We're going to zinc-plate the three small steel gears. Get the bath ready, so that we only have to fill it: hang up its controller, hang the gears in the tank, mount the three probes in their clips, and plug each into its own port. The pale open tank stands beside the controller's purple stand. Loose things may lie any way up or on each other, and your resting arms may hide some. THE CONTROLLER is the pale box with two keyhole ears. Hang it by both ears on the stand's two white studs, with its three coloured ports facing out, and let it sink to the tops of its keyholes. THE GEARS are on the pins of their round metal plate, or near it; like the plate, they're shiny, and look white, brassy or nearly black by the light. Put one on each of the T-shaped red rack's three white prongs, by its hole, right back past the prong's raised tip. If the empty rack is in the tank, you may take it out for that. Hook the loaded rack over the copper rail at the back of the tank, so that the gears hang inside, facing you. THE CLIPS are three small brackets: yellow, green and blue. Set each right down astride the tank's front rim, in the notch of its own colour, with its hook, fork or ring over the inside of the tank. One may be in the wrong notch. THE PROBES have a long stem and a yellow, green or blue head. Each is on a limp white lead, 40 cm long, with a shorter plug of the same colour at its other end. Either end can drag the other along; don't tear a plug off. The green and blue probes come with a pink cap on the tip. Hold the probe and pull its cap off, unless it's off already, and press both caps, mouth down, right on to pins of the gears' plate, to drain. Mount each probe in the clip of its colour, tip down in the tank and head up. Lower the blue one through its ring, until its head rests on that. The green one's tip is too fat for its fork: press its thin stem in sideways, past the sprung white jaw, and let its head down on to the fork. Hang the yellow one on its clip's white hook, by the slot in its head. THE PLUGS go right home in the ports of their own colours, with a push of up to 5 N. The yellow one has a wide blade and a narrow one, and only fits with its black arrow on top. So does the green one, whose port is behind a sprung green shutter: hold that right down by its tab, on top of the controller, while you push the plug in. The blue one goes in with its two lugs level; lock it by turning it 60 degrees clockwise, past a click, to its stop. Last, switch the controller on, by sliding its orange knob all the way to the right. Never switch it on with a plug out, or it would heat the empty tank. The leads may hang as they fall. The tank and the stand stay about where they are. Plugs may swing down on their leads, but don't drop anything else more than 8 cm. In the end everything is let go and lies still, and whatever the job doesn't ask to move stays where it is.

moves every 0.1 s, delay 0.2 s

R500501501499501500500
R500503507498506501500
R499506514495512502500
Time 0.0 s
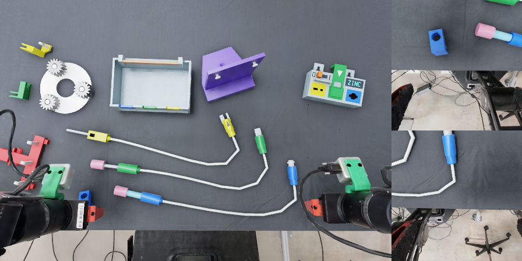C587 R570642218498599487600502501093 L439643215505599484600495501093

R498509520493519502500
R499511527491524503500
R500513533490527504500
R503515540490532504500
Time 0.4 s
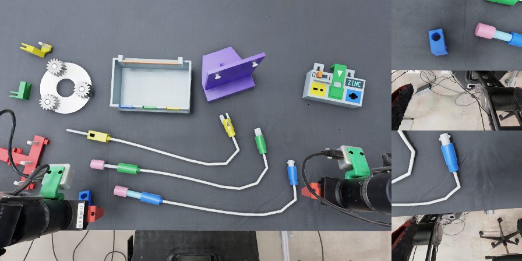C587 R568645225490597479597505478093 L439643215505599484600495501093

R507517546490535504500
R513518551490537505500
R519519555491539505500
R526520557493540504500
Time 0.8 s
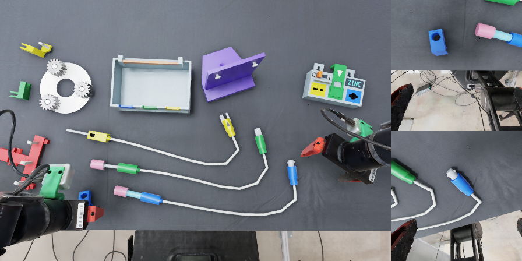C587 R570651243471592474576506435093 L439643215505599484600495501093

R532520556494539504500
R539519554495538503500
R544518551497536502500
R546515545498533502500
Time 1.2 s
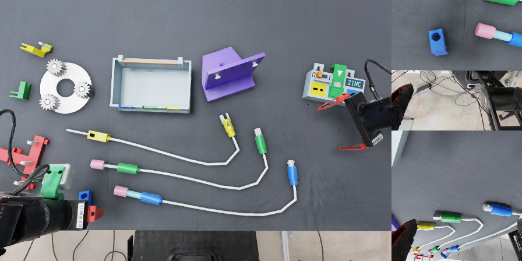C587 R582658265454588487530501405093 L439643215505599484600495501093

R545513537499529502500
R540511529499524501500
R532508520499518500500
R520504513500511500500
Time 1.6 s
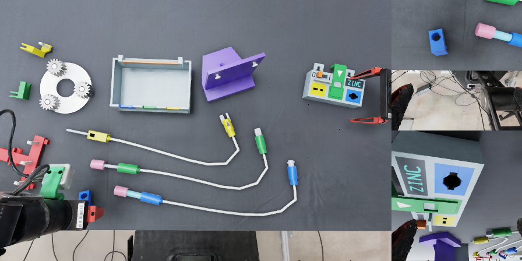C587 R598664280450586505490500401093 L439643215505599484600495501093

R509502506500504500500
R503501502
hold
hold
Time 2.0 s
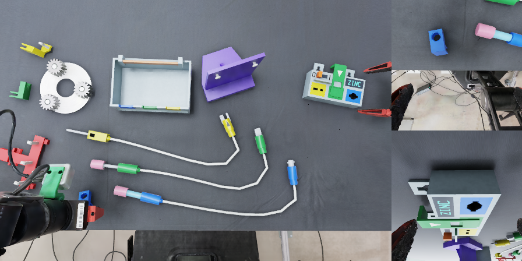C587 R603665284450586510481500402093 L439643215505599484600495501093

R502500500
R503500500
R502500500
hold
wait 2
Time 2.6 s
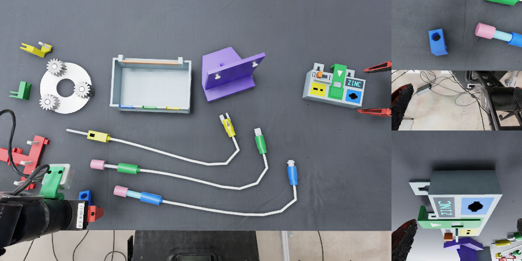C587 R603665284450586510481500402093 L439643215505599484600495501093

R498504501
R496509502
R493511502
R490511503
R490511503501500499500
R491511503
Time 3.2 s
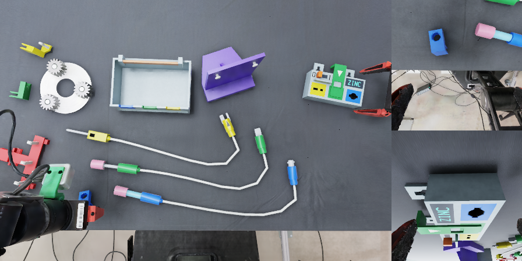C587 R601668284450586509481499402093 L439643215505599484600495501093

R491511502
R490511502
R491512502
R492512502
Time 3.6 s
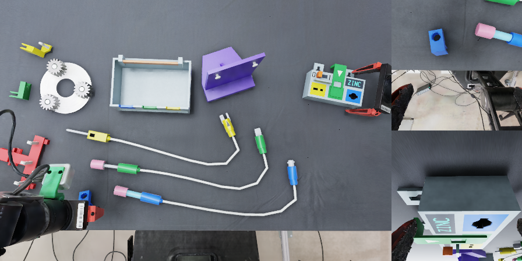C587 R598672285451586510480500402093 L439643215505599484600495501093

R494510502
R495507502
R497504502
R499502502
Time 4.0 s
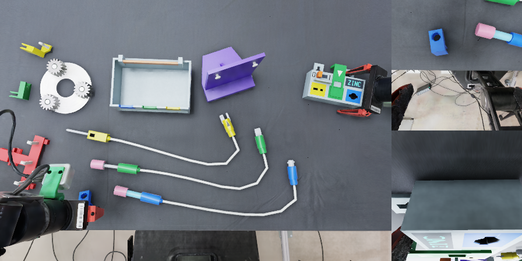C587 R596676285451586510480500402093 L439643215505599484600495501093

R500501502501500500460
R500501501501499500460
R499501501500499500460
R500501500500500500460
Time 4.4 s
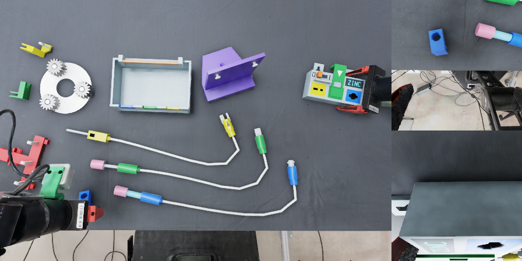C587 R596676286451586510480501402070 L439643215505599484600495501093

R499500500500500500460
R499500500500500500460
R500495499
R501489499
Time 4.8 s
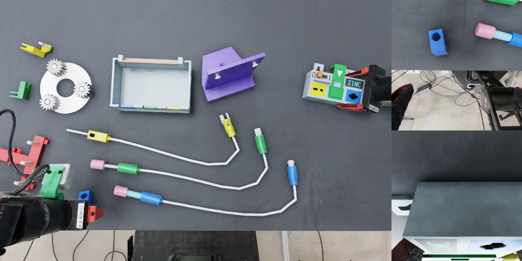C587 R596676286451586510481500402070 L439643215505599484600495501093

R501488499
R502486500
R502482504
R502479506
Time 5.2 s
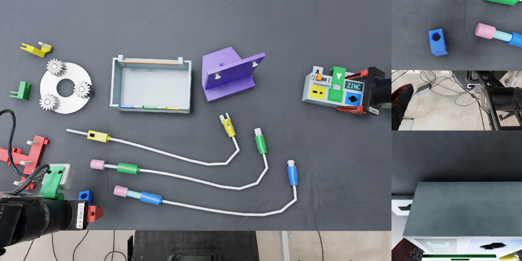C587 R595675283451587508481498402070 L439643215505599484600495501093

R502478506
R502479505
R501479504
R501484504
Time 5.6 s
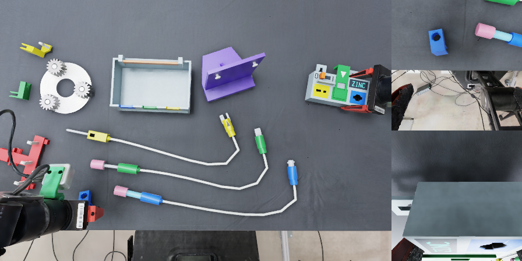C587 R595670284451587508481499402070 L439643215505599484600495501093

R501489504
R501493504
R501493504
R501493504
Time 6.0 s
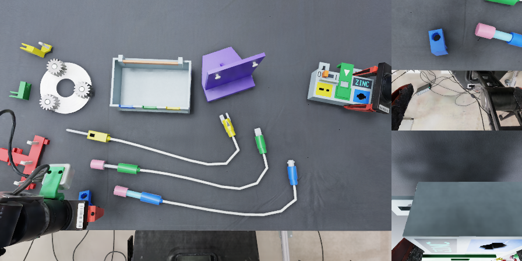C587 R595668284451587508481499402070 L439643215505599484600495501093

R501493504
R500494503
R499497502
R499498501
hold
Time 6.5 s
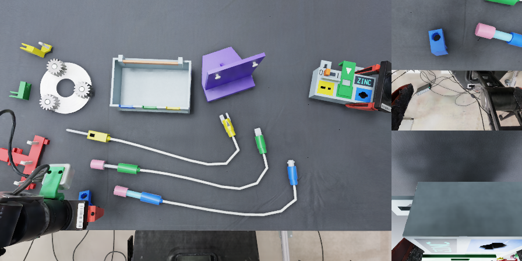C587 R596666285451587509481500402070 L439643215505599484600495501093

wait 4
R498501500502498500490
R492502499509494499490
R482502497517490499490
R472500490523486500490
R462493485527483501490
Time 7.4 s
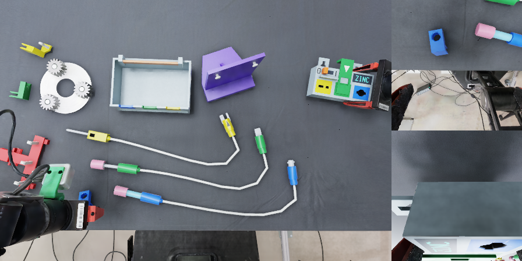C587 R592665286450585518488514402070 L439643215505599484600495501093

R454482479530481504490
R450472474530481506490
R454468471526484507490
R462470473521488507490
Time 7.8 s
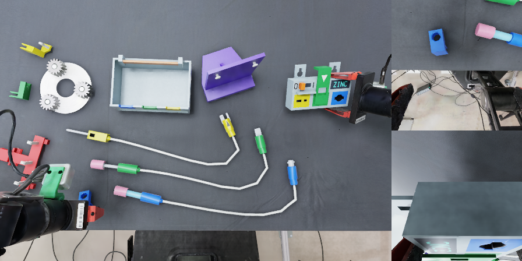C587 R573658280439570537509553416070 L439643215505599484600495501093

R477480481513493505490
R491493490505497502490
R499500497
hold
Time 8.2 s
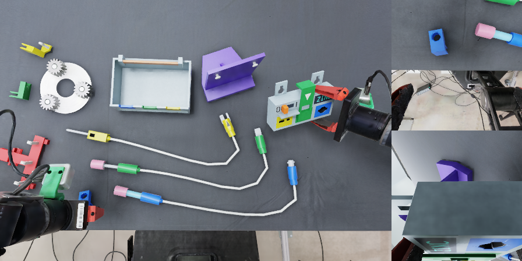C587 R562648273430557542513569429070 L439643215505599484600495501093

R499502499
R499502499
R499502499
hold
hold
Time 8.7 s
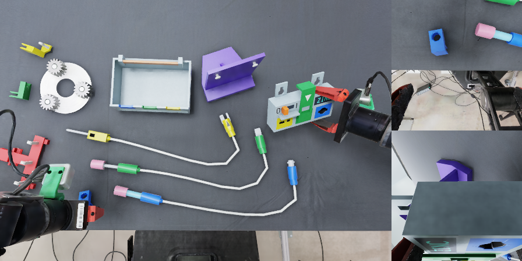C587 R563649273430557543514570429070 L439643215505599484600495501093

hold
R497500501501499501490
R491500502504497502490
R482501505508496504490
R472502507511495506490
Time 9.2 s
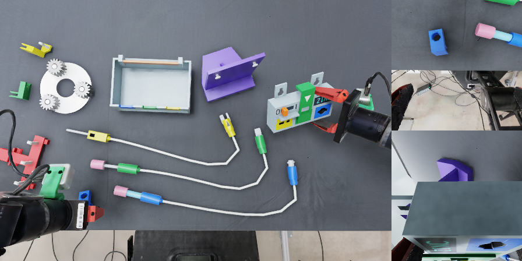C587 R562649273429555543515572433070 L439643215505599484600495501093

R465503507515494507490
R462504508518494508490
R461505508519496508490
R461505508519498508490
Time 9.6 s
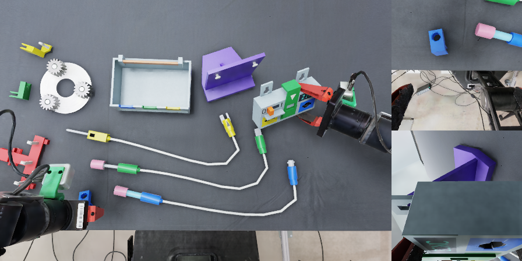C587 R550649276421538548512587451070 L439643215505599484600495501093

R463505507517502508490
R467506506517504506490
R471507505515505505490
R476507504513506504490
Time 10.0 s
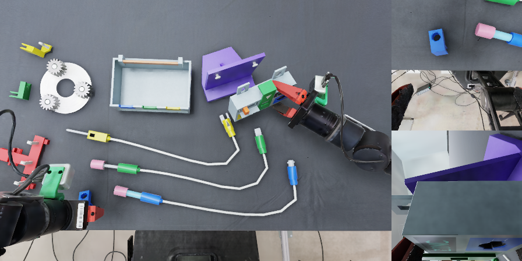C587 R538650280420516558504598479070 L439643215505599484600495501093

R480507502511506503490
R485506501508504501490
R490504500504502501490
R495501501
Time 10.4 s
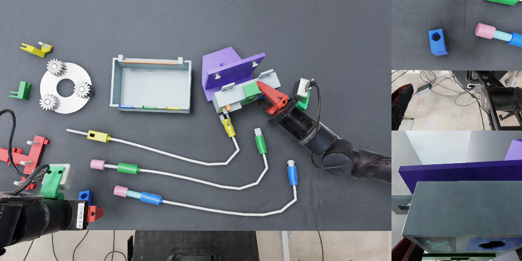C587 R531652281425503566501600496070 L439643215505599484600495501093

R497500500
R498499500
R498499499
R497499499
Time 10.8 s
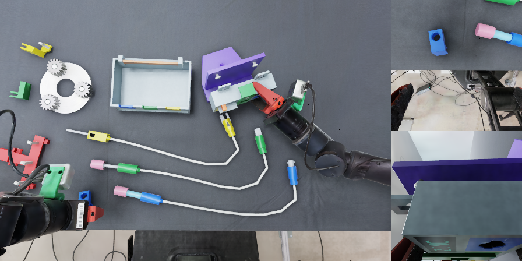C587 R531653282425502567500600497070 L439643215505599484600495501093

R498499499
R498499500
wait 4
R498499503
R495498510
R493498513
R496498509
R499499503
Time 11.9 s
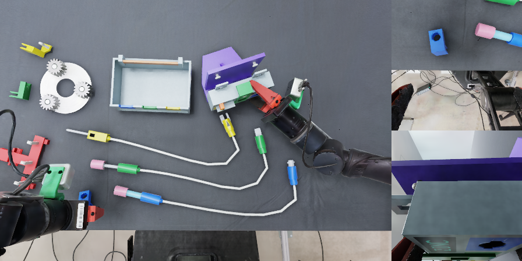C587 R529652284425501566500600498070 L439643215505599484600495501093

hold
R501501502
R501501502
R501500502
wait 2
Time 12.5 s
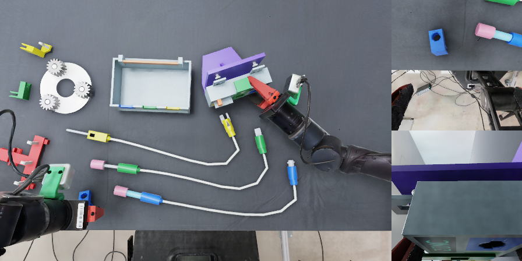C587 R528652285425501566500600497070 L439643215505599484600495501093

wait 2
R500499501501500500490
R501499501
R500499503
R499500504
R498500504
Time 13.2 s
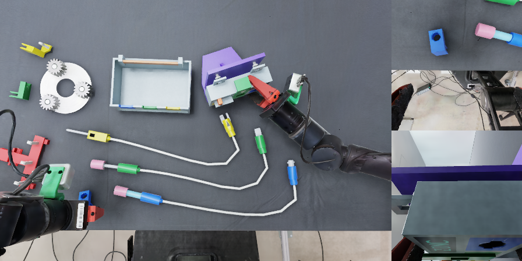C587 R528652285425501566500600498070 L439643215505599484600495501093

R497501502
R498500502
R498500502
R498500503
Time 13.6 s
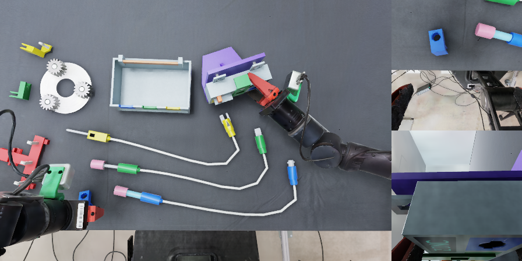C587 R528652287425501567500600498070 L439643215505599484600495501093

R498500503
R498499502
R499499502
R499500502
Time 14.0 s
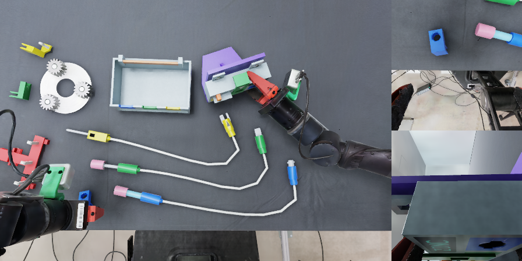C587 R528652288425501566500600498070 L439643215505599484600495501093

R499500502
R498499502
R498499503
R498500503
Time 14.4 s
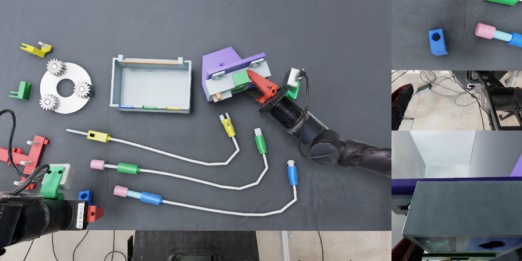C587 R527652288425501566500600498070 L439643215505599484600495501093

R499500502
R499500502
R499500501
R498500501
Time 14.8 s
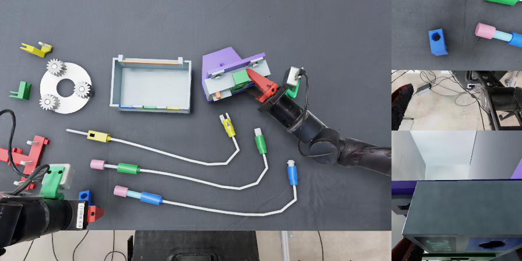C587 R527652289425501566500600498070 L439643215505599484600495501093

R498500501
R498500501
hold
hold
hold
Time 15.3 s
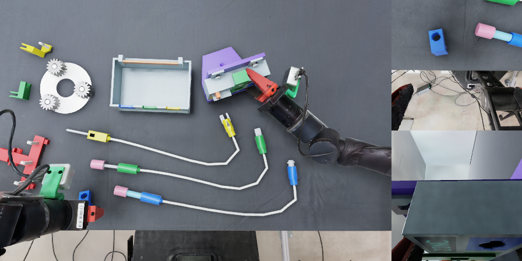C587 R527652289425501566500600499070 L439643215505599484600495501093

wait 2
R499500500
R499501500
R499502500
R499503499
R499504499
R499504499
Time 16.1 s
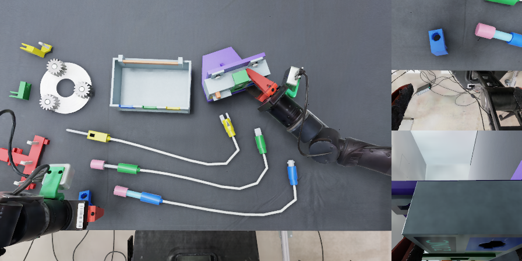C587 R527652289425500566500600500070 L439643215505599484600495501093

R499505499
R499506499
R499507499
R500507499
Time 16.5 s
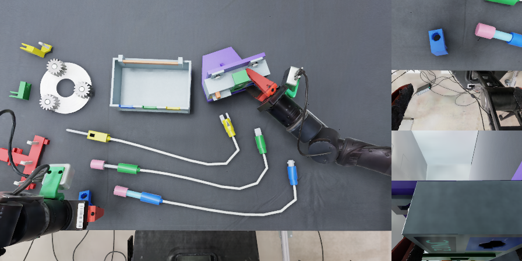C587 R527652289425500566500600500070 L439643215505599484600495501093

R501507499
R501506499
R501506499
R501505499
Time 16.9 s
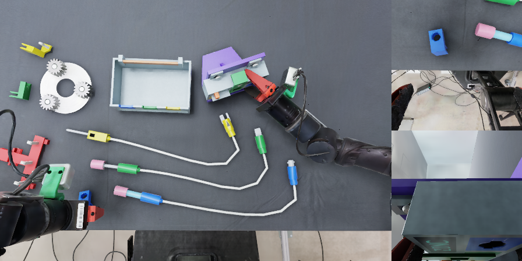C587 R527653289425499566499600500070 L439643215505599484600495501093

R501505499
R501505499
R501505499
R501505499
R501505499
R501505499
R501505499
R501505499
R501505499
R501505499
R501506499
R502502499
R502499500498501499490
R502497500
R503495501499500499490
R503495501
R503496502
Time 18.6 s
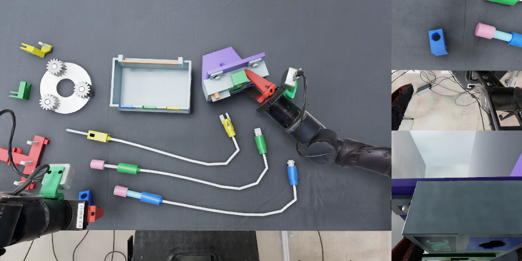C587 R527653289425502566500600498070 L439643215505599484600495501093

R502496502
R502496502
R501496503
R501497503
R500497503
R500497503
R500497503
R500497503
R500498502
R500498501
R500499501
R500501501
R500502500
R500502500
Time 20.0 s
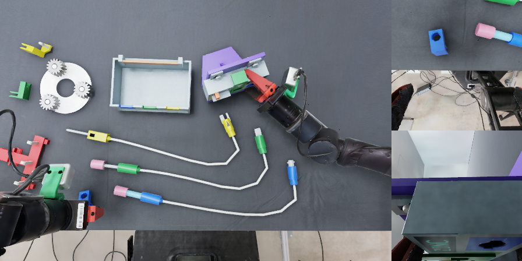C587 R527653289425502566501600498070 L439643215505599484600495501093

R500503499
R500504499
R500505499
R500506499
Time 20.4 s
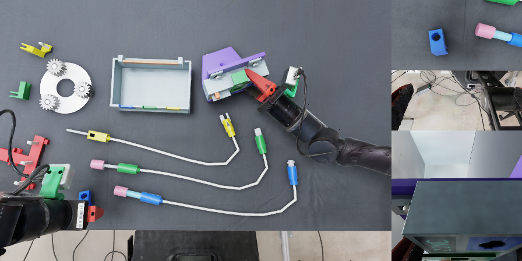C587 R527653289425501566501600499070 L439643215505599484600495501093

R501507498
R501507498
R500506498
R500506498
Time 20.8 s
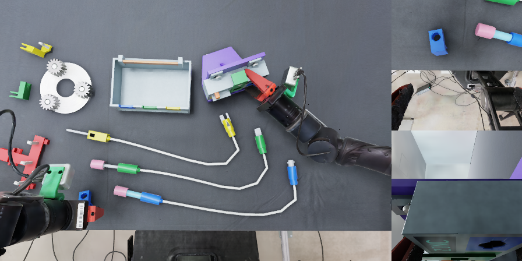C587 R527653289425500566501600500070 L439643215505599484600495501093

R500507498
R500506498
R500506498
R500507498
R500507498
R501506498
R500506498
R500506498
R501507498
R500506498
R500506498
R501503499
R502500499
R502498500
R503496500
R502497501
R502497501
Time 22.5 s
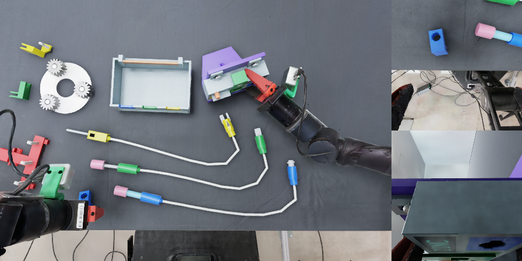C587 R527653289425502566501600498070 L439643215505599484600495501093

R503497498
R504497495
R505498495
R506501493
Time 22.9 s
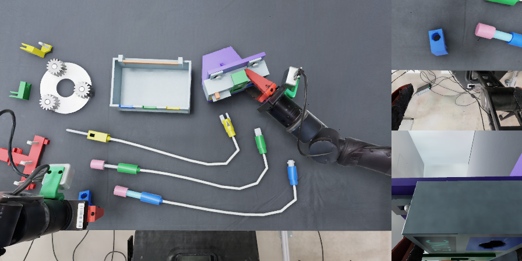C587 R527652289425502566500600498070 L439643215505599484600495501093

R506502491
R505502490
R505502489
R506502488
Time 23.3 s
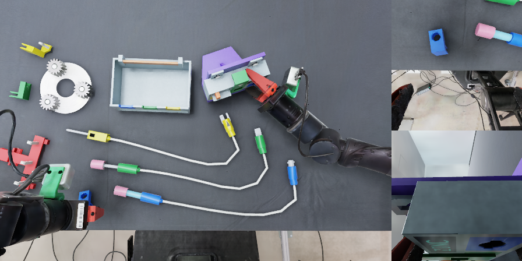C587 R527652288425502566500600498070 L439643215505599484600495501093

R506502487
R505502488
R505502490
R505503491
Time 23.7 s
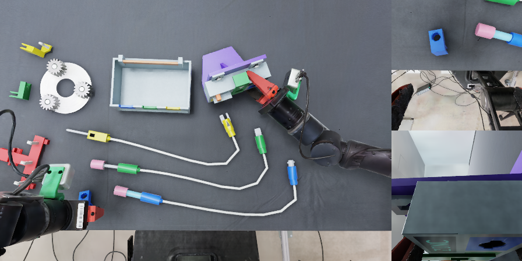C587 R527651287425502566500600498070 L439643215505599484600495501093

R505502490
R505502488
R506502488
R506503488
R505502488
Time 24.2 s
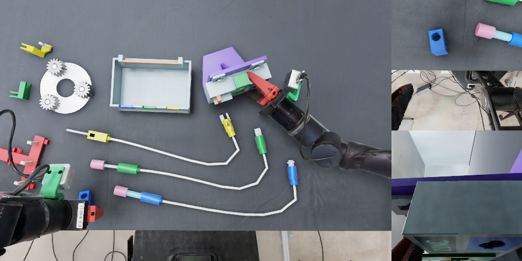C587 R528651287425502566500600498070 L439643215505599484600495501093

R505502488
R505503488
R505503488
R505502488
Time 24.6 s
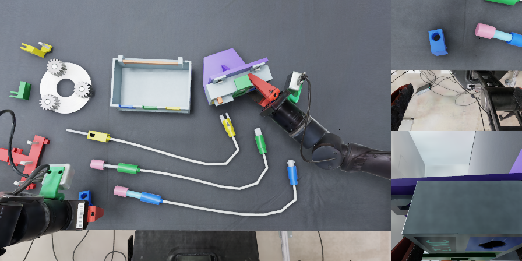C587 R528652286425502566500600498070 L439643215505599484600495501093

R505502488
R505502488
R504502488
R504502487
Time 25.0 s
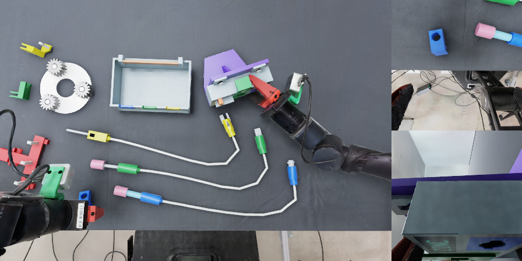C587 R529651285425502566500600498070 L439643215505599484600495501093

R504503487
R504503488
R503502489
R504502489
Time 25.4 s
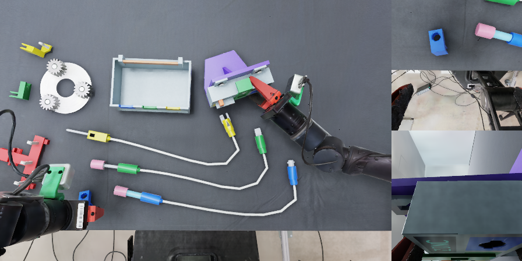C587 R529652284425502567500600498070 L439643215505599484600495501093

R504503489
R503503489
R503502490
R503502490
R502502492
R502502493
R501501495
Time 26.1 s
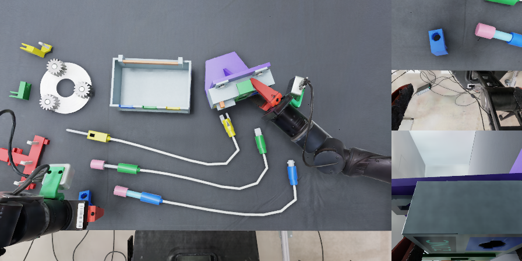C587 R529652283425501567500600498070 L439643215505599484600495501093

R501502495
R501502495
R501502495
R501502495
R501502495
R501502496
R501502496
R501502496
R501502495
R504503488
R509504475
R511503471499499501490
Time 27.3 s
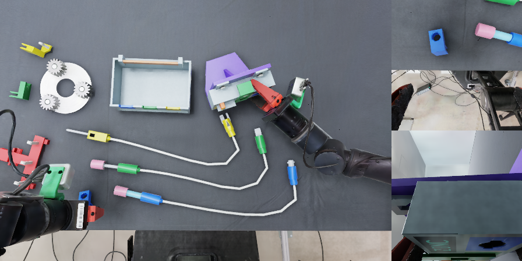C587 R530651282425501567500600498070 L439643215505599484600495501093

R508503481
R504503492
R502504496
R502503496
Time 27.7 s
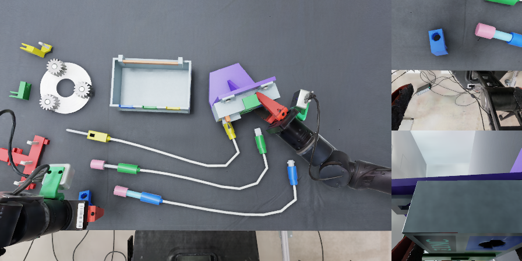C587 R532652276425501566499600498070 L439643215505599484600495501093

R502503496
R501502497
R501502498
R501502498
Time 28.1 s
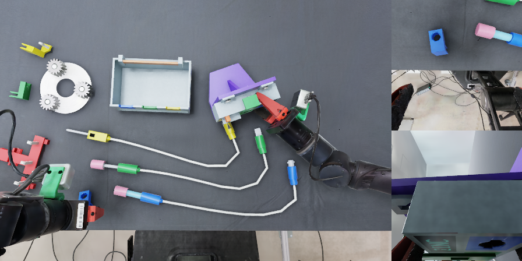C587 R532652276425501566499600498070 L439643215505599484600495501093

R501502498
R501502498
R501502498
R501502498
R501502498
R501502498
R501502498
R502502498
R502503498500501498490
R502503499
R502503498
R501503499
R501503499
R501503499
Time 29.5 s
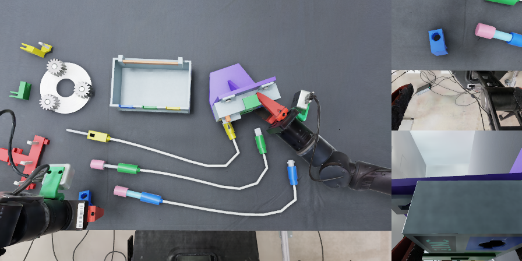C587 R532652276425501567499600498070 L439643215505599484600495501093

R501503499
R501502499
R501503499
R501503499
R501503499
R501503499
R501502499
R501503499
R501503499
R501503499
R504503492
R509504478501499499490
R511504473
R507504482
R502504493
R500501503
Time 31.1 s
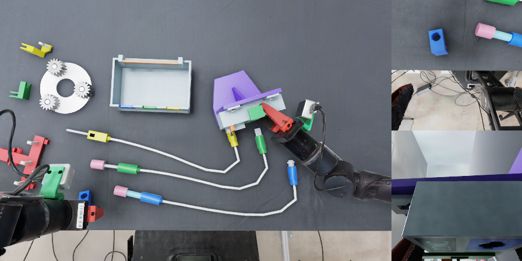C587 R536653267425501566501600499070 L439643215505599484600495501093

R499500504
R499500505
R499500505
R499501504
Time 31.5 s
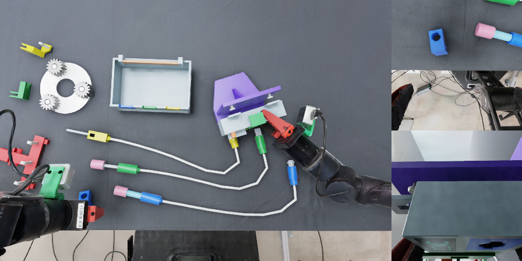C587 R536653267425501566501600499070 L439643215505599484600495501093

R499501502
hold
hold
hold
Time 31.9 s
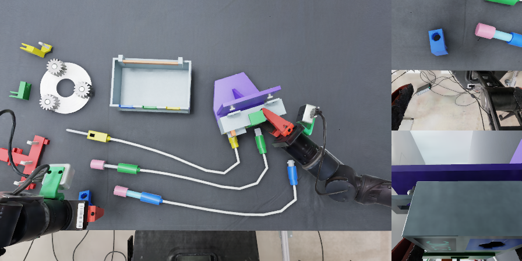C587 R536653268425501566500600498070 L439643215505599484600495501093

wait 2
R501499502499500499490
R501497503
R501496502
R500498500
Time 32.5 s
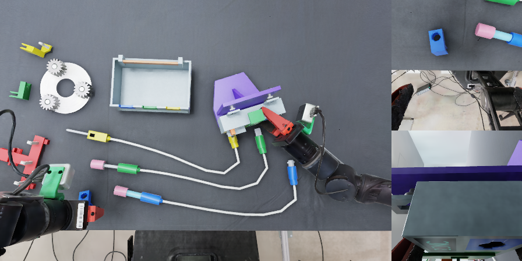C587 R535653269425503566501600497070 L439643215505599484600495501093

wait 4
R501499500
R502498500499500500490
R502498500
R501498501
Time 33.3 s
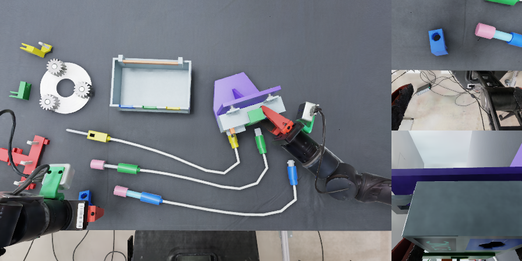C587 R535652269425503566501600497070 L439643215505599484600495501093

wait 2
R499500502
R499500503
R499501504
R498501505
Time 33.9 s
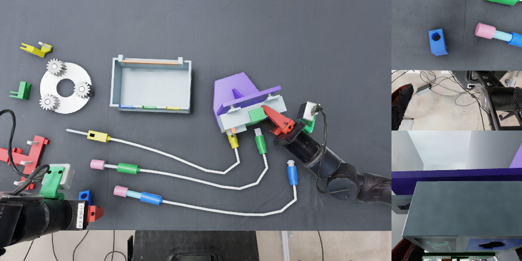C587 R536652269425503566501600497070 L439643215505599484600495501093

R497501504
R498500504
R499501503
R498500503
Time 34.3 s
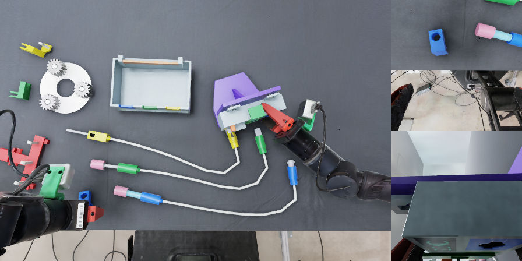C587 R536652270425503566502600497070 L439643215505599484600495501093

R498500503
R498500504
R498500503
R498500503
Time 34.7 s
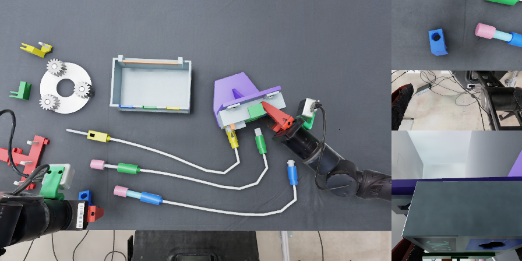C587 R535652271425503566502600497070 L439643215505599484600495501093

R498500504
R498500505
R497499505
R497499505
R496499506
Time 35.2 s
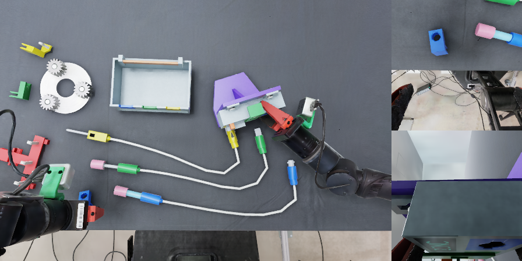C587 R535652271425503566502600497070 L439643215505599484600495501093

R496499506
R497499506
R497500505
R497500505
R497499505
R497499505
R496499505
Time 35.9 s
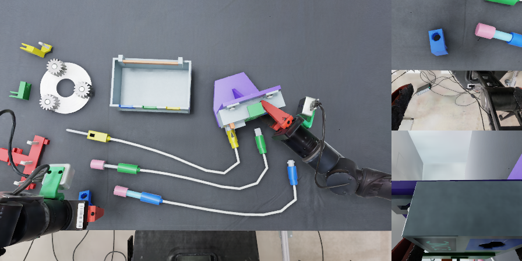C587 R535652272425503566502600498070 L439643215505599484600495501093

R497499505
R497500505
R497499505
R497499505
R496499505
R497499505
R498500504
R499501503
R499501503
R500502502
R500502501
R500502502
R500503502
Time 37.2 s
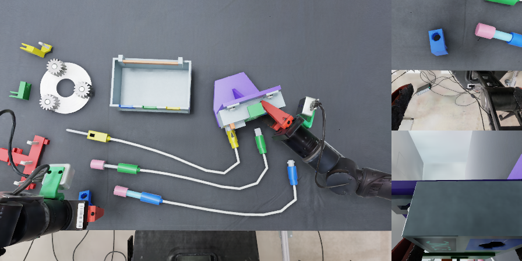C587 R535652271424503565502600498070 L439643215505599484600495501093

R499504501
R499504501
R498505501
R498506501
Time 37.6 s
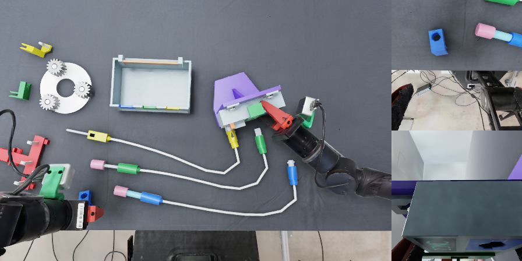C587 R535652271425502566502600498070 L439643215505599484600495501093

R499506501
R499506501
R499506501
R499507501
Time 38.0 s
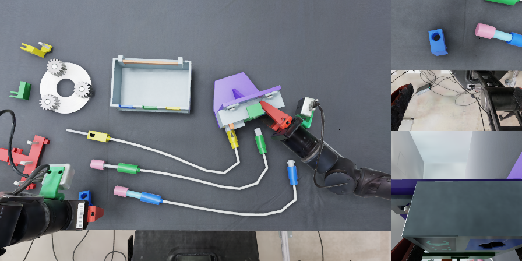C587 R535653271424502566502600499070 L439643215505599484600495501093

R499506501
R500506501
R500506501
R499506501
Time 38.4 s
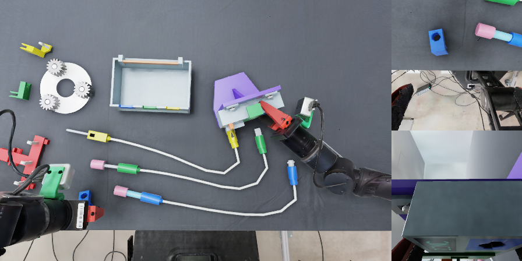C587 R535653271425502566501600499070 L439643215505599484600495501093

R500506501
R500505501
R500505501
R500505501
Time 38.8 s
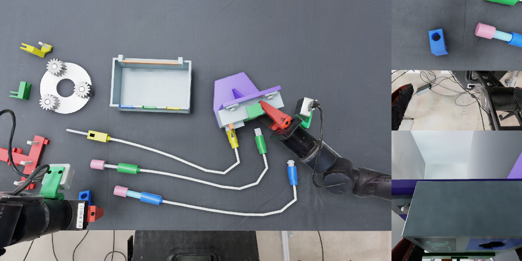C587 R535653272425501566501600499070 L439643215505599484600495501093

R500505501
R500505501
R500505501
R500505501
R500505501
R500505501
R502503501
R503501502
R504503502
R504504502
R504504502
R505505502
R505505502
R504505502
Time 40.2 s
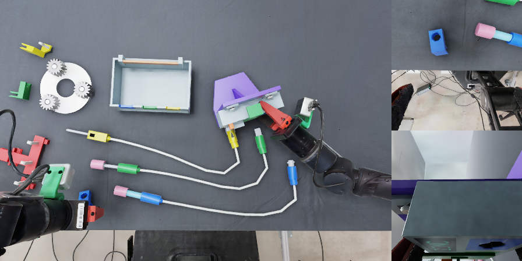C587 R535654272424502565501600499070 L439643215505599484600495501093

R503502502
R503501502
R503501502
R503501502
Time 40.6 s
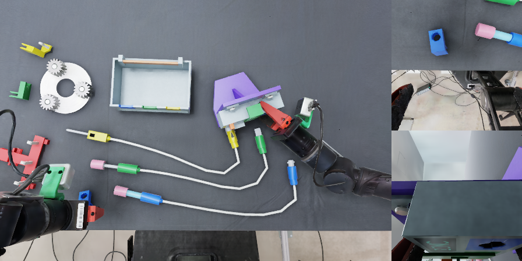C587 R535655271424502565501600498070 L439643215505599484600495501093

R503501502
R503501502
R503501502
R502501501
R502501501
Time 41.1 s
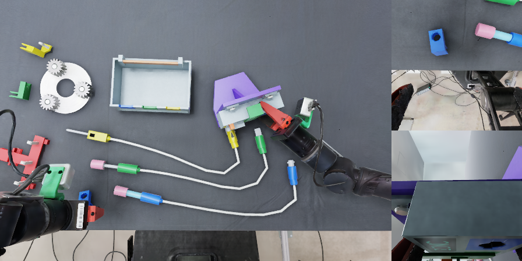C587 R535655272424502565501600498070 L439643215505599484600495501093

hold
R499500504
R497499507
R496499509
R496499511
R496500510
R496500510
R496501509
R495500508
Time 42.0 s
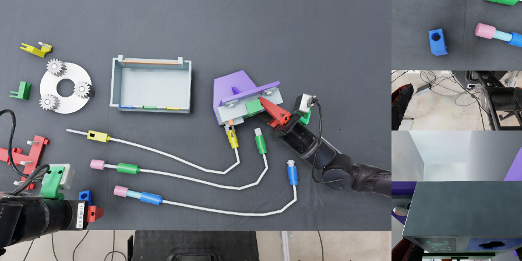C587 R534655274425502566501600498070 L439643215505599484600495501093

R495500508
R495501508
R495501507
R495500507
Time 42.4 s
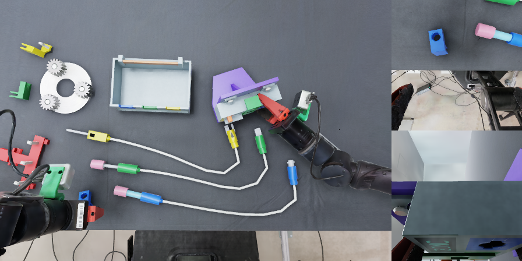C587 R534655276425502566501600498070 L439643215505599484600495501093

R495500506
R496501506
R495500505
R495500505
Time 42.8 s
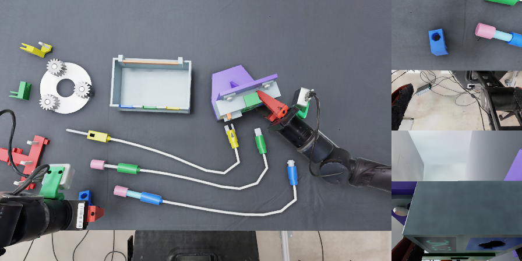C587 R533655278425502566501600498070 L439643215505599484600495501093

R495500504
R495501505
R495501505
R495500505
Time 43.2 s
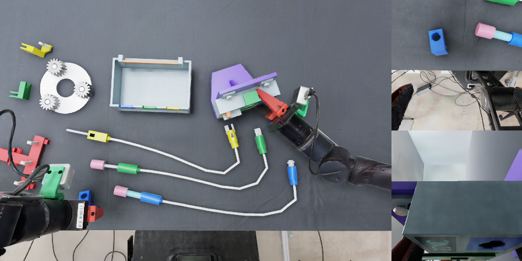C587 R533655278425502566501600498070 L439643215505599484600495501093

R495500505
R495500505
R495500505
R495500505
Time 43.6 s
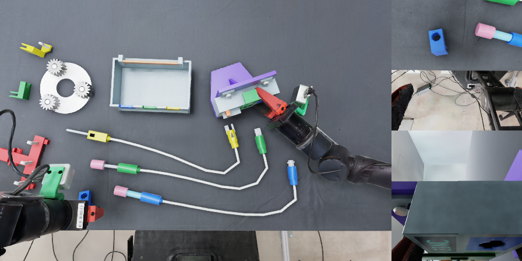C587 R533655279425502566501600498070 L439643215505599484600495501093

R495500504
R495501503
R495501503
R496500502
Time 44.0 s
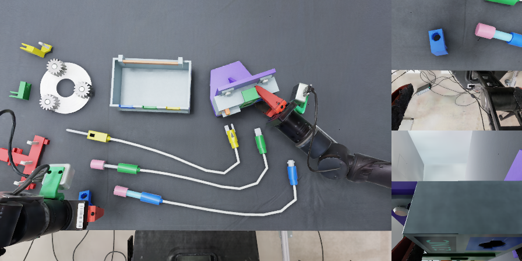C587 R533655280425502566501600498070 L439643215505599484600495501093

R496500502
R496501502
R496501502
R496500502
R496500502
R496500502
R496500502
R496501502
R496501502
R496500502
R494500505
R492500508
R491500510
R490500510
R490500509
R489500509
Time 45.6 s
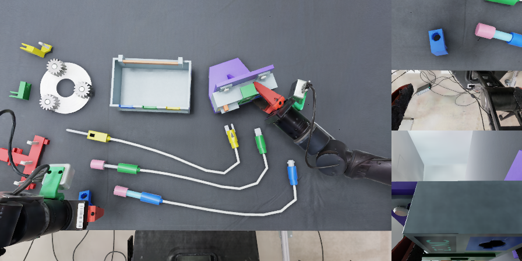C587 R531655283425502566501600498070 L439643215505599484600495501093

R491500506
R490500505
R490500506
R490500506
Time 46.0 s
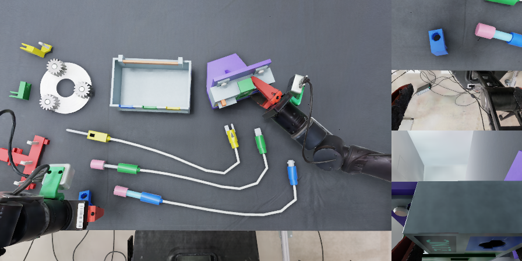C587 R530655285426502567501600498070 L439643215505599484600495501093

R490500505
R490500504
R490500504
R490500504
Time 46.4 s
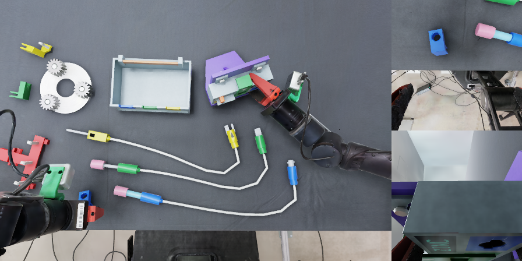C587 R529655287426502567501600498070 L439643215505599484600495501093

R490500503
R490500503
R490500503
R490500503
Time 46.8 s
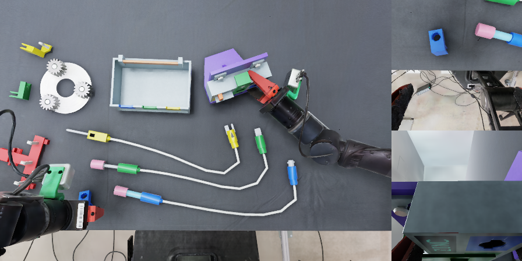C587 R529655289426502567501600498070 L439643215505599484600495501093

R491500502
R491500501
R492500500
R492500500
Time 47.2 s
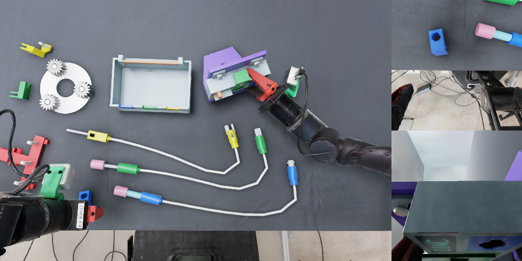C587 R528655290426502567501600498070 L439643215505599484600495501093

R493500499
R493500498
R494500498
R495500497
R496500497
R496500496
R497499496
R497500496
R498500496
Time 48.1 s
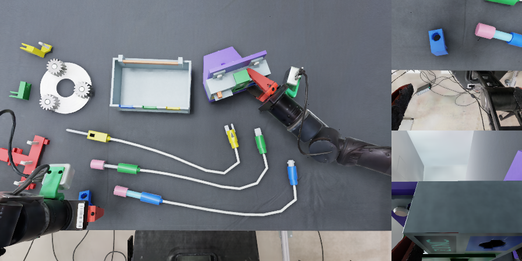C587 R528655289426503567501600497070 L439643215505599484600495501093

R498499496
R498498497
R497498497
R496498497
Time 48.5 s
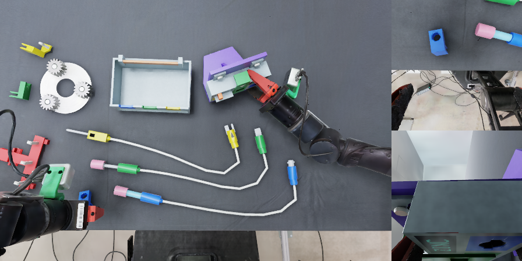C587 R529655289425503566501600497070 L439643215505599484600495501093

R496498497
R496498497
R497498497
R497499498
R498499498
R498499498
R498499499
R499499499
R499499499
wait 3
R499500499500500500516
R500500499501500500516
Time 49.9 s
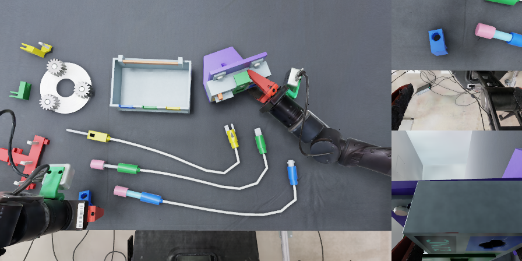C587 R528655289425503566502600497070 L439643215505599484600495501093

R499500499500500501513
R501503500
R501503500
R500503499
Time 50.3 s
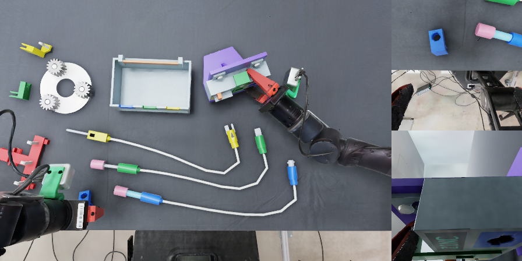C587 R528654289425502566501600497084 L439643215505599484600495501093

R501502499
R501502500
hold
hold
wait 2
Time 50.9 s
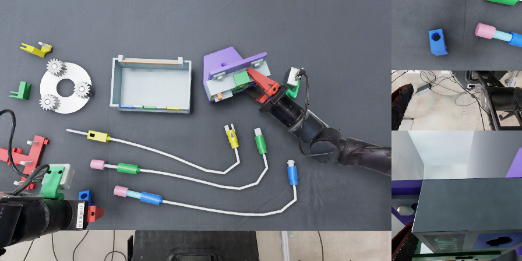C587 R528654289425502566501600497084 L439643215505599484600495501093

hold
R509500493
R525500478
R533501473
R525502485
R510500497
hold
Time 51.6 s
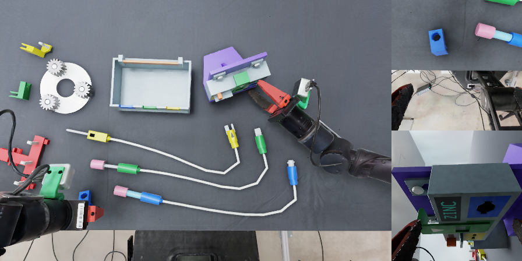C587 R537655282425503566501600497084 L439643215505599484600495501093

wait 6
L498503505500495500500
L492510519500480500500
L478521536499461501500
L453531549500447503500
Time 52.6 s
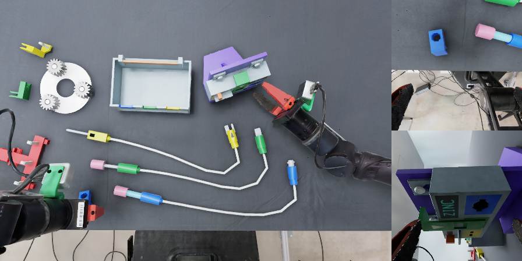C587 R536655281425503566501600497084 L439644218507599485599494511093

L424537550501440506500
L398539540502439509500
L385535523502444512500
L392526505502455512500
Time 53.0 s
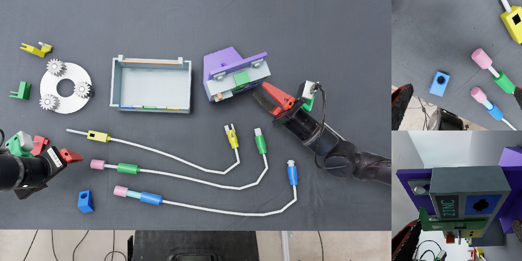C587 R536654281425503566501600497084 L416657239511599495564497576093

L425515495501472508500
L464506493500487504500
L489502496500496501500
hold
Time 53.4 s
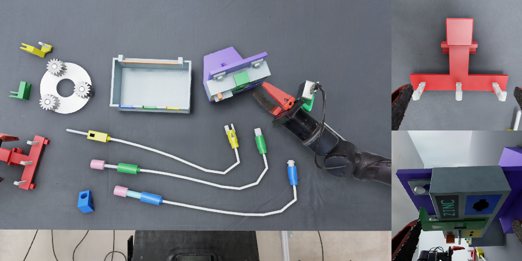C587 R536654281425503566501600497084 L386664241500600500526500597093

hold
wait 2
L500504501500500500489
L501508501500501500489
L500510501500501500483
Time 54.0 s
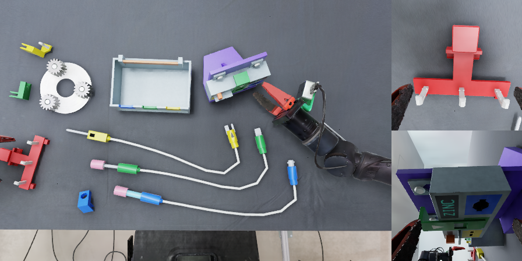C587 R536654281425503566501600497084 L386664241500600500526500597088

L501510500499501500488
L500510500499500500484
L501510500500500500489
L500510500500501500484
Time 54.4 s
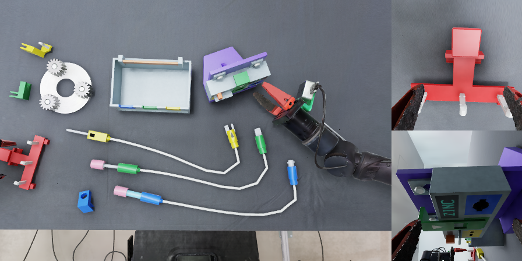C587 R536654281425503566501600497084 L386668241500600500526500597068

L500511500500500500489
L500512500500500500491
L501513499500500500495
L501514499
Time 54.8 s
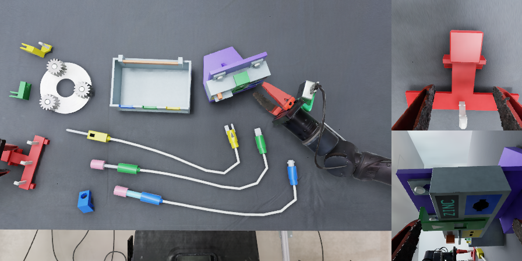C587 R536654281425503566501600497084 L385671241500600501527499596051

L501514499
L501512500
L501510500
L501506500
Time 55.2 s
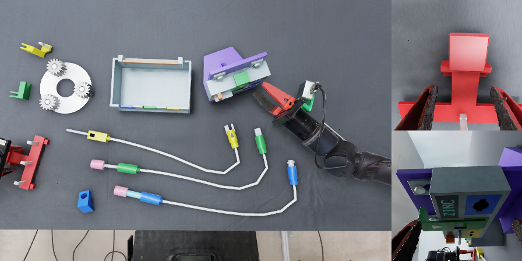C587 R536654281425503566501600497084 L385676241500600501527499596048

L501503500
L501501501499500500460
L501501501500500500460
L501500501500500500467
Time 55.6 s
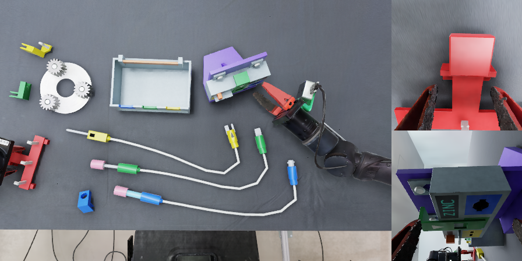C587 R536654281425503566501600497084 L385677241500600500527500596034

L500500500500500500476
L500500500500500500476
L500500500500500500476
L500494499
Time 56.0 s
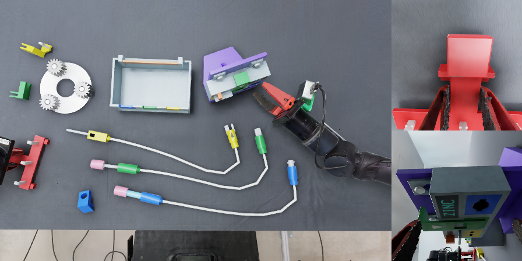C587 R536654281425503566501600497084 L386677241500600500527500596025

L500488498499501500490
L499490498
L498488500
L499486500
L499484501
L499484501
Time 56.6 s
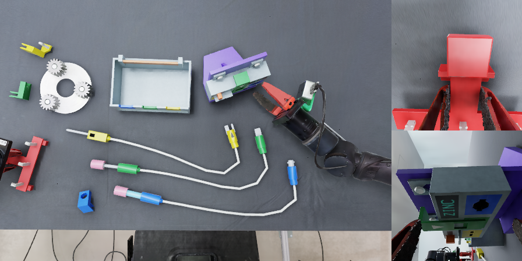C587 R536654281425503566501600497084 L386674240500600499528501596025

L499484501
L499484501
L499489501
L499494501
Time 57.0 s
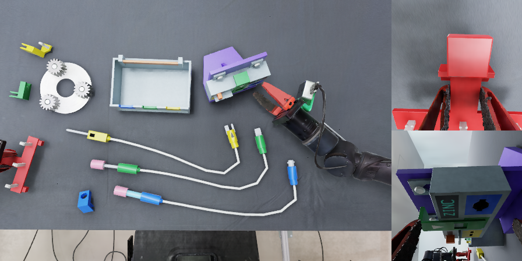C587 R536654281425503566501600497084 L386668240500600499528501596025

L499498500
hold
hold
hold
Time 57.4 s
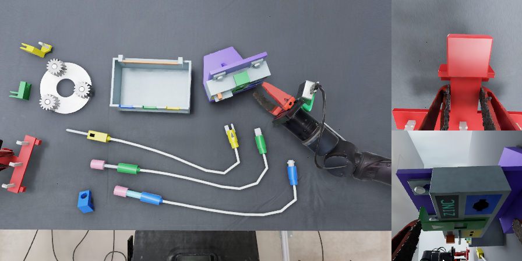C587 R536654281425503566501600497084 L385667241500600500528500596025

R500495498499498498487 L504498500500502500490
R499489495498497497487 L507497501501504500490
R500484496499497497493 L510497502501506500490
R501485497499498497500 L510497502501506500490
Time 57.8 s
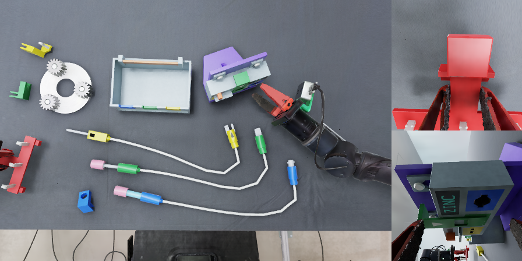C587 R535653280423505564502600496073 L387666240500600500530500596025

R500486496498497497500 L510497503501506500490
R500485496497497497500 L510497504501506500490
R501485497498497497500 L510497504502506500490
R501488497499498498500 L508498504502505500490
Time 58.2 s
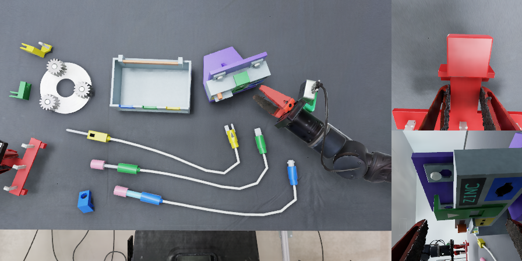C587 R534647278421510560507600493072 L390665240500600500536500593025

R501489497499498497488 L508498503501505500490
R500488496498496498488 L509498503501506500490
R500485496499496498493 L511497503501506499490
R500485496499496497500 L511497503501506499490
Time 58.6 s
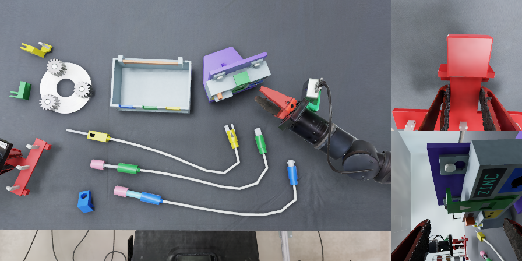C587 R534643276418513556509599490061 L393664240501600501543499590025

R499485495498496498500 L511497502501506500490
R500485496499496498500 L511497502501506500490
R500486495499496498500 L511497503501507500490
R501490498499497498500 L507498503501504500490
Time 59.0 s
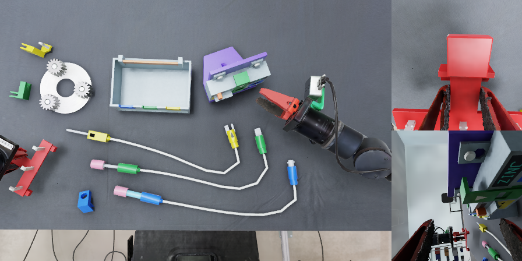C587 R533637274416517551513599489060 L397663240502600501549498587025

R500490497499497498491 L510497503501505499490
R499488496499496499491 L512496503501507499490
R498486495499495499500 L515495503502508500490
R499486495500494498500 L516495503502509500490
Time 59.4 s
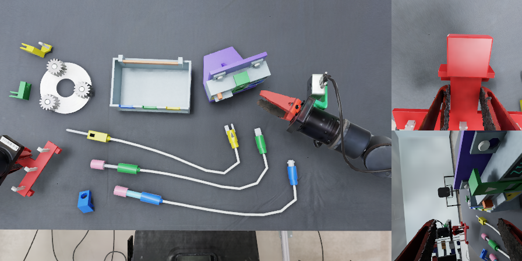C587 R532633272413520546516598488052 L400661241502600502556497583025

R499486495499495498500 L516496503501509499490
R500489497499496499500 L515496503501508499490
R500492498 L516495503501508499490
R499494499499498499500 L517495502501509499490
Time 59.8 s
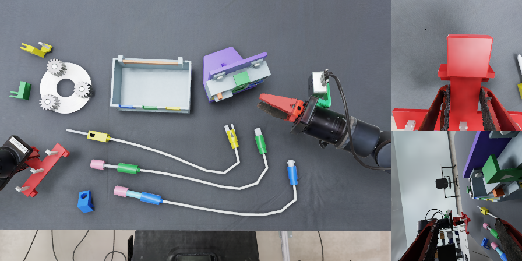C587 R531628270410522539519598488052 L405660241503600503564496576025

R499495498499497499500 L517495502501509499490
R500495499 L516495501501508499490
R499494498500498499492 L516495502501508499490
R498492497500496499492 L516495502501509499490
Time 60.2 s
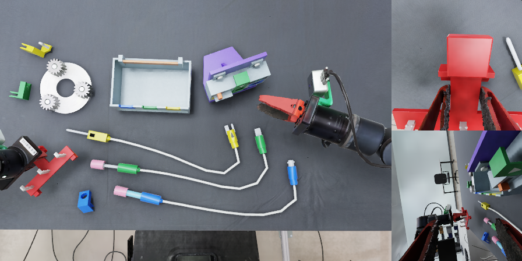C587 R530626269409522536519597488052 L411658241505600504572494569025

R498491497500496499495 L517495502501509499490
R498491497499496499500 L517495502501509499490
R498493497499497499500 L515495502501508499490
R496491497500495500491 L515495501501508499490
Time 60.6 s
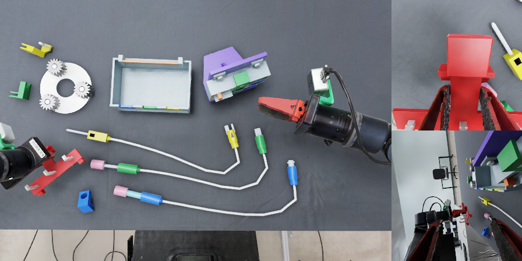C587 R529624267408524530521597488044 L416656241506600504580493560025

R494489494500493500491 L516495501501509499490
R493488495499493500495 L518495502501509499490
R491488495499492500500 L518495502501509499490
R492490496499493500500 L516495502501508499490
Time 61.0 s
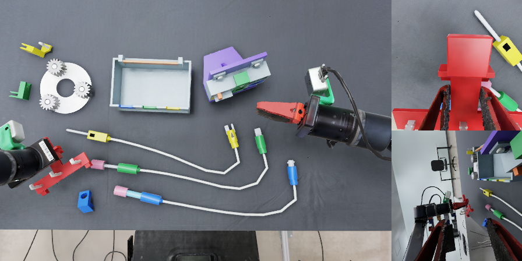C587 R528620265406524522522597489035 L421654241507600504586492551025

R491491497500493500493 L515495501501508499490
R489493496500492500493 L516495502501509499490
R488493495500492501500 L517495502501510499490
R487493494500492501500 L518494502501510499490
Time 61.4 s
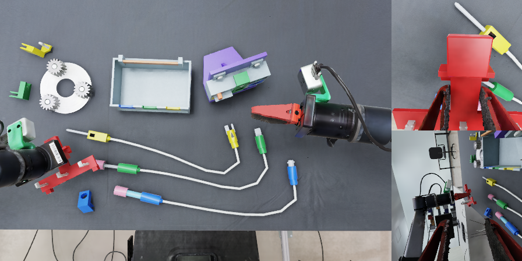C587 R524616263404525512524597490029 L426652242509600504591490541025

R489494496500493501500 L516495501500508500490
R488496497500493501500 L515495501501507500490
R487498496500493501500 L515496501501508499490
R484499495500493501500 L515496501501508499490
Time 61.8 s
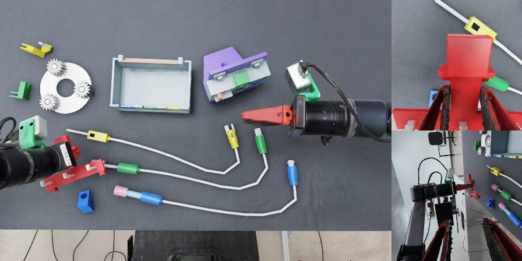C587 R520614260403523502523597493028 L431650242509599504594490531025

R484499496500493501500 L515495502501507499490
R484499496500493501500 L515495501501508499490
R487499497500494501500 L513496501501507499490
R487501497500495501500 L511497501500506499490
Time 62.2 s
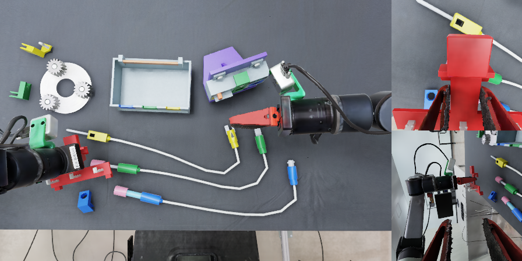C587 R514614258403522493522597495028 L436648242511599504597489522025

R486504497500496501500 L511497501500506500490
R485505496500496501500 L512496502501506500490
R485506496500495501500 L512496502501506499490
R485507496500495501500 L512496501501506499490
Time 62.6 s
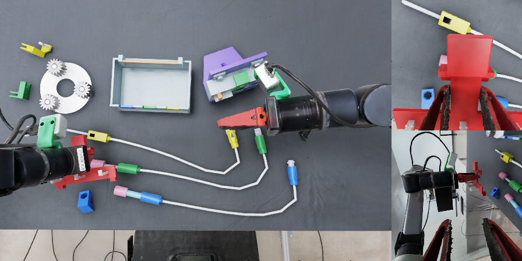C587 R509615257403521488521598497028 L440647242511599504598488514025

R485507496499496501500 L512497500501506499490
R485506496499495501500 L512497500500506499490
R489505497499496501500 L510497500500505499490
R489506498 L509497502501505500490
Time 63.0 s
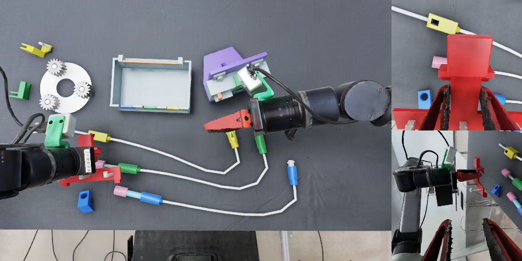C587 R504617256404520482520598498028 L443646242512599503599487507025

R488509497500498501500 L510497502501505500490
R487510498 L512497502500505499490
R486510498500497501500 L512497502500506499490
R486510498 L511496502501506499490
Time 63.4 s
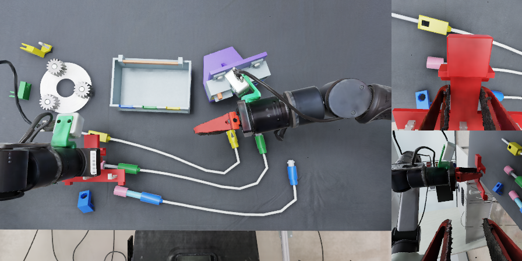C587 R500619255404518479519598498028 L446645242513599503599487500025

R486510498500497500500 L511496502501505499490
R486509498 L512496502501505499490
R489507499 L510498502500504500490
R489508498499498501500 L510498501500505499490
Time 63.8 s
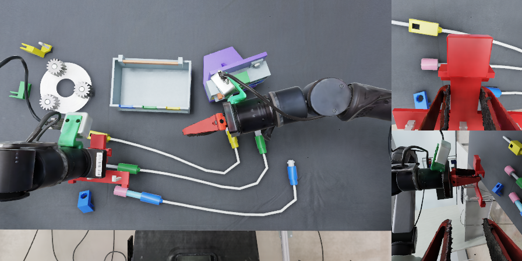C587 R495623255405518476519598500028 L449644242514599503599487493025

R489510499 L511497501501505499490
R487511498 L512496502501505499490
R486510497500498500500 L513496501501506499490
R487511499 L513496501500506499490
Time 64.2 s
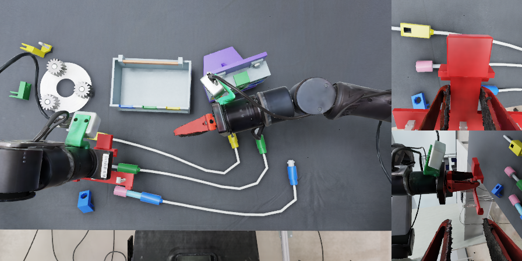C587 R491626254405517474518598499028 L452642242514599503598486486025

R487510499500498501500 L513496501500506499490
R487511498 L513496502501505499490
R489508498 L511497502501504499490
R494504498 L512497501501506499490
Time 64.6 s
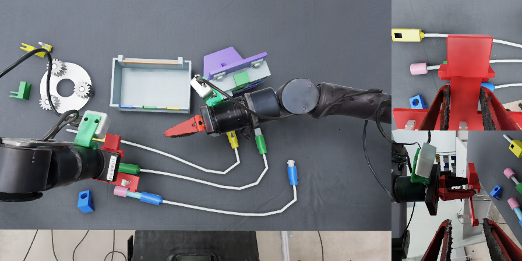C587 R487629254405517473517598500028 L456641242515599502597486479025

R498502500 L514496501500507499490
R500502501 L515496501500507499490
R500502501 L514496502501506499490
L513496501501506499490
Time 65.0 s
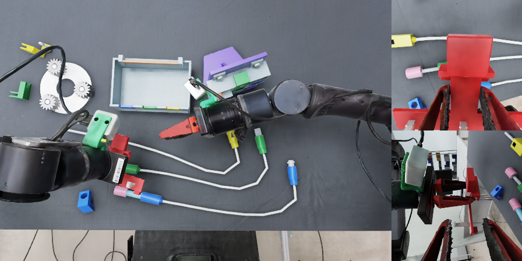C587 R485630253405516472517599500028 L460640242516599501594485471025

R500502500 L512496502500505499490
L510497502500504499490
L509498502501504499490
L509498501501504499490
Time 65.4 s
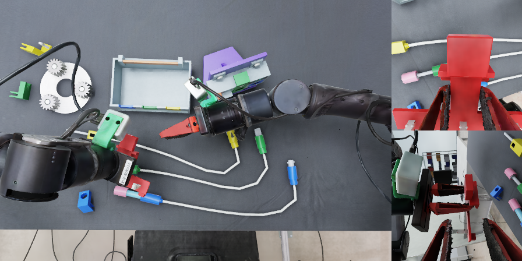C587 R485630253405516472517599500028 L464638243517599501592485464025

L509498501500503499490
L509498501500503499490
L508498501
L507498501500503500490
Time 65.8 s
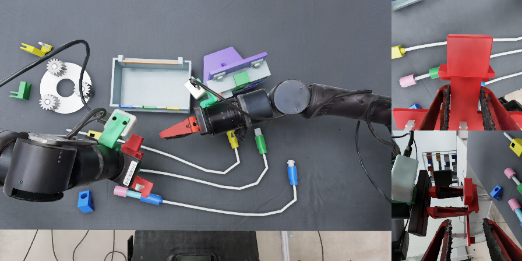C587 R485630253405516472517599500028 L466638243517598501590484460025

L506498501
L506498501501502499490
L506499501
L506499501500502499490
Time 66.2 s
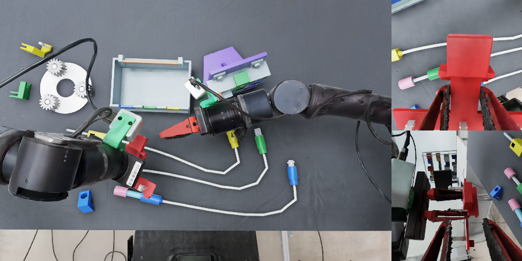C587 R485630253405516472517599500028 L467637242517598500589484457025

L506499501
L505499501500502500490
L505499501
L505499501500502500490
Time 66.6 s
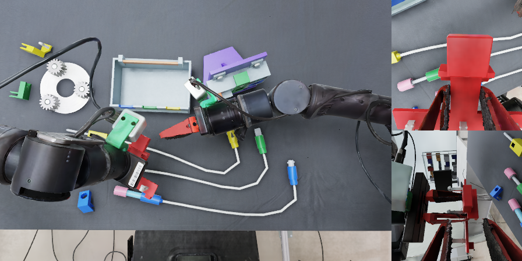C587 R485630253405516472517599500028 L469637242518598500588484455025

L505499501
L504499501
L504499501500501499490
L504499501501502499490
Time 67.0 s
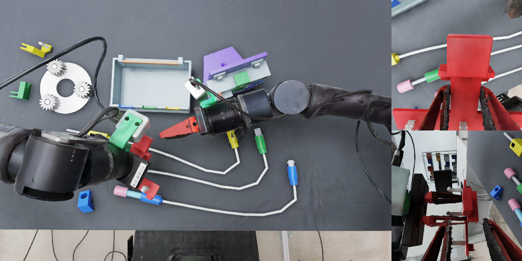C587 R485631253405516472517599500028 L470636242518598500587484453025

L505499501
L505499501
L504499501
L503500501
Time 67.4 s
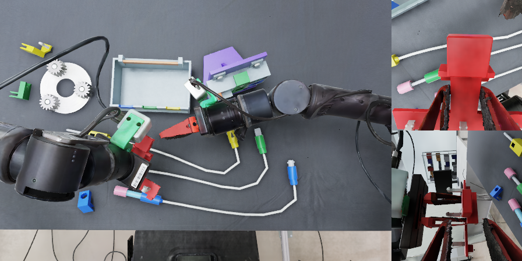C587 R485631253405516472517599500028 L470636242518598500586484452025

L502500501
L502500501
L503500501
L502500501
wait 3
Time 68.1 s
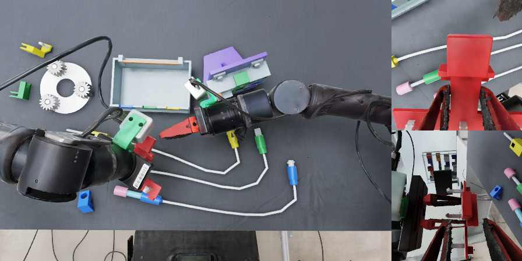C587 R485631253405516472517599500028 L471636242518598500586484451025

R495500498
R490501496
R490500495
R491500494
R491501495501499500500
R491501495
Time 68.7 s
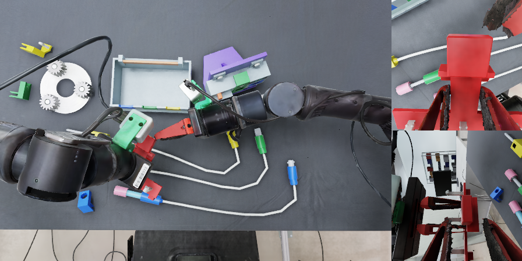C587 R482631253405517473517598500028 L471636243518598500586484451025

R493500496
R494500497
R494500497
R493500497
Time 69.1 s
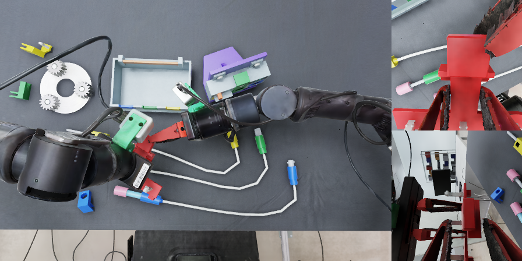C587 R479632251406517472517598502028 L471636243518598500586484451025

R494500497
R495500497
R495501498
R495501499
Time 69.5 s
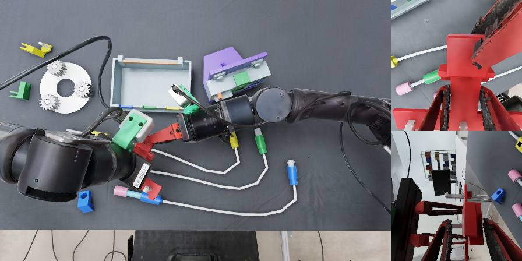C587 R477632251406517472517598502028 L471636243518598500586484451025

R496501499
R496500500
R497501500
R497501500500501499500
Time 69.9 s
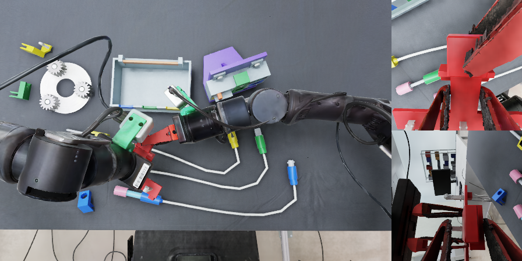C587 R476632250406517472517598502028 L471636243518598500586484451025

R497501500
R497499499
R497499498
R497499498
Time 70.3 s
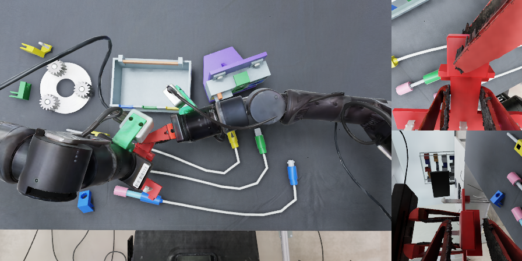C587 R475633251405518473518598502028 L471636243518598500586484451025

R497499498
R497500498
R497500498
R497500498
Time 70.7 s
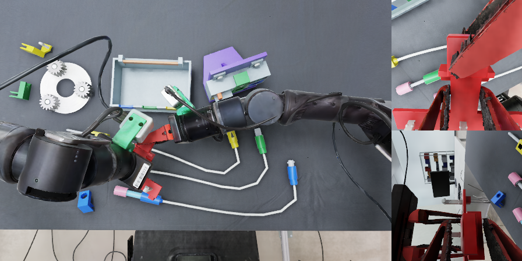C587 R474633250406518473518598502028 L471636243518598500586484451025

R497499499
R497499499
R498499499
hold
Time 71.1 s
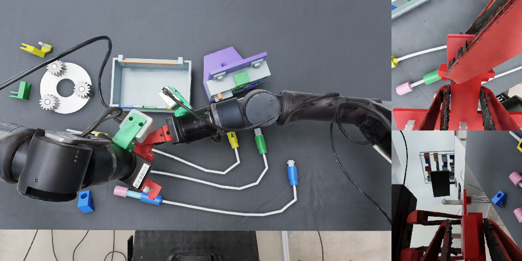C587 R473633250406518472518598502028 L471636243518598500586484451025

R500500500500500500472
R500499500500500500472
R500499499500500500486
R500499500499500500490
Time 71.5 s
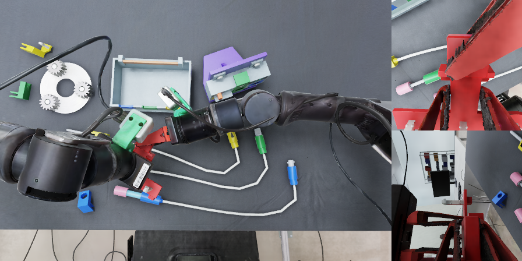C587 R473633250406518472518598502011 L471636243518598500586484451025

R500500500500500500490
R500500500500500501490
hold
hold
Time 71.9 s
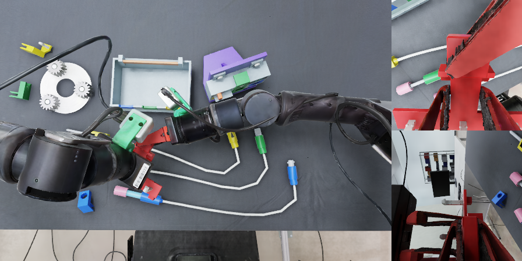C587 R473633250406518473518598502011 L471636243518598500586484451025

hold
hold
L500500500500501500516
L500500500500501500516
L500500500500500500513
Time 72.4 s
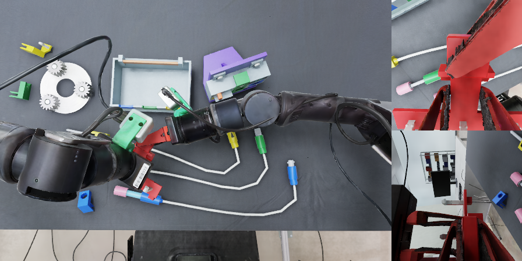C587 R473633250405517473518598502011 L471636243518598500586484451027

hold
hold
hold
hold
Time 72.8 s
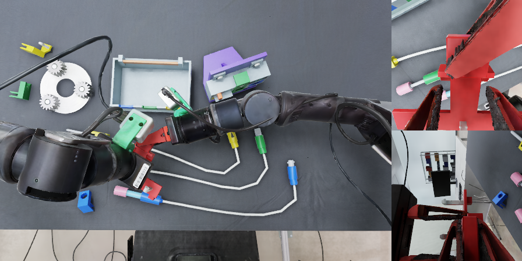C587 R473633250405517473518598502011 L471636243518598500586484451040

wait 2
L499495499
L497491499
L497486499
L497484500
L497484501
L496484501
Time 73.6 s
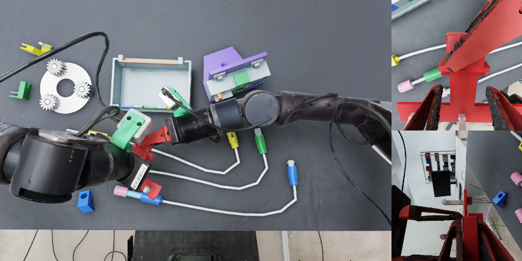C587 R473633250405517473518598502011 L471632242518598499586484451040

L496484500
L496483500
L497488501
L499494501
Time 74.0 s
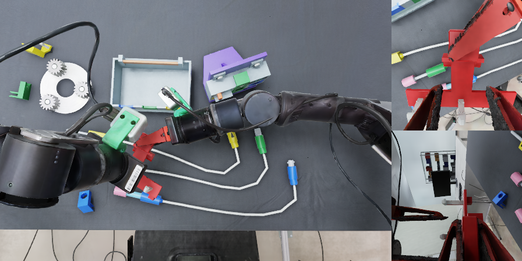C587 R473633250405517472518598502011 L470626242518598499586484452040

L499498499
hold
hold
L497490497
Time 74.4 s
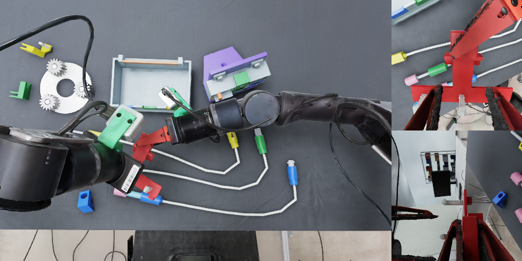C587 R473633250405517472518598502011 L469625243518598500586484451040

L493470492501500499500
L489454489503500498500
L489458493504499498500
L493476500504499499500
L497492502
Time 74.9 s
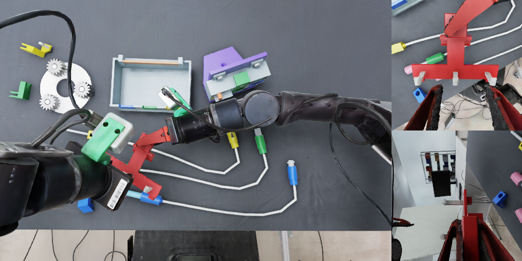C587 R473633250405517472518598502011 L466612238520598500585482451040

hold
hold
hold
L492505493501500499500
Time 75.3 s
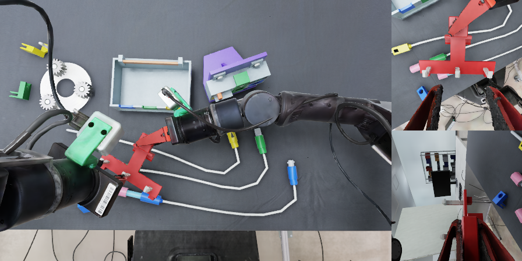C587 R473633250405517472518598502011 L466610238521598502586483451040

L476515476504499497500
L465522462505497494500
L468520463503497494500
L482510482501496497500
L494503497500497499500
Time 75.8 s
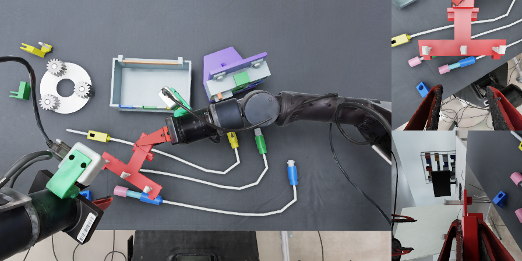C587 R473633250405517472518598502011 L456617226526596507584481450040

hold
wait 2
R499500511502502499490
R498499538507506499490
R498496572513510498490
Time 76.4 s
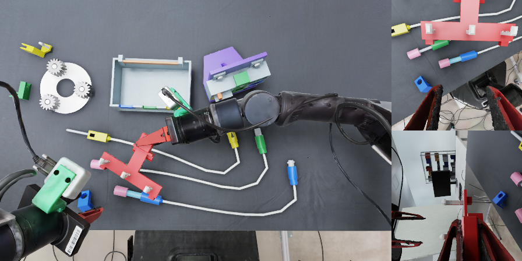C587 R473633250405518473518598502011 L454618225526596507585480452040

R500486597517514498490
R503477600518515498490
R505475585515513498490
R504480555511508499490
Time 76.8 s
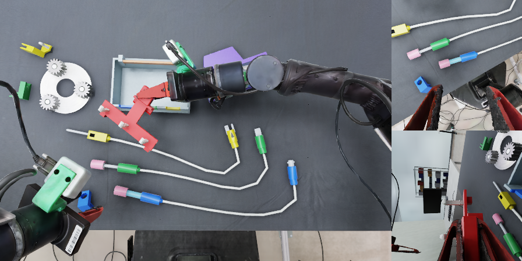C587 R473631283403524494522596518011 L454618225526596507585480452040

R501489523505503500490
R499496505
hold
hold
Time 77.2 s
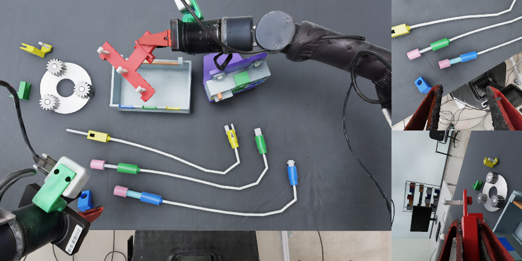C587 R474625297403525503524594526011 L454618225526596507585480452040

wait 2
L501501505500499499500
L504504522501494498500
L505510543501488498500
L501520561501482498500
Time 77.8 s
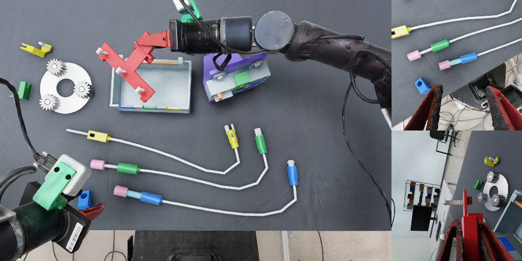C587 R474625297403525503524593526011 L455618229528596510586479454040

L494534572501478500500
L481549575499476503500
L469562569498475506500
L458571559498475508500
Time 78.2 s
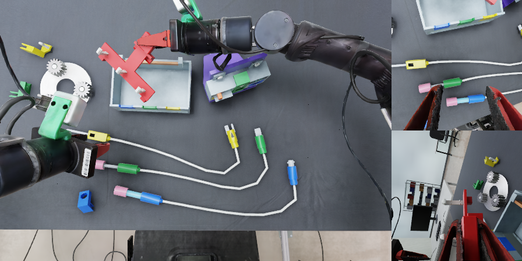C587 R474625297403525503524593526011 L453627259524594523596481480040

L452575543497477510500
L451571527496480511500
L459558513496486510500
L475538504497492507500
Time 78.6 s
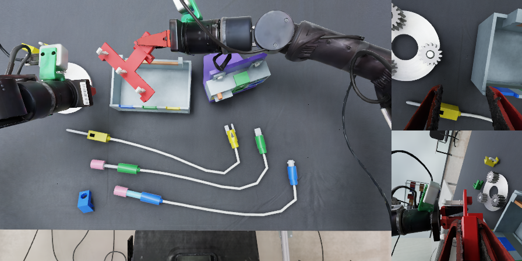C587 R474625297403525503524593526011 L433653282502596528599494513040

L491518498498497503500
L501506498
L502501500
hold
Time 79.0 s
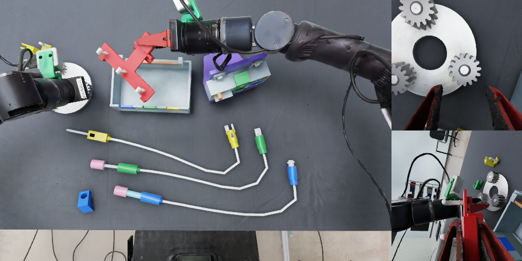C587 R474625297403525503524593526011 L427662283494597525598501520040

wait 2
L501504502500502499508
L501509504500505499508
L500512504500505499512
L500514502499505500508
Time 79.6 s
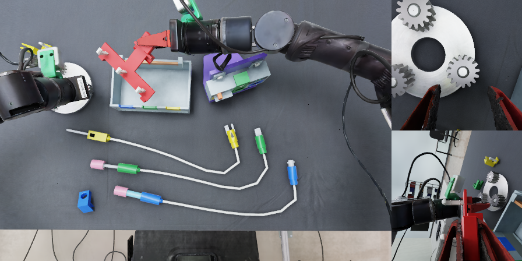C587 R474625297403525503524593526011 L427663284495596526599500517047

L500515501499505500511
L500515502499504500507
L500515501499503500506
L501514501
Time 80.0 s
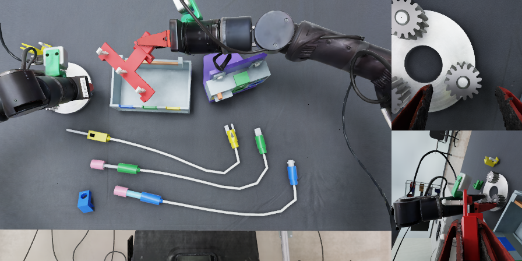C587 R474625297403525503524593526011 L426668285497597526599500511060

L502514501
L501514502
L501512501
L502510500
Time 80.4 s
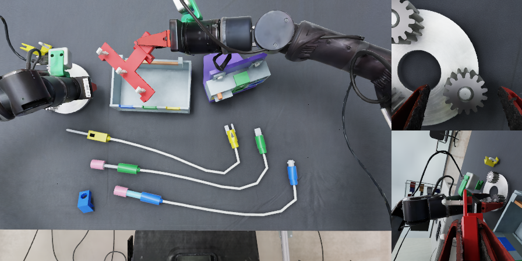C587 R474625297403525503524593526011 L426673287497597526600500510063

L502506499
L502503499
L501501500500501499460
L501500500500501499460
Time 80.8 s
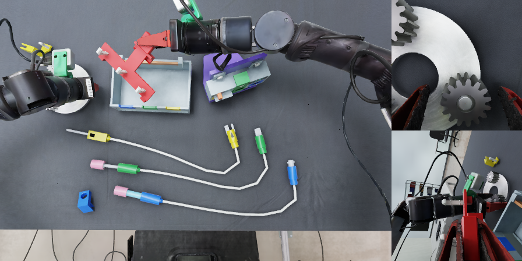C587 R474625297403525503524593526011 L426675287497597525600500510063

L500501499500500500460
L500501499500500500460
L500500499500500500460
L500500499500500500460
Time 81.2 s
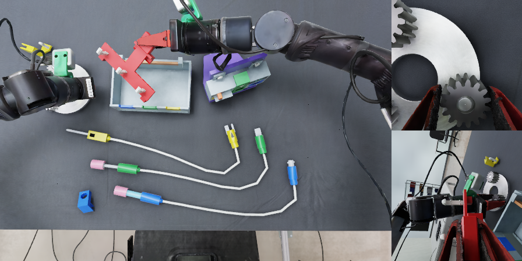C587 R474625297403525503524593526011 L426675287498597526600500509042

L499496498
L498491498
L500487499
L500486500
L500485502
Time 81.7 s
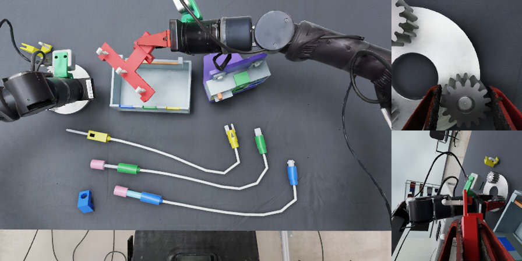C587 R474625297403525503524593526011 L427674286498597526600500508042

L500485502
L500484503
L500483503
L499482503
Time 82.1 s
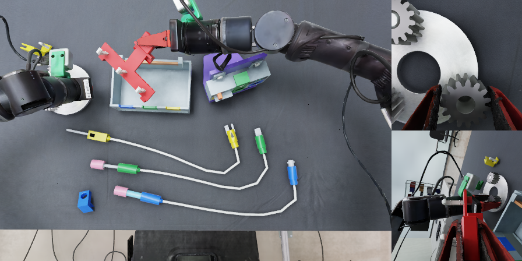C587 R474625297403525503524593526011 L427671286498597525600500508042

L499480503
L499485504
L499490505
L499494504
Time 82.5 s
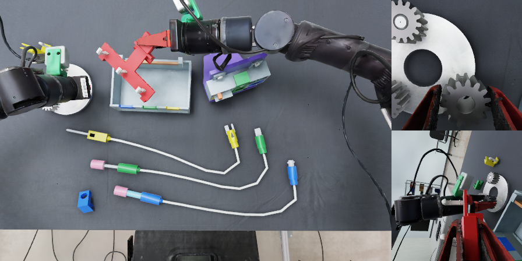C587 R474625297403525503524593526011 L427666286498597525600500508042

L499495503
L499495503
L499496502
L500497501
hold
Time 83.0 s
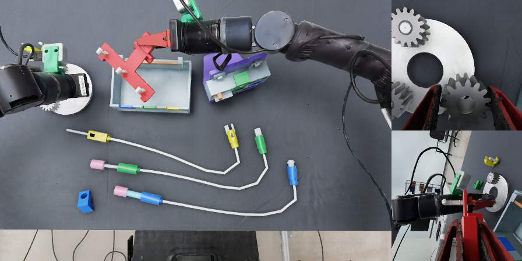C587 R474625297403525503524593526011 L426665286498597526600500509042

hold
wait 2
L506486503502502498490
L519451508507508494490
L532410510513516490490
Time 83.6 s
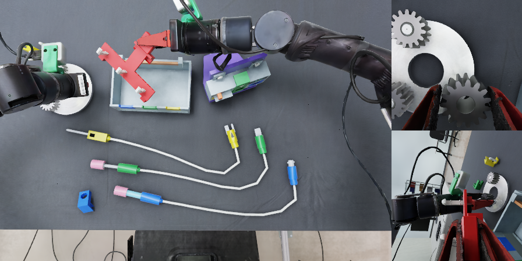C587 R474625297403525503524593526011 L427664286499597526600499508042

L537386507518521489490
L530390498519519491490
L517422495514512495490
L504461499508505498490
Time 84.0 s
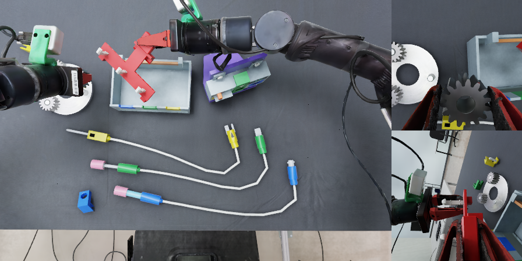C587 R474625297403525503524593526011 L442629285521590539597486481042

L499487503503501500490
L500498502
hold
hold
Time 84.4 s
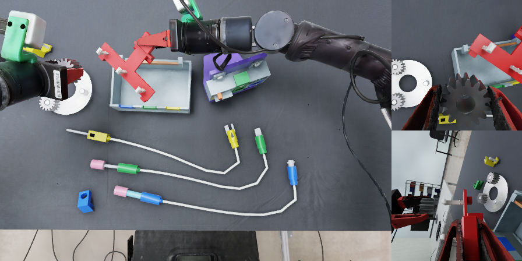C587 R474625297403525503524593526011 L443620284523587543596486476042

hold
L521499501503503499490
L559498500507509498490
L575499497507513497490
L554502493503512498490
L522502495501506499490
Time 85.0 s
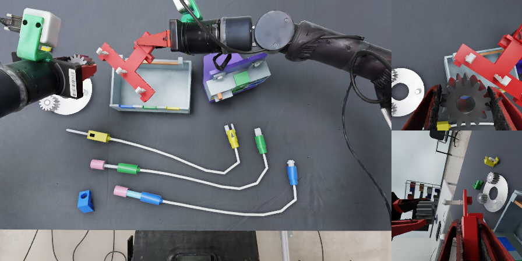C587 R474625297403525503524593526011 L458619285529584547594485469042

L502501500
hold
hold
hold
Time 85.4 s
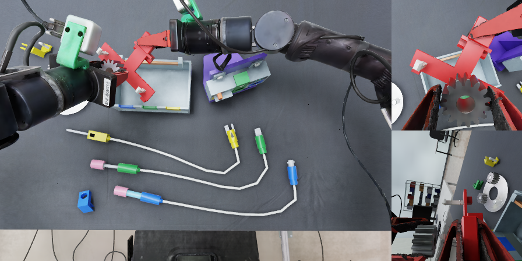C587 R474625297403525503524593526011 L463619283532583546592484464042

hold
hold
hold
hold
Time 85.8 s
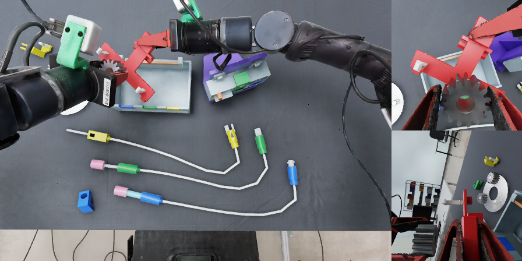C587 R474625297403525503524593526011 L463619284532583546592485464042

L496499503501499501490
L493498506501499502490
L496502505
L501505504
L504508503
L503507501
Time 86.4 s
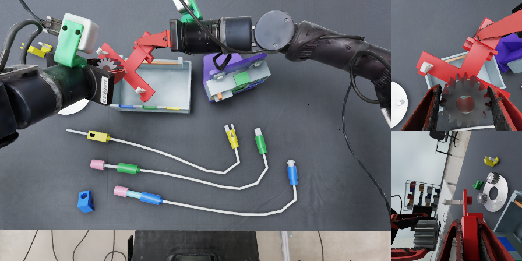C587 R474625297403525503524593526011 L462620285530583547593487465042

L504506501
L504507502
L505508502
L505507501
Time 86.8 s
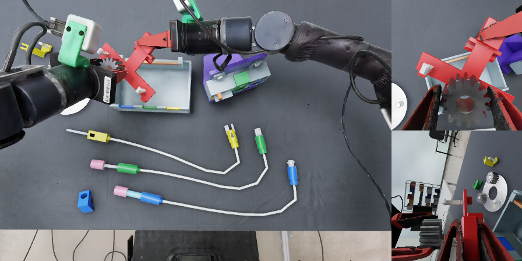C587 R475626298403525503525594525011 L462621286530583548593487465042

R498498498 L504507501
R497497498 L503508501
R497497497 L504508501
R497496497 L503509500
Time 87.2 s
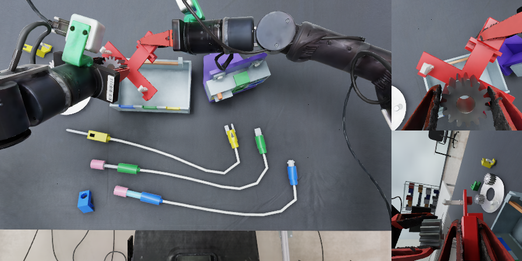C587 R475627299403525504525593526011 L463622286530582549593487465042

R496496496 L503509500
R496496496 L503510500
R496496496 L503510500
R496496496 L503510500
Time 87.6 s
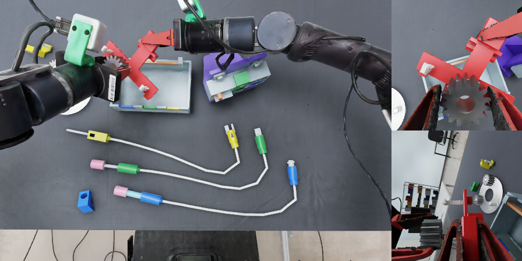C587 R476627299403525505526593526011 L463623287530582549593487464042

R495496496 L503511500
R495496495 L502511500
R495496495 L502512500
R496496495 L503512500
R496497495 L503512500
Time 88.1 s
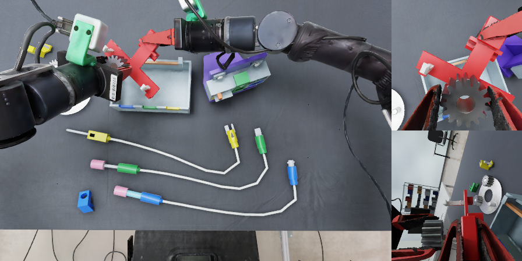C587 R476627299403525505526593526011 L464624287530582549593487464042

R496497495 L502512500
R496497496 L502512501
R496497495 L502512501
R496497495 L502512502
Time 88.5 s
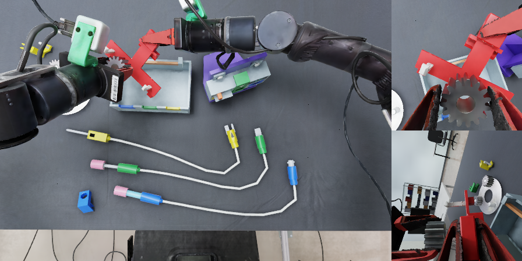C587 R476627299403525506526593526012 L464625287530582549592487464042

R496497496 L502511501
R506510505 L501504503
R507510506 L502503503
R507510505 L502502503
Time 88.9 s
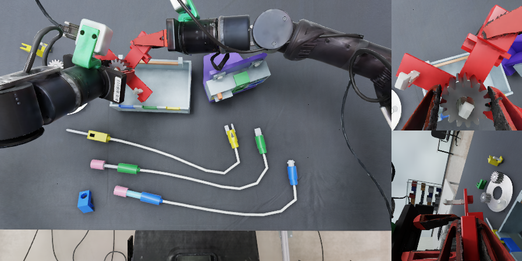C587 R473623297403524502523594525011 L464627287530583547593487465042

R506508505 L502501503
R506507505 L502501503
R505505505 L501500502
R505504504
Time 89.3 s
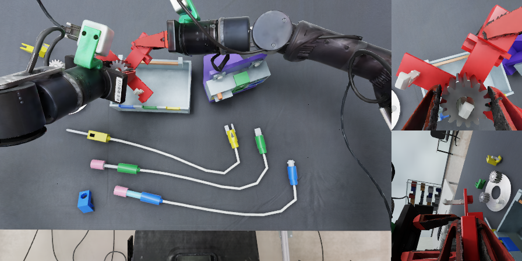C587 R473625297403524502524594525011 L464629287530583547593486465042

R504503503
R504502503
R503501503
R502501503
R502501502
R501500502
R501500502
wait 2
L500500500500501500516
L500500500500501500516
L500500500499500499513
L499503498
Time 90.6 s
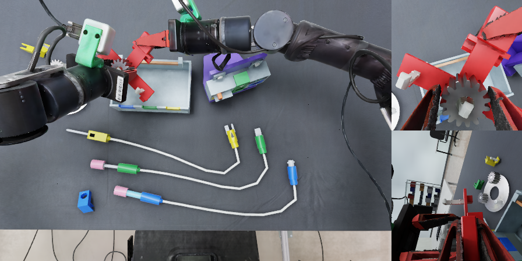C587 R474626297403525502525593526011 L465628288531582548592486464054

R500496502 L499503498
R500496502 L500503497
R499497501 L500502498
R500498501 L500501498
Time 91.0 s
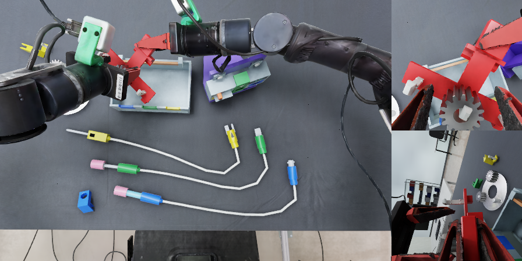C587 R474626297403525502525593526011 L465628288531582548592486464056

L499501499
L497496496
L495492493500499501500
L495492494
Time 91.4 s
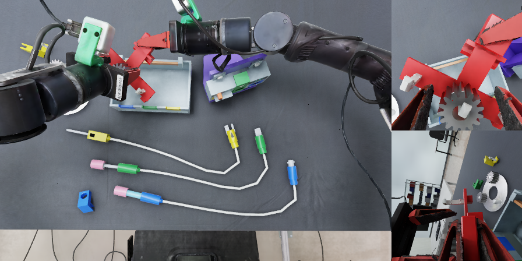C587 R474626297403525503525593526011 L465628287531583547592486464056

L496489495500500500505
L495487494500500500505
L495484494
L496486495
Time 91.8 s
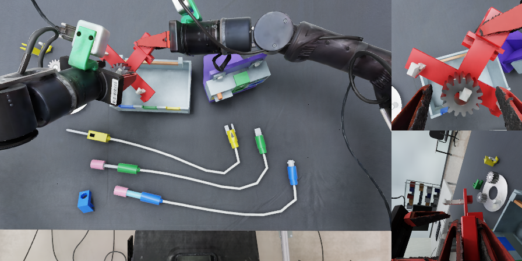C587 R474626297403525503525593526011 L463625285530583546592486465060

L496487495
L495487494
L495486493
L494485494
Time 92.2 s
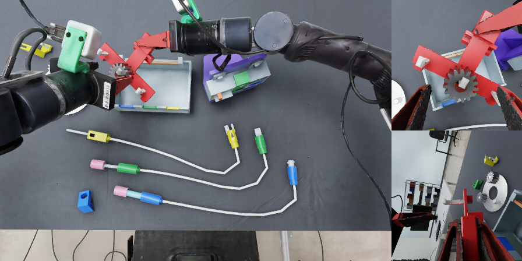C587 R474626297403525503525593526011 L462620282530583546592486464060

L494485494
L495485494
L495486494
L495486494
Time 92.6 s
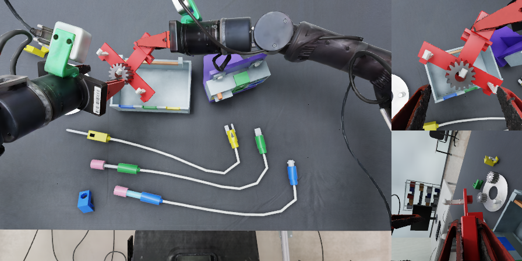C587 R474626297403525503524593526011 L460615279530583546592486465060

L495486494
L495485493
L495485493
L496490496
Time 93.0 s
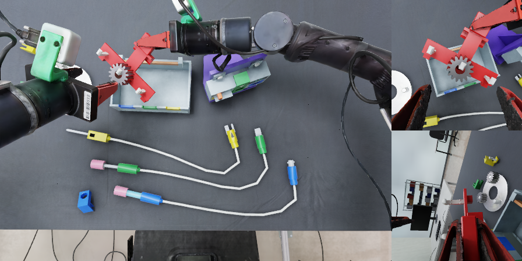C587 R474626297403525503525593526011 L458611277530583546592486464060

L498495499
hold
hold
hold
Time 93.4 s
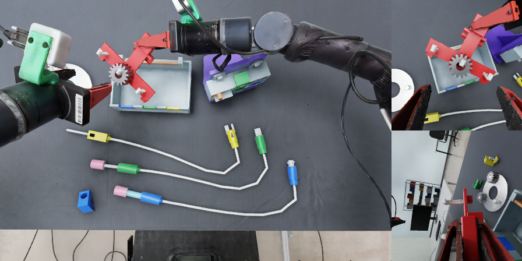C587 R474626297403525503525593526011 L458608276530583547593486465060

L495504503498498500500
L482518512494492501500
L463538523488485502500
L444560524481480503500
L429578516476476504500
L419589503473474506500
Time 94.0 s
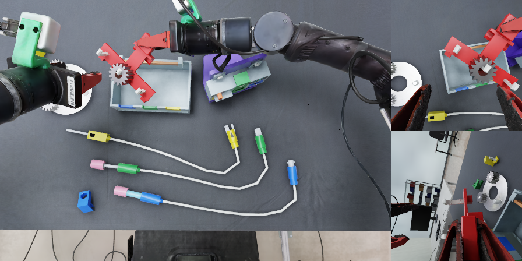C587 R474626297403525503525593526011 L446619284521589540597485482060

L417591487472476507500
L424584475475479506500
L438567471480483505500
L459544476486489504500
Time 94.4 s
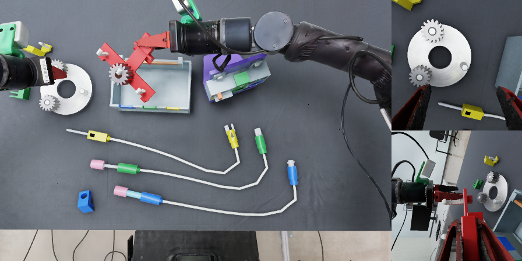C587 R474626297403525503525593526011 L415650284504599512598494517060

L482521486493495502500
L496507495
L501503499
L501502500
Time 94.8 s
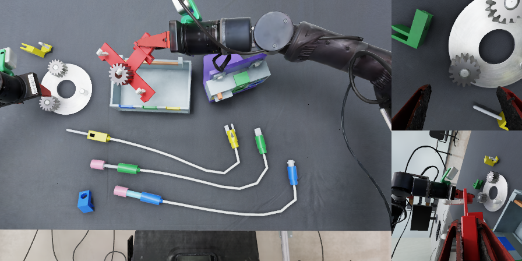C587 R474626297403525503525593526011 L404661278499600500596501528060

hold
L502506502501502500500
L503511503501503500500
L503515501
L502515500500503500500
L502515499500503500500
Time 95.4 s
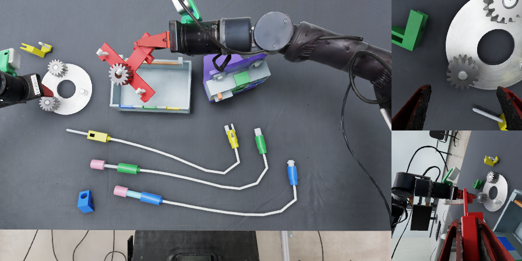C587 R474626297403525503525593526011 L405664278500600501597500526060

L501515500500502500500
L501516500
L500516500500502501500
L500515499
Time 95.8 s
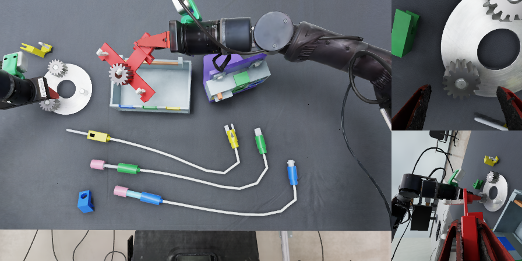C587 R474626297403525503525593526011 L405669278500600500597500523060

L501515500
L500513500
L500510500
L501506500
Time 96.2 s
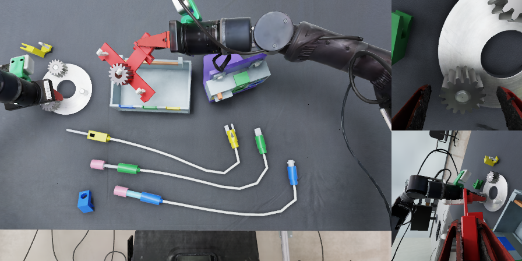C587 R474626297403525503525593526011 L405674278500600500598500522060

L500503501
L500502501501500500460
L499501501501500500460
L499501501501500500460
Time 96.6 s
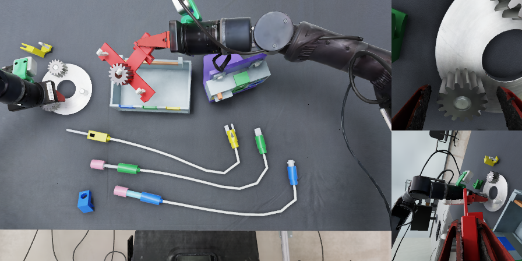C587 R474626297403525503525593526011 L405675278500600500598500521047

L501501501501500500460
L501501501501500500460
L500501501500500500460
L499496500
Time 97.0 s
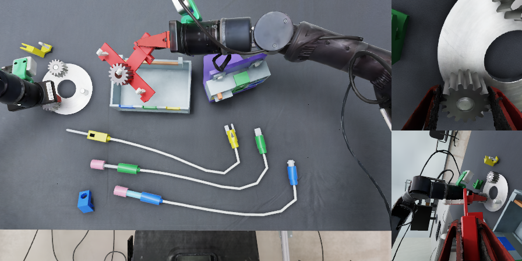C587 R474626297403525503525593526011 L405675278499600500598501522042

L500491498
L499488498
L500487499
L499485500
L499484501
L499484501
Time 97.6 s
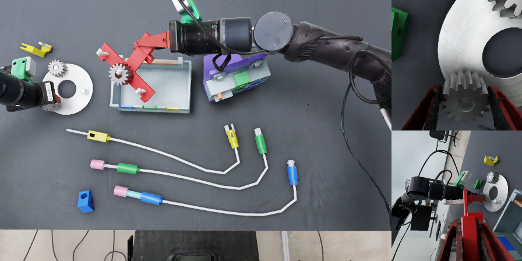C587 R474626297403525503525593526011 L405673277499600501598500521042

L499484501
L499482501
L499480501
L498485501
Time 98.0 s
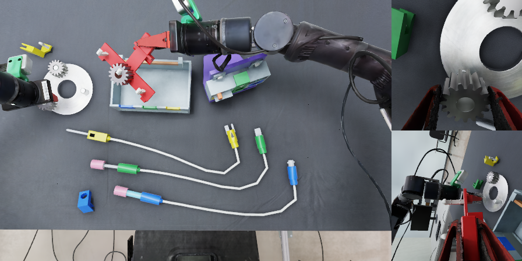C587 R474626297403525503525593526011 L405669277500600501598500521042

L498490501
L498494500
L498495500
L499495500
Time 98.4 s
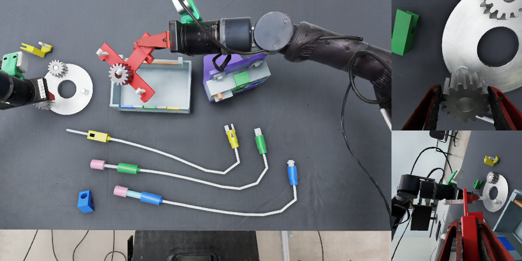C587 R474626297403525503525593526011 L405666277500600501598500521042

L499495500
L499496501
L499497500
L500499500
hold
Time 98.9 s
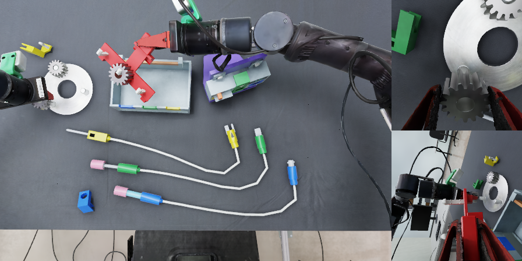C587 R474626297403525503525593526011 L405665278499600501598500521042

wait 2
L509490506501500499490
L532463520505503495490
L559428534511509491490
L579401538515514490490
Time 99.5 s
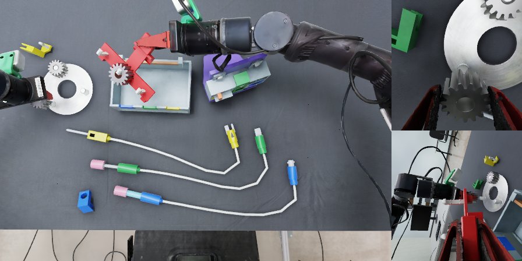C587 R474626297403525503525593526011 L408661278501600501598499522042

L581391531517515492490
L567402518515514495490
L544431508511510497490
L520466504506505499490
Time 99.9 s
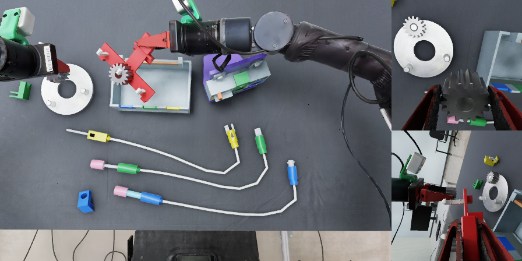C587 R474626297403525503525593526011 L436626288515598516599484504042

L505489503
L501499502
hold
hold
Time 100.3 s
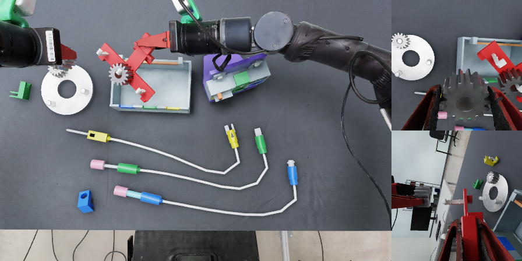C587 R474626297403525503525593526011 L441617288516597520599484499042

L513501506503502498490
L536503514507506496490
L545504515508508495490
L531504506503506497490
L511503501
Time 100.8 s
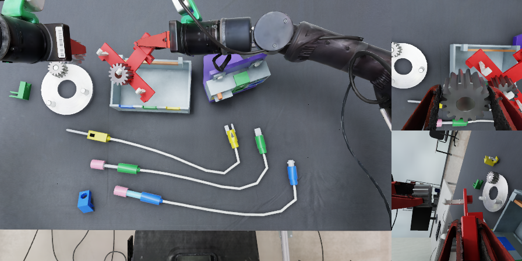C587 R474626297403525503525593526011 L450617292522594526597479492042

hold
hold
hold
hold
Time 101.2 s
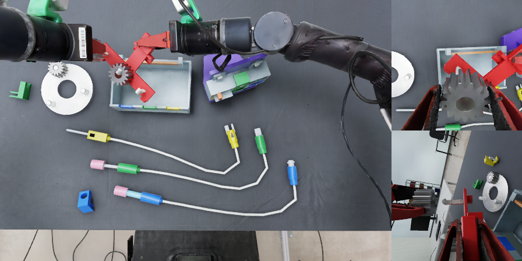C587 R474626297403525503525593526011 L453618292523594525597479490042

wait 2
L499503500501500500490
L497506500
L499508502
L501509503
L503508504
L503508503
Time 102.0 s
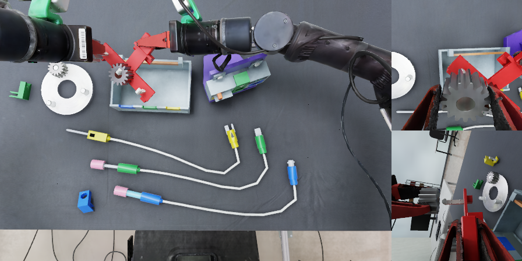C587 R474626297403525503525593526011 L453620293523594526597479490042

L504507503
L503507502
L502507503
L502506502
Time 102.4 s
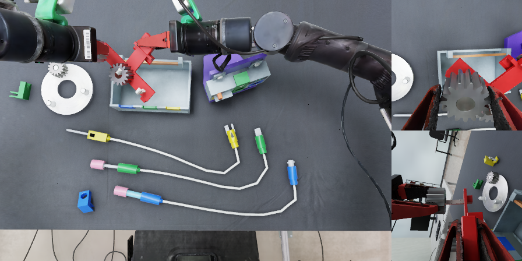C587 R474626297403525503525593526011 L453623294523594526597478490042

L502506502
L501505502
L501505502
L501504502
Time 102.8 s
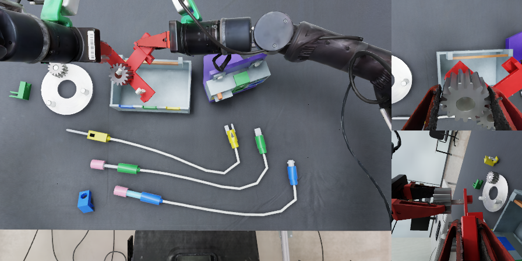C587 R474626297403525503525593526011 L454625294523594526597478490042

L501504502
L501503502
L501503502
L501502502
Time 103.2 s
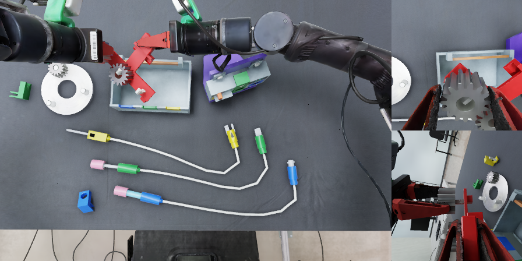C587 R474626297403525503525593526011 L454626294523594525597478490042

L501502502
L501503502
L501503502
L501503502
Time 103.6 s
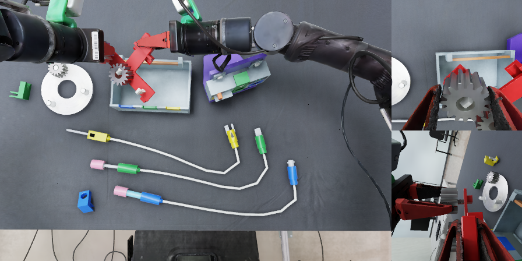C587 R474626297403525503525593526011 L455627295523594525597478490042

L501502502
L501502502
L501502502
L501503502
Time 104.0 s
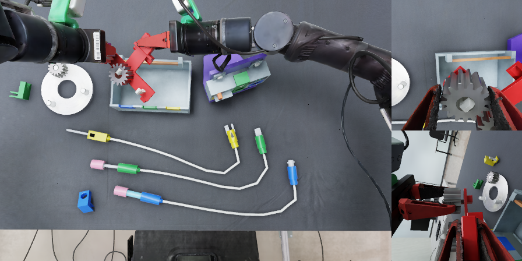C587 R474626297403525503525593526011 L455628295523594525597478491042

L501502502
hold
hold
hold
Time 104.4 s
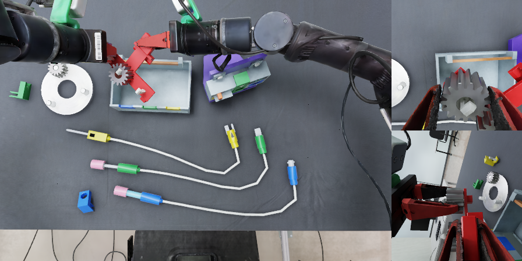C587 R474626297403525503525593526011 L455629295523594525597478491042

hold
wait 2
L500500500501500499516
L500500500501500499516
L499500500500500500513
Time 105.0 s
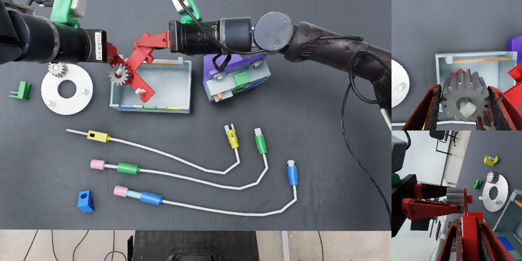C587 R474626297403525503525593526011 L455629296524594526597478490043

L499501498
L499501498
hold
hold
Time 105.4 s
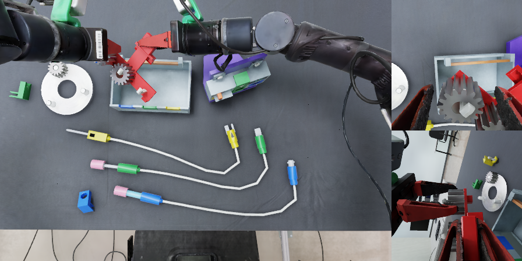C587 R475626297403525503525593526011 L455629296524593527597478490056

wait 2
L498495497
L496490494
L496490496
L496488498500499500505
L496486497500499500505
L497484496
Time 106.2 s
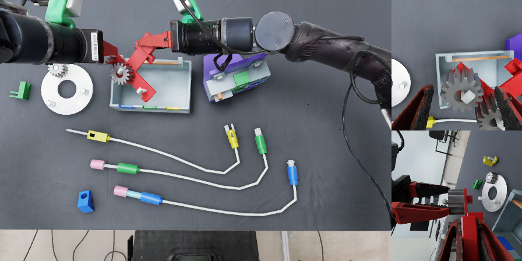C587 R475626297403525503525593526011 L454626294524594526597478490058

L497486497
L497486498
L497484498
L497484498
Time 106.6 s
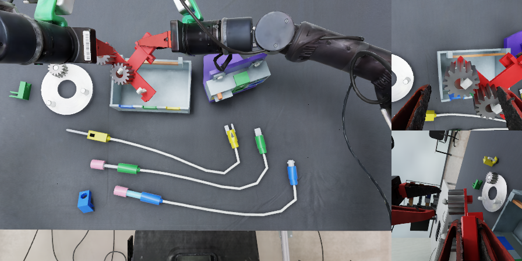C587 R475626297403525503525593526011 L453621293523594526597478490060

L499484500
L500484501
L501483502
L501483502
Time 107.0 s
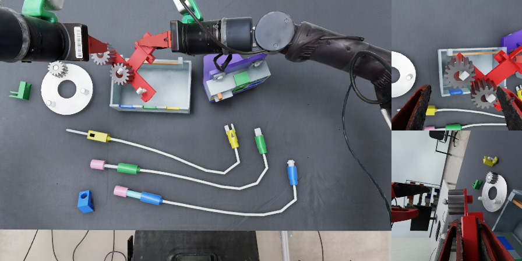C587 R475626297403525503525593526011 L452615292523594526597478490060

L501483502
L501483501
L501483501
L501483502
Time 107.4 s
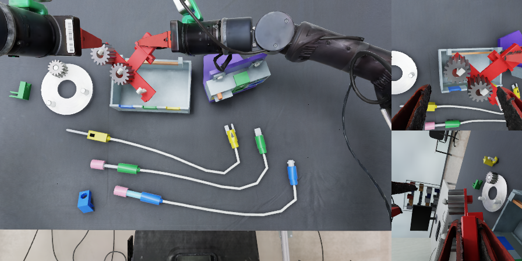C587 R475626297403525503525593526011 L452610292523594526597478491060

L502489502
L502494502
L502498501
hold
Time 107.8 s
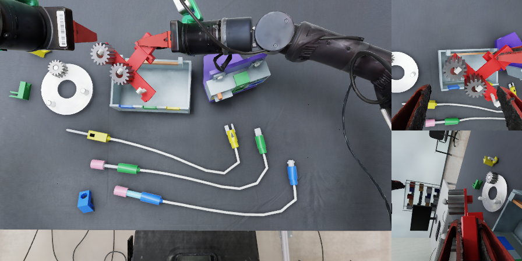C587 R475626297403525503525593526011 L452606292523593527597478490060

L497505505498497500500
L484522516494488499500
L466547527490476499500
L447576528485467500500
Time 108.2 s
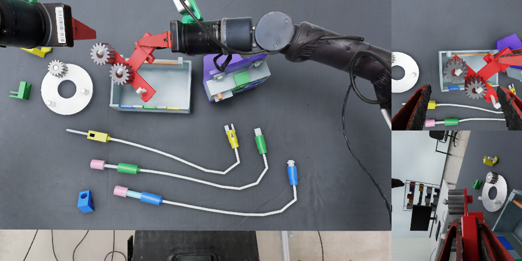C587 R475626297403525503525593526011 L450607295522594526597478497060

L433597520481462502500
L424607506480461505500
L424604491481464507500
L436588480483471507500
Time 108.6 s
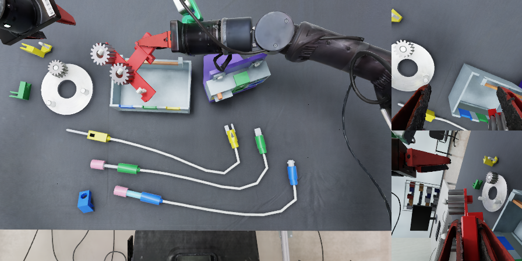C587 R475626297403525503525593526011 L426637306509598515586484548060

L458559481488482506500
L482529488495493503500
L496509497
L500502500
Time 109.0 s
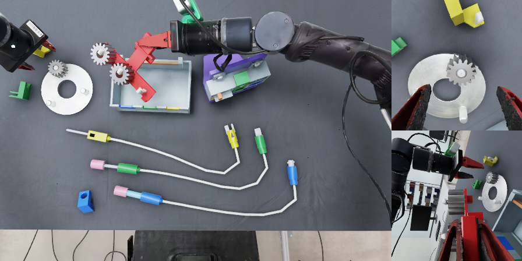C587 R475626297403525503525593526011 L407661300499600500569501572060

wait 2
L502506502501503500500
L505511502501506500500
L504514500500507500500
L505516498499506500500
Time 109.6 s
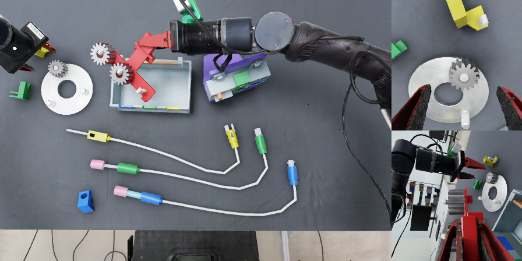C587 R475626297403525503525593526011 L408662301499600502572499569060

L503515499499505500500
L503515499500505500500
L502515499500504500500
L502516498
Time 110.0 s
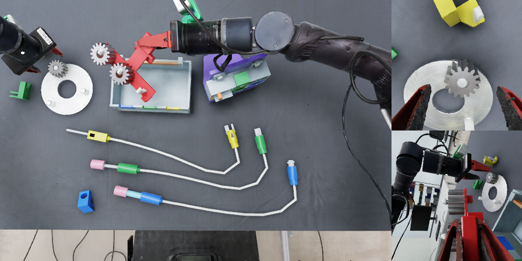C587 R475626297403525503525593526011 L409667301500600502577499563060

L501516499
L501516499
L501513499
L501511499
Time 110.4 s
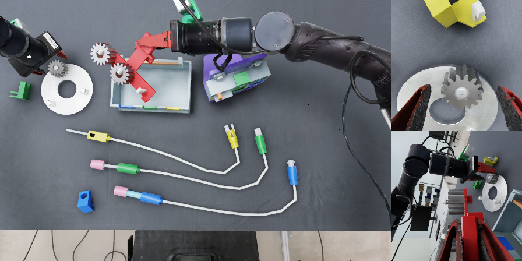C587 R475626297403525503525593526011 L409672301500600501579499562060

L501506500
L501503500
L501502500500501500460
L500502500500501500460
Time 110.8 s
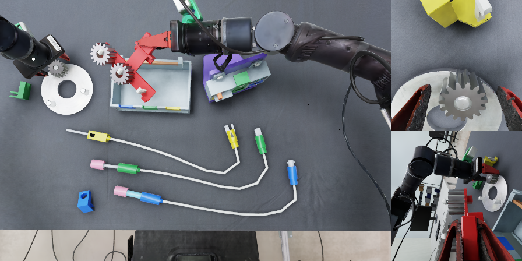C587 R475626297403525503525593526011 L409675301500600501579499562060

L500502500500500500460
L501501500500500500460
L501501500500500500460
L501501500500500500460
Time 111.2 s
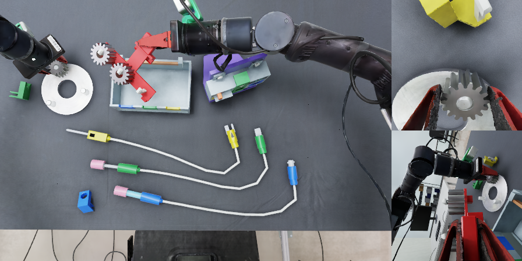C587 R475626297403525503525593526011 L409675301500600501579500561042

L500497499
L499492499
L497489499
L497487499
L497484501
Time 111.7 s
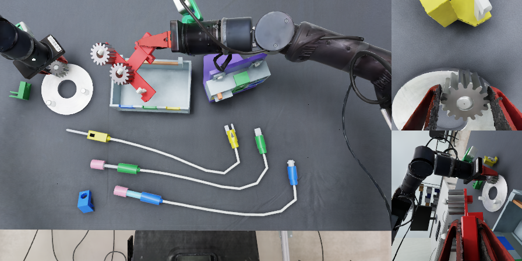C587 R475626297403525503525593526011 L410675300500600501579500561042

L497483501
L498482502
L498482502
L498480502
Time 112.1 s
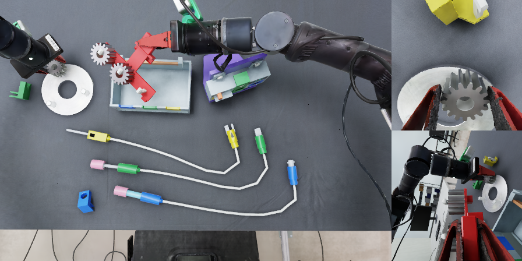C587 R475626297403525503525593526011 L409671300499600501580500561042

L498478502
L497483502
L497489502
L497493501
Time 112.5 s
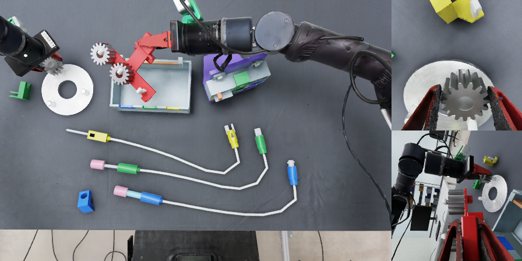C587 R475626297403525503525593526011 L409667300499600501580500561042

L498493500
L498493500
L499495501
L499497501
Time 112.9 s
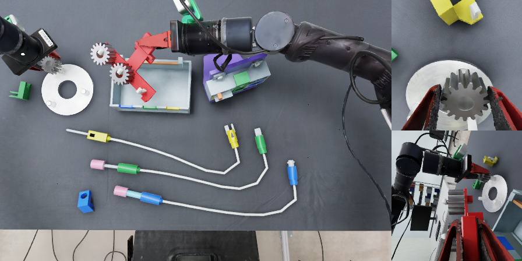C587 R475626297403525503525593526011 L409666300499600501579500561042

hold
hold
hold
hold
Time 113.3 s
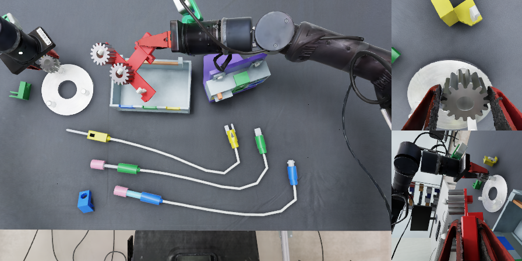C587 R475626297403525503525593526011 L409665301499600501579500561042

L506491502500501499490
L521466505503504496490
L540432508507508494490
L552403505511512493490
L554389496513515494490
L549389482513517496490
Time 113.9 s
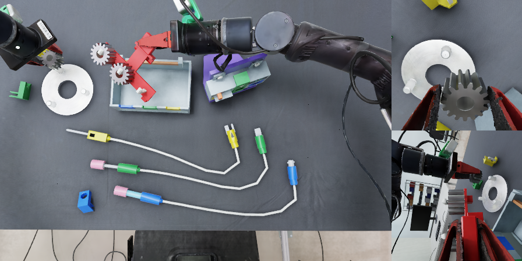C587 R475626297403525503525593526011 L422645300507600505584491554042

L536403473512515498490
L524425472510512500490
L512453481507507501490
L503478493504503501490
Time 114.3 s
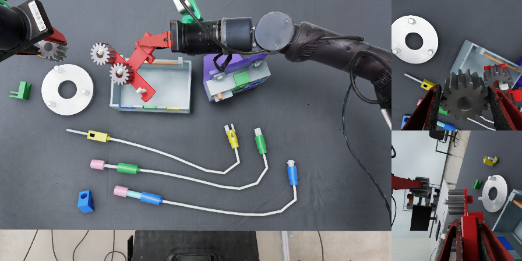C587 R475626297403525503525593526011 L439610289514598515593482533042

L500493500
hold
hold
hold
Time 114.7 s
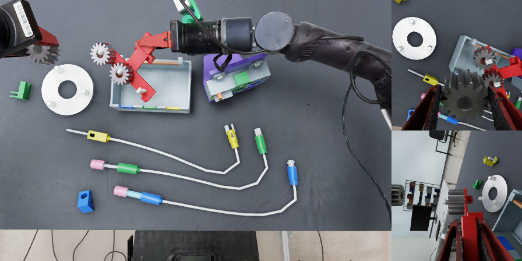C587 R475626297403525503525593526011 L440604287513598518593482531042

L509506499502502500490
L532518494506508501490
L559532484509517501490
L579539470509523499490
L579536462507524496490
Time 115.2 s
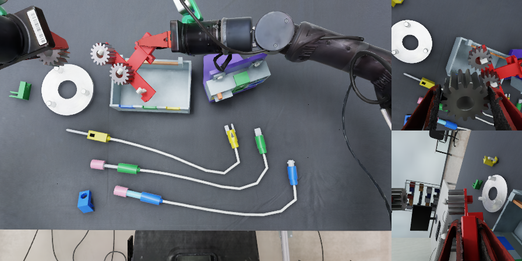C587 R475626297403525503525593526011 L449608286514596525596480521042

L556525467504518496490
L527513483501509498490
L507505496
L501502501
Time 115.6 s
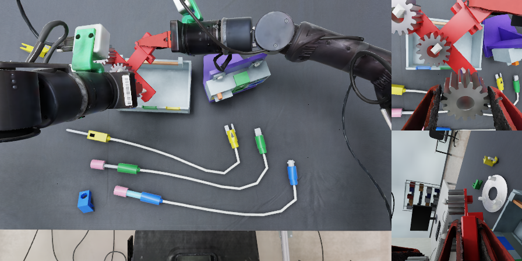C587 R475626297403525503525593526011 L471618273524593527597476497042

L501502502
L501501502
L501501501
hold
hold
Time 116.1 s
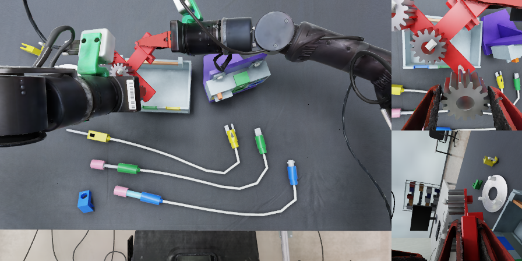C587 R475626297403525503525593526011 L471618273524593527597476497042

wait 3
L500502502
L500504504500499501490
L501507504
L502509503
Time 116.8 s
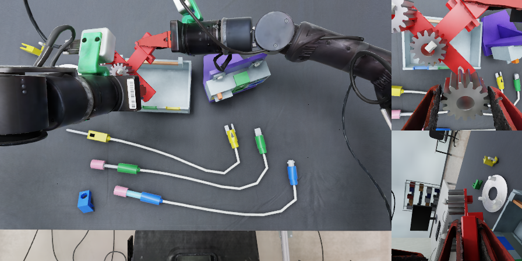C587 R475626297403525503525593526011 L471619275524593527597475497042

L503509501500501501490
L502508501
L502507501
L502507501
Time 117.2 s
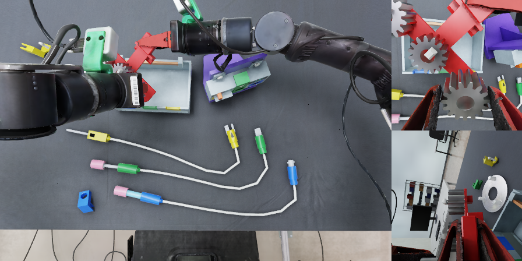C587 R475626297403525503525593526011 L472622276523593528597476497042

L502507502
L501506502
L501505502
L501505502
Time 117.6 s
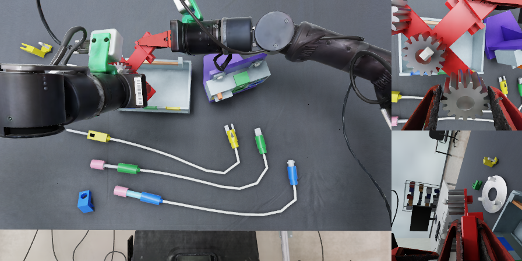C587 R475626298403525503525593526011 L472624276523593527597476497042

L501504502
L500504501
L500503502
L500503502
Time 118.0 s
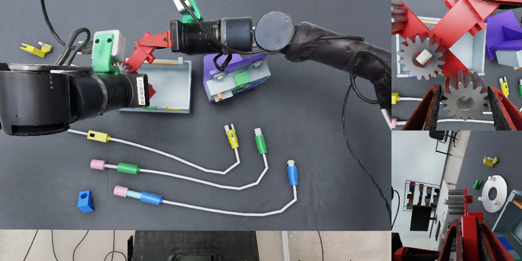C587 R475626297403525503525593526011 L473626276524593527597476497042

L500502501
L500502501
L500502501
L500503502
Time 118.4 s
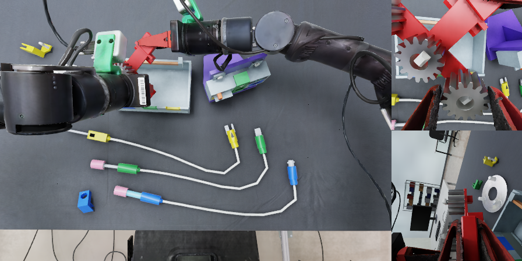C587 R475626297403525503525593526011 L473627277524593527597476497042

L500503502
L500503502
L500502502
L500502501
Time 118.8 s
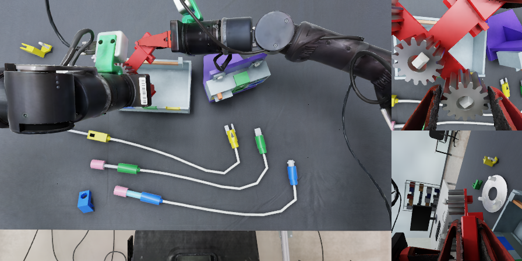C587 R475626297403525503525593526011 L473628277524593527597476497042

L500502501
L500502502
L500502501
hold
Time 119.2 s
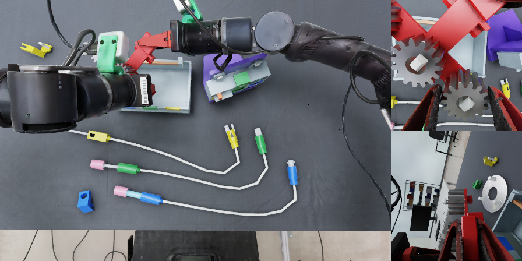C587 R475626297403525503525593526011 L473629277524593527597476497042

hold
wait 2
L500499501500500500516
L500499501500500500516
L500500501500500500513
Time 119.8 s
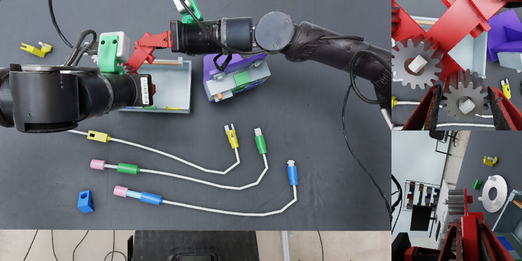C587 R475626297403525503525593526011 L474629277524593527597476497043

hold
hold
hold
hold
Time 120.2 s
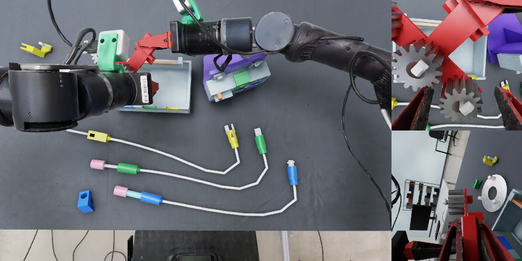C587 R475626297403525503525593526011 L473629278523593528597476497056

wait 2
L498495497
L497490495499499500500
L496486494
L496484495
L496485496
L496484496
L495484496
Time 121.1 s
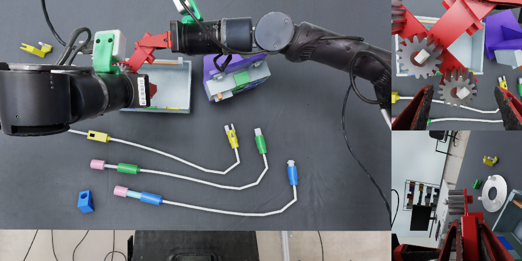C587 R475626297403525503525593526011 L473624276524593527597476497056

L495483496
L496488497
L497494499
L498498499
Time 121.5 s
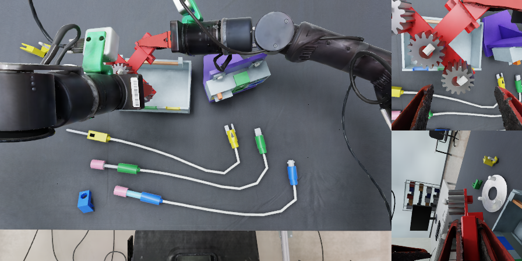C587 R475626297403525503525593526011 L472619275523593527597477497056

L499499498
L499499498
hold
hold
hold
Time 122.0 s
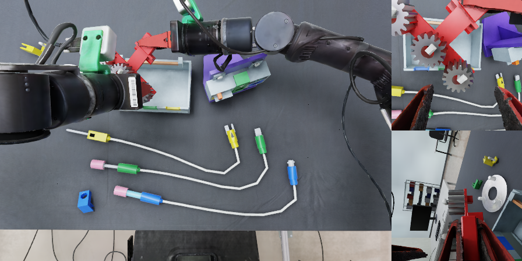C587 R475626297403525503525593526011 L471618274523593528597477497056

L490494490
L469483467500500499500
L452475449
L454478457502498499500
L474487482503497499500
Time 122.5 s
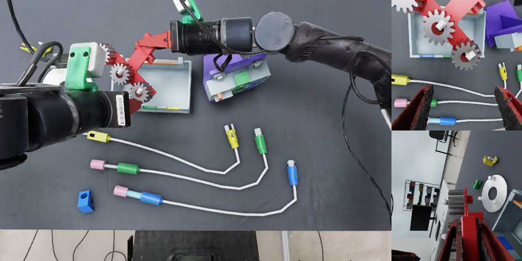C587 R475626297403525503525593526011 L463614261524594525597476495056

L491494498502498499500
L499499501
hold
hold
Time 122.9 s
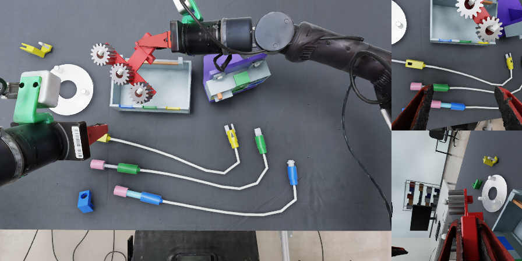C587 R475626297403525503525593526011 L456611257524593528597476498056

R499500498502499499490
R497501494506496498490
R494502489513492495490
R491504484520487493490
R489505480524484491490
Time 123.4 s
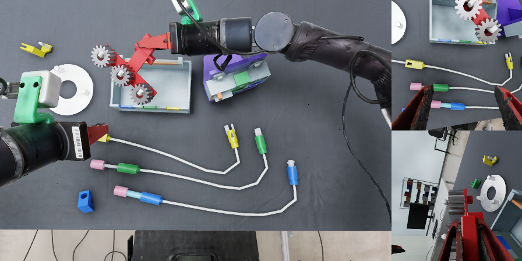C587 R474627296404528501527590535011 L456611257524593528597476497056

R489507481527482490490
R491509484530481489490
R493511490532482488490
R495510496532483487490
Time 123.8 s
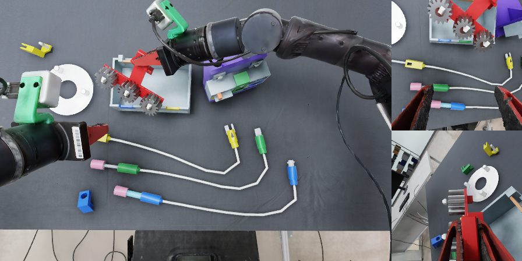C587 R471630288411544491525566571011 L456611257524593528597476497056

R497509502531484488490
R498506507530485489490
R498504510528487490490
R498502511524489491490
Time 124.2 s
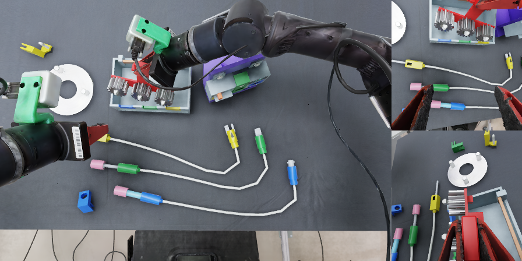C587 R471635288423563494514526595011 L456611257524593528597476497056

R498500511518492494490
R498499508512495497490
R498499506507498499490
R499499504504499500490
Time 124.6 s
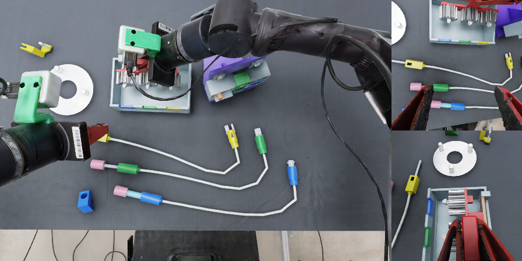C587 R471636291430571501504504600011 L456611257524593528597476497056

R499499505504499500490
R499499505504500500490
R499499505503500500490
R500498504
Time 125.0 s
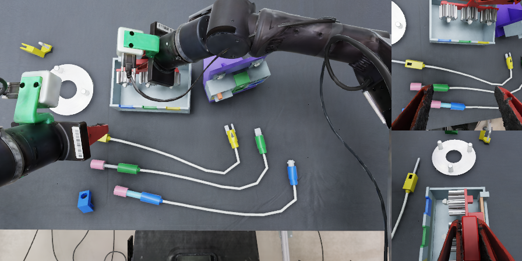C587 R471636291430572502504501600011 L456611257524593528597476497056

R500499502
R500499502
hold
R500515502
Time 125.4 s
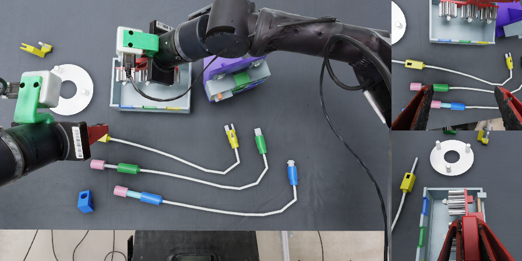C587 R471636291430572502504500600011 L456611257524593528597476497056

R500542503
R500554500
R502539495
R500512496
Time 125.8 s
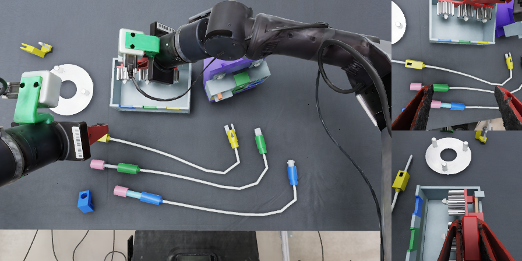C587 R471647293430571504504499600011 L456611257524593528597476497056

R497496499
R498496499
R499499498
R499500497
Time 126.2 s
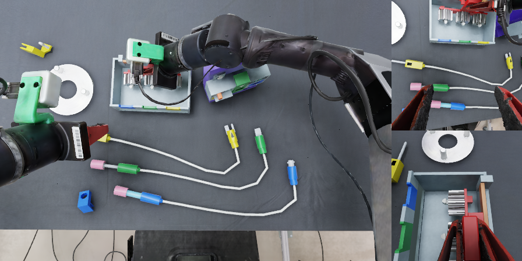C587 R471650293430572503504500600011 L456611257524593528597476497056

R499500498
R499501498
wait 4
R500499501
R501498502499501501490
R501499506
R502499510
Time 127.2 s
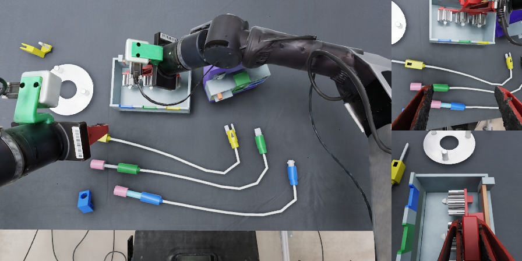C587 R471650292430571502504501600011 L456611257524593528597476497056

R502500510
R501499508
R499498507
R499498507
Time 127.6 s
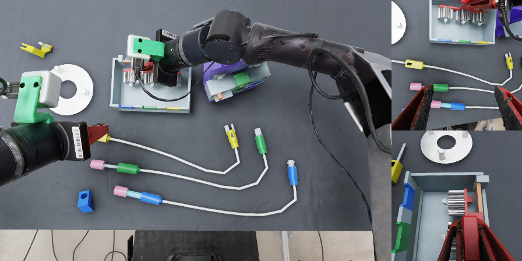C587 R472650294430571502505501600011 L456611257524593528597476497056

R500498507
R501498505
R501498504
R501498504
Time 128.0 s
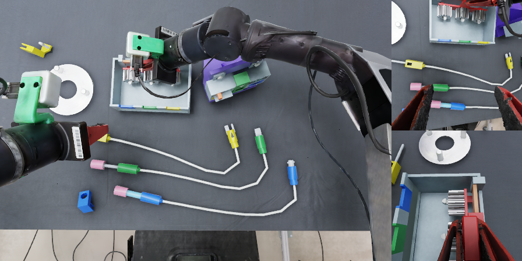C587 R471650295430571502504501600011 L456611257524593528597476497056

R501498504
R501500503
R501501502
R500502502
R501504502
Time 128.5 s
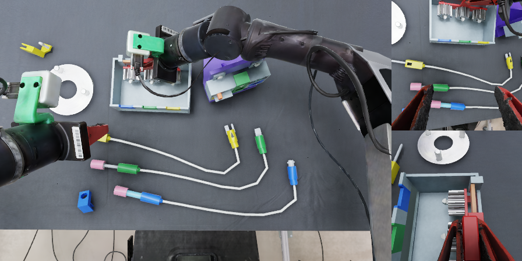C587 R471650296430571502505501600011 L456611257524593528597476497056

R500504501
R500505500
R501505500
R501504500
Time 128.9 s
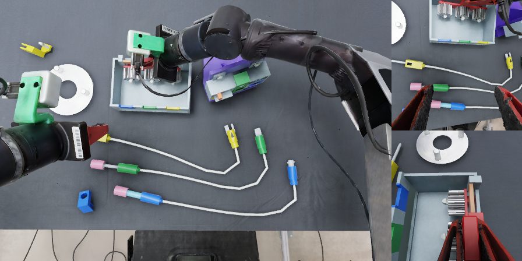C587 R471651296430571503505501600011 L456611257524593528597476497056

R501504500
R501505500
R500505500
R500506500
R500505500
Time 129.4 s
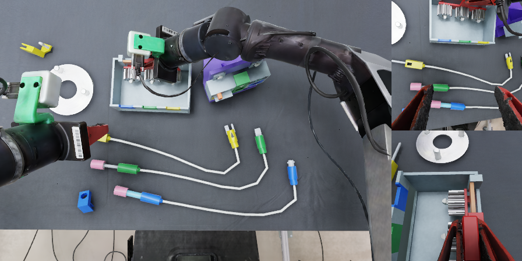C587 R471652296430571503505501600011 L456611257524593528597476497056

R500505500
R500505500
R500504500
R500503500
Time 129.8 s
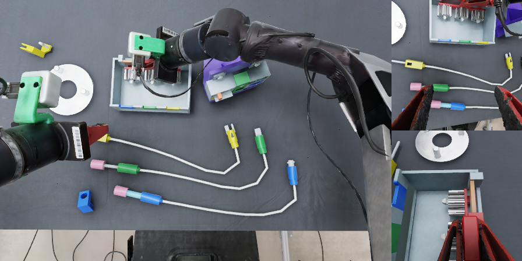C587 R471653296430571503505501600011 L456611257524593528597476497056

R500503500
R500503500
R501502500
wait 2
R500501500500500499516
R500501500500500499516
R501502499500499499512
R505508496
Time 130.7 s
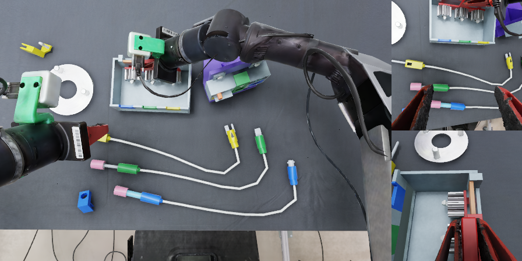C587 R470651297429570504504499600024 L456611257524593528597476497056

R505508497
R504507498
R502504499
R502502500
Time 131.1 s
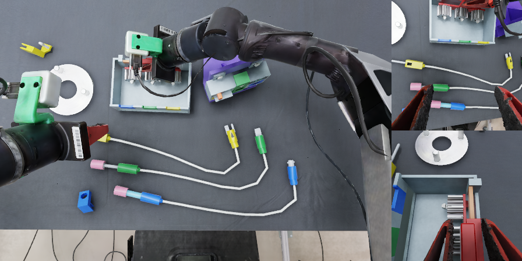C587 R470652296429571503504500600026 L456611257524593528597476497056

hold
R505497499
R509493499
R512489500
R512487501
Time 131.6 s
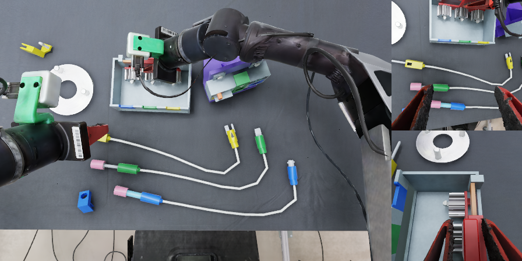C587 R472652296429571502503500600026 L456611257524593528597476497056

R511486502
R511487502
R511488501
R511487501
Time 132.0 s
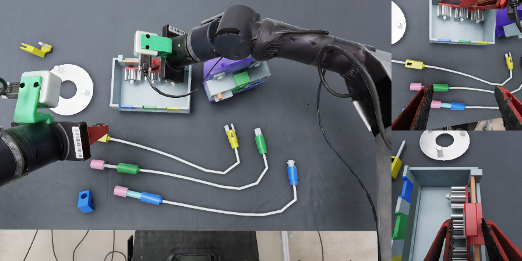C587 R476648295429571502503500600026 L456611257524593528597476497056

R508490501
R504494501
R501497500
R500498500
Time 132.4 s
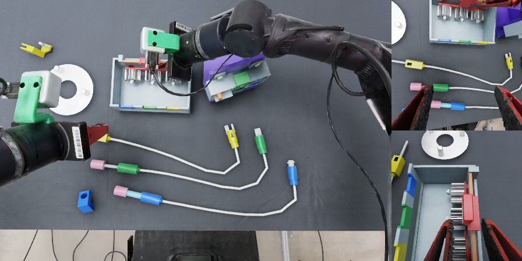C587 R479645296430571502504500600026 L456611257524593528597476497056

R500498500
R500498501
hold
hold
hold
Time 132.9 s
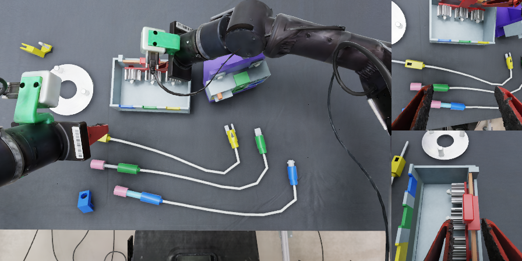C587 R479645296429571502504500600026 L456611257524593528597476497056

hold
L499500502
L497501508499500501500
L494503518499500502500
L491507527498500503500
L486512533497500504500
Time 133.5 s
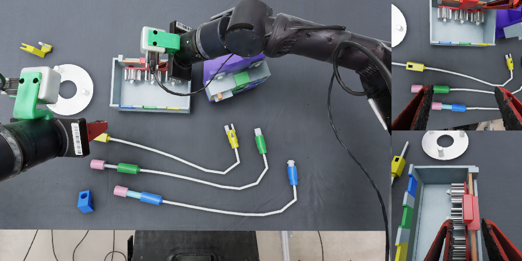C587 R479645296429571502504500600026 L455610260524593528597477496056

L481517537496500505500
L475522539494500506500
L470527540493500506500
L465533538491500507500
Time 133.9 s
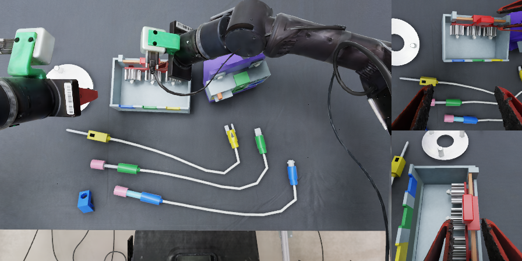C587 R479645296429571502504500600026 L448615276517595525598484494056

L459538534490500507500
L455543529488501507500
L451546523487501507500
L450549515486501506500
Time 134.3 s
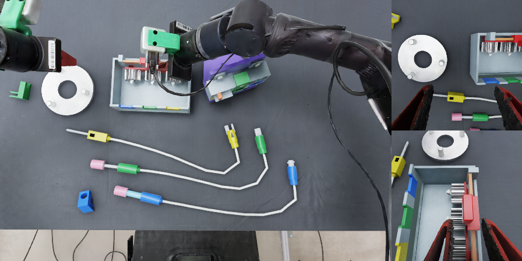C587 R479645296429571502504500600026 L431627291508599514599494492056

L450549507486502505500
L450548499485502504500
L452546493485501503500
L456542488486501502500
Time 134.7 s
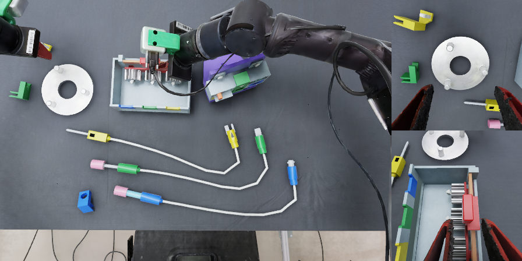C587 R479645296429571502504500600026 L409644297499600497599500488056

L462537485488501502500
L467531484489501501500
L474526485491501501500
L482519487493500500500
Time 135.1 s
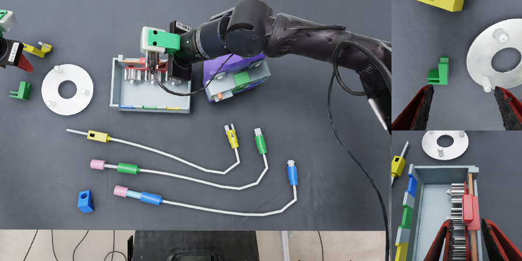C587 R479645296429571502504500600026 L392658293496598481599501484056

L490512491495501500500
L497506496
L501502498
L502501499
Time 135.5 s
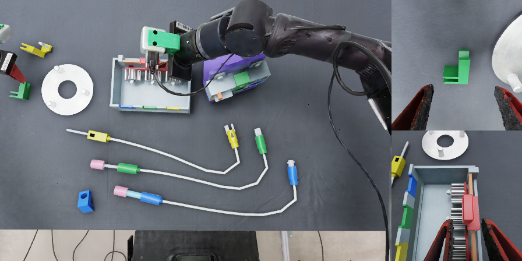C587 R479645296429571502504500600026 L387663289496597475599500484056

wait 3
L500506499500500500494
L499511499501500501494
L499514498501499501490
L499514497500499500493
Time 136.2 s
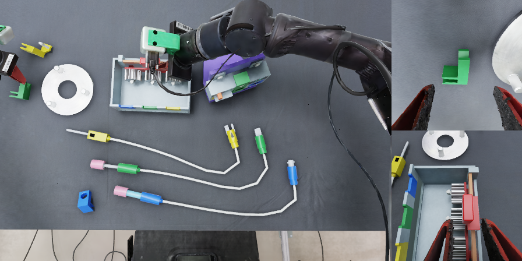C587 R479645296429571502504500600026 L387664289496597475599500484051

L498514497500499500490
L498514497500499501493
L498514496500500501494
L499514496
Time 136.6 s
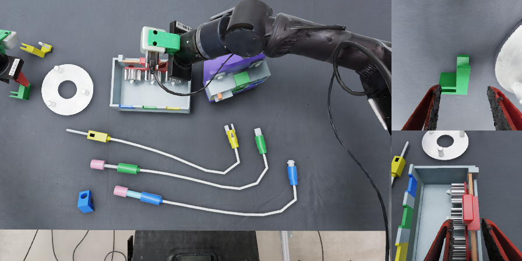C587 R479645296429571502504500600026 L387669288496597475599500485039

L499514497
L499514497
L499512497
L498510498
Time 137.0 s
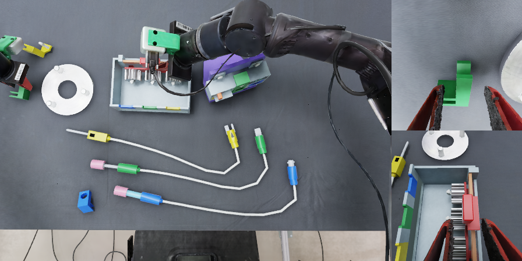C587 R479645296429571502504500600026 L387674286496597475599500485036

L498506499
L499503500
L499501501500500500464
L499500501500500500464
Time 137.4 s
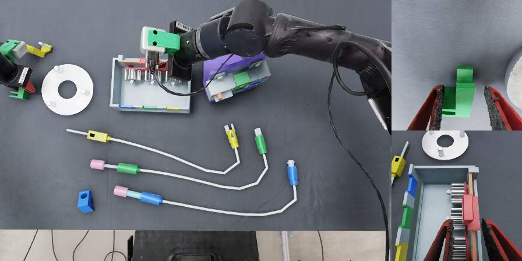C587 R479645296429571502504500600026 L387677285496597474599500485036

L499500501500500500479
L500500501500500500488
L500500501500500500488
L500500500500500500488
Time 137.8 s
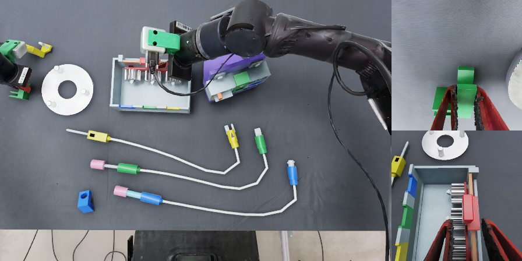C587 R479645296429571502504500600026 L387677286496597474599500485013

L500494500
L501488499
L500489499
L497487500
L496485499
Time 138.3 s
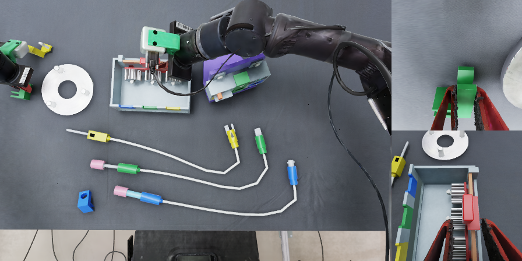C587 R479645296429571502504500600026 L388675286495597474599500484013

L498483500
L498483501
L498483501
L499483500
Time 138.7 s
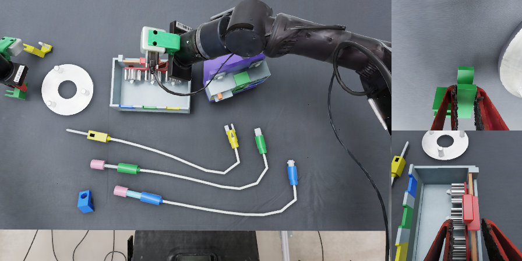C587 R479645296429571502504500600026 L387671285495597474599501484013

L499488500
L498493500
L498497499
L499498499
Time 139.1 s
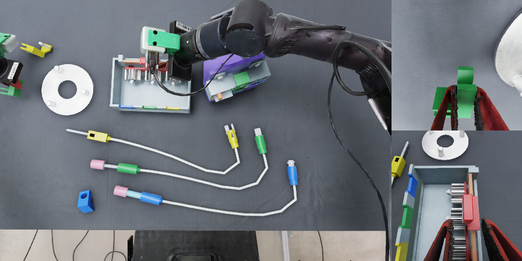C587 R479645296429571502504500600026 L387667286495597475599501484013

L500498499
L500498499
hold
hold
hold
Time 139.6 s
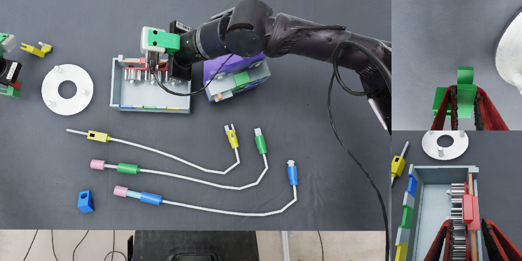C587 R479645296429571502504500600026 L387666285495597474599501485013

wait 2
L507498501500498497490
L526494500502495492490
L550486498503491485490
L570475492502489479490
L579464485499486477490
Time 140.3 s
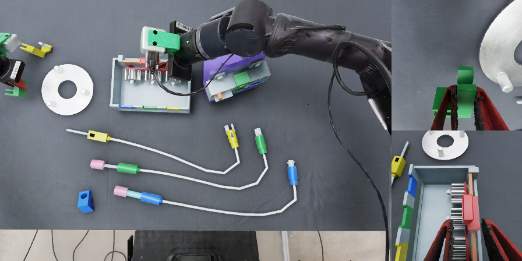C587 R479645296429571502504500600026 L398664284509597475599489493013

L580454475495485476490
L574449468491486477490
L560450465489488480490
L544458470490490485490
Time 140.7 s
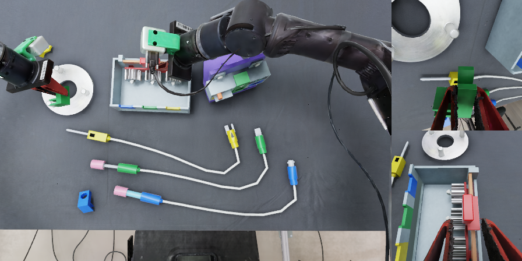C587 R479645296429571502504500600026 L432647274545585473589458517013

L524473480494494492490
L508489493498498497490
L501498500
hold
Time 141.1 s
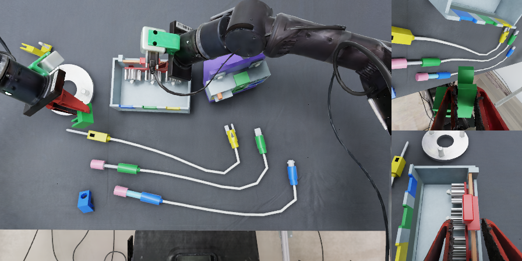C587 R479645296429571502504500600026 L444635265559575470580449530013

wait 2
L509501498498498498490
L534504492492494493490
L563507482483490487490
L587509468474489483490
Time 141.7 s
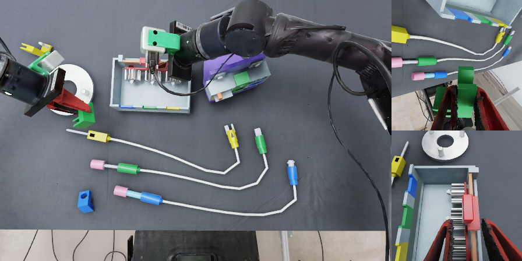C587 R479645296429571502504500600026 L448635266564571471576446536013

L598507460466487482490
L595503457462487484490
L583500458463489486490
L565499464468492490490
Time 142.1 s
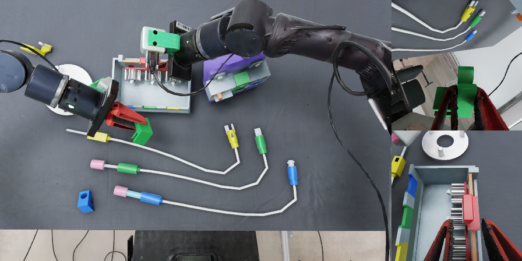C587 R479645296429571502504500600026 L483635255585540466551455573013

L541500474479496494490
L519501486491499497490
L506501494
L501501498
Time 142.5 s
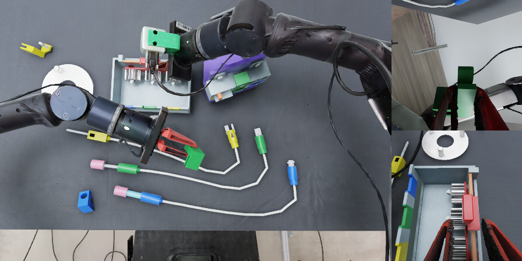C587 R479645296429571502504500600026 L500634246591520464541476588013

hold
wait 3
R504495498501499500500
R514481493504494498500
R530464487509488496500
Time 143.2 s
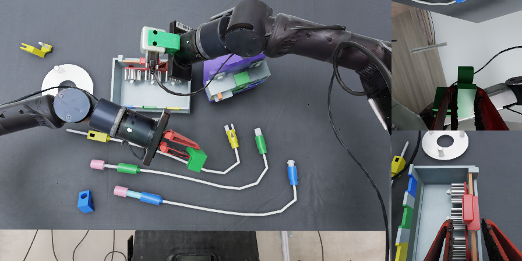C587 R479644295429571502503500600026 L500634246591520464540476588013

R544449482514483495500
R554445474516481494500
R559446466516480493500
R559452460516480492500
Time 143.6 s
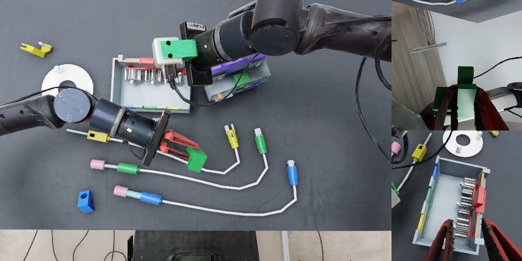C587 R493627286435576498478484596026 L500634246591520464540476588013

R554460461514482492500
R543472466511486494500
R527484479507492497500
R513494491502497499500
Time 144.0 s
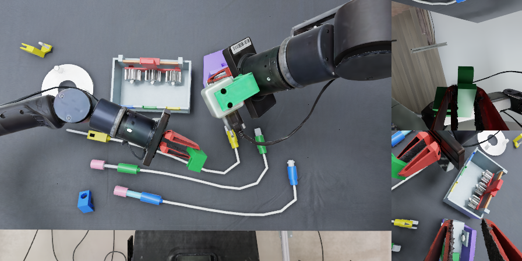C587 R512611271444583497451469582026 L500634246591520464540476588013

R504499498
hold
hold
hold
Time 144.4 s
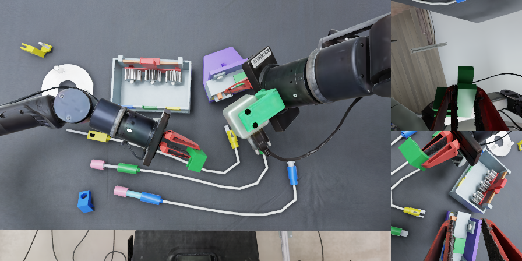C587 R516609269444583498449468580026 L500634246591520464540476588013

R499504495501498498500
R495511484506492494500
R489518470511485490500
R483521458516479489500
R481521454519475490500
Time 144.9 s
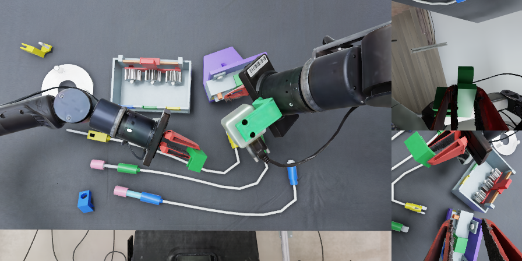C587 R515612264451587500439466572026 L501634246591520464540476588013

R482517454520475492500
R483511459518478495500
R486506466515482498500
R490503478509488500500
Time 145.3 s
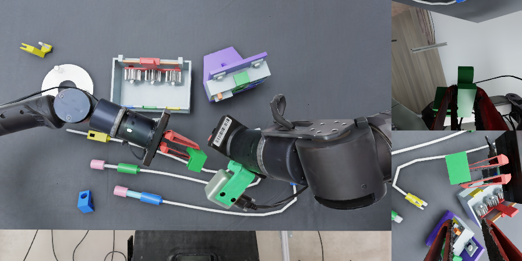C587 R509619247461591512417459539026 L501634246591520464540476588013

R495502489503495501500
R498501497
hold
hold
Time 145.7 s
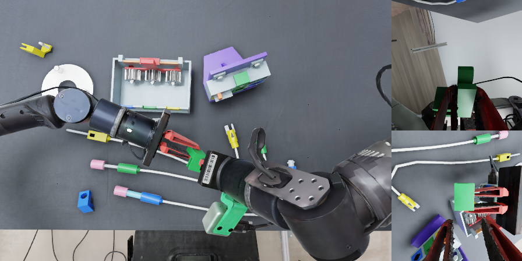C587 R507620242459590515414457527026 L501634246591520464540476588014

hold
R497505501500500500506
R496509503500500500506
R496507502
R496507503500499500506
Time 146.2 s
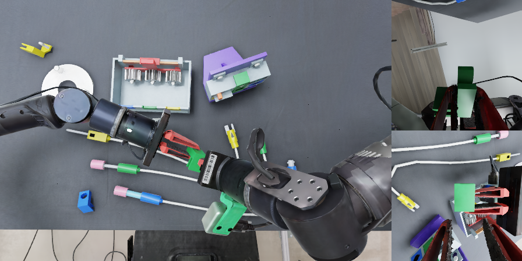C587 R506621242459590515414456527031 L501634246591520464540476588014

R496508503501499500506
R497508502
R496507502500500500505
R496507503500500500505
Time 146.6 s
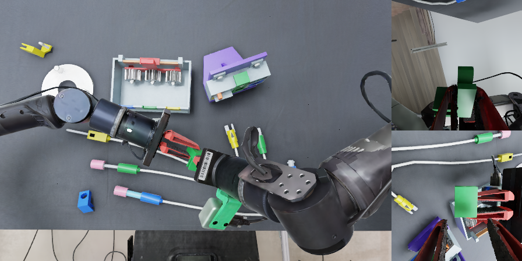C587 R505624243459590515414456526037 L501634246591520464540476588014

R496507502
R497505502
R497504502
R497505502
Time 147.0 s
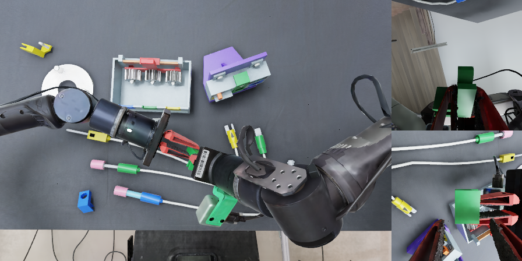C587 R504626244459590515414456527041 L501634246591520464540476588014

R497505501
R497505501
R497504501
R498504501
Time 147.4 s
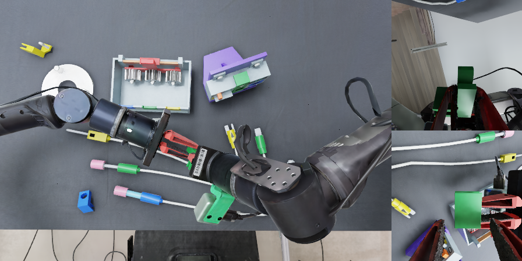C587 R503628244459590515414456527041 L501634246591520464540476588014

R498503502
R498503502
R497503502
R497503501
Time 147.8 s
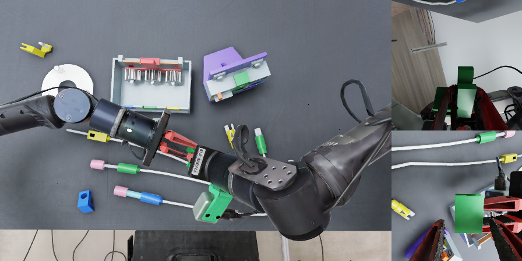C587 R503629244459590515414456527041 L501634246591520464540476588014

R498503501
R498502501
R498502501
R498502501
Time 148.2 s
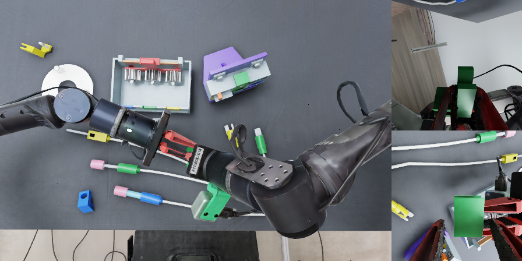C587 R502631244459590514414456527041 L501634246591520464540476588014

R499502501
R498502501
R498503502
R498503501
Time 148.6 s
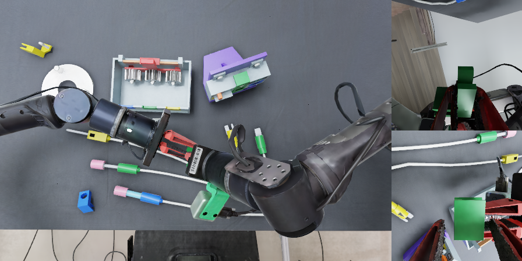C587 R502631245459590515414456527041 L501634246591520464540476588014

R498503501
R498502501
hold
hold
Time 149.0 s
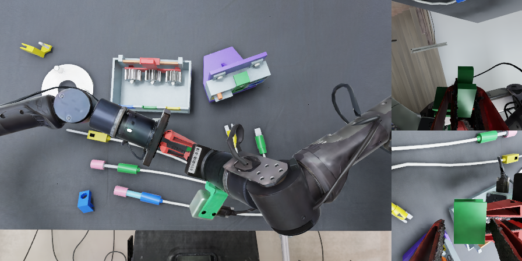C587 R501632245459590515414456527041 L501634246591520464540476588014

R499500501500500500460
R499500501500500500460
R499500501500500500474
R500500501500500500476
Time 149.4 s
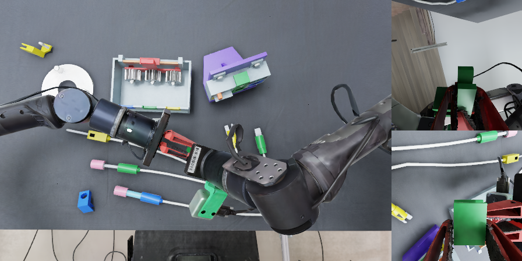C587 R501632245459590515414456527025 L500634246591520464540476588014

R500500501500500500476
R500500500500500500476
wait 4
L500500500500500500516
L500500500500500500516
L500500500500500500512
hold
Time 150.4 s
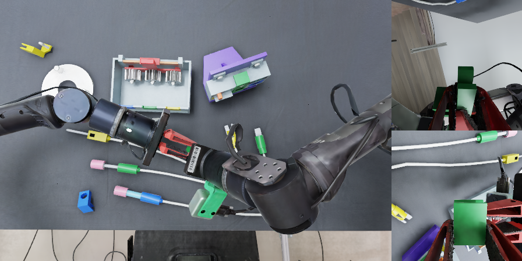C587 R501632245459590515414456527025 L500634246591520464540476588027

hold
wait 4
L496499502
L492499504
L491499506
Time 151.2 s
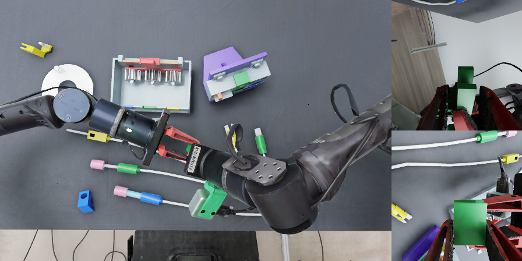C587 R501632245459590515414456527025 L500634246591520464540476588028

L490499507
L490498506
L490498506
L491499506
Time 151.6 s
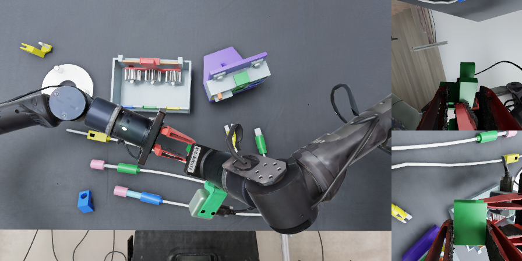C587 R501632245459590515414456527025 L498633246591519463541477588028

L492499506
L493499505
L494499505
L494499504
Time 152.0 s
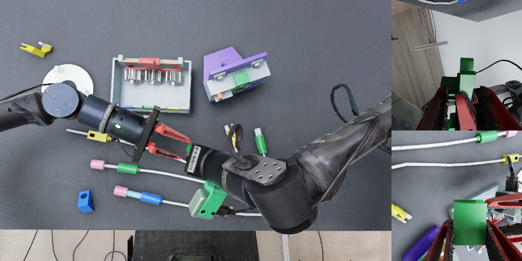C587 R501632245459590515414456527025 L495633247591519463541477588028

L494499504
L494499504
L495499504
L496499504
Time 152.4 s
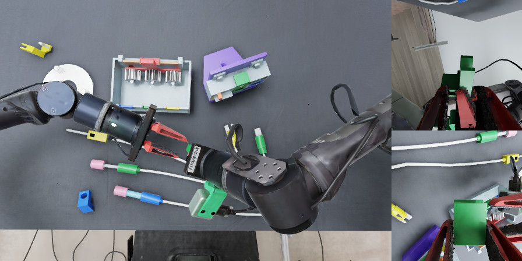C587 R501632245459590515414456527025 L493633248591519463541477588028

L496499504
L496499504
L496499504
L496499503
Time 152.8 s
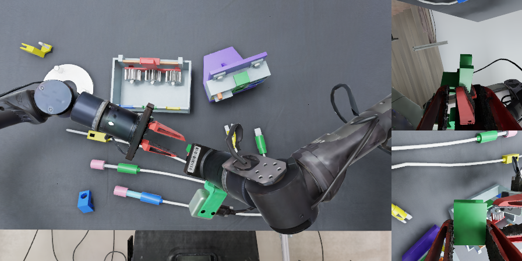C587 R501632245459590515414456527025 L492632248591519463541477588028

L496500503
L496499503
L496499503
L496499504
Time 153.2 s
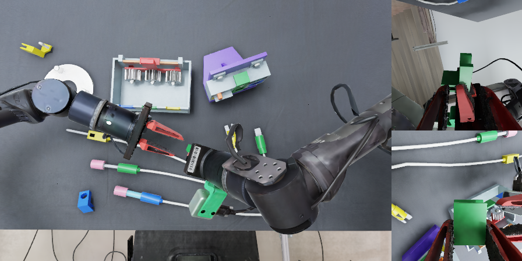C587 R501632245459590515414456527025 L492632249591519463541477588028

L496499504
L496499504
L497500503
L498500503
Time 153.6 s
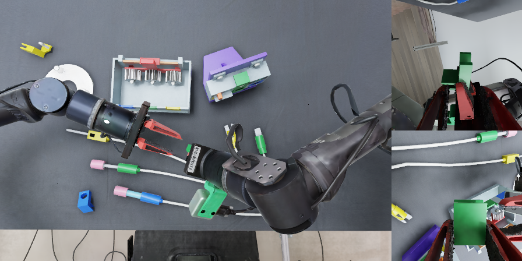C587 R501632245459590515414456527025 L491632249591519463541477588028

L498500502
L498500502
L498500502
hold
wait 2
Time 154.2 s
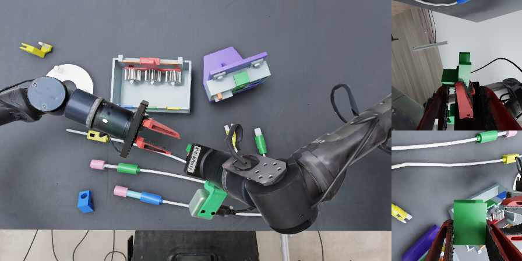C587 R501632245459590515414456527025 L490632250591520463541476588028

hold
R500495496500493500490 L501497497497505504500
R500491492499486500490 L502493494493509509500
R501492495499492500490 L505494498497507506500
R501491498500492500490 L507492497497508505506
R500490493500486500490 L504492494493510508506
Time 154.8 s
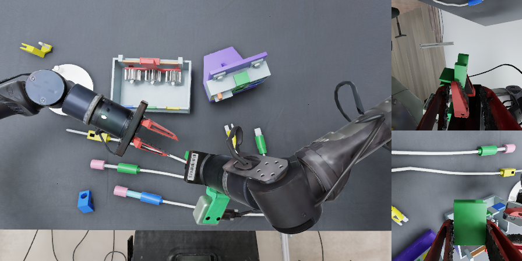C587 R501631242457590509411457516025 L490630249587524456548486587028

R500492497501492500490 L505494496496507506500
R500492497500492500490 L506491498496508506500
R499491492500486500490 L504490495492510508500
R500492497500491500490 L506492497496507505500
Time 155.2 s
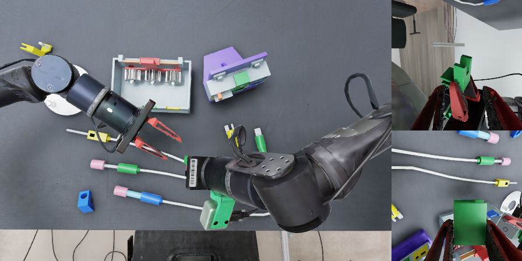C587 R500628239457590501410457501025 L489628247579527444558500582033

R500492496500492500490 L507492496496507505507
R498491492500487500490 L504491494492509508507
R498492495500490500490 L505492496495507505500
R498491495500490500490 L506491496495508505500
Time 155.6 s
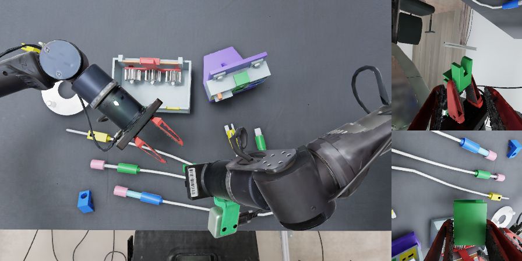C587 R500625236457590494411457485025 L490625245569529434565514574039

R498490491500485500490 L504491494491511508500
R498492494500491501490 L506493496495508505500
R498492494500491500490 L508492495495508505500
R499490491500486500490 L505491493492510509500
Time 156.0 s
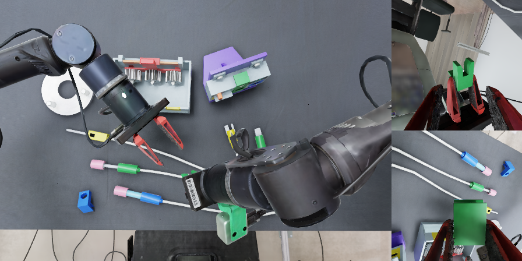C587 R500622234458590488415457471025 L490622244559528424572525565039

R498492495500491500490 L505494496495507506500
R498492495500491500490 L507492495495508505500
R498490491500485500490 L504490493492510508500
R497492495500490500490 L505494496495507505500
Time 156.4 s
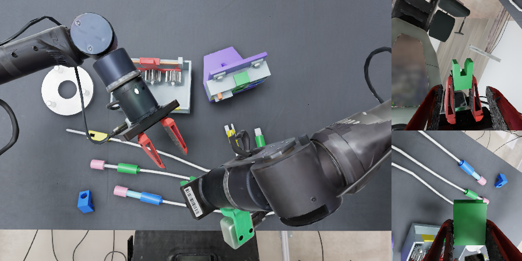C587 R500619231461590481420457458026 L490619242548526416575538554039

R498496499 L507497497499503501500
L504500498
hold
hold
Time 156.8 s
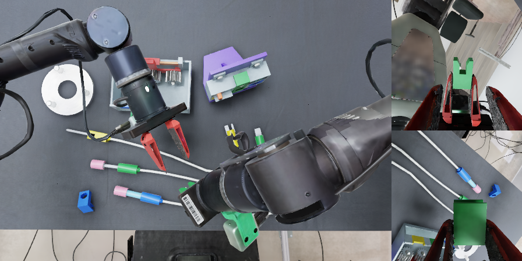C587 R500617230463590478424457451026 L492618241542524412576544548039

hold
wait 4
L502503495
L503505491
L502504492
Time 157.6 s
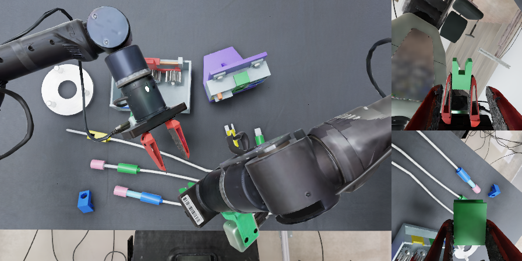C587 R499617230463590478424457451026 L492618241542524412576544548039

L502505492
L503505491
L503504492
L502503493
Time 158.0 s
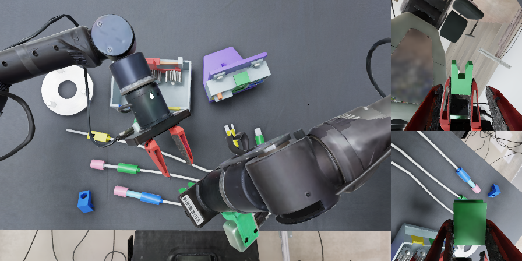C587 R499617230463590478424457451026 L494618237542524412576544548039

L503504493
L503504492
L501503494
L501503495
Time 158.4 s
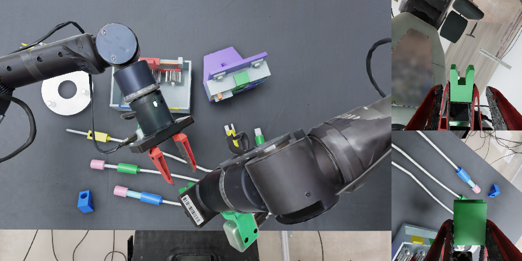C587 R499617230463590478424457451026 L495619235542524412576544548039

L501503496
L502503495
L502503495
L501502495
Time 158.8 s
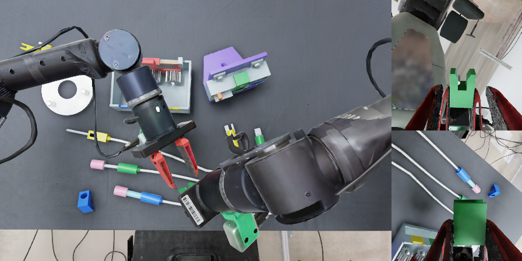C587 R499617230463590478424457451026 L496620233542524412576544548039

L501502495
L501503496
L501503497
L501502497
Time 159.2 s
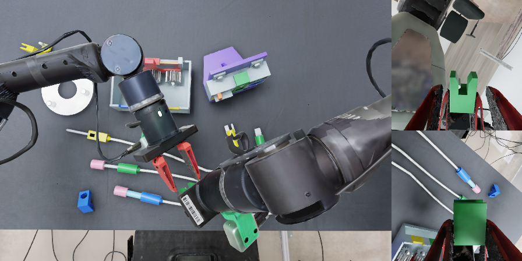C587 R499617230463590478424457451026 L496620231542524412576544548039

L501502496
L501502496
L500502497
L500502498
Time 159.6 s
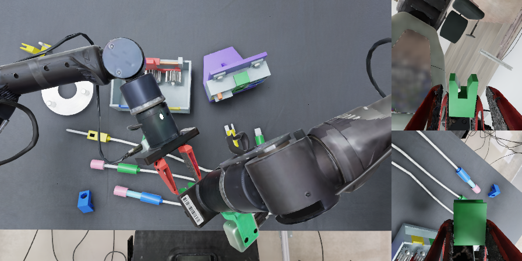C587 R499617230463590478424457451026 L497620230542524412576544548039

L500502498
L501502498
L501502497
L501502497
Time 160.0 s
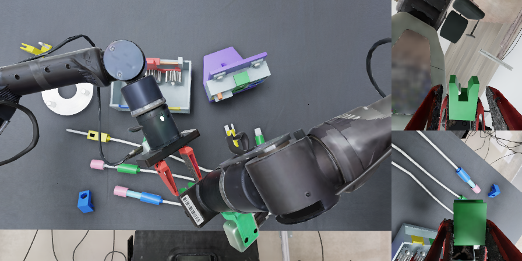C587 R499617230463590478424457451026 L497621230542524412576544548039

L501502497
L501502497
L501502497
L500502498
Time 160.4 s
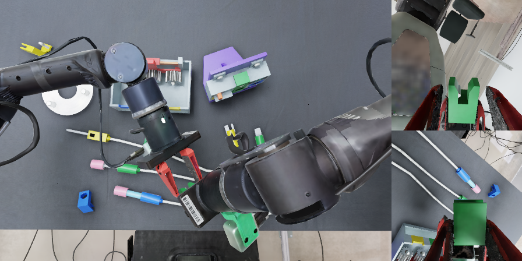C587 R499617230463590478424457451026 L498621229542524412576544548039

L500502499
L500502499500499500461
L500501499500499500461
L499501500500499500475
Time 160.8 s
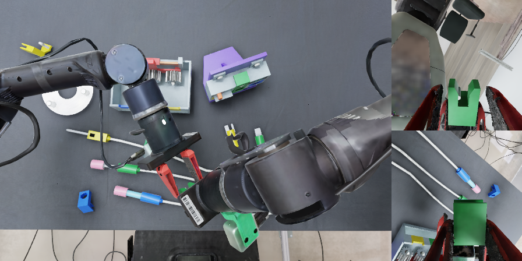C587 R500617230463590478424457451026 L498621228542524412576544548025

L500501500500500500476
L500501500500500500476
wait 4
R499500500500500500516
R499500500500500500516
R500500500500500500513
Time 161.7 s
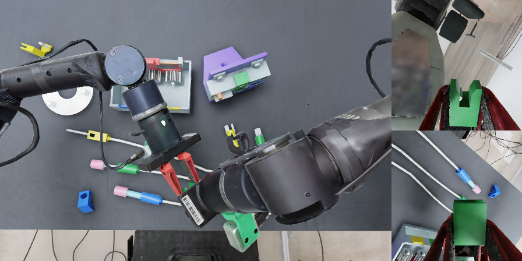C587 R499617230463590477424457451027 L498621228542523412576544548025

L500498501
L500498501
L500498501
hold
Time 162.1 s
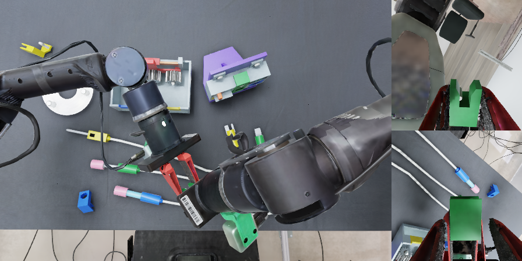C587 R499617230463590477424457451040 L498622228542524412576544548025

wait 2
R502496501
R504492503500501500500
R506488505
R506486505
R505486505
R505487505
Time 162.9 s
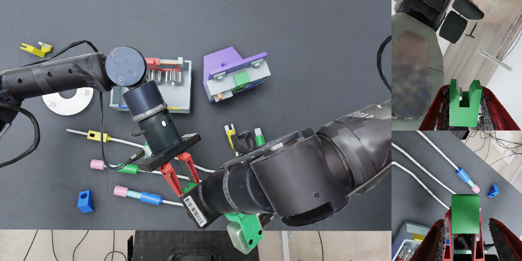C587 R501613230464590478424457451040 L498622228542524412576544548025

R506487505
R506486505
R504489505
R501495503
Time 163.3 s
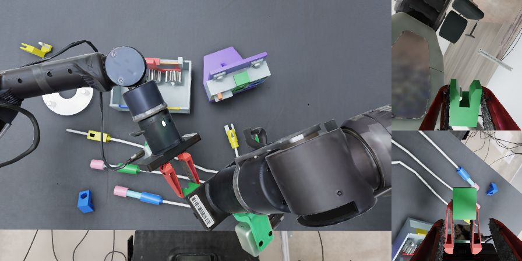C587 R503608231464590478424457451040 L498622228542524412576544548025

hold
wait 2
L499503502504501499490
L495510507512504498490
L489520516523508496490
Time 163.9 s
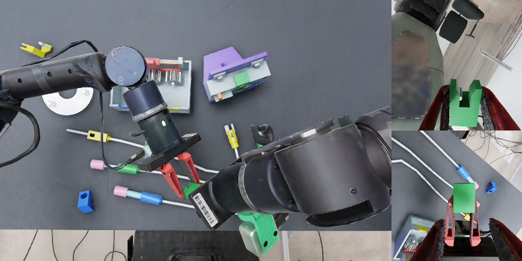C587 R503607232463590478424457451040 L498622228542524413576543549025

L484525527531512495490
L482524537535515497490
L481520544536517499490
L482514545532516500490
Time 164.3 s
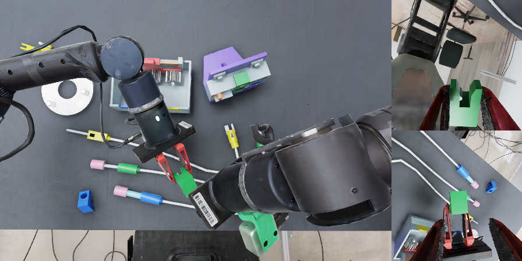C587 R503607232463590478424457451040 L491632238532554422586519548025

L485508539525513501490
L490503526516508501490
L496500512507504500490
L499500504
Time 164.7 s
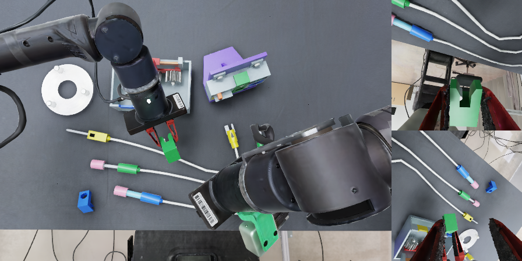C587 R503607232463590478424457451040 L485637252520579441593503536025

hold
hold
hold
L498504502503501501490
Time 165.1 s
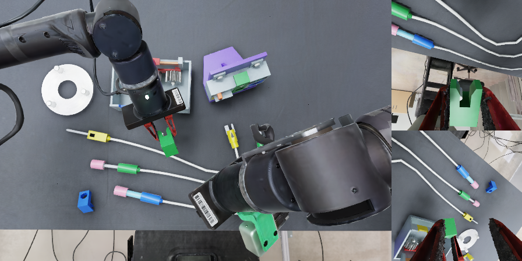C587 R503607232463590478424457451040 L485636253519579442594503534025

L493512508509505501490
L487519516515509502490
L483524523521512503490
L480525529524514504490
L479522533525515504490
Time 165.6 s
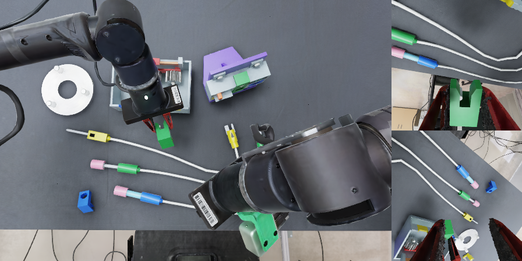C587 R503607232463590478424457451040 L481643261511591459597499523025

L481518534524514504490
L484512531521513504490
L487507525517510504490
L492504514510506502490
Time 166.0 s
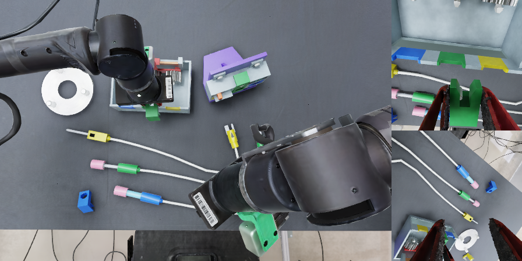C587 R503607232463590478424457451040 L474650275501600492600499502025

L496502504504502501490
L498502500
hold
hold
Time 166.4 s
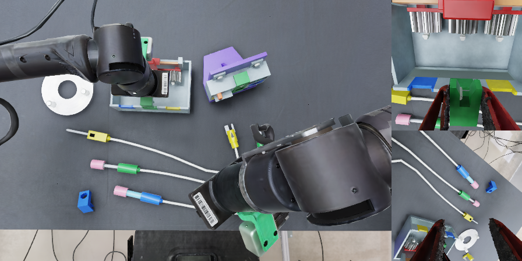C587 R503607232463590478424457451040 L472650279498600501600502497025

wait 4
L500502499499500499490
L500503498
L500506499
L501508500
L501508501
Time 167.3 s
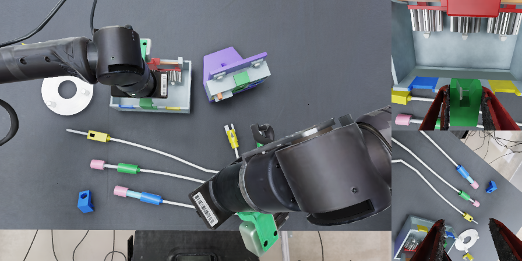C587 R503607232463590478424457451040 L472652279498600501600502497025

L502508501
L502507501
L502507500
L503506500
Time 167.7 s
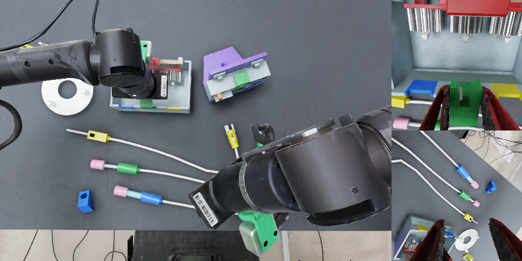C587 R503607232463590478424457451040 L472654279498600500600502497025

L502506501
L502505501
L502504501
L503504501
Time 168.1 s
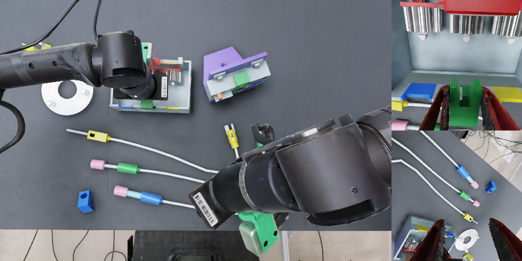C587 R503607232463590478424457451040 L471656279498600500600502497025

L502504501
L503503501
L502503501
L502503501
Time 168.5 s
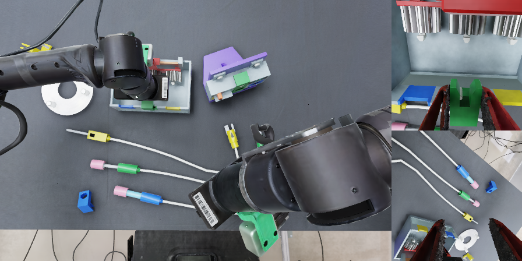C587 R503607232463590478424457451040 L472658279498600500600502497025

L502503501
L502503501
L502503501
L502503501
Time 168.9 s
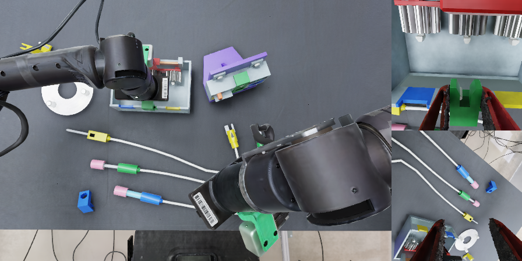C587 R503607232463590478424457451040 L472659279498600500600502497025

L502503501
L502503501
L501503501
L501503501
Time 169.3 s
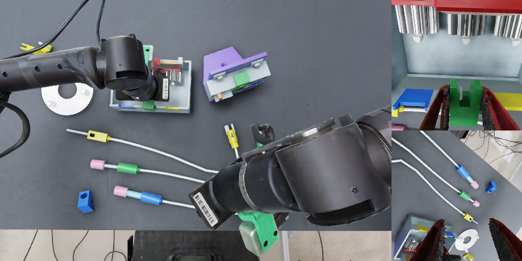C587 R503607232463590478424457451040 L472660279499600500600501497025

L501502501
hold
hold
hold
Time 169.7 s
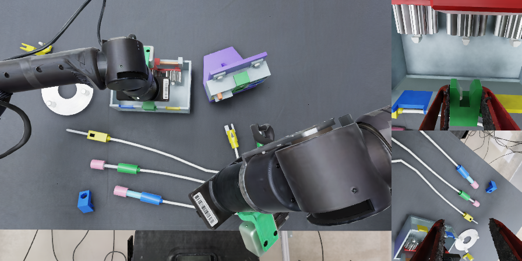C587 R503607232463590478424457451040 L472660279499600500600501497025

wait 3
L501500501500500500516
L501500501500500500516
L501500500500500500513
hold
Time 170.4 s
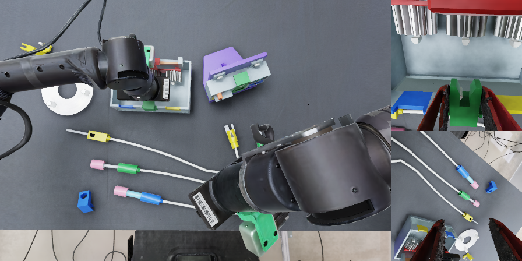C587 R503607232463590478424457451040 L472660279499600500600501497038

hold
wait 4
L498494499
L498488499
L498490499
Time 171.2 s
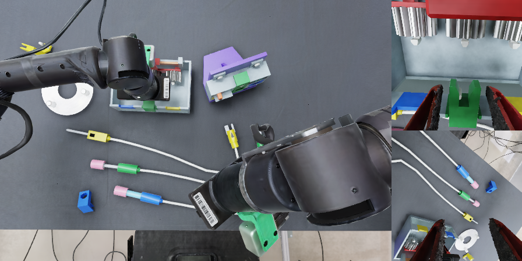C587 R503607232463590478424457451040 L472660279499600500600501497040

L497488501
L497486500
L498483501
L498486502
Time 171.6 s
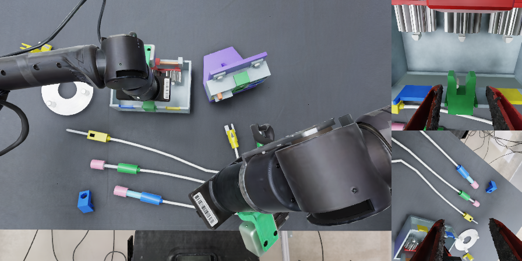C587 R503607232463590478424457451040 L473656278499600500600501496040

L498486502
L498485501
L498483501
L498483501
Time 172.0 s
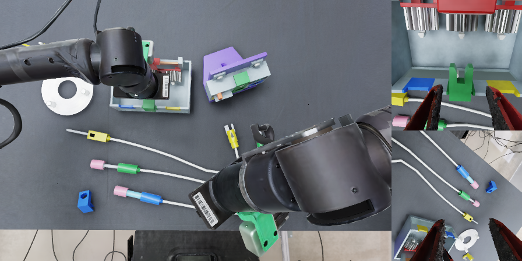C587 R503607232463590478424457451040 L473651278499600500600501496040

L497484501
L498484501
L498484501
L498489501
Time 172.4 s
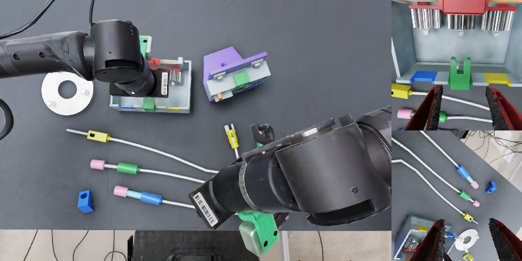C587 R503607232463590478424457451040 L473646278499600500600501496040

L498495501
L498498500
L498499499
hold
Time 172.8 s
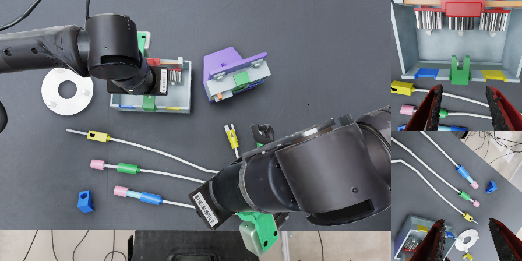C587 R503607232463590478424457451040 L473643279499600500600501496040

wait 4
L499500501
L498501502500501500500
L497502504500503501500
L495503506501505501500
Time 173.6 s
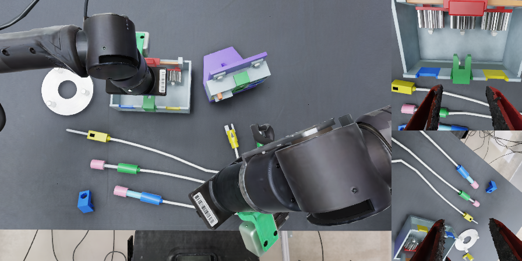C587 R503607232463590478424457451040 L472643279499600500600501496040

L494504508501506501500
L492505510502508501500
L489506513502509501500
L486508513502510501500
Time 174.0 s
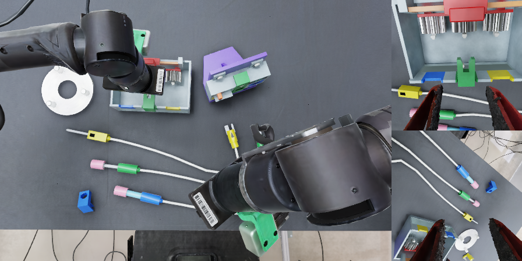C587 R503607232463590478424457451040 L470643281498600502599503486040

L484509515502511502500
L483510515502512502500
L482510515502513503500
L480510516501514503500
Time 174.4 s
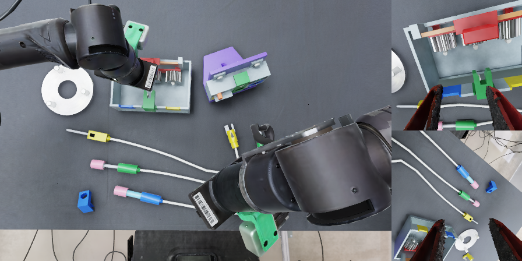C587 R503607232463590478424457451040 L465645286496600505595506468040

L479511516501514504500
L476511517502515505500
L475512516501516505500
L473512515500516505500
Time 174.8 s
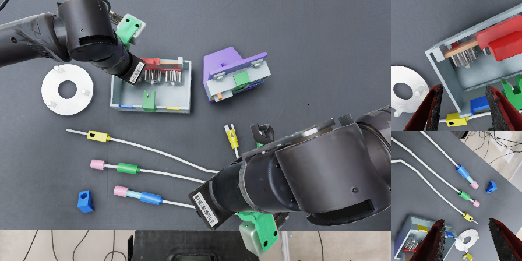C587 R503607232463590478424457451040 L458648293492599509584511447040

L471512515500516506500
L469512515500517507500
L468512514500517507500
L467512513499517507500
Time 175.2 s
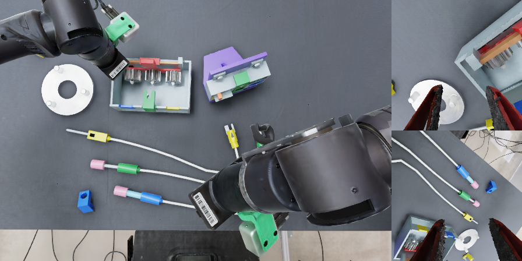C587 R503607232463590478424457451040 L447652299487598512565518426040

L466512512498517508500
L466512511498517508500
L467512510497517508500
L465511509497516509500
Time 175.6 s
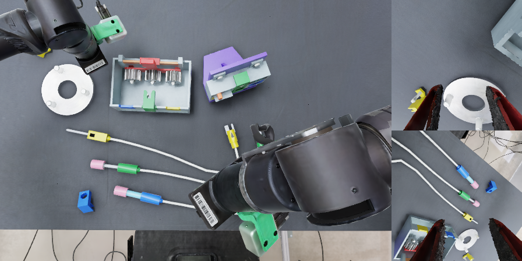C587 R503607232463590478424457451040 L435655304480597515540522411040

L465511508497516509500
L466510506496516509500
L466510505495515509500
L467509505495514509500
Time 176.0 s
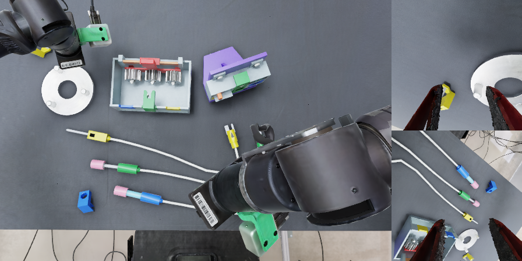C587 R503607232463590478424457451040 L423658308473595517513521403040

L468509503495513508500
L470508502495512508500
L471507502495511508500
L473507501495511507500
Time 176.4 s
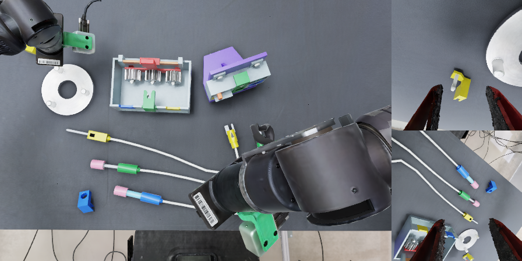C587 R503607232463590478424457451040 L411661310465592517489514402040

L475506500495510506500
L477506500496508506500
L479505500496507506500
L483505499496506505500
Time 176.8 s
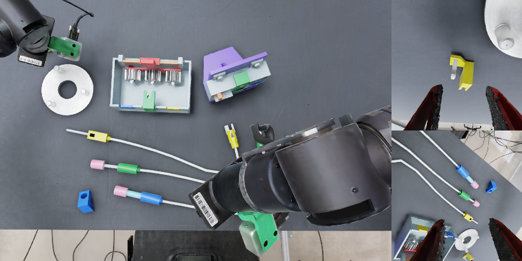C587 R503607232463590478424457451040 L402662311460590517473506404040

L486504499497505504500
L489503499498504503500
L492502500
L495502500
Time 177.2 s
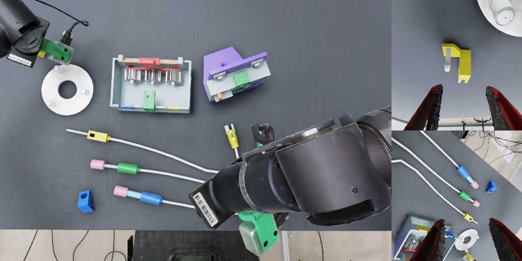C587 R503607232463590478424457451040 L398663311457589516465500406040

L497502500
L498502500
L498502500
L498502500
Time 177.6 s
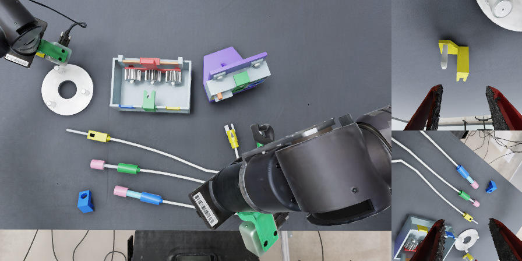C587 R503607232463590478424457451040 L397663310456589516465500406040

hold
hold
hold
hold
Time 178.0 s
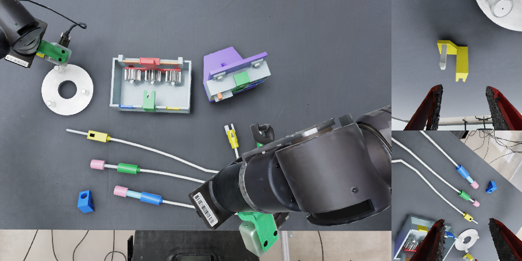C587 R503607232463590478424457451040 L396663310456588516465500406040

hold
L500505502
L499509504500501499500
L499512504
L500513503
L499513502
L499513502
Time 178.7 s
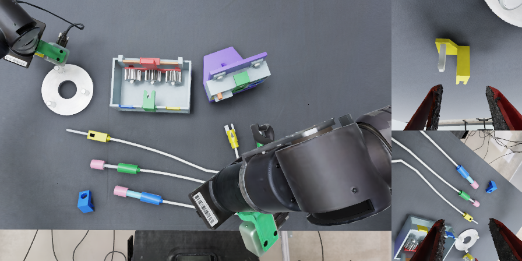C587 R503607232463590478424457451040 L394667312456588516465500406040

L498513502
L498513503
L499513502
L499513502
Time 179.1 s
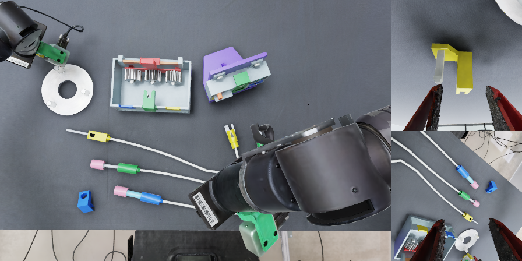C587 R503607232463590478424457451040 L392672313456588516465500406040

L500511502
L500509502
L503505501
L504502501
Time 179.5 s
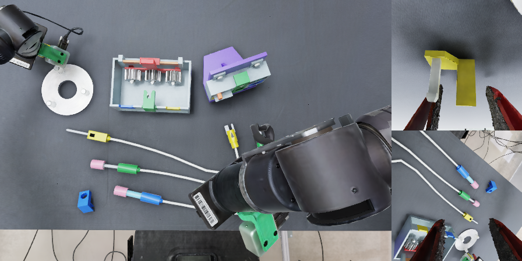C587 R503607232463590478424457451040 L390676313456589516465500406040

L504500501501501500460
L504500501501501500460
L503501500500501499475
L503501500500501499488
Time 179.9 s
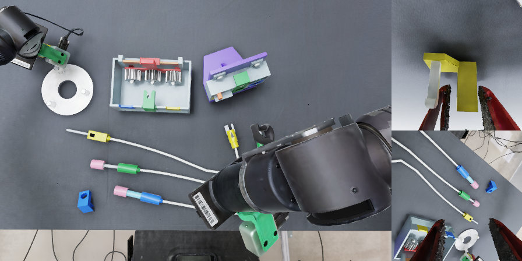C587 R503607232463590478424457451040 L390676313456588517465500407013

L503500501500501500487
L503500501500501500487
L501495499500500499490
L500489498
L498489499500499500490
L495486501
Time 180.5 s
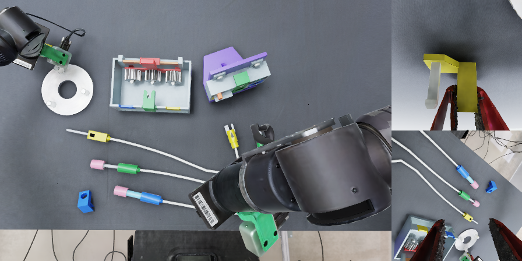C587 R503607232463590478424457451040 L392676313457589517463500407014

L496484501
L497483501
L497482501
L496482501
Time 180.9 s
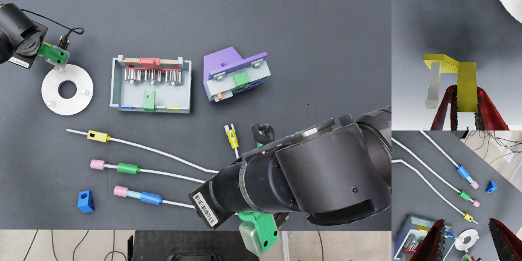C587 R503607232463590478424457451040 L392671313457589517463500407014

L497482501
L497487501
L497492501
L497496500
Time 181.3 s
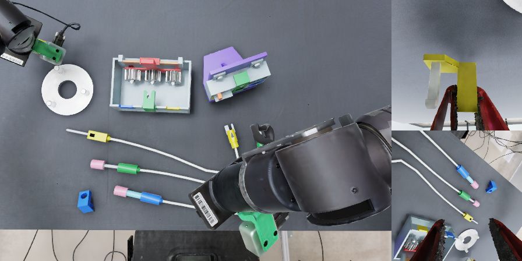C587 R503607232463590478424457451040 L392667313457589517464500407014

L498497500
L498498500
hold
hold
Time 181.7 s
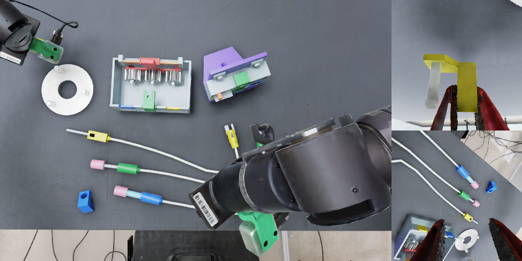C587 R503607232463590478424457451040 L391666313457589517464500407014

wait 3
L507499501501500498490
L524496502502500491490
L548490501505500482490
L568479499506500474490
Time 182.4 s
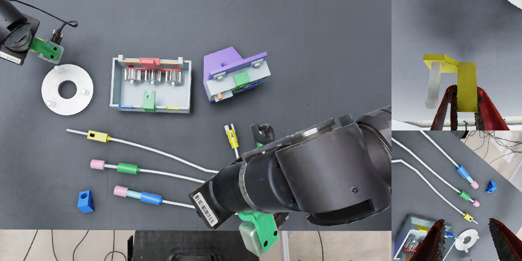C587 R503607232463590478424457451040 L394666312461591517465502406014

L581469491505500469490
L587458482503499466490
L587451469500499466490
L580447460496498468490
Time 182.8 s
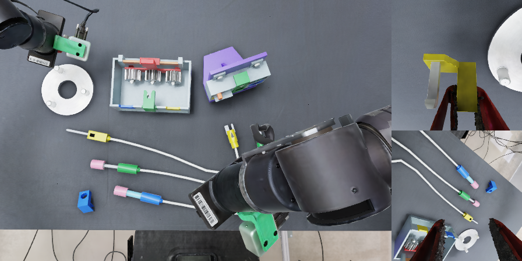C587 R503607232463590478424457451040 L428656307502598521473520406014

L570447454493498472490
L555452455492498477490
L539462462493499483490
L521476476496500490490
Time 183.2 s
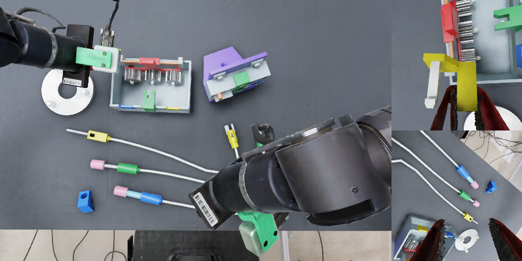C587 R503607232463590478424457451040 L458637289541590511486518403014

L507489492499500496490
L501497499
hold
hold
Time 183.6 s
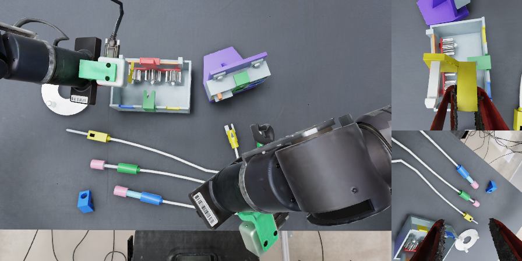C587 R503607232463590478424457451040 L463631283549587508488516402014

hold
L516515496498499495490
L549546484491497485490
L574573467484496478490
L568571460483498481490
L537543470489501491490
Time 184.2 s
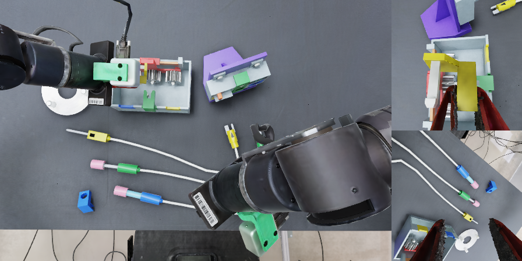C587 R503607232463590478424457451040 L478641280564577505496510401014

L513517487496501497490
L502504500
L500502501
L500502501
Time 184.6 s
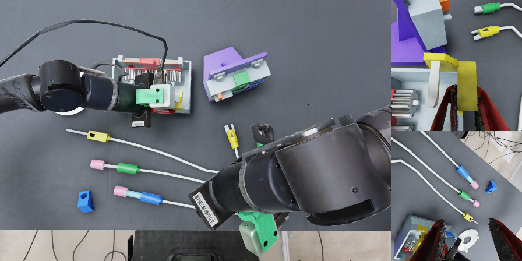C587 R503607232463590478424457451040 L487651272570571497496500400014

hold
hold
hold
hold
hold
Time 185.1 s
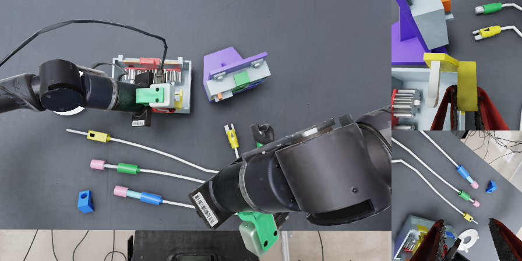C587 R503607232463590478424457451040 L487652272570571497496500400014

hold
L498501501
L497502501500499501490
L498505500
L500508499
L501508498
L501508498
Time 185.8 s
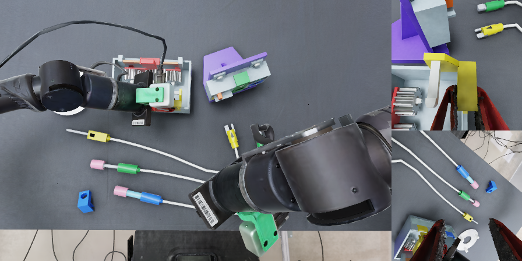C587 R503607232463590478424457451040 L487653273570572498497501400014

L501507499
L501506499
L500505500
L500505500
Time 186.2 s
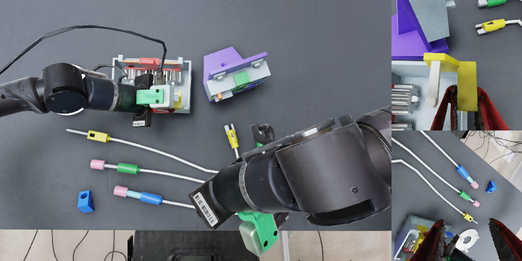C587 R503607232463590478424457451040 L487656272570572498497500400014

L500505500
L500505500
L500505501
L500504500
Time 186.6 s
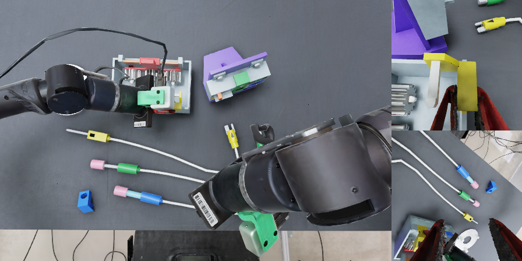C587 R503607232463590478424457451040 L487658272570572498497500400014

L501503500
L500502501
L501502500
L501502500
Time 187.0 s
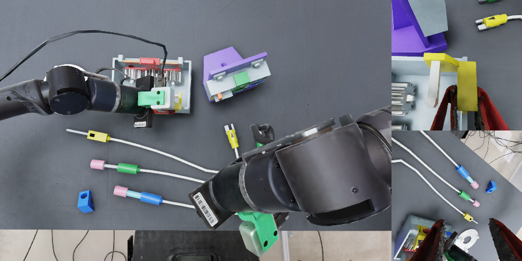C587 R503607232463590478424457451040 L486659272570572498497500400014

L501502501
L500503501
L500503500
L500502500
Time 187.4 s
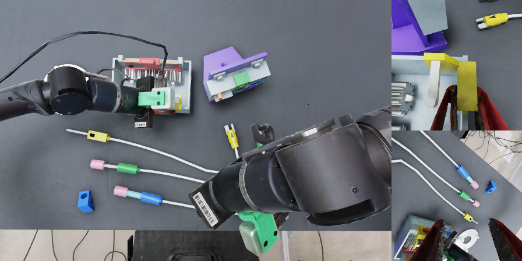C587 R503607232463590478424457451040 L487660272570572498497500400014

L500503501
L500503501
L500503501
hold
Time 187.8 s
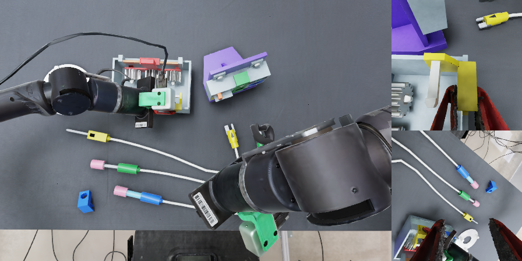C587 R503607232463590478424457451040 L487661272570572498497500400014

hold
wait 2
L500500501501501500516
L500500500501501500516
L500500500500500500512
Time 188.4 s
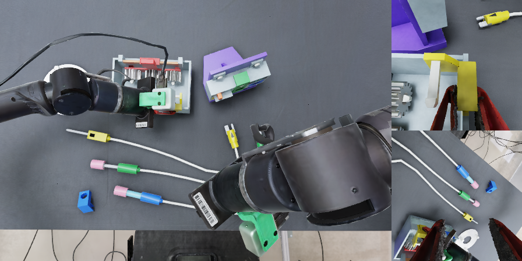C587 R503607232463590478424457451040 L487661272570572498496501400016

hold
hold
hold
hold
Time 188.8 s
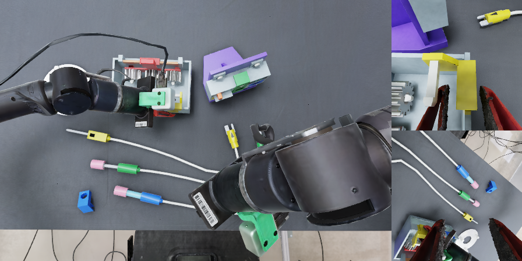C587 R503607232463590478424457451040 L487661273570572498496501400028

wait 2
L495496499
L491492499
L491493499
L489491502499500501513
L489489501499500500513
L488487501500500500507
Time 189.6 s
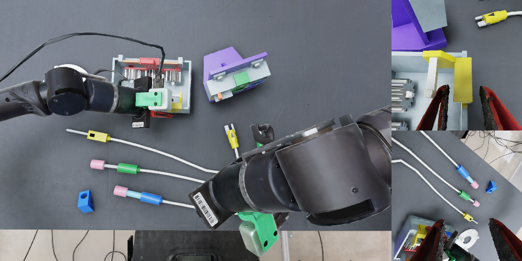C587 R503607232463590478424457451040 L484659272570572497496500400033

L488490501
L488490501500499501508
L487489501500499500508
L487488501
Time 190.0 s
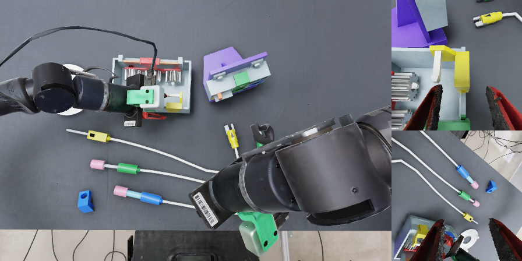C587 R503607232463590478424457451040 L481655272570572497496500400043

L487489501
L487488501
L487488501
L487488501
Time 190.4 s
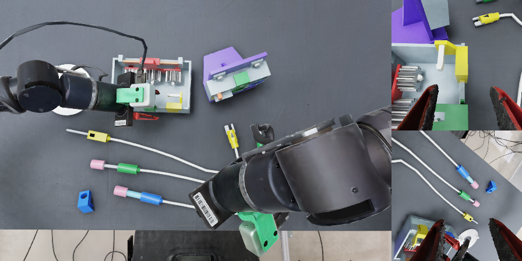C587 R503607232463590478424457451040 L477651272570571497496500400047

L487488501
L487488501
L487488501
L488488500
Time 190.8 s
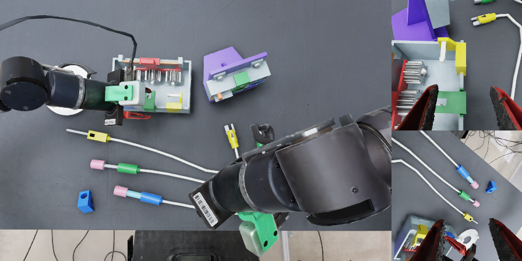C587 R503607232463590478424457451040 L473647273570571498496500400047

L492493500
L495497501
L498499499
hold
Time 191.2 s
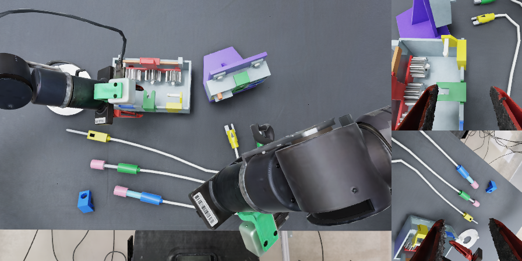C587 R503607232463590478424457451040 L470645273570571498497501400047

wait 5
L498502497501502501500
L493507489502507504500
L486514478505514507500
L479521467506520509500
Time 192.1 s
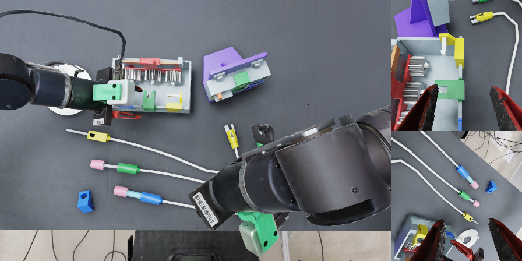C587 R503607232463590478424457451040 L469645271568573496492501400047

L472526459507524510500
L466528453507528511500
L460528449506531511500
L457525448505534511500
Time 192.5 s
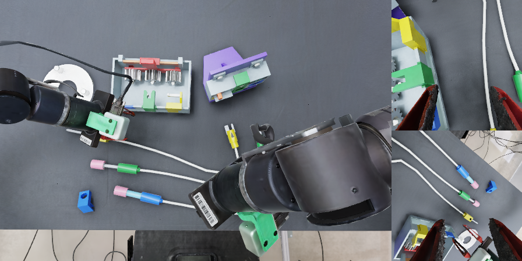C587 R503607232463590478424457451040 L459653256553583483456509410047

L455522448504534510500
L456518451503533509500
L458514455501531508500
L462510462500527506500
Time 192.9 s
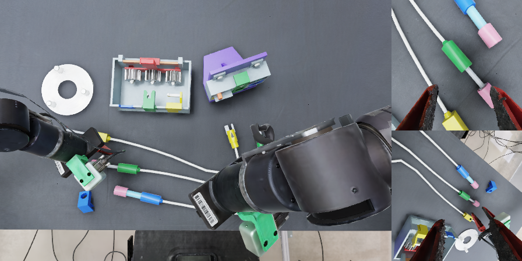C587 R503607232463590478424457451040 L442661236528591469417507445047

L468507469499523505500
L475504477499517504500
L485503486499510502500
L494502494500503501500
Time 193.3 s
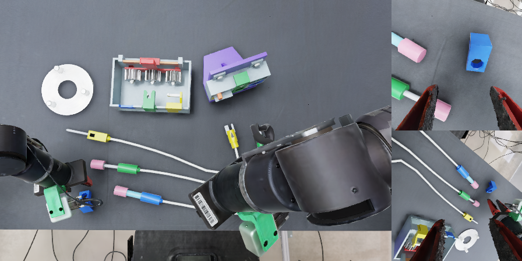C587 R503607232463590478424457451040 L429664223509592462403500477047

L498502498
hold
hold
hold
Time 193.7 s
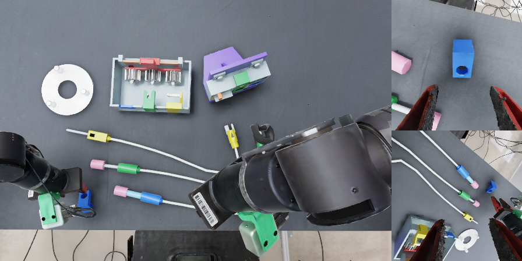C587 R503607232463590478424457451040 L427664222508592461402500480047

L501506499
L503511498
L504513495
L504513494
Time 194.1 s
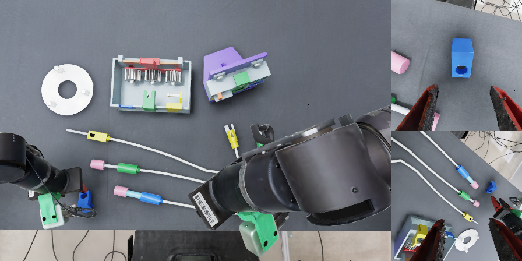C587 R503607232463590478424457451040 L427666221507592462402499480047

L503513494
L503514495499499499500
L503514494
L502514494
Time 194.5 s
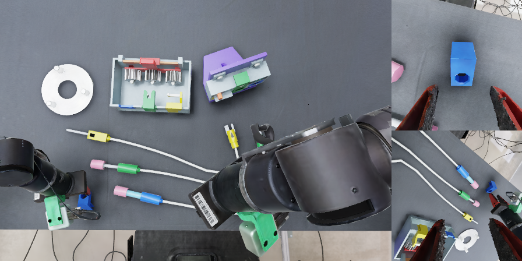C587 R503607232463590478424457451040 L428670219507592462402499479047

L502513494
L503513495
L503511496
L503509496
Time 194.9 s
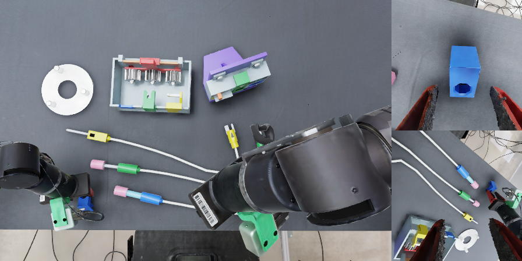C587 R503607232463590478424457451040 L428675217508592462402499479047

L502506498
L501503499
L501502501500500500460
L501501501501500500460
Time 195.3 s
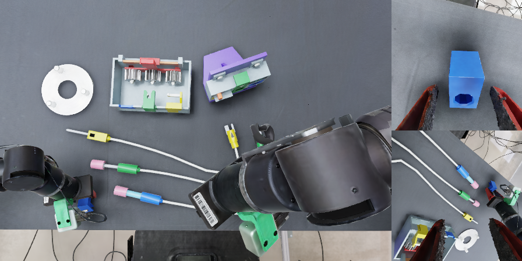C587 R503607232463590478424457451040 L428677216508592461402499479047

L501501502501500500467
L501502502500500500476
L501502501500500500476
L501501501500500500476
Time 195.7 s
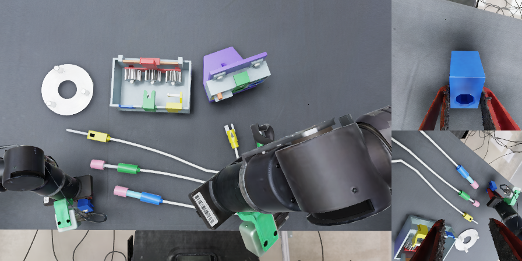C587 R503607232463590478424457451040 L428677216508592461402499479025

L500495500
L499489500
L498490500
L498488500
L498485498
L498483498
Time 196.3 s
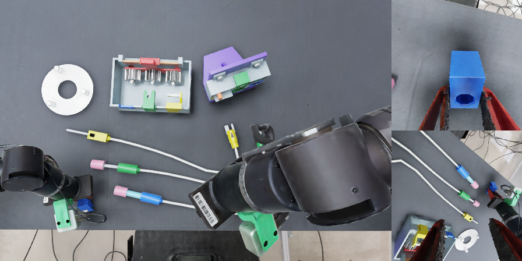C587 R503607232463590478424457451040 L429675217508592462402500479025

L498483500
L498483500
L498483500
L498488499
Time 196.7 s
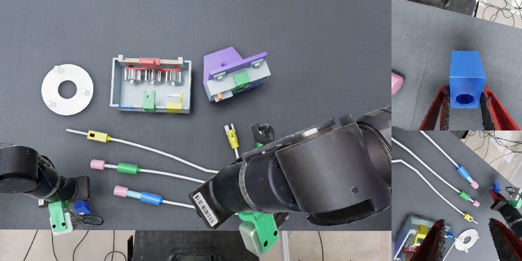C587 R503607232463590478424457451040 L429670216508592462402500479025

L498493499
L498496498
L498497497
L498497497
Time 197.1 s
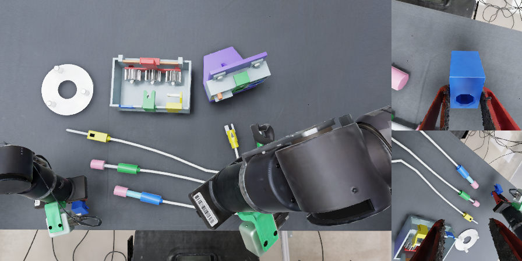C587 R503607232463590478424457451040 L429667217508592462402500479025

L499498499
L499498499
hold
hold
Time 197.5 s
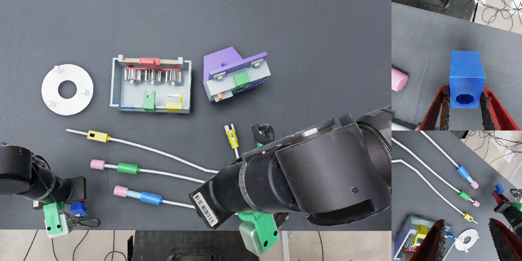C587 R503607232463590478424457451040 L428667216508592461402500479025

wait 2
L508498521506503501490
L527490566521509503490
L549477603533514503490
L553470593530514501490
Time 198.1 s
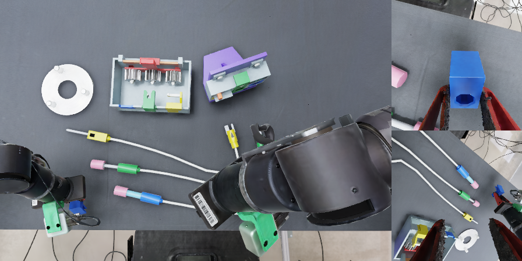C587 R503607232463590478424457451040 L429666225503595470402497481025

L536479549516509499490
L515491516505504499490
L503499504
L500500502
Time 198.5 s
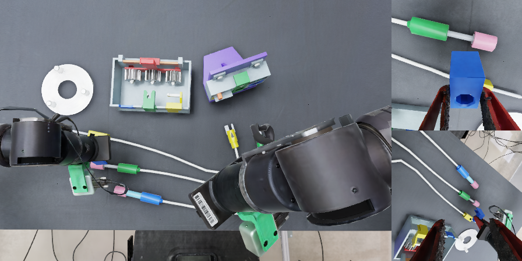C587 R503607232463590478424457451040 L443658247501600495400501494025

L500501502
L500501502
hold
hold
L508497521506502500490
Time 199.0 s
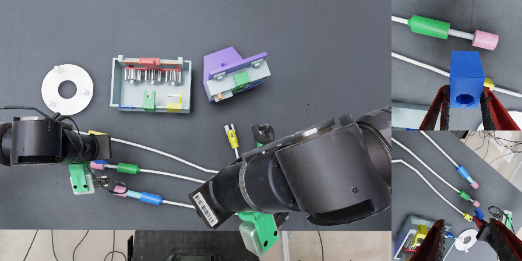C587 R503607232463590478424457451040 L443658248501600495400501493025

L528487565518506502490
L548473598528509503490
L552468584524510502490
L535479539512507500490
L515491510503503500490
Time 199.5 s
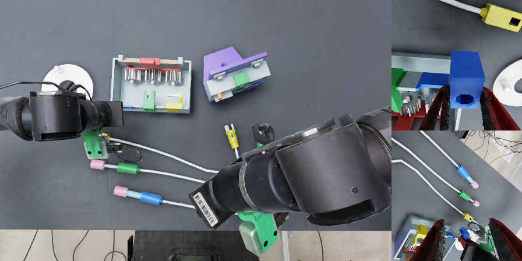C587 R503607232463590478424457451040 L455652277499597524400498501025

L503499502
L500500501
hold
hold
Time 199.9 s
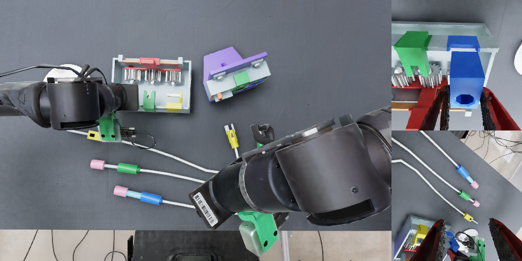C587 R503607232463590478424457451040 L458650280499597526400498503025

hold
L501502498500501499490
L501504496
L501507497
L501509498
L501509499
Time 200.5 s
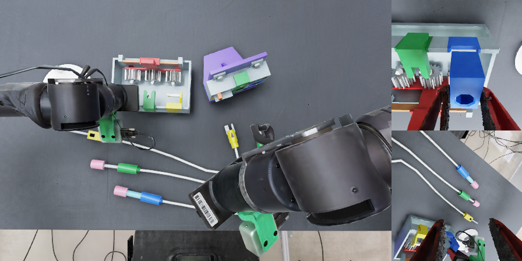C587 R503607232463590478424457451040 L458651279500597526400498504025

L501508499
L501508500
L500508500
L500507500
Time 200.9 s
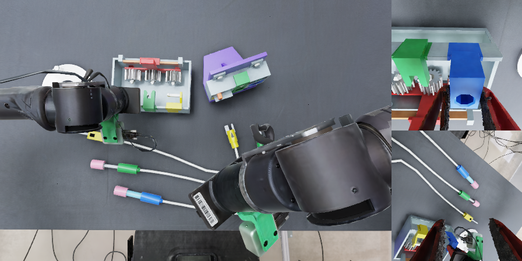C587 R503607232463590478424457451040 L458653279500597526400499504025

L500506500
L500505501
L500505501
L500505500
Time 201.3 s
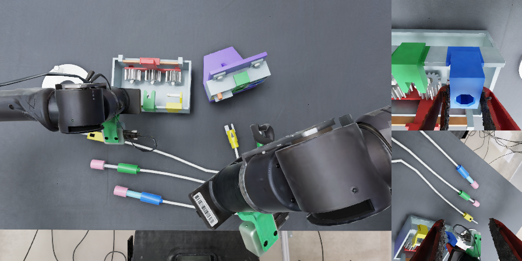C587 R503607232463590478424457451040 L458655279500597526400499504025

L501505500
L501504500
L501503500
L501503500
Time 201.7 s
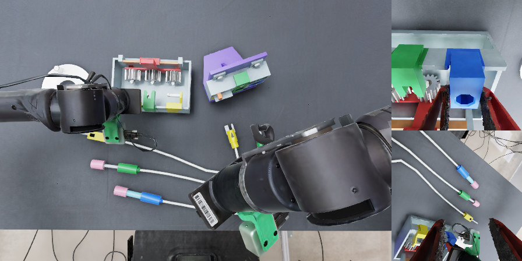C587 R503607232463590478424457451040 L458657279499597526400498504025

L501504500
L501504500
L501504500
L501504500
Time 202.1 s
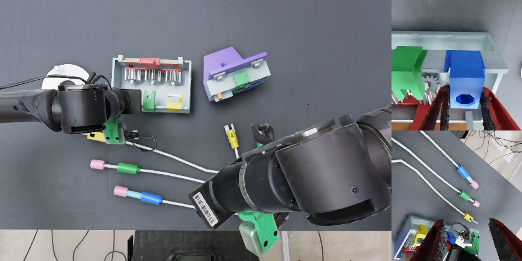C587 R503607232463590478424457451040 L458658279500597526400499504025

L501504500
L501503500
L501503500
L501504500
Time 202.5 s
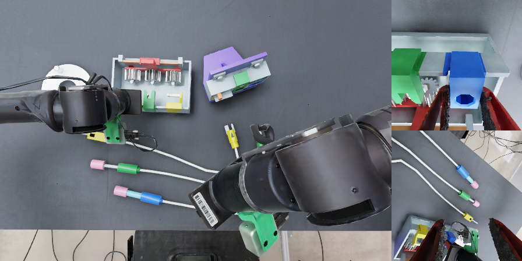C587 R503607232463590478424457451040 L458659279500597526400499504025

L501503500
L501502500
hold
hold
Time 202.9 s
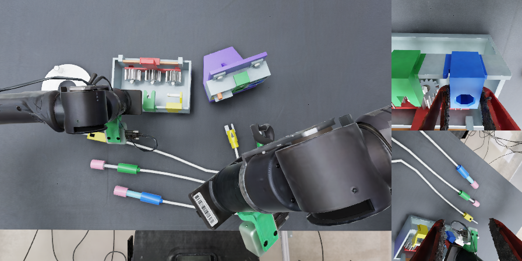C587 R503607232463590478424457451040 L458659279500597526400499504025

hold
hold
hold
L500500500500500500516
L500500500500500500516
L500500500500500500513
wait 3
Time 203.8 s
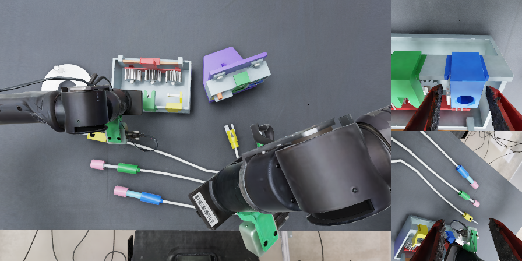C587 R503607232463590478424457451040 L458660279500597526400499504040

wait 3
L499495499
L497489497499499500500
L498486496
L498483496
L498484497
L498484497
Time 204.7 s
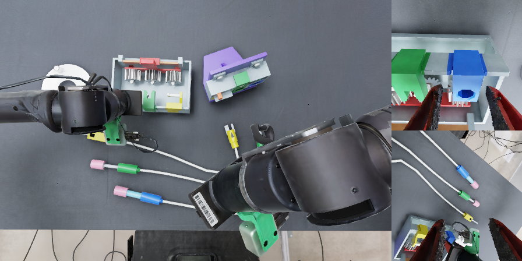C587 R503607232463590478424457451040 L459656277500597525400499504040

L498483496
L499483496
L499488497
L498493499
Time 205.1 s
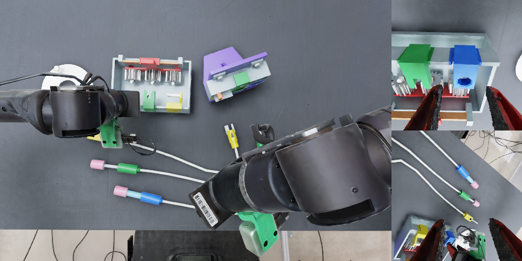C587 R503607232463590478424457451040 L459650276500597525400499504040

L498497499
L498499499
L499499498
L499499498
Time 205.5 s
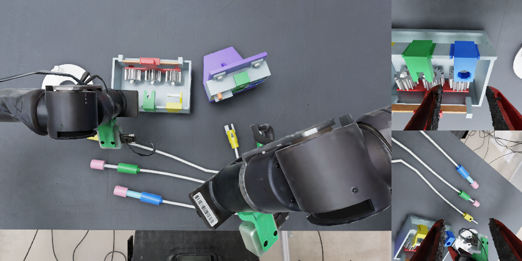C587 R503607232463590478424457451040 L458649276500597526400499504040

L499499498
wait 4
R502504503
R504514510502501499500
R508528519504503498500
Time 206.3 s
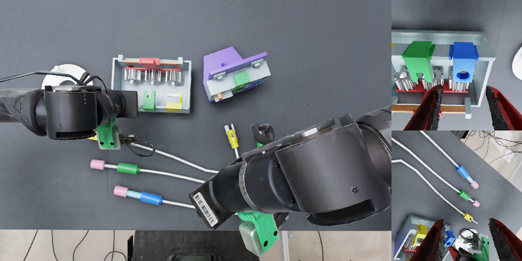C587 R504607232463590478424457451040 L458649276500597525400499503040

R512541524504505497500
R516552527505507496500
R520561528506509495500
R525566525506510493500
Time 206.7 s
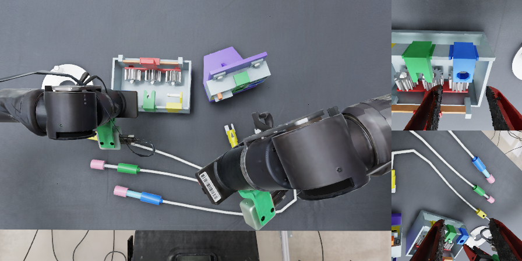C587 R508622242466593488420464452040 L458649276500597525400499503040

R528567520505511492500
R530565514505511492500
R530559508505511492500
R529550503504510492500
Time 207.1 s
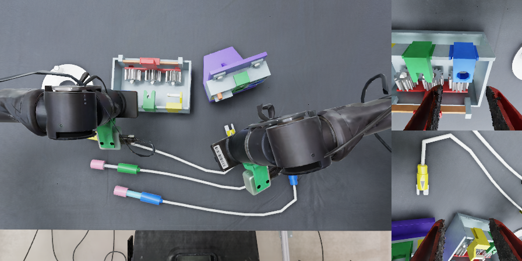C587 R518647252474597502411477460040 L458649276500597525400499503040

R523538500503508493500
R515523499502505496500
R506509499
R503502500
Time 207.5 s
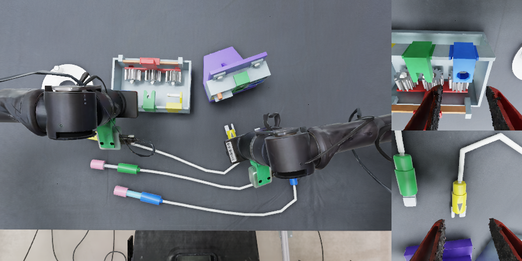C587 R526663252484598509406487469040 L458649276500597525400499503040

hold
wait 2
R498505502
R496510502500499500500
R495513501
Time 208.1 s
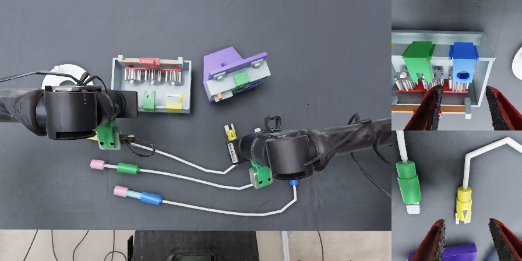C587 R527664253484598510405488470040 L458649276500597525400499503040

R495514499
R494513499500498501500
R495513500
R495513500
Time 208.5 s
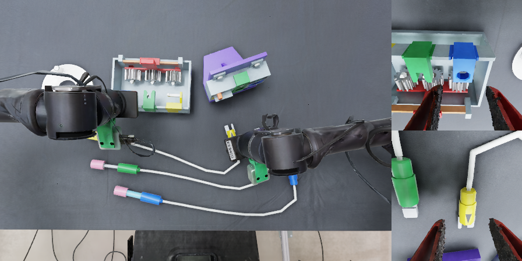C587 R526669254484598510406488469040 L458649276500597525400499503040

R495513500
R495513499
R495513499
R496511499
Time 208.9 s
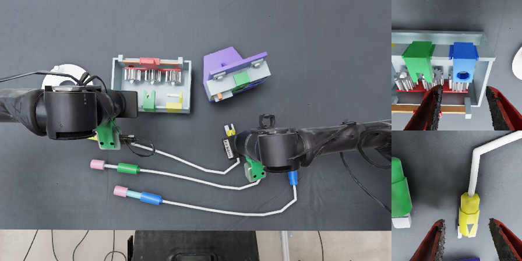C587 R525673255484598510406488469040 L458649276500597525400499503040

R496509499
R496505498
R496502498
R497500499500499500460
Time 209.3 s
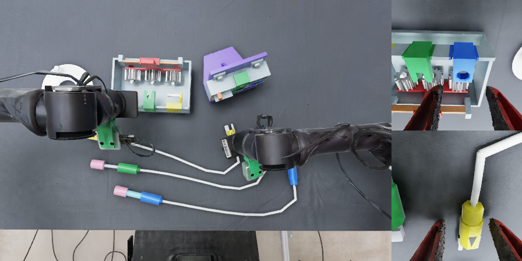C587 R525677255484598510406488469040 L458649276500597525400499503040

R498500499500499500460
R497500499500499501475
R498500499500499501481
R499500499500499500481
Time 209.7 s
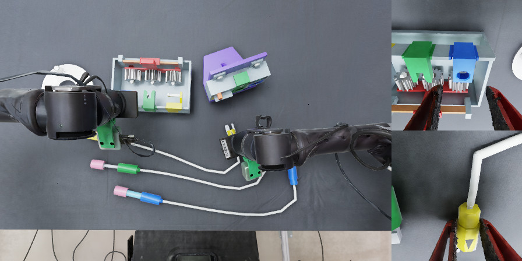C587 R525677255484598510406488469020 L458649276500597525400499503040

R499500499500500500481
R500495499
R502489499
R503486500
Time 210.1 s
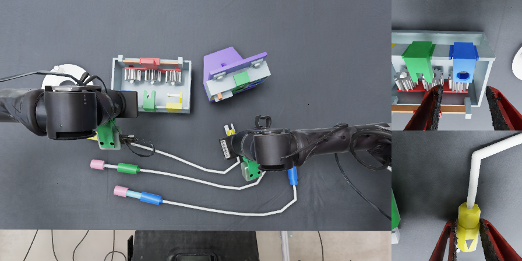C587 R524677254484598510406487468020 L458649276500597525400499503040

R502484502
R503485502
R502485501
R503485502
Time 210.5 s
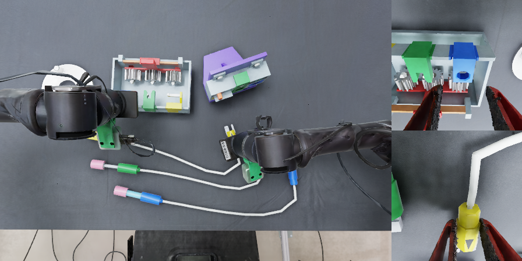C587 R524672254483598509406487468020 L458649276500597525400499503040

R503485502
R503490502
R503495501
R503498500
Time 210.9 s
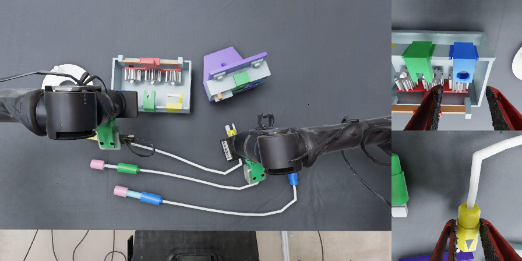C587 R524667254483598510406487468020 L458649276500597525400499503040

R502499500
R502499501
R502499501
R502499501
R502499501
hold
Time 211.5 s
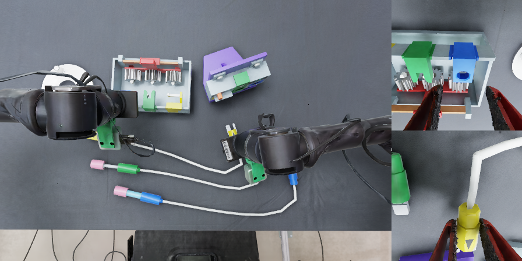C587 R524667254483598510406487468020 L458649276500597525400499503040

hold
hold
hold
R495492511499498499490
R484476531498495499490
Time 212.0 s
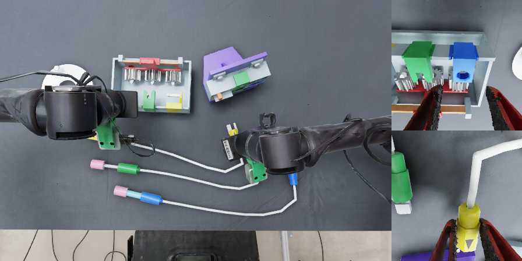C587 R525667254483598510406487468020 L458649276500597525400499503040

R479468540500495500490
R483478525502498501490
R492494505
R497503496
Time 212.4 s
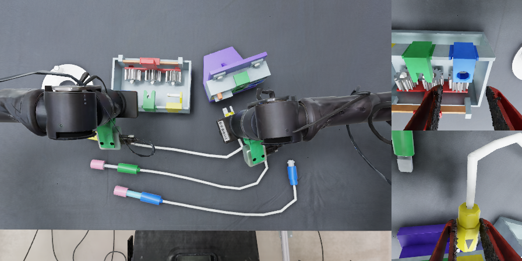C587 R521657266485598509407489464020 L458649276500597525400499503040

R498502497
R498502498
R498502498
R498502499
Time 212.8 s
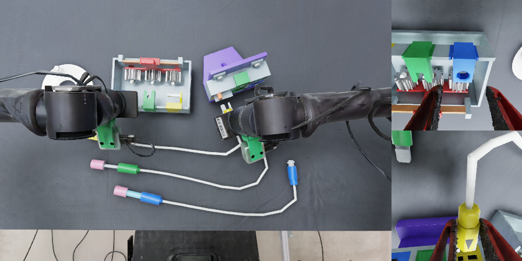C587 R520657265485598508407488464020 L458649276500597525400499503040

R498501499
hold
hold
hold
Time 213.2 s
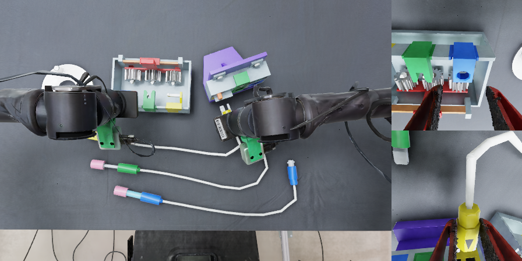C587 R520658265484598508408488464020 L458649276500597525400499503040

hold
R498500503
R495500509499500499490
R495500511
R496499507
R499498504
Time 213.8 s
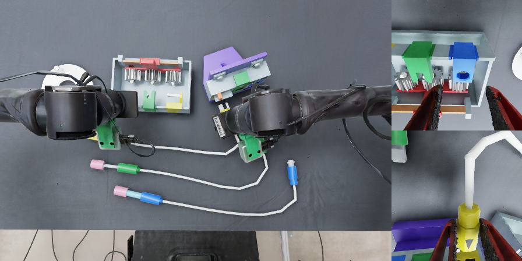C587 R519659266485599506407488464020 L458649276500597525400499503040

R500498502
R500498502
R500498502
R500498502
R500498502
R500499501
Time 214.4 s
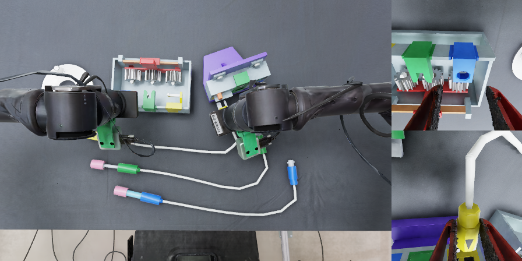C587 R518658267485599506407488464020 L458649276500597525400499503040

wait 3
R500499501
R500499502
R499499504
R498500505
R498500503
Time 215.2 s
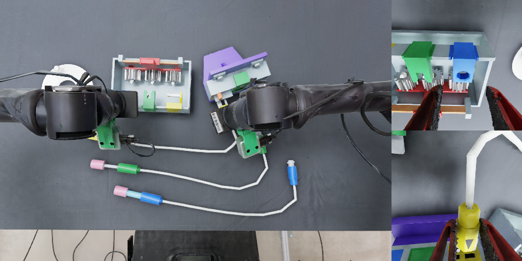C587 R518658268485599506407488464020 L458649276500597525400499503040

R498500503
R498500504
R498500504
R499499503
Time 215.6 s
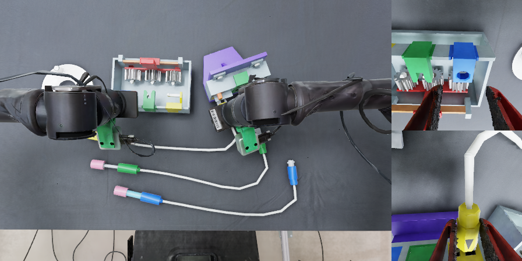C587 R518658270485599506407488464020 L458649276500597525400499503040

R499500503
R498500503
R498500503
R499500502
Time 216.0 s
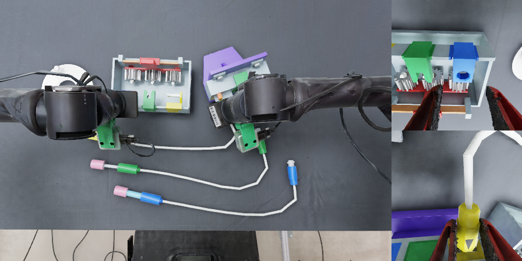C587 R517658271485599506407488464020 L458649276500597525400499503040

R499500502
R499500502
R499500502
R499499502
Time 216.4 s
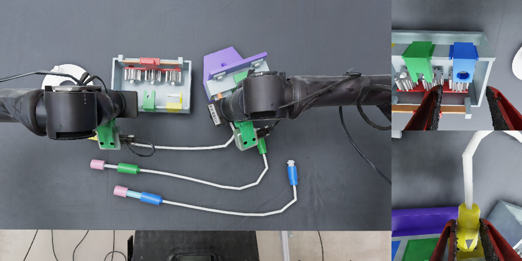C587 R517658272485599506407488464020 L458649276500597525400499503040

R499500502
R499500503
R499500502
R498500503
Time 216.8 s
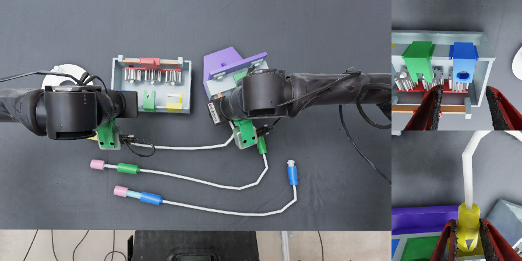C587 R517658272485599506407488464020 L458649276500597525400499503040

R498500504
R498500504
R499500503
hold
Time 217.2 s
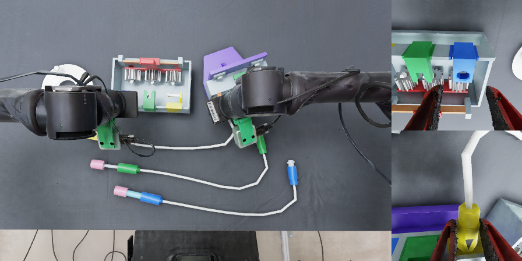C587 R516658273485599505407488464020 L458649276500597525400499503040

hold
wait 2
R499500501500500500516
R500500500500500500516
R500500500500500500513
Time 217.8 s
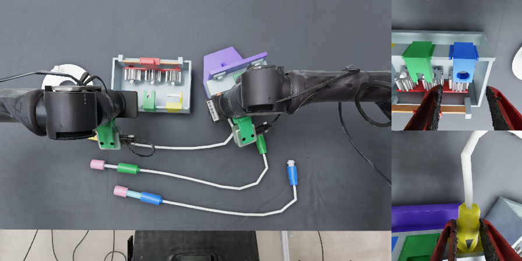C587 R516658274485599506407488464022 L458649276500597525400499503040

hold
hold
hold
hold
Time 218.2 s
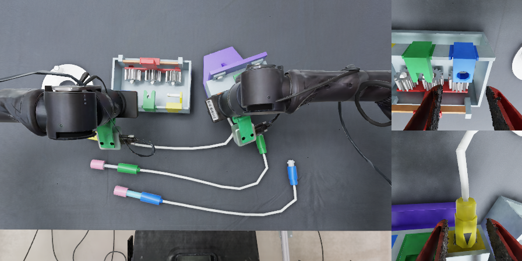C587 R516658274485599506407488464035 L458649276500597525400499503040

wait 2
R502496499
R504491498500501499500
R504486499
R505484500
R504486500
R504486500500500500507
R504485499500500500507
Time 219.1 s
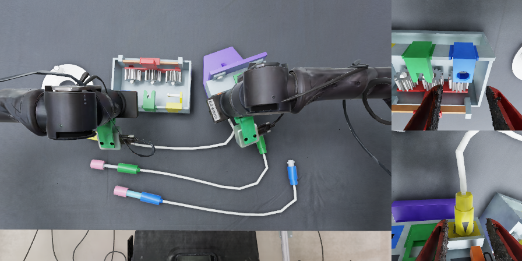C587 R517652273486599506407489464035 L458649276500597525400499503040

R504484500
R503489500
R502495500
hold
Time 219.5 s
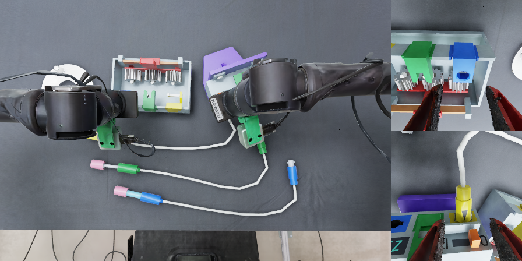C587 R518647273485599506407489464041 L458649276500597525400499503040

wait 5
R517513488498502497500
R552539458496506492500
R580557431494510488500
R572548433493509490500
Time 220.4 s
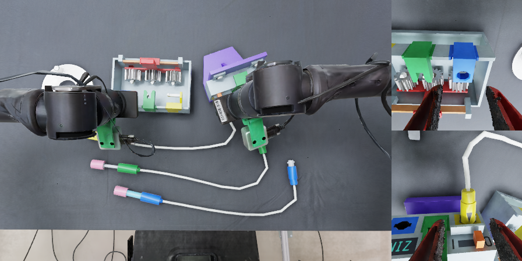C587 R525651268491599507406493467041 L458649276500597525400499503040

R536521467497504495500
R509503495
R499500502
R498500501
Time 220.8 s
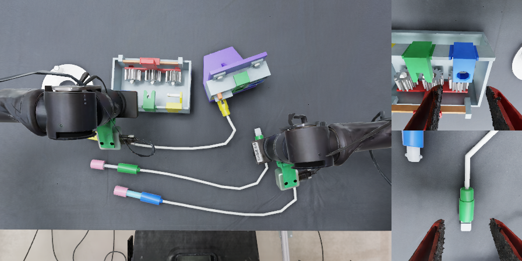C587 R544664250500600500403500475041 L458649276500597525400499503040

R498500501
R498500501
hold
hold
hold
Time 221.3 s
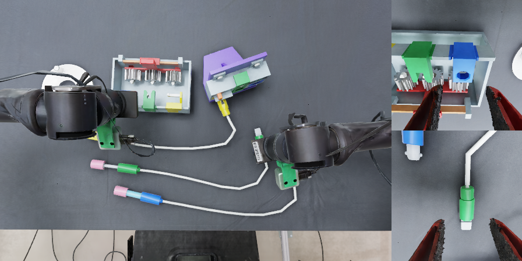C587 R544664250500600501403500475041 L458649276500597525400499503040

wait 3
R499505502495500501500
R497510503491500502500
R498512505490502502500
R498512505490502502500
R499513505490501502500
R499513504491501502500
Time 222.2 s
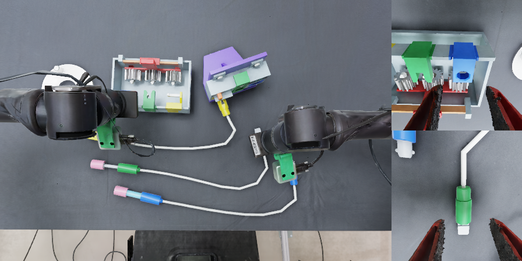C587 R543667252497599489403495476041 L458649276500597525400499503040

R499514501493501501500
R499514498495501501500
R499514496497500501500
R499514496
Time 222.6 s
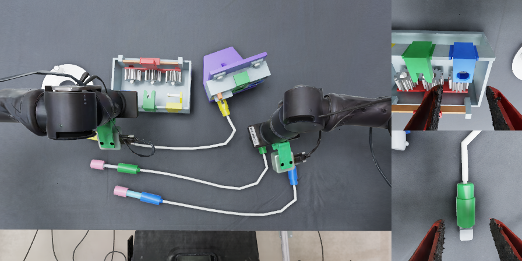C587 R542672254495598480403491478041 L458649276500597525400499503040

R499512496
R499510497
R500506498
R500503499
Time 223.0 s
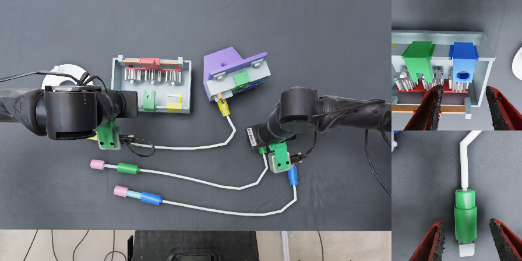C587 R542676253495598479403490478041 L458649276500597525400499503040

R500502499500500500460
R500502499500500500460
R500501499499500500474
R500501499499500500481
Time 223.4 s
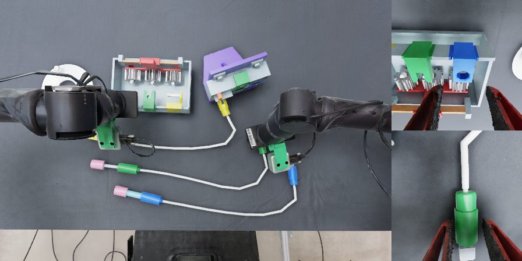C587 R542677253495598479403490478020 L458649276500597525400499503040

R500501499500500500481
R500501499500500500481
R501495498
R503489498499501499490
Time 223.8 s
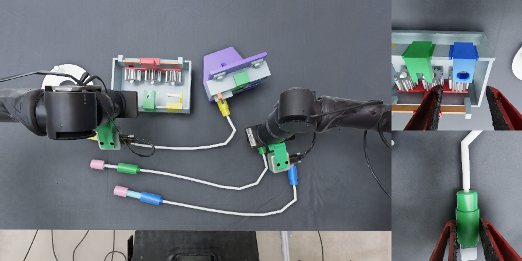C587 R542677253495598479403490478020 L458649276500597525400499503040

R503490499
R503488502
R503485503
R502483503
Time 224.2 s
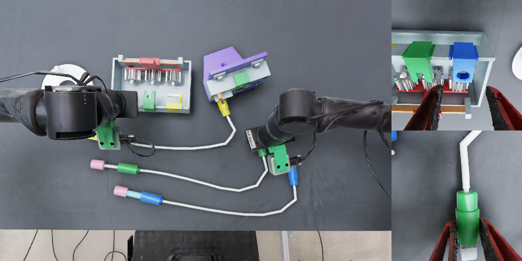C587 R542675252495597477403490478020 L458649276500597525400499503040

R502483503
R502483502
R503483502
R503488502
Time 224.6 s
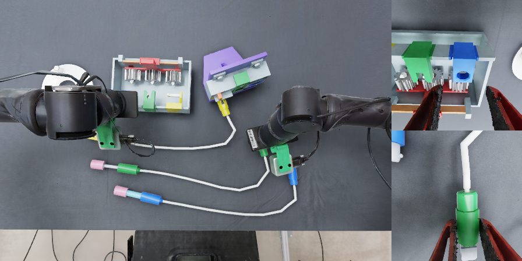C587 R542670252495597477403490478020 L458649276500597525400499503040

R503493503
R503496502
R502496502
R502496502
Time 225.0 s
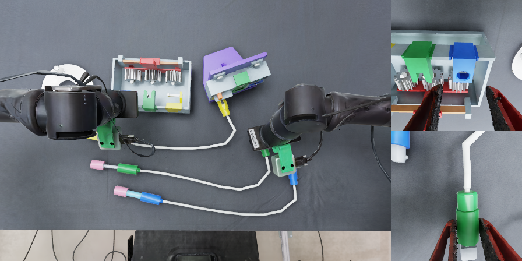C587 R542668252495597477403490478020 L458649276500597525400499503040

R502496502
R502497501
hold
hold
hold
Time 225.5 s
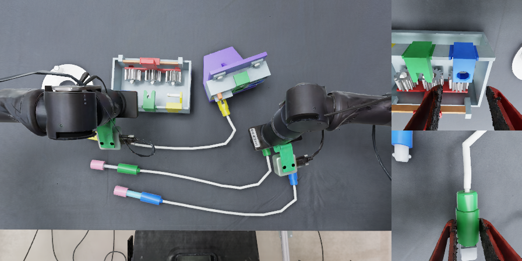C587 R542667252495597478403490478020 L458649276500597525400499503040

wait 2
R484503496499498500490
R448509483497494500490
R415512468496491501490
R417509464496490503490
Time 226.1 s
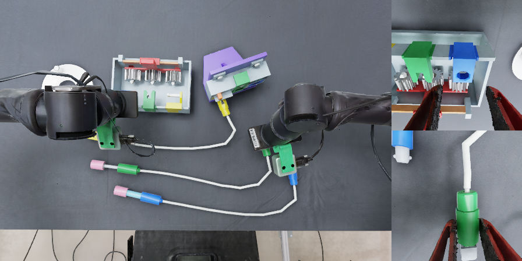C587 R538667251498597477403492478020 L458649276500597525400499503040

R453504478498493503490
R486502495
R499502502
hold
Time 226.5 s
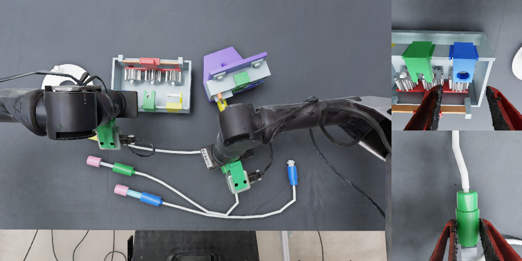C587 R516669241497596473405488470020 L458649276500597525400499503040

hold
hold
R500503500
R500505500
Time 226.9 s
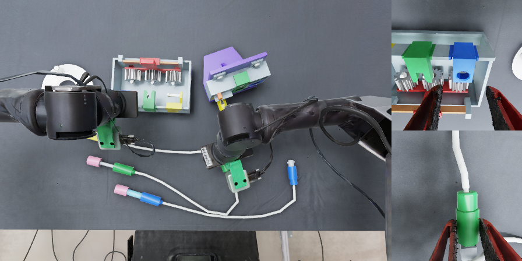C587 R516670242497596473405489470020 L458649276500597525400499503040

R500505500
R499506498
R499505499
R500505499
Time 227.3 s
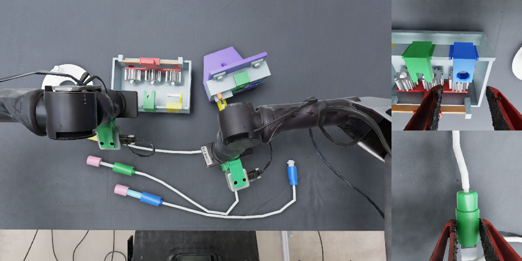C587 R516671243497596474405489471020 L458649276500597525400499503040

R499504499
R499504498
R499504498
R499503499
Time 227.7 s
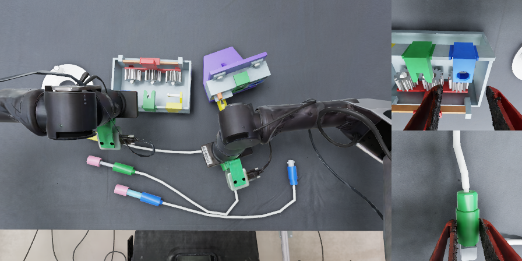C587 R517673243497596474405489471020 L458649276500597525400499503040

R498503499
R498503499
R498503498
R498503498
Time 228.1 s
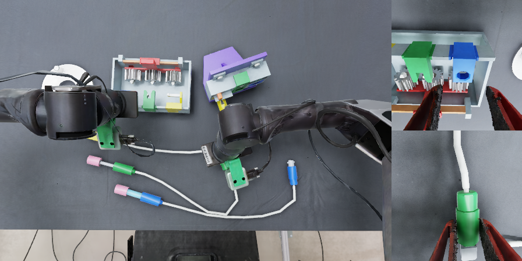C587 R517674243497596474405489471020 L458649276500597525400499503040

R498503498
R498503498
R498503499
R498503499
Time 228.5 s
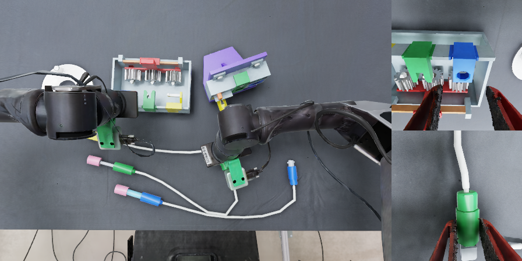C587 R517674243497596474405489471020 L458649276500597525400499503040

R498503498
R498503498
R498502498
R499501499
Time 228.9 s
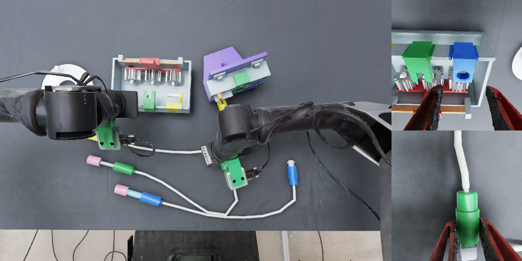C587 R516675243497596474405489471020 L458649276500597525400499503040

R499500498
R499500498
hold
R499500499500499501516
R499500500500499500516
R500500500500500500513
hold
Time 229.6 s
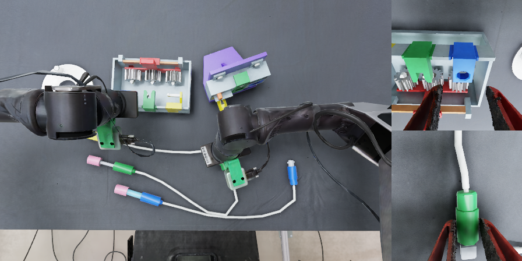C587 R516676242497596474405489470033 L458649276500597525400499503040

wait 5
R501495501
R502490502
R502486503
R502484506
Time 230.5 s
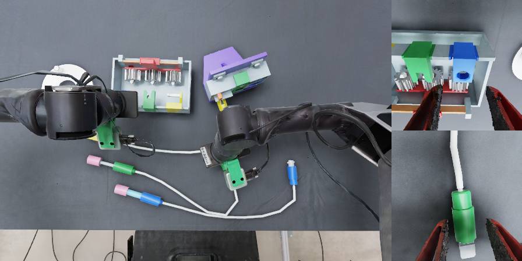C587 R516675242497596473405488470035 L458649276500597525400499503040

R501485506
R501485506
R501484505
R501484506
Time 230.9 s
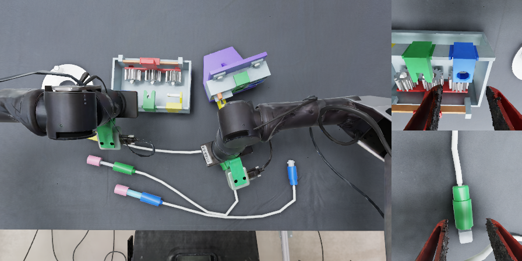C587 R516669243497596473405489470035 L458649276500597525400499503040

R501489504
R501494502
R501498501
hold
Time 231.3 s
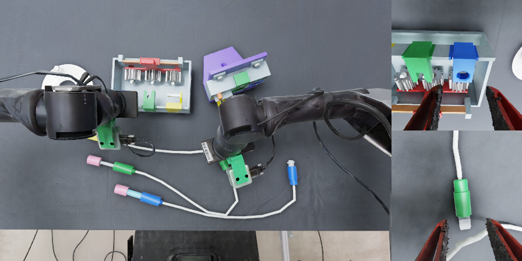C587 R517665245497596473405489469035 L458649276500597525400499503040

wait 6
R509496507
R531484524502501502500
R558469543506504504500
R579455553509507505500
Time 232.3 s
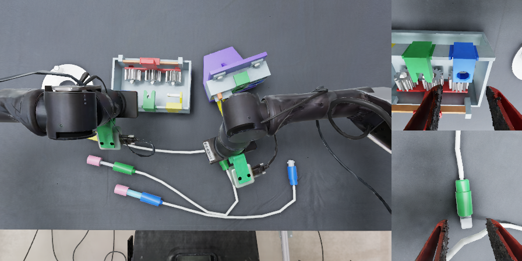C587 R520663248495596473406486468035 L458649276500597525400499503040

R584448548511508507500
R573452535510507507500
R550467519507506505500
R522486507503503502500
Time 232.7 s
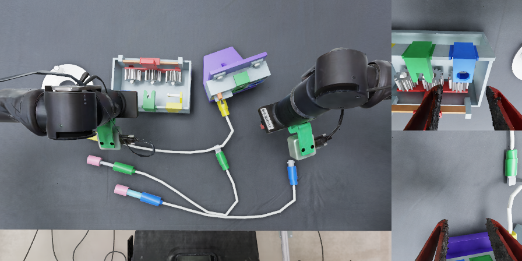C587 R549644266485598487406482472035 L458649276500597525400499503040

R505498499
R499501498
R499501498
R499501499
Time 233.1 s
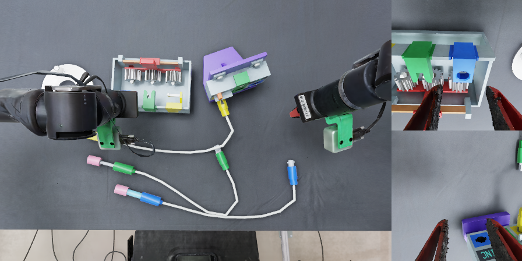C587 R554640268483598490405481474035 L458649276500597525400499503040

R499501499
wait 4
L509499496498498498500
L530494487493494494500
L546489479490491491500
L545487482492494492500
L525492491497500497500
L510497499
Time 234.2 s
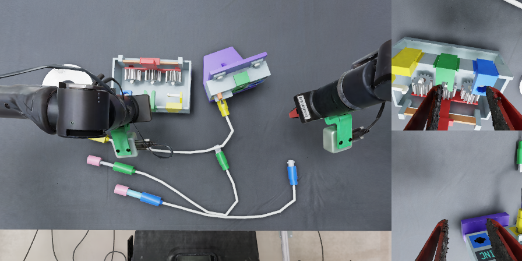C587 R554640268483598490405480474035 L470646268507599514401508491040

L502499501
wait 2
L509505497497498499500
L532519489492493496500
L562534474485487492500
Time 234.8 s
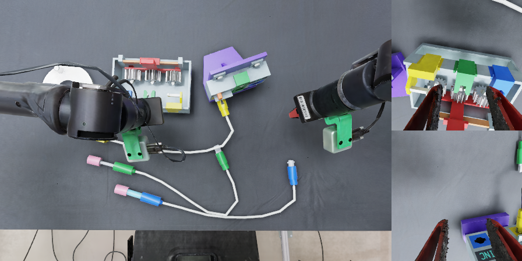C587 R554640268483598490405480474035 L473645268507599513401509490040

L586545455478486490500
L594544442476487491500
L587535441479489493500
L562522453485494495500
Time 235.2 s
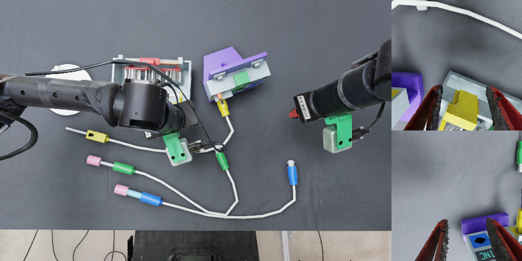C587 R554640268483598490405480474035 L498659258517598493408513463040

L532510472492499498500
L510504489497500499500
L502501498
hold
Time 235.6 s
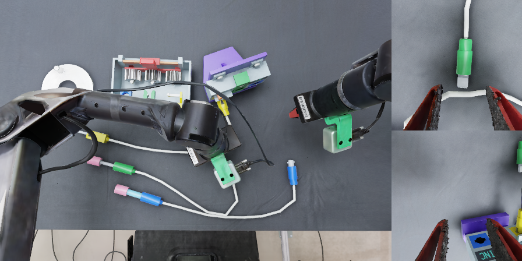C587 R554640268483598490405480474035 L514664246522596481411512457040

hold
L500506499
L500512499501500501500
L500511498
L502511496
L503513496
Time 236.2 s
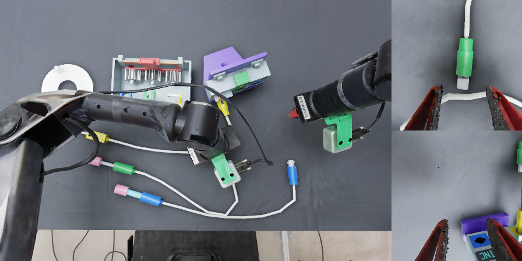C587 R554640268483598490405480474035 L513667246521596482411511456040

L504516496
L504516495
L504516494
L504515494
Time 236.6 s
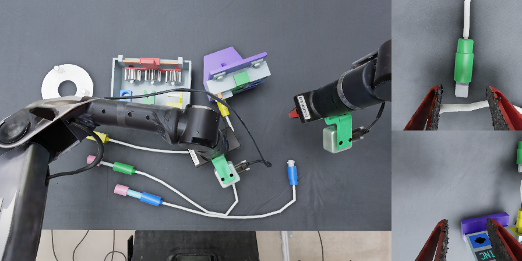C587 R554640268483598490405480474035 L514672245521596482411511456040

L504510495
L503508496
L503508498
L502506498
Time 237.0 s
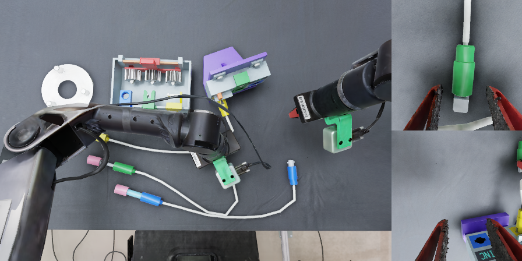C587 R554640268483598490405480474035 L515676244521596482411511456040

L502503498
L502501499500500500460
L501501500500500500460
L501500500500501500475
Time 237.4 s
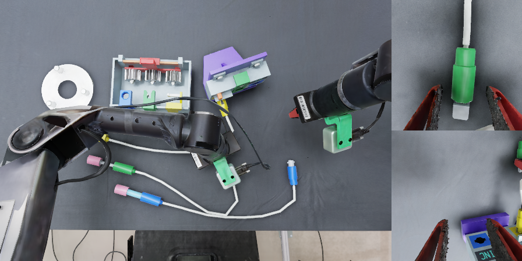C587 R554640268483598490405480474035 L515677244521596482411511456025

L501500500500501500481
L501500500500500500481
L501500500500500500481
L500495499
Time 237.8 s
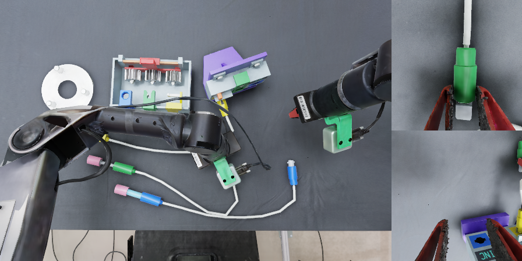C587 R554640268483598490405480474035 L515677244521596482411511456020

L500488498
L500490499
L499488501
L498487502
L498485502
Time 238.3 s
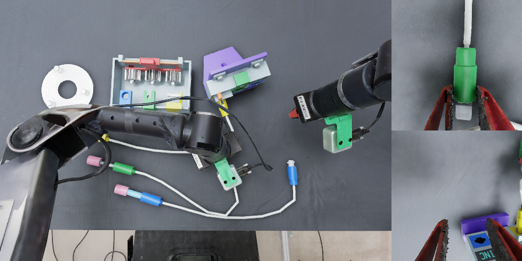C587 R554640268483598490405480474035 L516675243521596482411511456020

L499484502
L499484501
L499484502
L499489502
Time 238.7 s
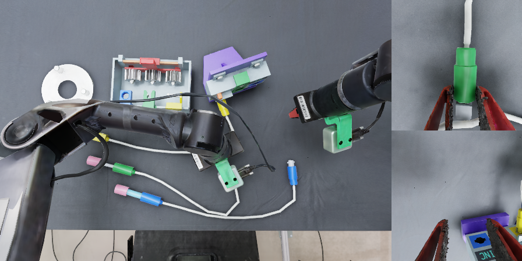C587 R554640268483598490405480474035 L516670243521596481411511456020

L499494502
L499497501
L499497500
L499498500
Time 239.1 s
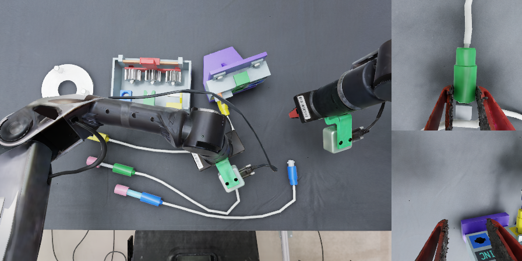C587 R554640268483598490405480474035 L516667243521596482411511457020

hold
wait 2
L496499501499497501490
L487498503496491503490
L475495506492483506490
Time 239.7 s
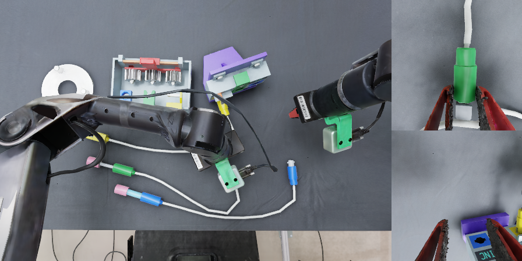C587 R554640268483598490405480474035 L515667243521596481411510455020

L463491510489475510490
L455487514487470512490
L451483515486466513490
L450479515486464514490
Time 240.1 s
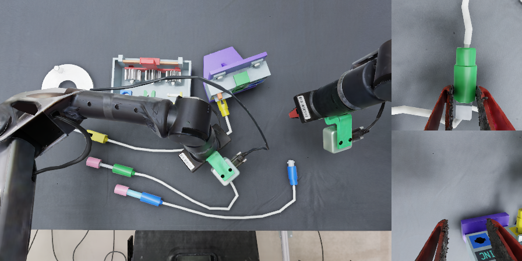C587 R554640268483598490405480474035 L504663244516594471430491429020

L452476513487465514490
L457475511488467513490
L464477509489472511490
L472481507492479508490
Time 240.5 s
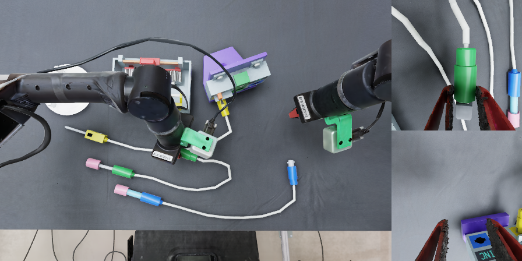C587 R554640268483598490405480474035 L487654247515590459476463410020

L483488505495487504490
L492495504498494502490
L497499502
hold
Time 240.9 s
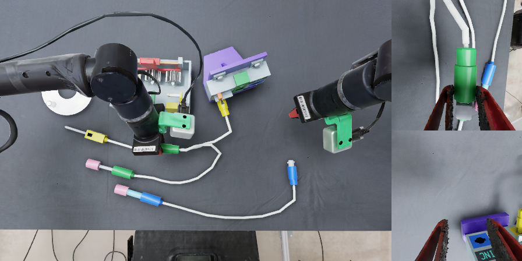C587 R554640268483598490405480474035 L479649248517588455497455411020

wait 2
L492500502497494502490
L472500506490478507490
L446500512481460513490
L424500515475447517490
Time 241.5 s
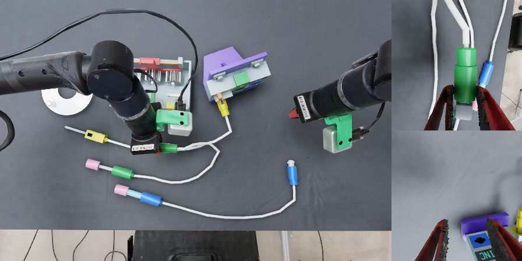C587 R554640268483598490405480474035 L477648248519585451510449414020

L417499513473444518490
L425497509476452514490
L447498504484468509490
L473500501493485504490
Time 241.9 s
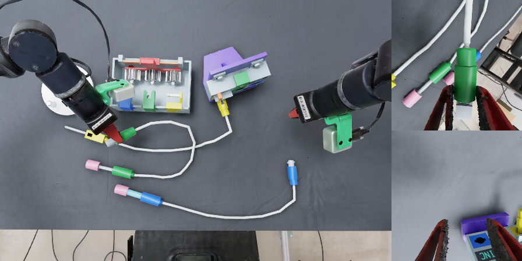C587 R554640268483598490405480474035 L450646254539573443569436465020

L492501499498496500490
L500501498
L500502498
L501502498
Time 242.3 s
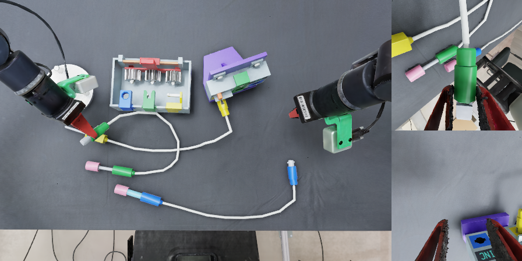C587 R554640268483598490405480474035 L444646255543571444575437478020

L501501499
hold
R495501500500501501500
R482505501499504504500
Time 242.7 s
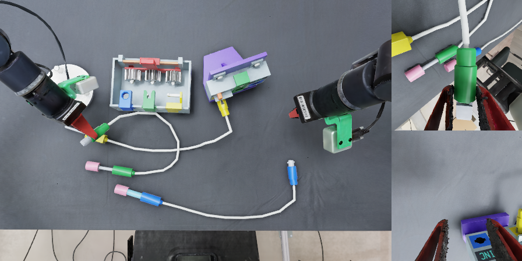C587 R554640268483598490405480474035 L444646254544571444575437479020

R464510501496508509500
R446514501493511513500
R432516500491514516500
R420515496488516519500
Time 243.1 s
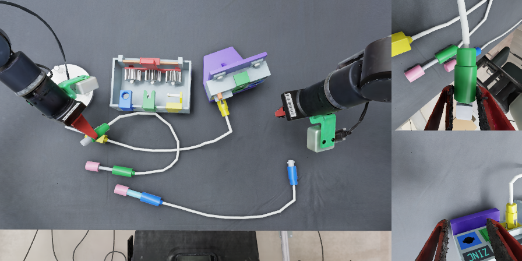C587 R542643269470595488406469486035 L444646254544570444575437479020

R412513492485518521500
R408510490482519521500
R407506487479519521500
R409502485477518521500
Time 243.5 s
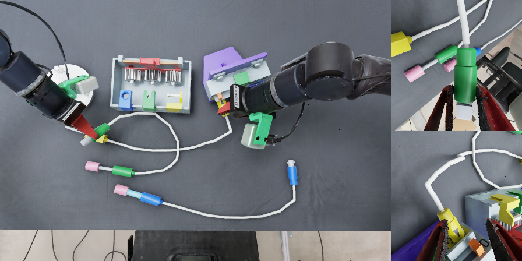C587 R508648268440579484420444520035 L444646254544570444575437479020

R415498484476517520500
R424495484476515518500
R434492485478513516500
R447492488481511513500
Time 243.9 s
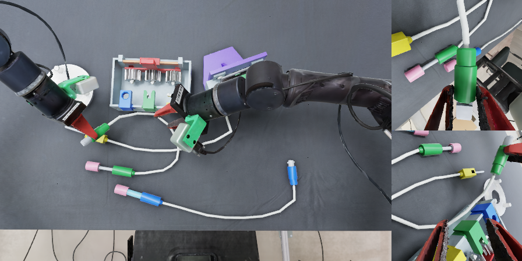C587 R475647263416552481448438559035 L444646254544570444575437479020

R461493491486507510500
R477496494492504506500
R491499498496502502500
hold
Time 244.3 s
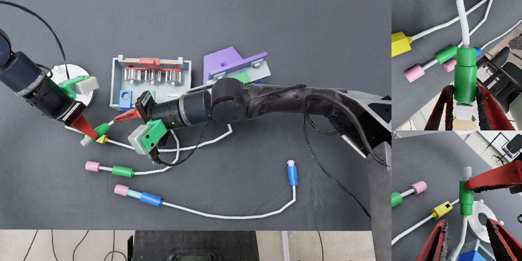C587 R458644259408535482465446577035 L444646254544570444575437479020

hold
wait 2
R495502500
R491504499
R492503497
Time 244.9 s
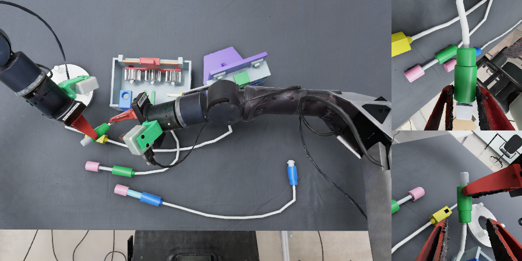C587 R458644259408534483466447577035 L444646254544570444575437479020

R491502497501499500500
R491503499
R492502498
R492503497
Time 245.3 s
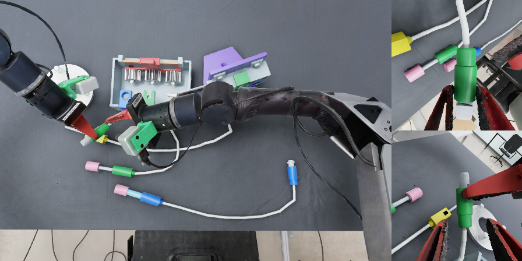C587 R454645259408535483465446577035 L444646254544570444575437479020

R492503498
R492503497
R495502497
R495502498
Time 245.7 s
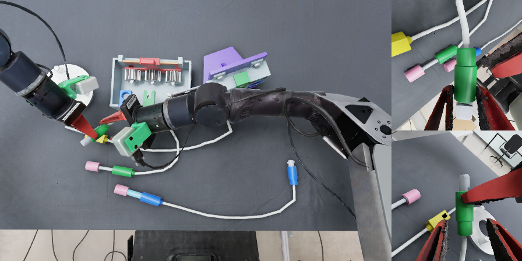C587 R452646258408535482465446577035 L444646254544570444575437479020

R495503499
R494502498
R495502498
R495502498
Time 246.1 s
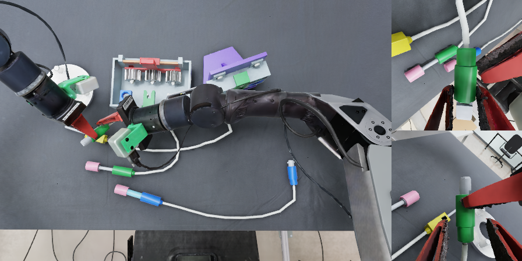C587 R450647258408535482465446577035 L444646254544570444575437479020

R496502498
R496502499
R496501499
R497501499
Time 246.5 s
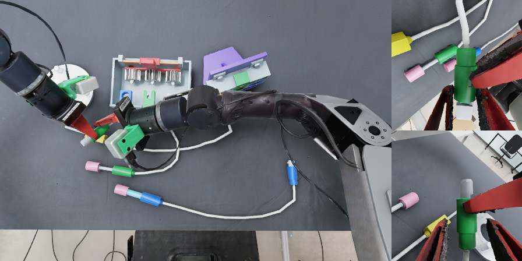C587 R448648257408535482465446577035 L444646254544570444575437479020

R497501498
R497502499
R497502499
R497501499
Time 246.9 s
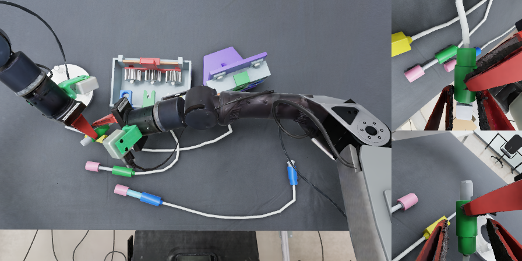C587 R447648257408535482465446577035 L444646254544570444575437479020

R498501499
R497501499
R497501499
R497501499
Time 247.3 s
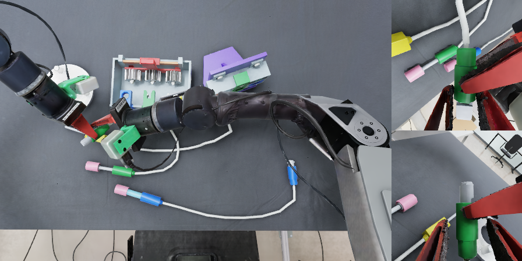C587 R446648257408535482465446577035 L444646254544570444575437479020

R497501499
R497502499
R498501499
hold
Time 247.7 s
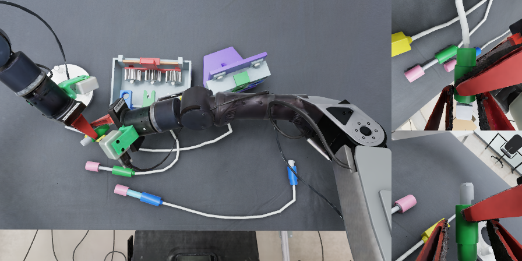C587 R445649257408535482465446577035 L444646254544570444575437479020

hold
R500501499500500500465
R500501499500500500465
R499500499500500500480
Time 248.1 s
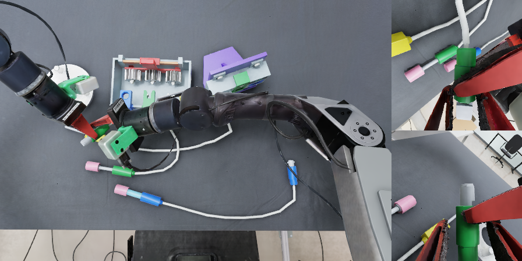C587 R445649257408535482465446577021 L444646254544570444575437479020

R499500500500500500482
R500500500500500500482
R500500500500500500482
hold
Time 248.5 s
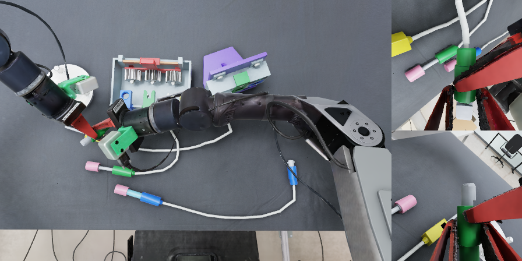C587 R445649257408535482465446577020 L444646254544571444575437479020

hold
hold
hold
L500500500500500500516
L500500500500500500516
L500500500500500500512
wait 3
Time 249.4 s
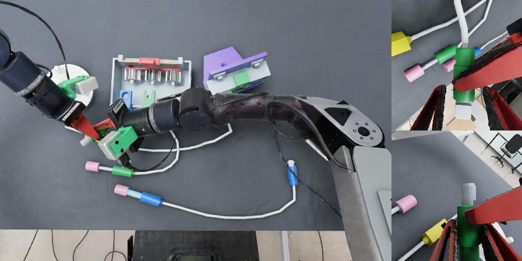C587 R445649257408535482465446577020 L444646254544570444574437479034

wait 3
L497497503
L495492506501501500500
L495489509
L495487511
L496488509
L496488509
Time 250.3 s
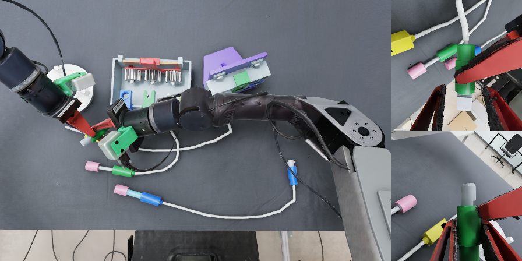C587 R445649257408535482465446577020 L442644256544570444574437478034

L495488509
L494488510
L496491507
L499495504
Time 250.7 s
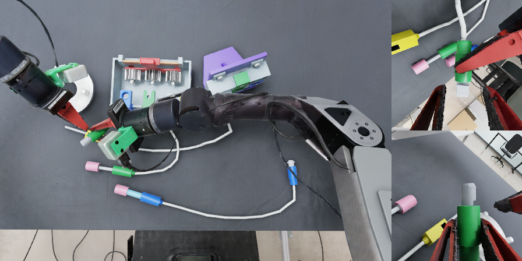C587 R445649257408535482465446577020 L439640259543570444574437478034

L501498501
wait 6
R502500500498500500490
R510500499493502500490
R521501498487504499490
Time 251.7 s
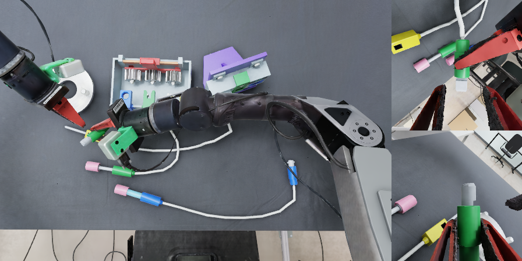C587 R445649256408534482465447577020 L439639260543571444574437478034

R534502497480505499490
R543502496474507498490
R550501495470509497490
R555498493467510498490
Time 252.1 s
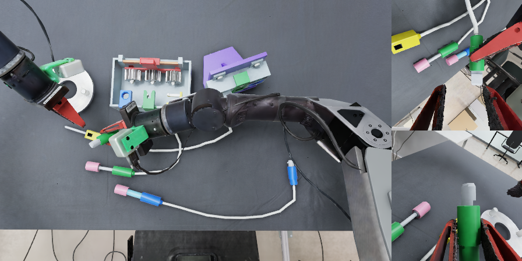C587 R455648254407530478469470590020 L439639260543571444574437478034

R559495492465511498490
R561493491462512497490
R560490490462512497490
R558488489463512498490
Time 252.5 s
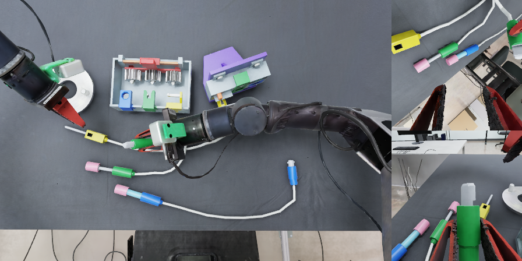C587 R475645249405521478482520596020 L439639260543571444574437478034

R555486489464512498490
R551486489465511498490
R545485490469510499490
R538486491473509499490
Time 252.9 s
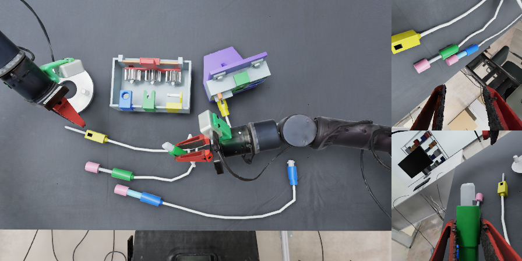C587 R495638244402512483496566575020 L439639260543571444574437478034

R531489492477507499490
R523491494483506499490
R514495496490504499490
R507498497496501500490
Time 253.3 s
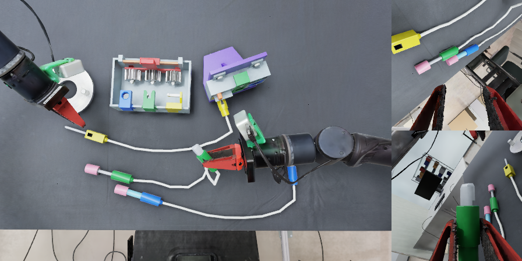C587 R506633241401509490503587549020 L439639260543571444574437478034

R503500499
hold
hold
hold
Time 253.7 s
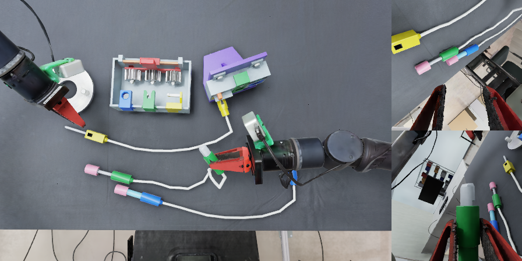C587 R508633241401508491503589546020 L439639260543571444574437478034

hold
hold
R503503502498501500490
R509511509493502499490
R517522518487504499490
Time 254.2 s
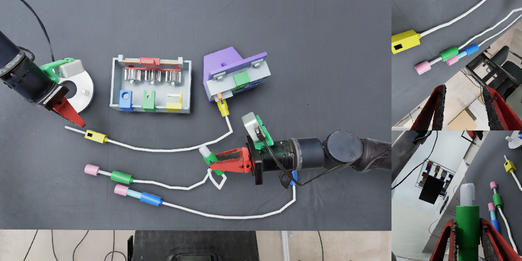C587 R508633241401508491503589545020 L439639260543571444574437478034

R525529527483507500490
R533532533481510502490
R538531537481512503490
R541529538482513504490
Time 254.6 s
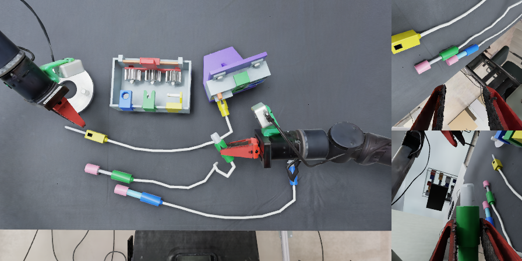C587 R517642250400505497504597524020 L439639260543571444574437478034

R540523535486513505490
R534517528490512504490
R523511517494508503490
R510505507498503501490
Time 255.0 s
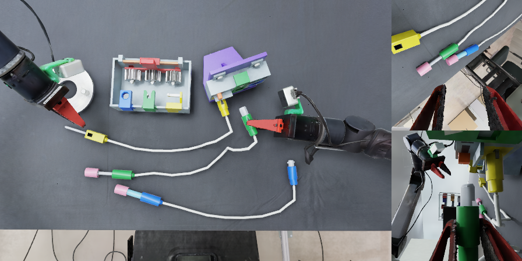C587 R532652264401499515500600503020 L439639260543571444574437478034

R502501501
hold
hold
hold
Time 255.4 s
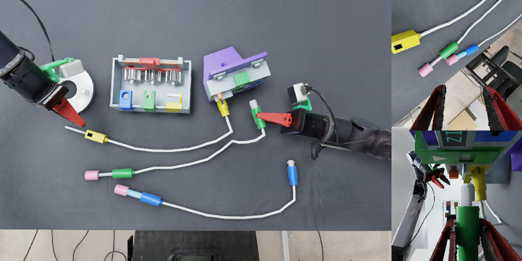C587 R535653266402499517499600501020 L439639260543571444574437478034

R494505501
R483515503
R477518503
R482511500
R492503499
hold
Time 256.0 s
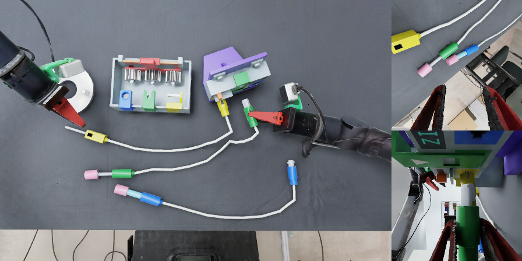C587 R529658267401499517499600501020 L439639260543571444574437478034

hold
hold
L512496506507506499500
L541486521523520495500
L577470534541537491500
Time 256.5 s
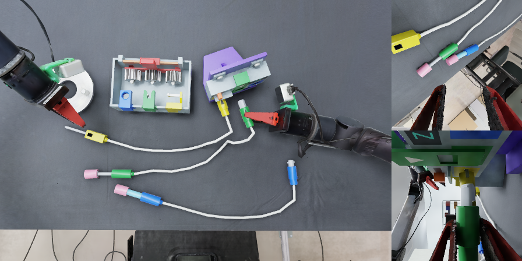C587 R529658267401499517499600501020 L440638261543571445573437475034

L602453534551549490500
L603447523548549491500
L576457509533536494500
L537478502515517498500
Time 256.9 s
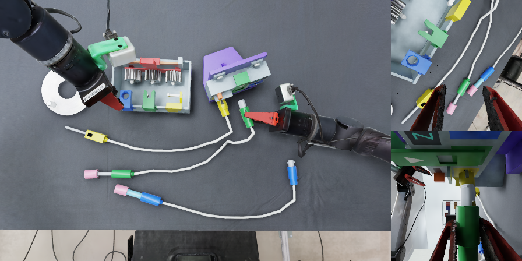C587 R529658267401499517499600501020 L472626273531592475532465412034

L510494501505504500500
hold
hold
hold
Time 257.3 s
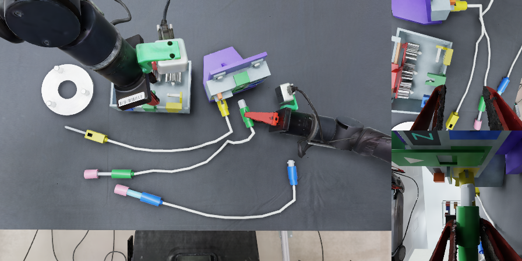C587 R529658267401499517499600501020 L481620273530594483518477404034

hold
L504503503503503500500
L517510511509510498500
L536517519518520495500
L556523521524529494500
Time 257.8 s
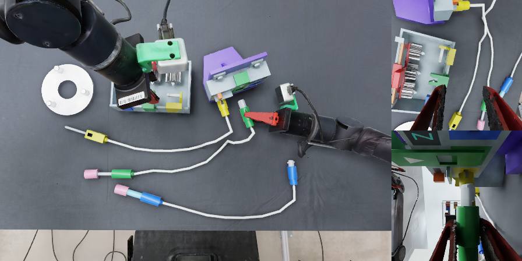C587 R529658267402499517499600501020 L482621276530595488512483402034

L569524518527535493500
L576521511527536493500
L574516504526533494500
L564511498521527495500
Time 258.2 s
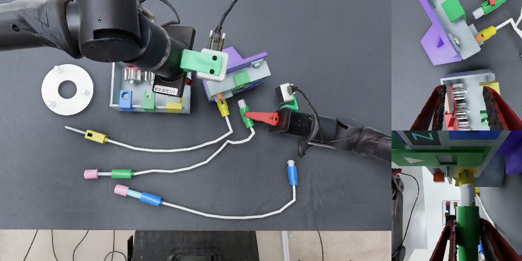C587 R529658267402499517499600501020 L505628286539592510468524408034

L544507494512518497500
L521504494504508499500
L507502498
hold
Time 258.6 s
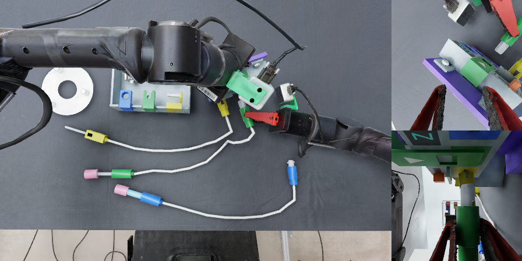C587 R529658267402499517499600501020 L522631285547587517447543427034

hold
hold
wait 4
L502504501500500500489
L504507501500500500489
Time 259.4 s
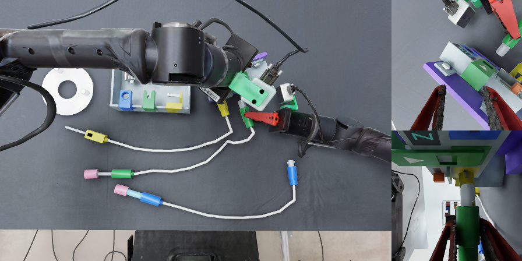C587 R529658267402499517499600501020 L522631286547587517447543427034

L505510500500500500483
L506511499500500500488
L506511499499500500482
L506510499499500500487
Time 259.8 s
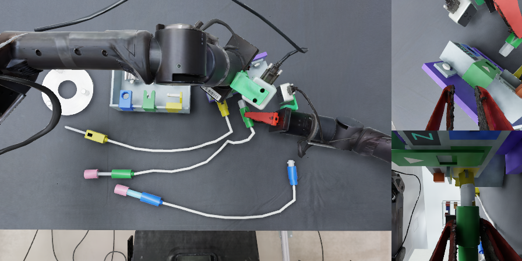C587 R529658267402499517499600501020 L523634287547586518448544427013

L505506499
L503503499
L502501499
L501503499
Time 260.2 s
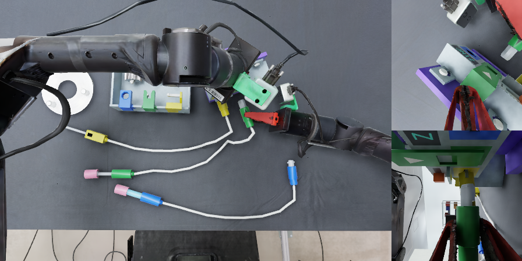C587 R529658267402499517499600501020 L525636287547587518448543426000

L501506499
L501507499
L501507499
L501506499
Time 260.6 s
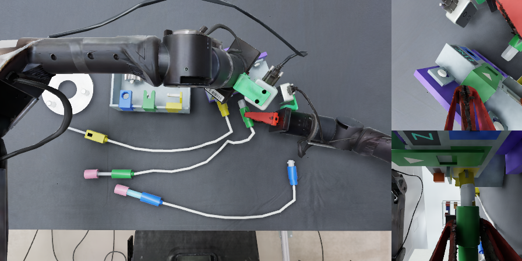C587 R529658267402499517499600501020 L525638287547587518448543426000

L501506499
L501505499
L501505499
L501505498
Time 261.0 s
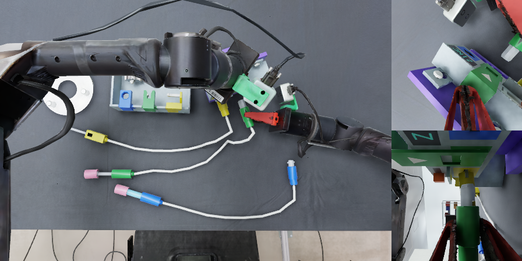C587 R529658267402499517499600501020 L525640287547587518448543426000

L501505498
L501504498
L501504498
L501504498
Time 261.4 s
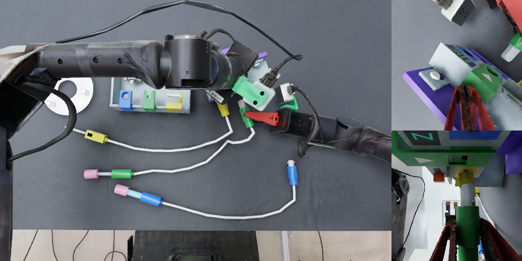C587 R529658267402499517499600501020 L525641287547586518448544426000

L501503498
L501503498
L501503499
L501504499
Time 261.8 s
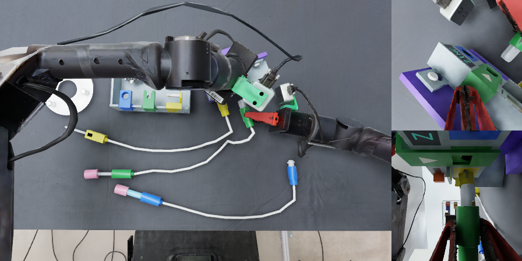C587 R529658267402499517499600501020 L525642287547586518448543426000

L501504499
L501504498
L501504498
L501504498
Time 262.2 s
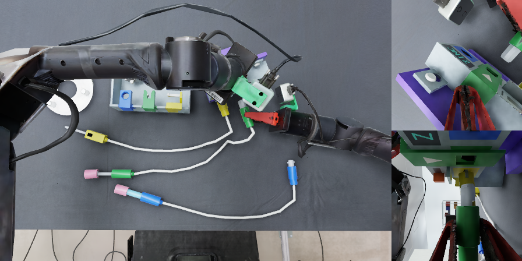C587 R529658267402499517499600501020 L525643287547586518448543426000

L501504498
L501503498
L500502498
L500502498
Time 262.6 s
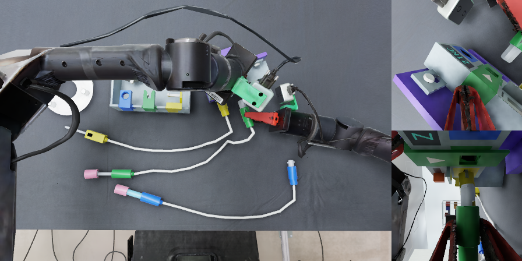C587 R529658267402499517499600501020 L525644287547586518448544427000

L500502498
L500502498
L500502498
L501502498
L500502499
L500502499
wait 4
R499500503
R497500509
R497499511499499500490
R496498507
R497497503
R498498501
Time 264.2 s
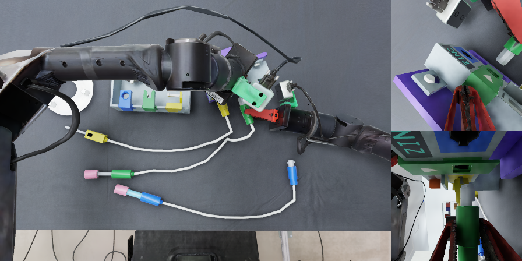C587 R529659269402499517499600499020 L525644287547586518448544427000

R498498500
R498498500
R498498500
R499498501
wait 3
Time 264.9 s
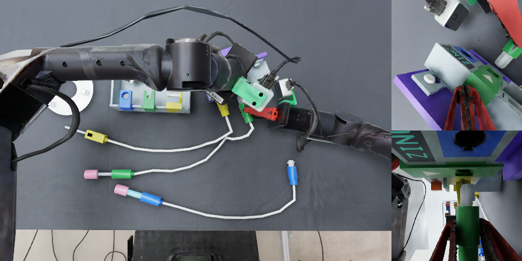C587 R529659270401499517499600500020 L525644287547586518448544427000

hold
R499499501501500499490
R497499501
R498499504
R498500505
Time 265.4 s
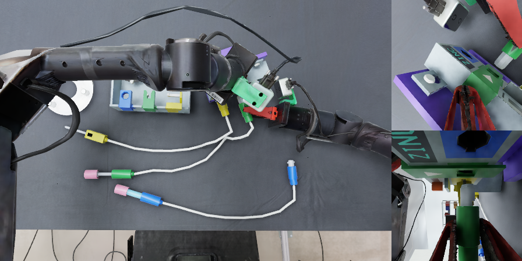C587 R528659270401500517500600500020 L525644287547586518448544427000

R498500505
R499500505
R499500505
R499500505
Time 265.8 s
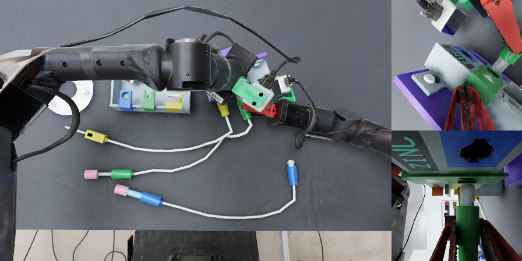C587 R527658272401500517500600500020 L525644287547586518448544427000

R498500504
R498500504
R499500504
R499500504
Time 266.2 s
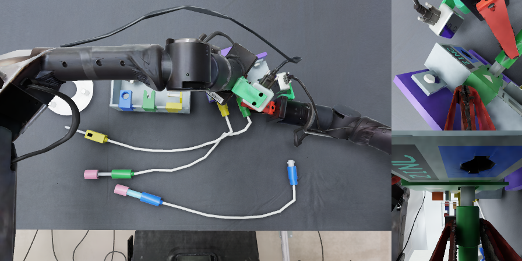C587 R527658273401500517500600500020 L525644287547586518448544427000

R499500504
R499500503
R499500503
R499500503
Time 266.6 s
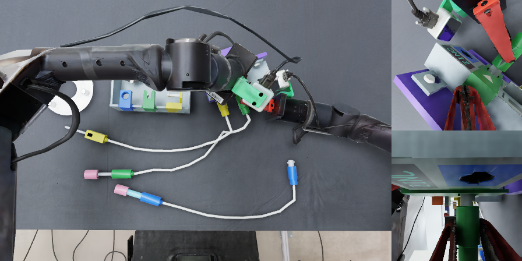C587 R527658275401500517500600500020 L525644287547586518448544427000

R499500503
R499500502
R499500502
R499500502
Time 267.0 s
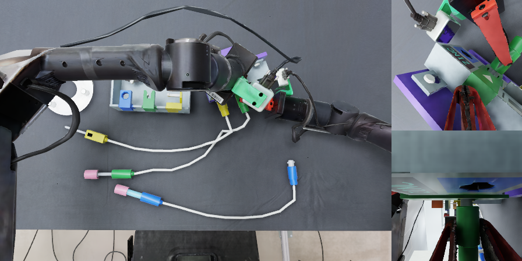C587 R526658275401500517500600500020 L525644287547586518448544427000

R499500503
R499500503
R499500503
R499500502
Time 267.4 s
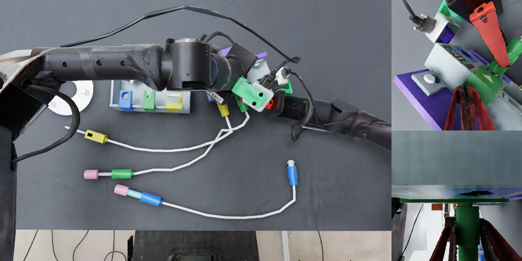C587 R526658276401500517500600500020 L525644287547586518448544427000

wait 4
L498495499
L497490499499499501500
L497486500
L497482501
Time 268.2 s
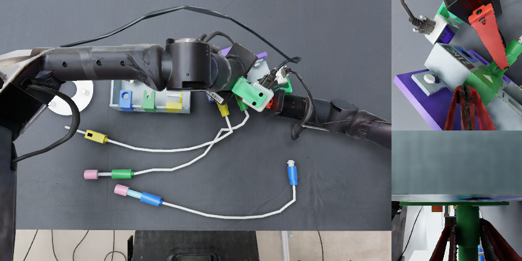C587 R526658277401500517500600501020 L525644287547586517448543426000

L498478503
L498477503
L497476504
L496475504
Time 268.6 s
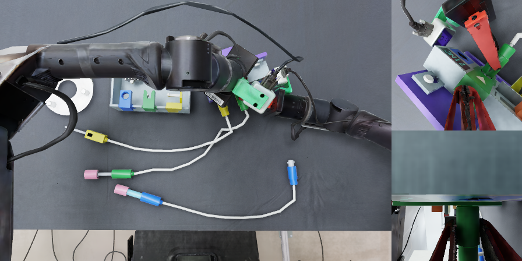C587 R526658277401500517500600501020 L525640285546587516448541425000

L493475504
L492475504
L492475504
L492475505
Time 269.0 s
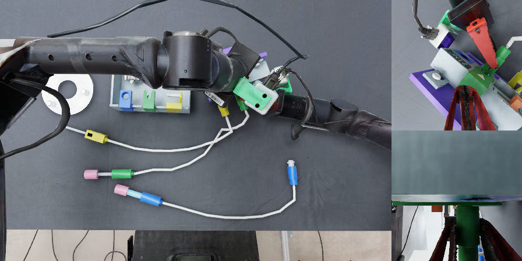C587 R526658277401500517500600501020 L524635284546587515448541425000

L494480505
L495486506
L497489504
L498490504
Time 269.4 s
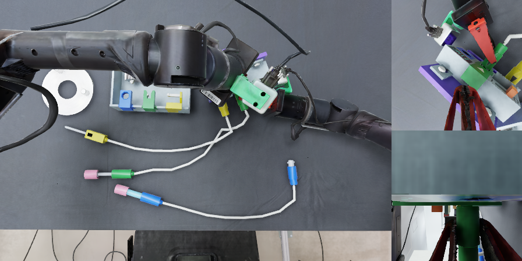C587 R526658277401500517500600501020 L523631284546587516448541425000

L498491504
L498491504
L498493503
L499495502
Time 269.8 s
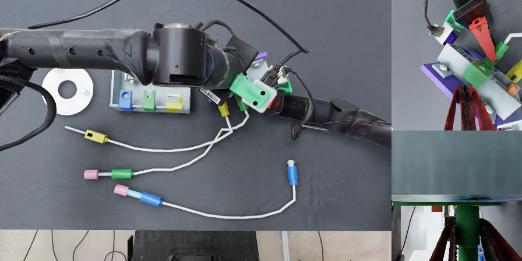C587 R526658277401500517500600501020 L522630285546587517448542426000

L500498501
hold
hold
hold
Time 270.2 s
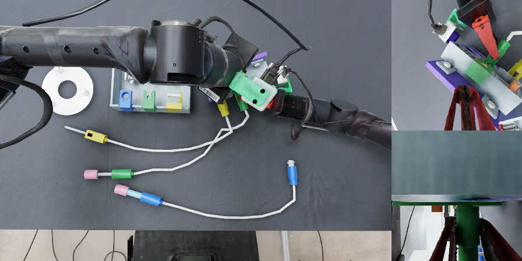C587 R526658277401500517500600501020 L522629285546587517448543426000

R500500500500500500516
R500500500500500500516
R500500500500500500512
R504503499
R505503498
R504502499
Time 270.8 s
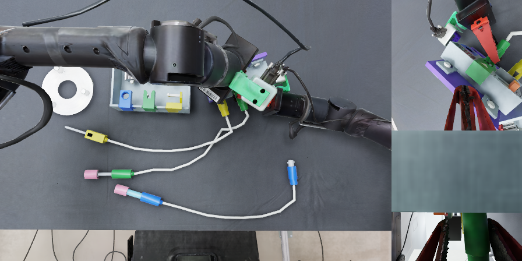C587 R524658277401499516499600501034 L522629285546587517448543426000

R503501500
R502501500
hold
hold
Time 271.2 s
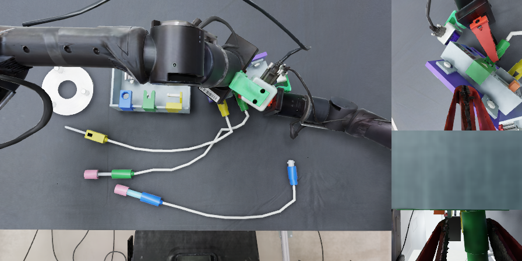C587 R525658277401499516500600501034 L522629285546587517448543426000

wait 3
R512501497
R535502494
R543503494
R529504497
R509502499
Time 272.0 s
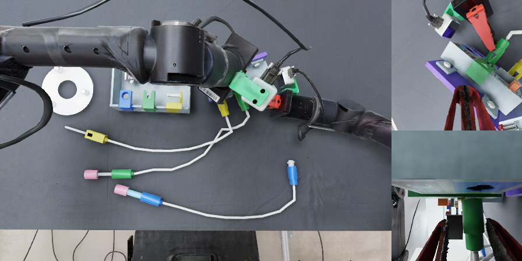C587 R535658276401499517499600501034 L522629285546587517448543426000

R498500499
R497499498
R497499498
R498500499
R498500499
R498499499
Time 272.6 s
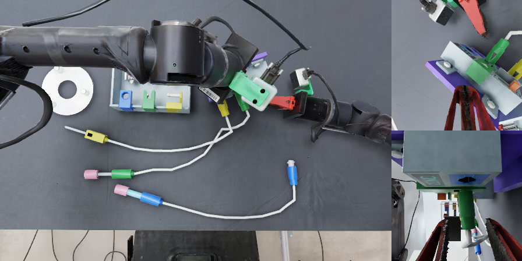C587 R538659276402500517500600501034 L522629285546587517448543426000

hold
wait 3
L487502497498498501500
L456506488495493506500
L419511477491487512500
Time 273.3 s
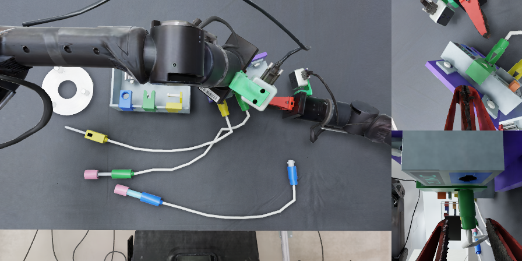C587 R537658275401500517500600501034 L521629285546587517448542425000

L397511471490484514500
L399508471492484513500
L426504480496488509500
L463501492499494504500
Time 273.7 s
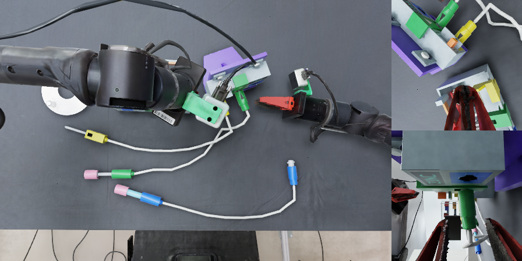C587 R537658275401500517500600501034 L489633272527596512457523413000

L489499499
L498499500
hold
hold
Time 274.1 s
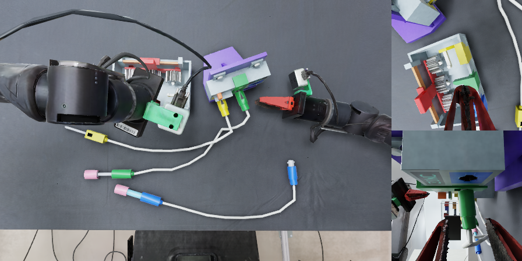C587 R537658275401500517500600501034 L480634271523597512461521410000

L489509498498498502500
L458533493496493505500
L422560481492487510500
L396578464488482514500
L397574453487482515500
L424552457490487511500
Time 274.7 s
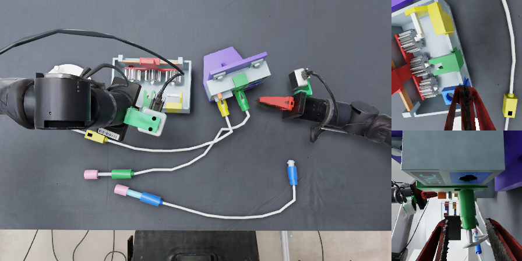C587 R537658275401500517500600501034 L457650266510599508470511405000

L462526474494494505500
L488509491498498501500
L497502499
hold
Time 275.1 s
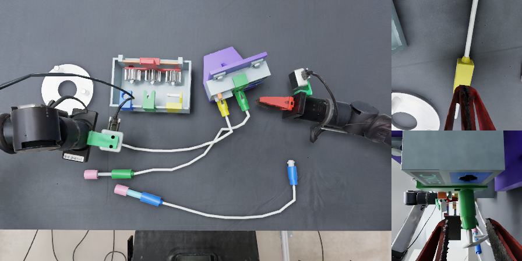C587 R537658275401500517500600501034 L438663255500600500481500402000

hold
L500504500500502500514
L500508501500503500510
L499511500500503500517
L498512499500503500511
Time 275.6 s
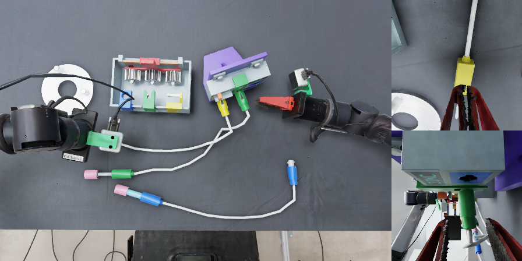C587 R537658275401500517500600501034 L438664255500600500478500402010

L497512498499503500517
L497512499499503500511
L497511499499502500515
L497511499499502500510
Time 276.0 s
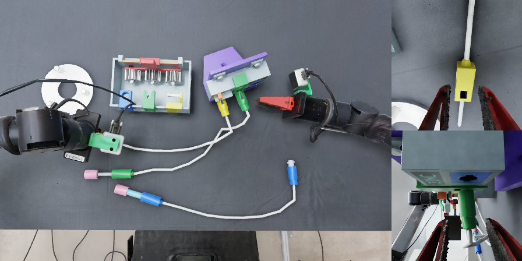C587 R537658275401500517500600501034 L438668255500600500473500404030

L498513499500502500509
L500514499500501500505
L500515498
L500515499
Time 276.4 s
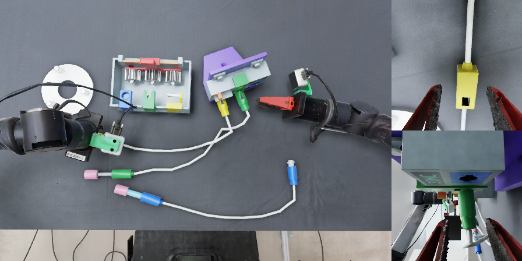C587 R537658275401500517500600501034 L437672255500600501471501404043

L500513499
L501510498
L501506499
L501503499
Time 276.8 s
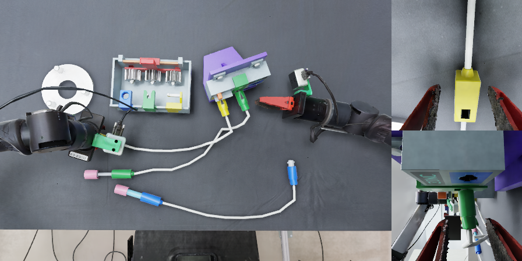C587 R537658275401500517500600501034 L437676255500600500471500404044

L500502500500500500460
L500501500500500500460
L500501500500500500472
L500501500500500500480
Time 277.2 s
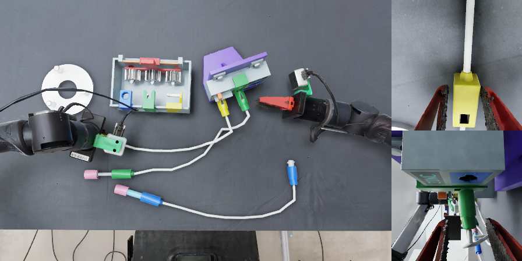C587 R537658275401500517500600501034 L437677255500600500471500404021

L500501500500500500480
L500501500500500500480
L499495500
L498489499499499501490
L498490499
L499488501
L499486501
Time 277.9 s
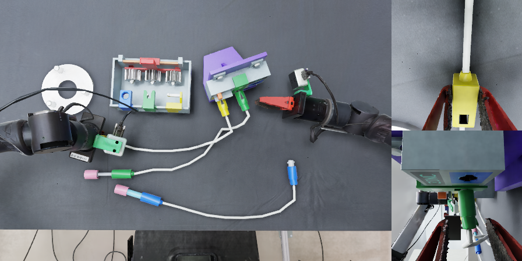C587 R537658275401500517500600501034 L437676255500600499471499404022

L499483501
L498482501
L498482501
L498483501
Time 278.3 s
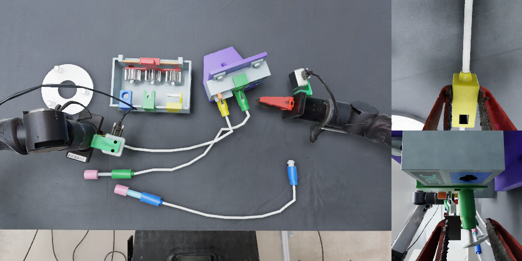C587 R537658275401500517500600501034 L437671255500600499471499404022

L498488502
L498493502
L499497500
L499497499
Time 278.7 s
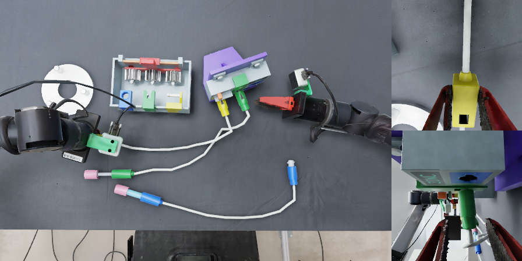C587 R537658275401500517500600501034 L437667255500600500471500404022

L499498499
L499498500
hold
hold
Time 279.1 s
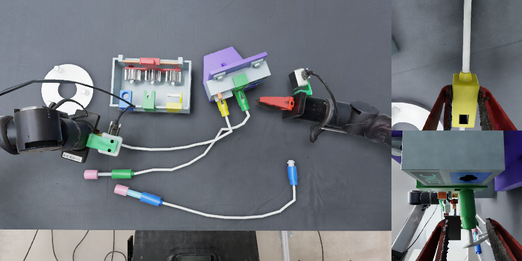C587 R537658275401500517500600501034 L437667255500600500471499404022

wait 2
L504495501501502495490
L508490502502504490490
L504492503502503492490
L502491504503502492490
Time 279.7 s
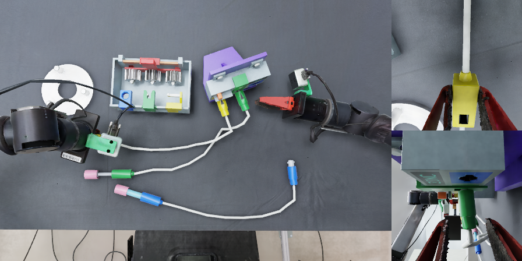C587 R537658275401500517500600501034 L439665255506600500468502405022

L506489503503504489490
L502492502502502493490
L500491503502501493490
L506489503502504489490
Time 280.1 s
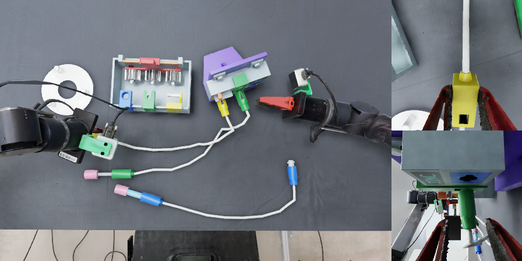C587 R537658275401500517500600501034 L441662256518598503465509407022

L503492503502502493490
L501492504502501493490
L505489504503503490490
L505487505503503488490
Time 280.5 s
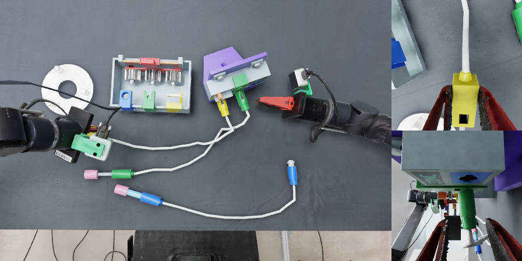C587 R537658275401500517500600501034 L443658256530595503461515409022

L504487505503503488490
L501492504502501493490
L500493504502501493490
L505490505503503489490
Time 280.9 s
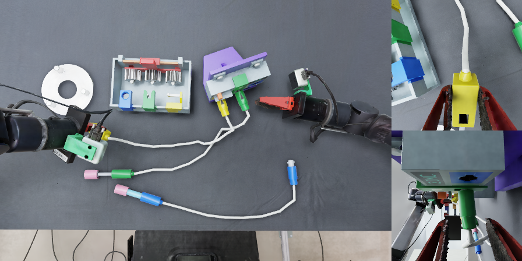C587 R537658275401500517500600501034 L446654257543590504460524411022

L505488505502503488490
L504489504502503488490
L505489504502502488490
L505489504502502488490
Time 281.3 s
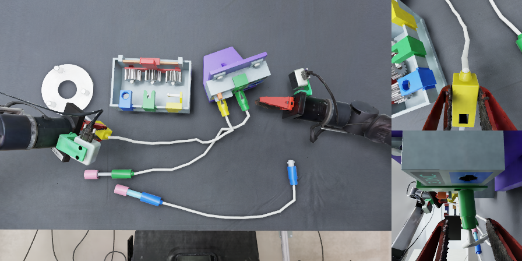C587 R537658275401500517500600501034 L449649257558581503458533415022

L505489504502503488490
L505489504502503488490
L506489505502503488490
L506490505502502488490
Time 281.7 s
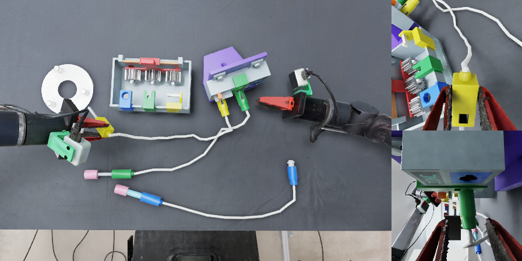C587 R537658275401500517500600501034 L452643258572570502460543419022

L503495504501501493490
L503496502501501493490
L507492503502503490490
L505495503500501492490
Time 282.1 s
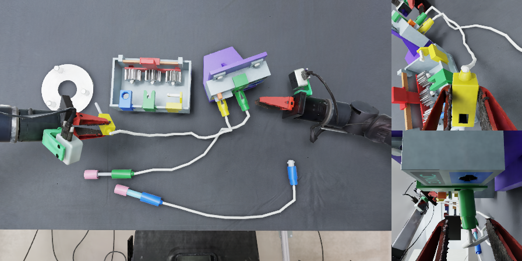C587 R537658275401500517500600501034 L455639259580560500462551423022

L505495504501502492490
L507491503502504489490
L508489504501503488490
L508489503501504488490
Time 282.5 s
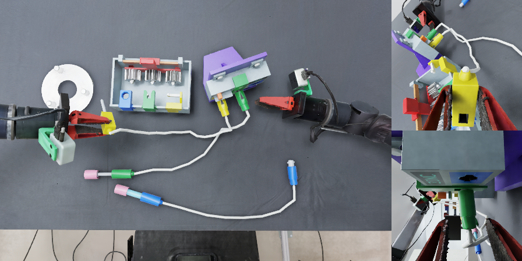C587 R537658275401500517500600501034 L456635260588548498466558426022

L505495501501502493490
L503501501
L502503500
L501502501
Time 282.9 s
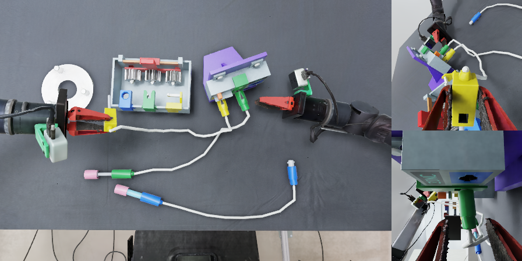C587 R537658275401500517500600501034 L458632261592539496470562428022

L501502501
L501502501
hold
L504495501501502495490
L507489502502504490490
L505493502500503493490
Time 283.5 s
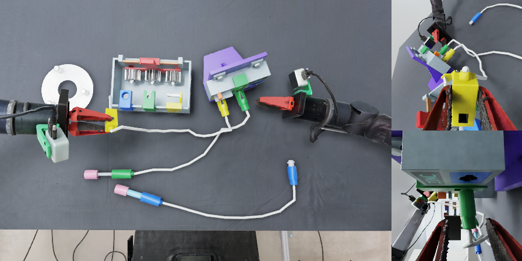C587 R537658275401500517500600501034 L459631261593536496472564429022

L505494502500503493490
L507490501502504490490
L505493501500503493490
L506493501500503493490
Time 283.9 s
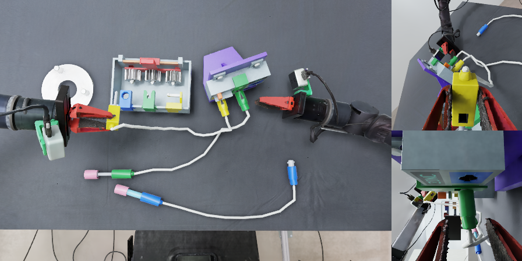C587 R537658275401500517500600501034 L461627262597524492477569432022

L507490502501504490490
L508491503499503489490
L509493504497503490490
L510496505493502493490
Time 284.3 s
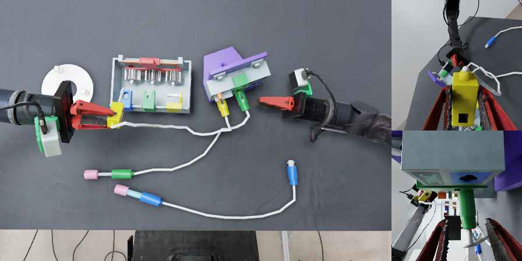C587 R537658275401500517500600501034 L463623263598513488483572433022

L510498507491501495490
L510500508488500497490
L510503510486499498490
L507502506492499499490
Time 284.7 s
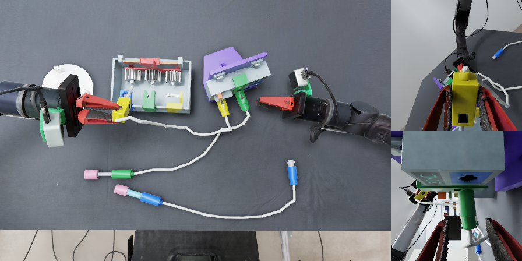C587 R537658275401500517500600501034 L466622265599504486487565425022

L507504506491499500490
L507505509486498500490
L509506512484498500490
L509506510484498501490
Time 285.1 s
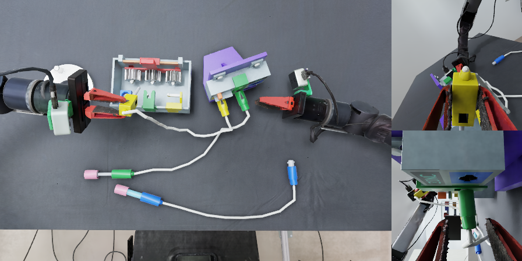C587 R537658275401500517500600501034 L469624269599502488489552415022

L507503506491499500490
L506502506492499500490
L505503508489499500490
L506503508490499500490
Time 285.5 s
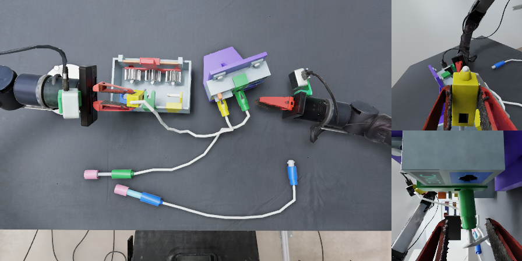C587 R537658275401500517500600501034 L472626272599501490490536407022

L506504507491499500490
L506503506491499500490
L505503506491498500490
L504502505492499500490
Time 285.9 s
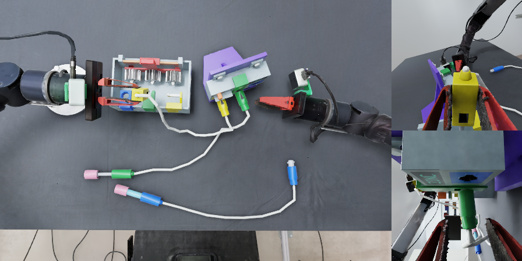C587 R537658275401500517500600501034 L474627275600501492492523403022

L503502505493499500490
L503502505494499500490
L503502504494499500490
L503502504495499500490
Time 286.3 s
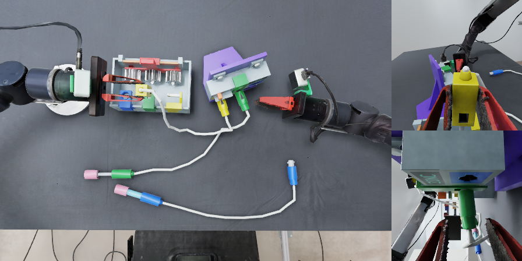C587 R537658275401500517500600501034 L475628276600500493493513401022

L503501504495499500490
L503501504495500500490
L502501503497500500490
L502501503497500500490
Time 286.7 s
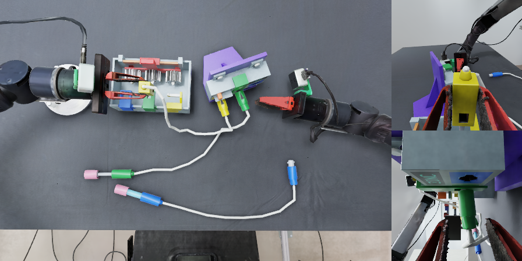C587 R537658275401500517500600501034 L476629278600501494494506400022

L501500502497500500490
L501500502497499500490
L501500502497499500490
L501500502497500500490
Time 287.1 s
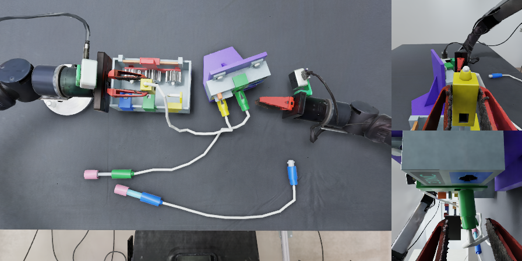C587 R537658275401500517500600501034 L477630279600501495495502400022

L501500502497500500490
L502501503497499500490
L501501503497499500490
L501501503497500500490
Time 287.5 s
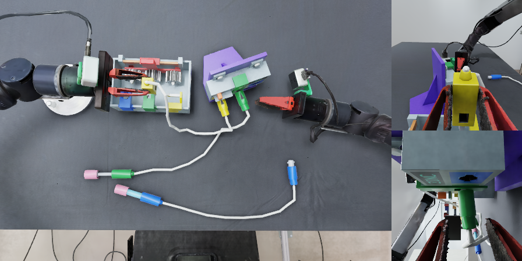C587 R537658275401500517500600501034 L477630279600501495495498400022

L501500503497500500490
L502500502497500500490
L502500501
hold
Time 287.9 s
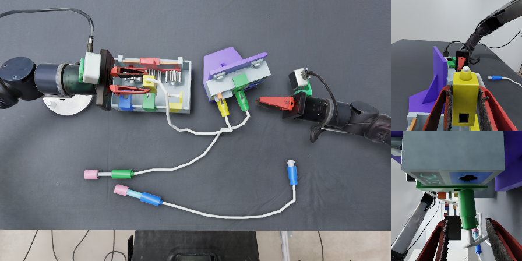C587 R537658275401500517500600501034 L478630280600501496496494400022

hold
hold
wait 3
L500517500
L499548497
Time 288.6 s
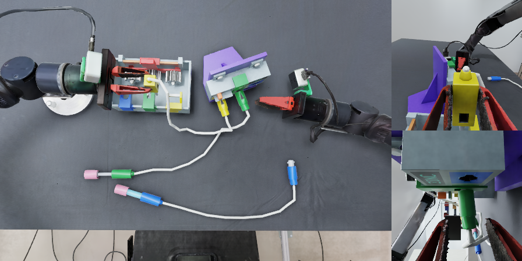C587 R537658275401500517500600501034 L478630280600501496496494400022

L501558492
L505538490
L505514493
L502501498
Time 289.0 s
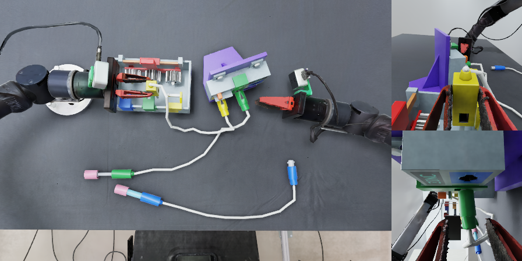C587 R537658275401500517500600501034 L477647279600501497497493400022

hold
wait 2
R500491502
R501469505
R503443506500501499500
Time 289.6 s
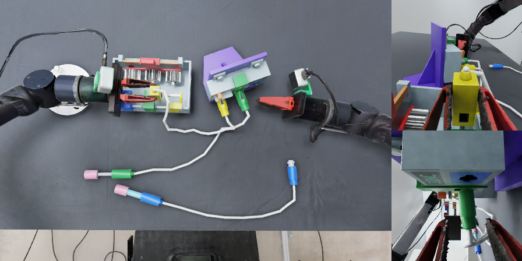C587 R537658275401500517500600500034 L478647279600501496496493400022

R506427505
R506432499
R506454497
R504480498
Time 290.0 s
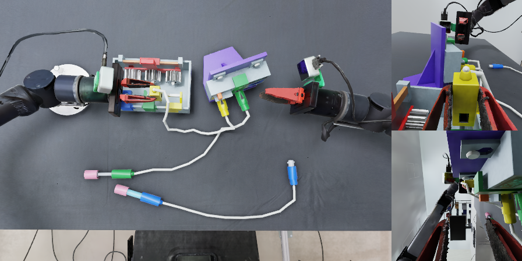C587 R536633276401500517500600499034 L478647279600501496496493400022

R503497500
hold
hold
hold
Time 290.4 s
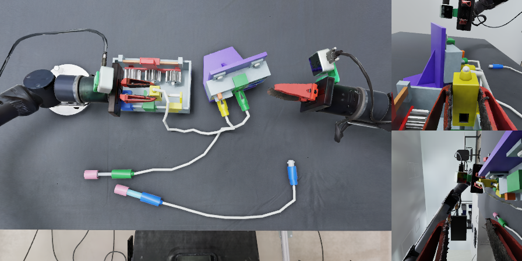C587 R537628275401500517500600501034 L478647279600501496496493400022

R499500499502500499500
R494498498506497499500
R487495495513493499500
R479493493519489498500
R472491492525486497500
R468492490530483497500
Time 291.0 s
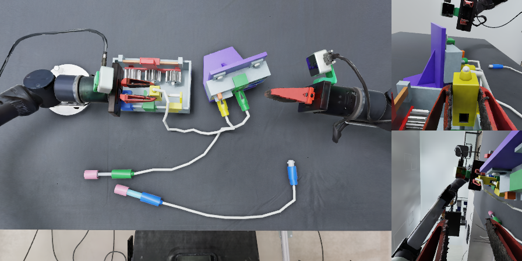C587 R533628273400501509503599516034 L478647279600501496496493400022

R466493488534480497500
R464495488537477497500
R463498488540475497500
R464501489542474497500
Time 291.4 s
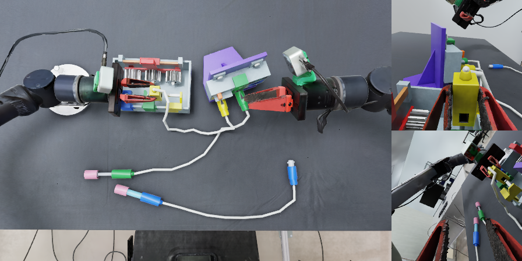C587 R522626268402509484497580560034 L478647279600501496496493400022

R466504492543473497500
R469506497544471496500
R471508502543471495500
R473508508543471495500
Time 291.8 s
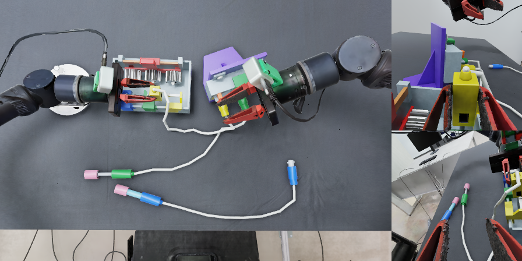C587 R511629265414532461470531590034 L478647279600501496496493400022

R475507513542471495500
R476505519540471494500
R478501523537473493500
R479498525534475492500
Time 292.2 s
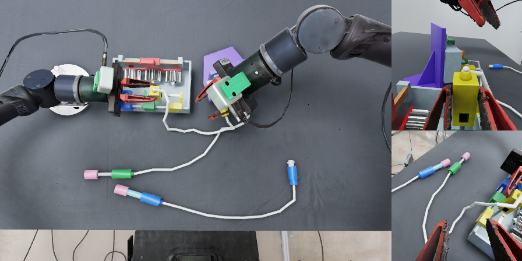C587 R503634270435564459435482574034 L478647279600501496496493400022

R481495526531477492500
R482493525528480493500
R484491522524483493500
R487491518518487494500
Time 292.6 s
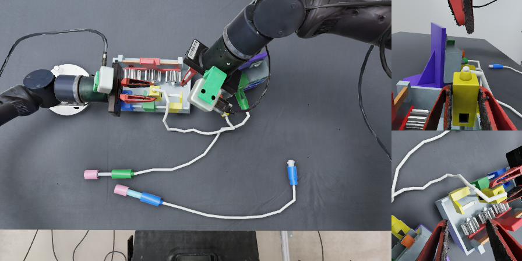C587 R497633281454586476414465537034 L478647279600501496496493400022

R489492514513490495500
R493495509508494497500
R495497503503497499500
R498498501
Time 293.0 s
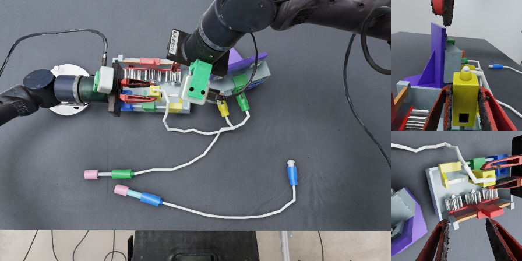C587 R493631287463592488408465517034 L478647279600501496496493400022

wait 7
L503500500
L507499501
L509498502
L508498501
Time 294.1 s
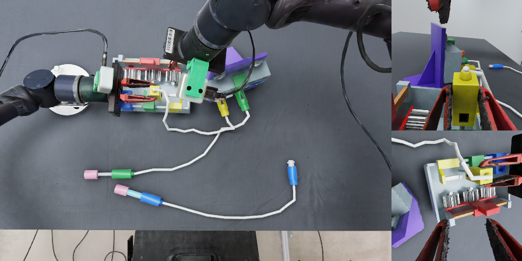C587 R493631288464592489408465516034 L478647279600501496496493400022

L505498500
L503499500
L502499500
hold
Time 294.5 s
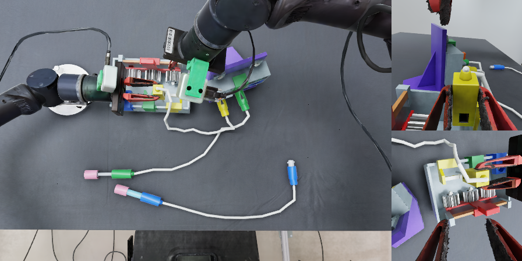C587 R493631288464592489407465516034 L480646279600501496496493400022

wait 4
L501501499501500501490
L502501499
L503501498
L505502499
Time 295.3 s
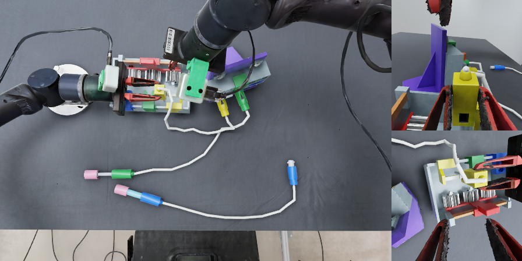C587 R493631288464592489407465516034 L481646279600501496496494400022

L506502498
L507502498
L508502499
L508502499
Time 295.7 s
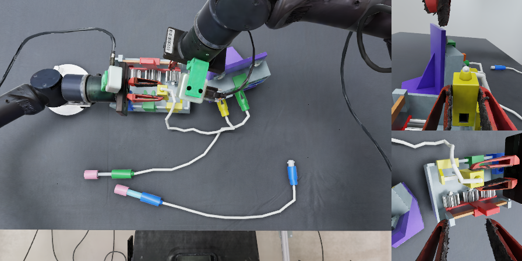C587 R493631288464592489407465516034 L483646279600502496496494400022

L506502499
L504502499
L504502499
L504502499
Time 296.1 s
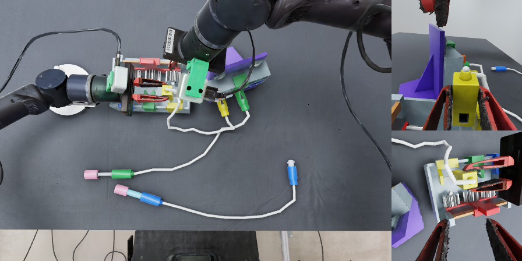C587 R493631288464592489407465516034 L485646279600501496496494400022

L505502499
L505502499
L504502499
L503501499
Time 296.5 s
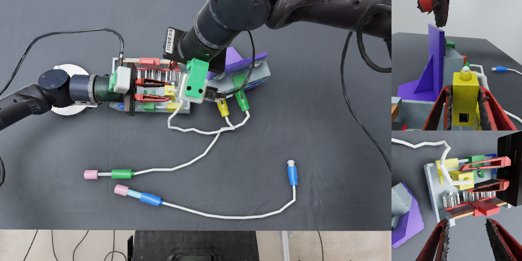C587 R493631288464592489407465516034 L486646279600502496496494400022

L503501499
L503502499
L503502499
L503502499
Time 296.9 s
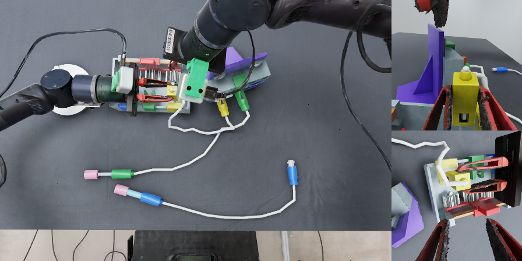C587 R493631288464592489407465516034 L487646279600502496496494400022

L504502499
L504502499
L504501499
L504501499
L504502499
L504502499
L503502499
L503503499
L503503499
L502504500
L502505499
L503504499
L503504499
L503504499
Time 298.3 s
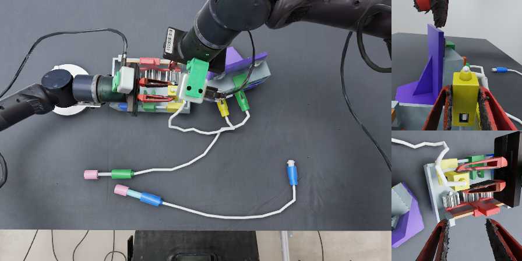C587 R493631288464592489407465516034 L488646279600501496496494400022

L503504499
L503504499
L502504499
L502504499
L503504499
L502503499
L502503499
L502503499
L502503499
L502503499
L502503499
L502501500
L502499501
L502500501
L503500501
L504500500
L505500500
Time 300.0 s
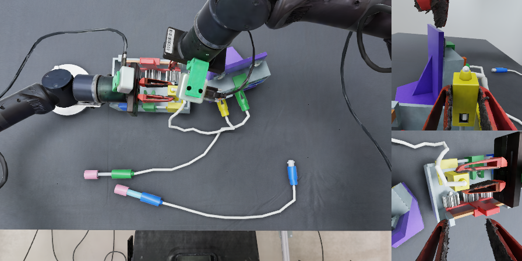C587 R493631288464592489407465516034 L488646279600501496496494400022

L505500500
L504499500
L503499500
hold
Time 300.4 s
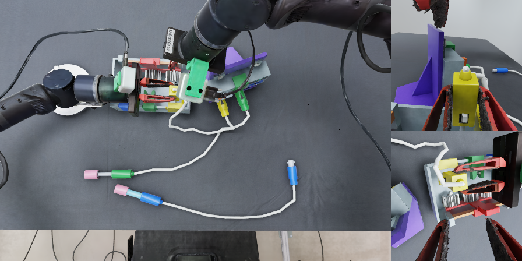C587 R493631288464592489407465516034 L490647279600502496496494400022

L498499500
L497500500
L497501500
L497501500
L497502500
L497503499
L497503498
L497503499
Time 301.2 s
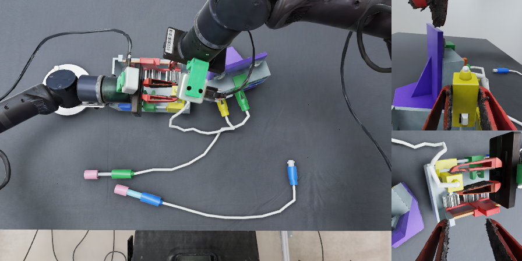C587 R493631288464592489407465516034 L490647279600502496496494400022

L497503499
L497503499
L497503498
L497503499
L497503499
L498503499
L498502499
hold
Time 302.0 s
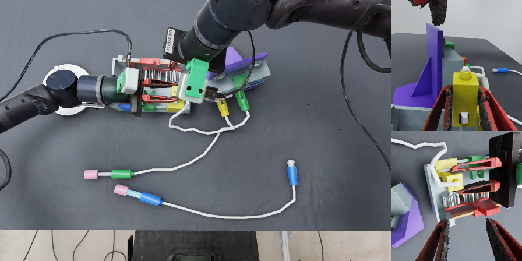C587 R493631288464592489407465516034 L489647279600501496496494400022

hold
L498501500
L497501500
L497501500
L497501500
L497501501
L496501501
L496501501
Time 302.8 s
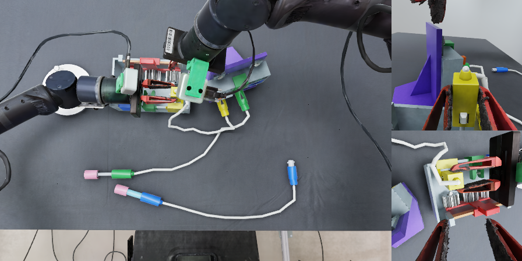C587 R493631288464592489407465516034 L489647278600501496496494400022

L496501501
L497501501
L497501501
L497501501
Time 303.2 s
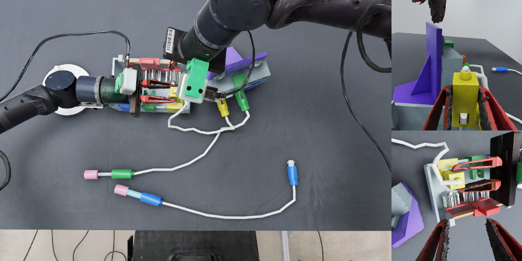C587 R493631288464592489407465516034 L488647278600501495495494400022

L497501501
L497501501
L498501501
L498501501
L498501501
L498501501
L498501501
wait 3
L500500500500500500516
L500500500500500500516
L500500500500500500512
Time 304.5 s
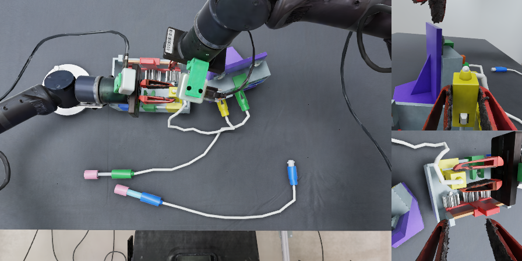C587 R493631288464592489407465516034 L488648278600501495495494400023

L504494501
L505493501
L504495501
L503496500
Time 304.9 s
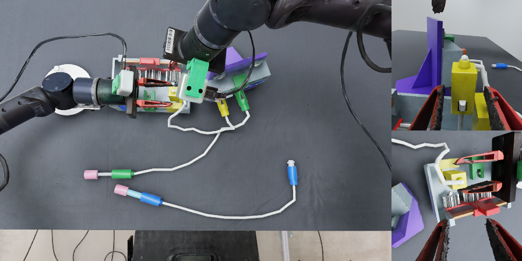C587 R493631288464592489407465516034 L486649278600502496496494400036

L503497500
L502498500
hold
hold
hold
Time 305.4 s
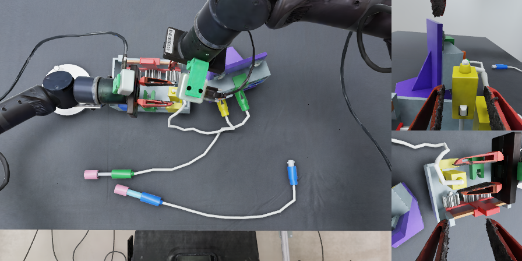C587 R493631288464592489407465516034 L487649278600502496496494400036

hold
L488500501
L467498503
L459498504
L468501507500497501500
L485501504
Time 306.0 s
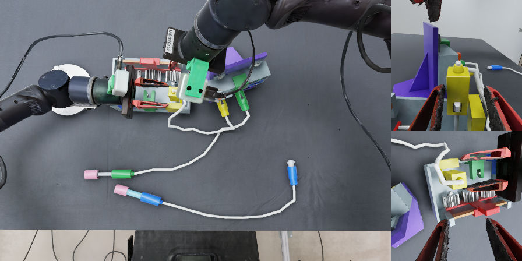C587 R493631288464592489407465516034 L480647278600501494494494400036

L496501501
hold
hold
L479488502
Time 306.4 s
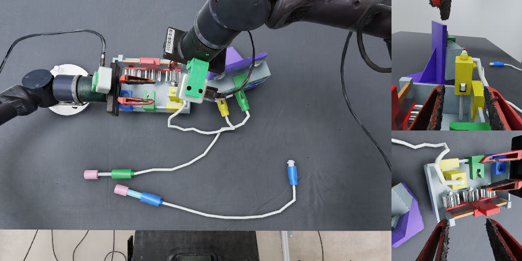C587 R493631288464592489407465516034 L477648279600501496496494400036

L438461504
L403436503
L406440503502497502500
L444467504502496502500
L481490503501497501500
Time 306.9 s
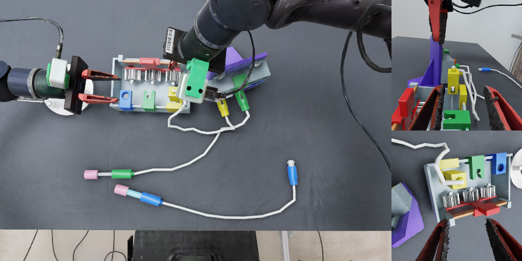C587 R493631288464592489407465516034 L451629279600500494494493400036

hold
hold
hold
hold
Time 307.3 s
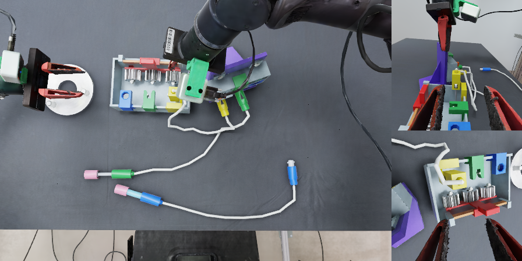C587 R493631288464592489407465516034 L446627279600501496496494400036

R500500499500501500500
R498501495500503500500
R497501489500506500500
R495502483500507500500
R495503479499509501500
R494502476498510502500
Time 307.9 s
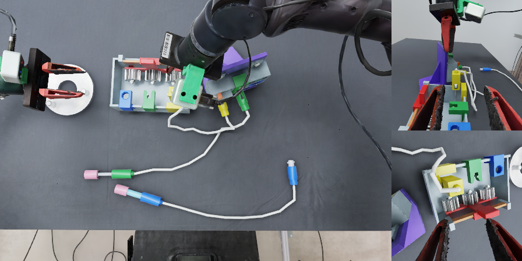C587 R491631284463593491409466523034 L446627279600501496496494400036

R494501474498510502500
R494502472498510503500
R495501471497510504500
R496501472497509503500
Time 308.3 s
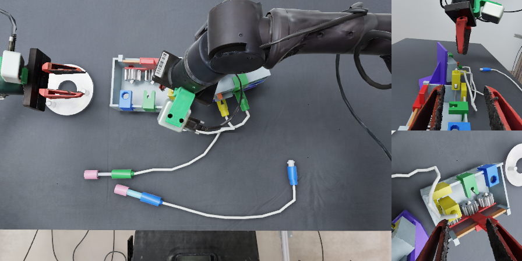C587 R488630274460591495415464538034 L446627279600501496496494400036

R498500476497507503500
R498500480497504503500
R500501488498503502500
R501501496
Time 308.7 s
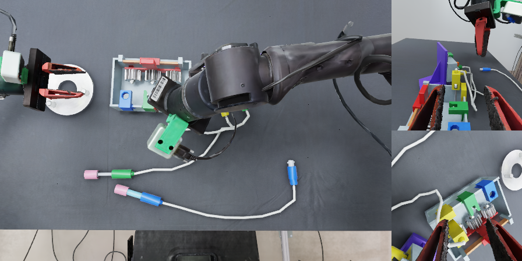C587 R486629264455589495421463549034 L446627279600501496496494400036

R501501499
hold
hold
hold
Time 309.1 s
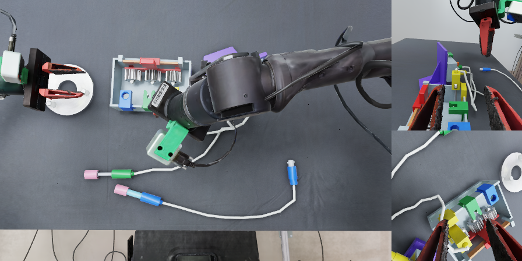C587 R486630263455589495422463550034 L446627279600501496496494400036

hold
R499504499500501501500
R495511498498505503500
R491520496495509505500
R487530493492512508500
R484537489489515510500
R483542483487517511500
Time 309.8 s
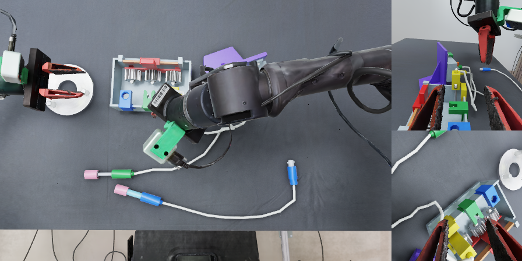C587 R482636263447585497432460561034 L446627279600501496496494400036

R482543478485519513500
R482542473483519514500
R483541468482518513500
R484537465482517513500
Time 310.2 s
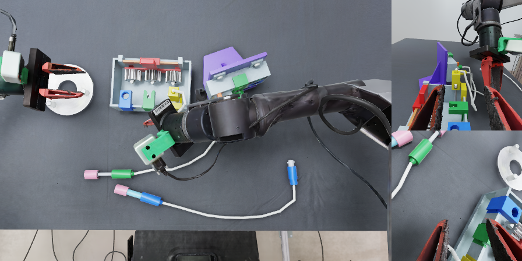C587 R474652255432573498460465585034 L446627279600501496496494400036

R485532462481516513500
R488527462482514512500
R491522464484511510500
R493516468486509509500
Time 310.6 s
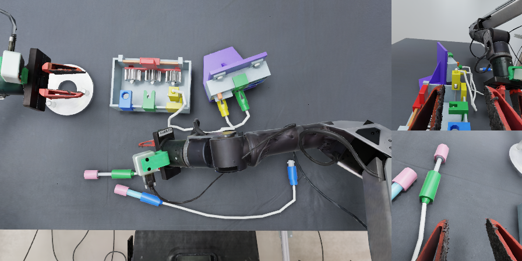C587 R468665242419558499487485598034 L446627279600501496496494400036

R495510476490507507500
R498506485494504503500
R500502494
hold
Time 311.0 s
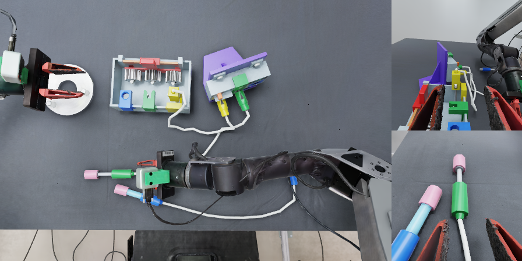C587 R465670231413550499499500600034 L446627279600501496496494400036

hold
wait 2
R495503501
R490505501501499500500
R487507501
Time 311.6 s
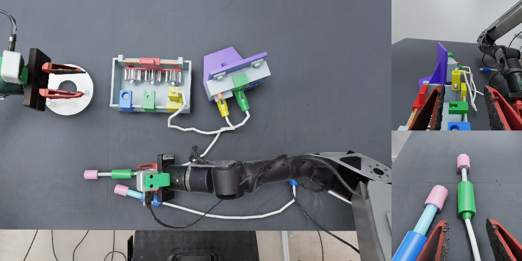C587 R465670231413550499499500600034 L446627279600501496496494400036

R485505499
R486506498
R486507497
R486507497
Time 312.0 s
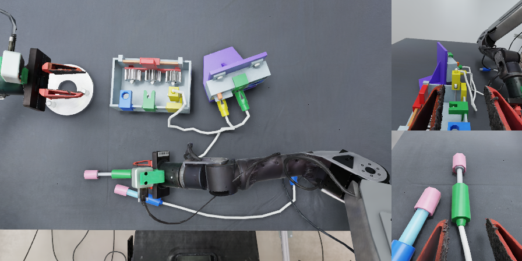C587 R461673233413550500499498600034 L446627279600501496496494400036

R486506497
R486506497
R487506497
R489505496
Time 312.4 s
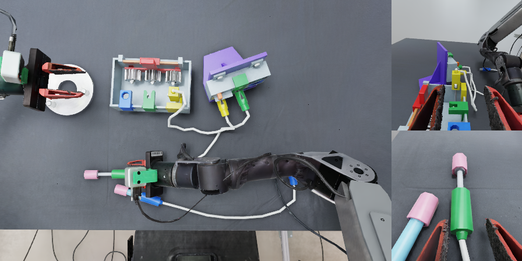C587 R457675233413550500499498600034 L446627279600501496496494400036

R490503497
R493502497
R496500498
R498500497500500500466
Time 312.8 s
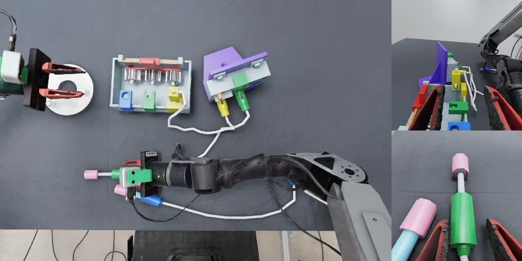C587 R454677232413550499498499600034 L446627279600501496496494400036

R498500498500500500466
R498501498499500500479
R498501498499499500479
R498500498500499500479
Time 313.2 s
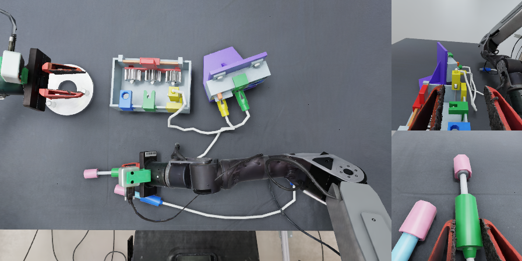C587 R454677232413550500499498600022 L446627279600501496496494400036

R500495500
R501489501
R502486501
R502483503
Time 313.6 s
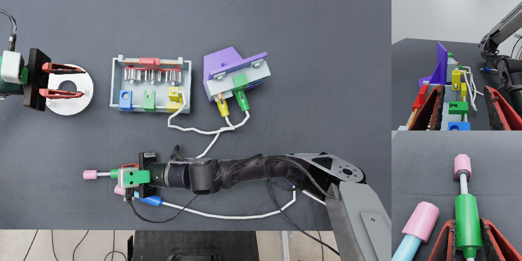C587 R454676231414551498498500600022 L446627279600501496496494400036

R505486505501500500490
R507489506
R509492507
R510494507
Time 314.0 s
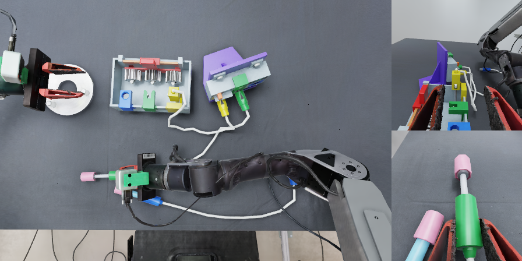C587 R454671231414550498498500600022 L446627279600501496496494400036

R509495507
R508495506
R508495506
R508495506
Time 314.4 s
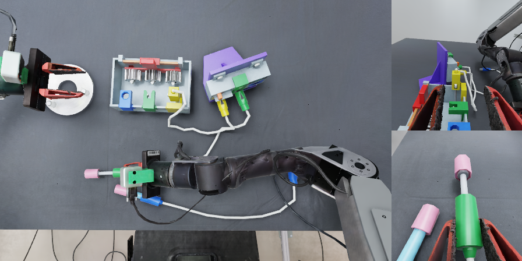C587 R457670233414551499498499600022 L446627279600501496496494400036

R507496506
R506496505
R505496504
R505496504
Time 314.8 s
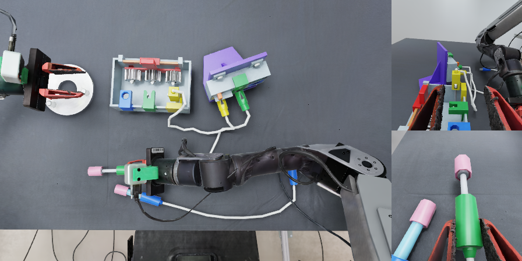C587 R460669235414551499498500600022 L446627279600501496496494400036

R505496504
R505496504
R504496504
R503496503
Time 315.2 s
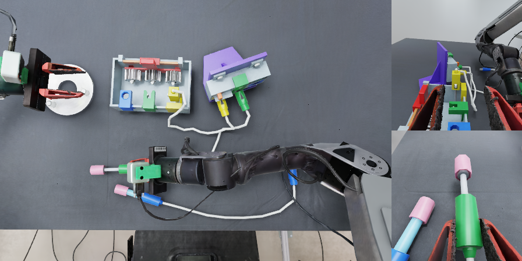C587 R461668235414551499498500600022 L446627279600501496496494400036

R503497503
R503497503
R503497503
R503496503
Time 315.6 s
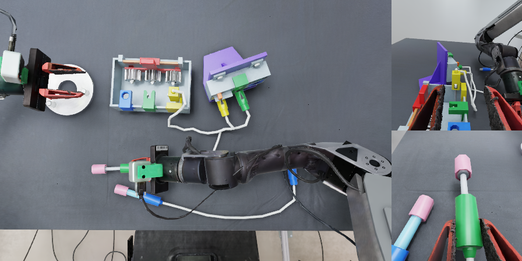C587 R462668236414551499498500600022 L446627279600501496496494400036

R503496503
R503496503
R503497503
R503497503
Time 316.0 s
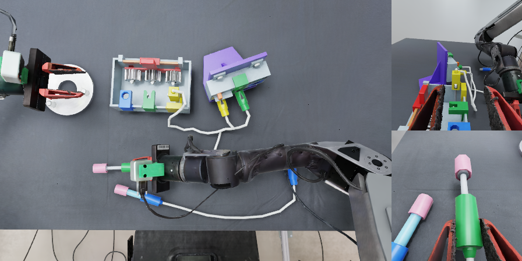C587 R463667236414551499498500600022 L446627279600501496496494400036

R504497503
R503496503
R503496503
R502496502
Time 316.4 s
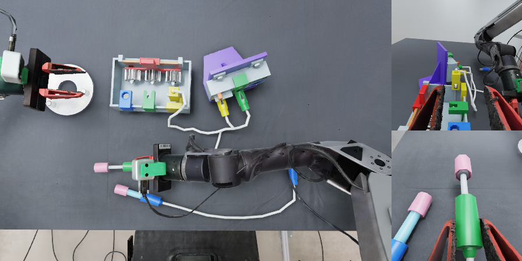C587 R464667237414551499498500600022 L446627279600501496496494400036

R502497502
R501498502
R501497502
R501497502
R501498502
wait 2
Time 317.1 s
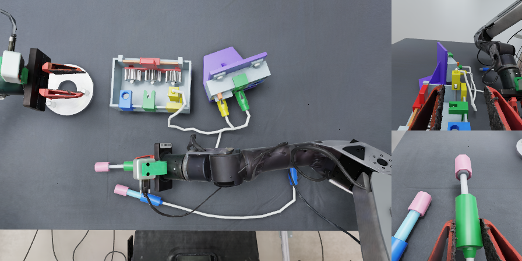C587 R464667237414551499498499600022 L446627279600501496496494400036

hold
R509494505498501501490
R533481515494503502490
R560463528490506503490
R576451536489510503490
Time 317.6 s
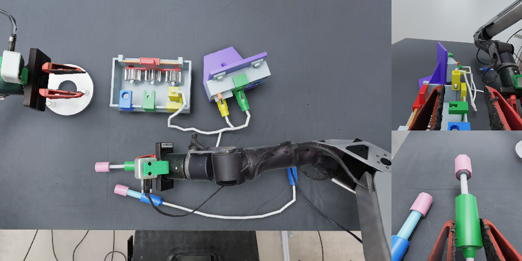C587 R468663238412548496498504600022 L446627279600501496496494400036

R573449533491511503490
R551463521494508502490
R524485510497505501490
R506497502
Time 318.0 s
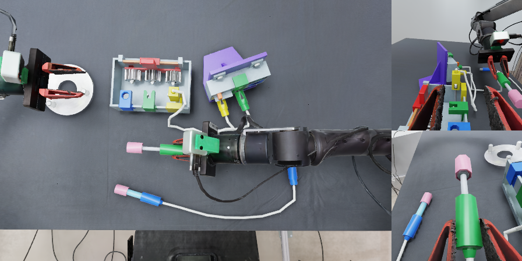C587 R493644249410543501509518598022 L446627279600501496496494400036

hold
hold
R499501499
hold
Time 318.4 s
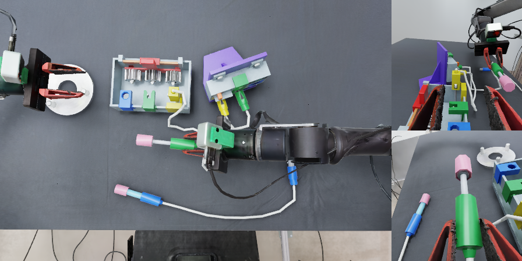C587 R495643250410543502510518598022 L446627279600501496496494400036

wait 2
L502503496499501502500
L508510486497503506500
L515518473495505511500
L519522462494505514500
L519522457496504515500
L517517457498503514500
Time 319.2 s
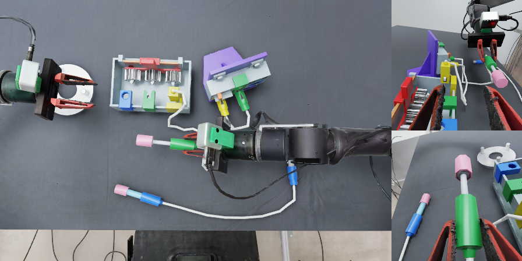C587 R495643250410543502510519598022 L453633270599513490492485401036

L514512462499502511500
L510506470501501508500
L505503481501500505500
L500501492
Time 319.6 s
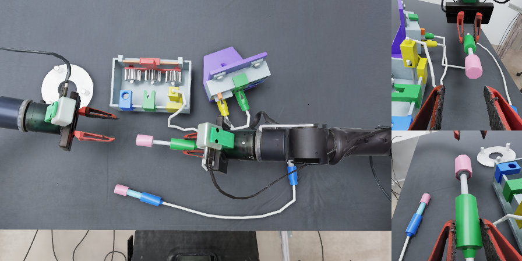C587 R495643250410543502510519598022 L460638255595529486491482402036

L498501499
hold
hold
hold
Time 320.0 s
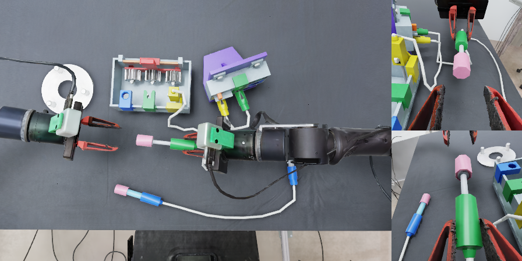C587 R495643250410543502510519598022 L460638253594530486492482402036

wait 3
L506501499
L512502499
L515502497
L516502497500502500500
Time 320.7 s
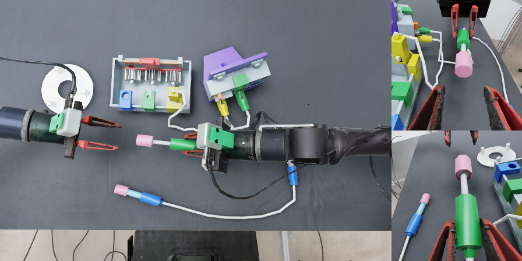C587 R495643250410543502510519598022 L461639254594532488493482402036

L516502497
L516501497
L516502496
L515503496
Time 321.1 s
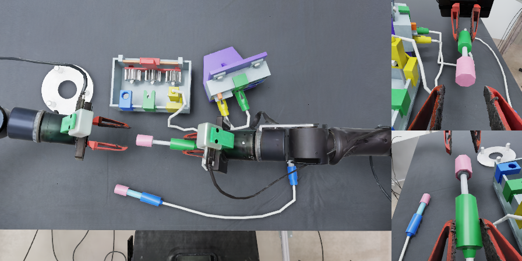C587 R495643250410543501510519598022 L466640254594532487493482402036

L515503496
L515503496
L513503496
L511502496
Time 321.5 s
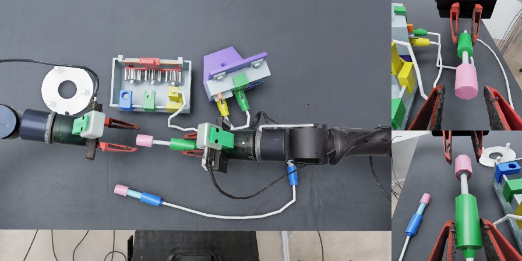C587 R495643250410543501510519598022 L471641253594532487493482402036

L507501497
L504500498
L503500499500501500464
L502500499500501500464
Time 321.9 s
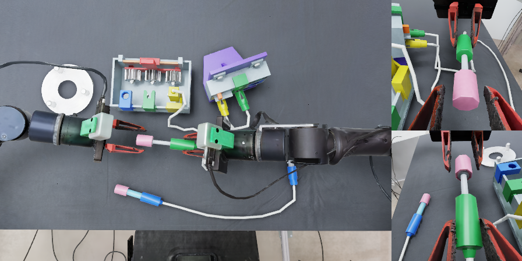C587 R495643250410543501510519598022 L473642252594532487492482402036

L502499499500501500479
L502499499500501500480
L502499499500501500480
L498498500
L495497501
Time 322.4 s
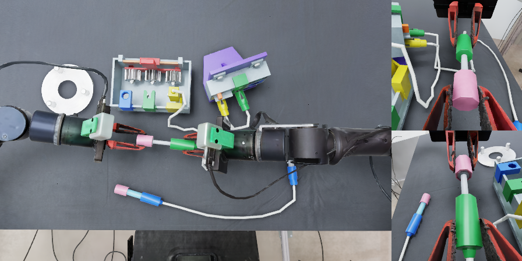C587 R495643250410543501510519598022 L473642252594532487492482402021

L493498501
L492498501
L490499501
R502501500 L488499502
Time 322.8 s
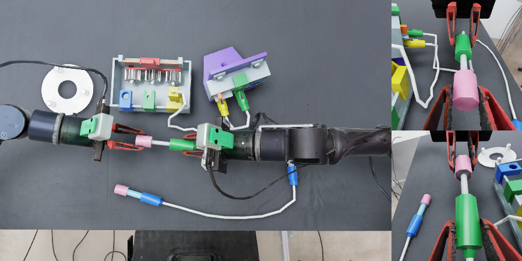C587 R494642249409542501510519598022 L473642252594532485490482402021

R502501500 L487499503
R503502501 L487500503
R503503502 L486501504
R503502502 L484501505
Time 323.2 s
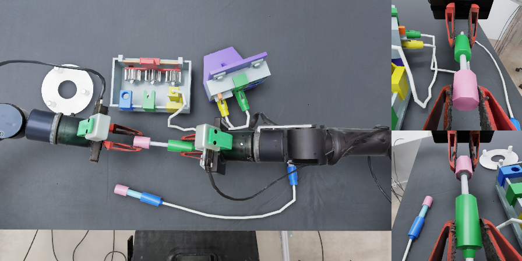C587 R494642249409541501509519598022 L472641251594531484489482402021

R503502502 L483501505500497502490
R503503502 L482501505500497502490
R503503501 L482501506500497502490
L488500503
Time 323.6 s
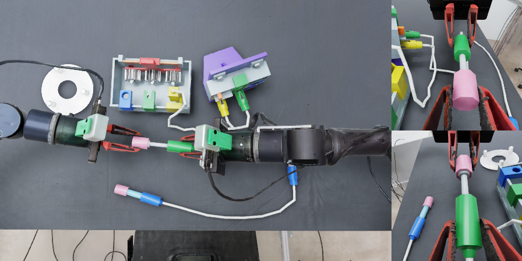C587 R494642249409542501510519598022 L469641252594531485490482402021

R496497499 L493499502
R496496498 L495499502
R497498498 L495499502
R497498498 L494499502
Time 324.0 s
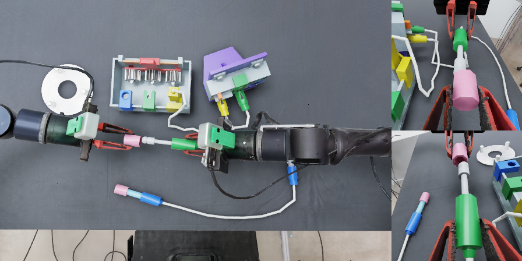C587 R495643250410543502511518598022 L467641252594532485491482402021

R498499499 L494499502
L493499503
L494499503
L494499502
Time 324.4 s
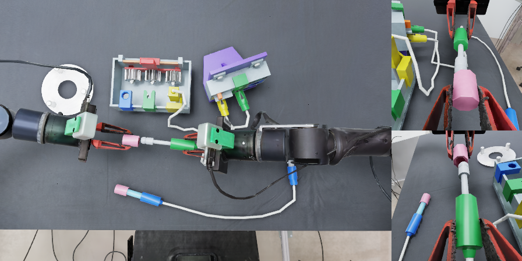C587 R495643250410543502511519598022 L466641252594532485491482402021

L494499502
L494499502
L494499502
L494499502
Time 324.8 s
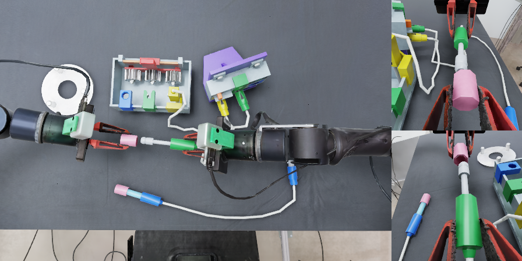C587 R495643250410543502510519598022 L465641252594532485491482402021

L494499502
L495499502
L496499502
L497499502
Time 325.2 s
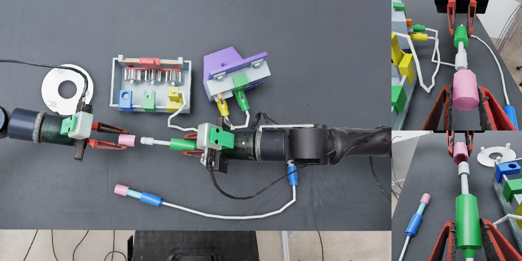C587 R495643250410543502510518598022 L464641252594532485491482402021

L497499502
L497499502
L498500501
hold
hold
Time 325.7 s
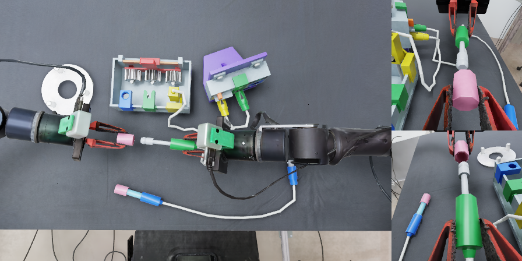C587 R495643250410543501510518598022 L463641253594532486491482402021

hold
R504498495
R507497491
R511496489
R513498490
R513498490501500498490
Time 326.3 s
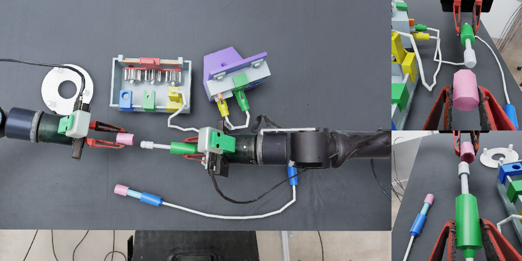C587 R496641247409542501509519598022 L463641253594532486492482402021

R510498492
R510497492
R511497491
R512497491
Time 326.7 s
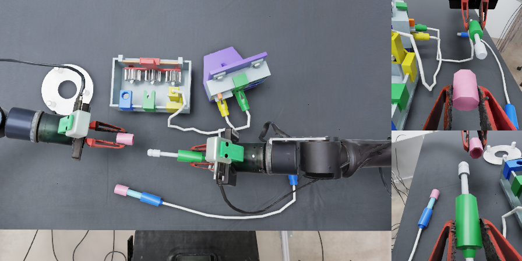C587 R499640243410543500509518598022 L463641253594532486492482402021

R511497491
R510497492
R509498493
R508499494
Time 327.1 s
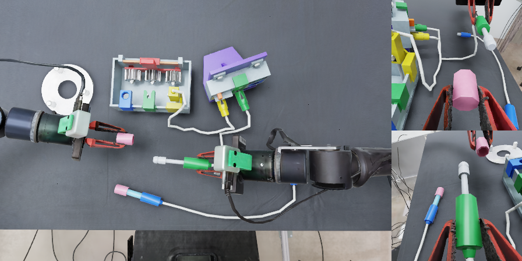C587 R503638239410543500509518598022 L463641253594532486492482402021

R507499495
R507498495
R507498495
R507499495
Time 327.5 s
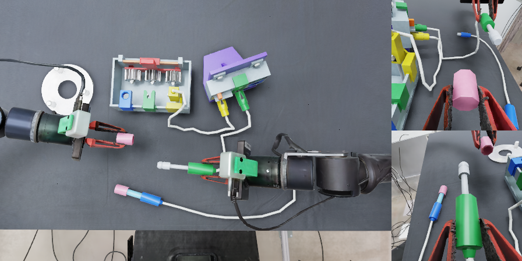C587 R505637237410543501509518598022 L463641253594532486492482402021

R506499496
R505499496
R505499497
R505500497
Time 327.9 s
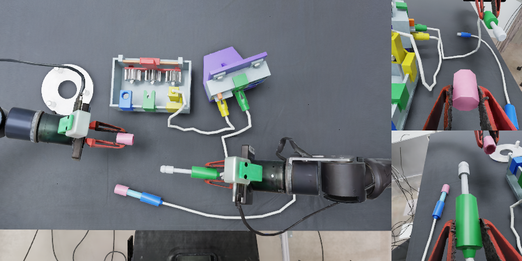C587 R506637235410543501509518598022 L463641253594532486492482402021

R504500497
R504499497
R504499498
R504500498
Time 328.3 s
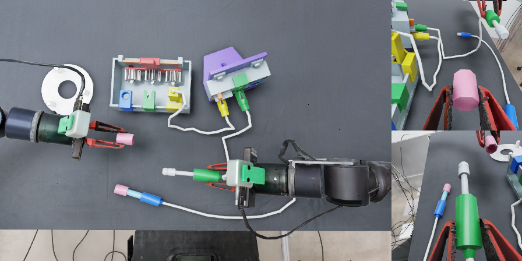C587 R507636234410543501509518598022 L463641253594532486492482402021

R503500498
R503500498
R504500498
R504500498
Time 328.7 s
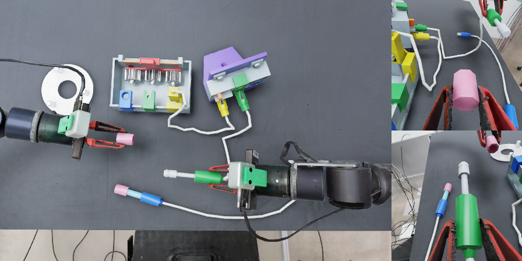C587 R508636233410543501509518598022 L463641253594532486492482402021

R504499498
R503499498500501501490
R503499498
R503500498
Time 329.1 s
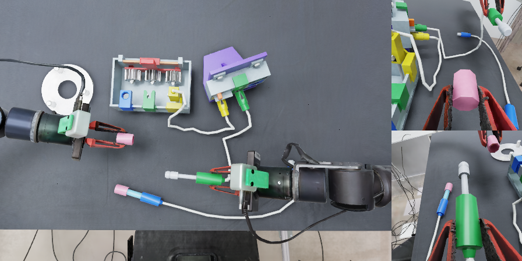C587 R508635233410543501509518598022 L463641253594532486492482402021

R503499498
R503499498
R502500499
hold
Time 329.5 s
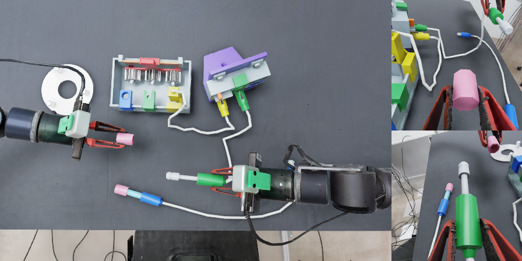C587 R509635232410543501510518598022 L463641253594532486492482402021

hold
hold
L500500500502501500490
L497503499507504502490
L493508497513507504490
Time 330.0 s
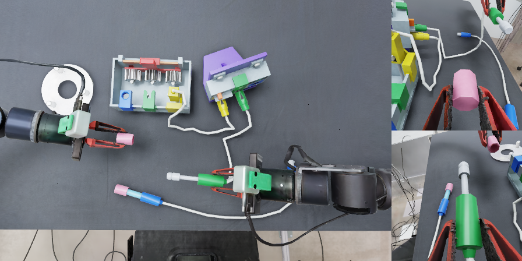C587 R509635232410543501510518598022 L463641253594532486491483402021

L490511497519510506490
L485514498524513508490
L481516499528516510490
L476518502531519511490
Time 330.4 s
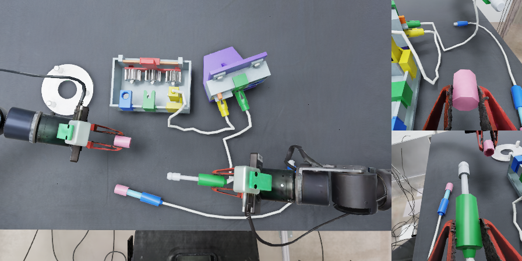C587 R509635232410543502510518598022 L459646252589543482478506403021

L472519504533522513490
L467521509534523515490
L463520513535525516490
L460518517534526517490
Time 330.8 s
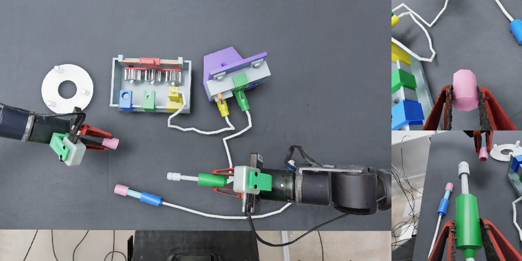C587 R509635232410543502510518598022 L448655253573566483446541426021

L457514521532526519490
L455510525530526520490
L455506528527526520490
L456502529525524521490
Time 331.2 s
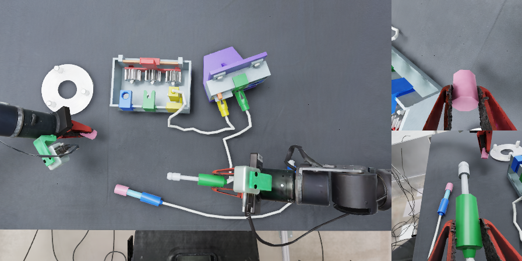C587 R509635232410543502510518598022 L431663261548588495414546476021

L458498530522521521490
L462494527519519519490
L467492524516516517490
L473491520512513514490
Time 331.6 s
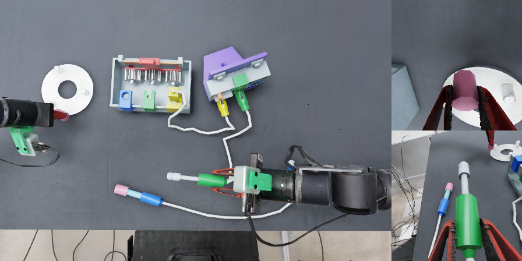C587 R509635232410543502510518598022 L414664272522597513404520518021

L480492515509509511490
L488494510506505506490
L496496504503503503490
L499498502
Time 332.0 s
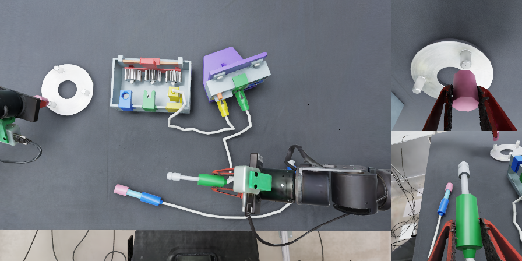C587 R509635232410543502510518598022 L405662278510597523405502532021

L501498501
L501498501
L501499501
L500499502
hold
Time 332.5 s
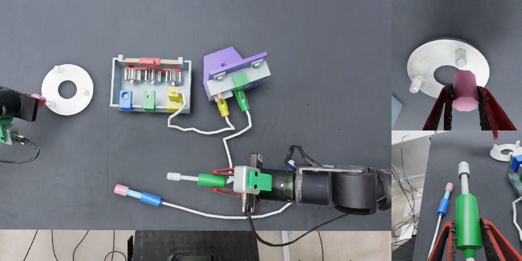C587 R509635232410543502510518598022 L405661278509597524406501533021

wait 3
L501504499499500499490
L503511498
L504514496
L503511496
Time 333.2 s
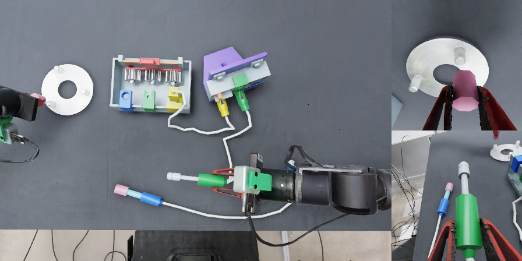C587 R509635232410543502510518598022 L405661279509596525406501533021

L502506497
L501503499
L501502500
hold
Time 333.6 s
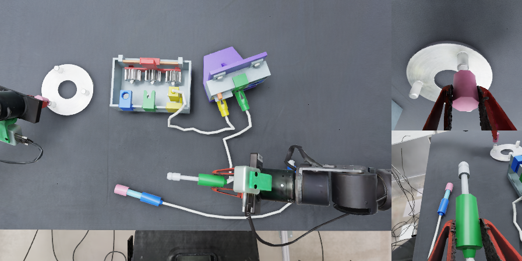C587 R509635232410543502510518598022 L406664277510597524406501533021

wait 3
L499502499499500501490
L499503498
L500505499
L500508500
L500506500
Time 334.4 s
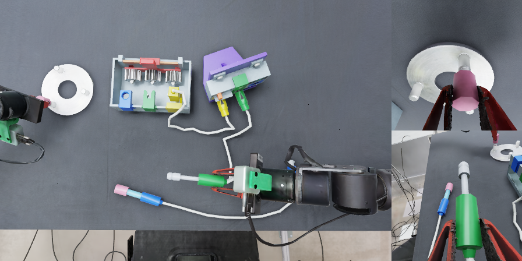C587 R509635232410543502510518598022 L406665277509597523406501533021

L501506500
L500506500
L500506500
L500506499
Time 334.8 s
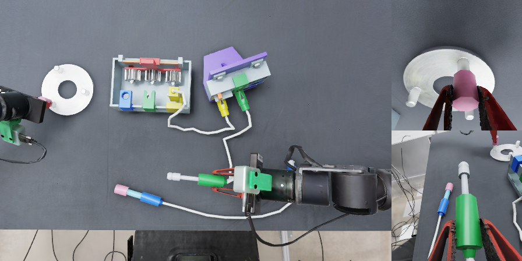C587 R509635232410543502510518598022 L406668278509597523406501533021

L500506500
L500505500
L500504500
L500504500
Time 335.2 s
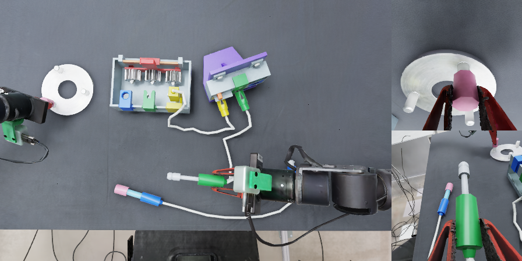C587 R509635232410543502510518598022 L406670278509597523406501533021

L500504500
L500504500
L500503500
L500504500
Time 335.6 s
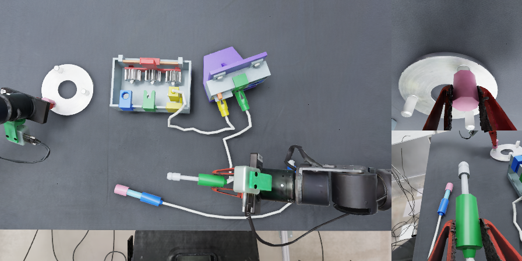C587 R509635232410543502510518598022 L406671278509597523406501533021

L500505500
L500505500
L500504500
L500503500
L500503500
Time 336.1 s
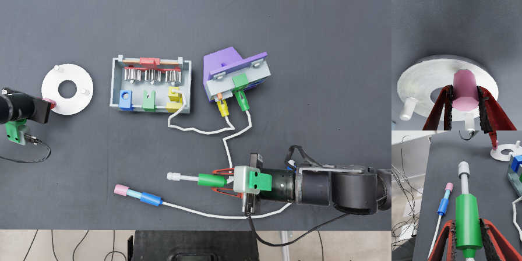C587 R509635232410543502510518598022 L406672278509597523406501533021

L500504500
L500504500
L500504500
L500504500
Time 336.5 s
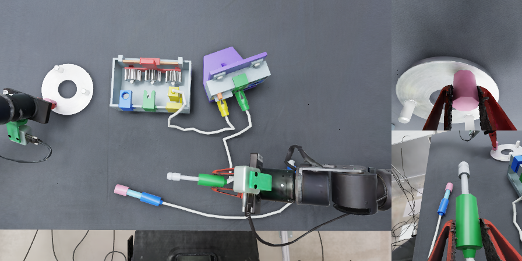C587 R509635232410543502510518598022 L406673278509597523406501533021

L500503500
L500502500
L500503499
L500502499
L500502499
L500502499
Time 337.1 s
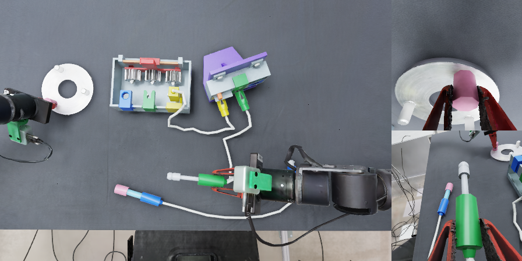C587 R509635232410543502510518598022 L406673278509597523406501533021

L500502499
L500502499
L500502499
L500502499
L500502499
L500502499
L500502499
L500502499
L500502499499500500516
L500502499499500500516
L500502499499500500512
L501497501
L500496501
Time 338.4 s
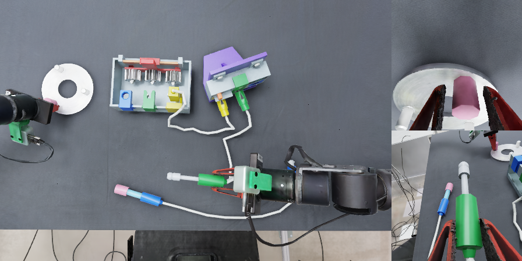C587 R509635232410543502510518598022 L406675277509597522406501533035

L500496501
L500498501
L500498501
hold
L499494498
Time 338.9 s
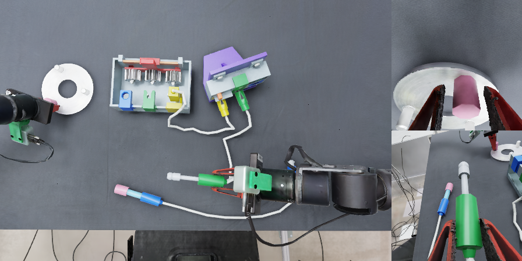C587 R509635232410543502510518598022 L406675278509597523406501533035

L498488497
L497485496
L496484496
L497485497
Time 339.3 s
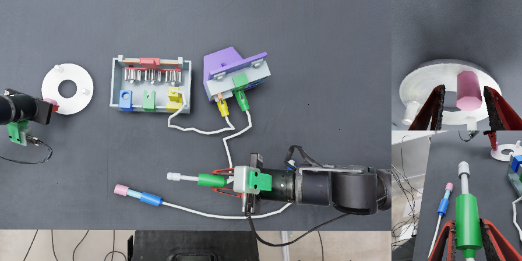C587 R509635232410543502510518598022 L406671277509597522406501534035

L496485497
L496485497
L497484496
L497489498
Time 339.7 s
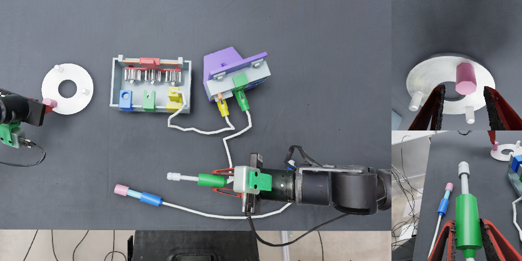C587 R509635232410543502510518598022 L405666275509597522406501534035

L498494499
L499498499
hold
hold
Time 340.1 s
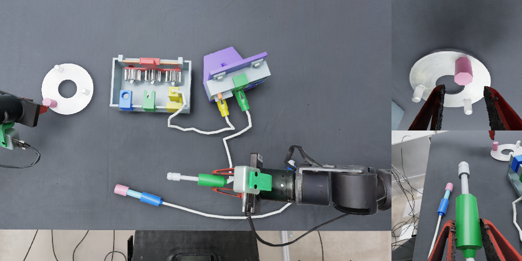C587 R509635232410543502510518598022 L405663275509597523406501534035

hold
R500500501
R499499504497501499490
R497498508493503498490
R494497514490505497490
R491495518488506496490
R490493520486507496490
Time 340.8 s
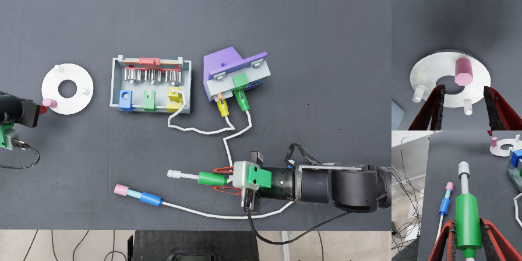C587 R509635234411545501515528595022 L405663275509597523406501534035

R488490522484508496490
R487488523482509495490
R486485524481510494490
R485483523481511493490
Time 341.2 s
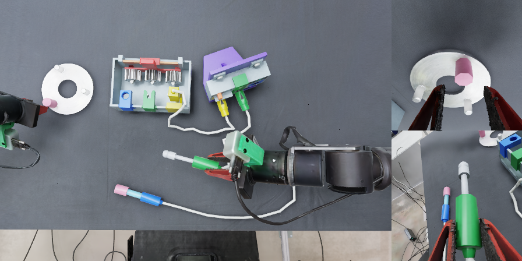C587 R506633242414551500530549582022 L405663275509597523406501533035

R484481522481512493490
R483478521481512493490
R484477520482513493490
R484475518483513492490
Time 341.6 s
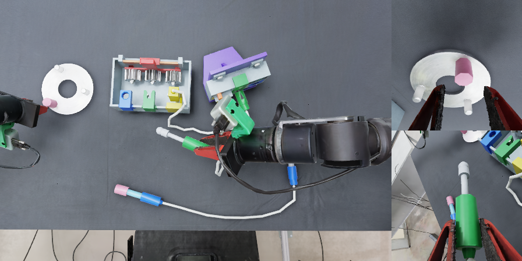C587 R501626250420560498549567556022 L405663275509597523406501533035

R485475514484513492490
R485475512485513493490
R487477510486512494490
R488479508488511494490
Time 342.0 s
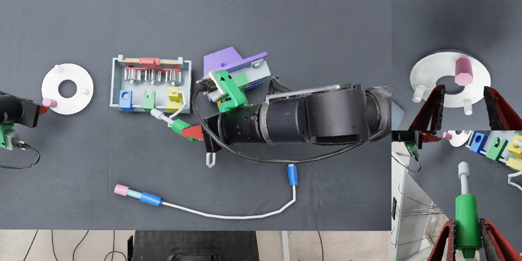C587 R496617256426568498565572525022 L405663275509597523406501533035

R490481506491510494490
R491483504493507495490
R493487503495505497490
R495492502497504498490
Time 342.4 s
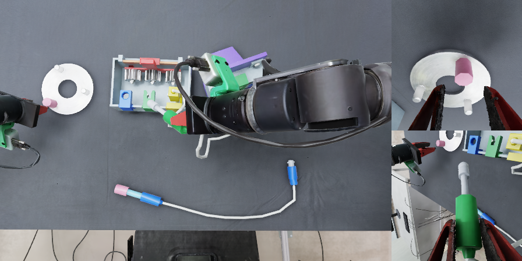C587 R492610259431573497573569503022 L405663275509597523406501533035

R498496501
R499498501
R500498502
R500499501
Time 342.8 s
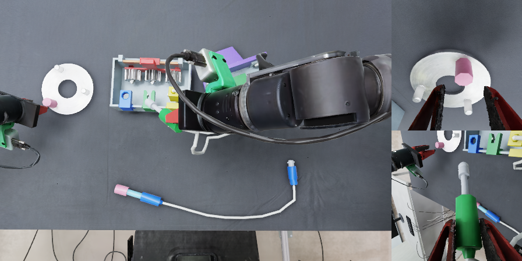C587 R491609259432574497574568499022 L405663275509597523406501533035

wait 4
R498501504498502499490
R495505512493507498490
R489511522487514495490
R484517530481520493490
R480523533476524492490
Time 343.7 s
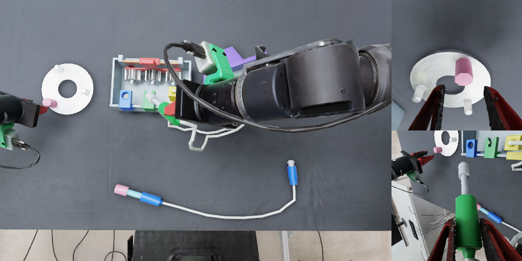C587 R490610265435576499575564484022 L405663275509597523406501533035

R477526533473528491490
R475528530472529489490
R474528524472529489490
R474527517473528490490
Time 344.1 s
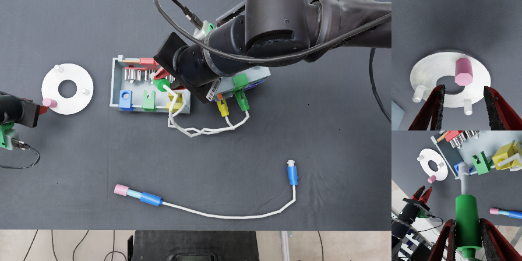C587 R483619280445583494565538435022 L405663275509597523406501533035

R477525511475525491490
R480522507479521492490
R484517503484515494490
R489510499490508496490
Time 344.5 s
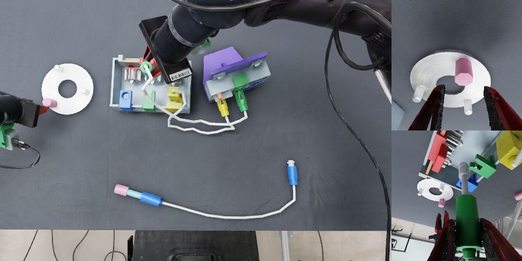C587 R475628287452586484536503407022 L405663275509597523406501533035

R495505498496503498490
R498503498
R500502499
R500502499
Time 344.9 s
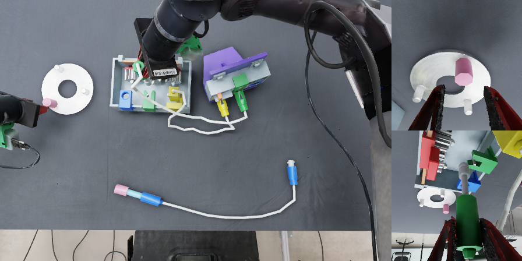C587 R473630287453586480530494405022 L405663275509597523406501533035

R500502499
R500502499
hold
R500517499
R499545498
R499555496
R499534494
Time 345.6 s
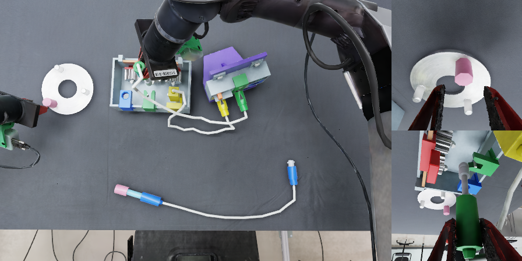C587 R473637288453586481529495405022 L405663275509597523406501533035

R499509497
R499496503
R499497503
R500498502
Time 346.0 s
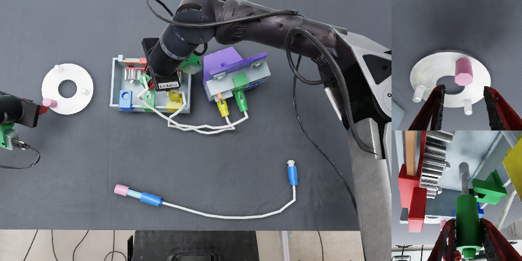C587 R472647285454586479529492405022 L405663275509597523406501533035

R500498502
R500498501
hold
hold
hold
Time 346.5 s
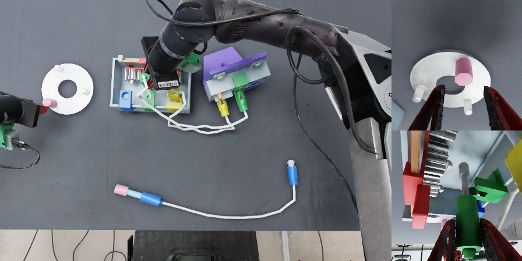C587 R472646286453586480530493405022 L405663275509597523406501533035

hold
R501501500
hold
R500503499
R499505498
R499507497
R500507497
R500506497
R500504497
R500503498
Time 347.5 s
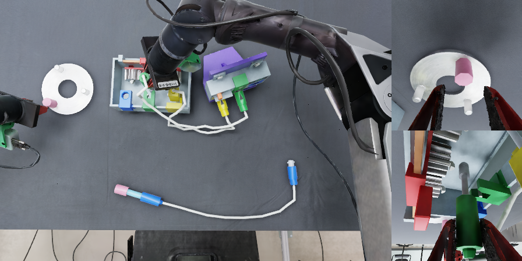C587 R472647286453586480530494405022 L405663275509597523406501533035

R500503498
R501503496
R502503493
R502502494
R503501496
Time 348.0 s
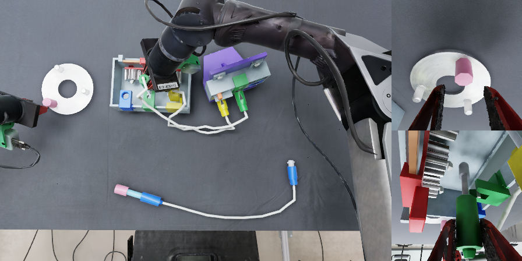C587 R472647284453586480530494405022 L405663275509597523406501533035

R502501495
R501501494
R501501495
R501502495
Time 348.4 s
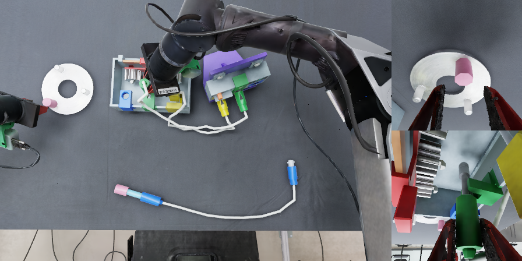C587 R472647282453586480530494405022 L405663275509597523406501533035

R501502495
R501502495
R501501497
R501502496
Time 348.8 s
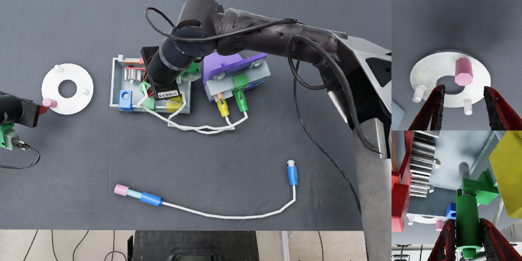C587 R472647281453586480530495405022 L405663275509597523406501533035

R501502496
R500502495
R500502494
R500502493
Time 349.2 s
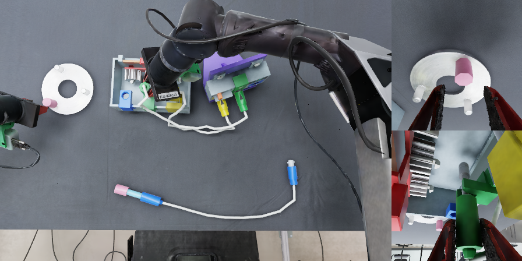C587 R472647281453586481530495405022 L405663275509597523406501533035

R501502493
R501502493
R500502494
R500502494
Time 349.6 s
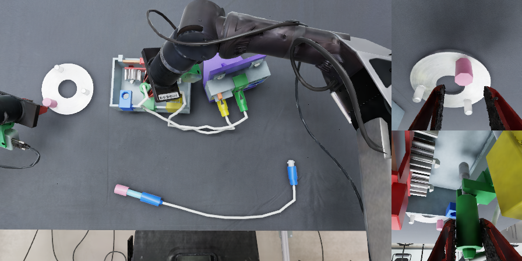C587 R472647281453586482529496404022 L405663275509597523406501533035

R501502494
R501502494
R500503495
R500504496
R499504498
R498503502
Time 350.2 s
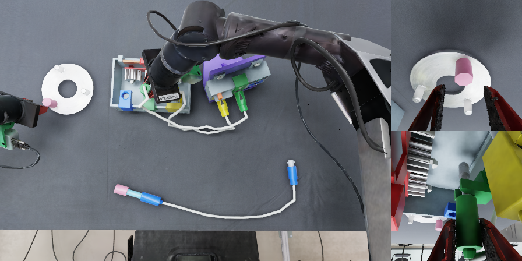C587 R473648279453586480529493405022 L405663275509597523406501533035

R498502503
R498502503
R498500503
R499500502
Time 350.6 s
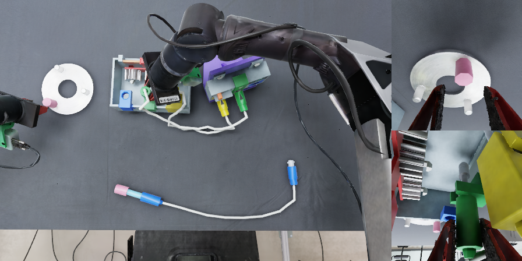C587 R473649279453586479529493405022 L405663275509597523406501533035

R499500502
R499500503
R499500503
R499500502
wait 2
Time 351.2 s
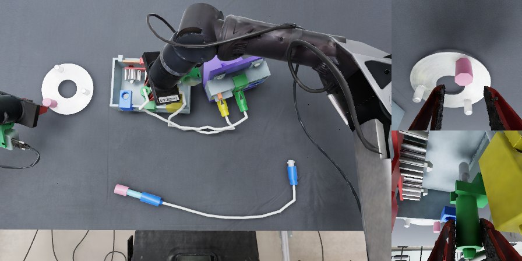C587 R472649279454586479530493405022 L405663275509597523406501533035

R499499501501500500516
R500499501501500500516
R500499501500500500513
hold
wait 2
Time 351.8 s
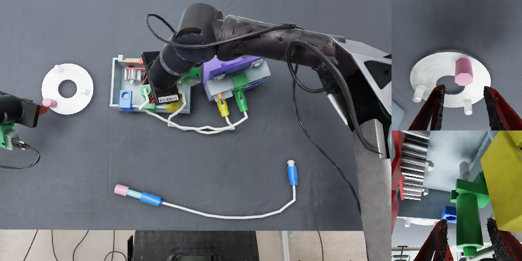C587 R472649279453586480530494405036 L405663275509597523406501533035

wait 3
R503495500
R507491501
R509487503
R510485506
R509487505
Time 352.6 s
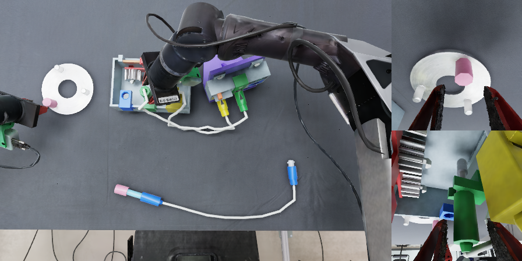C587 R473646279453586479530493405036 L405663275509597523406501533035

R509487504
R510487504
R510486505
R507490503
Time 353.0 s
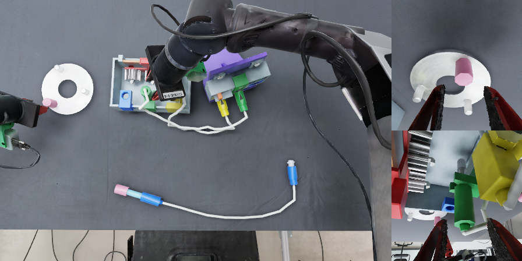C587 R476642280453586479530493405036 L405663275509597523406501533035

R504496502
R503499500
R502500500
R502500500
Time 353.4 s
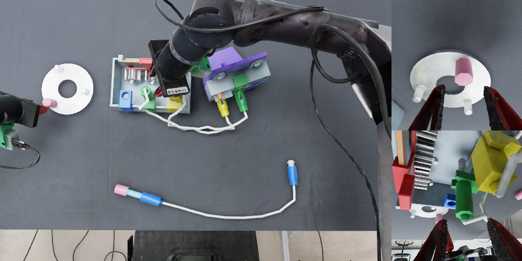C587 R478639281453586480529493405036 L405663275509597523406501533035

R502500501
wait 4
L500500500500499499500
L502501499499498499500
L505502496499496498500
L509504495499494497500
L513505493498493497500
L516506491497492496500
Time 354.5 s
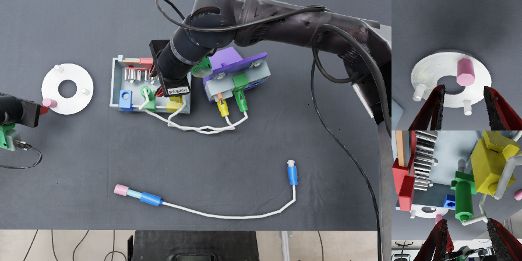C587 R478639281453586480530493405036 L406663274510597522404504527035

L518507489497492495500
L521508487496490494500
L522509485496489494500
L525509484496488494500
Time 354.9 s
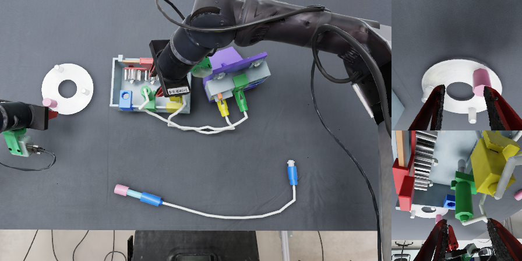C587 R478639281453586479530493405036 L412665270513597519401511511035

L526509482495487493500
L528508480494487493500
L528508479493485493500
L529508478492485492500
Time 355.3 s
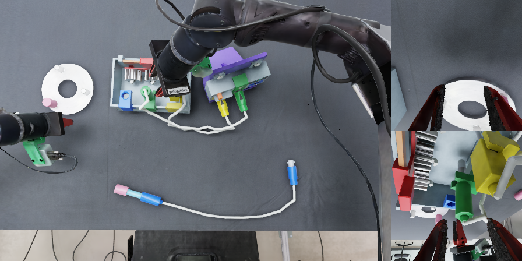C587 R478639281453586480530493405036 L421667263519597516403520489035

L529507476492485492500
L530506474491484492500
L530505473491484493500
L529504473491484493500
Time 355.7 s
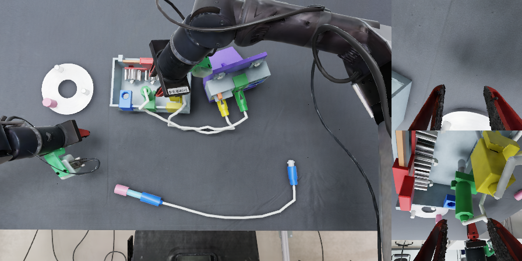C587 R478639281453586480530493405036 L431669254526596510412527462035

L529504472490484493500
L528503472490484493500
L527502471489485493500
L526500471489485494500
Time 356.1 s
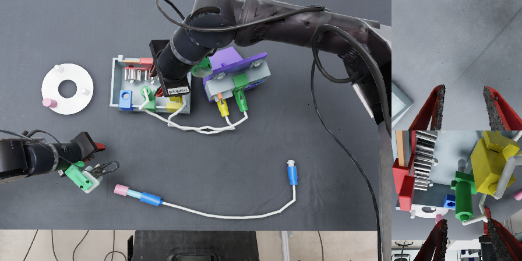C587 R478639281453586480530493405036 L441670244532595505428528436035

L524499472489485494500
L524498473489487494500
L522498473489487495500
L521497474489487496500
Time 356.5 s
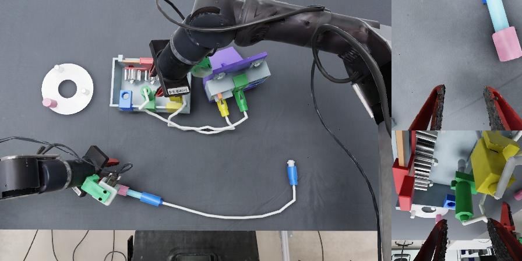C587 R478639281453586480530493405036 L450669234539592498448521417035

L519497476490489496500
L517497479491490496500
L515497481492491497500
L513497483493492497500
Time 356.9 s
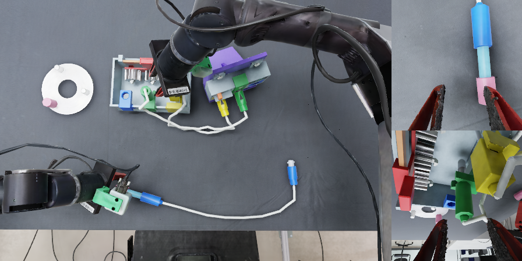C587 R478639281453586480530493405036 L457667225544589493466509407035

L512497485494494497500
L509498488495495498500
L507498491496497499500
L505499494
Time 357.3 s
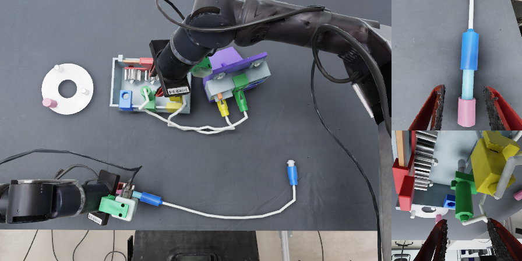C587 R478639281453586480530493405036 L460666219548587489476501403035

L504499497
L502500498
L502501499
L501501499
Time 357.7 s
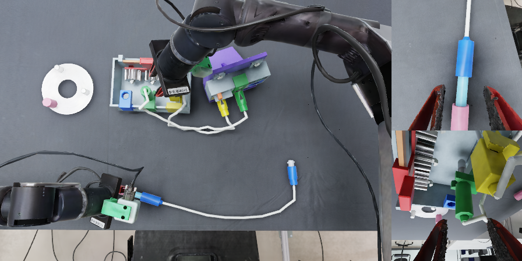C587 R478639281453586480530493405036 L462665218548587488477500403035

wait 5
L502505500
L504511500500502500500
L504510499
L505510498500503500507
L506512498500503500507
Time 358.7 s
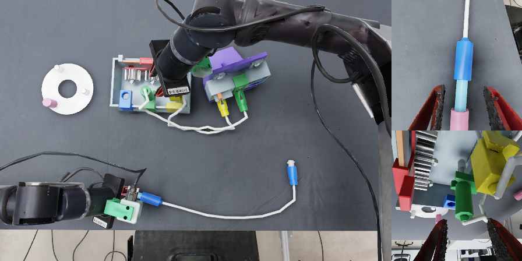C587 R478639281453586480530493405036 L463668217548587487475500403035

L507514498500503501506
L508514497
L509514497
L508514497
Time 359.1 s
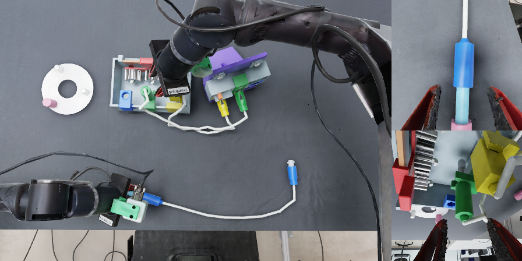C587 R478639281453586480530493405036 L465672217547587486472500404043

L505509497
L504507497
L503507499
L502505500
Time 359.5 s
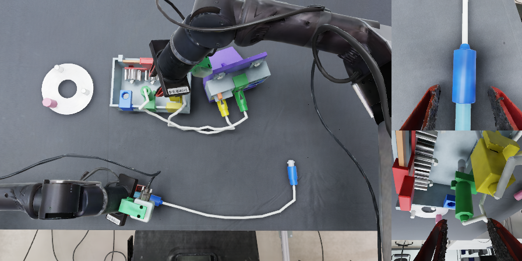C587 R478639281453586480530493405036 L467676216547587486471500404044

L501503500
L500501500500500500460
L499501501500500500460
L499501501500500500471
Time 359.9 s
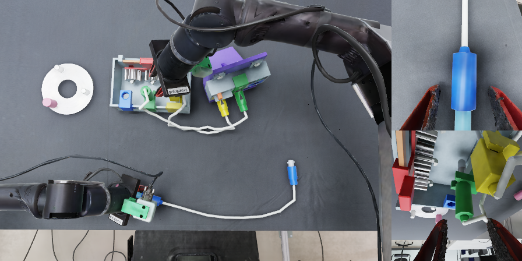C587 R478639281453586480530493405036 L468677216547587486471500404029

L499501501500500500480
L499501501500500500480
L499501501500500501480
L498495501
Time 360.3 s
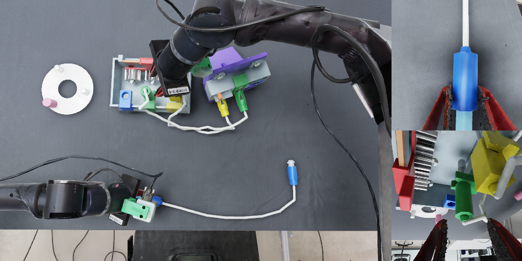C587 R478639281453586480530493405036 L468677216548587485471500404022

L498489500
L498490500
L501487500
L501486500
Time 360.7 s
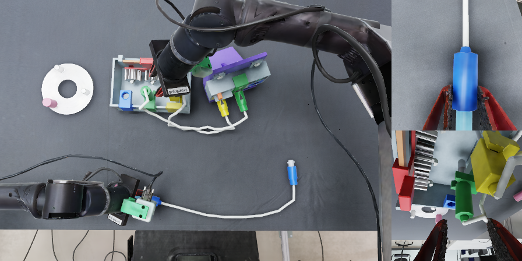C587 R478639281453586480530493405036 L468676216546587486471500404022

L501483500
L501483500
L501483500
L501483500
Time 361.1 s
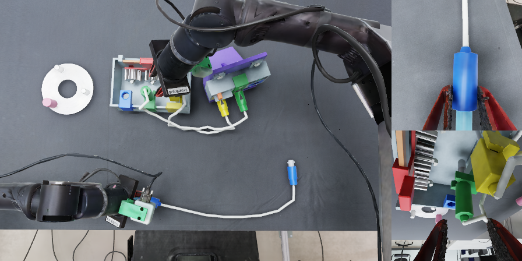C587 R478639281453586480530493405036 L468671216547587485471499404022

L500488500
L500494500
L500497499
L501497499
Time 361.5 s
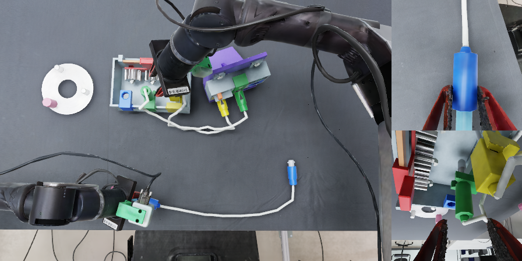C587 R478639281453586480530493405036 L468668216547587486471500404022

L501497499
L501497498
L500498499
hold
hold
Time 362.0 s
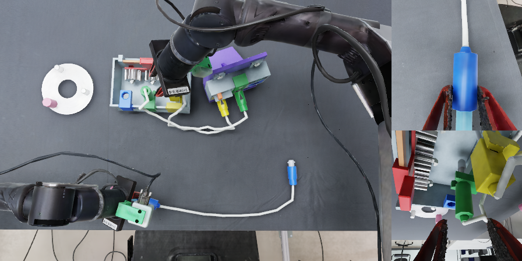C587 R478639281453586480530493405036 L468667216547587486471500404022

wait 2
L505499504
L516496516505501501490
L533490532512502501490
L552481544519504500490
L565471549522504499490
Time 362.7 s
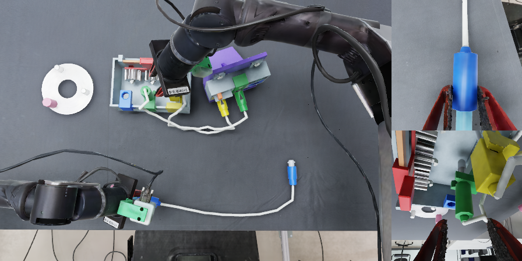C587 R478639281453586480530493405036 L471666221544589491472504404022

L573462546523504497490
L572457538522504496490
L562459526518503496490
L544470514512503496490
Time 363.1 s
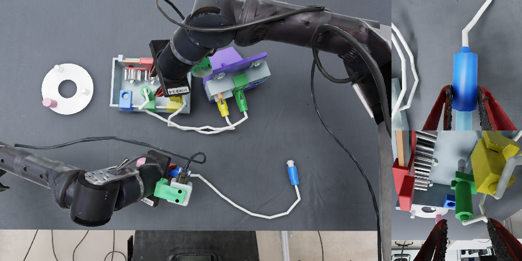C587 R478639281453586480530493405036 L492655239544589516472530409022

L524484505506503497490
L509495503
L503499503
L501500503
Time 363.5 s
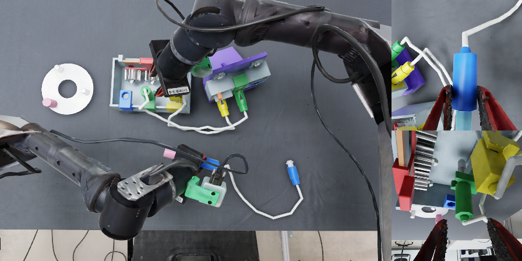C587 R478639281453586480530493405036 L503648241547585522470540413022

L501500503
L501499503
L501500502
hold
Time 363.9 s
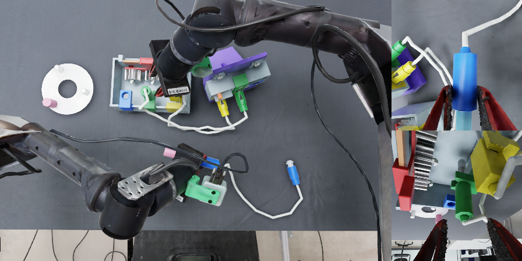C587 R478639281453586480530493405036 L503648242547585523470540413022

hold
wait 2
R508496499498501500500
R529485496493503501500
R554471493487505502500
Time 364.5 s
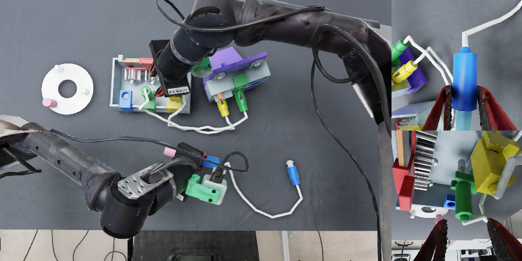C587 R478639281453586479530492405036 L503648242547585524471540413022

R573461492484508503500
R575457488484509505500
R564460485486508505500
R543473489491506504500
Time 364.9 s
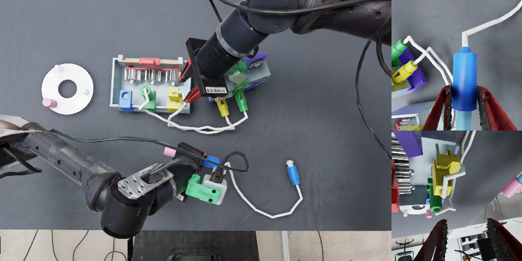C587 R500624275447577464524473407036 L503648242547585524471540413022

R519489496497503502500
R505498499
hold
R499500498
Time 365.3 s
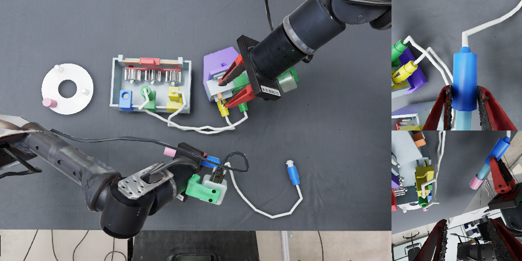C587 R512618272443573462519466408036 L503648242547585524471540413022

R499501498
R498501499
R499500499
R499500500
R500505496496501501500
R502517485487505504500
R507533473476511508500
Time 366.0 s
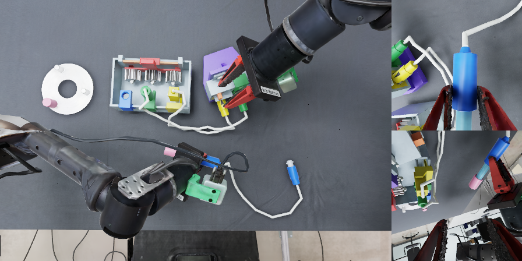C587 R511617271442572461520465408036 L503648242547585524471540413022

R514546463467516510500
R519549459463520510500
R520546459462522508500
R521541463465522505500
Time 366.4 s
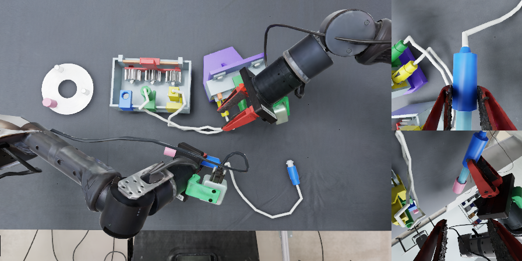C587 R513631258425543450511433426036 L503648242547585524471540413022

R519534471472518502500
R515522482482511500500
R508509493492505499500
R503501499
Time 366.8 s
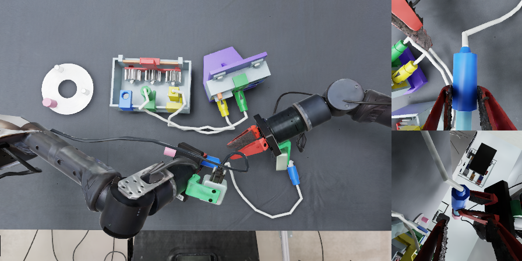C587 R519645246412520457501410457036 L503648242547585524471540413022

hold
hold
hold
R496501498
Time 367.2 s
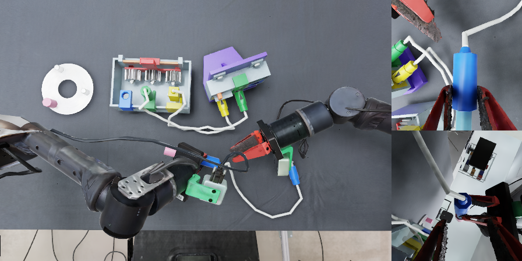C587 R520645246411519458500409458036 L503648242547585524471540413022

R491503496
R490503495
R489503495
R489503494
R489503494
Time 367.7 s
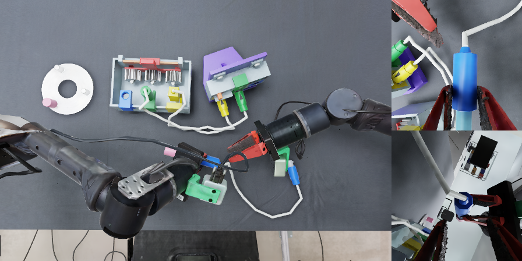C587 R517645245411520459499409458036 L503648242547585524471540413022

R493503495
R494502496
R493503496
R492503495
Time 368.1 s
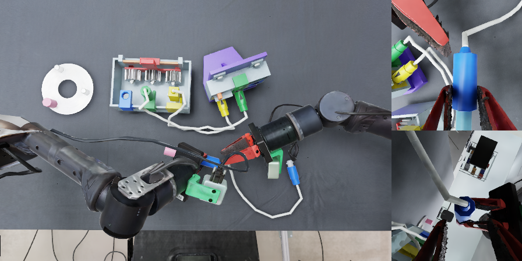C587 R515646244411520459499409458036 L503648242547585524471540413022

R492502495
R494502496
R495502497
R495502496
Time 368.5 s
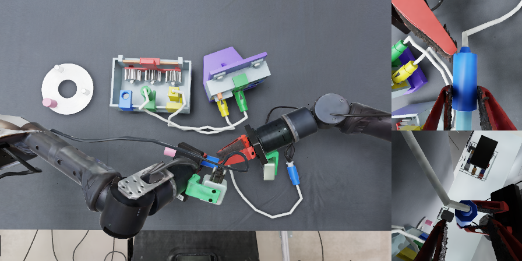C587 R512646243411520459499409458036 L503648242547585524471540413022

R494502496
R495502496
R495502496
R496501496
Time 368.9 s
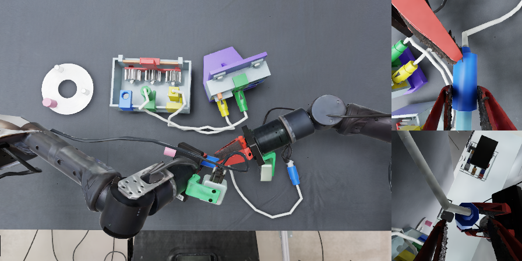C587 R511647243411520459499409458036 L503648242547585524471540413022

R496501497
R496502497
R496502497
R497502497
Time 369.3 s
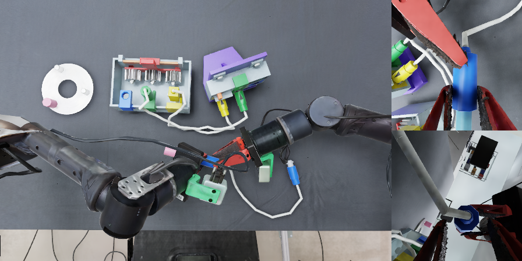C587 R510647242411520459499409458036 L503648242547585524471540413022

R497501497
R497501497
R496501497
R496502497
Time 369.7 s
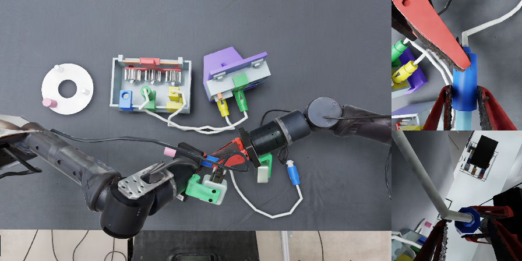C587 R509647242411520459499409458036 L503648242547585524471540413022

R496502497
R496502497
R496501497
R497501497
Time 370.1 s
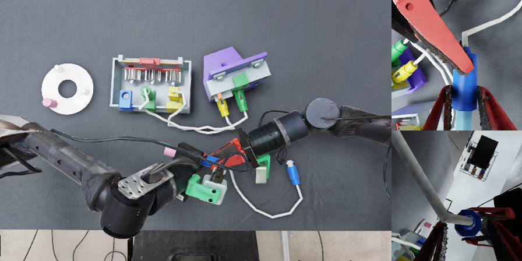C587 R508647241411520459499409458036 L503648242547585524471540413022

R498501497
R498501498
R498501498501499501464
R499501499501499501464
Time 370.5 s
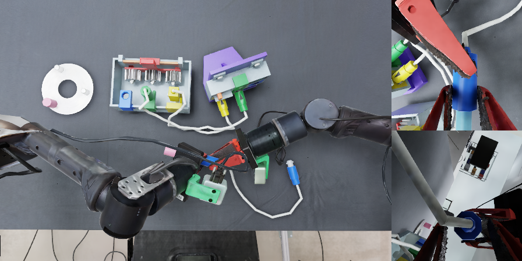C587 R508648241411520459499409458036 L503648242547585524471540413022

R500500499500500500478
R499499499500500500480
R500500499500500500480
R500499499500500501480
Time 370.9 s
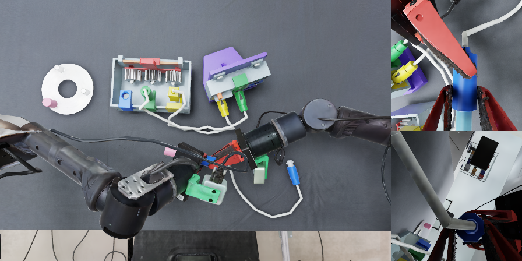C587 R508648241411520459499410457022 L503648242547585524470540413022

hold
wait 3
L500500500500500500516
L500500500500500500516
L500500500500500500513
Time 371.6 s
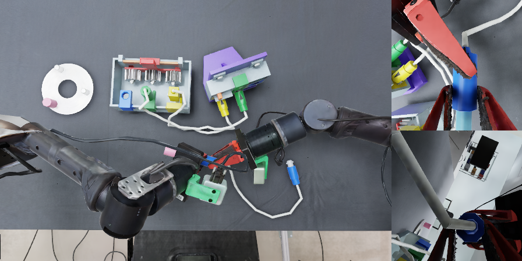C587 R508648241411520459500410457022 L503648242547585524470540413023

hold
hold
hold
hold
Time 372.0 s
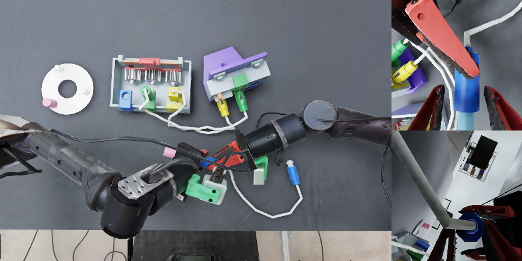C587 R507648240411519459500409458022 L503648242547585524471540413036

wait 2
L497496498
L494492496
L492488496
L490487497
L491488499
L491487499
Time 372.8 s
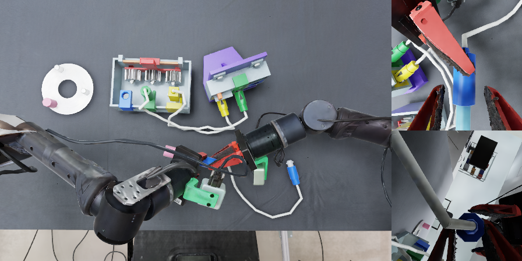C587 R507648240411519459500409458022 L502644241548585523471540413036

L491486497
L492485497
L494490499
L496495501
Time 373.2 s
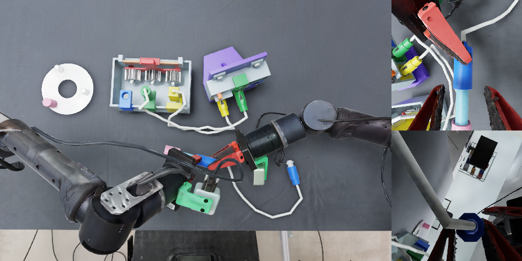C587 R507648240411519459500409458022 L499640239547585523471540413036

L498499500
hold
hold
hold
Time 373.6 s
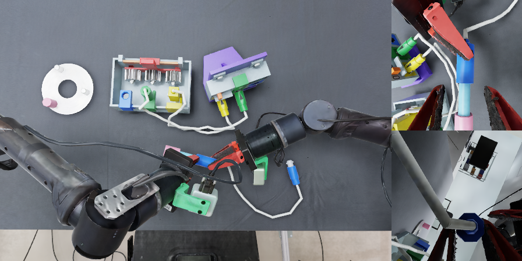C587 R507648240411519459500409458022 L498638239547585524471541414036

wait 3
L496496496494496497500
L493493492488491494500
L489491495487489494500
L488490497487489494500
L488490497487489494500
L488491498487489494500
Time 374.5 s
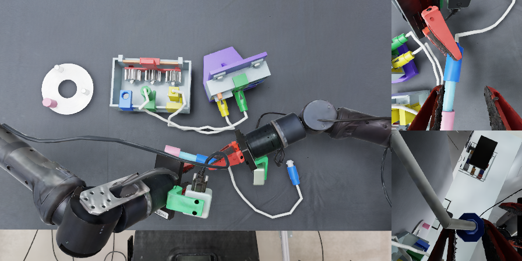C587 R507648240411519459500409458022 L496635235553584513485524404036

L489491499487489494500
L488491499487489494500
R499494500499499505490 L488492502488489494500
R499488500499499510490 L489493504489489494500
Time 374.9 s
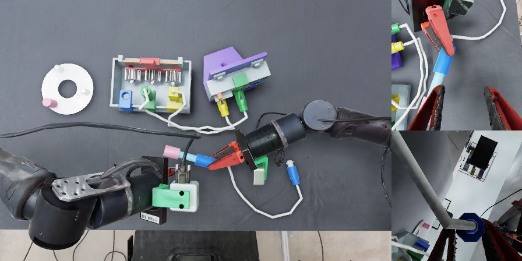C587 R507648240411519459500409458022 L493632232559581504500505400036

R498489500499500509490 L491496504492491496500
R498488499499500509490 L491496505492492497500
R498485499499500512490 L492494504489491495500
R498488499499500510490 L493495505491492496500
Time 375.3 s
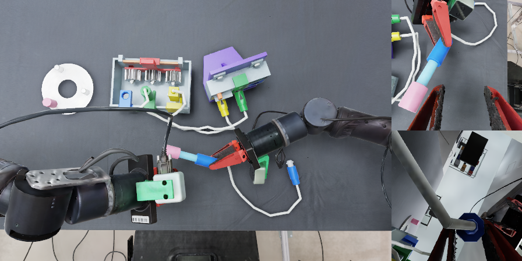C587 R508643241409507458513411457022 L490629232564577499511490401036

R497490498498500509490 L491495507492491496500
R497486499499500511490 L492494506490491495500
R498488499499500509490 L492496507492492496500
R498488499499500510490 L492496508491492496500
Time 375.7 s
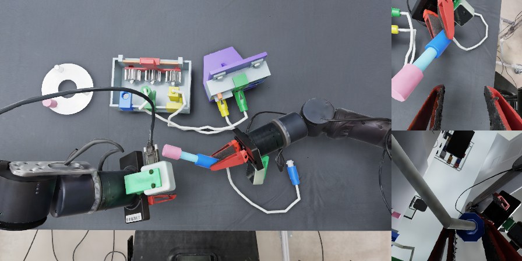C587 R507637241409493459526414457022 L488626232570572495520474405036

R498486499499499512490 L492496506489491495500
R497489499499499509490 L492497507491492497500
R497494499499500504490 L491497509490491496500
R498498499 L491494510488490494500
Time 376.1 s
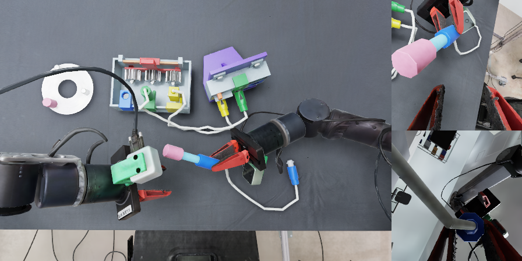C587 R507633241411481458538418457022 L486624234574567494527461412036

L489494513487489494500
L490495513487489495500
L492497511491492496500
L493498509493494497500
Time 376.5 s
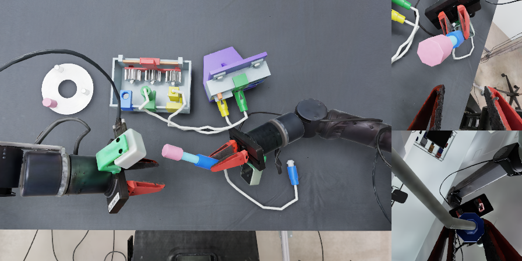C587 R507633241411480459538418457022 L483621237580559492534444425036

L494497509492493496500
L494497510492493496500
L494499508494495497500
L495499508495495498500
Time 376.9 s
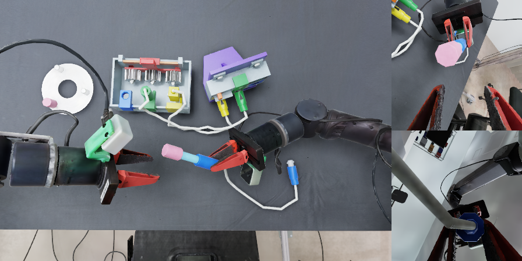C587 R507632241411480459538418457022 L481619240584554492537434434036

L496499507494495498500
L496499507494496498500
L496499507495496498500
L496499507496496498500
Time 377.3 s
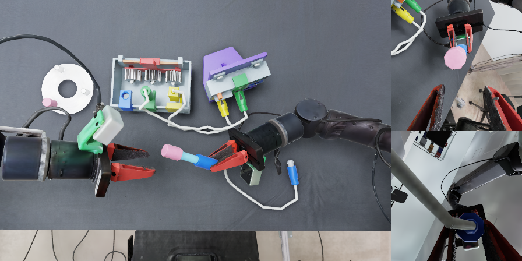C587 R507632241411480459538418457022 L480617242586551493538428442036

L497500506497497498500
L497501505498497499500
L498501504497498499500
L498500504497498499500
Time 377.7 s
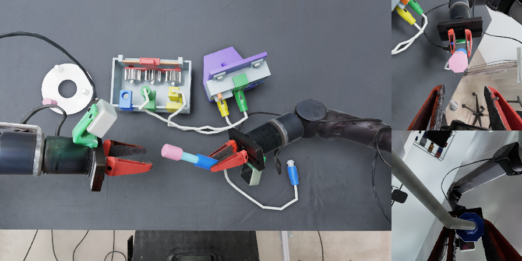C587 R507632241411480459538418457022 L479617244587548494538425446036

L498500505497497499500
L497500504498498499500
L497501504498498499500
L498501504498498499500
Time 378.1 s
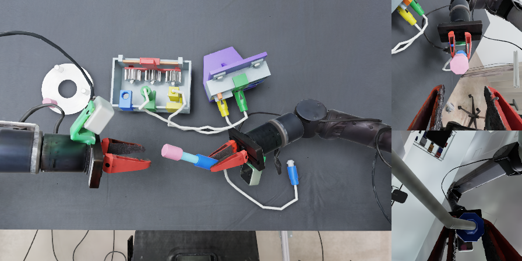C587 R507632241411480459538418457022 L478616245588547494538422450036

L498501503498498499500
L498501503498498499500
L498501504498498499500
L498501504498498499500
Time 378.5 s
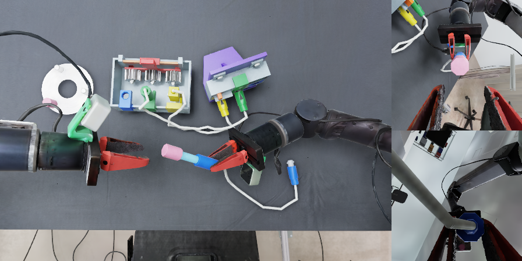C587 R507632241411480459538418457022 L478615245589545495538420453036

L498501504
L498500504498498500500
L498500504498498499500
L498500504498498499500
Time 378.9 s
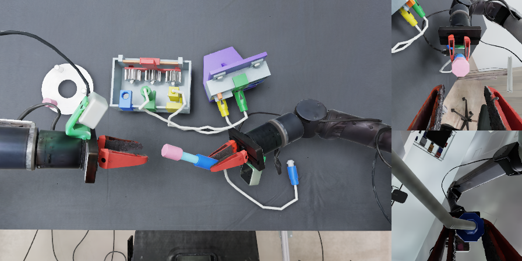C587 R507632241411480459538418457022 L478615246590544496538419456036

L498501503
L499502502
L499501502
L499501501
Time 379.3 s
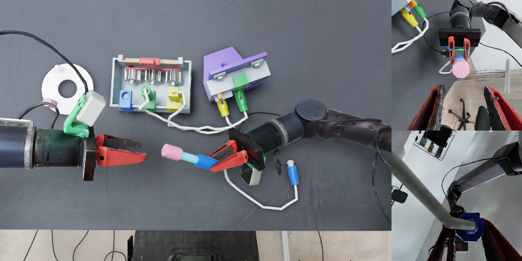C587 R507632241411480459538418457022 L477615247590543496538418458036

L499502502
L500501501
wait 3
L505503500
L511505500
L513506499
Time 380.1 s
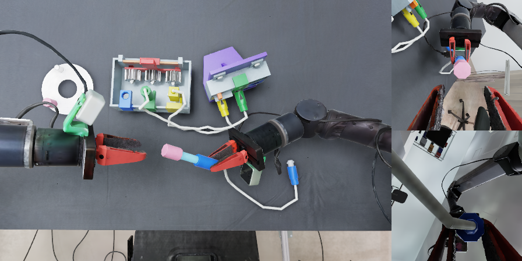C587 R507632241411480459538418457022 L477615248590543497539417459036

L515506498
L514506498
L514506498
L514506498
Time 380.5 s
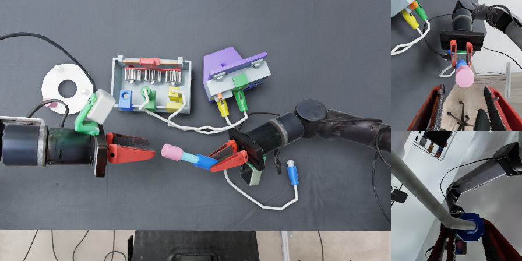C587 R507632241411480459538418457022 L482618248590543498539417459036

L514506498
L514506498
L513506498
L511505498
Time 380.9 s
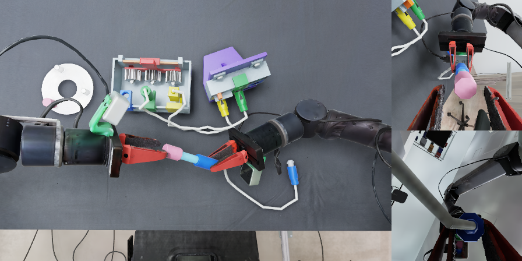C587 R507632241411480459538418457022 L486620248590543497539417459036

L510504499
L506502500
L503501500
L501500500500501500464
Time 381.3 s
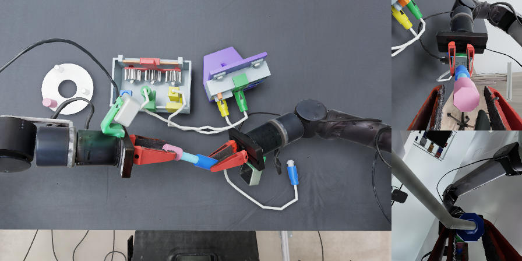C587 R507632241411480459538418457022 L489621247590543497538417459036

L501500500500501500464
L501500501500500500479
L501500500500500500480
L501500500500500500480
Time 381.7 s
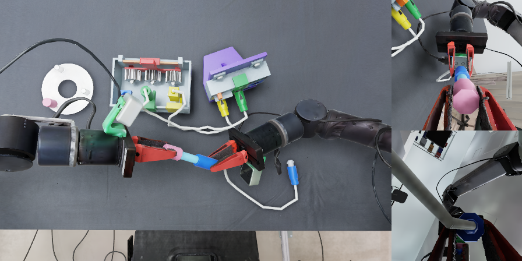C587 R507632241411480459538418457022 L489621247590543496538417459021

L501500500500500500480
L498498500
L495497501500501501490
L493496502
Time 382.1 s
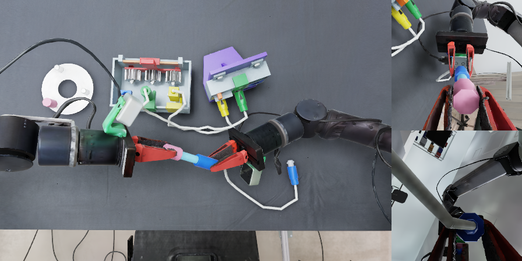C587 R507632241411480459538418457022 L489621247590543496538417459021

L493496503
L490494504
L487493506
R502502501 L484492508
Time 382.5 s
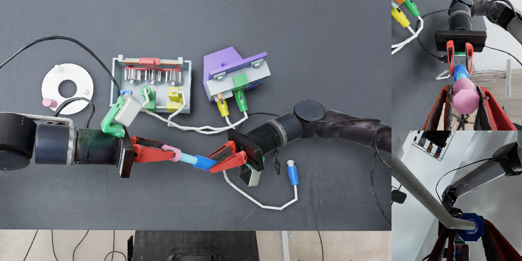C587 R506632240412479458539418458022 L488620246590543494537417458021

R503502501 L483491509
L484491508
L485492507
L489495505
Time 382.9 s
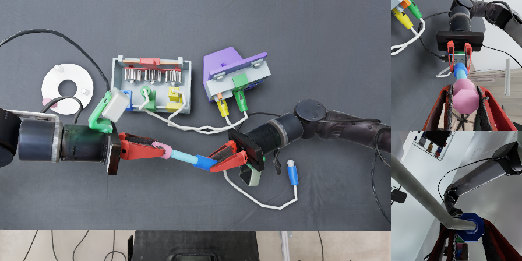C587 R506632241411480459539418458022 L484617249590543494537417458021

L494498504
L497499502
L497499501
L497499501
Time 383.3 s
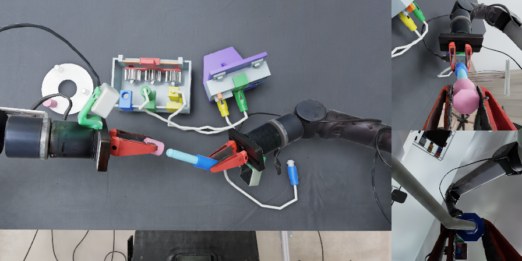C587 R506632241411480459539418457022 L482616250590544495538417459021

L498499501
hold
hold
hold
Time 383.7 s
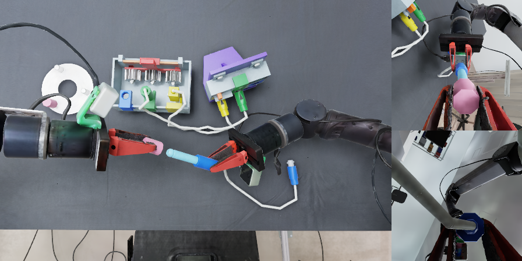C587 R506632241411480459539418457022 L481616250590544496538417459021

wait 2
R505497500
R510494500
R514493501
R514493501
R512492502
R511492502
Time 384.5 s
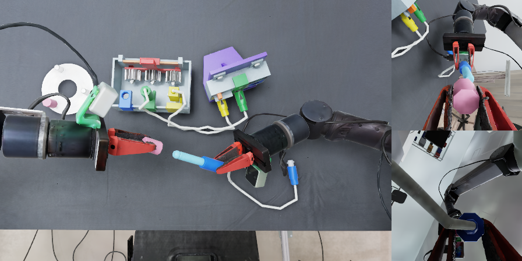C587 R511631240411480459539418457022 L481616250590544496538417459021

R510492502
R509493502
R508493502
R507494502
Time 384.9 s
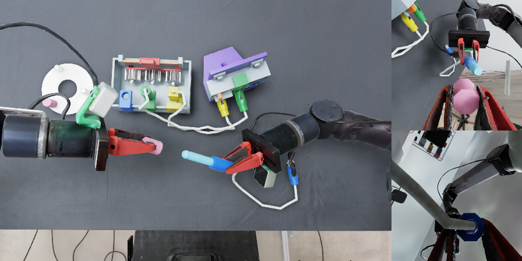C587 R514629240411480459539418457022 L481616250590544496538417459021

R507494501
R506494501
R506495502
R505495502
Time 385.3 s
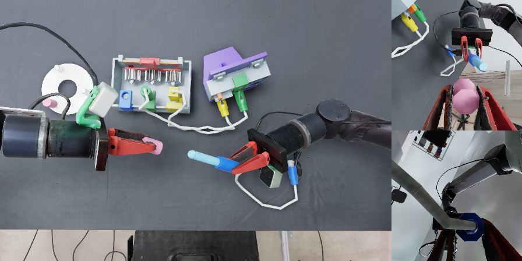C587 R517628240411480459538418457022 L481616250590544496538417459021

R504495502
R504495502
R504495501
R504495501
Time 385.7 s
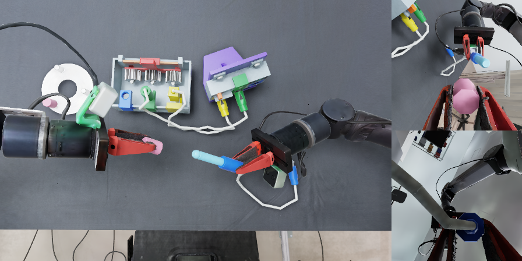C587 R518627240411480459538418457022 L481616250590544496538417459021

R503495501
R503496502
R503496501
R503496501
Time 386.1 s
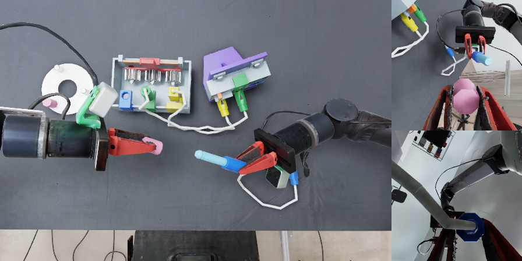C587 R519627240411480459538418457022 L481616250590544496538417459021

R503496502
R503495502
R502495502
R503496501
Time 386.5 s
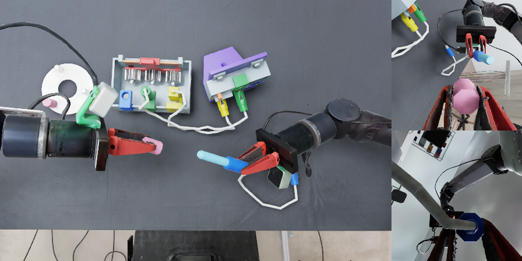C587 R520626240411480459538418457022 L481616250590544496538417459021

R503496501
R503496501
R502496501
R501496501
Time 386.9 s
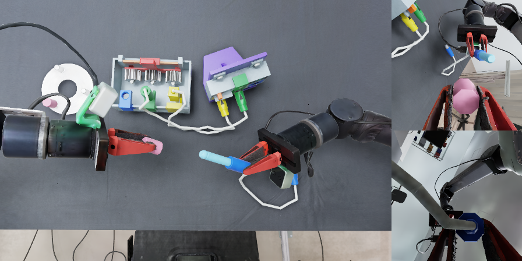C587 R521626240411480459538418457022 L481616250590544496538417459021

R501496502
R501496502
R500498501
hold
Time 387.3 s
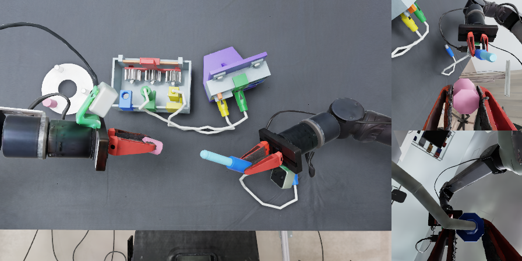C587 R522625240411480459538418457022 L481616250590544496538417459021

hold
L494509506504501503490
L477531521513503513490
L454556540522506525490
L431569553525508534490
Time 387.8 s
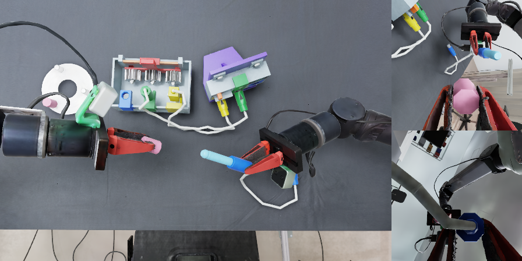C587 R522625240411480459539418457022 L478621253586551497543424451021

L418569554521508537490
L421555544514507533490
L445534527508504522490
L478514511503501509490
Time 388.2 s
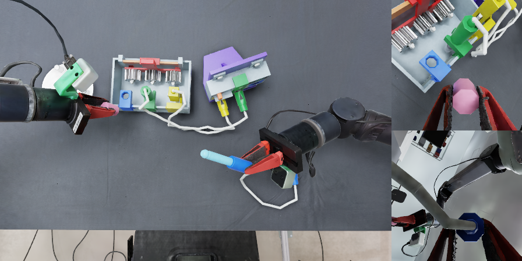C587 R522625240411480459539418457022 L447646274552585510562470427021

L497505502
L501502500
L501502500
L500502500
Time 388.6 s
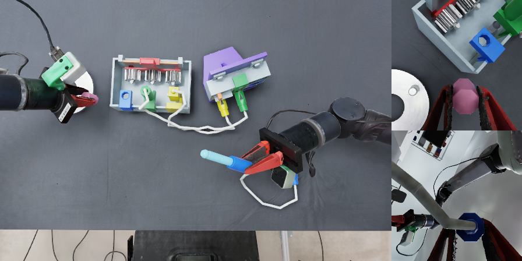C587 R522625240411480459539418457022 L441650276546588512563477426021

L500502500
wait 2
L492509506501502505490
L473525517504503516490
L460534526506504523490
L469528521504504519490
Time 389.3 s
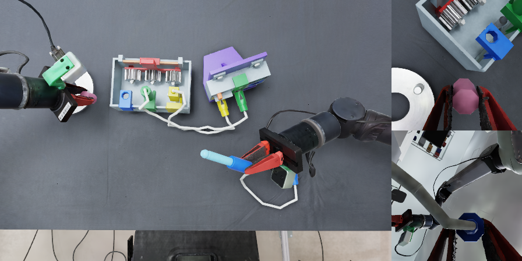C587 R522625240411480459539418457022 L435654280536592514564487424021

L489514509501502509490
L501504501
L502500500
L500500500
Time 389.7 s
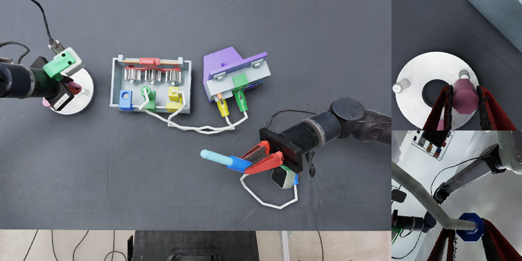C587 R522625240411480459539418457022 L427661285520596516562500422021

hold
L501504500
L503510501500500499490
L503512501
L503508500
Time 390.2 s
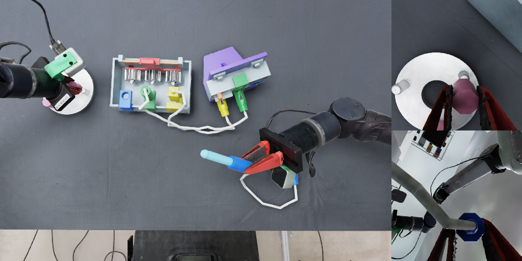C587 R522625240411480459539418457022 L427663285520596517562500422021

L502503500
hold
hold
hold
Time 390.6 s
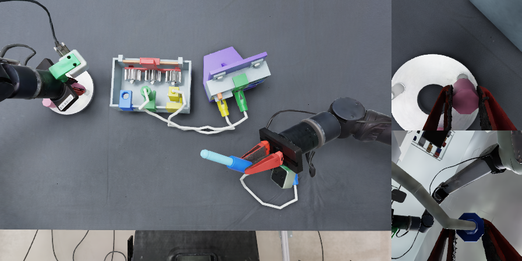C587 R522625240411480459539418457022 L428665285521596516562500422021

L500504500
L500507500
L500507499
L501507500
L501507500
L501506500
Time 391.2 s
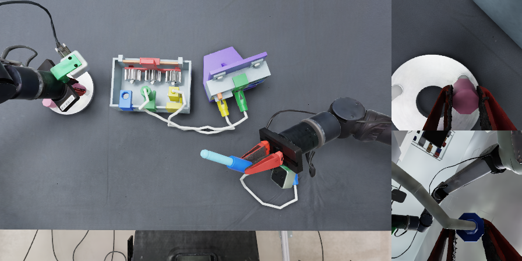C587 R522625240411480459539418457022 L428667286521596516562500422021

L501506499
L500507500
L499508500
L500506499
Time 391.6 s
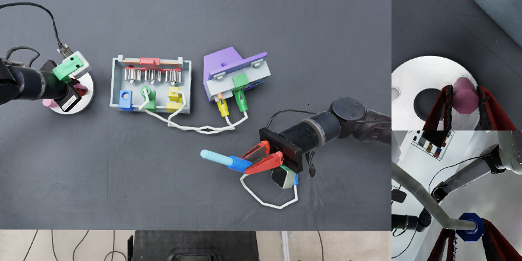C587 R522625240411480459539418457022 L428669286521596516562500422021

L500505500
L500504500
L500504500
L499504500
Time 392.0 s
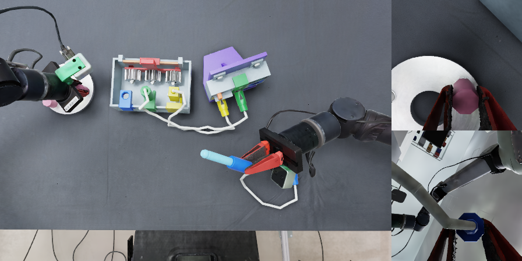C587 R522625240411480459539418457022 L428671286521596516562500422021

L499504500
L499505499
L499505499
L499506499
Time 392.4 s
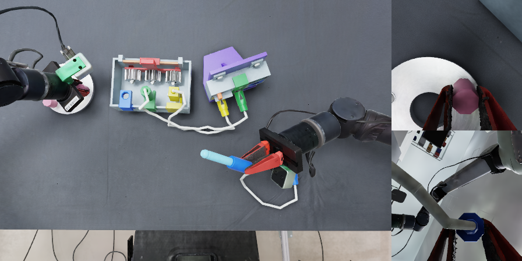C587 R522625240411480459539418457022 L428671286521596517562500422021

L499507498
L499506498
L499505499
L499505499
L499505499
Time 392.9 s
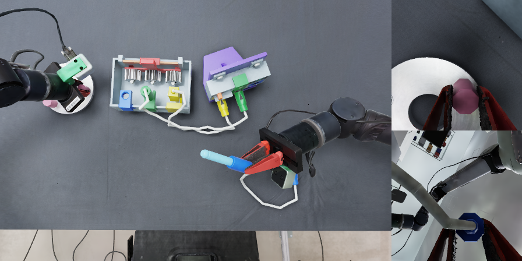C587 R522625240411480459539418457022 L428672286521596517562500422021

L499505499
L499505498
L499504498
L499503499
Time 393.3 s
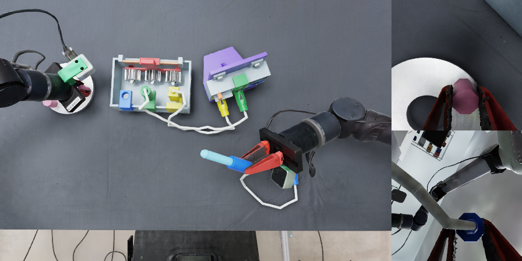C587 R522625240411480459539418457022 L428673286521596517562500422021

L499503499
L499503499
L499503499
L499503499
L499503499
L499503499
L500503499
L500503499
L499503499
L499503499
L500503499
R496504499496506498490 L500503499500500500516
R492509499492512497490 L499503499500500500516
R496508496494509498490 L499502498500500500512
R496509495493509497490 L501496500
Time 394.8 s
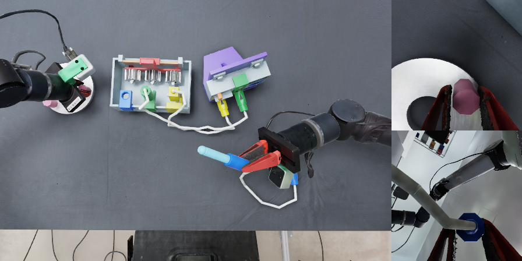C587 R519626241408480467533416458022 L428675285521596516562500422034

R493508497491512495490 L501495502
R493509495489512494490 L500490501
R495509494490510494490 L498485499500499500500
R496507496493507496490 L496486499
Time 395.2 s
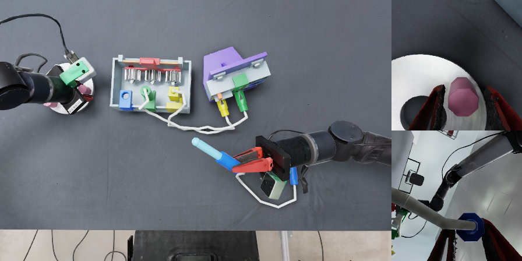C587 R516629240403483484522409464022 L428675285521596516562500421035

R497506497494506496490 L495486498
R496506497493506496490 L495485498
R496506496493505496490 L495483498
R497506496494504496490 L495485498
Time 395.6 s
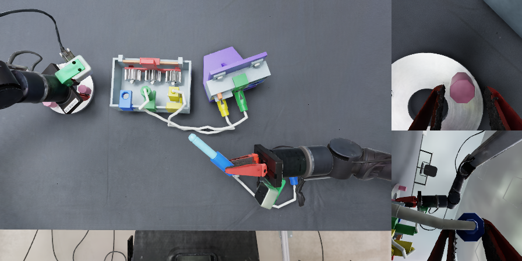C587 R514631240401488495512405472022 L427670284521596516562500421035

R497505497494504495490 L499486496500502500500
R496506497493505494490 L503486494500504499500
R496506496493505494490 L506486494501505499500
R497505495494504496490 L504488495501504500500
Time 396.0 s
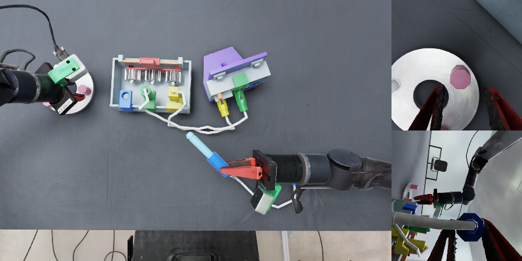C587 R512633240400496503504402480022 L427665283522596516560500420035

R498504496495503497490 L506491495501505499500
R498505497495502496490 L510493494501506499500
R497504497496502496490 L512494492500507499500
R497504498496502496490 L513493493500507499500
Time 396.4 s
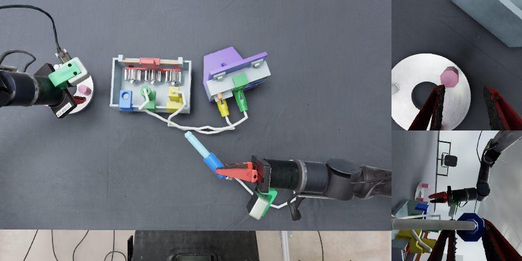C587 R511635239400502507497401488022 L430662281523596516554501416035

R497504497495502496490 L513493493501507499500
R498503498497502497490 L511494494501506499500
R498501497498501498490 L512495494501506499500
R498501498498501498490 L513494493501507499500
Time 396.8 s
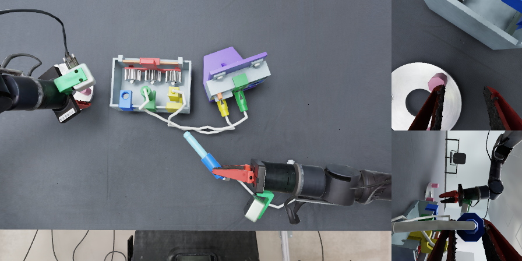C587 R510637238401508510491401493022 L434660278526596514546501411035

R497501498498501498490 L515493492501508499500
R497501499498501497490 L514493492500508499500
R497500499498501497490 L514493492500508499500
R497499499 L510495495501505499500
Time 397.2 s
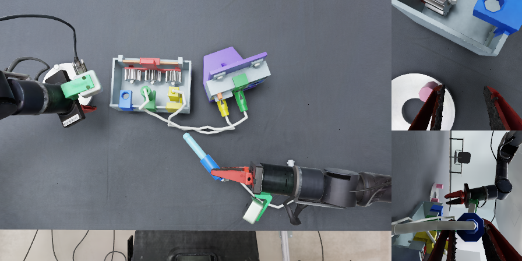C587 R509638238401513511487401497022 L439658276528595513537502407035

R497500499499502499490 L510495495501505499500
R497501498499502498490 L511494494501507499500
R497500498500502498490 L514493493501508499500
R497500498500502498490 L515493492500508499500
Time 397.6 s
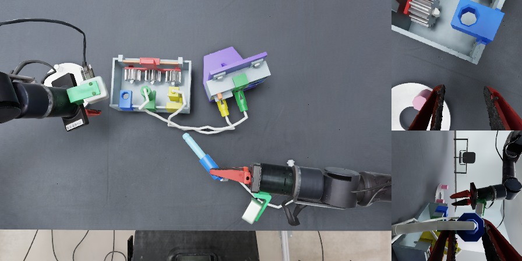C587 R509639238402517511483401502022 L442656273530595512529503404035

R497501498500501498490 L515493491500508499500
R497501498 L510494494500505499500
R496501498498500498490 L510495494501505499500
R496502497496501496490 L511494493501507499500
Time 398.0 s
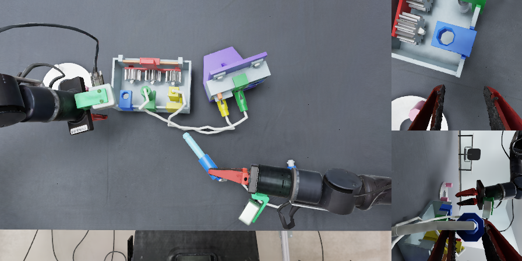C587 R508639238403520513481402503022 L447654271532594509521503402035

R495502497496501495490 L514493492501508499500
R495502497496500495490 L515493493501508499500
R494501498496500495490 L515493492501508499500
R495500498498500497490 L510495494500505499500
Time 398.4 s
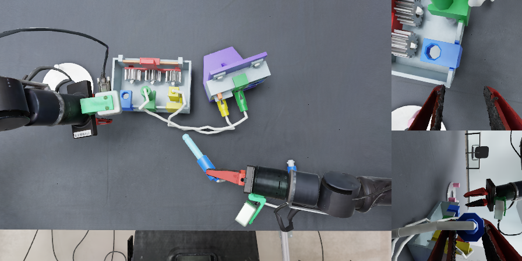C587 R507641237405528513473404510022 L451652268534594508511504401035

R495500498498500497490 L509495494500506499500
R496502498496500496490 L511494493501507500500
R495501498496500495490 L514493491501507499500
R494501498497500495490 L515493491501508499500
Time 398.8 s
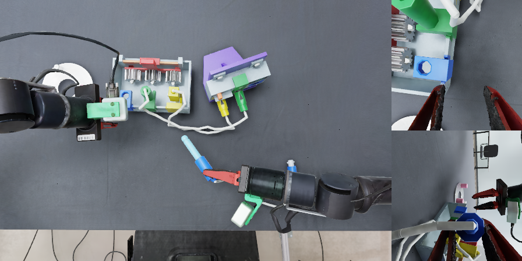C587 R506642236407535512467407515022 L455651266536593506503505400035

R494501497497499495490 L514493492501508499500
R495501498498499497490 L511495494500506499500
R497499499 L510495494500506499500
R498499499 L511494493501507499500
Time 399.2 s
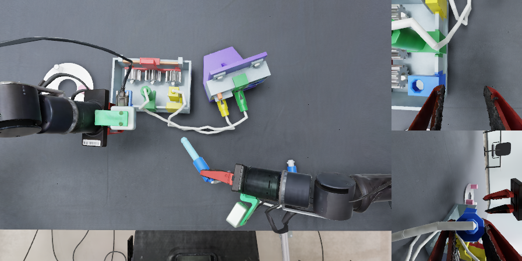C587 R505643236410542511461410519022 L460649263537593504494506400035

L514493492501508499500
L515493491501508499500
L515493491501508499500
L510495493500506500500
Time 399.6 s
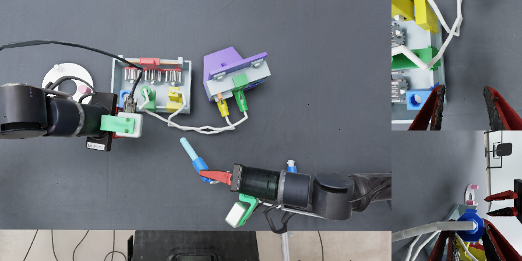C587 R505643236410542511461410519022 L464647261539592502485508401035

L509495494500505500500
L511495493501507500500
L514494491501508499500
L515493490500508499500
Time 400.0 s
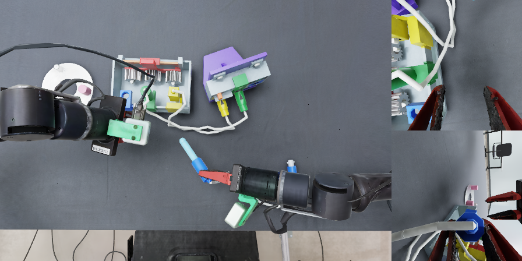C587 R504643236410542510461410519022 L468646259539592499477509403035

L514493491500508499500
L510495494501506499500
L510495494501506500500
L511495492501507500500
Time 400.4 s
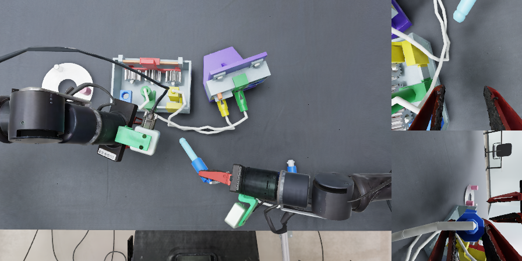C587 R504643236410542510461410519022 L472644256540592496468510406035

L514493491501508499500
L514493490500509499500
L514493491500509499500
L510495494501505499500
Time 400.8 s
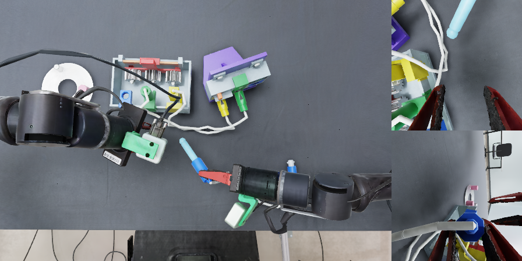C587 R504643236410542510461410519022 L476642253540591493459511409035

L510495494501505499500
L511495493501507500500
L514494492501508500500
L515493491501508499500
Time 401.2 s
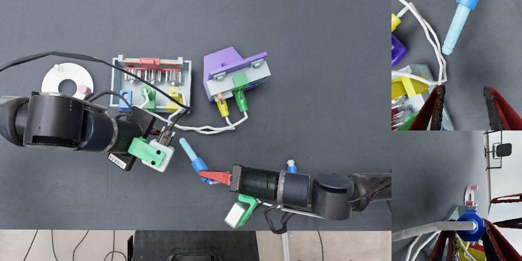C587 R504643236410542510461410519022 L480640251541591491452513413035

L514493491501509499500
L509495493500506499500
L510495494500505500500
L511495493501506500500
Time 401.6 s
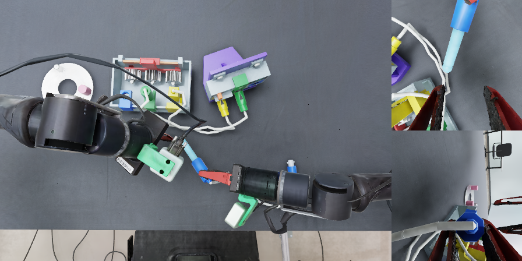C587 R504643236410542510461410519022 L485639248540591488444514418035

L513494492501508499500
L512494493500507499500
L511495494500506500500
L510495495501506500500
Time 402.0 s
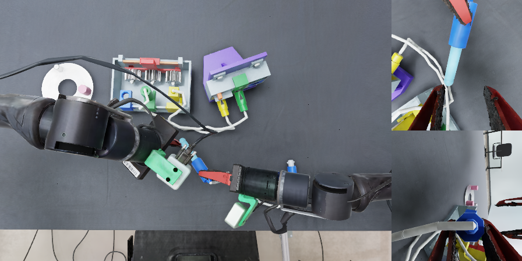C587 R504643236410542510461410519022 L489637246540590486437516424035

L507496496501504500500
L506497497500503499500
L506497496500503499500
L506497496500503500500
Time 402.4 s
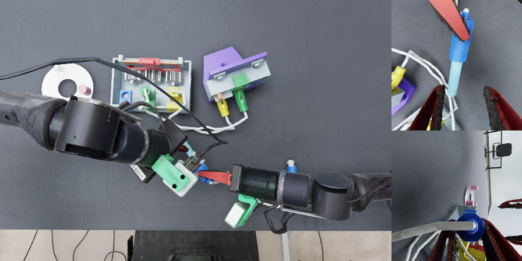C587 R504643236410542510461410519022 L492636244540590484433517428035

L506496496500504500500
L506496497500503500500
L505497498500502500500
L505498497500502500500
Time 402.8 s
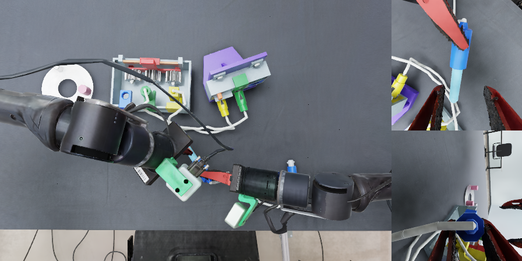C587 R504643236410542510461410519022 L494635243539590483430517431036

L504498497500503499500
L504498498
L503498498
L503497498500501500500
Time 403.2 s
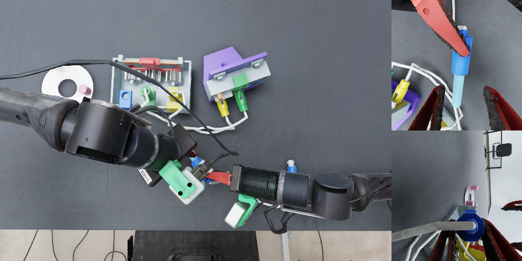C587 R504643236410542510461410519022 L495634242540590482428518433036

L503497498
L503498498500502500500
L503498498
L502498498
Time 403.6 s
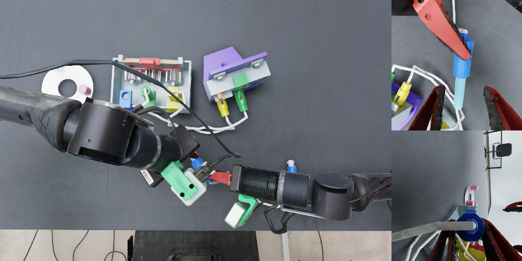C587 R504643236410542510461410519022 L496634241539590482427518434036

L502498499500501500500
L502498498
L503498498500502500500
L503498498
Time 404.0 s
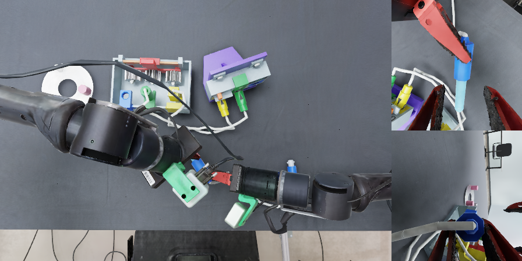C587 R504643236410542510461410519022 L497634241539590481426519435036

L503498498
L502498499500501500500
L501499499
hold
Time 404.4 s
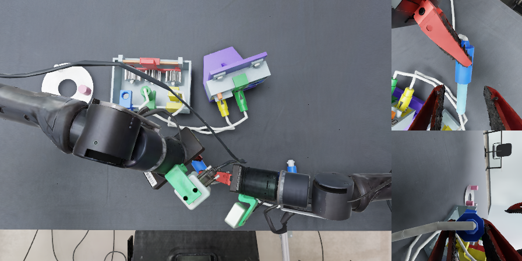C587 R504643236410542510461410519022 L498633240539590481425519436036

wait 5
L502505498
L503509497
L503509497
L503510496
L504510496
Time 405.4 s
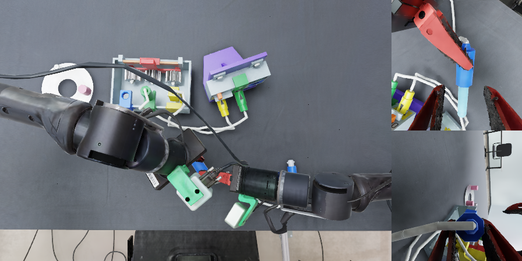C587 R504643236410542510461410519022 L499635240539590480425519437036

L503509496
L503508497
L503509498
L503509498
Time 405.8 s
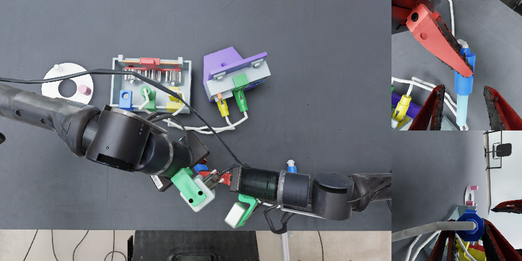C587 R504643236410542510461410519022 L500637239539590480425519437036

L502507498
L502506499
L502507499
L502507499
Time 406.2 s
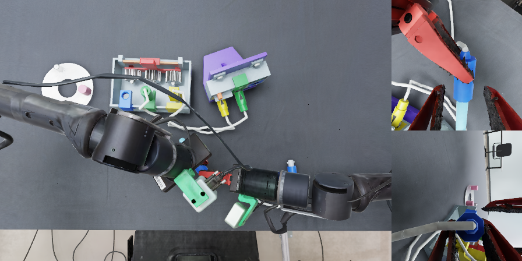C587 R504643236410542510461410519022 L501639238539590480425519437036

L502507498
L502506499
L502505499
L501505499
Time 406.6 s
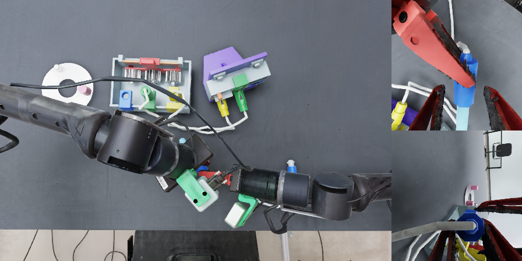C587 R504643236410542510461410519022 L502641238539590480425519437036

L501505499
L501505499
L501504500
L501504500
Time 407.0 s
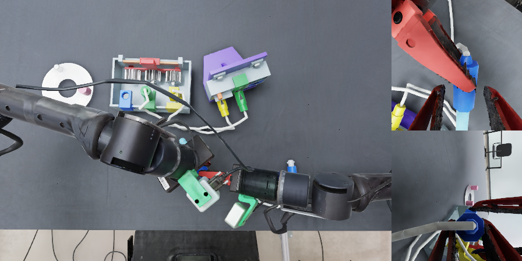C587 R504643236410542510461410519022 L502642237539590480425519437036

L501504500
L501504500
L501504500
L501504500
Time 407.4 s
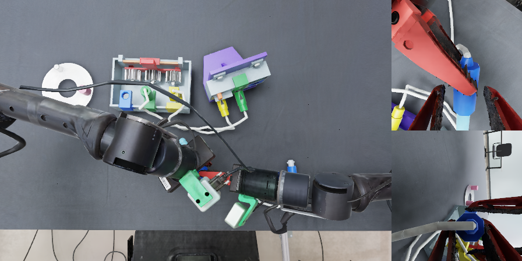C587 R504643236410542510461410519022 L503643237539590480425519437036

L500504499
L500504499
L501504499
L501504499
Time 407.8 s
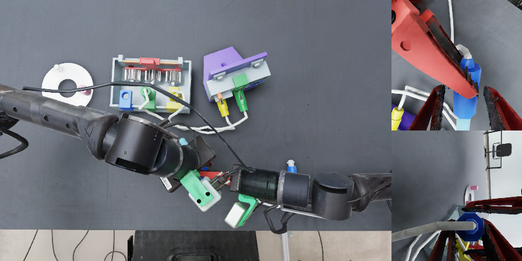C587 R504643236410542510461410519022 L503644237539590480425519437036

L501503500
L500503500
L500502501
L500502501501500500465
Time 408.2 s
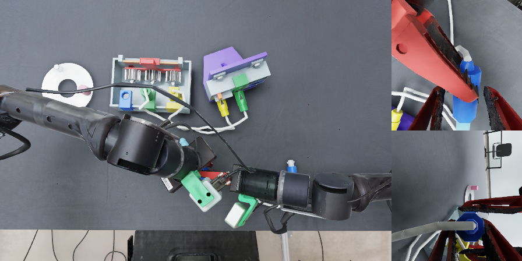C587 R504643236410542510461410519022 L503645237539590480425519437036

L500502500501500500465
L500501500500500500479
L500501500500499500480
L500501500500500500480
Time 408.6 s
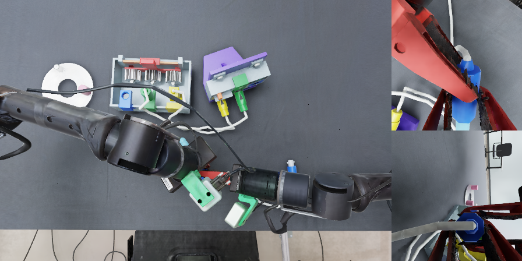C587 R504643236410542510461410519022 L503645237539590480425519437021

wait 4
R500499500500500501516
R500499500500500501516
R500500500500500500512
R502503501
R501502501
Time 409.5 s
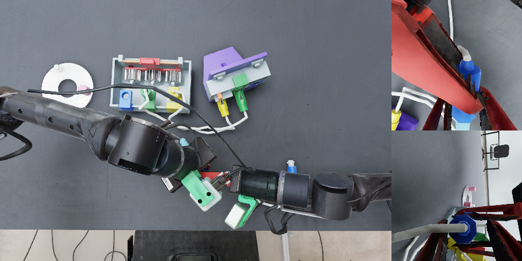C587 R504642235409540510462409518036 L503646237539590480425519437021

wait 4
R505499500
R509497500
R509497500
R509497500
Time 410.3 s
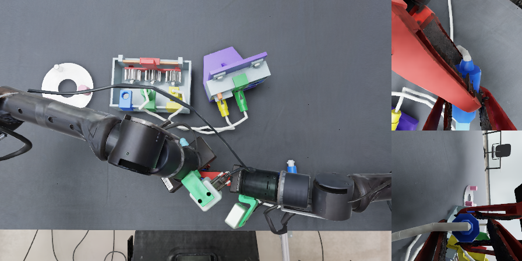C587 R505642235409541510461410518036 L503646237539590480425519437021

R508497499
R509497500
R509497500
R508497499
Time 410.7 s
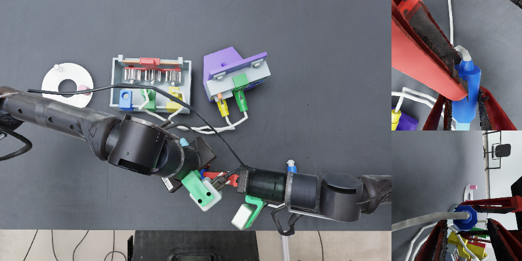C587 R508641235409541510461410518036 L503646237539590480425519437022

R507497499
R506497499
R505497500
R505498500
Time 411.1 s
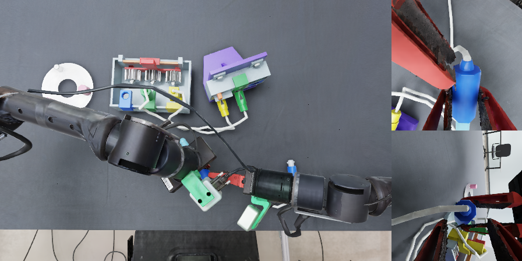C587 R510640235409541510461410518036 L503646237539590480425519437022

R505498499
R505498499
R504498499
R503498500
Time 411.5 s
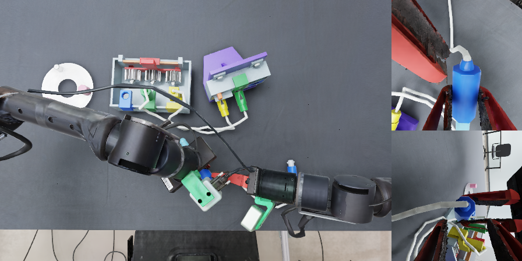C587 R512640235409541510461410519036 L503646237539590480425519437022

R503498500
R504498500
R504498499
R504498499
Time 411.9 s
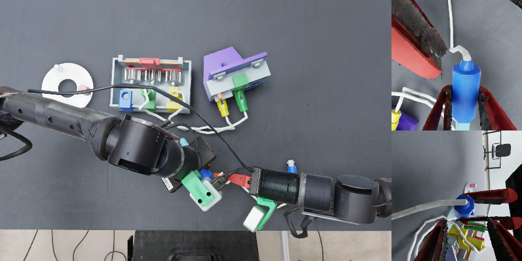C587 R513639235409541510461410518036 L503646237539590480425519437022

R503498499
R503498500
R503498500
R504498500
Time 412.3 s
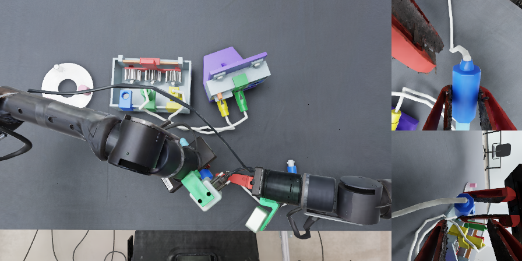C587 R513639235410541510461410519036 L503646237539590480425519437022

R504499499
R503499499
hold
hold
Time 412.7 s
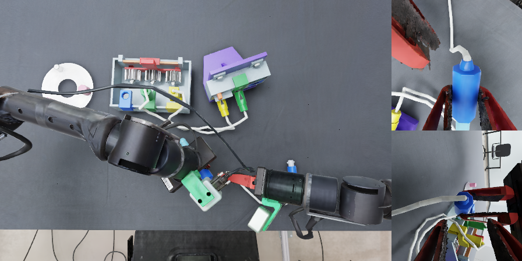C587 R514638235410541510461410518036 L503646237539590480425519437022

hold
hold
hold
hold
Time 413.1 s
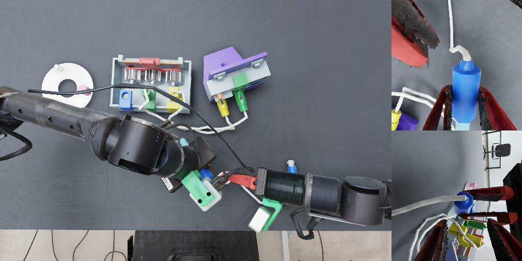C587 R515638235409541510461410518036 L503646237539590480425519437022

R501501500501500500500
R505503502505500499500
R511507503511499496500
R517511504516498494500
R522515504520498492500
R528517504523498490500
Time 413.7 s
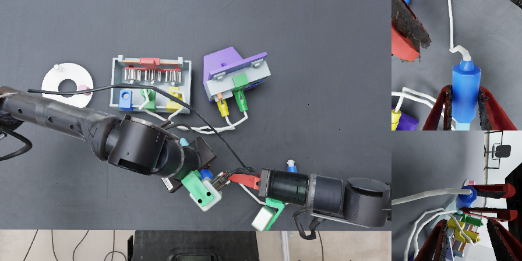C587 R518639236411543514457410503036 L503646237539590480425519437022

R532518503526496487500
R537519502529494485500
R540519500530493483500
R543519498530492480500
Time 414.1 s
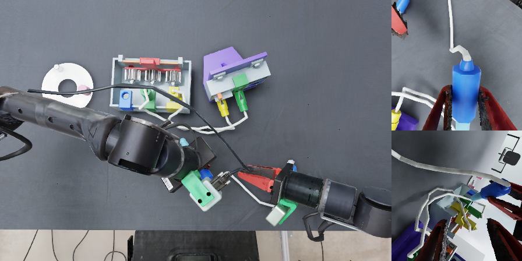C587 R529646238417549527445424466036 L503646237539590480425519437022

R543517496530490478500
R544515494530488477500
R544513492529487475500
R543511490527486475500
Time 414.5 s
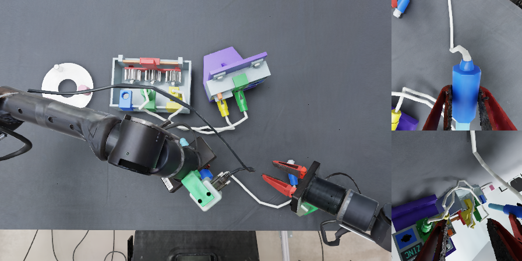C587 R545652237427557539437467430036 L503646237539590480425519437022

R540508488525485475500
R538506488523485476500
R535504488520485477500
R531503488517486479500
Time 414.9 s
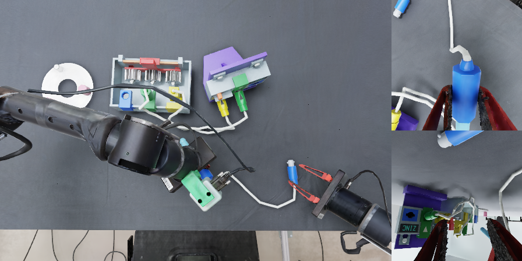C587 R560655233439563547453519414036 L503646237539590480425519437022

R526502489514488482500
R521501491511490485500
R515500493508492489500
R509500496504495494500
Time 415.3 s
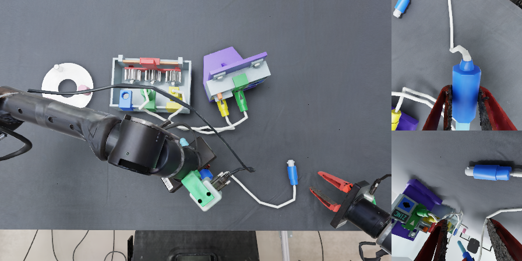C587 R570655229446568551478547414036 L503646237539590480425519437022

R504501498501498497500
R502501499
hold
hold
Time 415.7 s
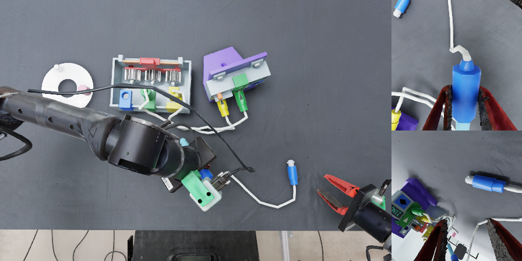C587 R572655228448569551485551415036 L503646237539590480425519437022

hold
R500501500
R499502500502498498500
R499504500505496496500
R498507499507494494500
R496510499508492492500
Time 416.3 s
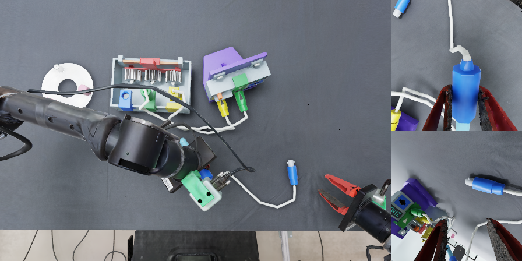C587 R573656228449569552489555417036 L503646237539590480425519437022

R495511499510490490500
R494511500512489489500
R494512500512488488500
R493513499513488486500
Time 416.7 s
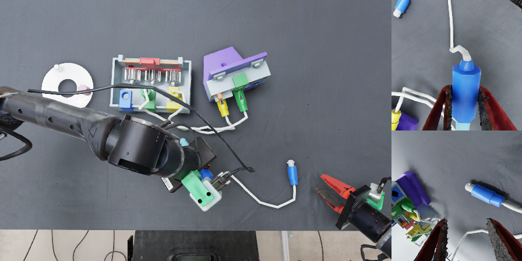C587 R572659228452568556509567426036 L503646237539590480425519437022

R493513499515488485500
R490512498516487485500
R490512498516486484500
R490511498516487483500
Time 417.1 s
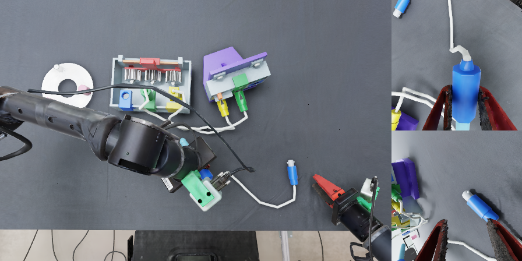C587 R570663228457566562538575447036 L503646237539590480425519437022

R490509498517488483500
R489508497517489483500
R490507496516490482500
R490505495515491482500
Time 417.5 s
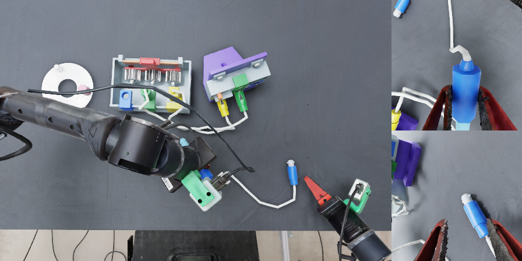C587 R568666228463560571566571475036 L503646237539590480425519437022

R491503495515492483500
R492502494514494483500
R493501493513495482500
R493499492512496483500
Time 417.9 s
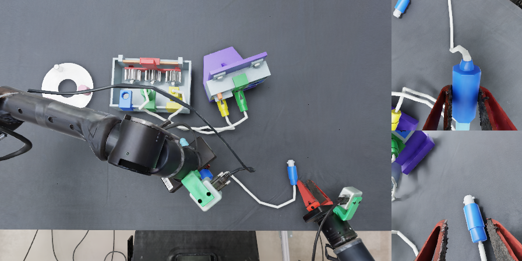C587 R566667226470552580586551499036 L503646237539590480425519437022

R494499492511497484500
R496499492510498485500
R497498492509499486500
R498497493507500488500
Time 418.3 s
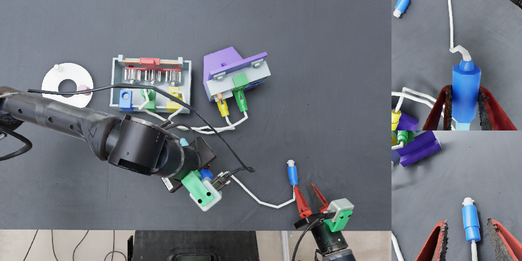C587 R565666224478545587596527510036 L503646237539590480425519437022

R498498493506500489500
R498498493505501490500
R498499494503501493500
R498499496502500496500
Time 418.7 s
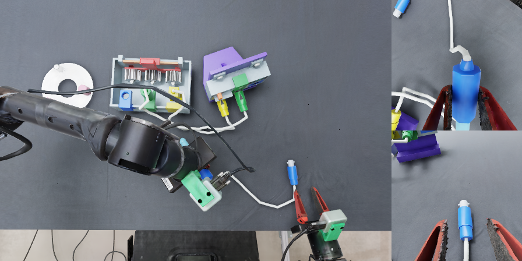C587 R565664222486540591599507512036 L503646237539590480425519437022

R499499497502500497500
R499500498
R499501499
hold
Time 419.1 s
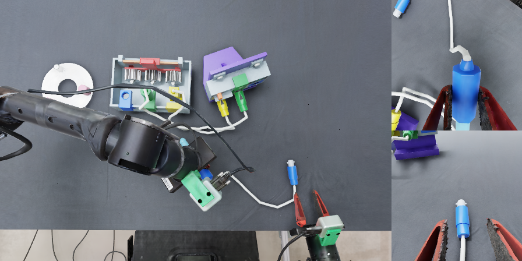C587 R565664221488539591599502512036 L503646237539590480425519437022

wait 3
R499508500
R499523500
R498527500
R497515501
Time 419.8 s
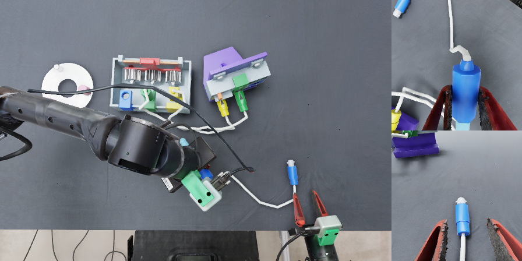C587 R565668220489539592599502511036 L503646237539590480425519437022

R498503502
R499499502
hold
hold
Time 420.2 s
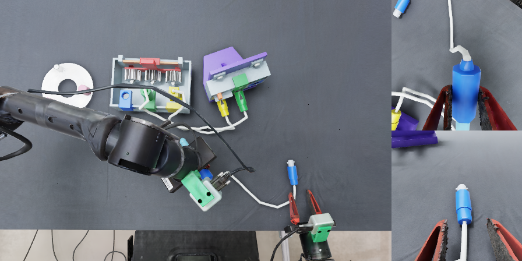C587 R565672220488539592599502512036 L503646237539590480425519437022

hold
R499502506
R498505510500499500500
R498506512
R498506512500498499500
R498506512501498499506
R499505512501499499506
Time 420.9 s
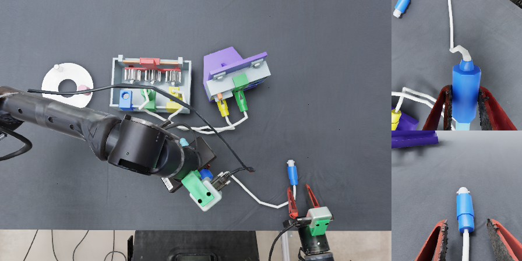C587 R564673224487539591599502513036 L503646237539590480425519437022

R498506511
R497505512
R497505512
R498505512
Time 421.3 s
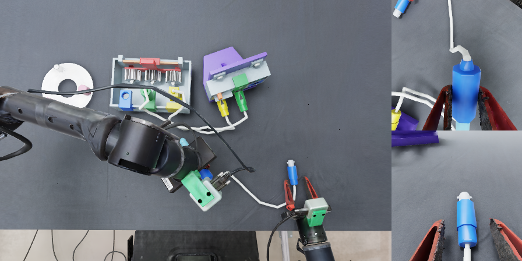C587 R564676229486538591599501514041 L503646237539590480425519437022

R498505509
R498504507
R499502504
R500501502
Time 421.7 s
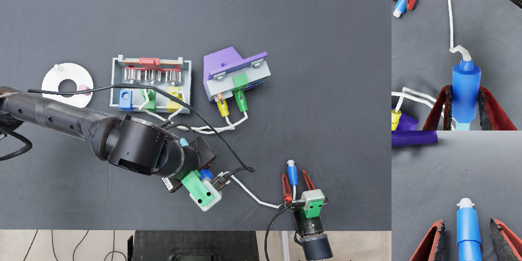C587 R563677232486538591599500515041 L503646237539590480425519437022

R500501500500500500460
R500501500500500500460
R500500500500500500474
R500500500500500500482
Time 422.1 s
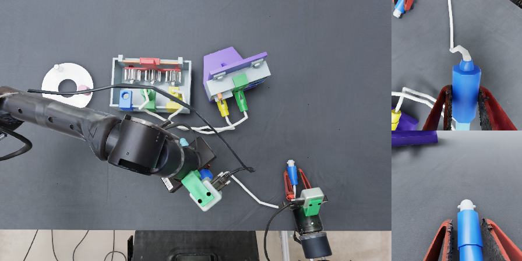C587 R563677233486538591599501514020 L503646237539590480425519437022

R500500500500500500481
R500500500500500500481
R501495500
R502489501500500499490
R502485501
R503484501
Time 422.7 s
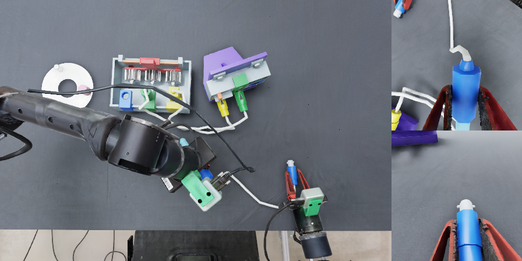C587 R562676232486539591599501515020 L503646237539590480425519437022

R503484501
R502485501
R502484501
R502485501
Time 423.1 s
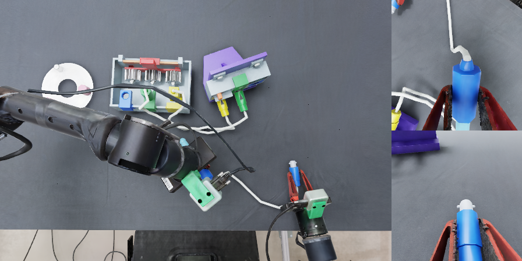C587 R562671233486538591599501515020 L503646237539590480425519437022

R503490501
R503495501
R503498501
R502498501
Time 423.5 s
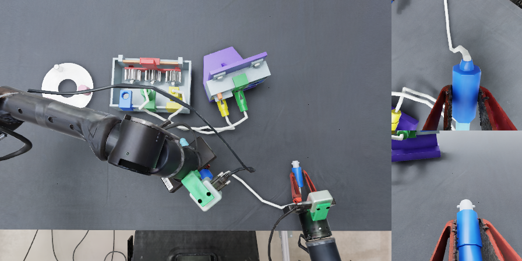C587 R563667233486538591599501515020 L503646237539590480425519437022

R502498501
R502498501
R502498500
R501499500
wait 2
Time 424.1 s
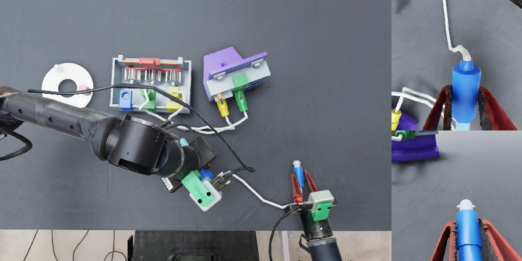C587 R563667233486538591599500515020 L503646237539590480425519437022

hold
R495498503500499500490 L497498502499499498490
R490496506500498500490 L494496504497498497490
R486494508500497501490 L491496506496497496490
R484494507500496501490 L490496508497496496490
R484494507500496501490 L490496508497496497490
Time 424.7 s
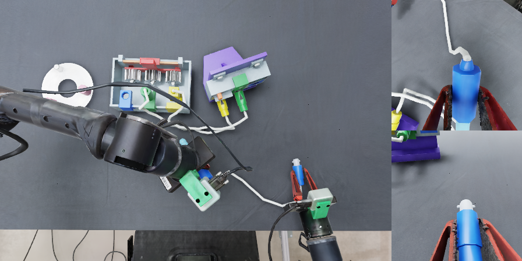C587 R561666235485539591599499517020 L503644237543588478426520436022

R485494507499497501490 L490496507496496497490
R485494507499497501490 L492496507496496497490
R485494507500497501490 L491496508497496496490
R484494508500496501490 L491496507497497496490
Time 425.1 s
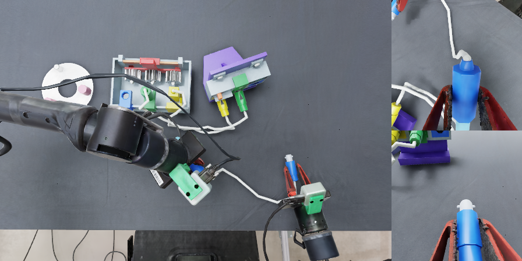C587 R557664237481540590598498521020 L500643239548584475429520432022

R484494508500496501490 L490497507496497496490
R484493508500497501490 L491497508496496496490
R484494507500497501490 L490497508496495497490
R484493508500496502490 L490497506495496497490
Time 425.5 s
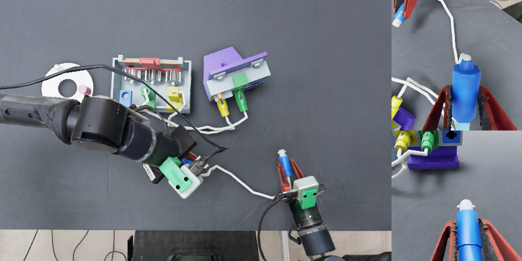C587 R552662240478540589597497526020 L497641241553580473432521430022

R487494507500497501490 L492498505496497497490
R488493507500497501490 L492498506497497497490
R486494507500497501490 L492497506496497496490
R485493508500497501490 L491496507496496496490
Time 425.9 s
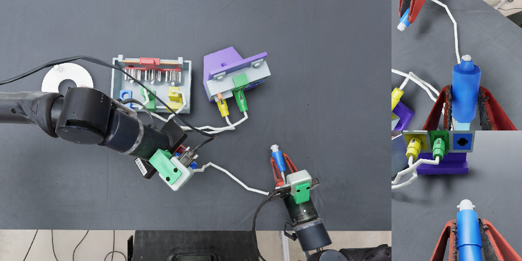C587 R548660243474541588596498529020 L495640243557577471435521427022

R484493508500497501490 L491497507496495496490
R484493508500497501490 L491497507495496496490
R485493508500497501490 L490497507495496496490
R488494506500497501490 L492498506497496497490
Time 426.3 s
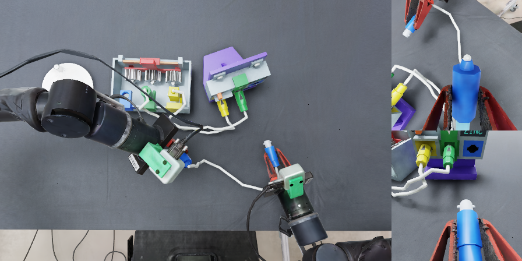C587 R543658246471541586594497533020 L492638245563572469439521424022

R488494506500497501490 L492498505497497497490
R486494507500497500490 L492498505496497497490
R484492508500496501490 L492498507495496496490
R484492507500496501490 L492497507496496496490
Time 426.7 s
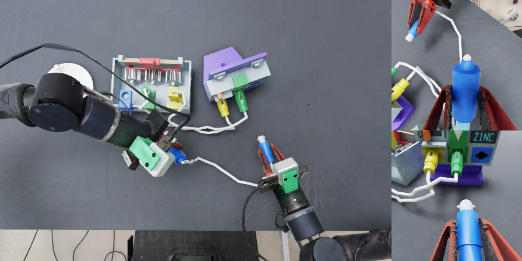C587 R539656249468542585593497537020 L490637246567567468442520421022

R485493508500496501490 L491497507496496496490
R484493507500497501490 L491497506496496496490
R487493506500497501490 L492498506496496497490
R486494506500497501490 L492498506496497497490
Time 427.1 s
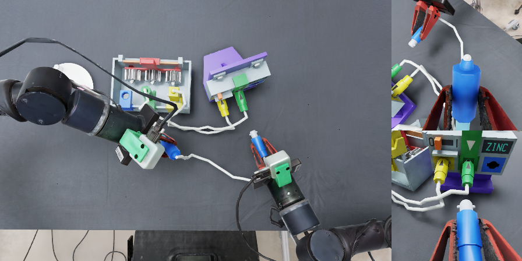C587 R534654252464542583591497541020 L487635249571562467446519418022

R486494508500497500490 L492498506496497496490
R484493508500496500490 L492498507496496496490
R484493508500496501490 L491498507495496496490
R485494508500497501490 L491497507495496496490
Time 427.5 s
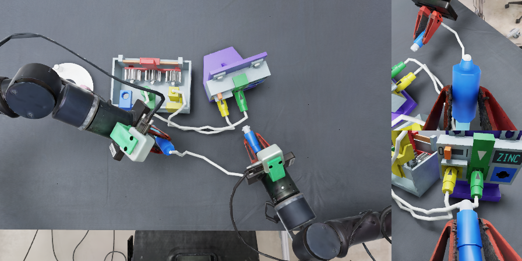C587 R530652254461543581589497544020 L485634250575557466449518416022

R485494509500497500490 L491497507495496497490
R487495507500497500490 L493498505497497497490
R492496504 L491498506496497496490
R497500501 L489497508494496495490
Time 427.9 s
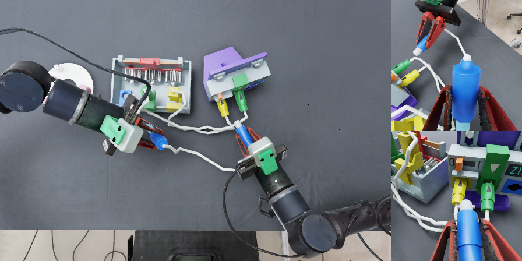C587 R525650257458544580588497548020 L482633253579551466452516414022

R498501500 L486497510493495495490
L486497510493495495490
R498500500 L490499507496496496490
R498500500 L490499507496497496490
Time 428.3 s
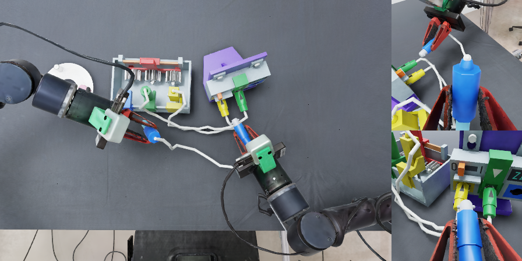C587 R525649258458544580588497548020 L478631256584542466458513410022

R498500500 L489497508494497495490
L487497511493495494490
L487498510493495494490
L490500507495497497490
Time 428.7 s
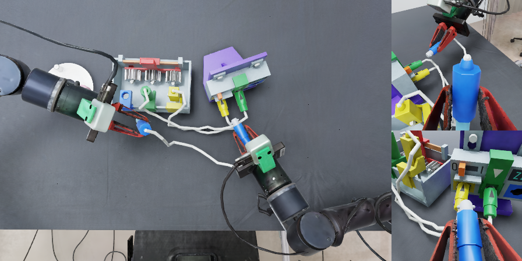C587 R525650258458543579587497548020 L475629259588534468462511408022

L491500508496497497490
L490498509495497495490
L489499511494496494490
L488500511493496494490
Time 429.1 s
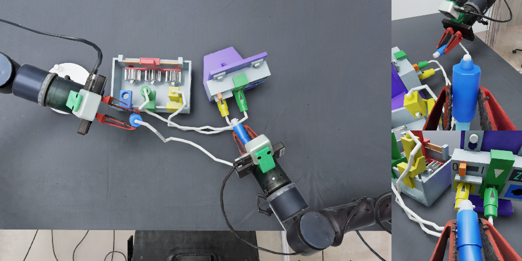C587 R524650258458543579587497548020 L471628262591527469466507406022

L490500508494496496490
L492501509495497496490
L491501511495497495490
L491502513495496494490
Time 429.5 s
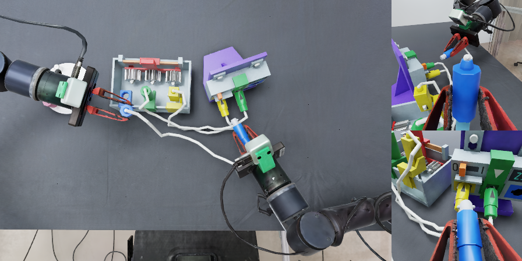C587 R524650258457543579587497548020 L468628266594518471470503405022

L494502511495497494490
L495502510495498495490
L497501507496499497490
L498502506497499498490
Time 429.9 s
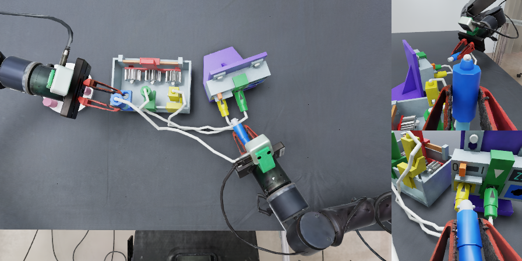C587 R524650258457543579587497548020 L464628271596510475475499403022

L498503507497499497490
L497503507498499497490
L498503506498499498490
L499503506498499498490
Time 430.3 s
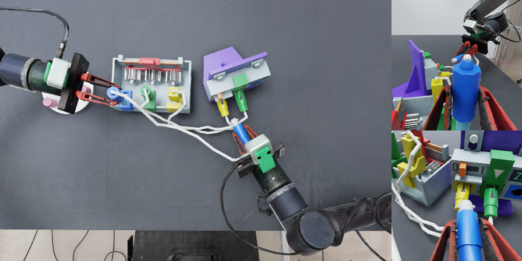C587 R524650258457543579587497548020 L462629274597507476476497403022

L499502506
L499502505498499498490
L499501504498499498490
L499502504
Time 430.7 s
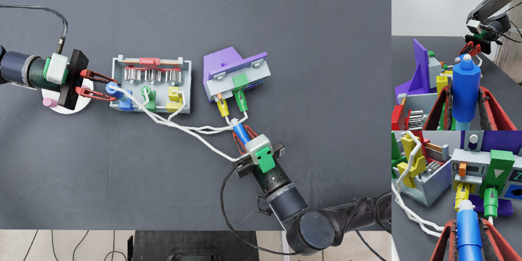C587 R524650258457543579587497548020 L462630276597505477477496403022

L499501504498500498490
L499501504
L500501503
L500501503
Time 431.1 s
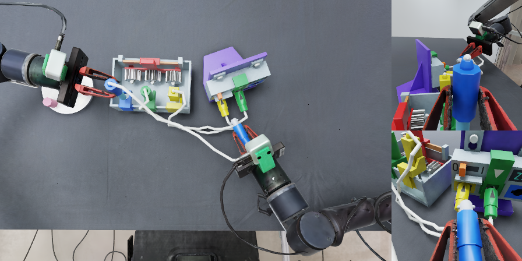C587 R524650258457543579587497548020 L461631278597503477478494403022

L500500502499499498490
L500500502
L499501502
L499501503
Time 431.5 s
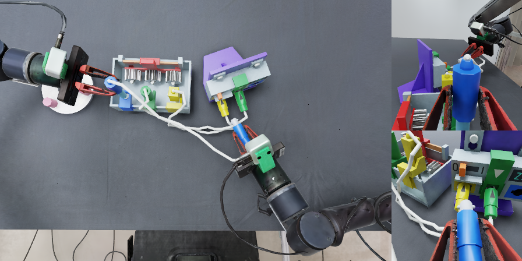C587 R524650258457543579587497548020 L461631279598502478478494403022

L499500503
L499500503499499499490
L499499503
L499500503498499498490
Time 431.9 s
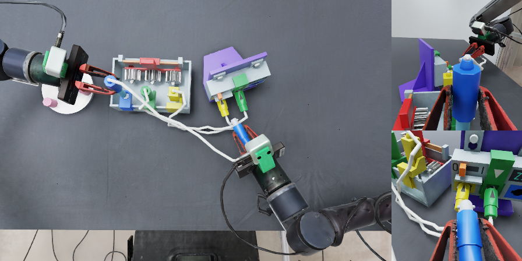C587 R524650258457543579587497548020 L461632280598502478478494403022

L499500502
L499501502
hold
hold
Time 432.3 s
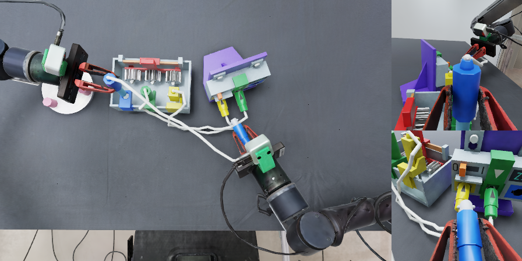C587 R524650258457543579587497549020 L460632280598500479479493402022

hold
hold
hold
hold
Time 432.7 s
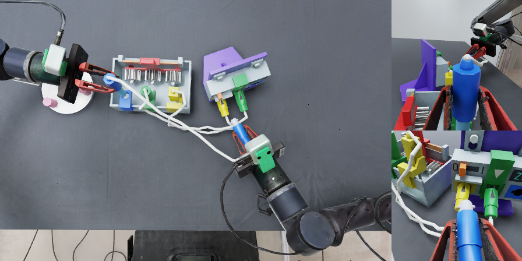C587 R524650258457543579587497549020 L460632280598500479479493403022

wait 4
L500502500
L499504500500500499490
L500509500
L500513499
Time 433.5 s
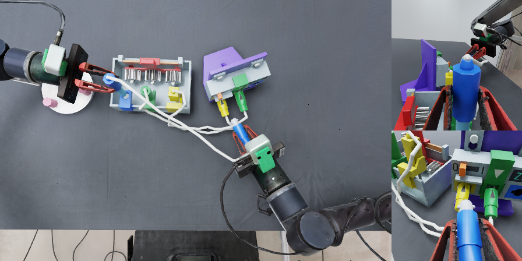C587 R524650258457543579587497549020 L460633281598499479479493402022

L501512498
L502513498
L502514498
L502511498
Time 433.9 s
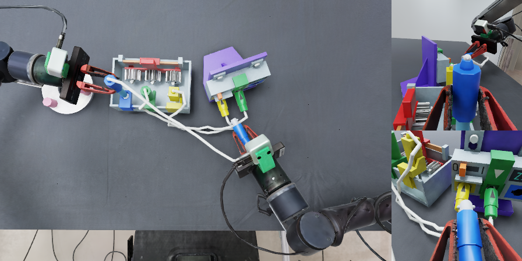C587 R524650258457543579587497549020 L459637280598498479479493402022

L501512498
L501513498
L501512498
L501512499
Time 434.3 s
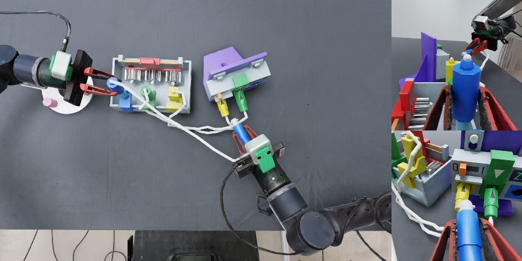C587 R524650258457543579587497549020 L459640280598498479479493402022

L501511499
L501511499
L501510499
L501509499
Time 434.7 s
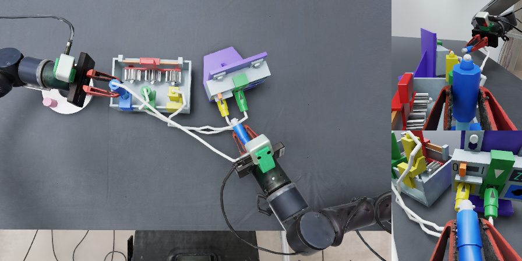C587 R524650258457543579587497549020 L459644280598497480479493402022

L501509498
L501509498
L501508499
L501507499
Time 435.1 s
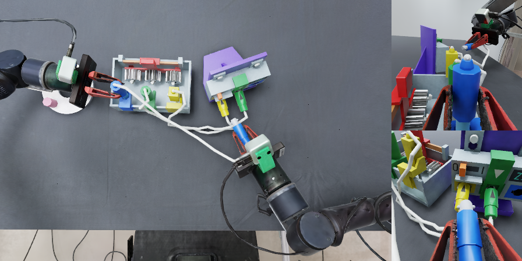C587 R524650258457543579587497549020 L459646280598497480480493402022

L501507499
L501506499
L501506499
L501505499
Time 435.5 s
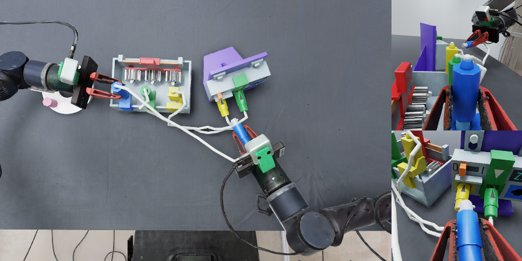C587 R524650258457543579587497549020 L459648280598497480479492402022

L501505499
L501505499
L501506499
L501505499
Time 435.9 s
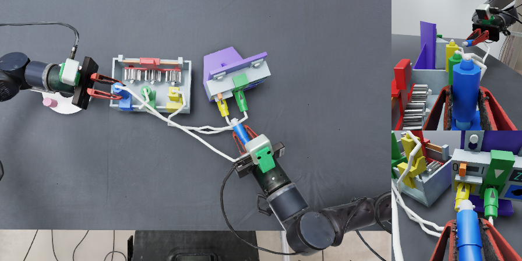C587 R524650258457543579587497549020 L459649280598497480480492402022

L501505499
L501505499
L501506499
L501505499
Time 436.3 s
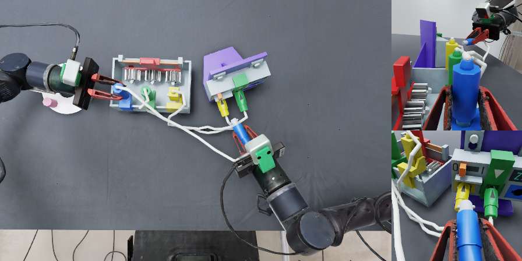C587 R524650258457543579587497549020 L460650280598497480479492402022

L501505499
L501505499
L501504499
L501503499
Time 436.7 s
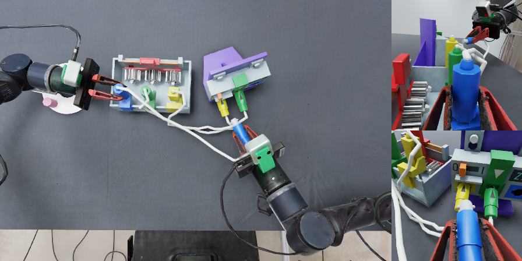C587 R524650258457543579587497549020 L460651280598497480479492402022

L500503499
L501503499
L501503499
hold
hold
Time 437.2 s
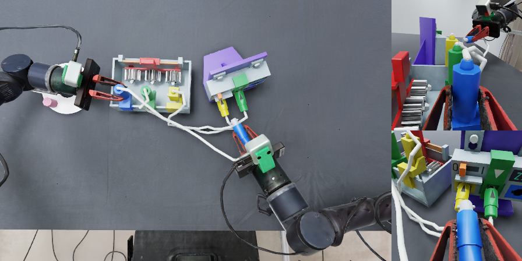C587 R524650258457543579587497549020 L460651279598498479479493402022

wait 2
R505501503501501500490
R510502507501503501490
R508502506
R509502506500503499490
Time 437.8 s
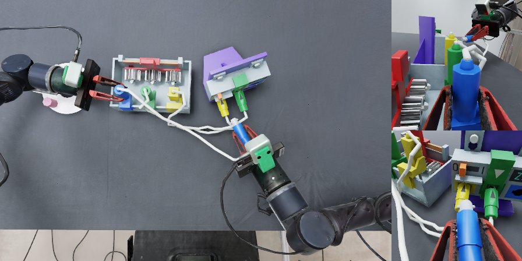C587 R525650259458543580588498547020 L460652279598498479479493402022

R510502507500503500490
R513503509501503500490
R514504509501504499490
R514503510501504499490
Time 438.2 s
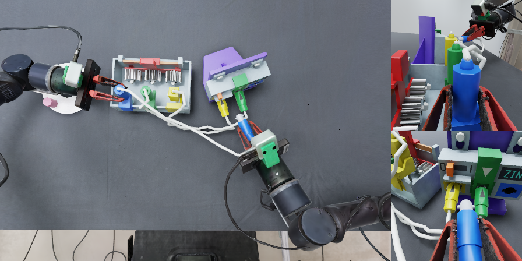C587 R528651261461543581590498544020 L460652279598498479479493402022

R513503510500504500490
R515503510501504500490
R514503509501504500490
R514503509501504499490
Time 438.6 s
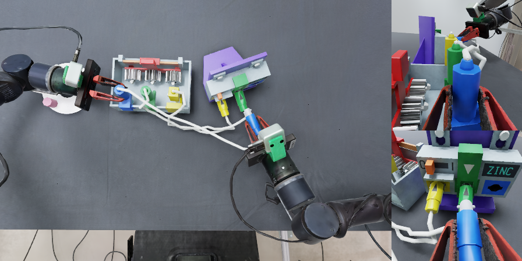C587 R533653264465543583592498540020 L460652279598498479479493402022

R513503509500503499490
R511502507
R511504506500503499490
R512507506499503499490
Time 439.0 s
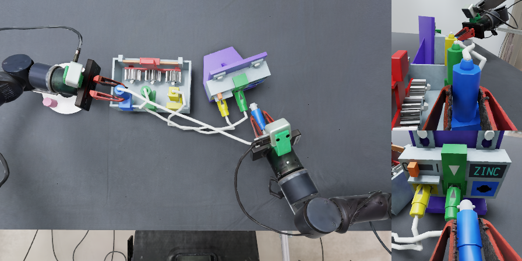C587 R536653267467541585593499537020 L460652279598498479479493403022

R512507506499503498490
R510506507499503498490
R509507507499503499490
R508507507
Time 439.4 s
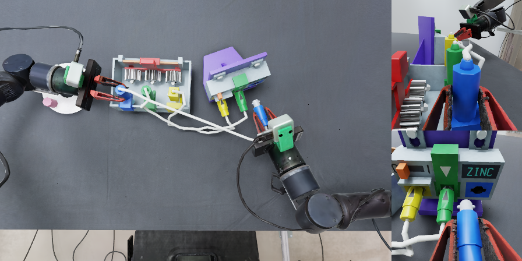C587 R537654269468542585593499536020 L460652279598498479479493403022

R506505505
R506505504
R505505505
R505506505
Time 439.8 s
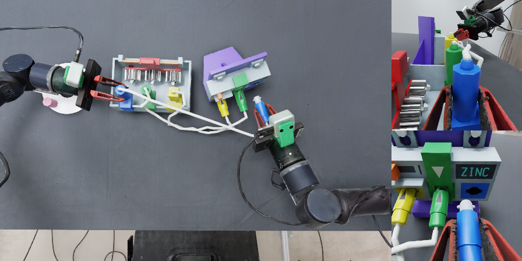C587 R538655271469542585594499535020 L460652279598498479479493403022

R505505505
R504505504
R504504504
R504504503
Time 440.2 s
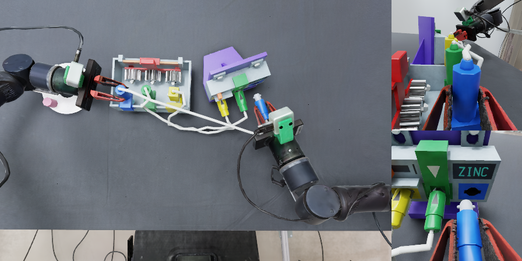C587 R538656273469542585594499534020 L460652279598498479479493403022

R504503503
R503503503
R503503503
R503503503
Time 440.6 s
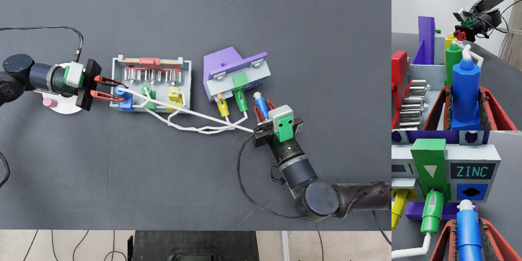C587 R538657274469542585594499534020 L460652279598498479479493403022

R503503503
R503503502
R503503503
R503503503
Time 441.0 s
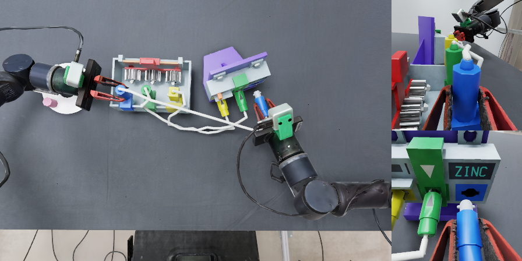C587 R538657275469542585594499534020 L460652279598498479479493403022

R503503503
R502503503
R502503503
R502502502
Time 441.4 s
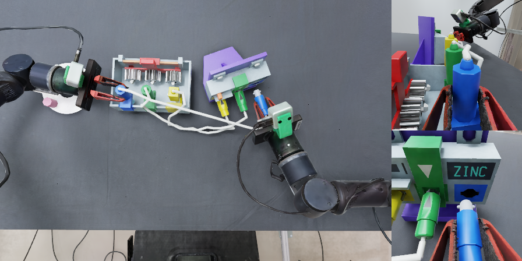C587 R538658275470542585594499534020 L460652279598498479479493403022

R502501501
R502501501
R502501501
R502501501
R502501501
R502501500
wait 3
R501501502
R501501507500501499490
R500501508
R500499506
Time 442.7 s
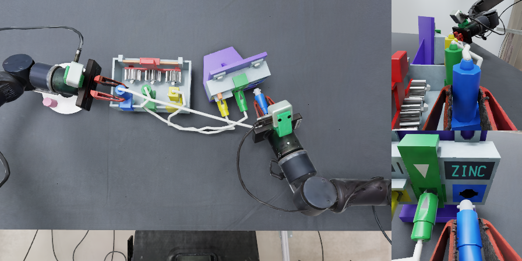C587 R539659277470543585594498534020 L460652279598498479479493403022

R499499502
hold
hold
hold
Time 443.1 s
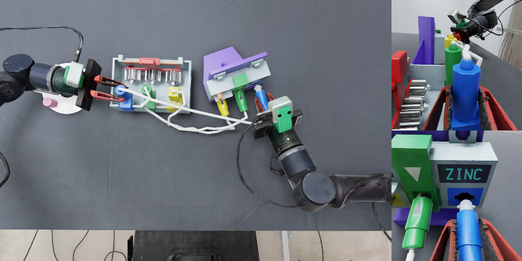C587 R539659278471543586594498533020 L460652279598498479479493403022

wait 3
R498499501
R498499501
R498500503
R497500504
R497499504
R496499503
R496499503
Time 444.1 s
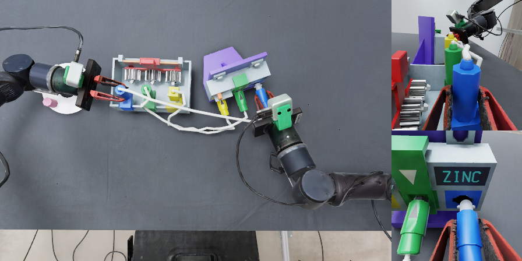C587 R539659280472543586595497532020 L460652279598498479479493403022

R495498504
R496498505
R496498506
R495497507
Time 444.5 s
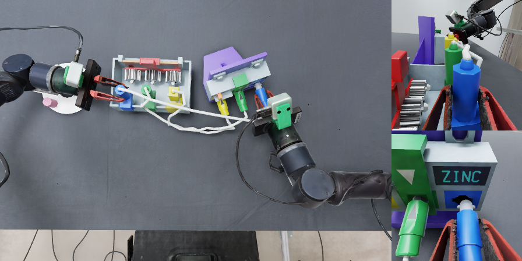C587 R539659280472544585595497532020 L460652279598498479479493403022

R495497508
R495497508
R494497508
R494496508
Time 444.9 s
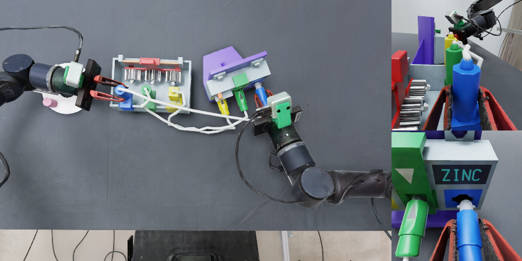C587 R539660280473545585595498532020 L460652279598498479479493403022

R494495508
R494495508
R493495509
R493495509
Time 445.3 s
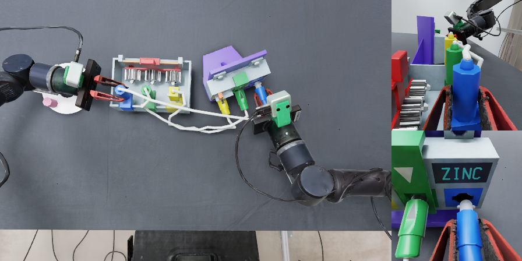C587 R539660281473545585595497532020 L460652279598498479479493403022

R493494509503499501490
R493494508503499501490
R493494507503498501490
R493494507502498501490
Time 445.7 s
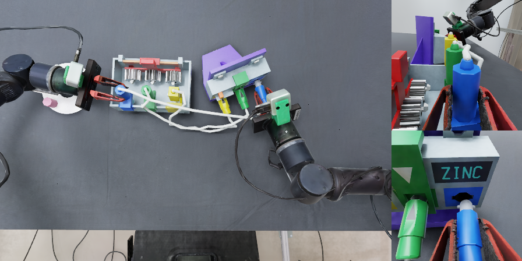C587 R539661282473545585595497531020 L460652279598498479479493403022

R493494506
R492493506502498501490
R493493506503499501490
R493493506503499501490
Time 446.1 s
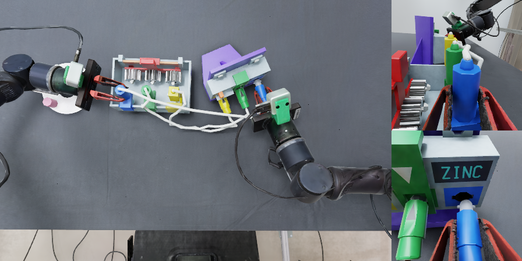C587 R539661282473545585595497531020 L460652279598498479479493403022

R493493505503498501490
R493493505503498501490
R493493505503498501490
R493493506503498501490
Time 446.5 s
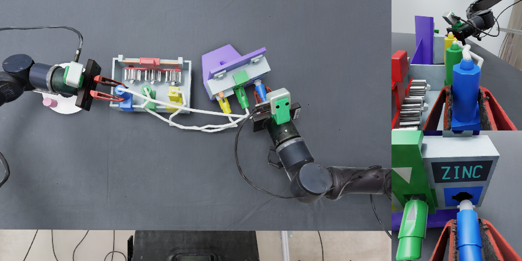C587 R539661282473545585595497531020 L460652279598498479479493403022

R493493505503498501490
R493494505503498501490
R493493505503498501490
R494493504503498501490
R495493502503498501490
R496493501503499500490
R496493500503499500490
R496494499
R497495498
R497495497
R498496496
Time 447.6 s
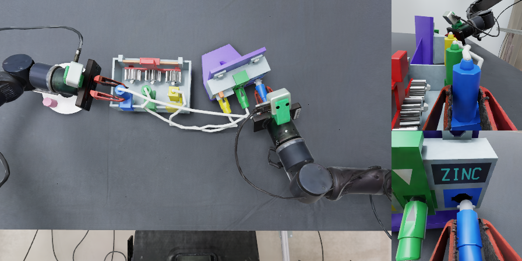C587 R539660282474544586595496531020 L460652279598498479479493403022

R498498496
R499499496
R499499496
R499499495
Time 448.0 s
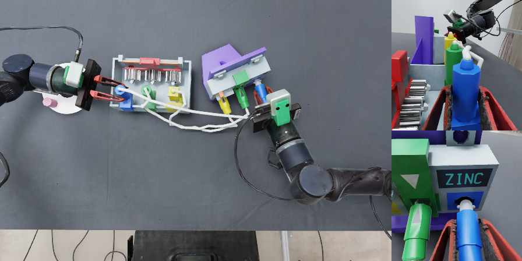C587 R539659282473543586595496531020 L460652279598498479479493403022

R500499495
R500499495
R500499495
R499499495
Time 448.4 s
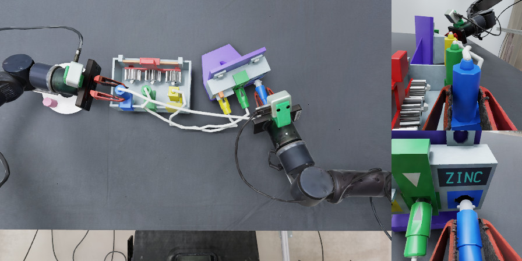C587 R539659281473543586595496531020 L460652279598498479479493403022

R499499495
R500500496
R500500497
R499499498
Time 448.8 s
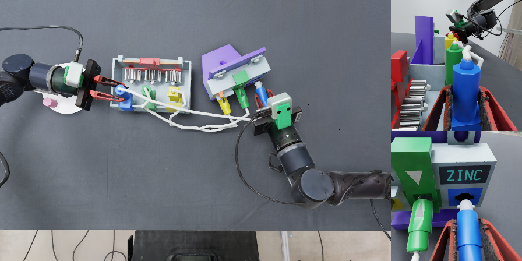C587 R539659280473542586595496532020 L460652279598498479479493403022

R499499498
R499499498
hold
hold
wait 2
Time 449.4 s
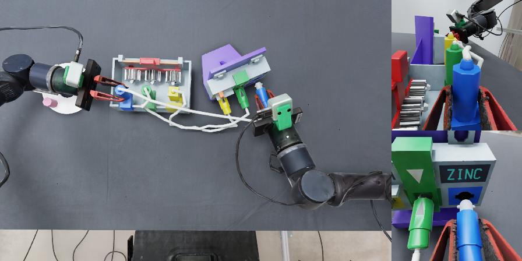C587 R539658280473542586595496532020 L460652279598498479479493403022

R500500501500498500490
R500500502500496500490
R502501503500497500490
R503501503501497500490
R503501504501497500490
R504501504
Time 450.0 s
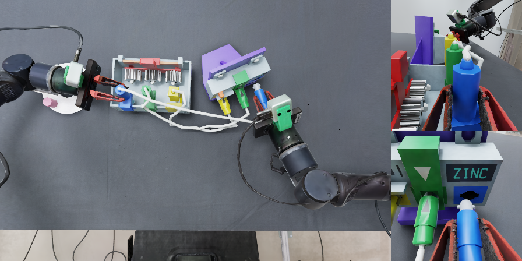C587 R538659279467542585593497537020 L460652279598498479479493403022

R504501505
R503501505500499500490
R503501505
R503500504
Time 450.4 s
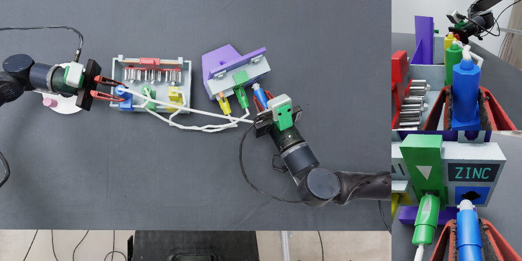C587 R538659280464541584592497540020 L460652279598498479479493403022

R502500504
R501500505
R500500505
R500501503
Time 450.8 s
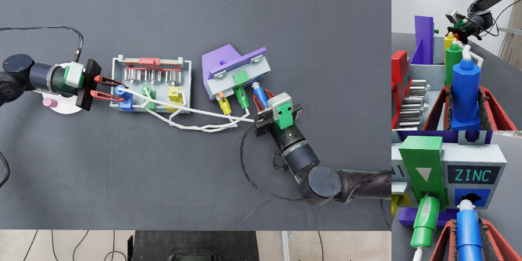C587 R538659280464541584591497541020 L460652279598498479479493403022

R500501502
R501501502
R501501502
R500501502
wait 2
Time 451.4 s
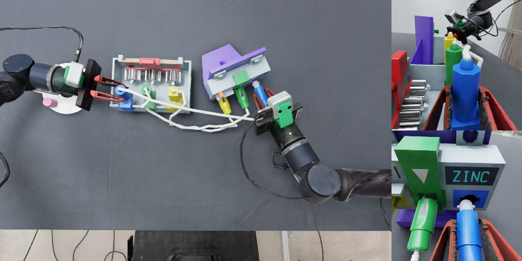C587 R538659281465541584592497540020 L460652279598498479479493403022

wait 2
R501499501
R502499501
R502499501
R503499502
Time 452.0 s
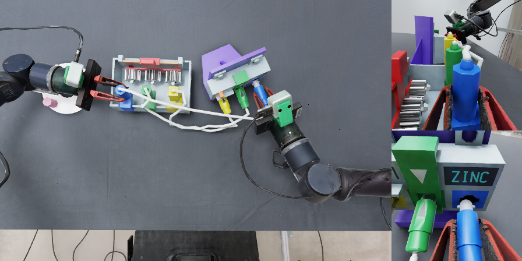C587 R538659281465541584592497540020 L460652279598498479479493403022

R503499501
R503500501
R503500500
R503500500
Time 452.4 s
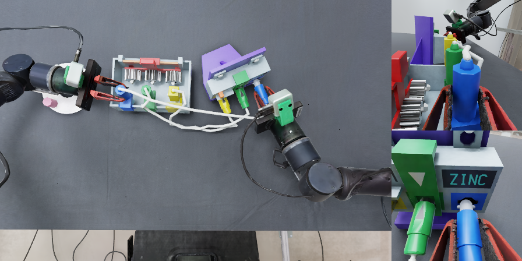C587 R538659282464541584592497540020 L460652279598498479479493403022

R503500500
R503500500
R503501500
R502500500
R502500500
R502500500
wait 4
R500501501
R500501502
R499501503
R499501502
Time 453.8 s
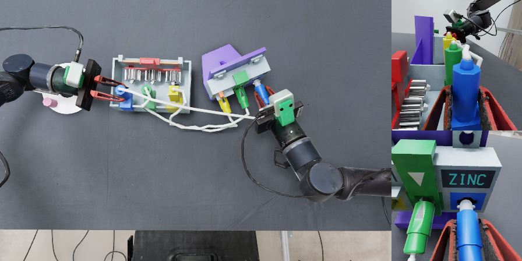C587 R539658282464541584591497540020 L460652279598498479479493403022

R498501502
R497502502
R497501503
R497501503
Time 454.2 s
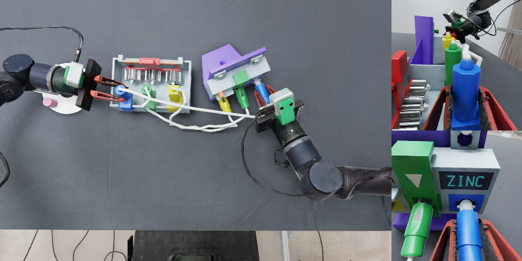C587 R539658283465541584592497540020 L460652279598498479479493403022

R497501502
R497500501
R497500501
R497500501
R497500501
R498500500
hold
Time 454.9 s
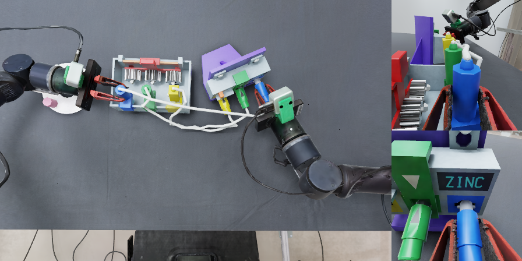C587 R539659283465541584592497540020 L460652279598498479479493403022

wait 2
R498500501
R498500502
R498500503
R498500502
R498500501
R499500501
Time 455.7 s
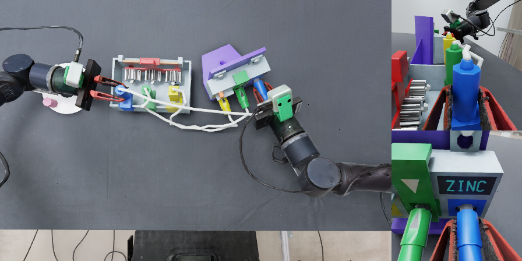C587 R538659284465541584592497540020 L460652279598498479479493403022

R498500501
R498500501
R498500501
hold
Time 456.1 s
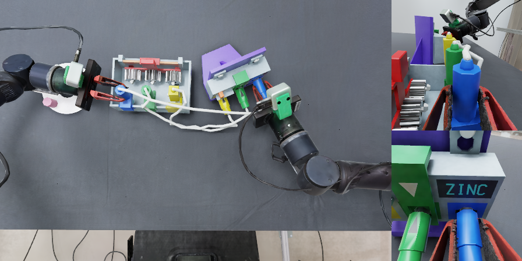C587 R538659285465541584592497540020 L460652279598498479479493403022

R498500501
R498500501
R498500502
R499500502
R499500502
R499500502
R499500502
R499500502
R499500502
R499500502
R499500502
R499500502
R499500502
R499500502
R499500502
R499500502
R499500502
R499500503
R498500504
R498500504
R499500503
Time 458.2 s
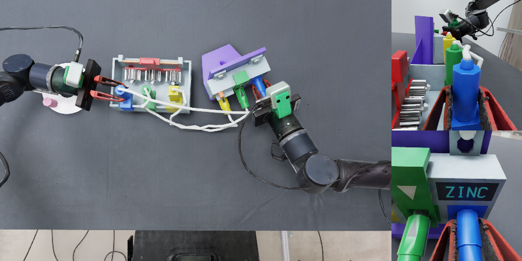C587 R537659286465541584592497540020 L460652279598498479479493403022

R498500503
R498500503
R499500503
R498500503
R498500503
R498500503
R498500503
R498500503
R498500503
R498500503
R498500503
R499500503
R499500503498499506490
R500500503495499511490
R502500504495500511490
R501500504495500513490
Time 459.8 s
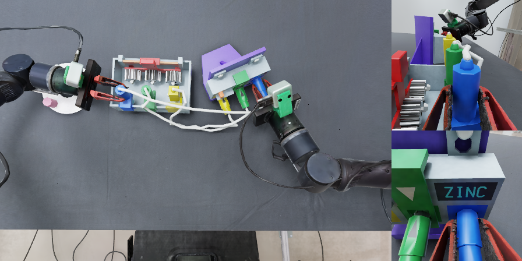C587 R537659286461542582591506540020 L460652279598498479479493403022

R501499504494500516490
R501499504493500516490
R501499504493500516490
R501500503494499516490
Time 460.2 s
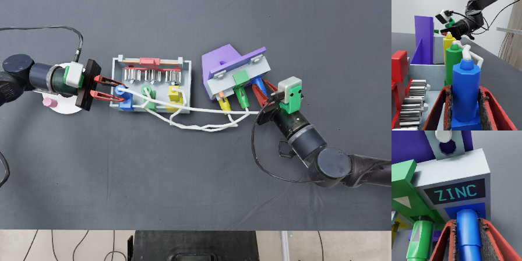C587 R537659286452540578587530538020 L460652279598498479479493403022

R501501502494499516490
R501501502497500510490
R501501502497500510490
R500501502494500514490
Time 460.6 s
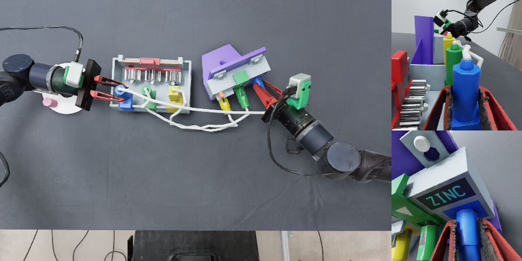C587 R537659286443536574578551536020 L460652279598498479479493403022

R501501502493500516490
R501500502493500517490
R499500502494500516490
R498500501495500515490
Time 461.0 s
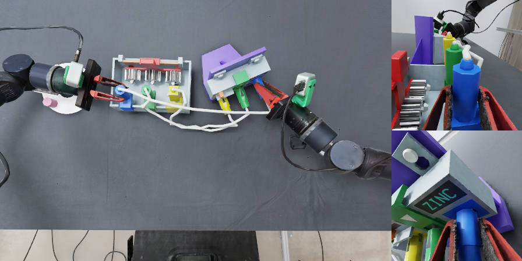C587 R537659286435529570563573528020 L460652279598498479479493403022

R498500501496500513490
R498500502496499511490
R498500502496499510490
R499500502496500510490
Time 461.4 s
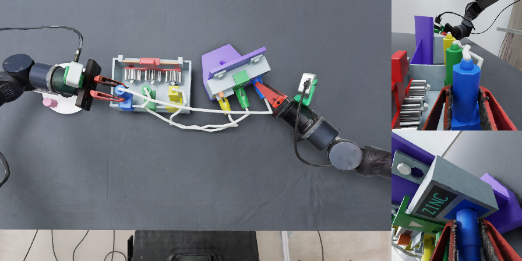C587 R537659286430521568547586522020 L460652279598498479479493403022

R499500501498500506490
R498500502
R498500501
R498500501
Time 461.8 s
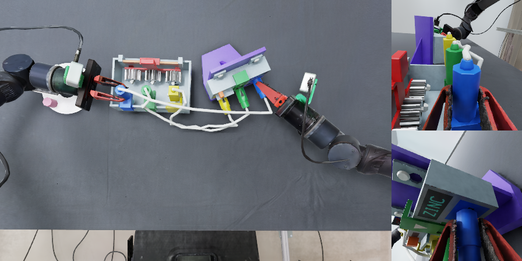C587 R537659286428517567539590520020 L460652279598498479479493403022

R498500501
R498500501
R498500501
R498500501
R498500502
R498500501
R498500501
R498500501
R498500501
R498500501500501501516 L500500500500500500516
R498500501500501501516 L500500500500500500516
R498500500500500501513 L500500500500500500513
R497500496
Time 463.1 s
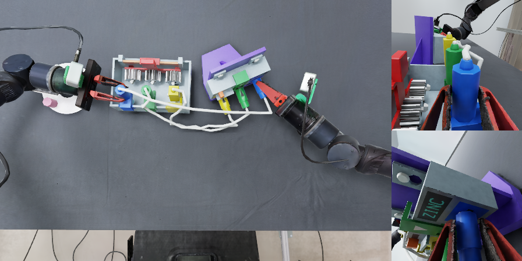C587 R538659287429516569539590519033 L460652279598498479479493403034

R498500497
R499500498
R499500498
hold
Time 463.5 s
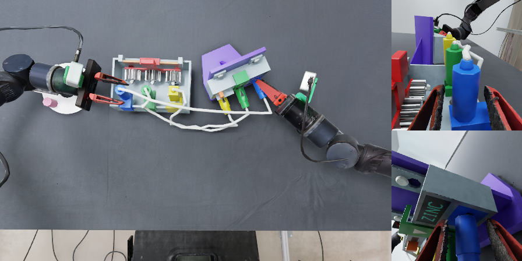C587 R537659287429516568539590519035 L460652279598498479479493403036

hold
R503499497 L496498502
R506498494 L492497504
R507498494 L492497505
R509499495 L493498504
R509500494 L493498503
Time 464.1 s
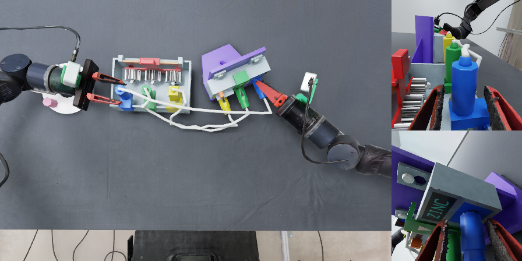C587 R538658286428515568538590520035 L458652280598498479479492403036

R508500494 L493499503
R508500494 L494499503
R507500495 L495499502
R507500495 L496499502
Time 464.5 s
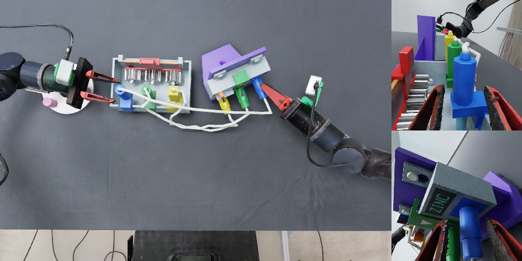C587 R540657284428516567538590520035 L454652280598499479479492402036

R506500496 L496499502
R506500496 L496499502
R505500497 L497499502
R505500497 L497499502
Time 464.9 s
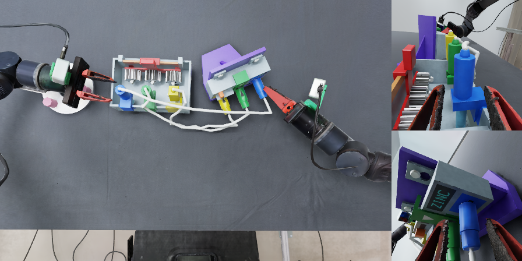C587 R542657282428516567538590520035 L452652281598499479479492403036

R504500497 L498499502
R504500497 L498498502
R504500497 L498498502
R504500497 L498498502
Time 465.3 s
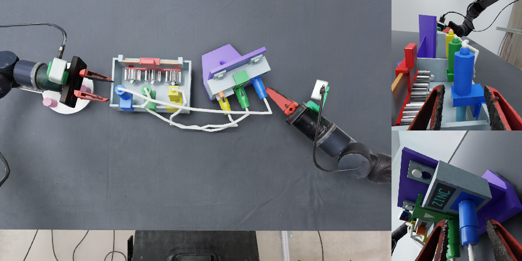C587 R543657281428516567538590520035 L451652281598499479479492403036

R504500497 L498499502
R504500498 L498499501
R504500498 L499499501
R504500498 L498499502
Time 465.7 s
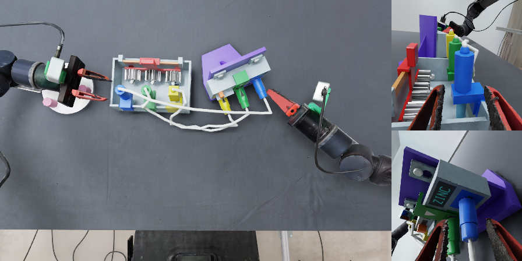C587 R543656281428516567538590520035 L450652281598499479479492403036

R504500497 L498499502
R504500497 L499499502
R504500497 L499498501
R504500498 L498498501
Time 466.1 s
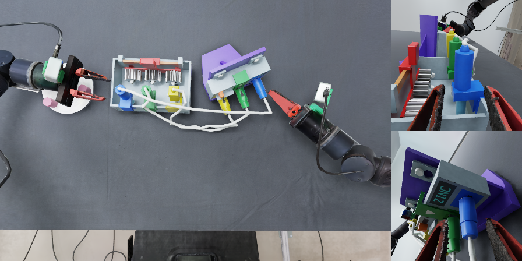C587 R544656280428516567538590520035 L449652282598499479479492403036

R503501499 L499498501
R502501499 L499499502
R502501499 L500499502
R502501499 L501498501
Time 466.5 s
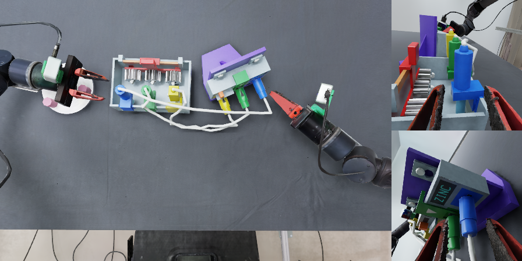C587 R545656279428516567538590520035 L449652282598499479479492403036

L501498501
L500498501
hold
hold
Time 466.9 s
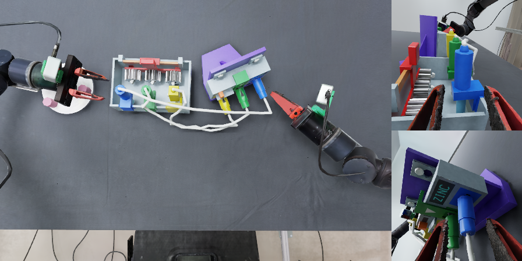C587 R545656279428516568538590520035 L449652282598499479479492403036

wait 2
R501495498501497494488
R503490495502494488488
R505487498501495489493
R505486499501496490490
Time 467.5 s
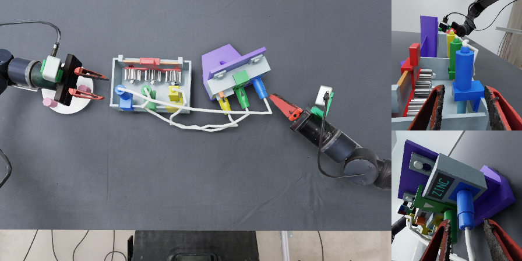C587 R545656277427522564545586522024 L449651282598499479479492403036

R502488496502495489490
R499487496501495490490
R497489497500496491494
R492489497501496493495
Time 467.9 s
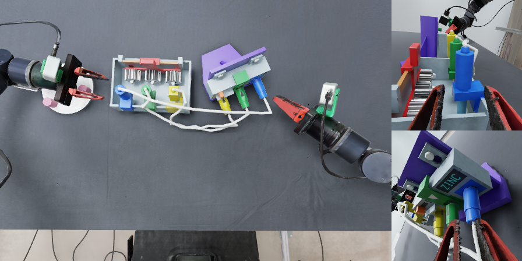C587 R546652275427532560557577528011 L449651282598499479479492403036

R488489497501496494500
R492492499500498497500
R490493500500499498496
R487495500501498496500
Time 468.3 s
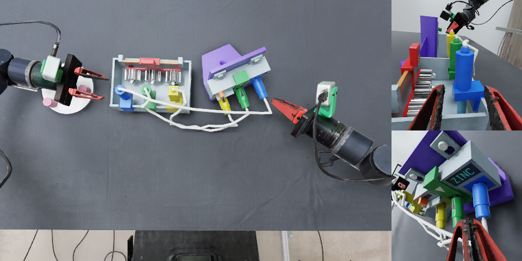C587 R543649274427539557562571531002 L449651282598499479479492403036

R482493498501497497500
R481493498500497497500
R484494499500497497500
R484494500
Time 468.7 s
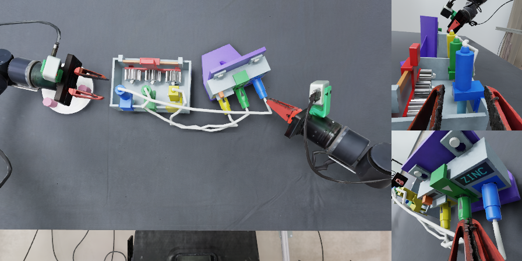C587 R539648273429543555567567533000 L449651282598499479479492403036

R483495500501499499500
R481496499501498498500
R480495498501497498500
R480495499
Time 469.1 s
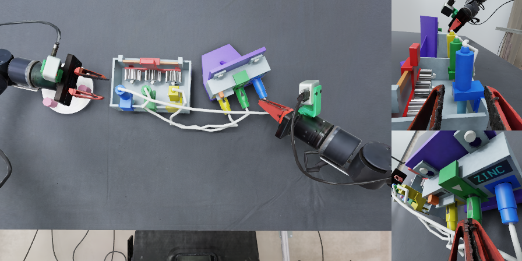C587 R534647273430545555568564535000 L449651282598499479479492403036

R480495499500498499500
R481496499
R481495499501498499500
R487497499
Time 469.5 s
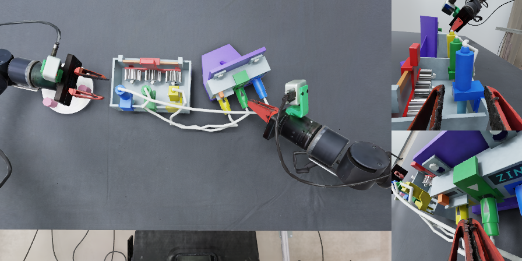C587 R528647272430547554569563536000 L449651282598499479479492403036

R488496499
R488497501
R486497500500498500500
R486497499
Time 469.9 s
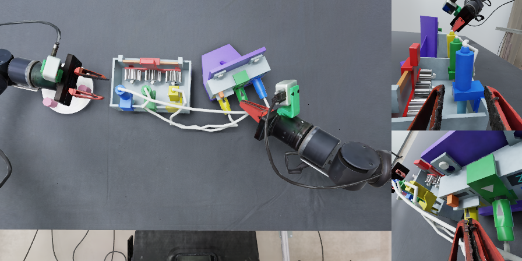C587 R524646272430548554570562536000 L449651282598499479479492403036

R488497500
R489497501501499499500
R489497500
R489497500
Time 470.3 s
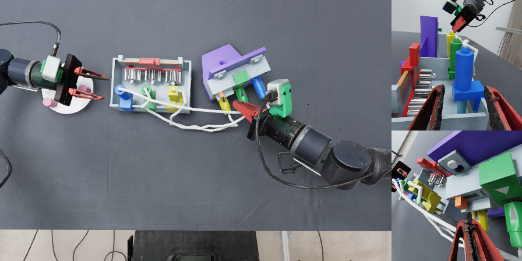C587 R521646272430548553570561537000 L449651282598499479479492403036

R491497500
R492497500
R493497500
R492497500
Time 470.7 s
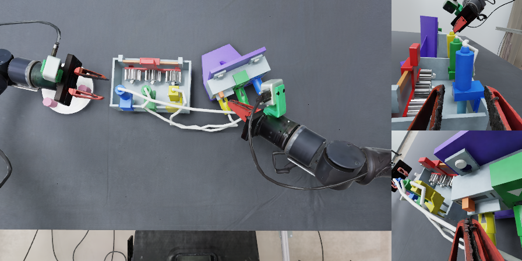C587 R518646272430548553570561537000 L449651282598499479479492403036

R493497500
R493497500
R494498500
R494498500
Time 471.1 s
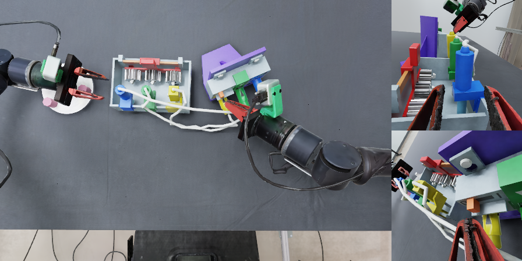C587 R517646272430549553570561537000 L449651282598499479479492403036

R494498501
R495498501
R495497501
R495497501
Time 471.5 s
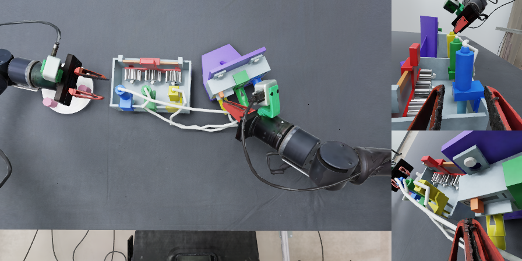C587 R515646272430548552570561537000 L449651282598499479479492403036

R495498501500499499500
R494498500
R494497501
R494498500
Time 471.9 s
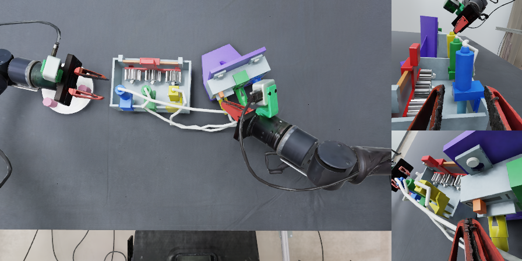C587 R515646272431549552571560537000 L449651282598499479479492403036

R495498500
R496498500
R497498501
R498498501
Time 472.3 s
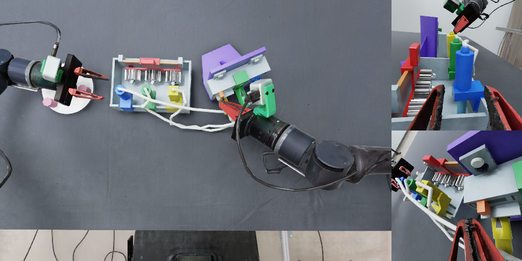C587 R514646272430549552571560537000 L449651282598499479479492403036

R498498501
R498498500
R498498500
hold
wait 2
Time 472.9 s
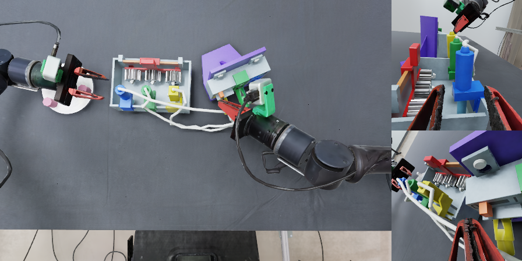C587 R513645272430549552570560538000 L449651282598499479479492403036

hold
R497503502
R495506505
R493507506
R493507506
R492506505
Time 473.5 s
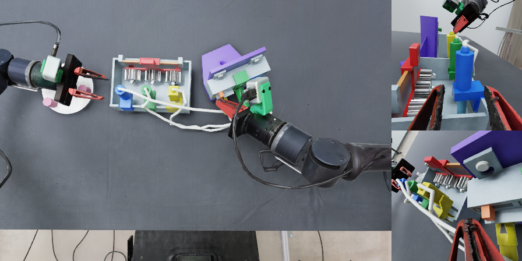C587 R512646273430549552570560538000 L449651282598499479479492403036

R493506505
R495505503
R498504501
R500502500
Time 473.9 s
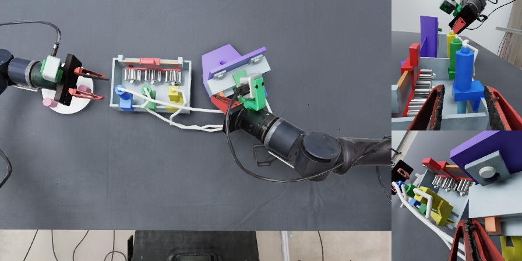C587 R509648275430549552570560538000 L449651282598499479479492403036

R503502501
R506502502
R508502504
R509502505
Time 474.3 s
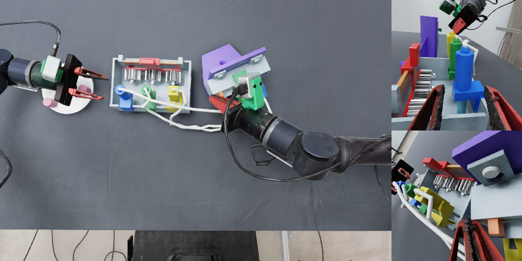C587 R509647275429548551569561539000 L449651282598499479479492403036

R509502504
R508502503
R509502504
R509502505
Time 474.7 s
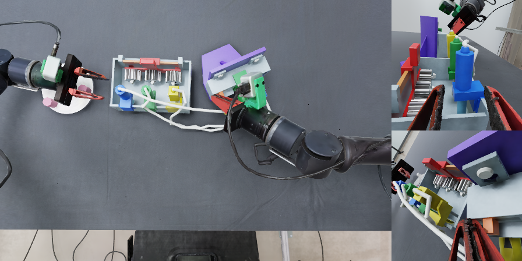C587 R510648275429548551569561539000 L449651282598499479479492403036

R510503506
R510503506
R510503506
R510503506
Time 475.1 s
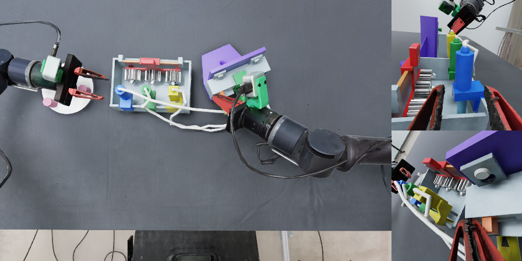C587 R511647276428548550568561540000 L449651282598499479479492403036

R509503506
R510503506
R509503505
R509503505
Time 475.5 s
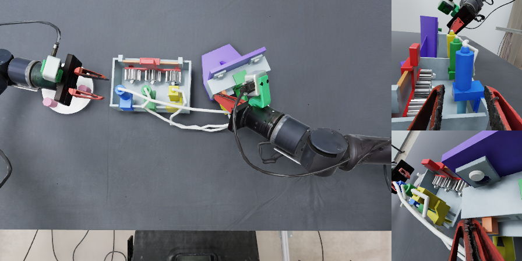C587 R512647276428548550568561540000 L449651282598499479479492403036

R509503505
R509503505
R509503506
R509503506
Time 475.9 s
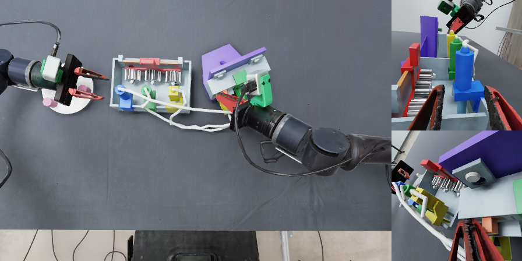C587 R513647277428548550569561539000 L449651282598499479479492403036

R510503506
R510503506
R509503505
R508503505
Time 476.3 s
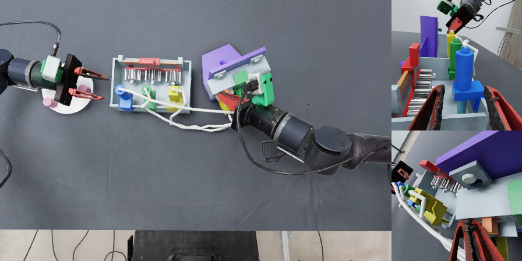C587 R514647277428548550568561539000 L449651282598499479479492403036

R507503504
R507503504
R507503504
R506503504
R505503503
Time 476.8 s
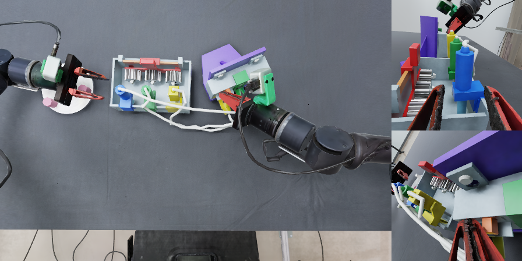C587 R514647277428548551569561539000 L449651282598499479479492403036

R505503503
R504502503
R504502503
R504502503
R503502502
R503502502
R503502502
R503501502
R503501502
R503501502
R503501502
R503501502
R502501502
R502501501
R502501501
R502501501
R501501501
R501501501
hold
R501501501
R502501501
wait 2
R496500498
R491499495
R496495494
R501491492
R503487490
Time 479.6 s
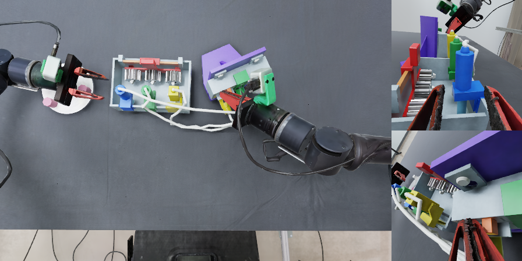C587 R514647278430549552571560538000 L449651282598499479479492403036

R503487489
R501486487499497503514
R489480480500494505505
R484477478500492506500
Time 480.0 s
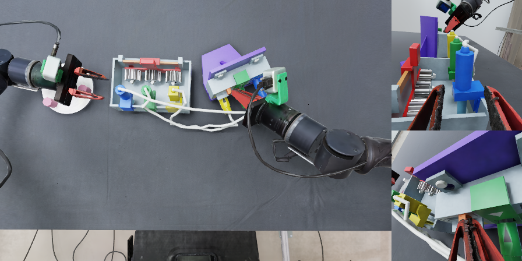C587 R523647279436552556576557533004 L449651282598499479479492403036

R485479478500492506500
R487479479500493506510
R486479478500493505511
R485478478500492505514
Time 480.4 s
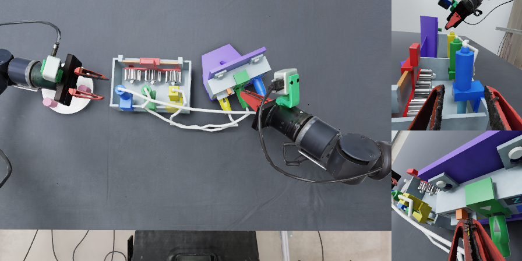C587 R526643276436552556575557533005 L449651282598499479479492403036

R485478478500492506508
R486479479500492506511
R486479478500492506508
R486479478500493506511
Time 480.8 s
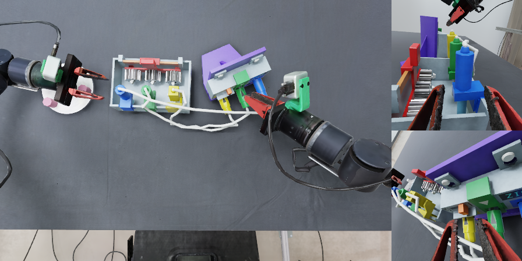C587 R529639274436552556575557533021 L449651282598499479479492403036

R486479478500493505508
R486480478500492505511
R486479479500492505508
R484484481500493506500
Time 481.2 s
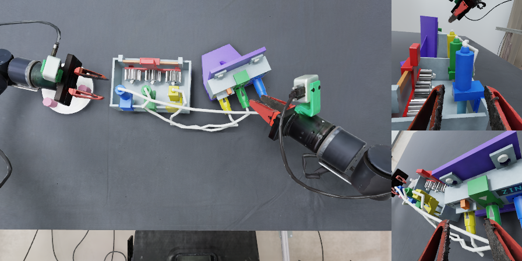C587 R532635272436552556575557533036 L449651282598499479479492403036

R480487483501492506500
R478489483500492505500
R477489484500492505500
R477490483500492505500
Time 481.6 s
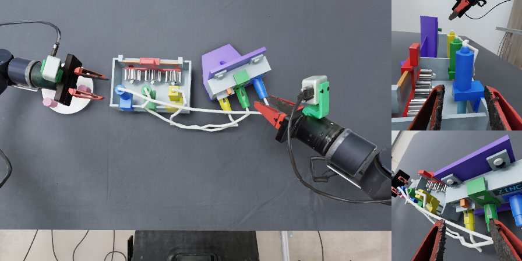C587 R533633271436552556575557533040 L449651282598499479479492403036

R477490484500492506500
R483493489500494504500
R490496493500497502500
R494497496
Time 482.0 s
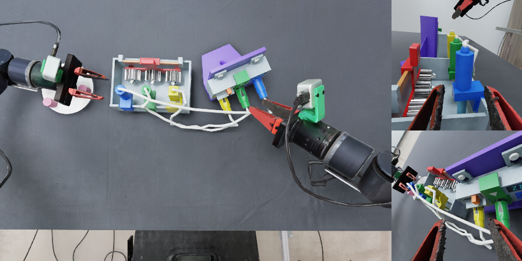C587 R530632268431550553571560537040 L449651282598499479479492403036

R497499498
hold
hold
hold
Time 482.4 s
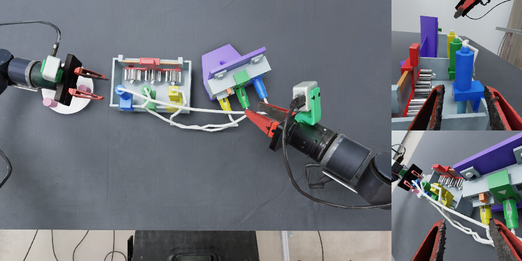C587 R528631267430549552570560538040 L449651282598499479479492403036

hold
hold
hold
hold
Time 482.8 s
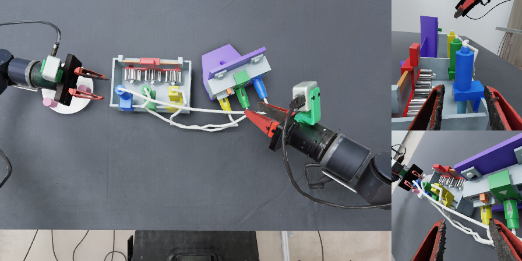C587 R528631267430549552570560538040 L449651282598499479479492403036

hold
hold
hold
hold
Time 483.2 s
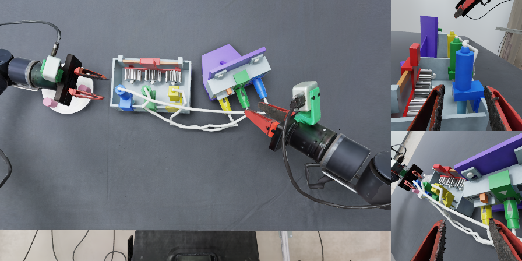C587 R528631267430549552570560538040 L449651282598499479479492403036

hold
hold
hold
hold
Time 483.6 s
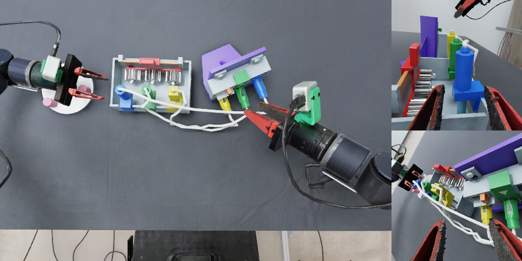C587 R528631267430549552570560538040 L449651282598499479479492403036

done
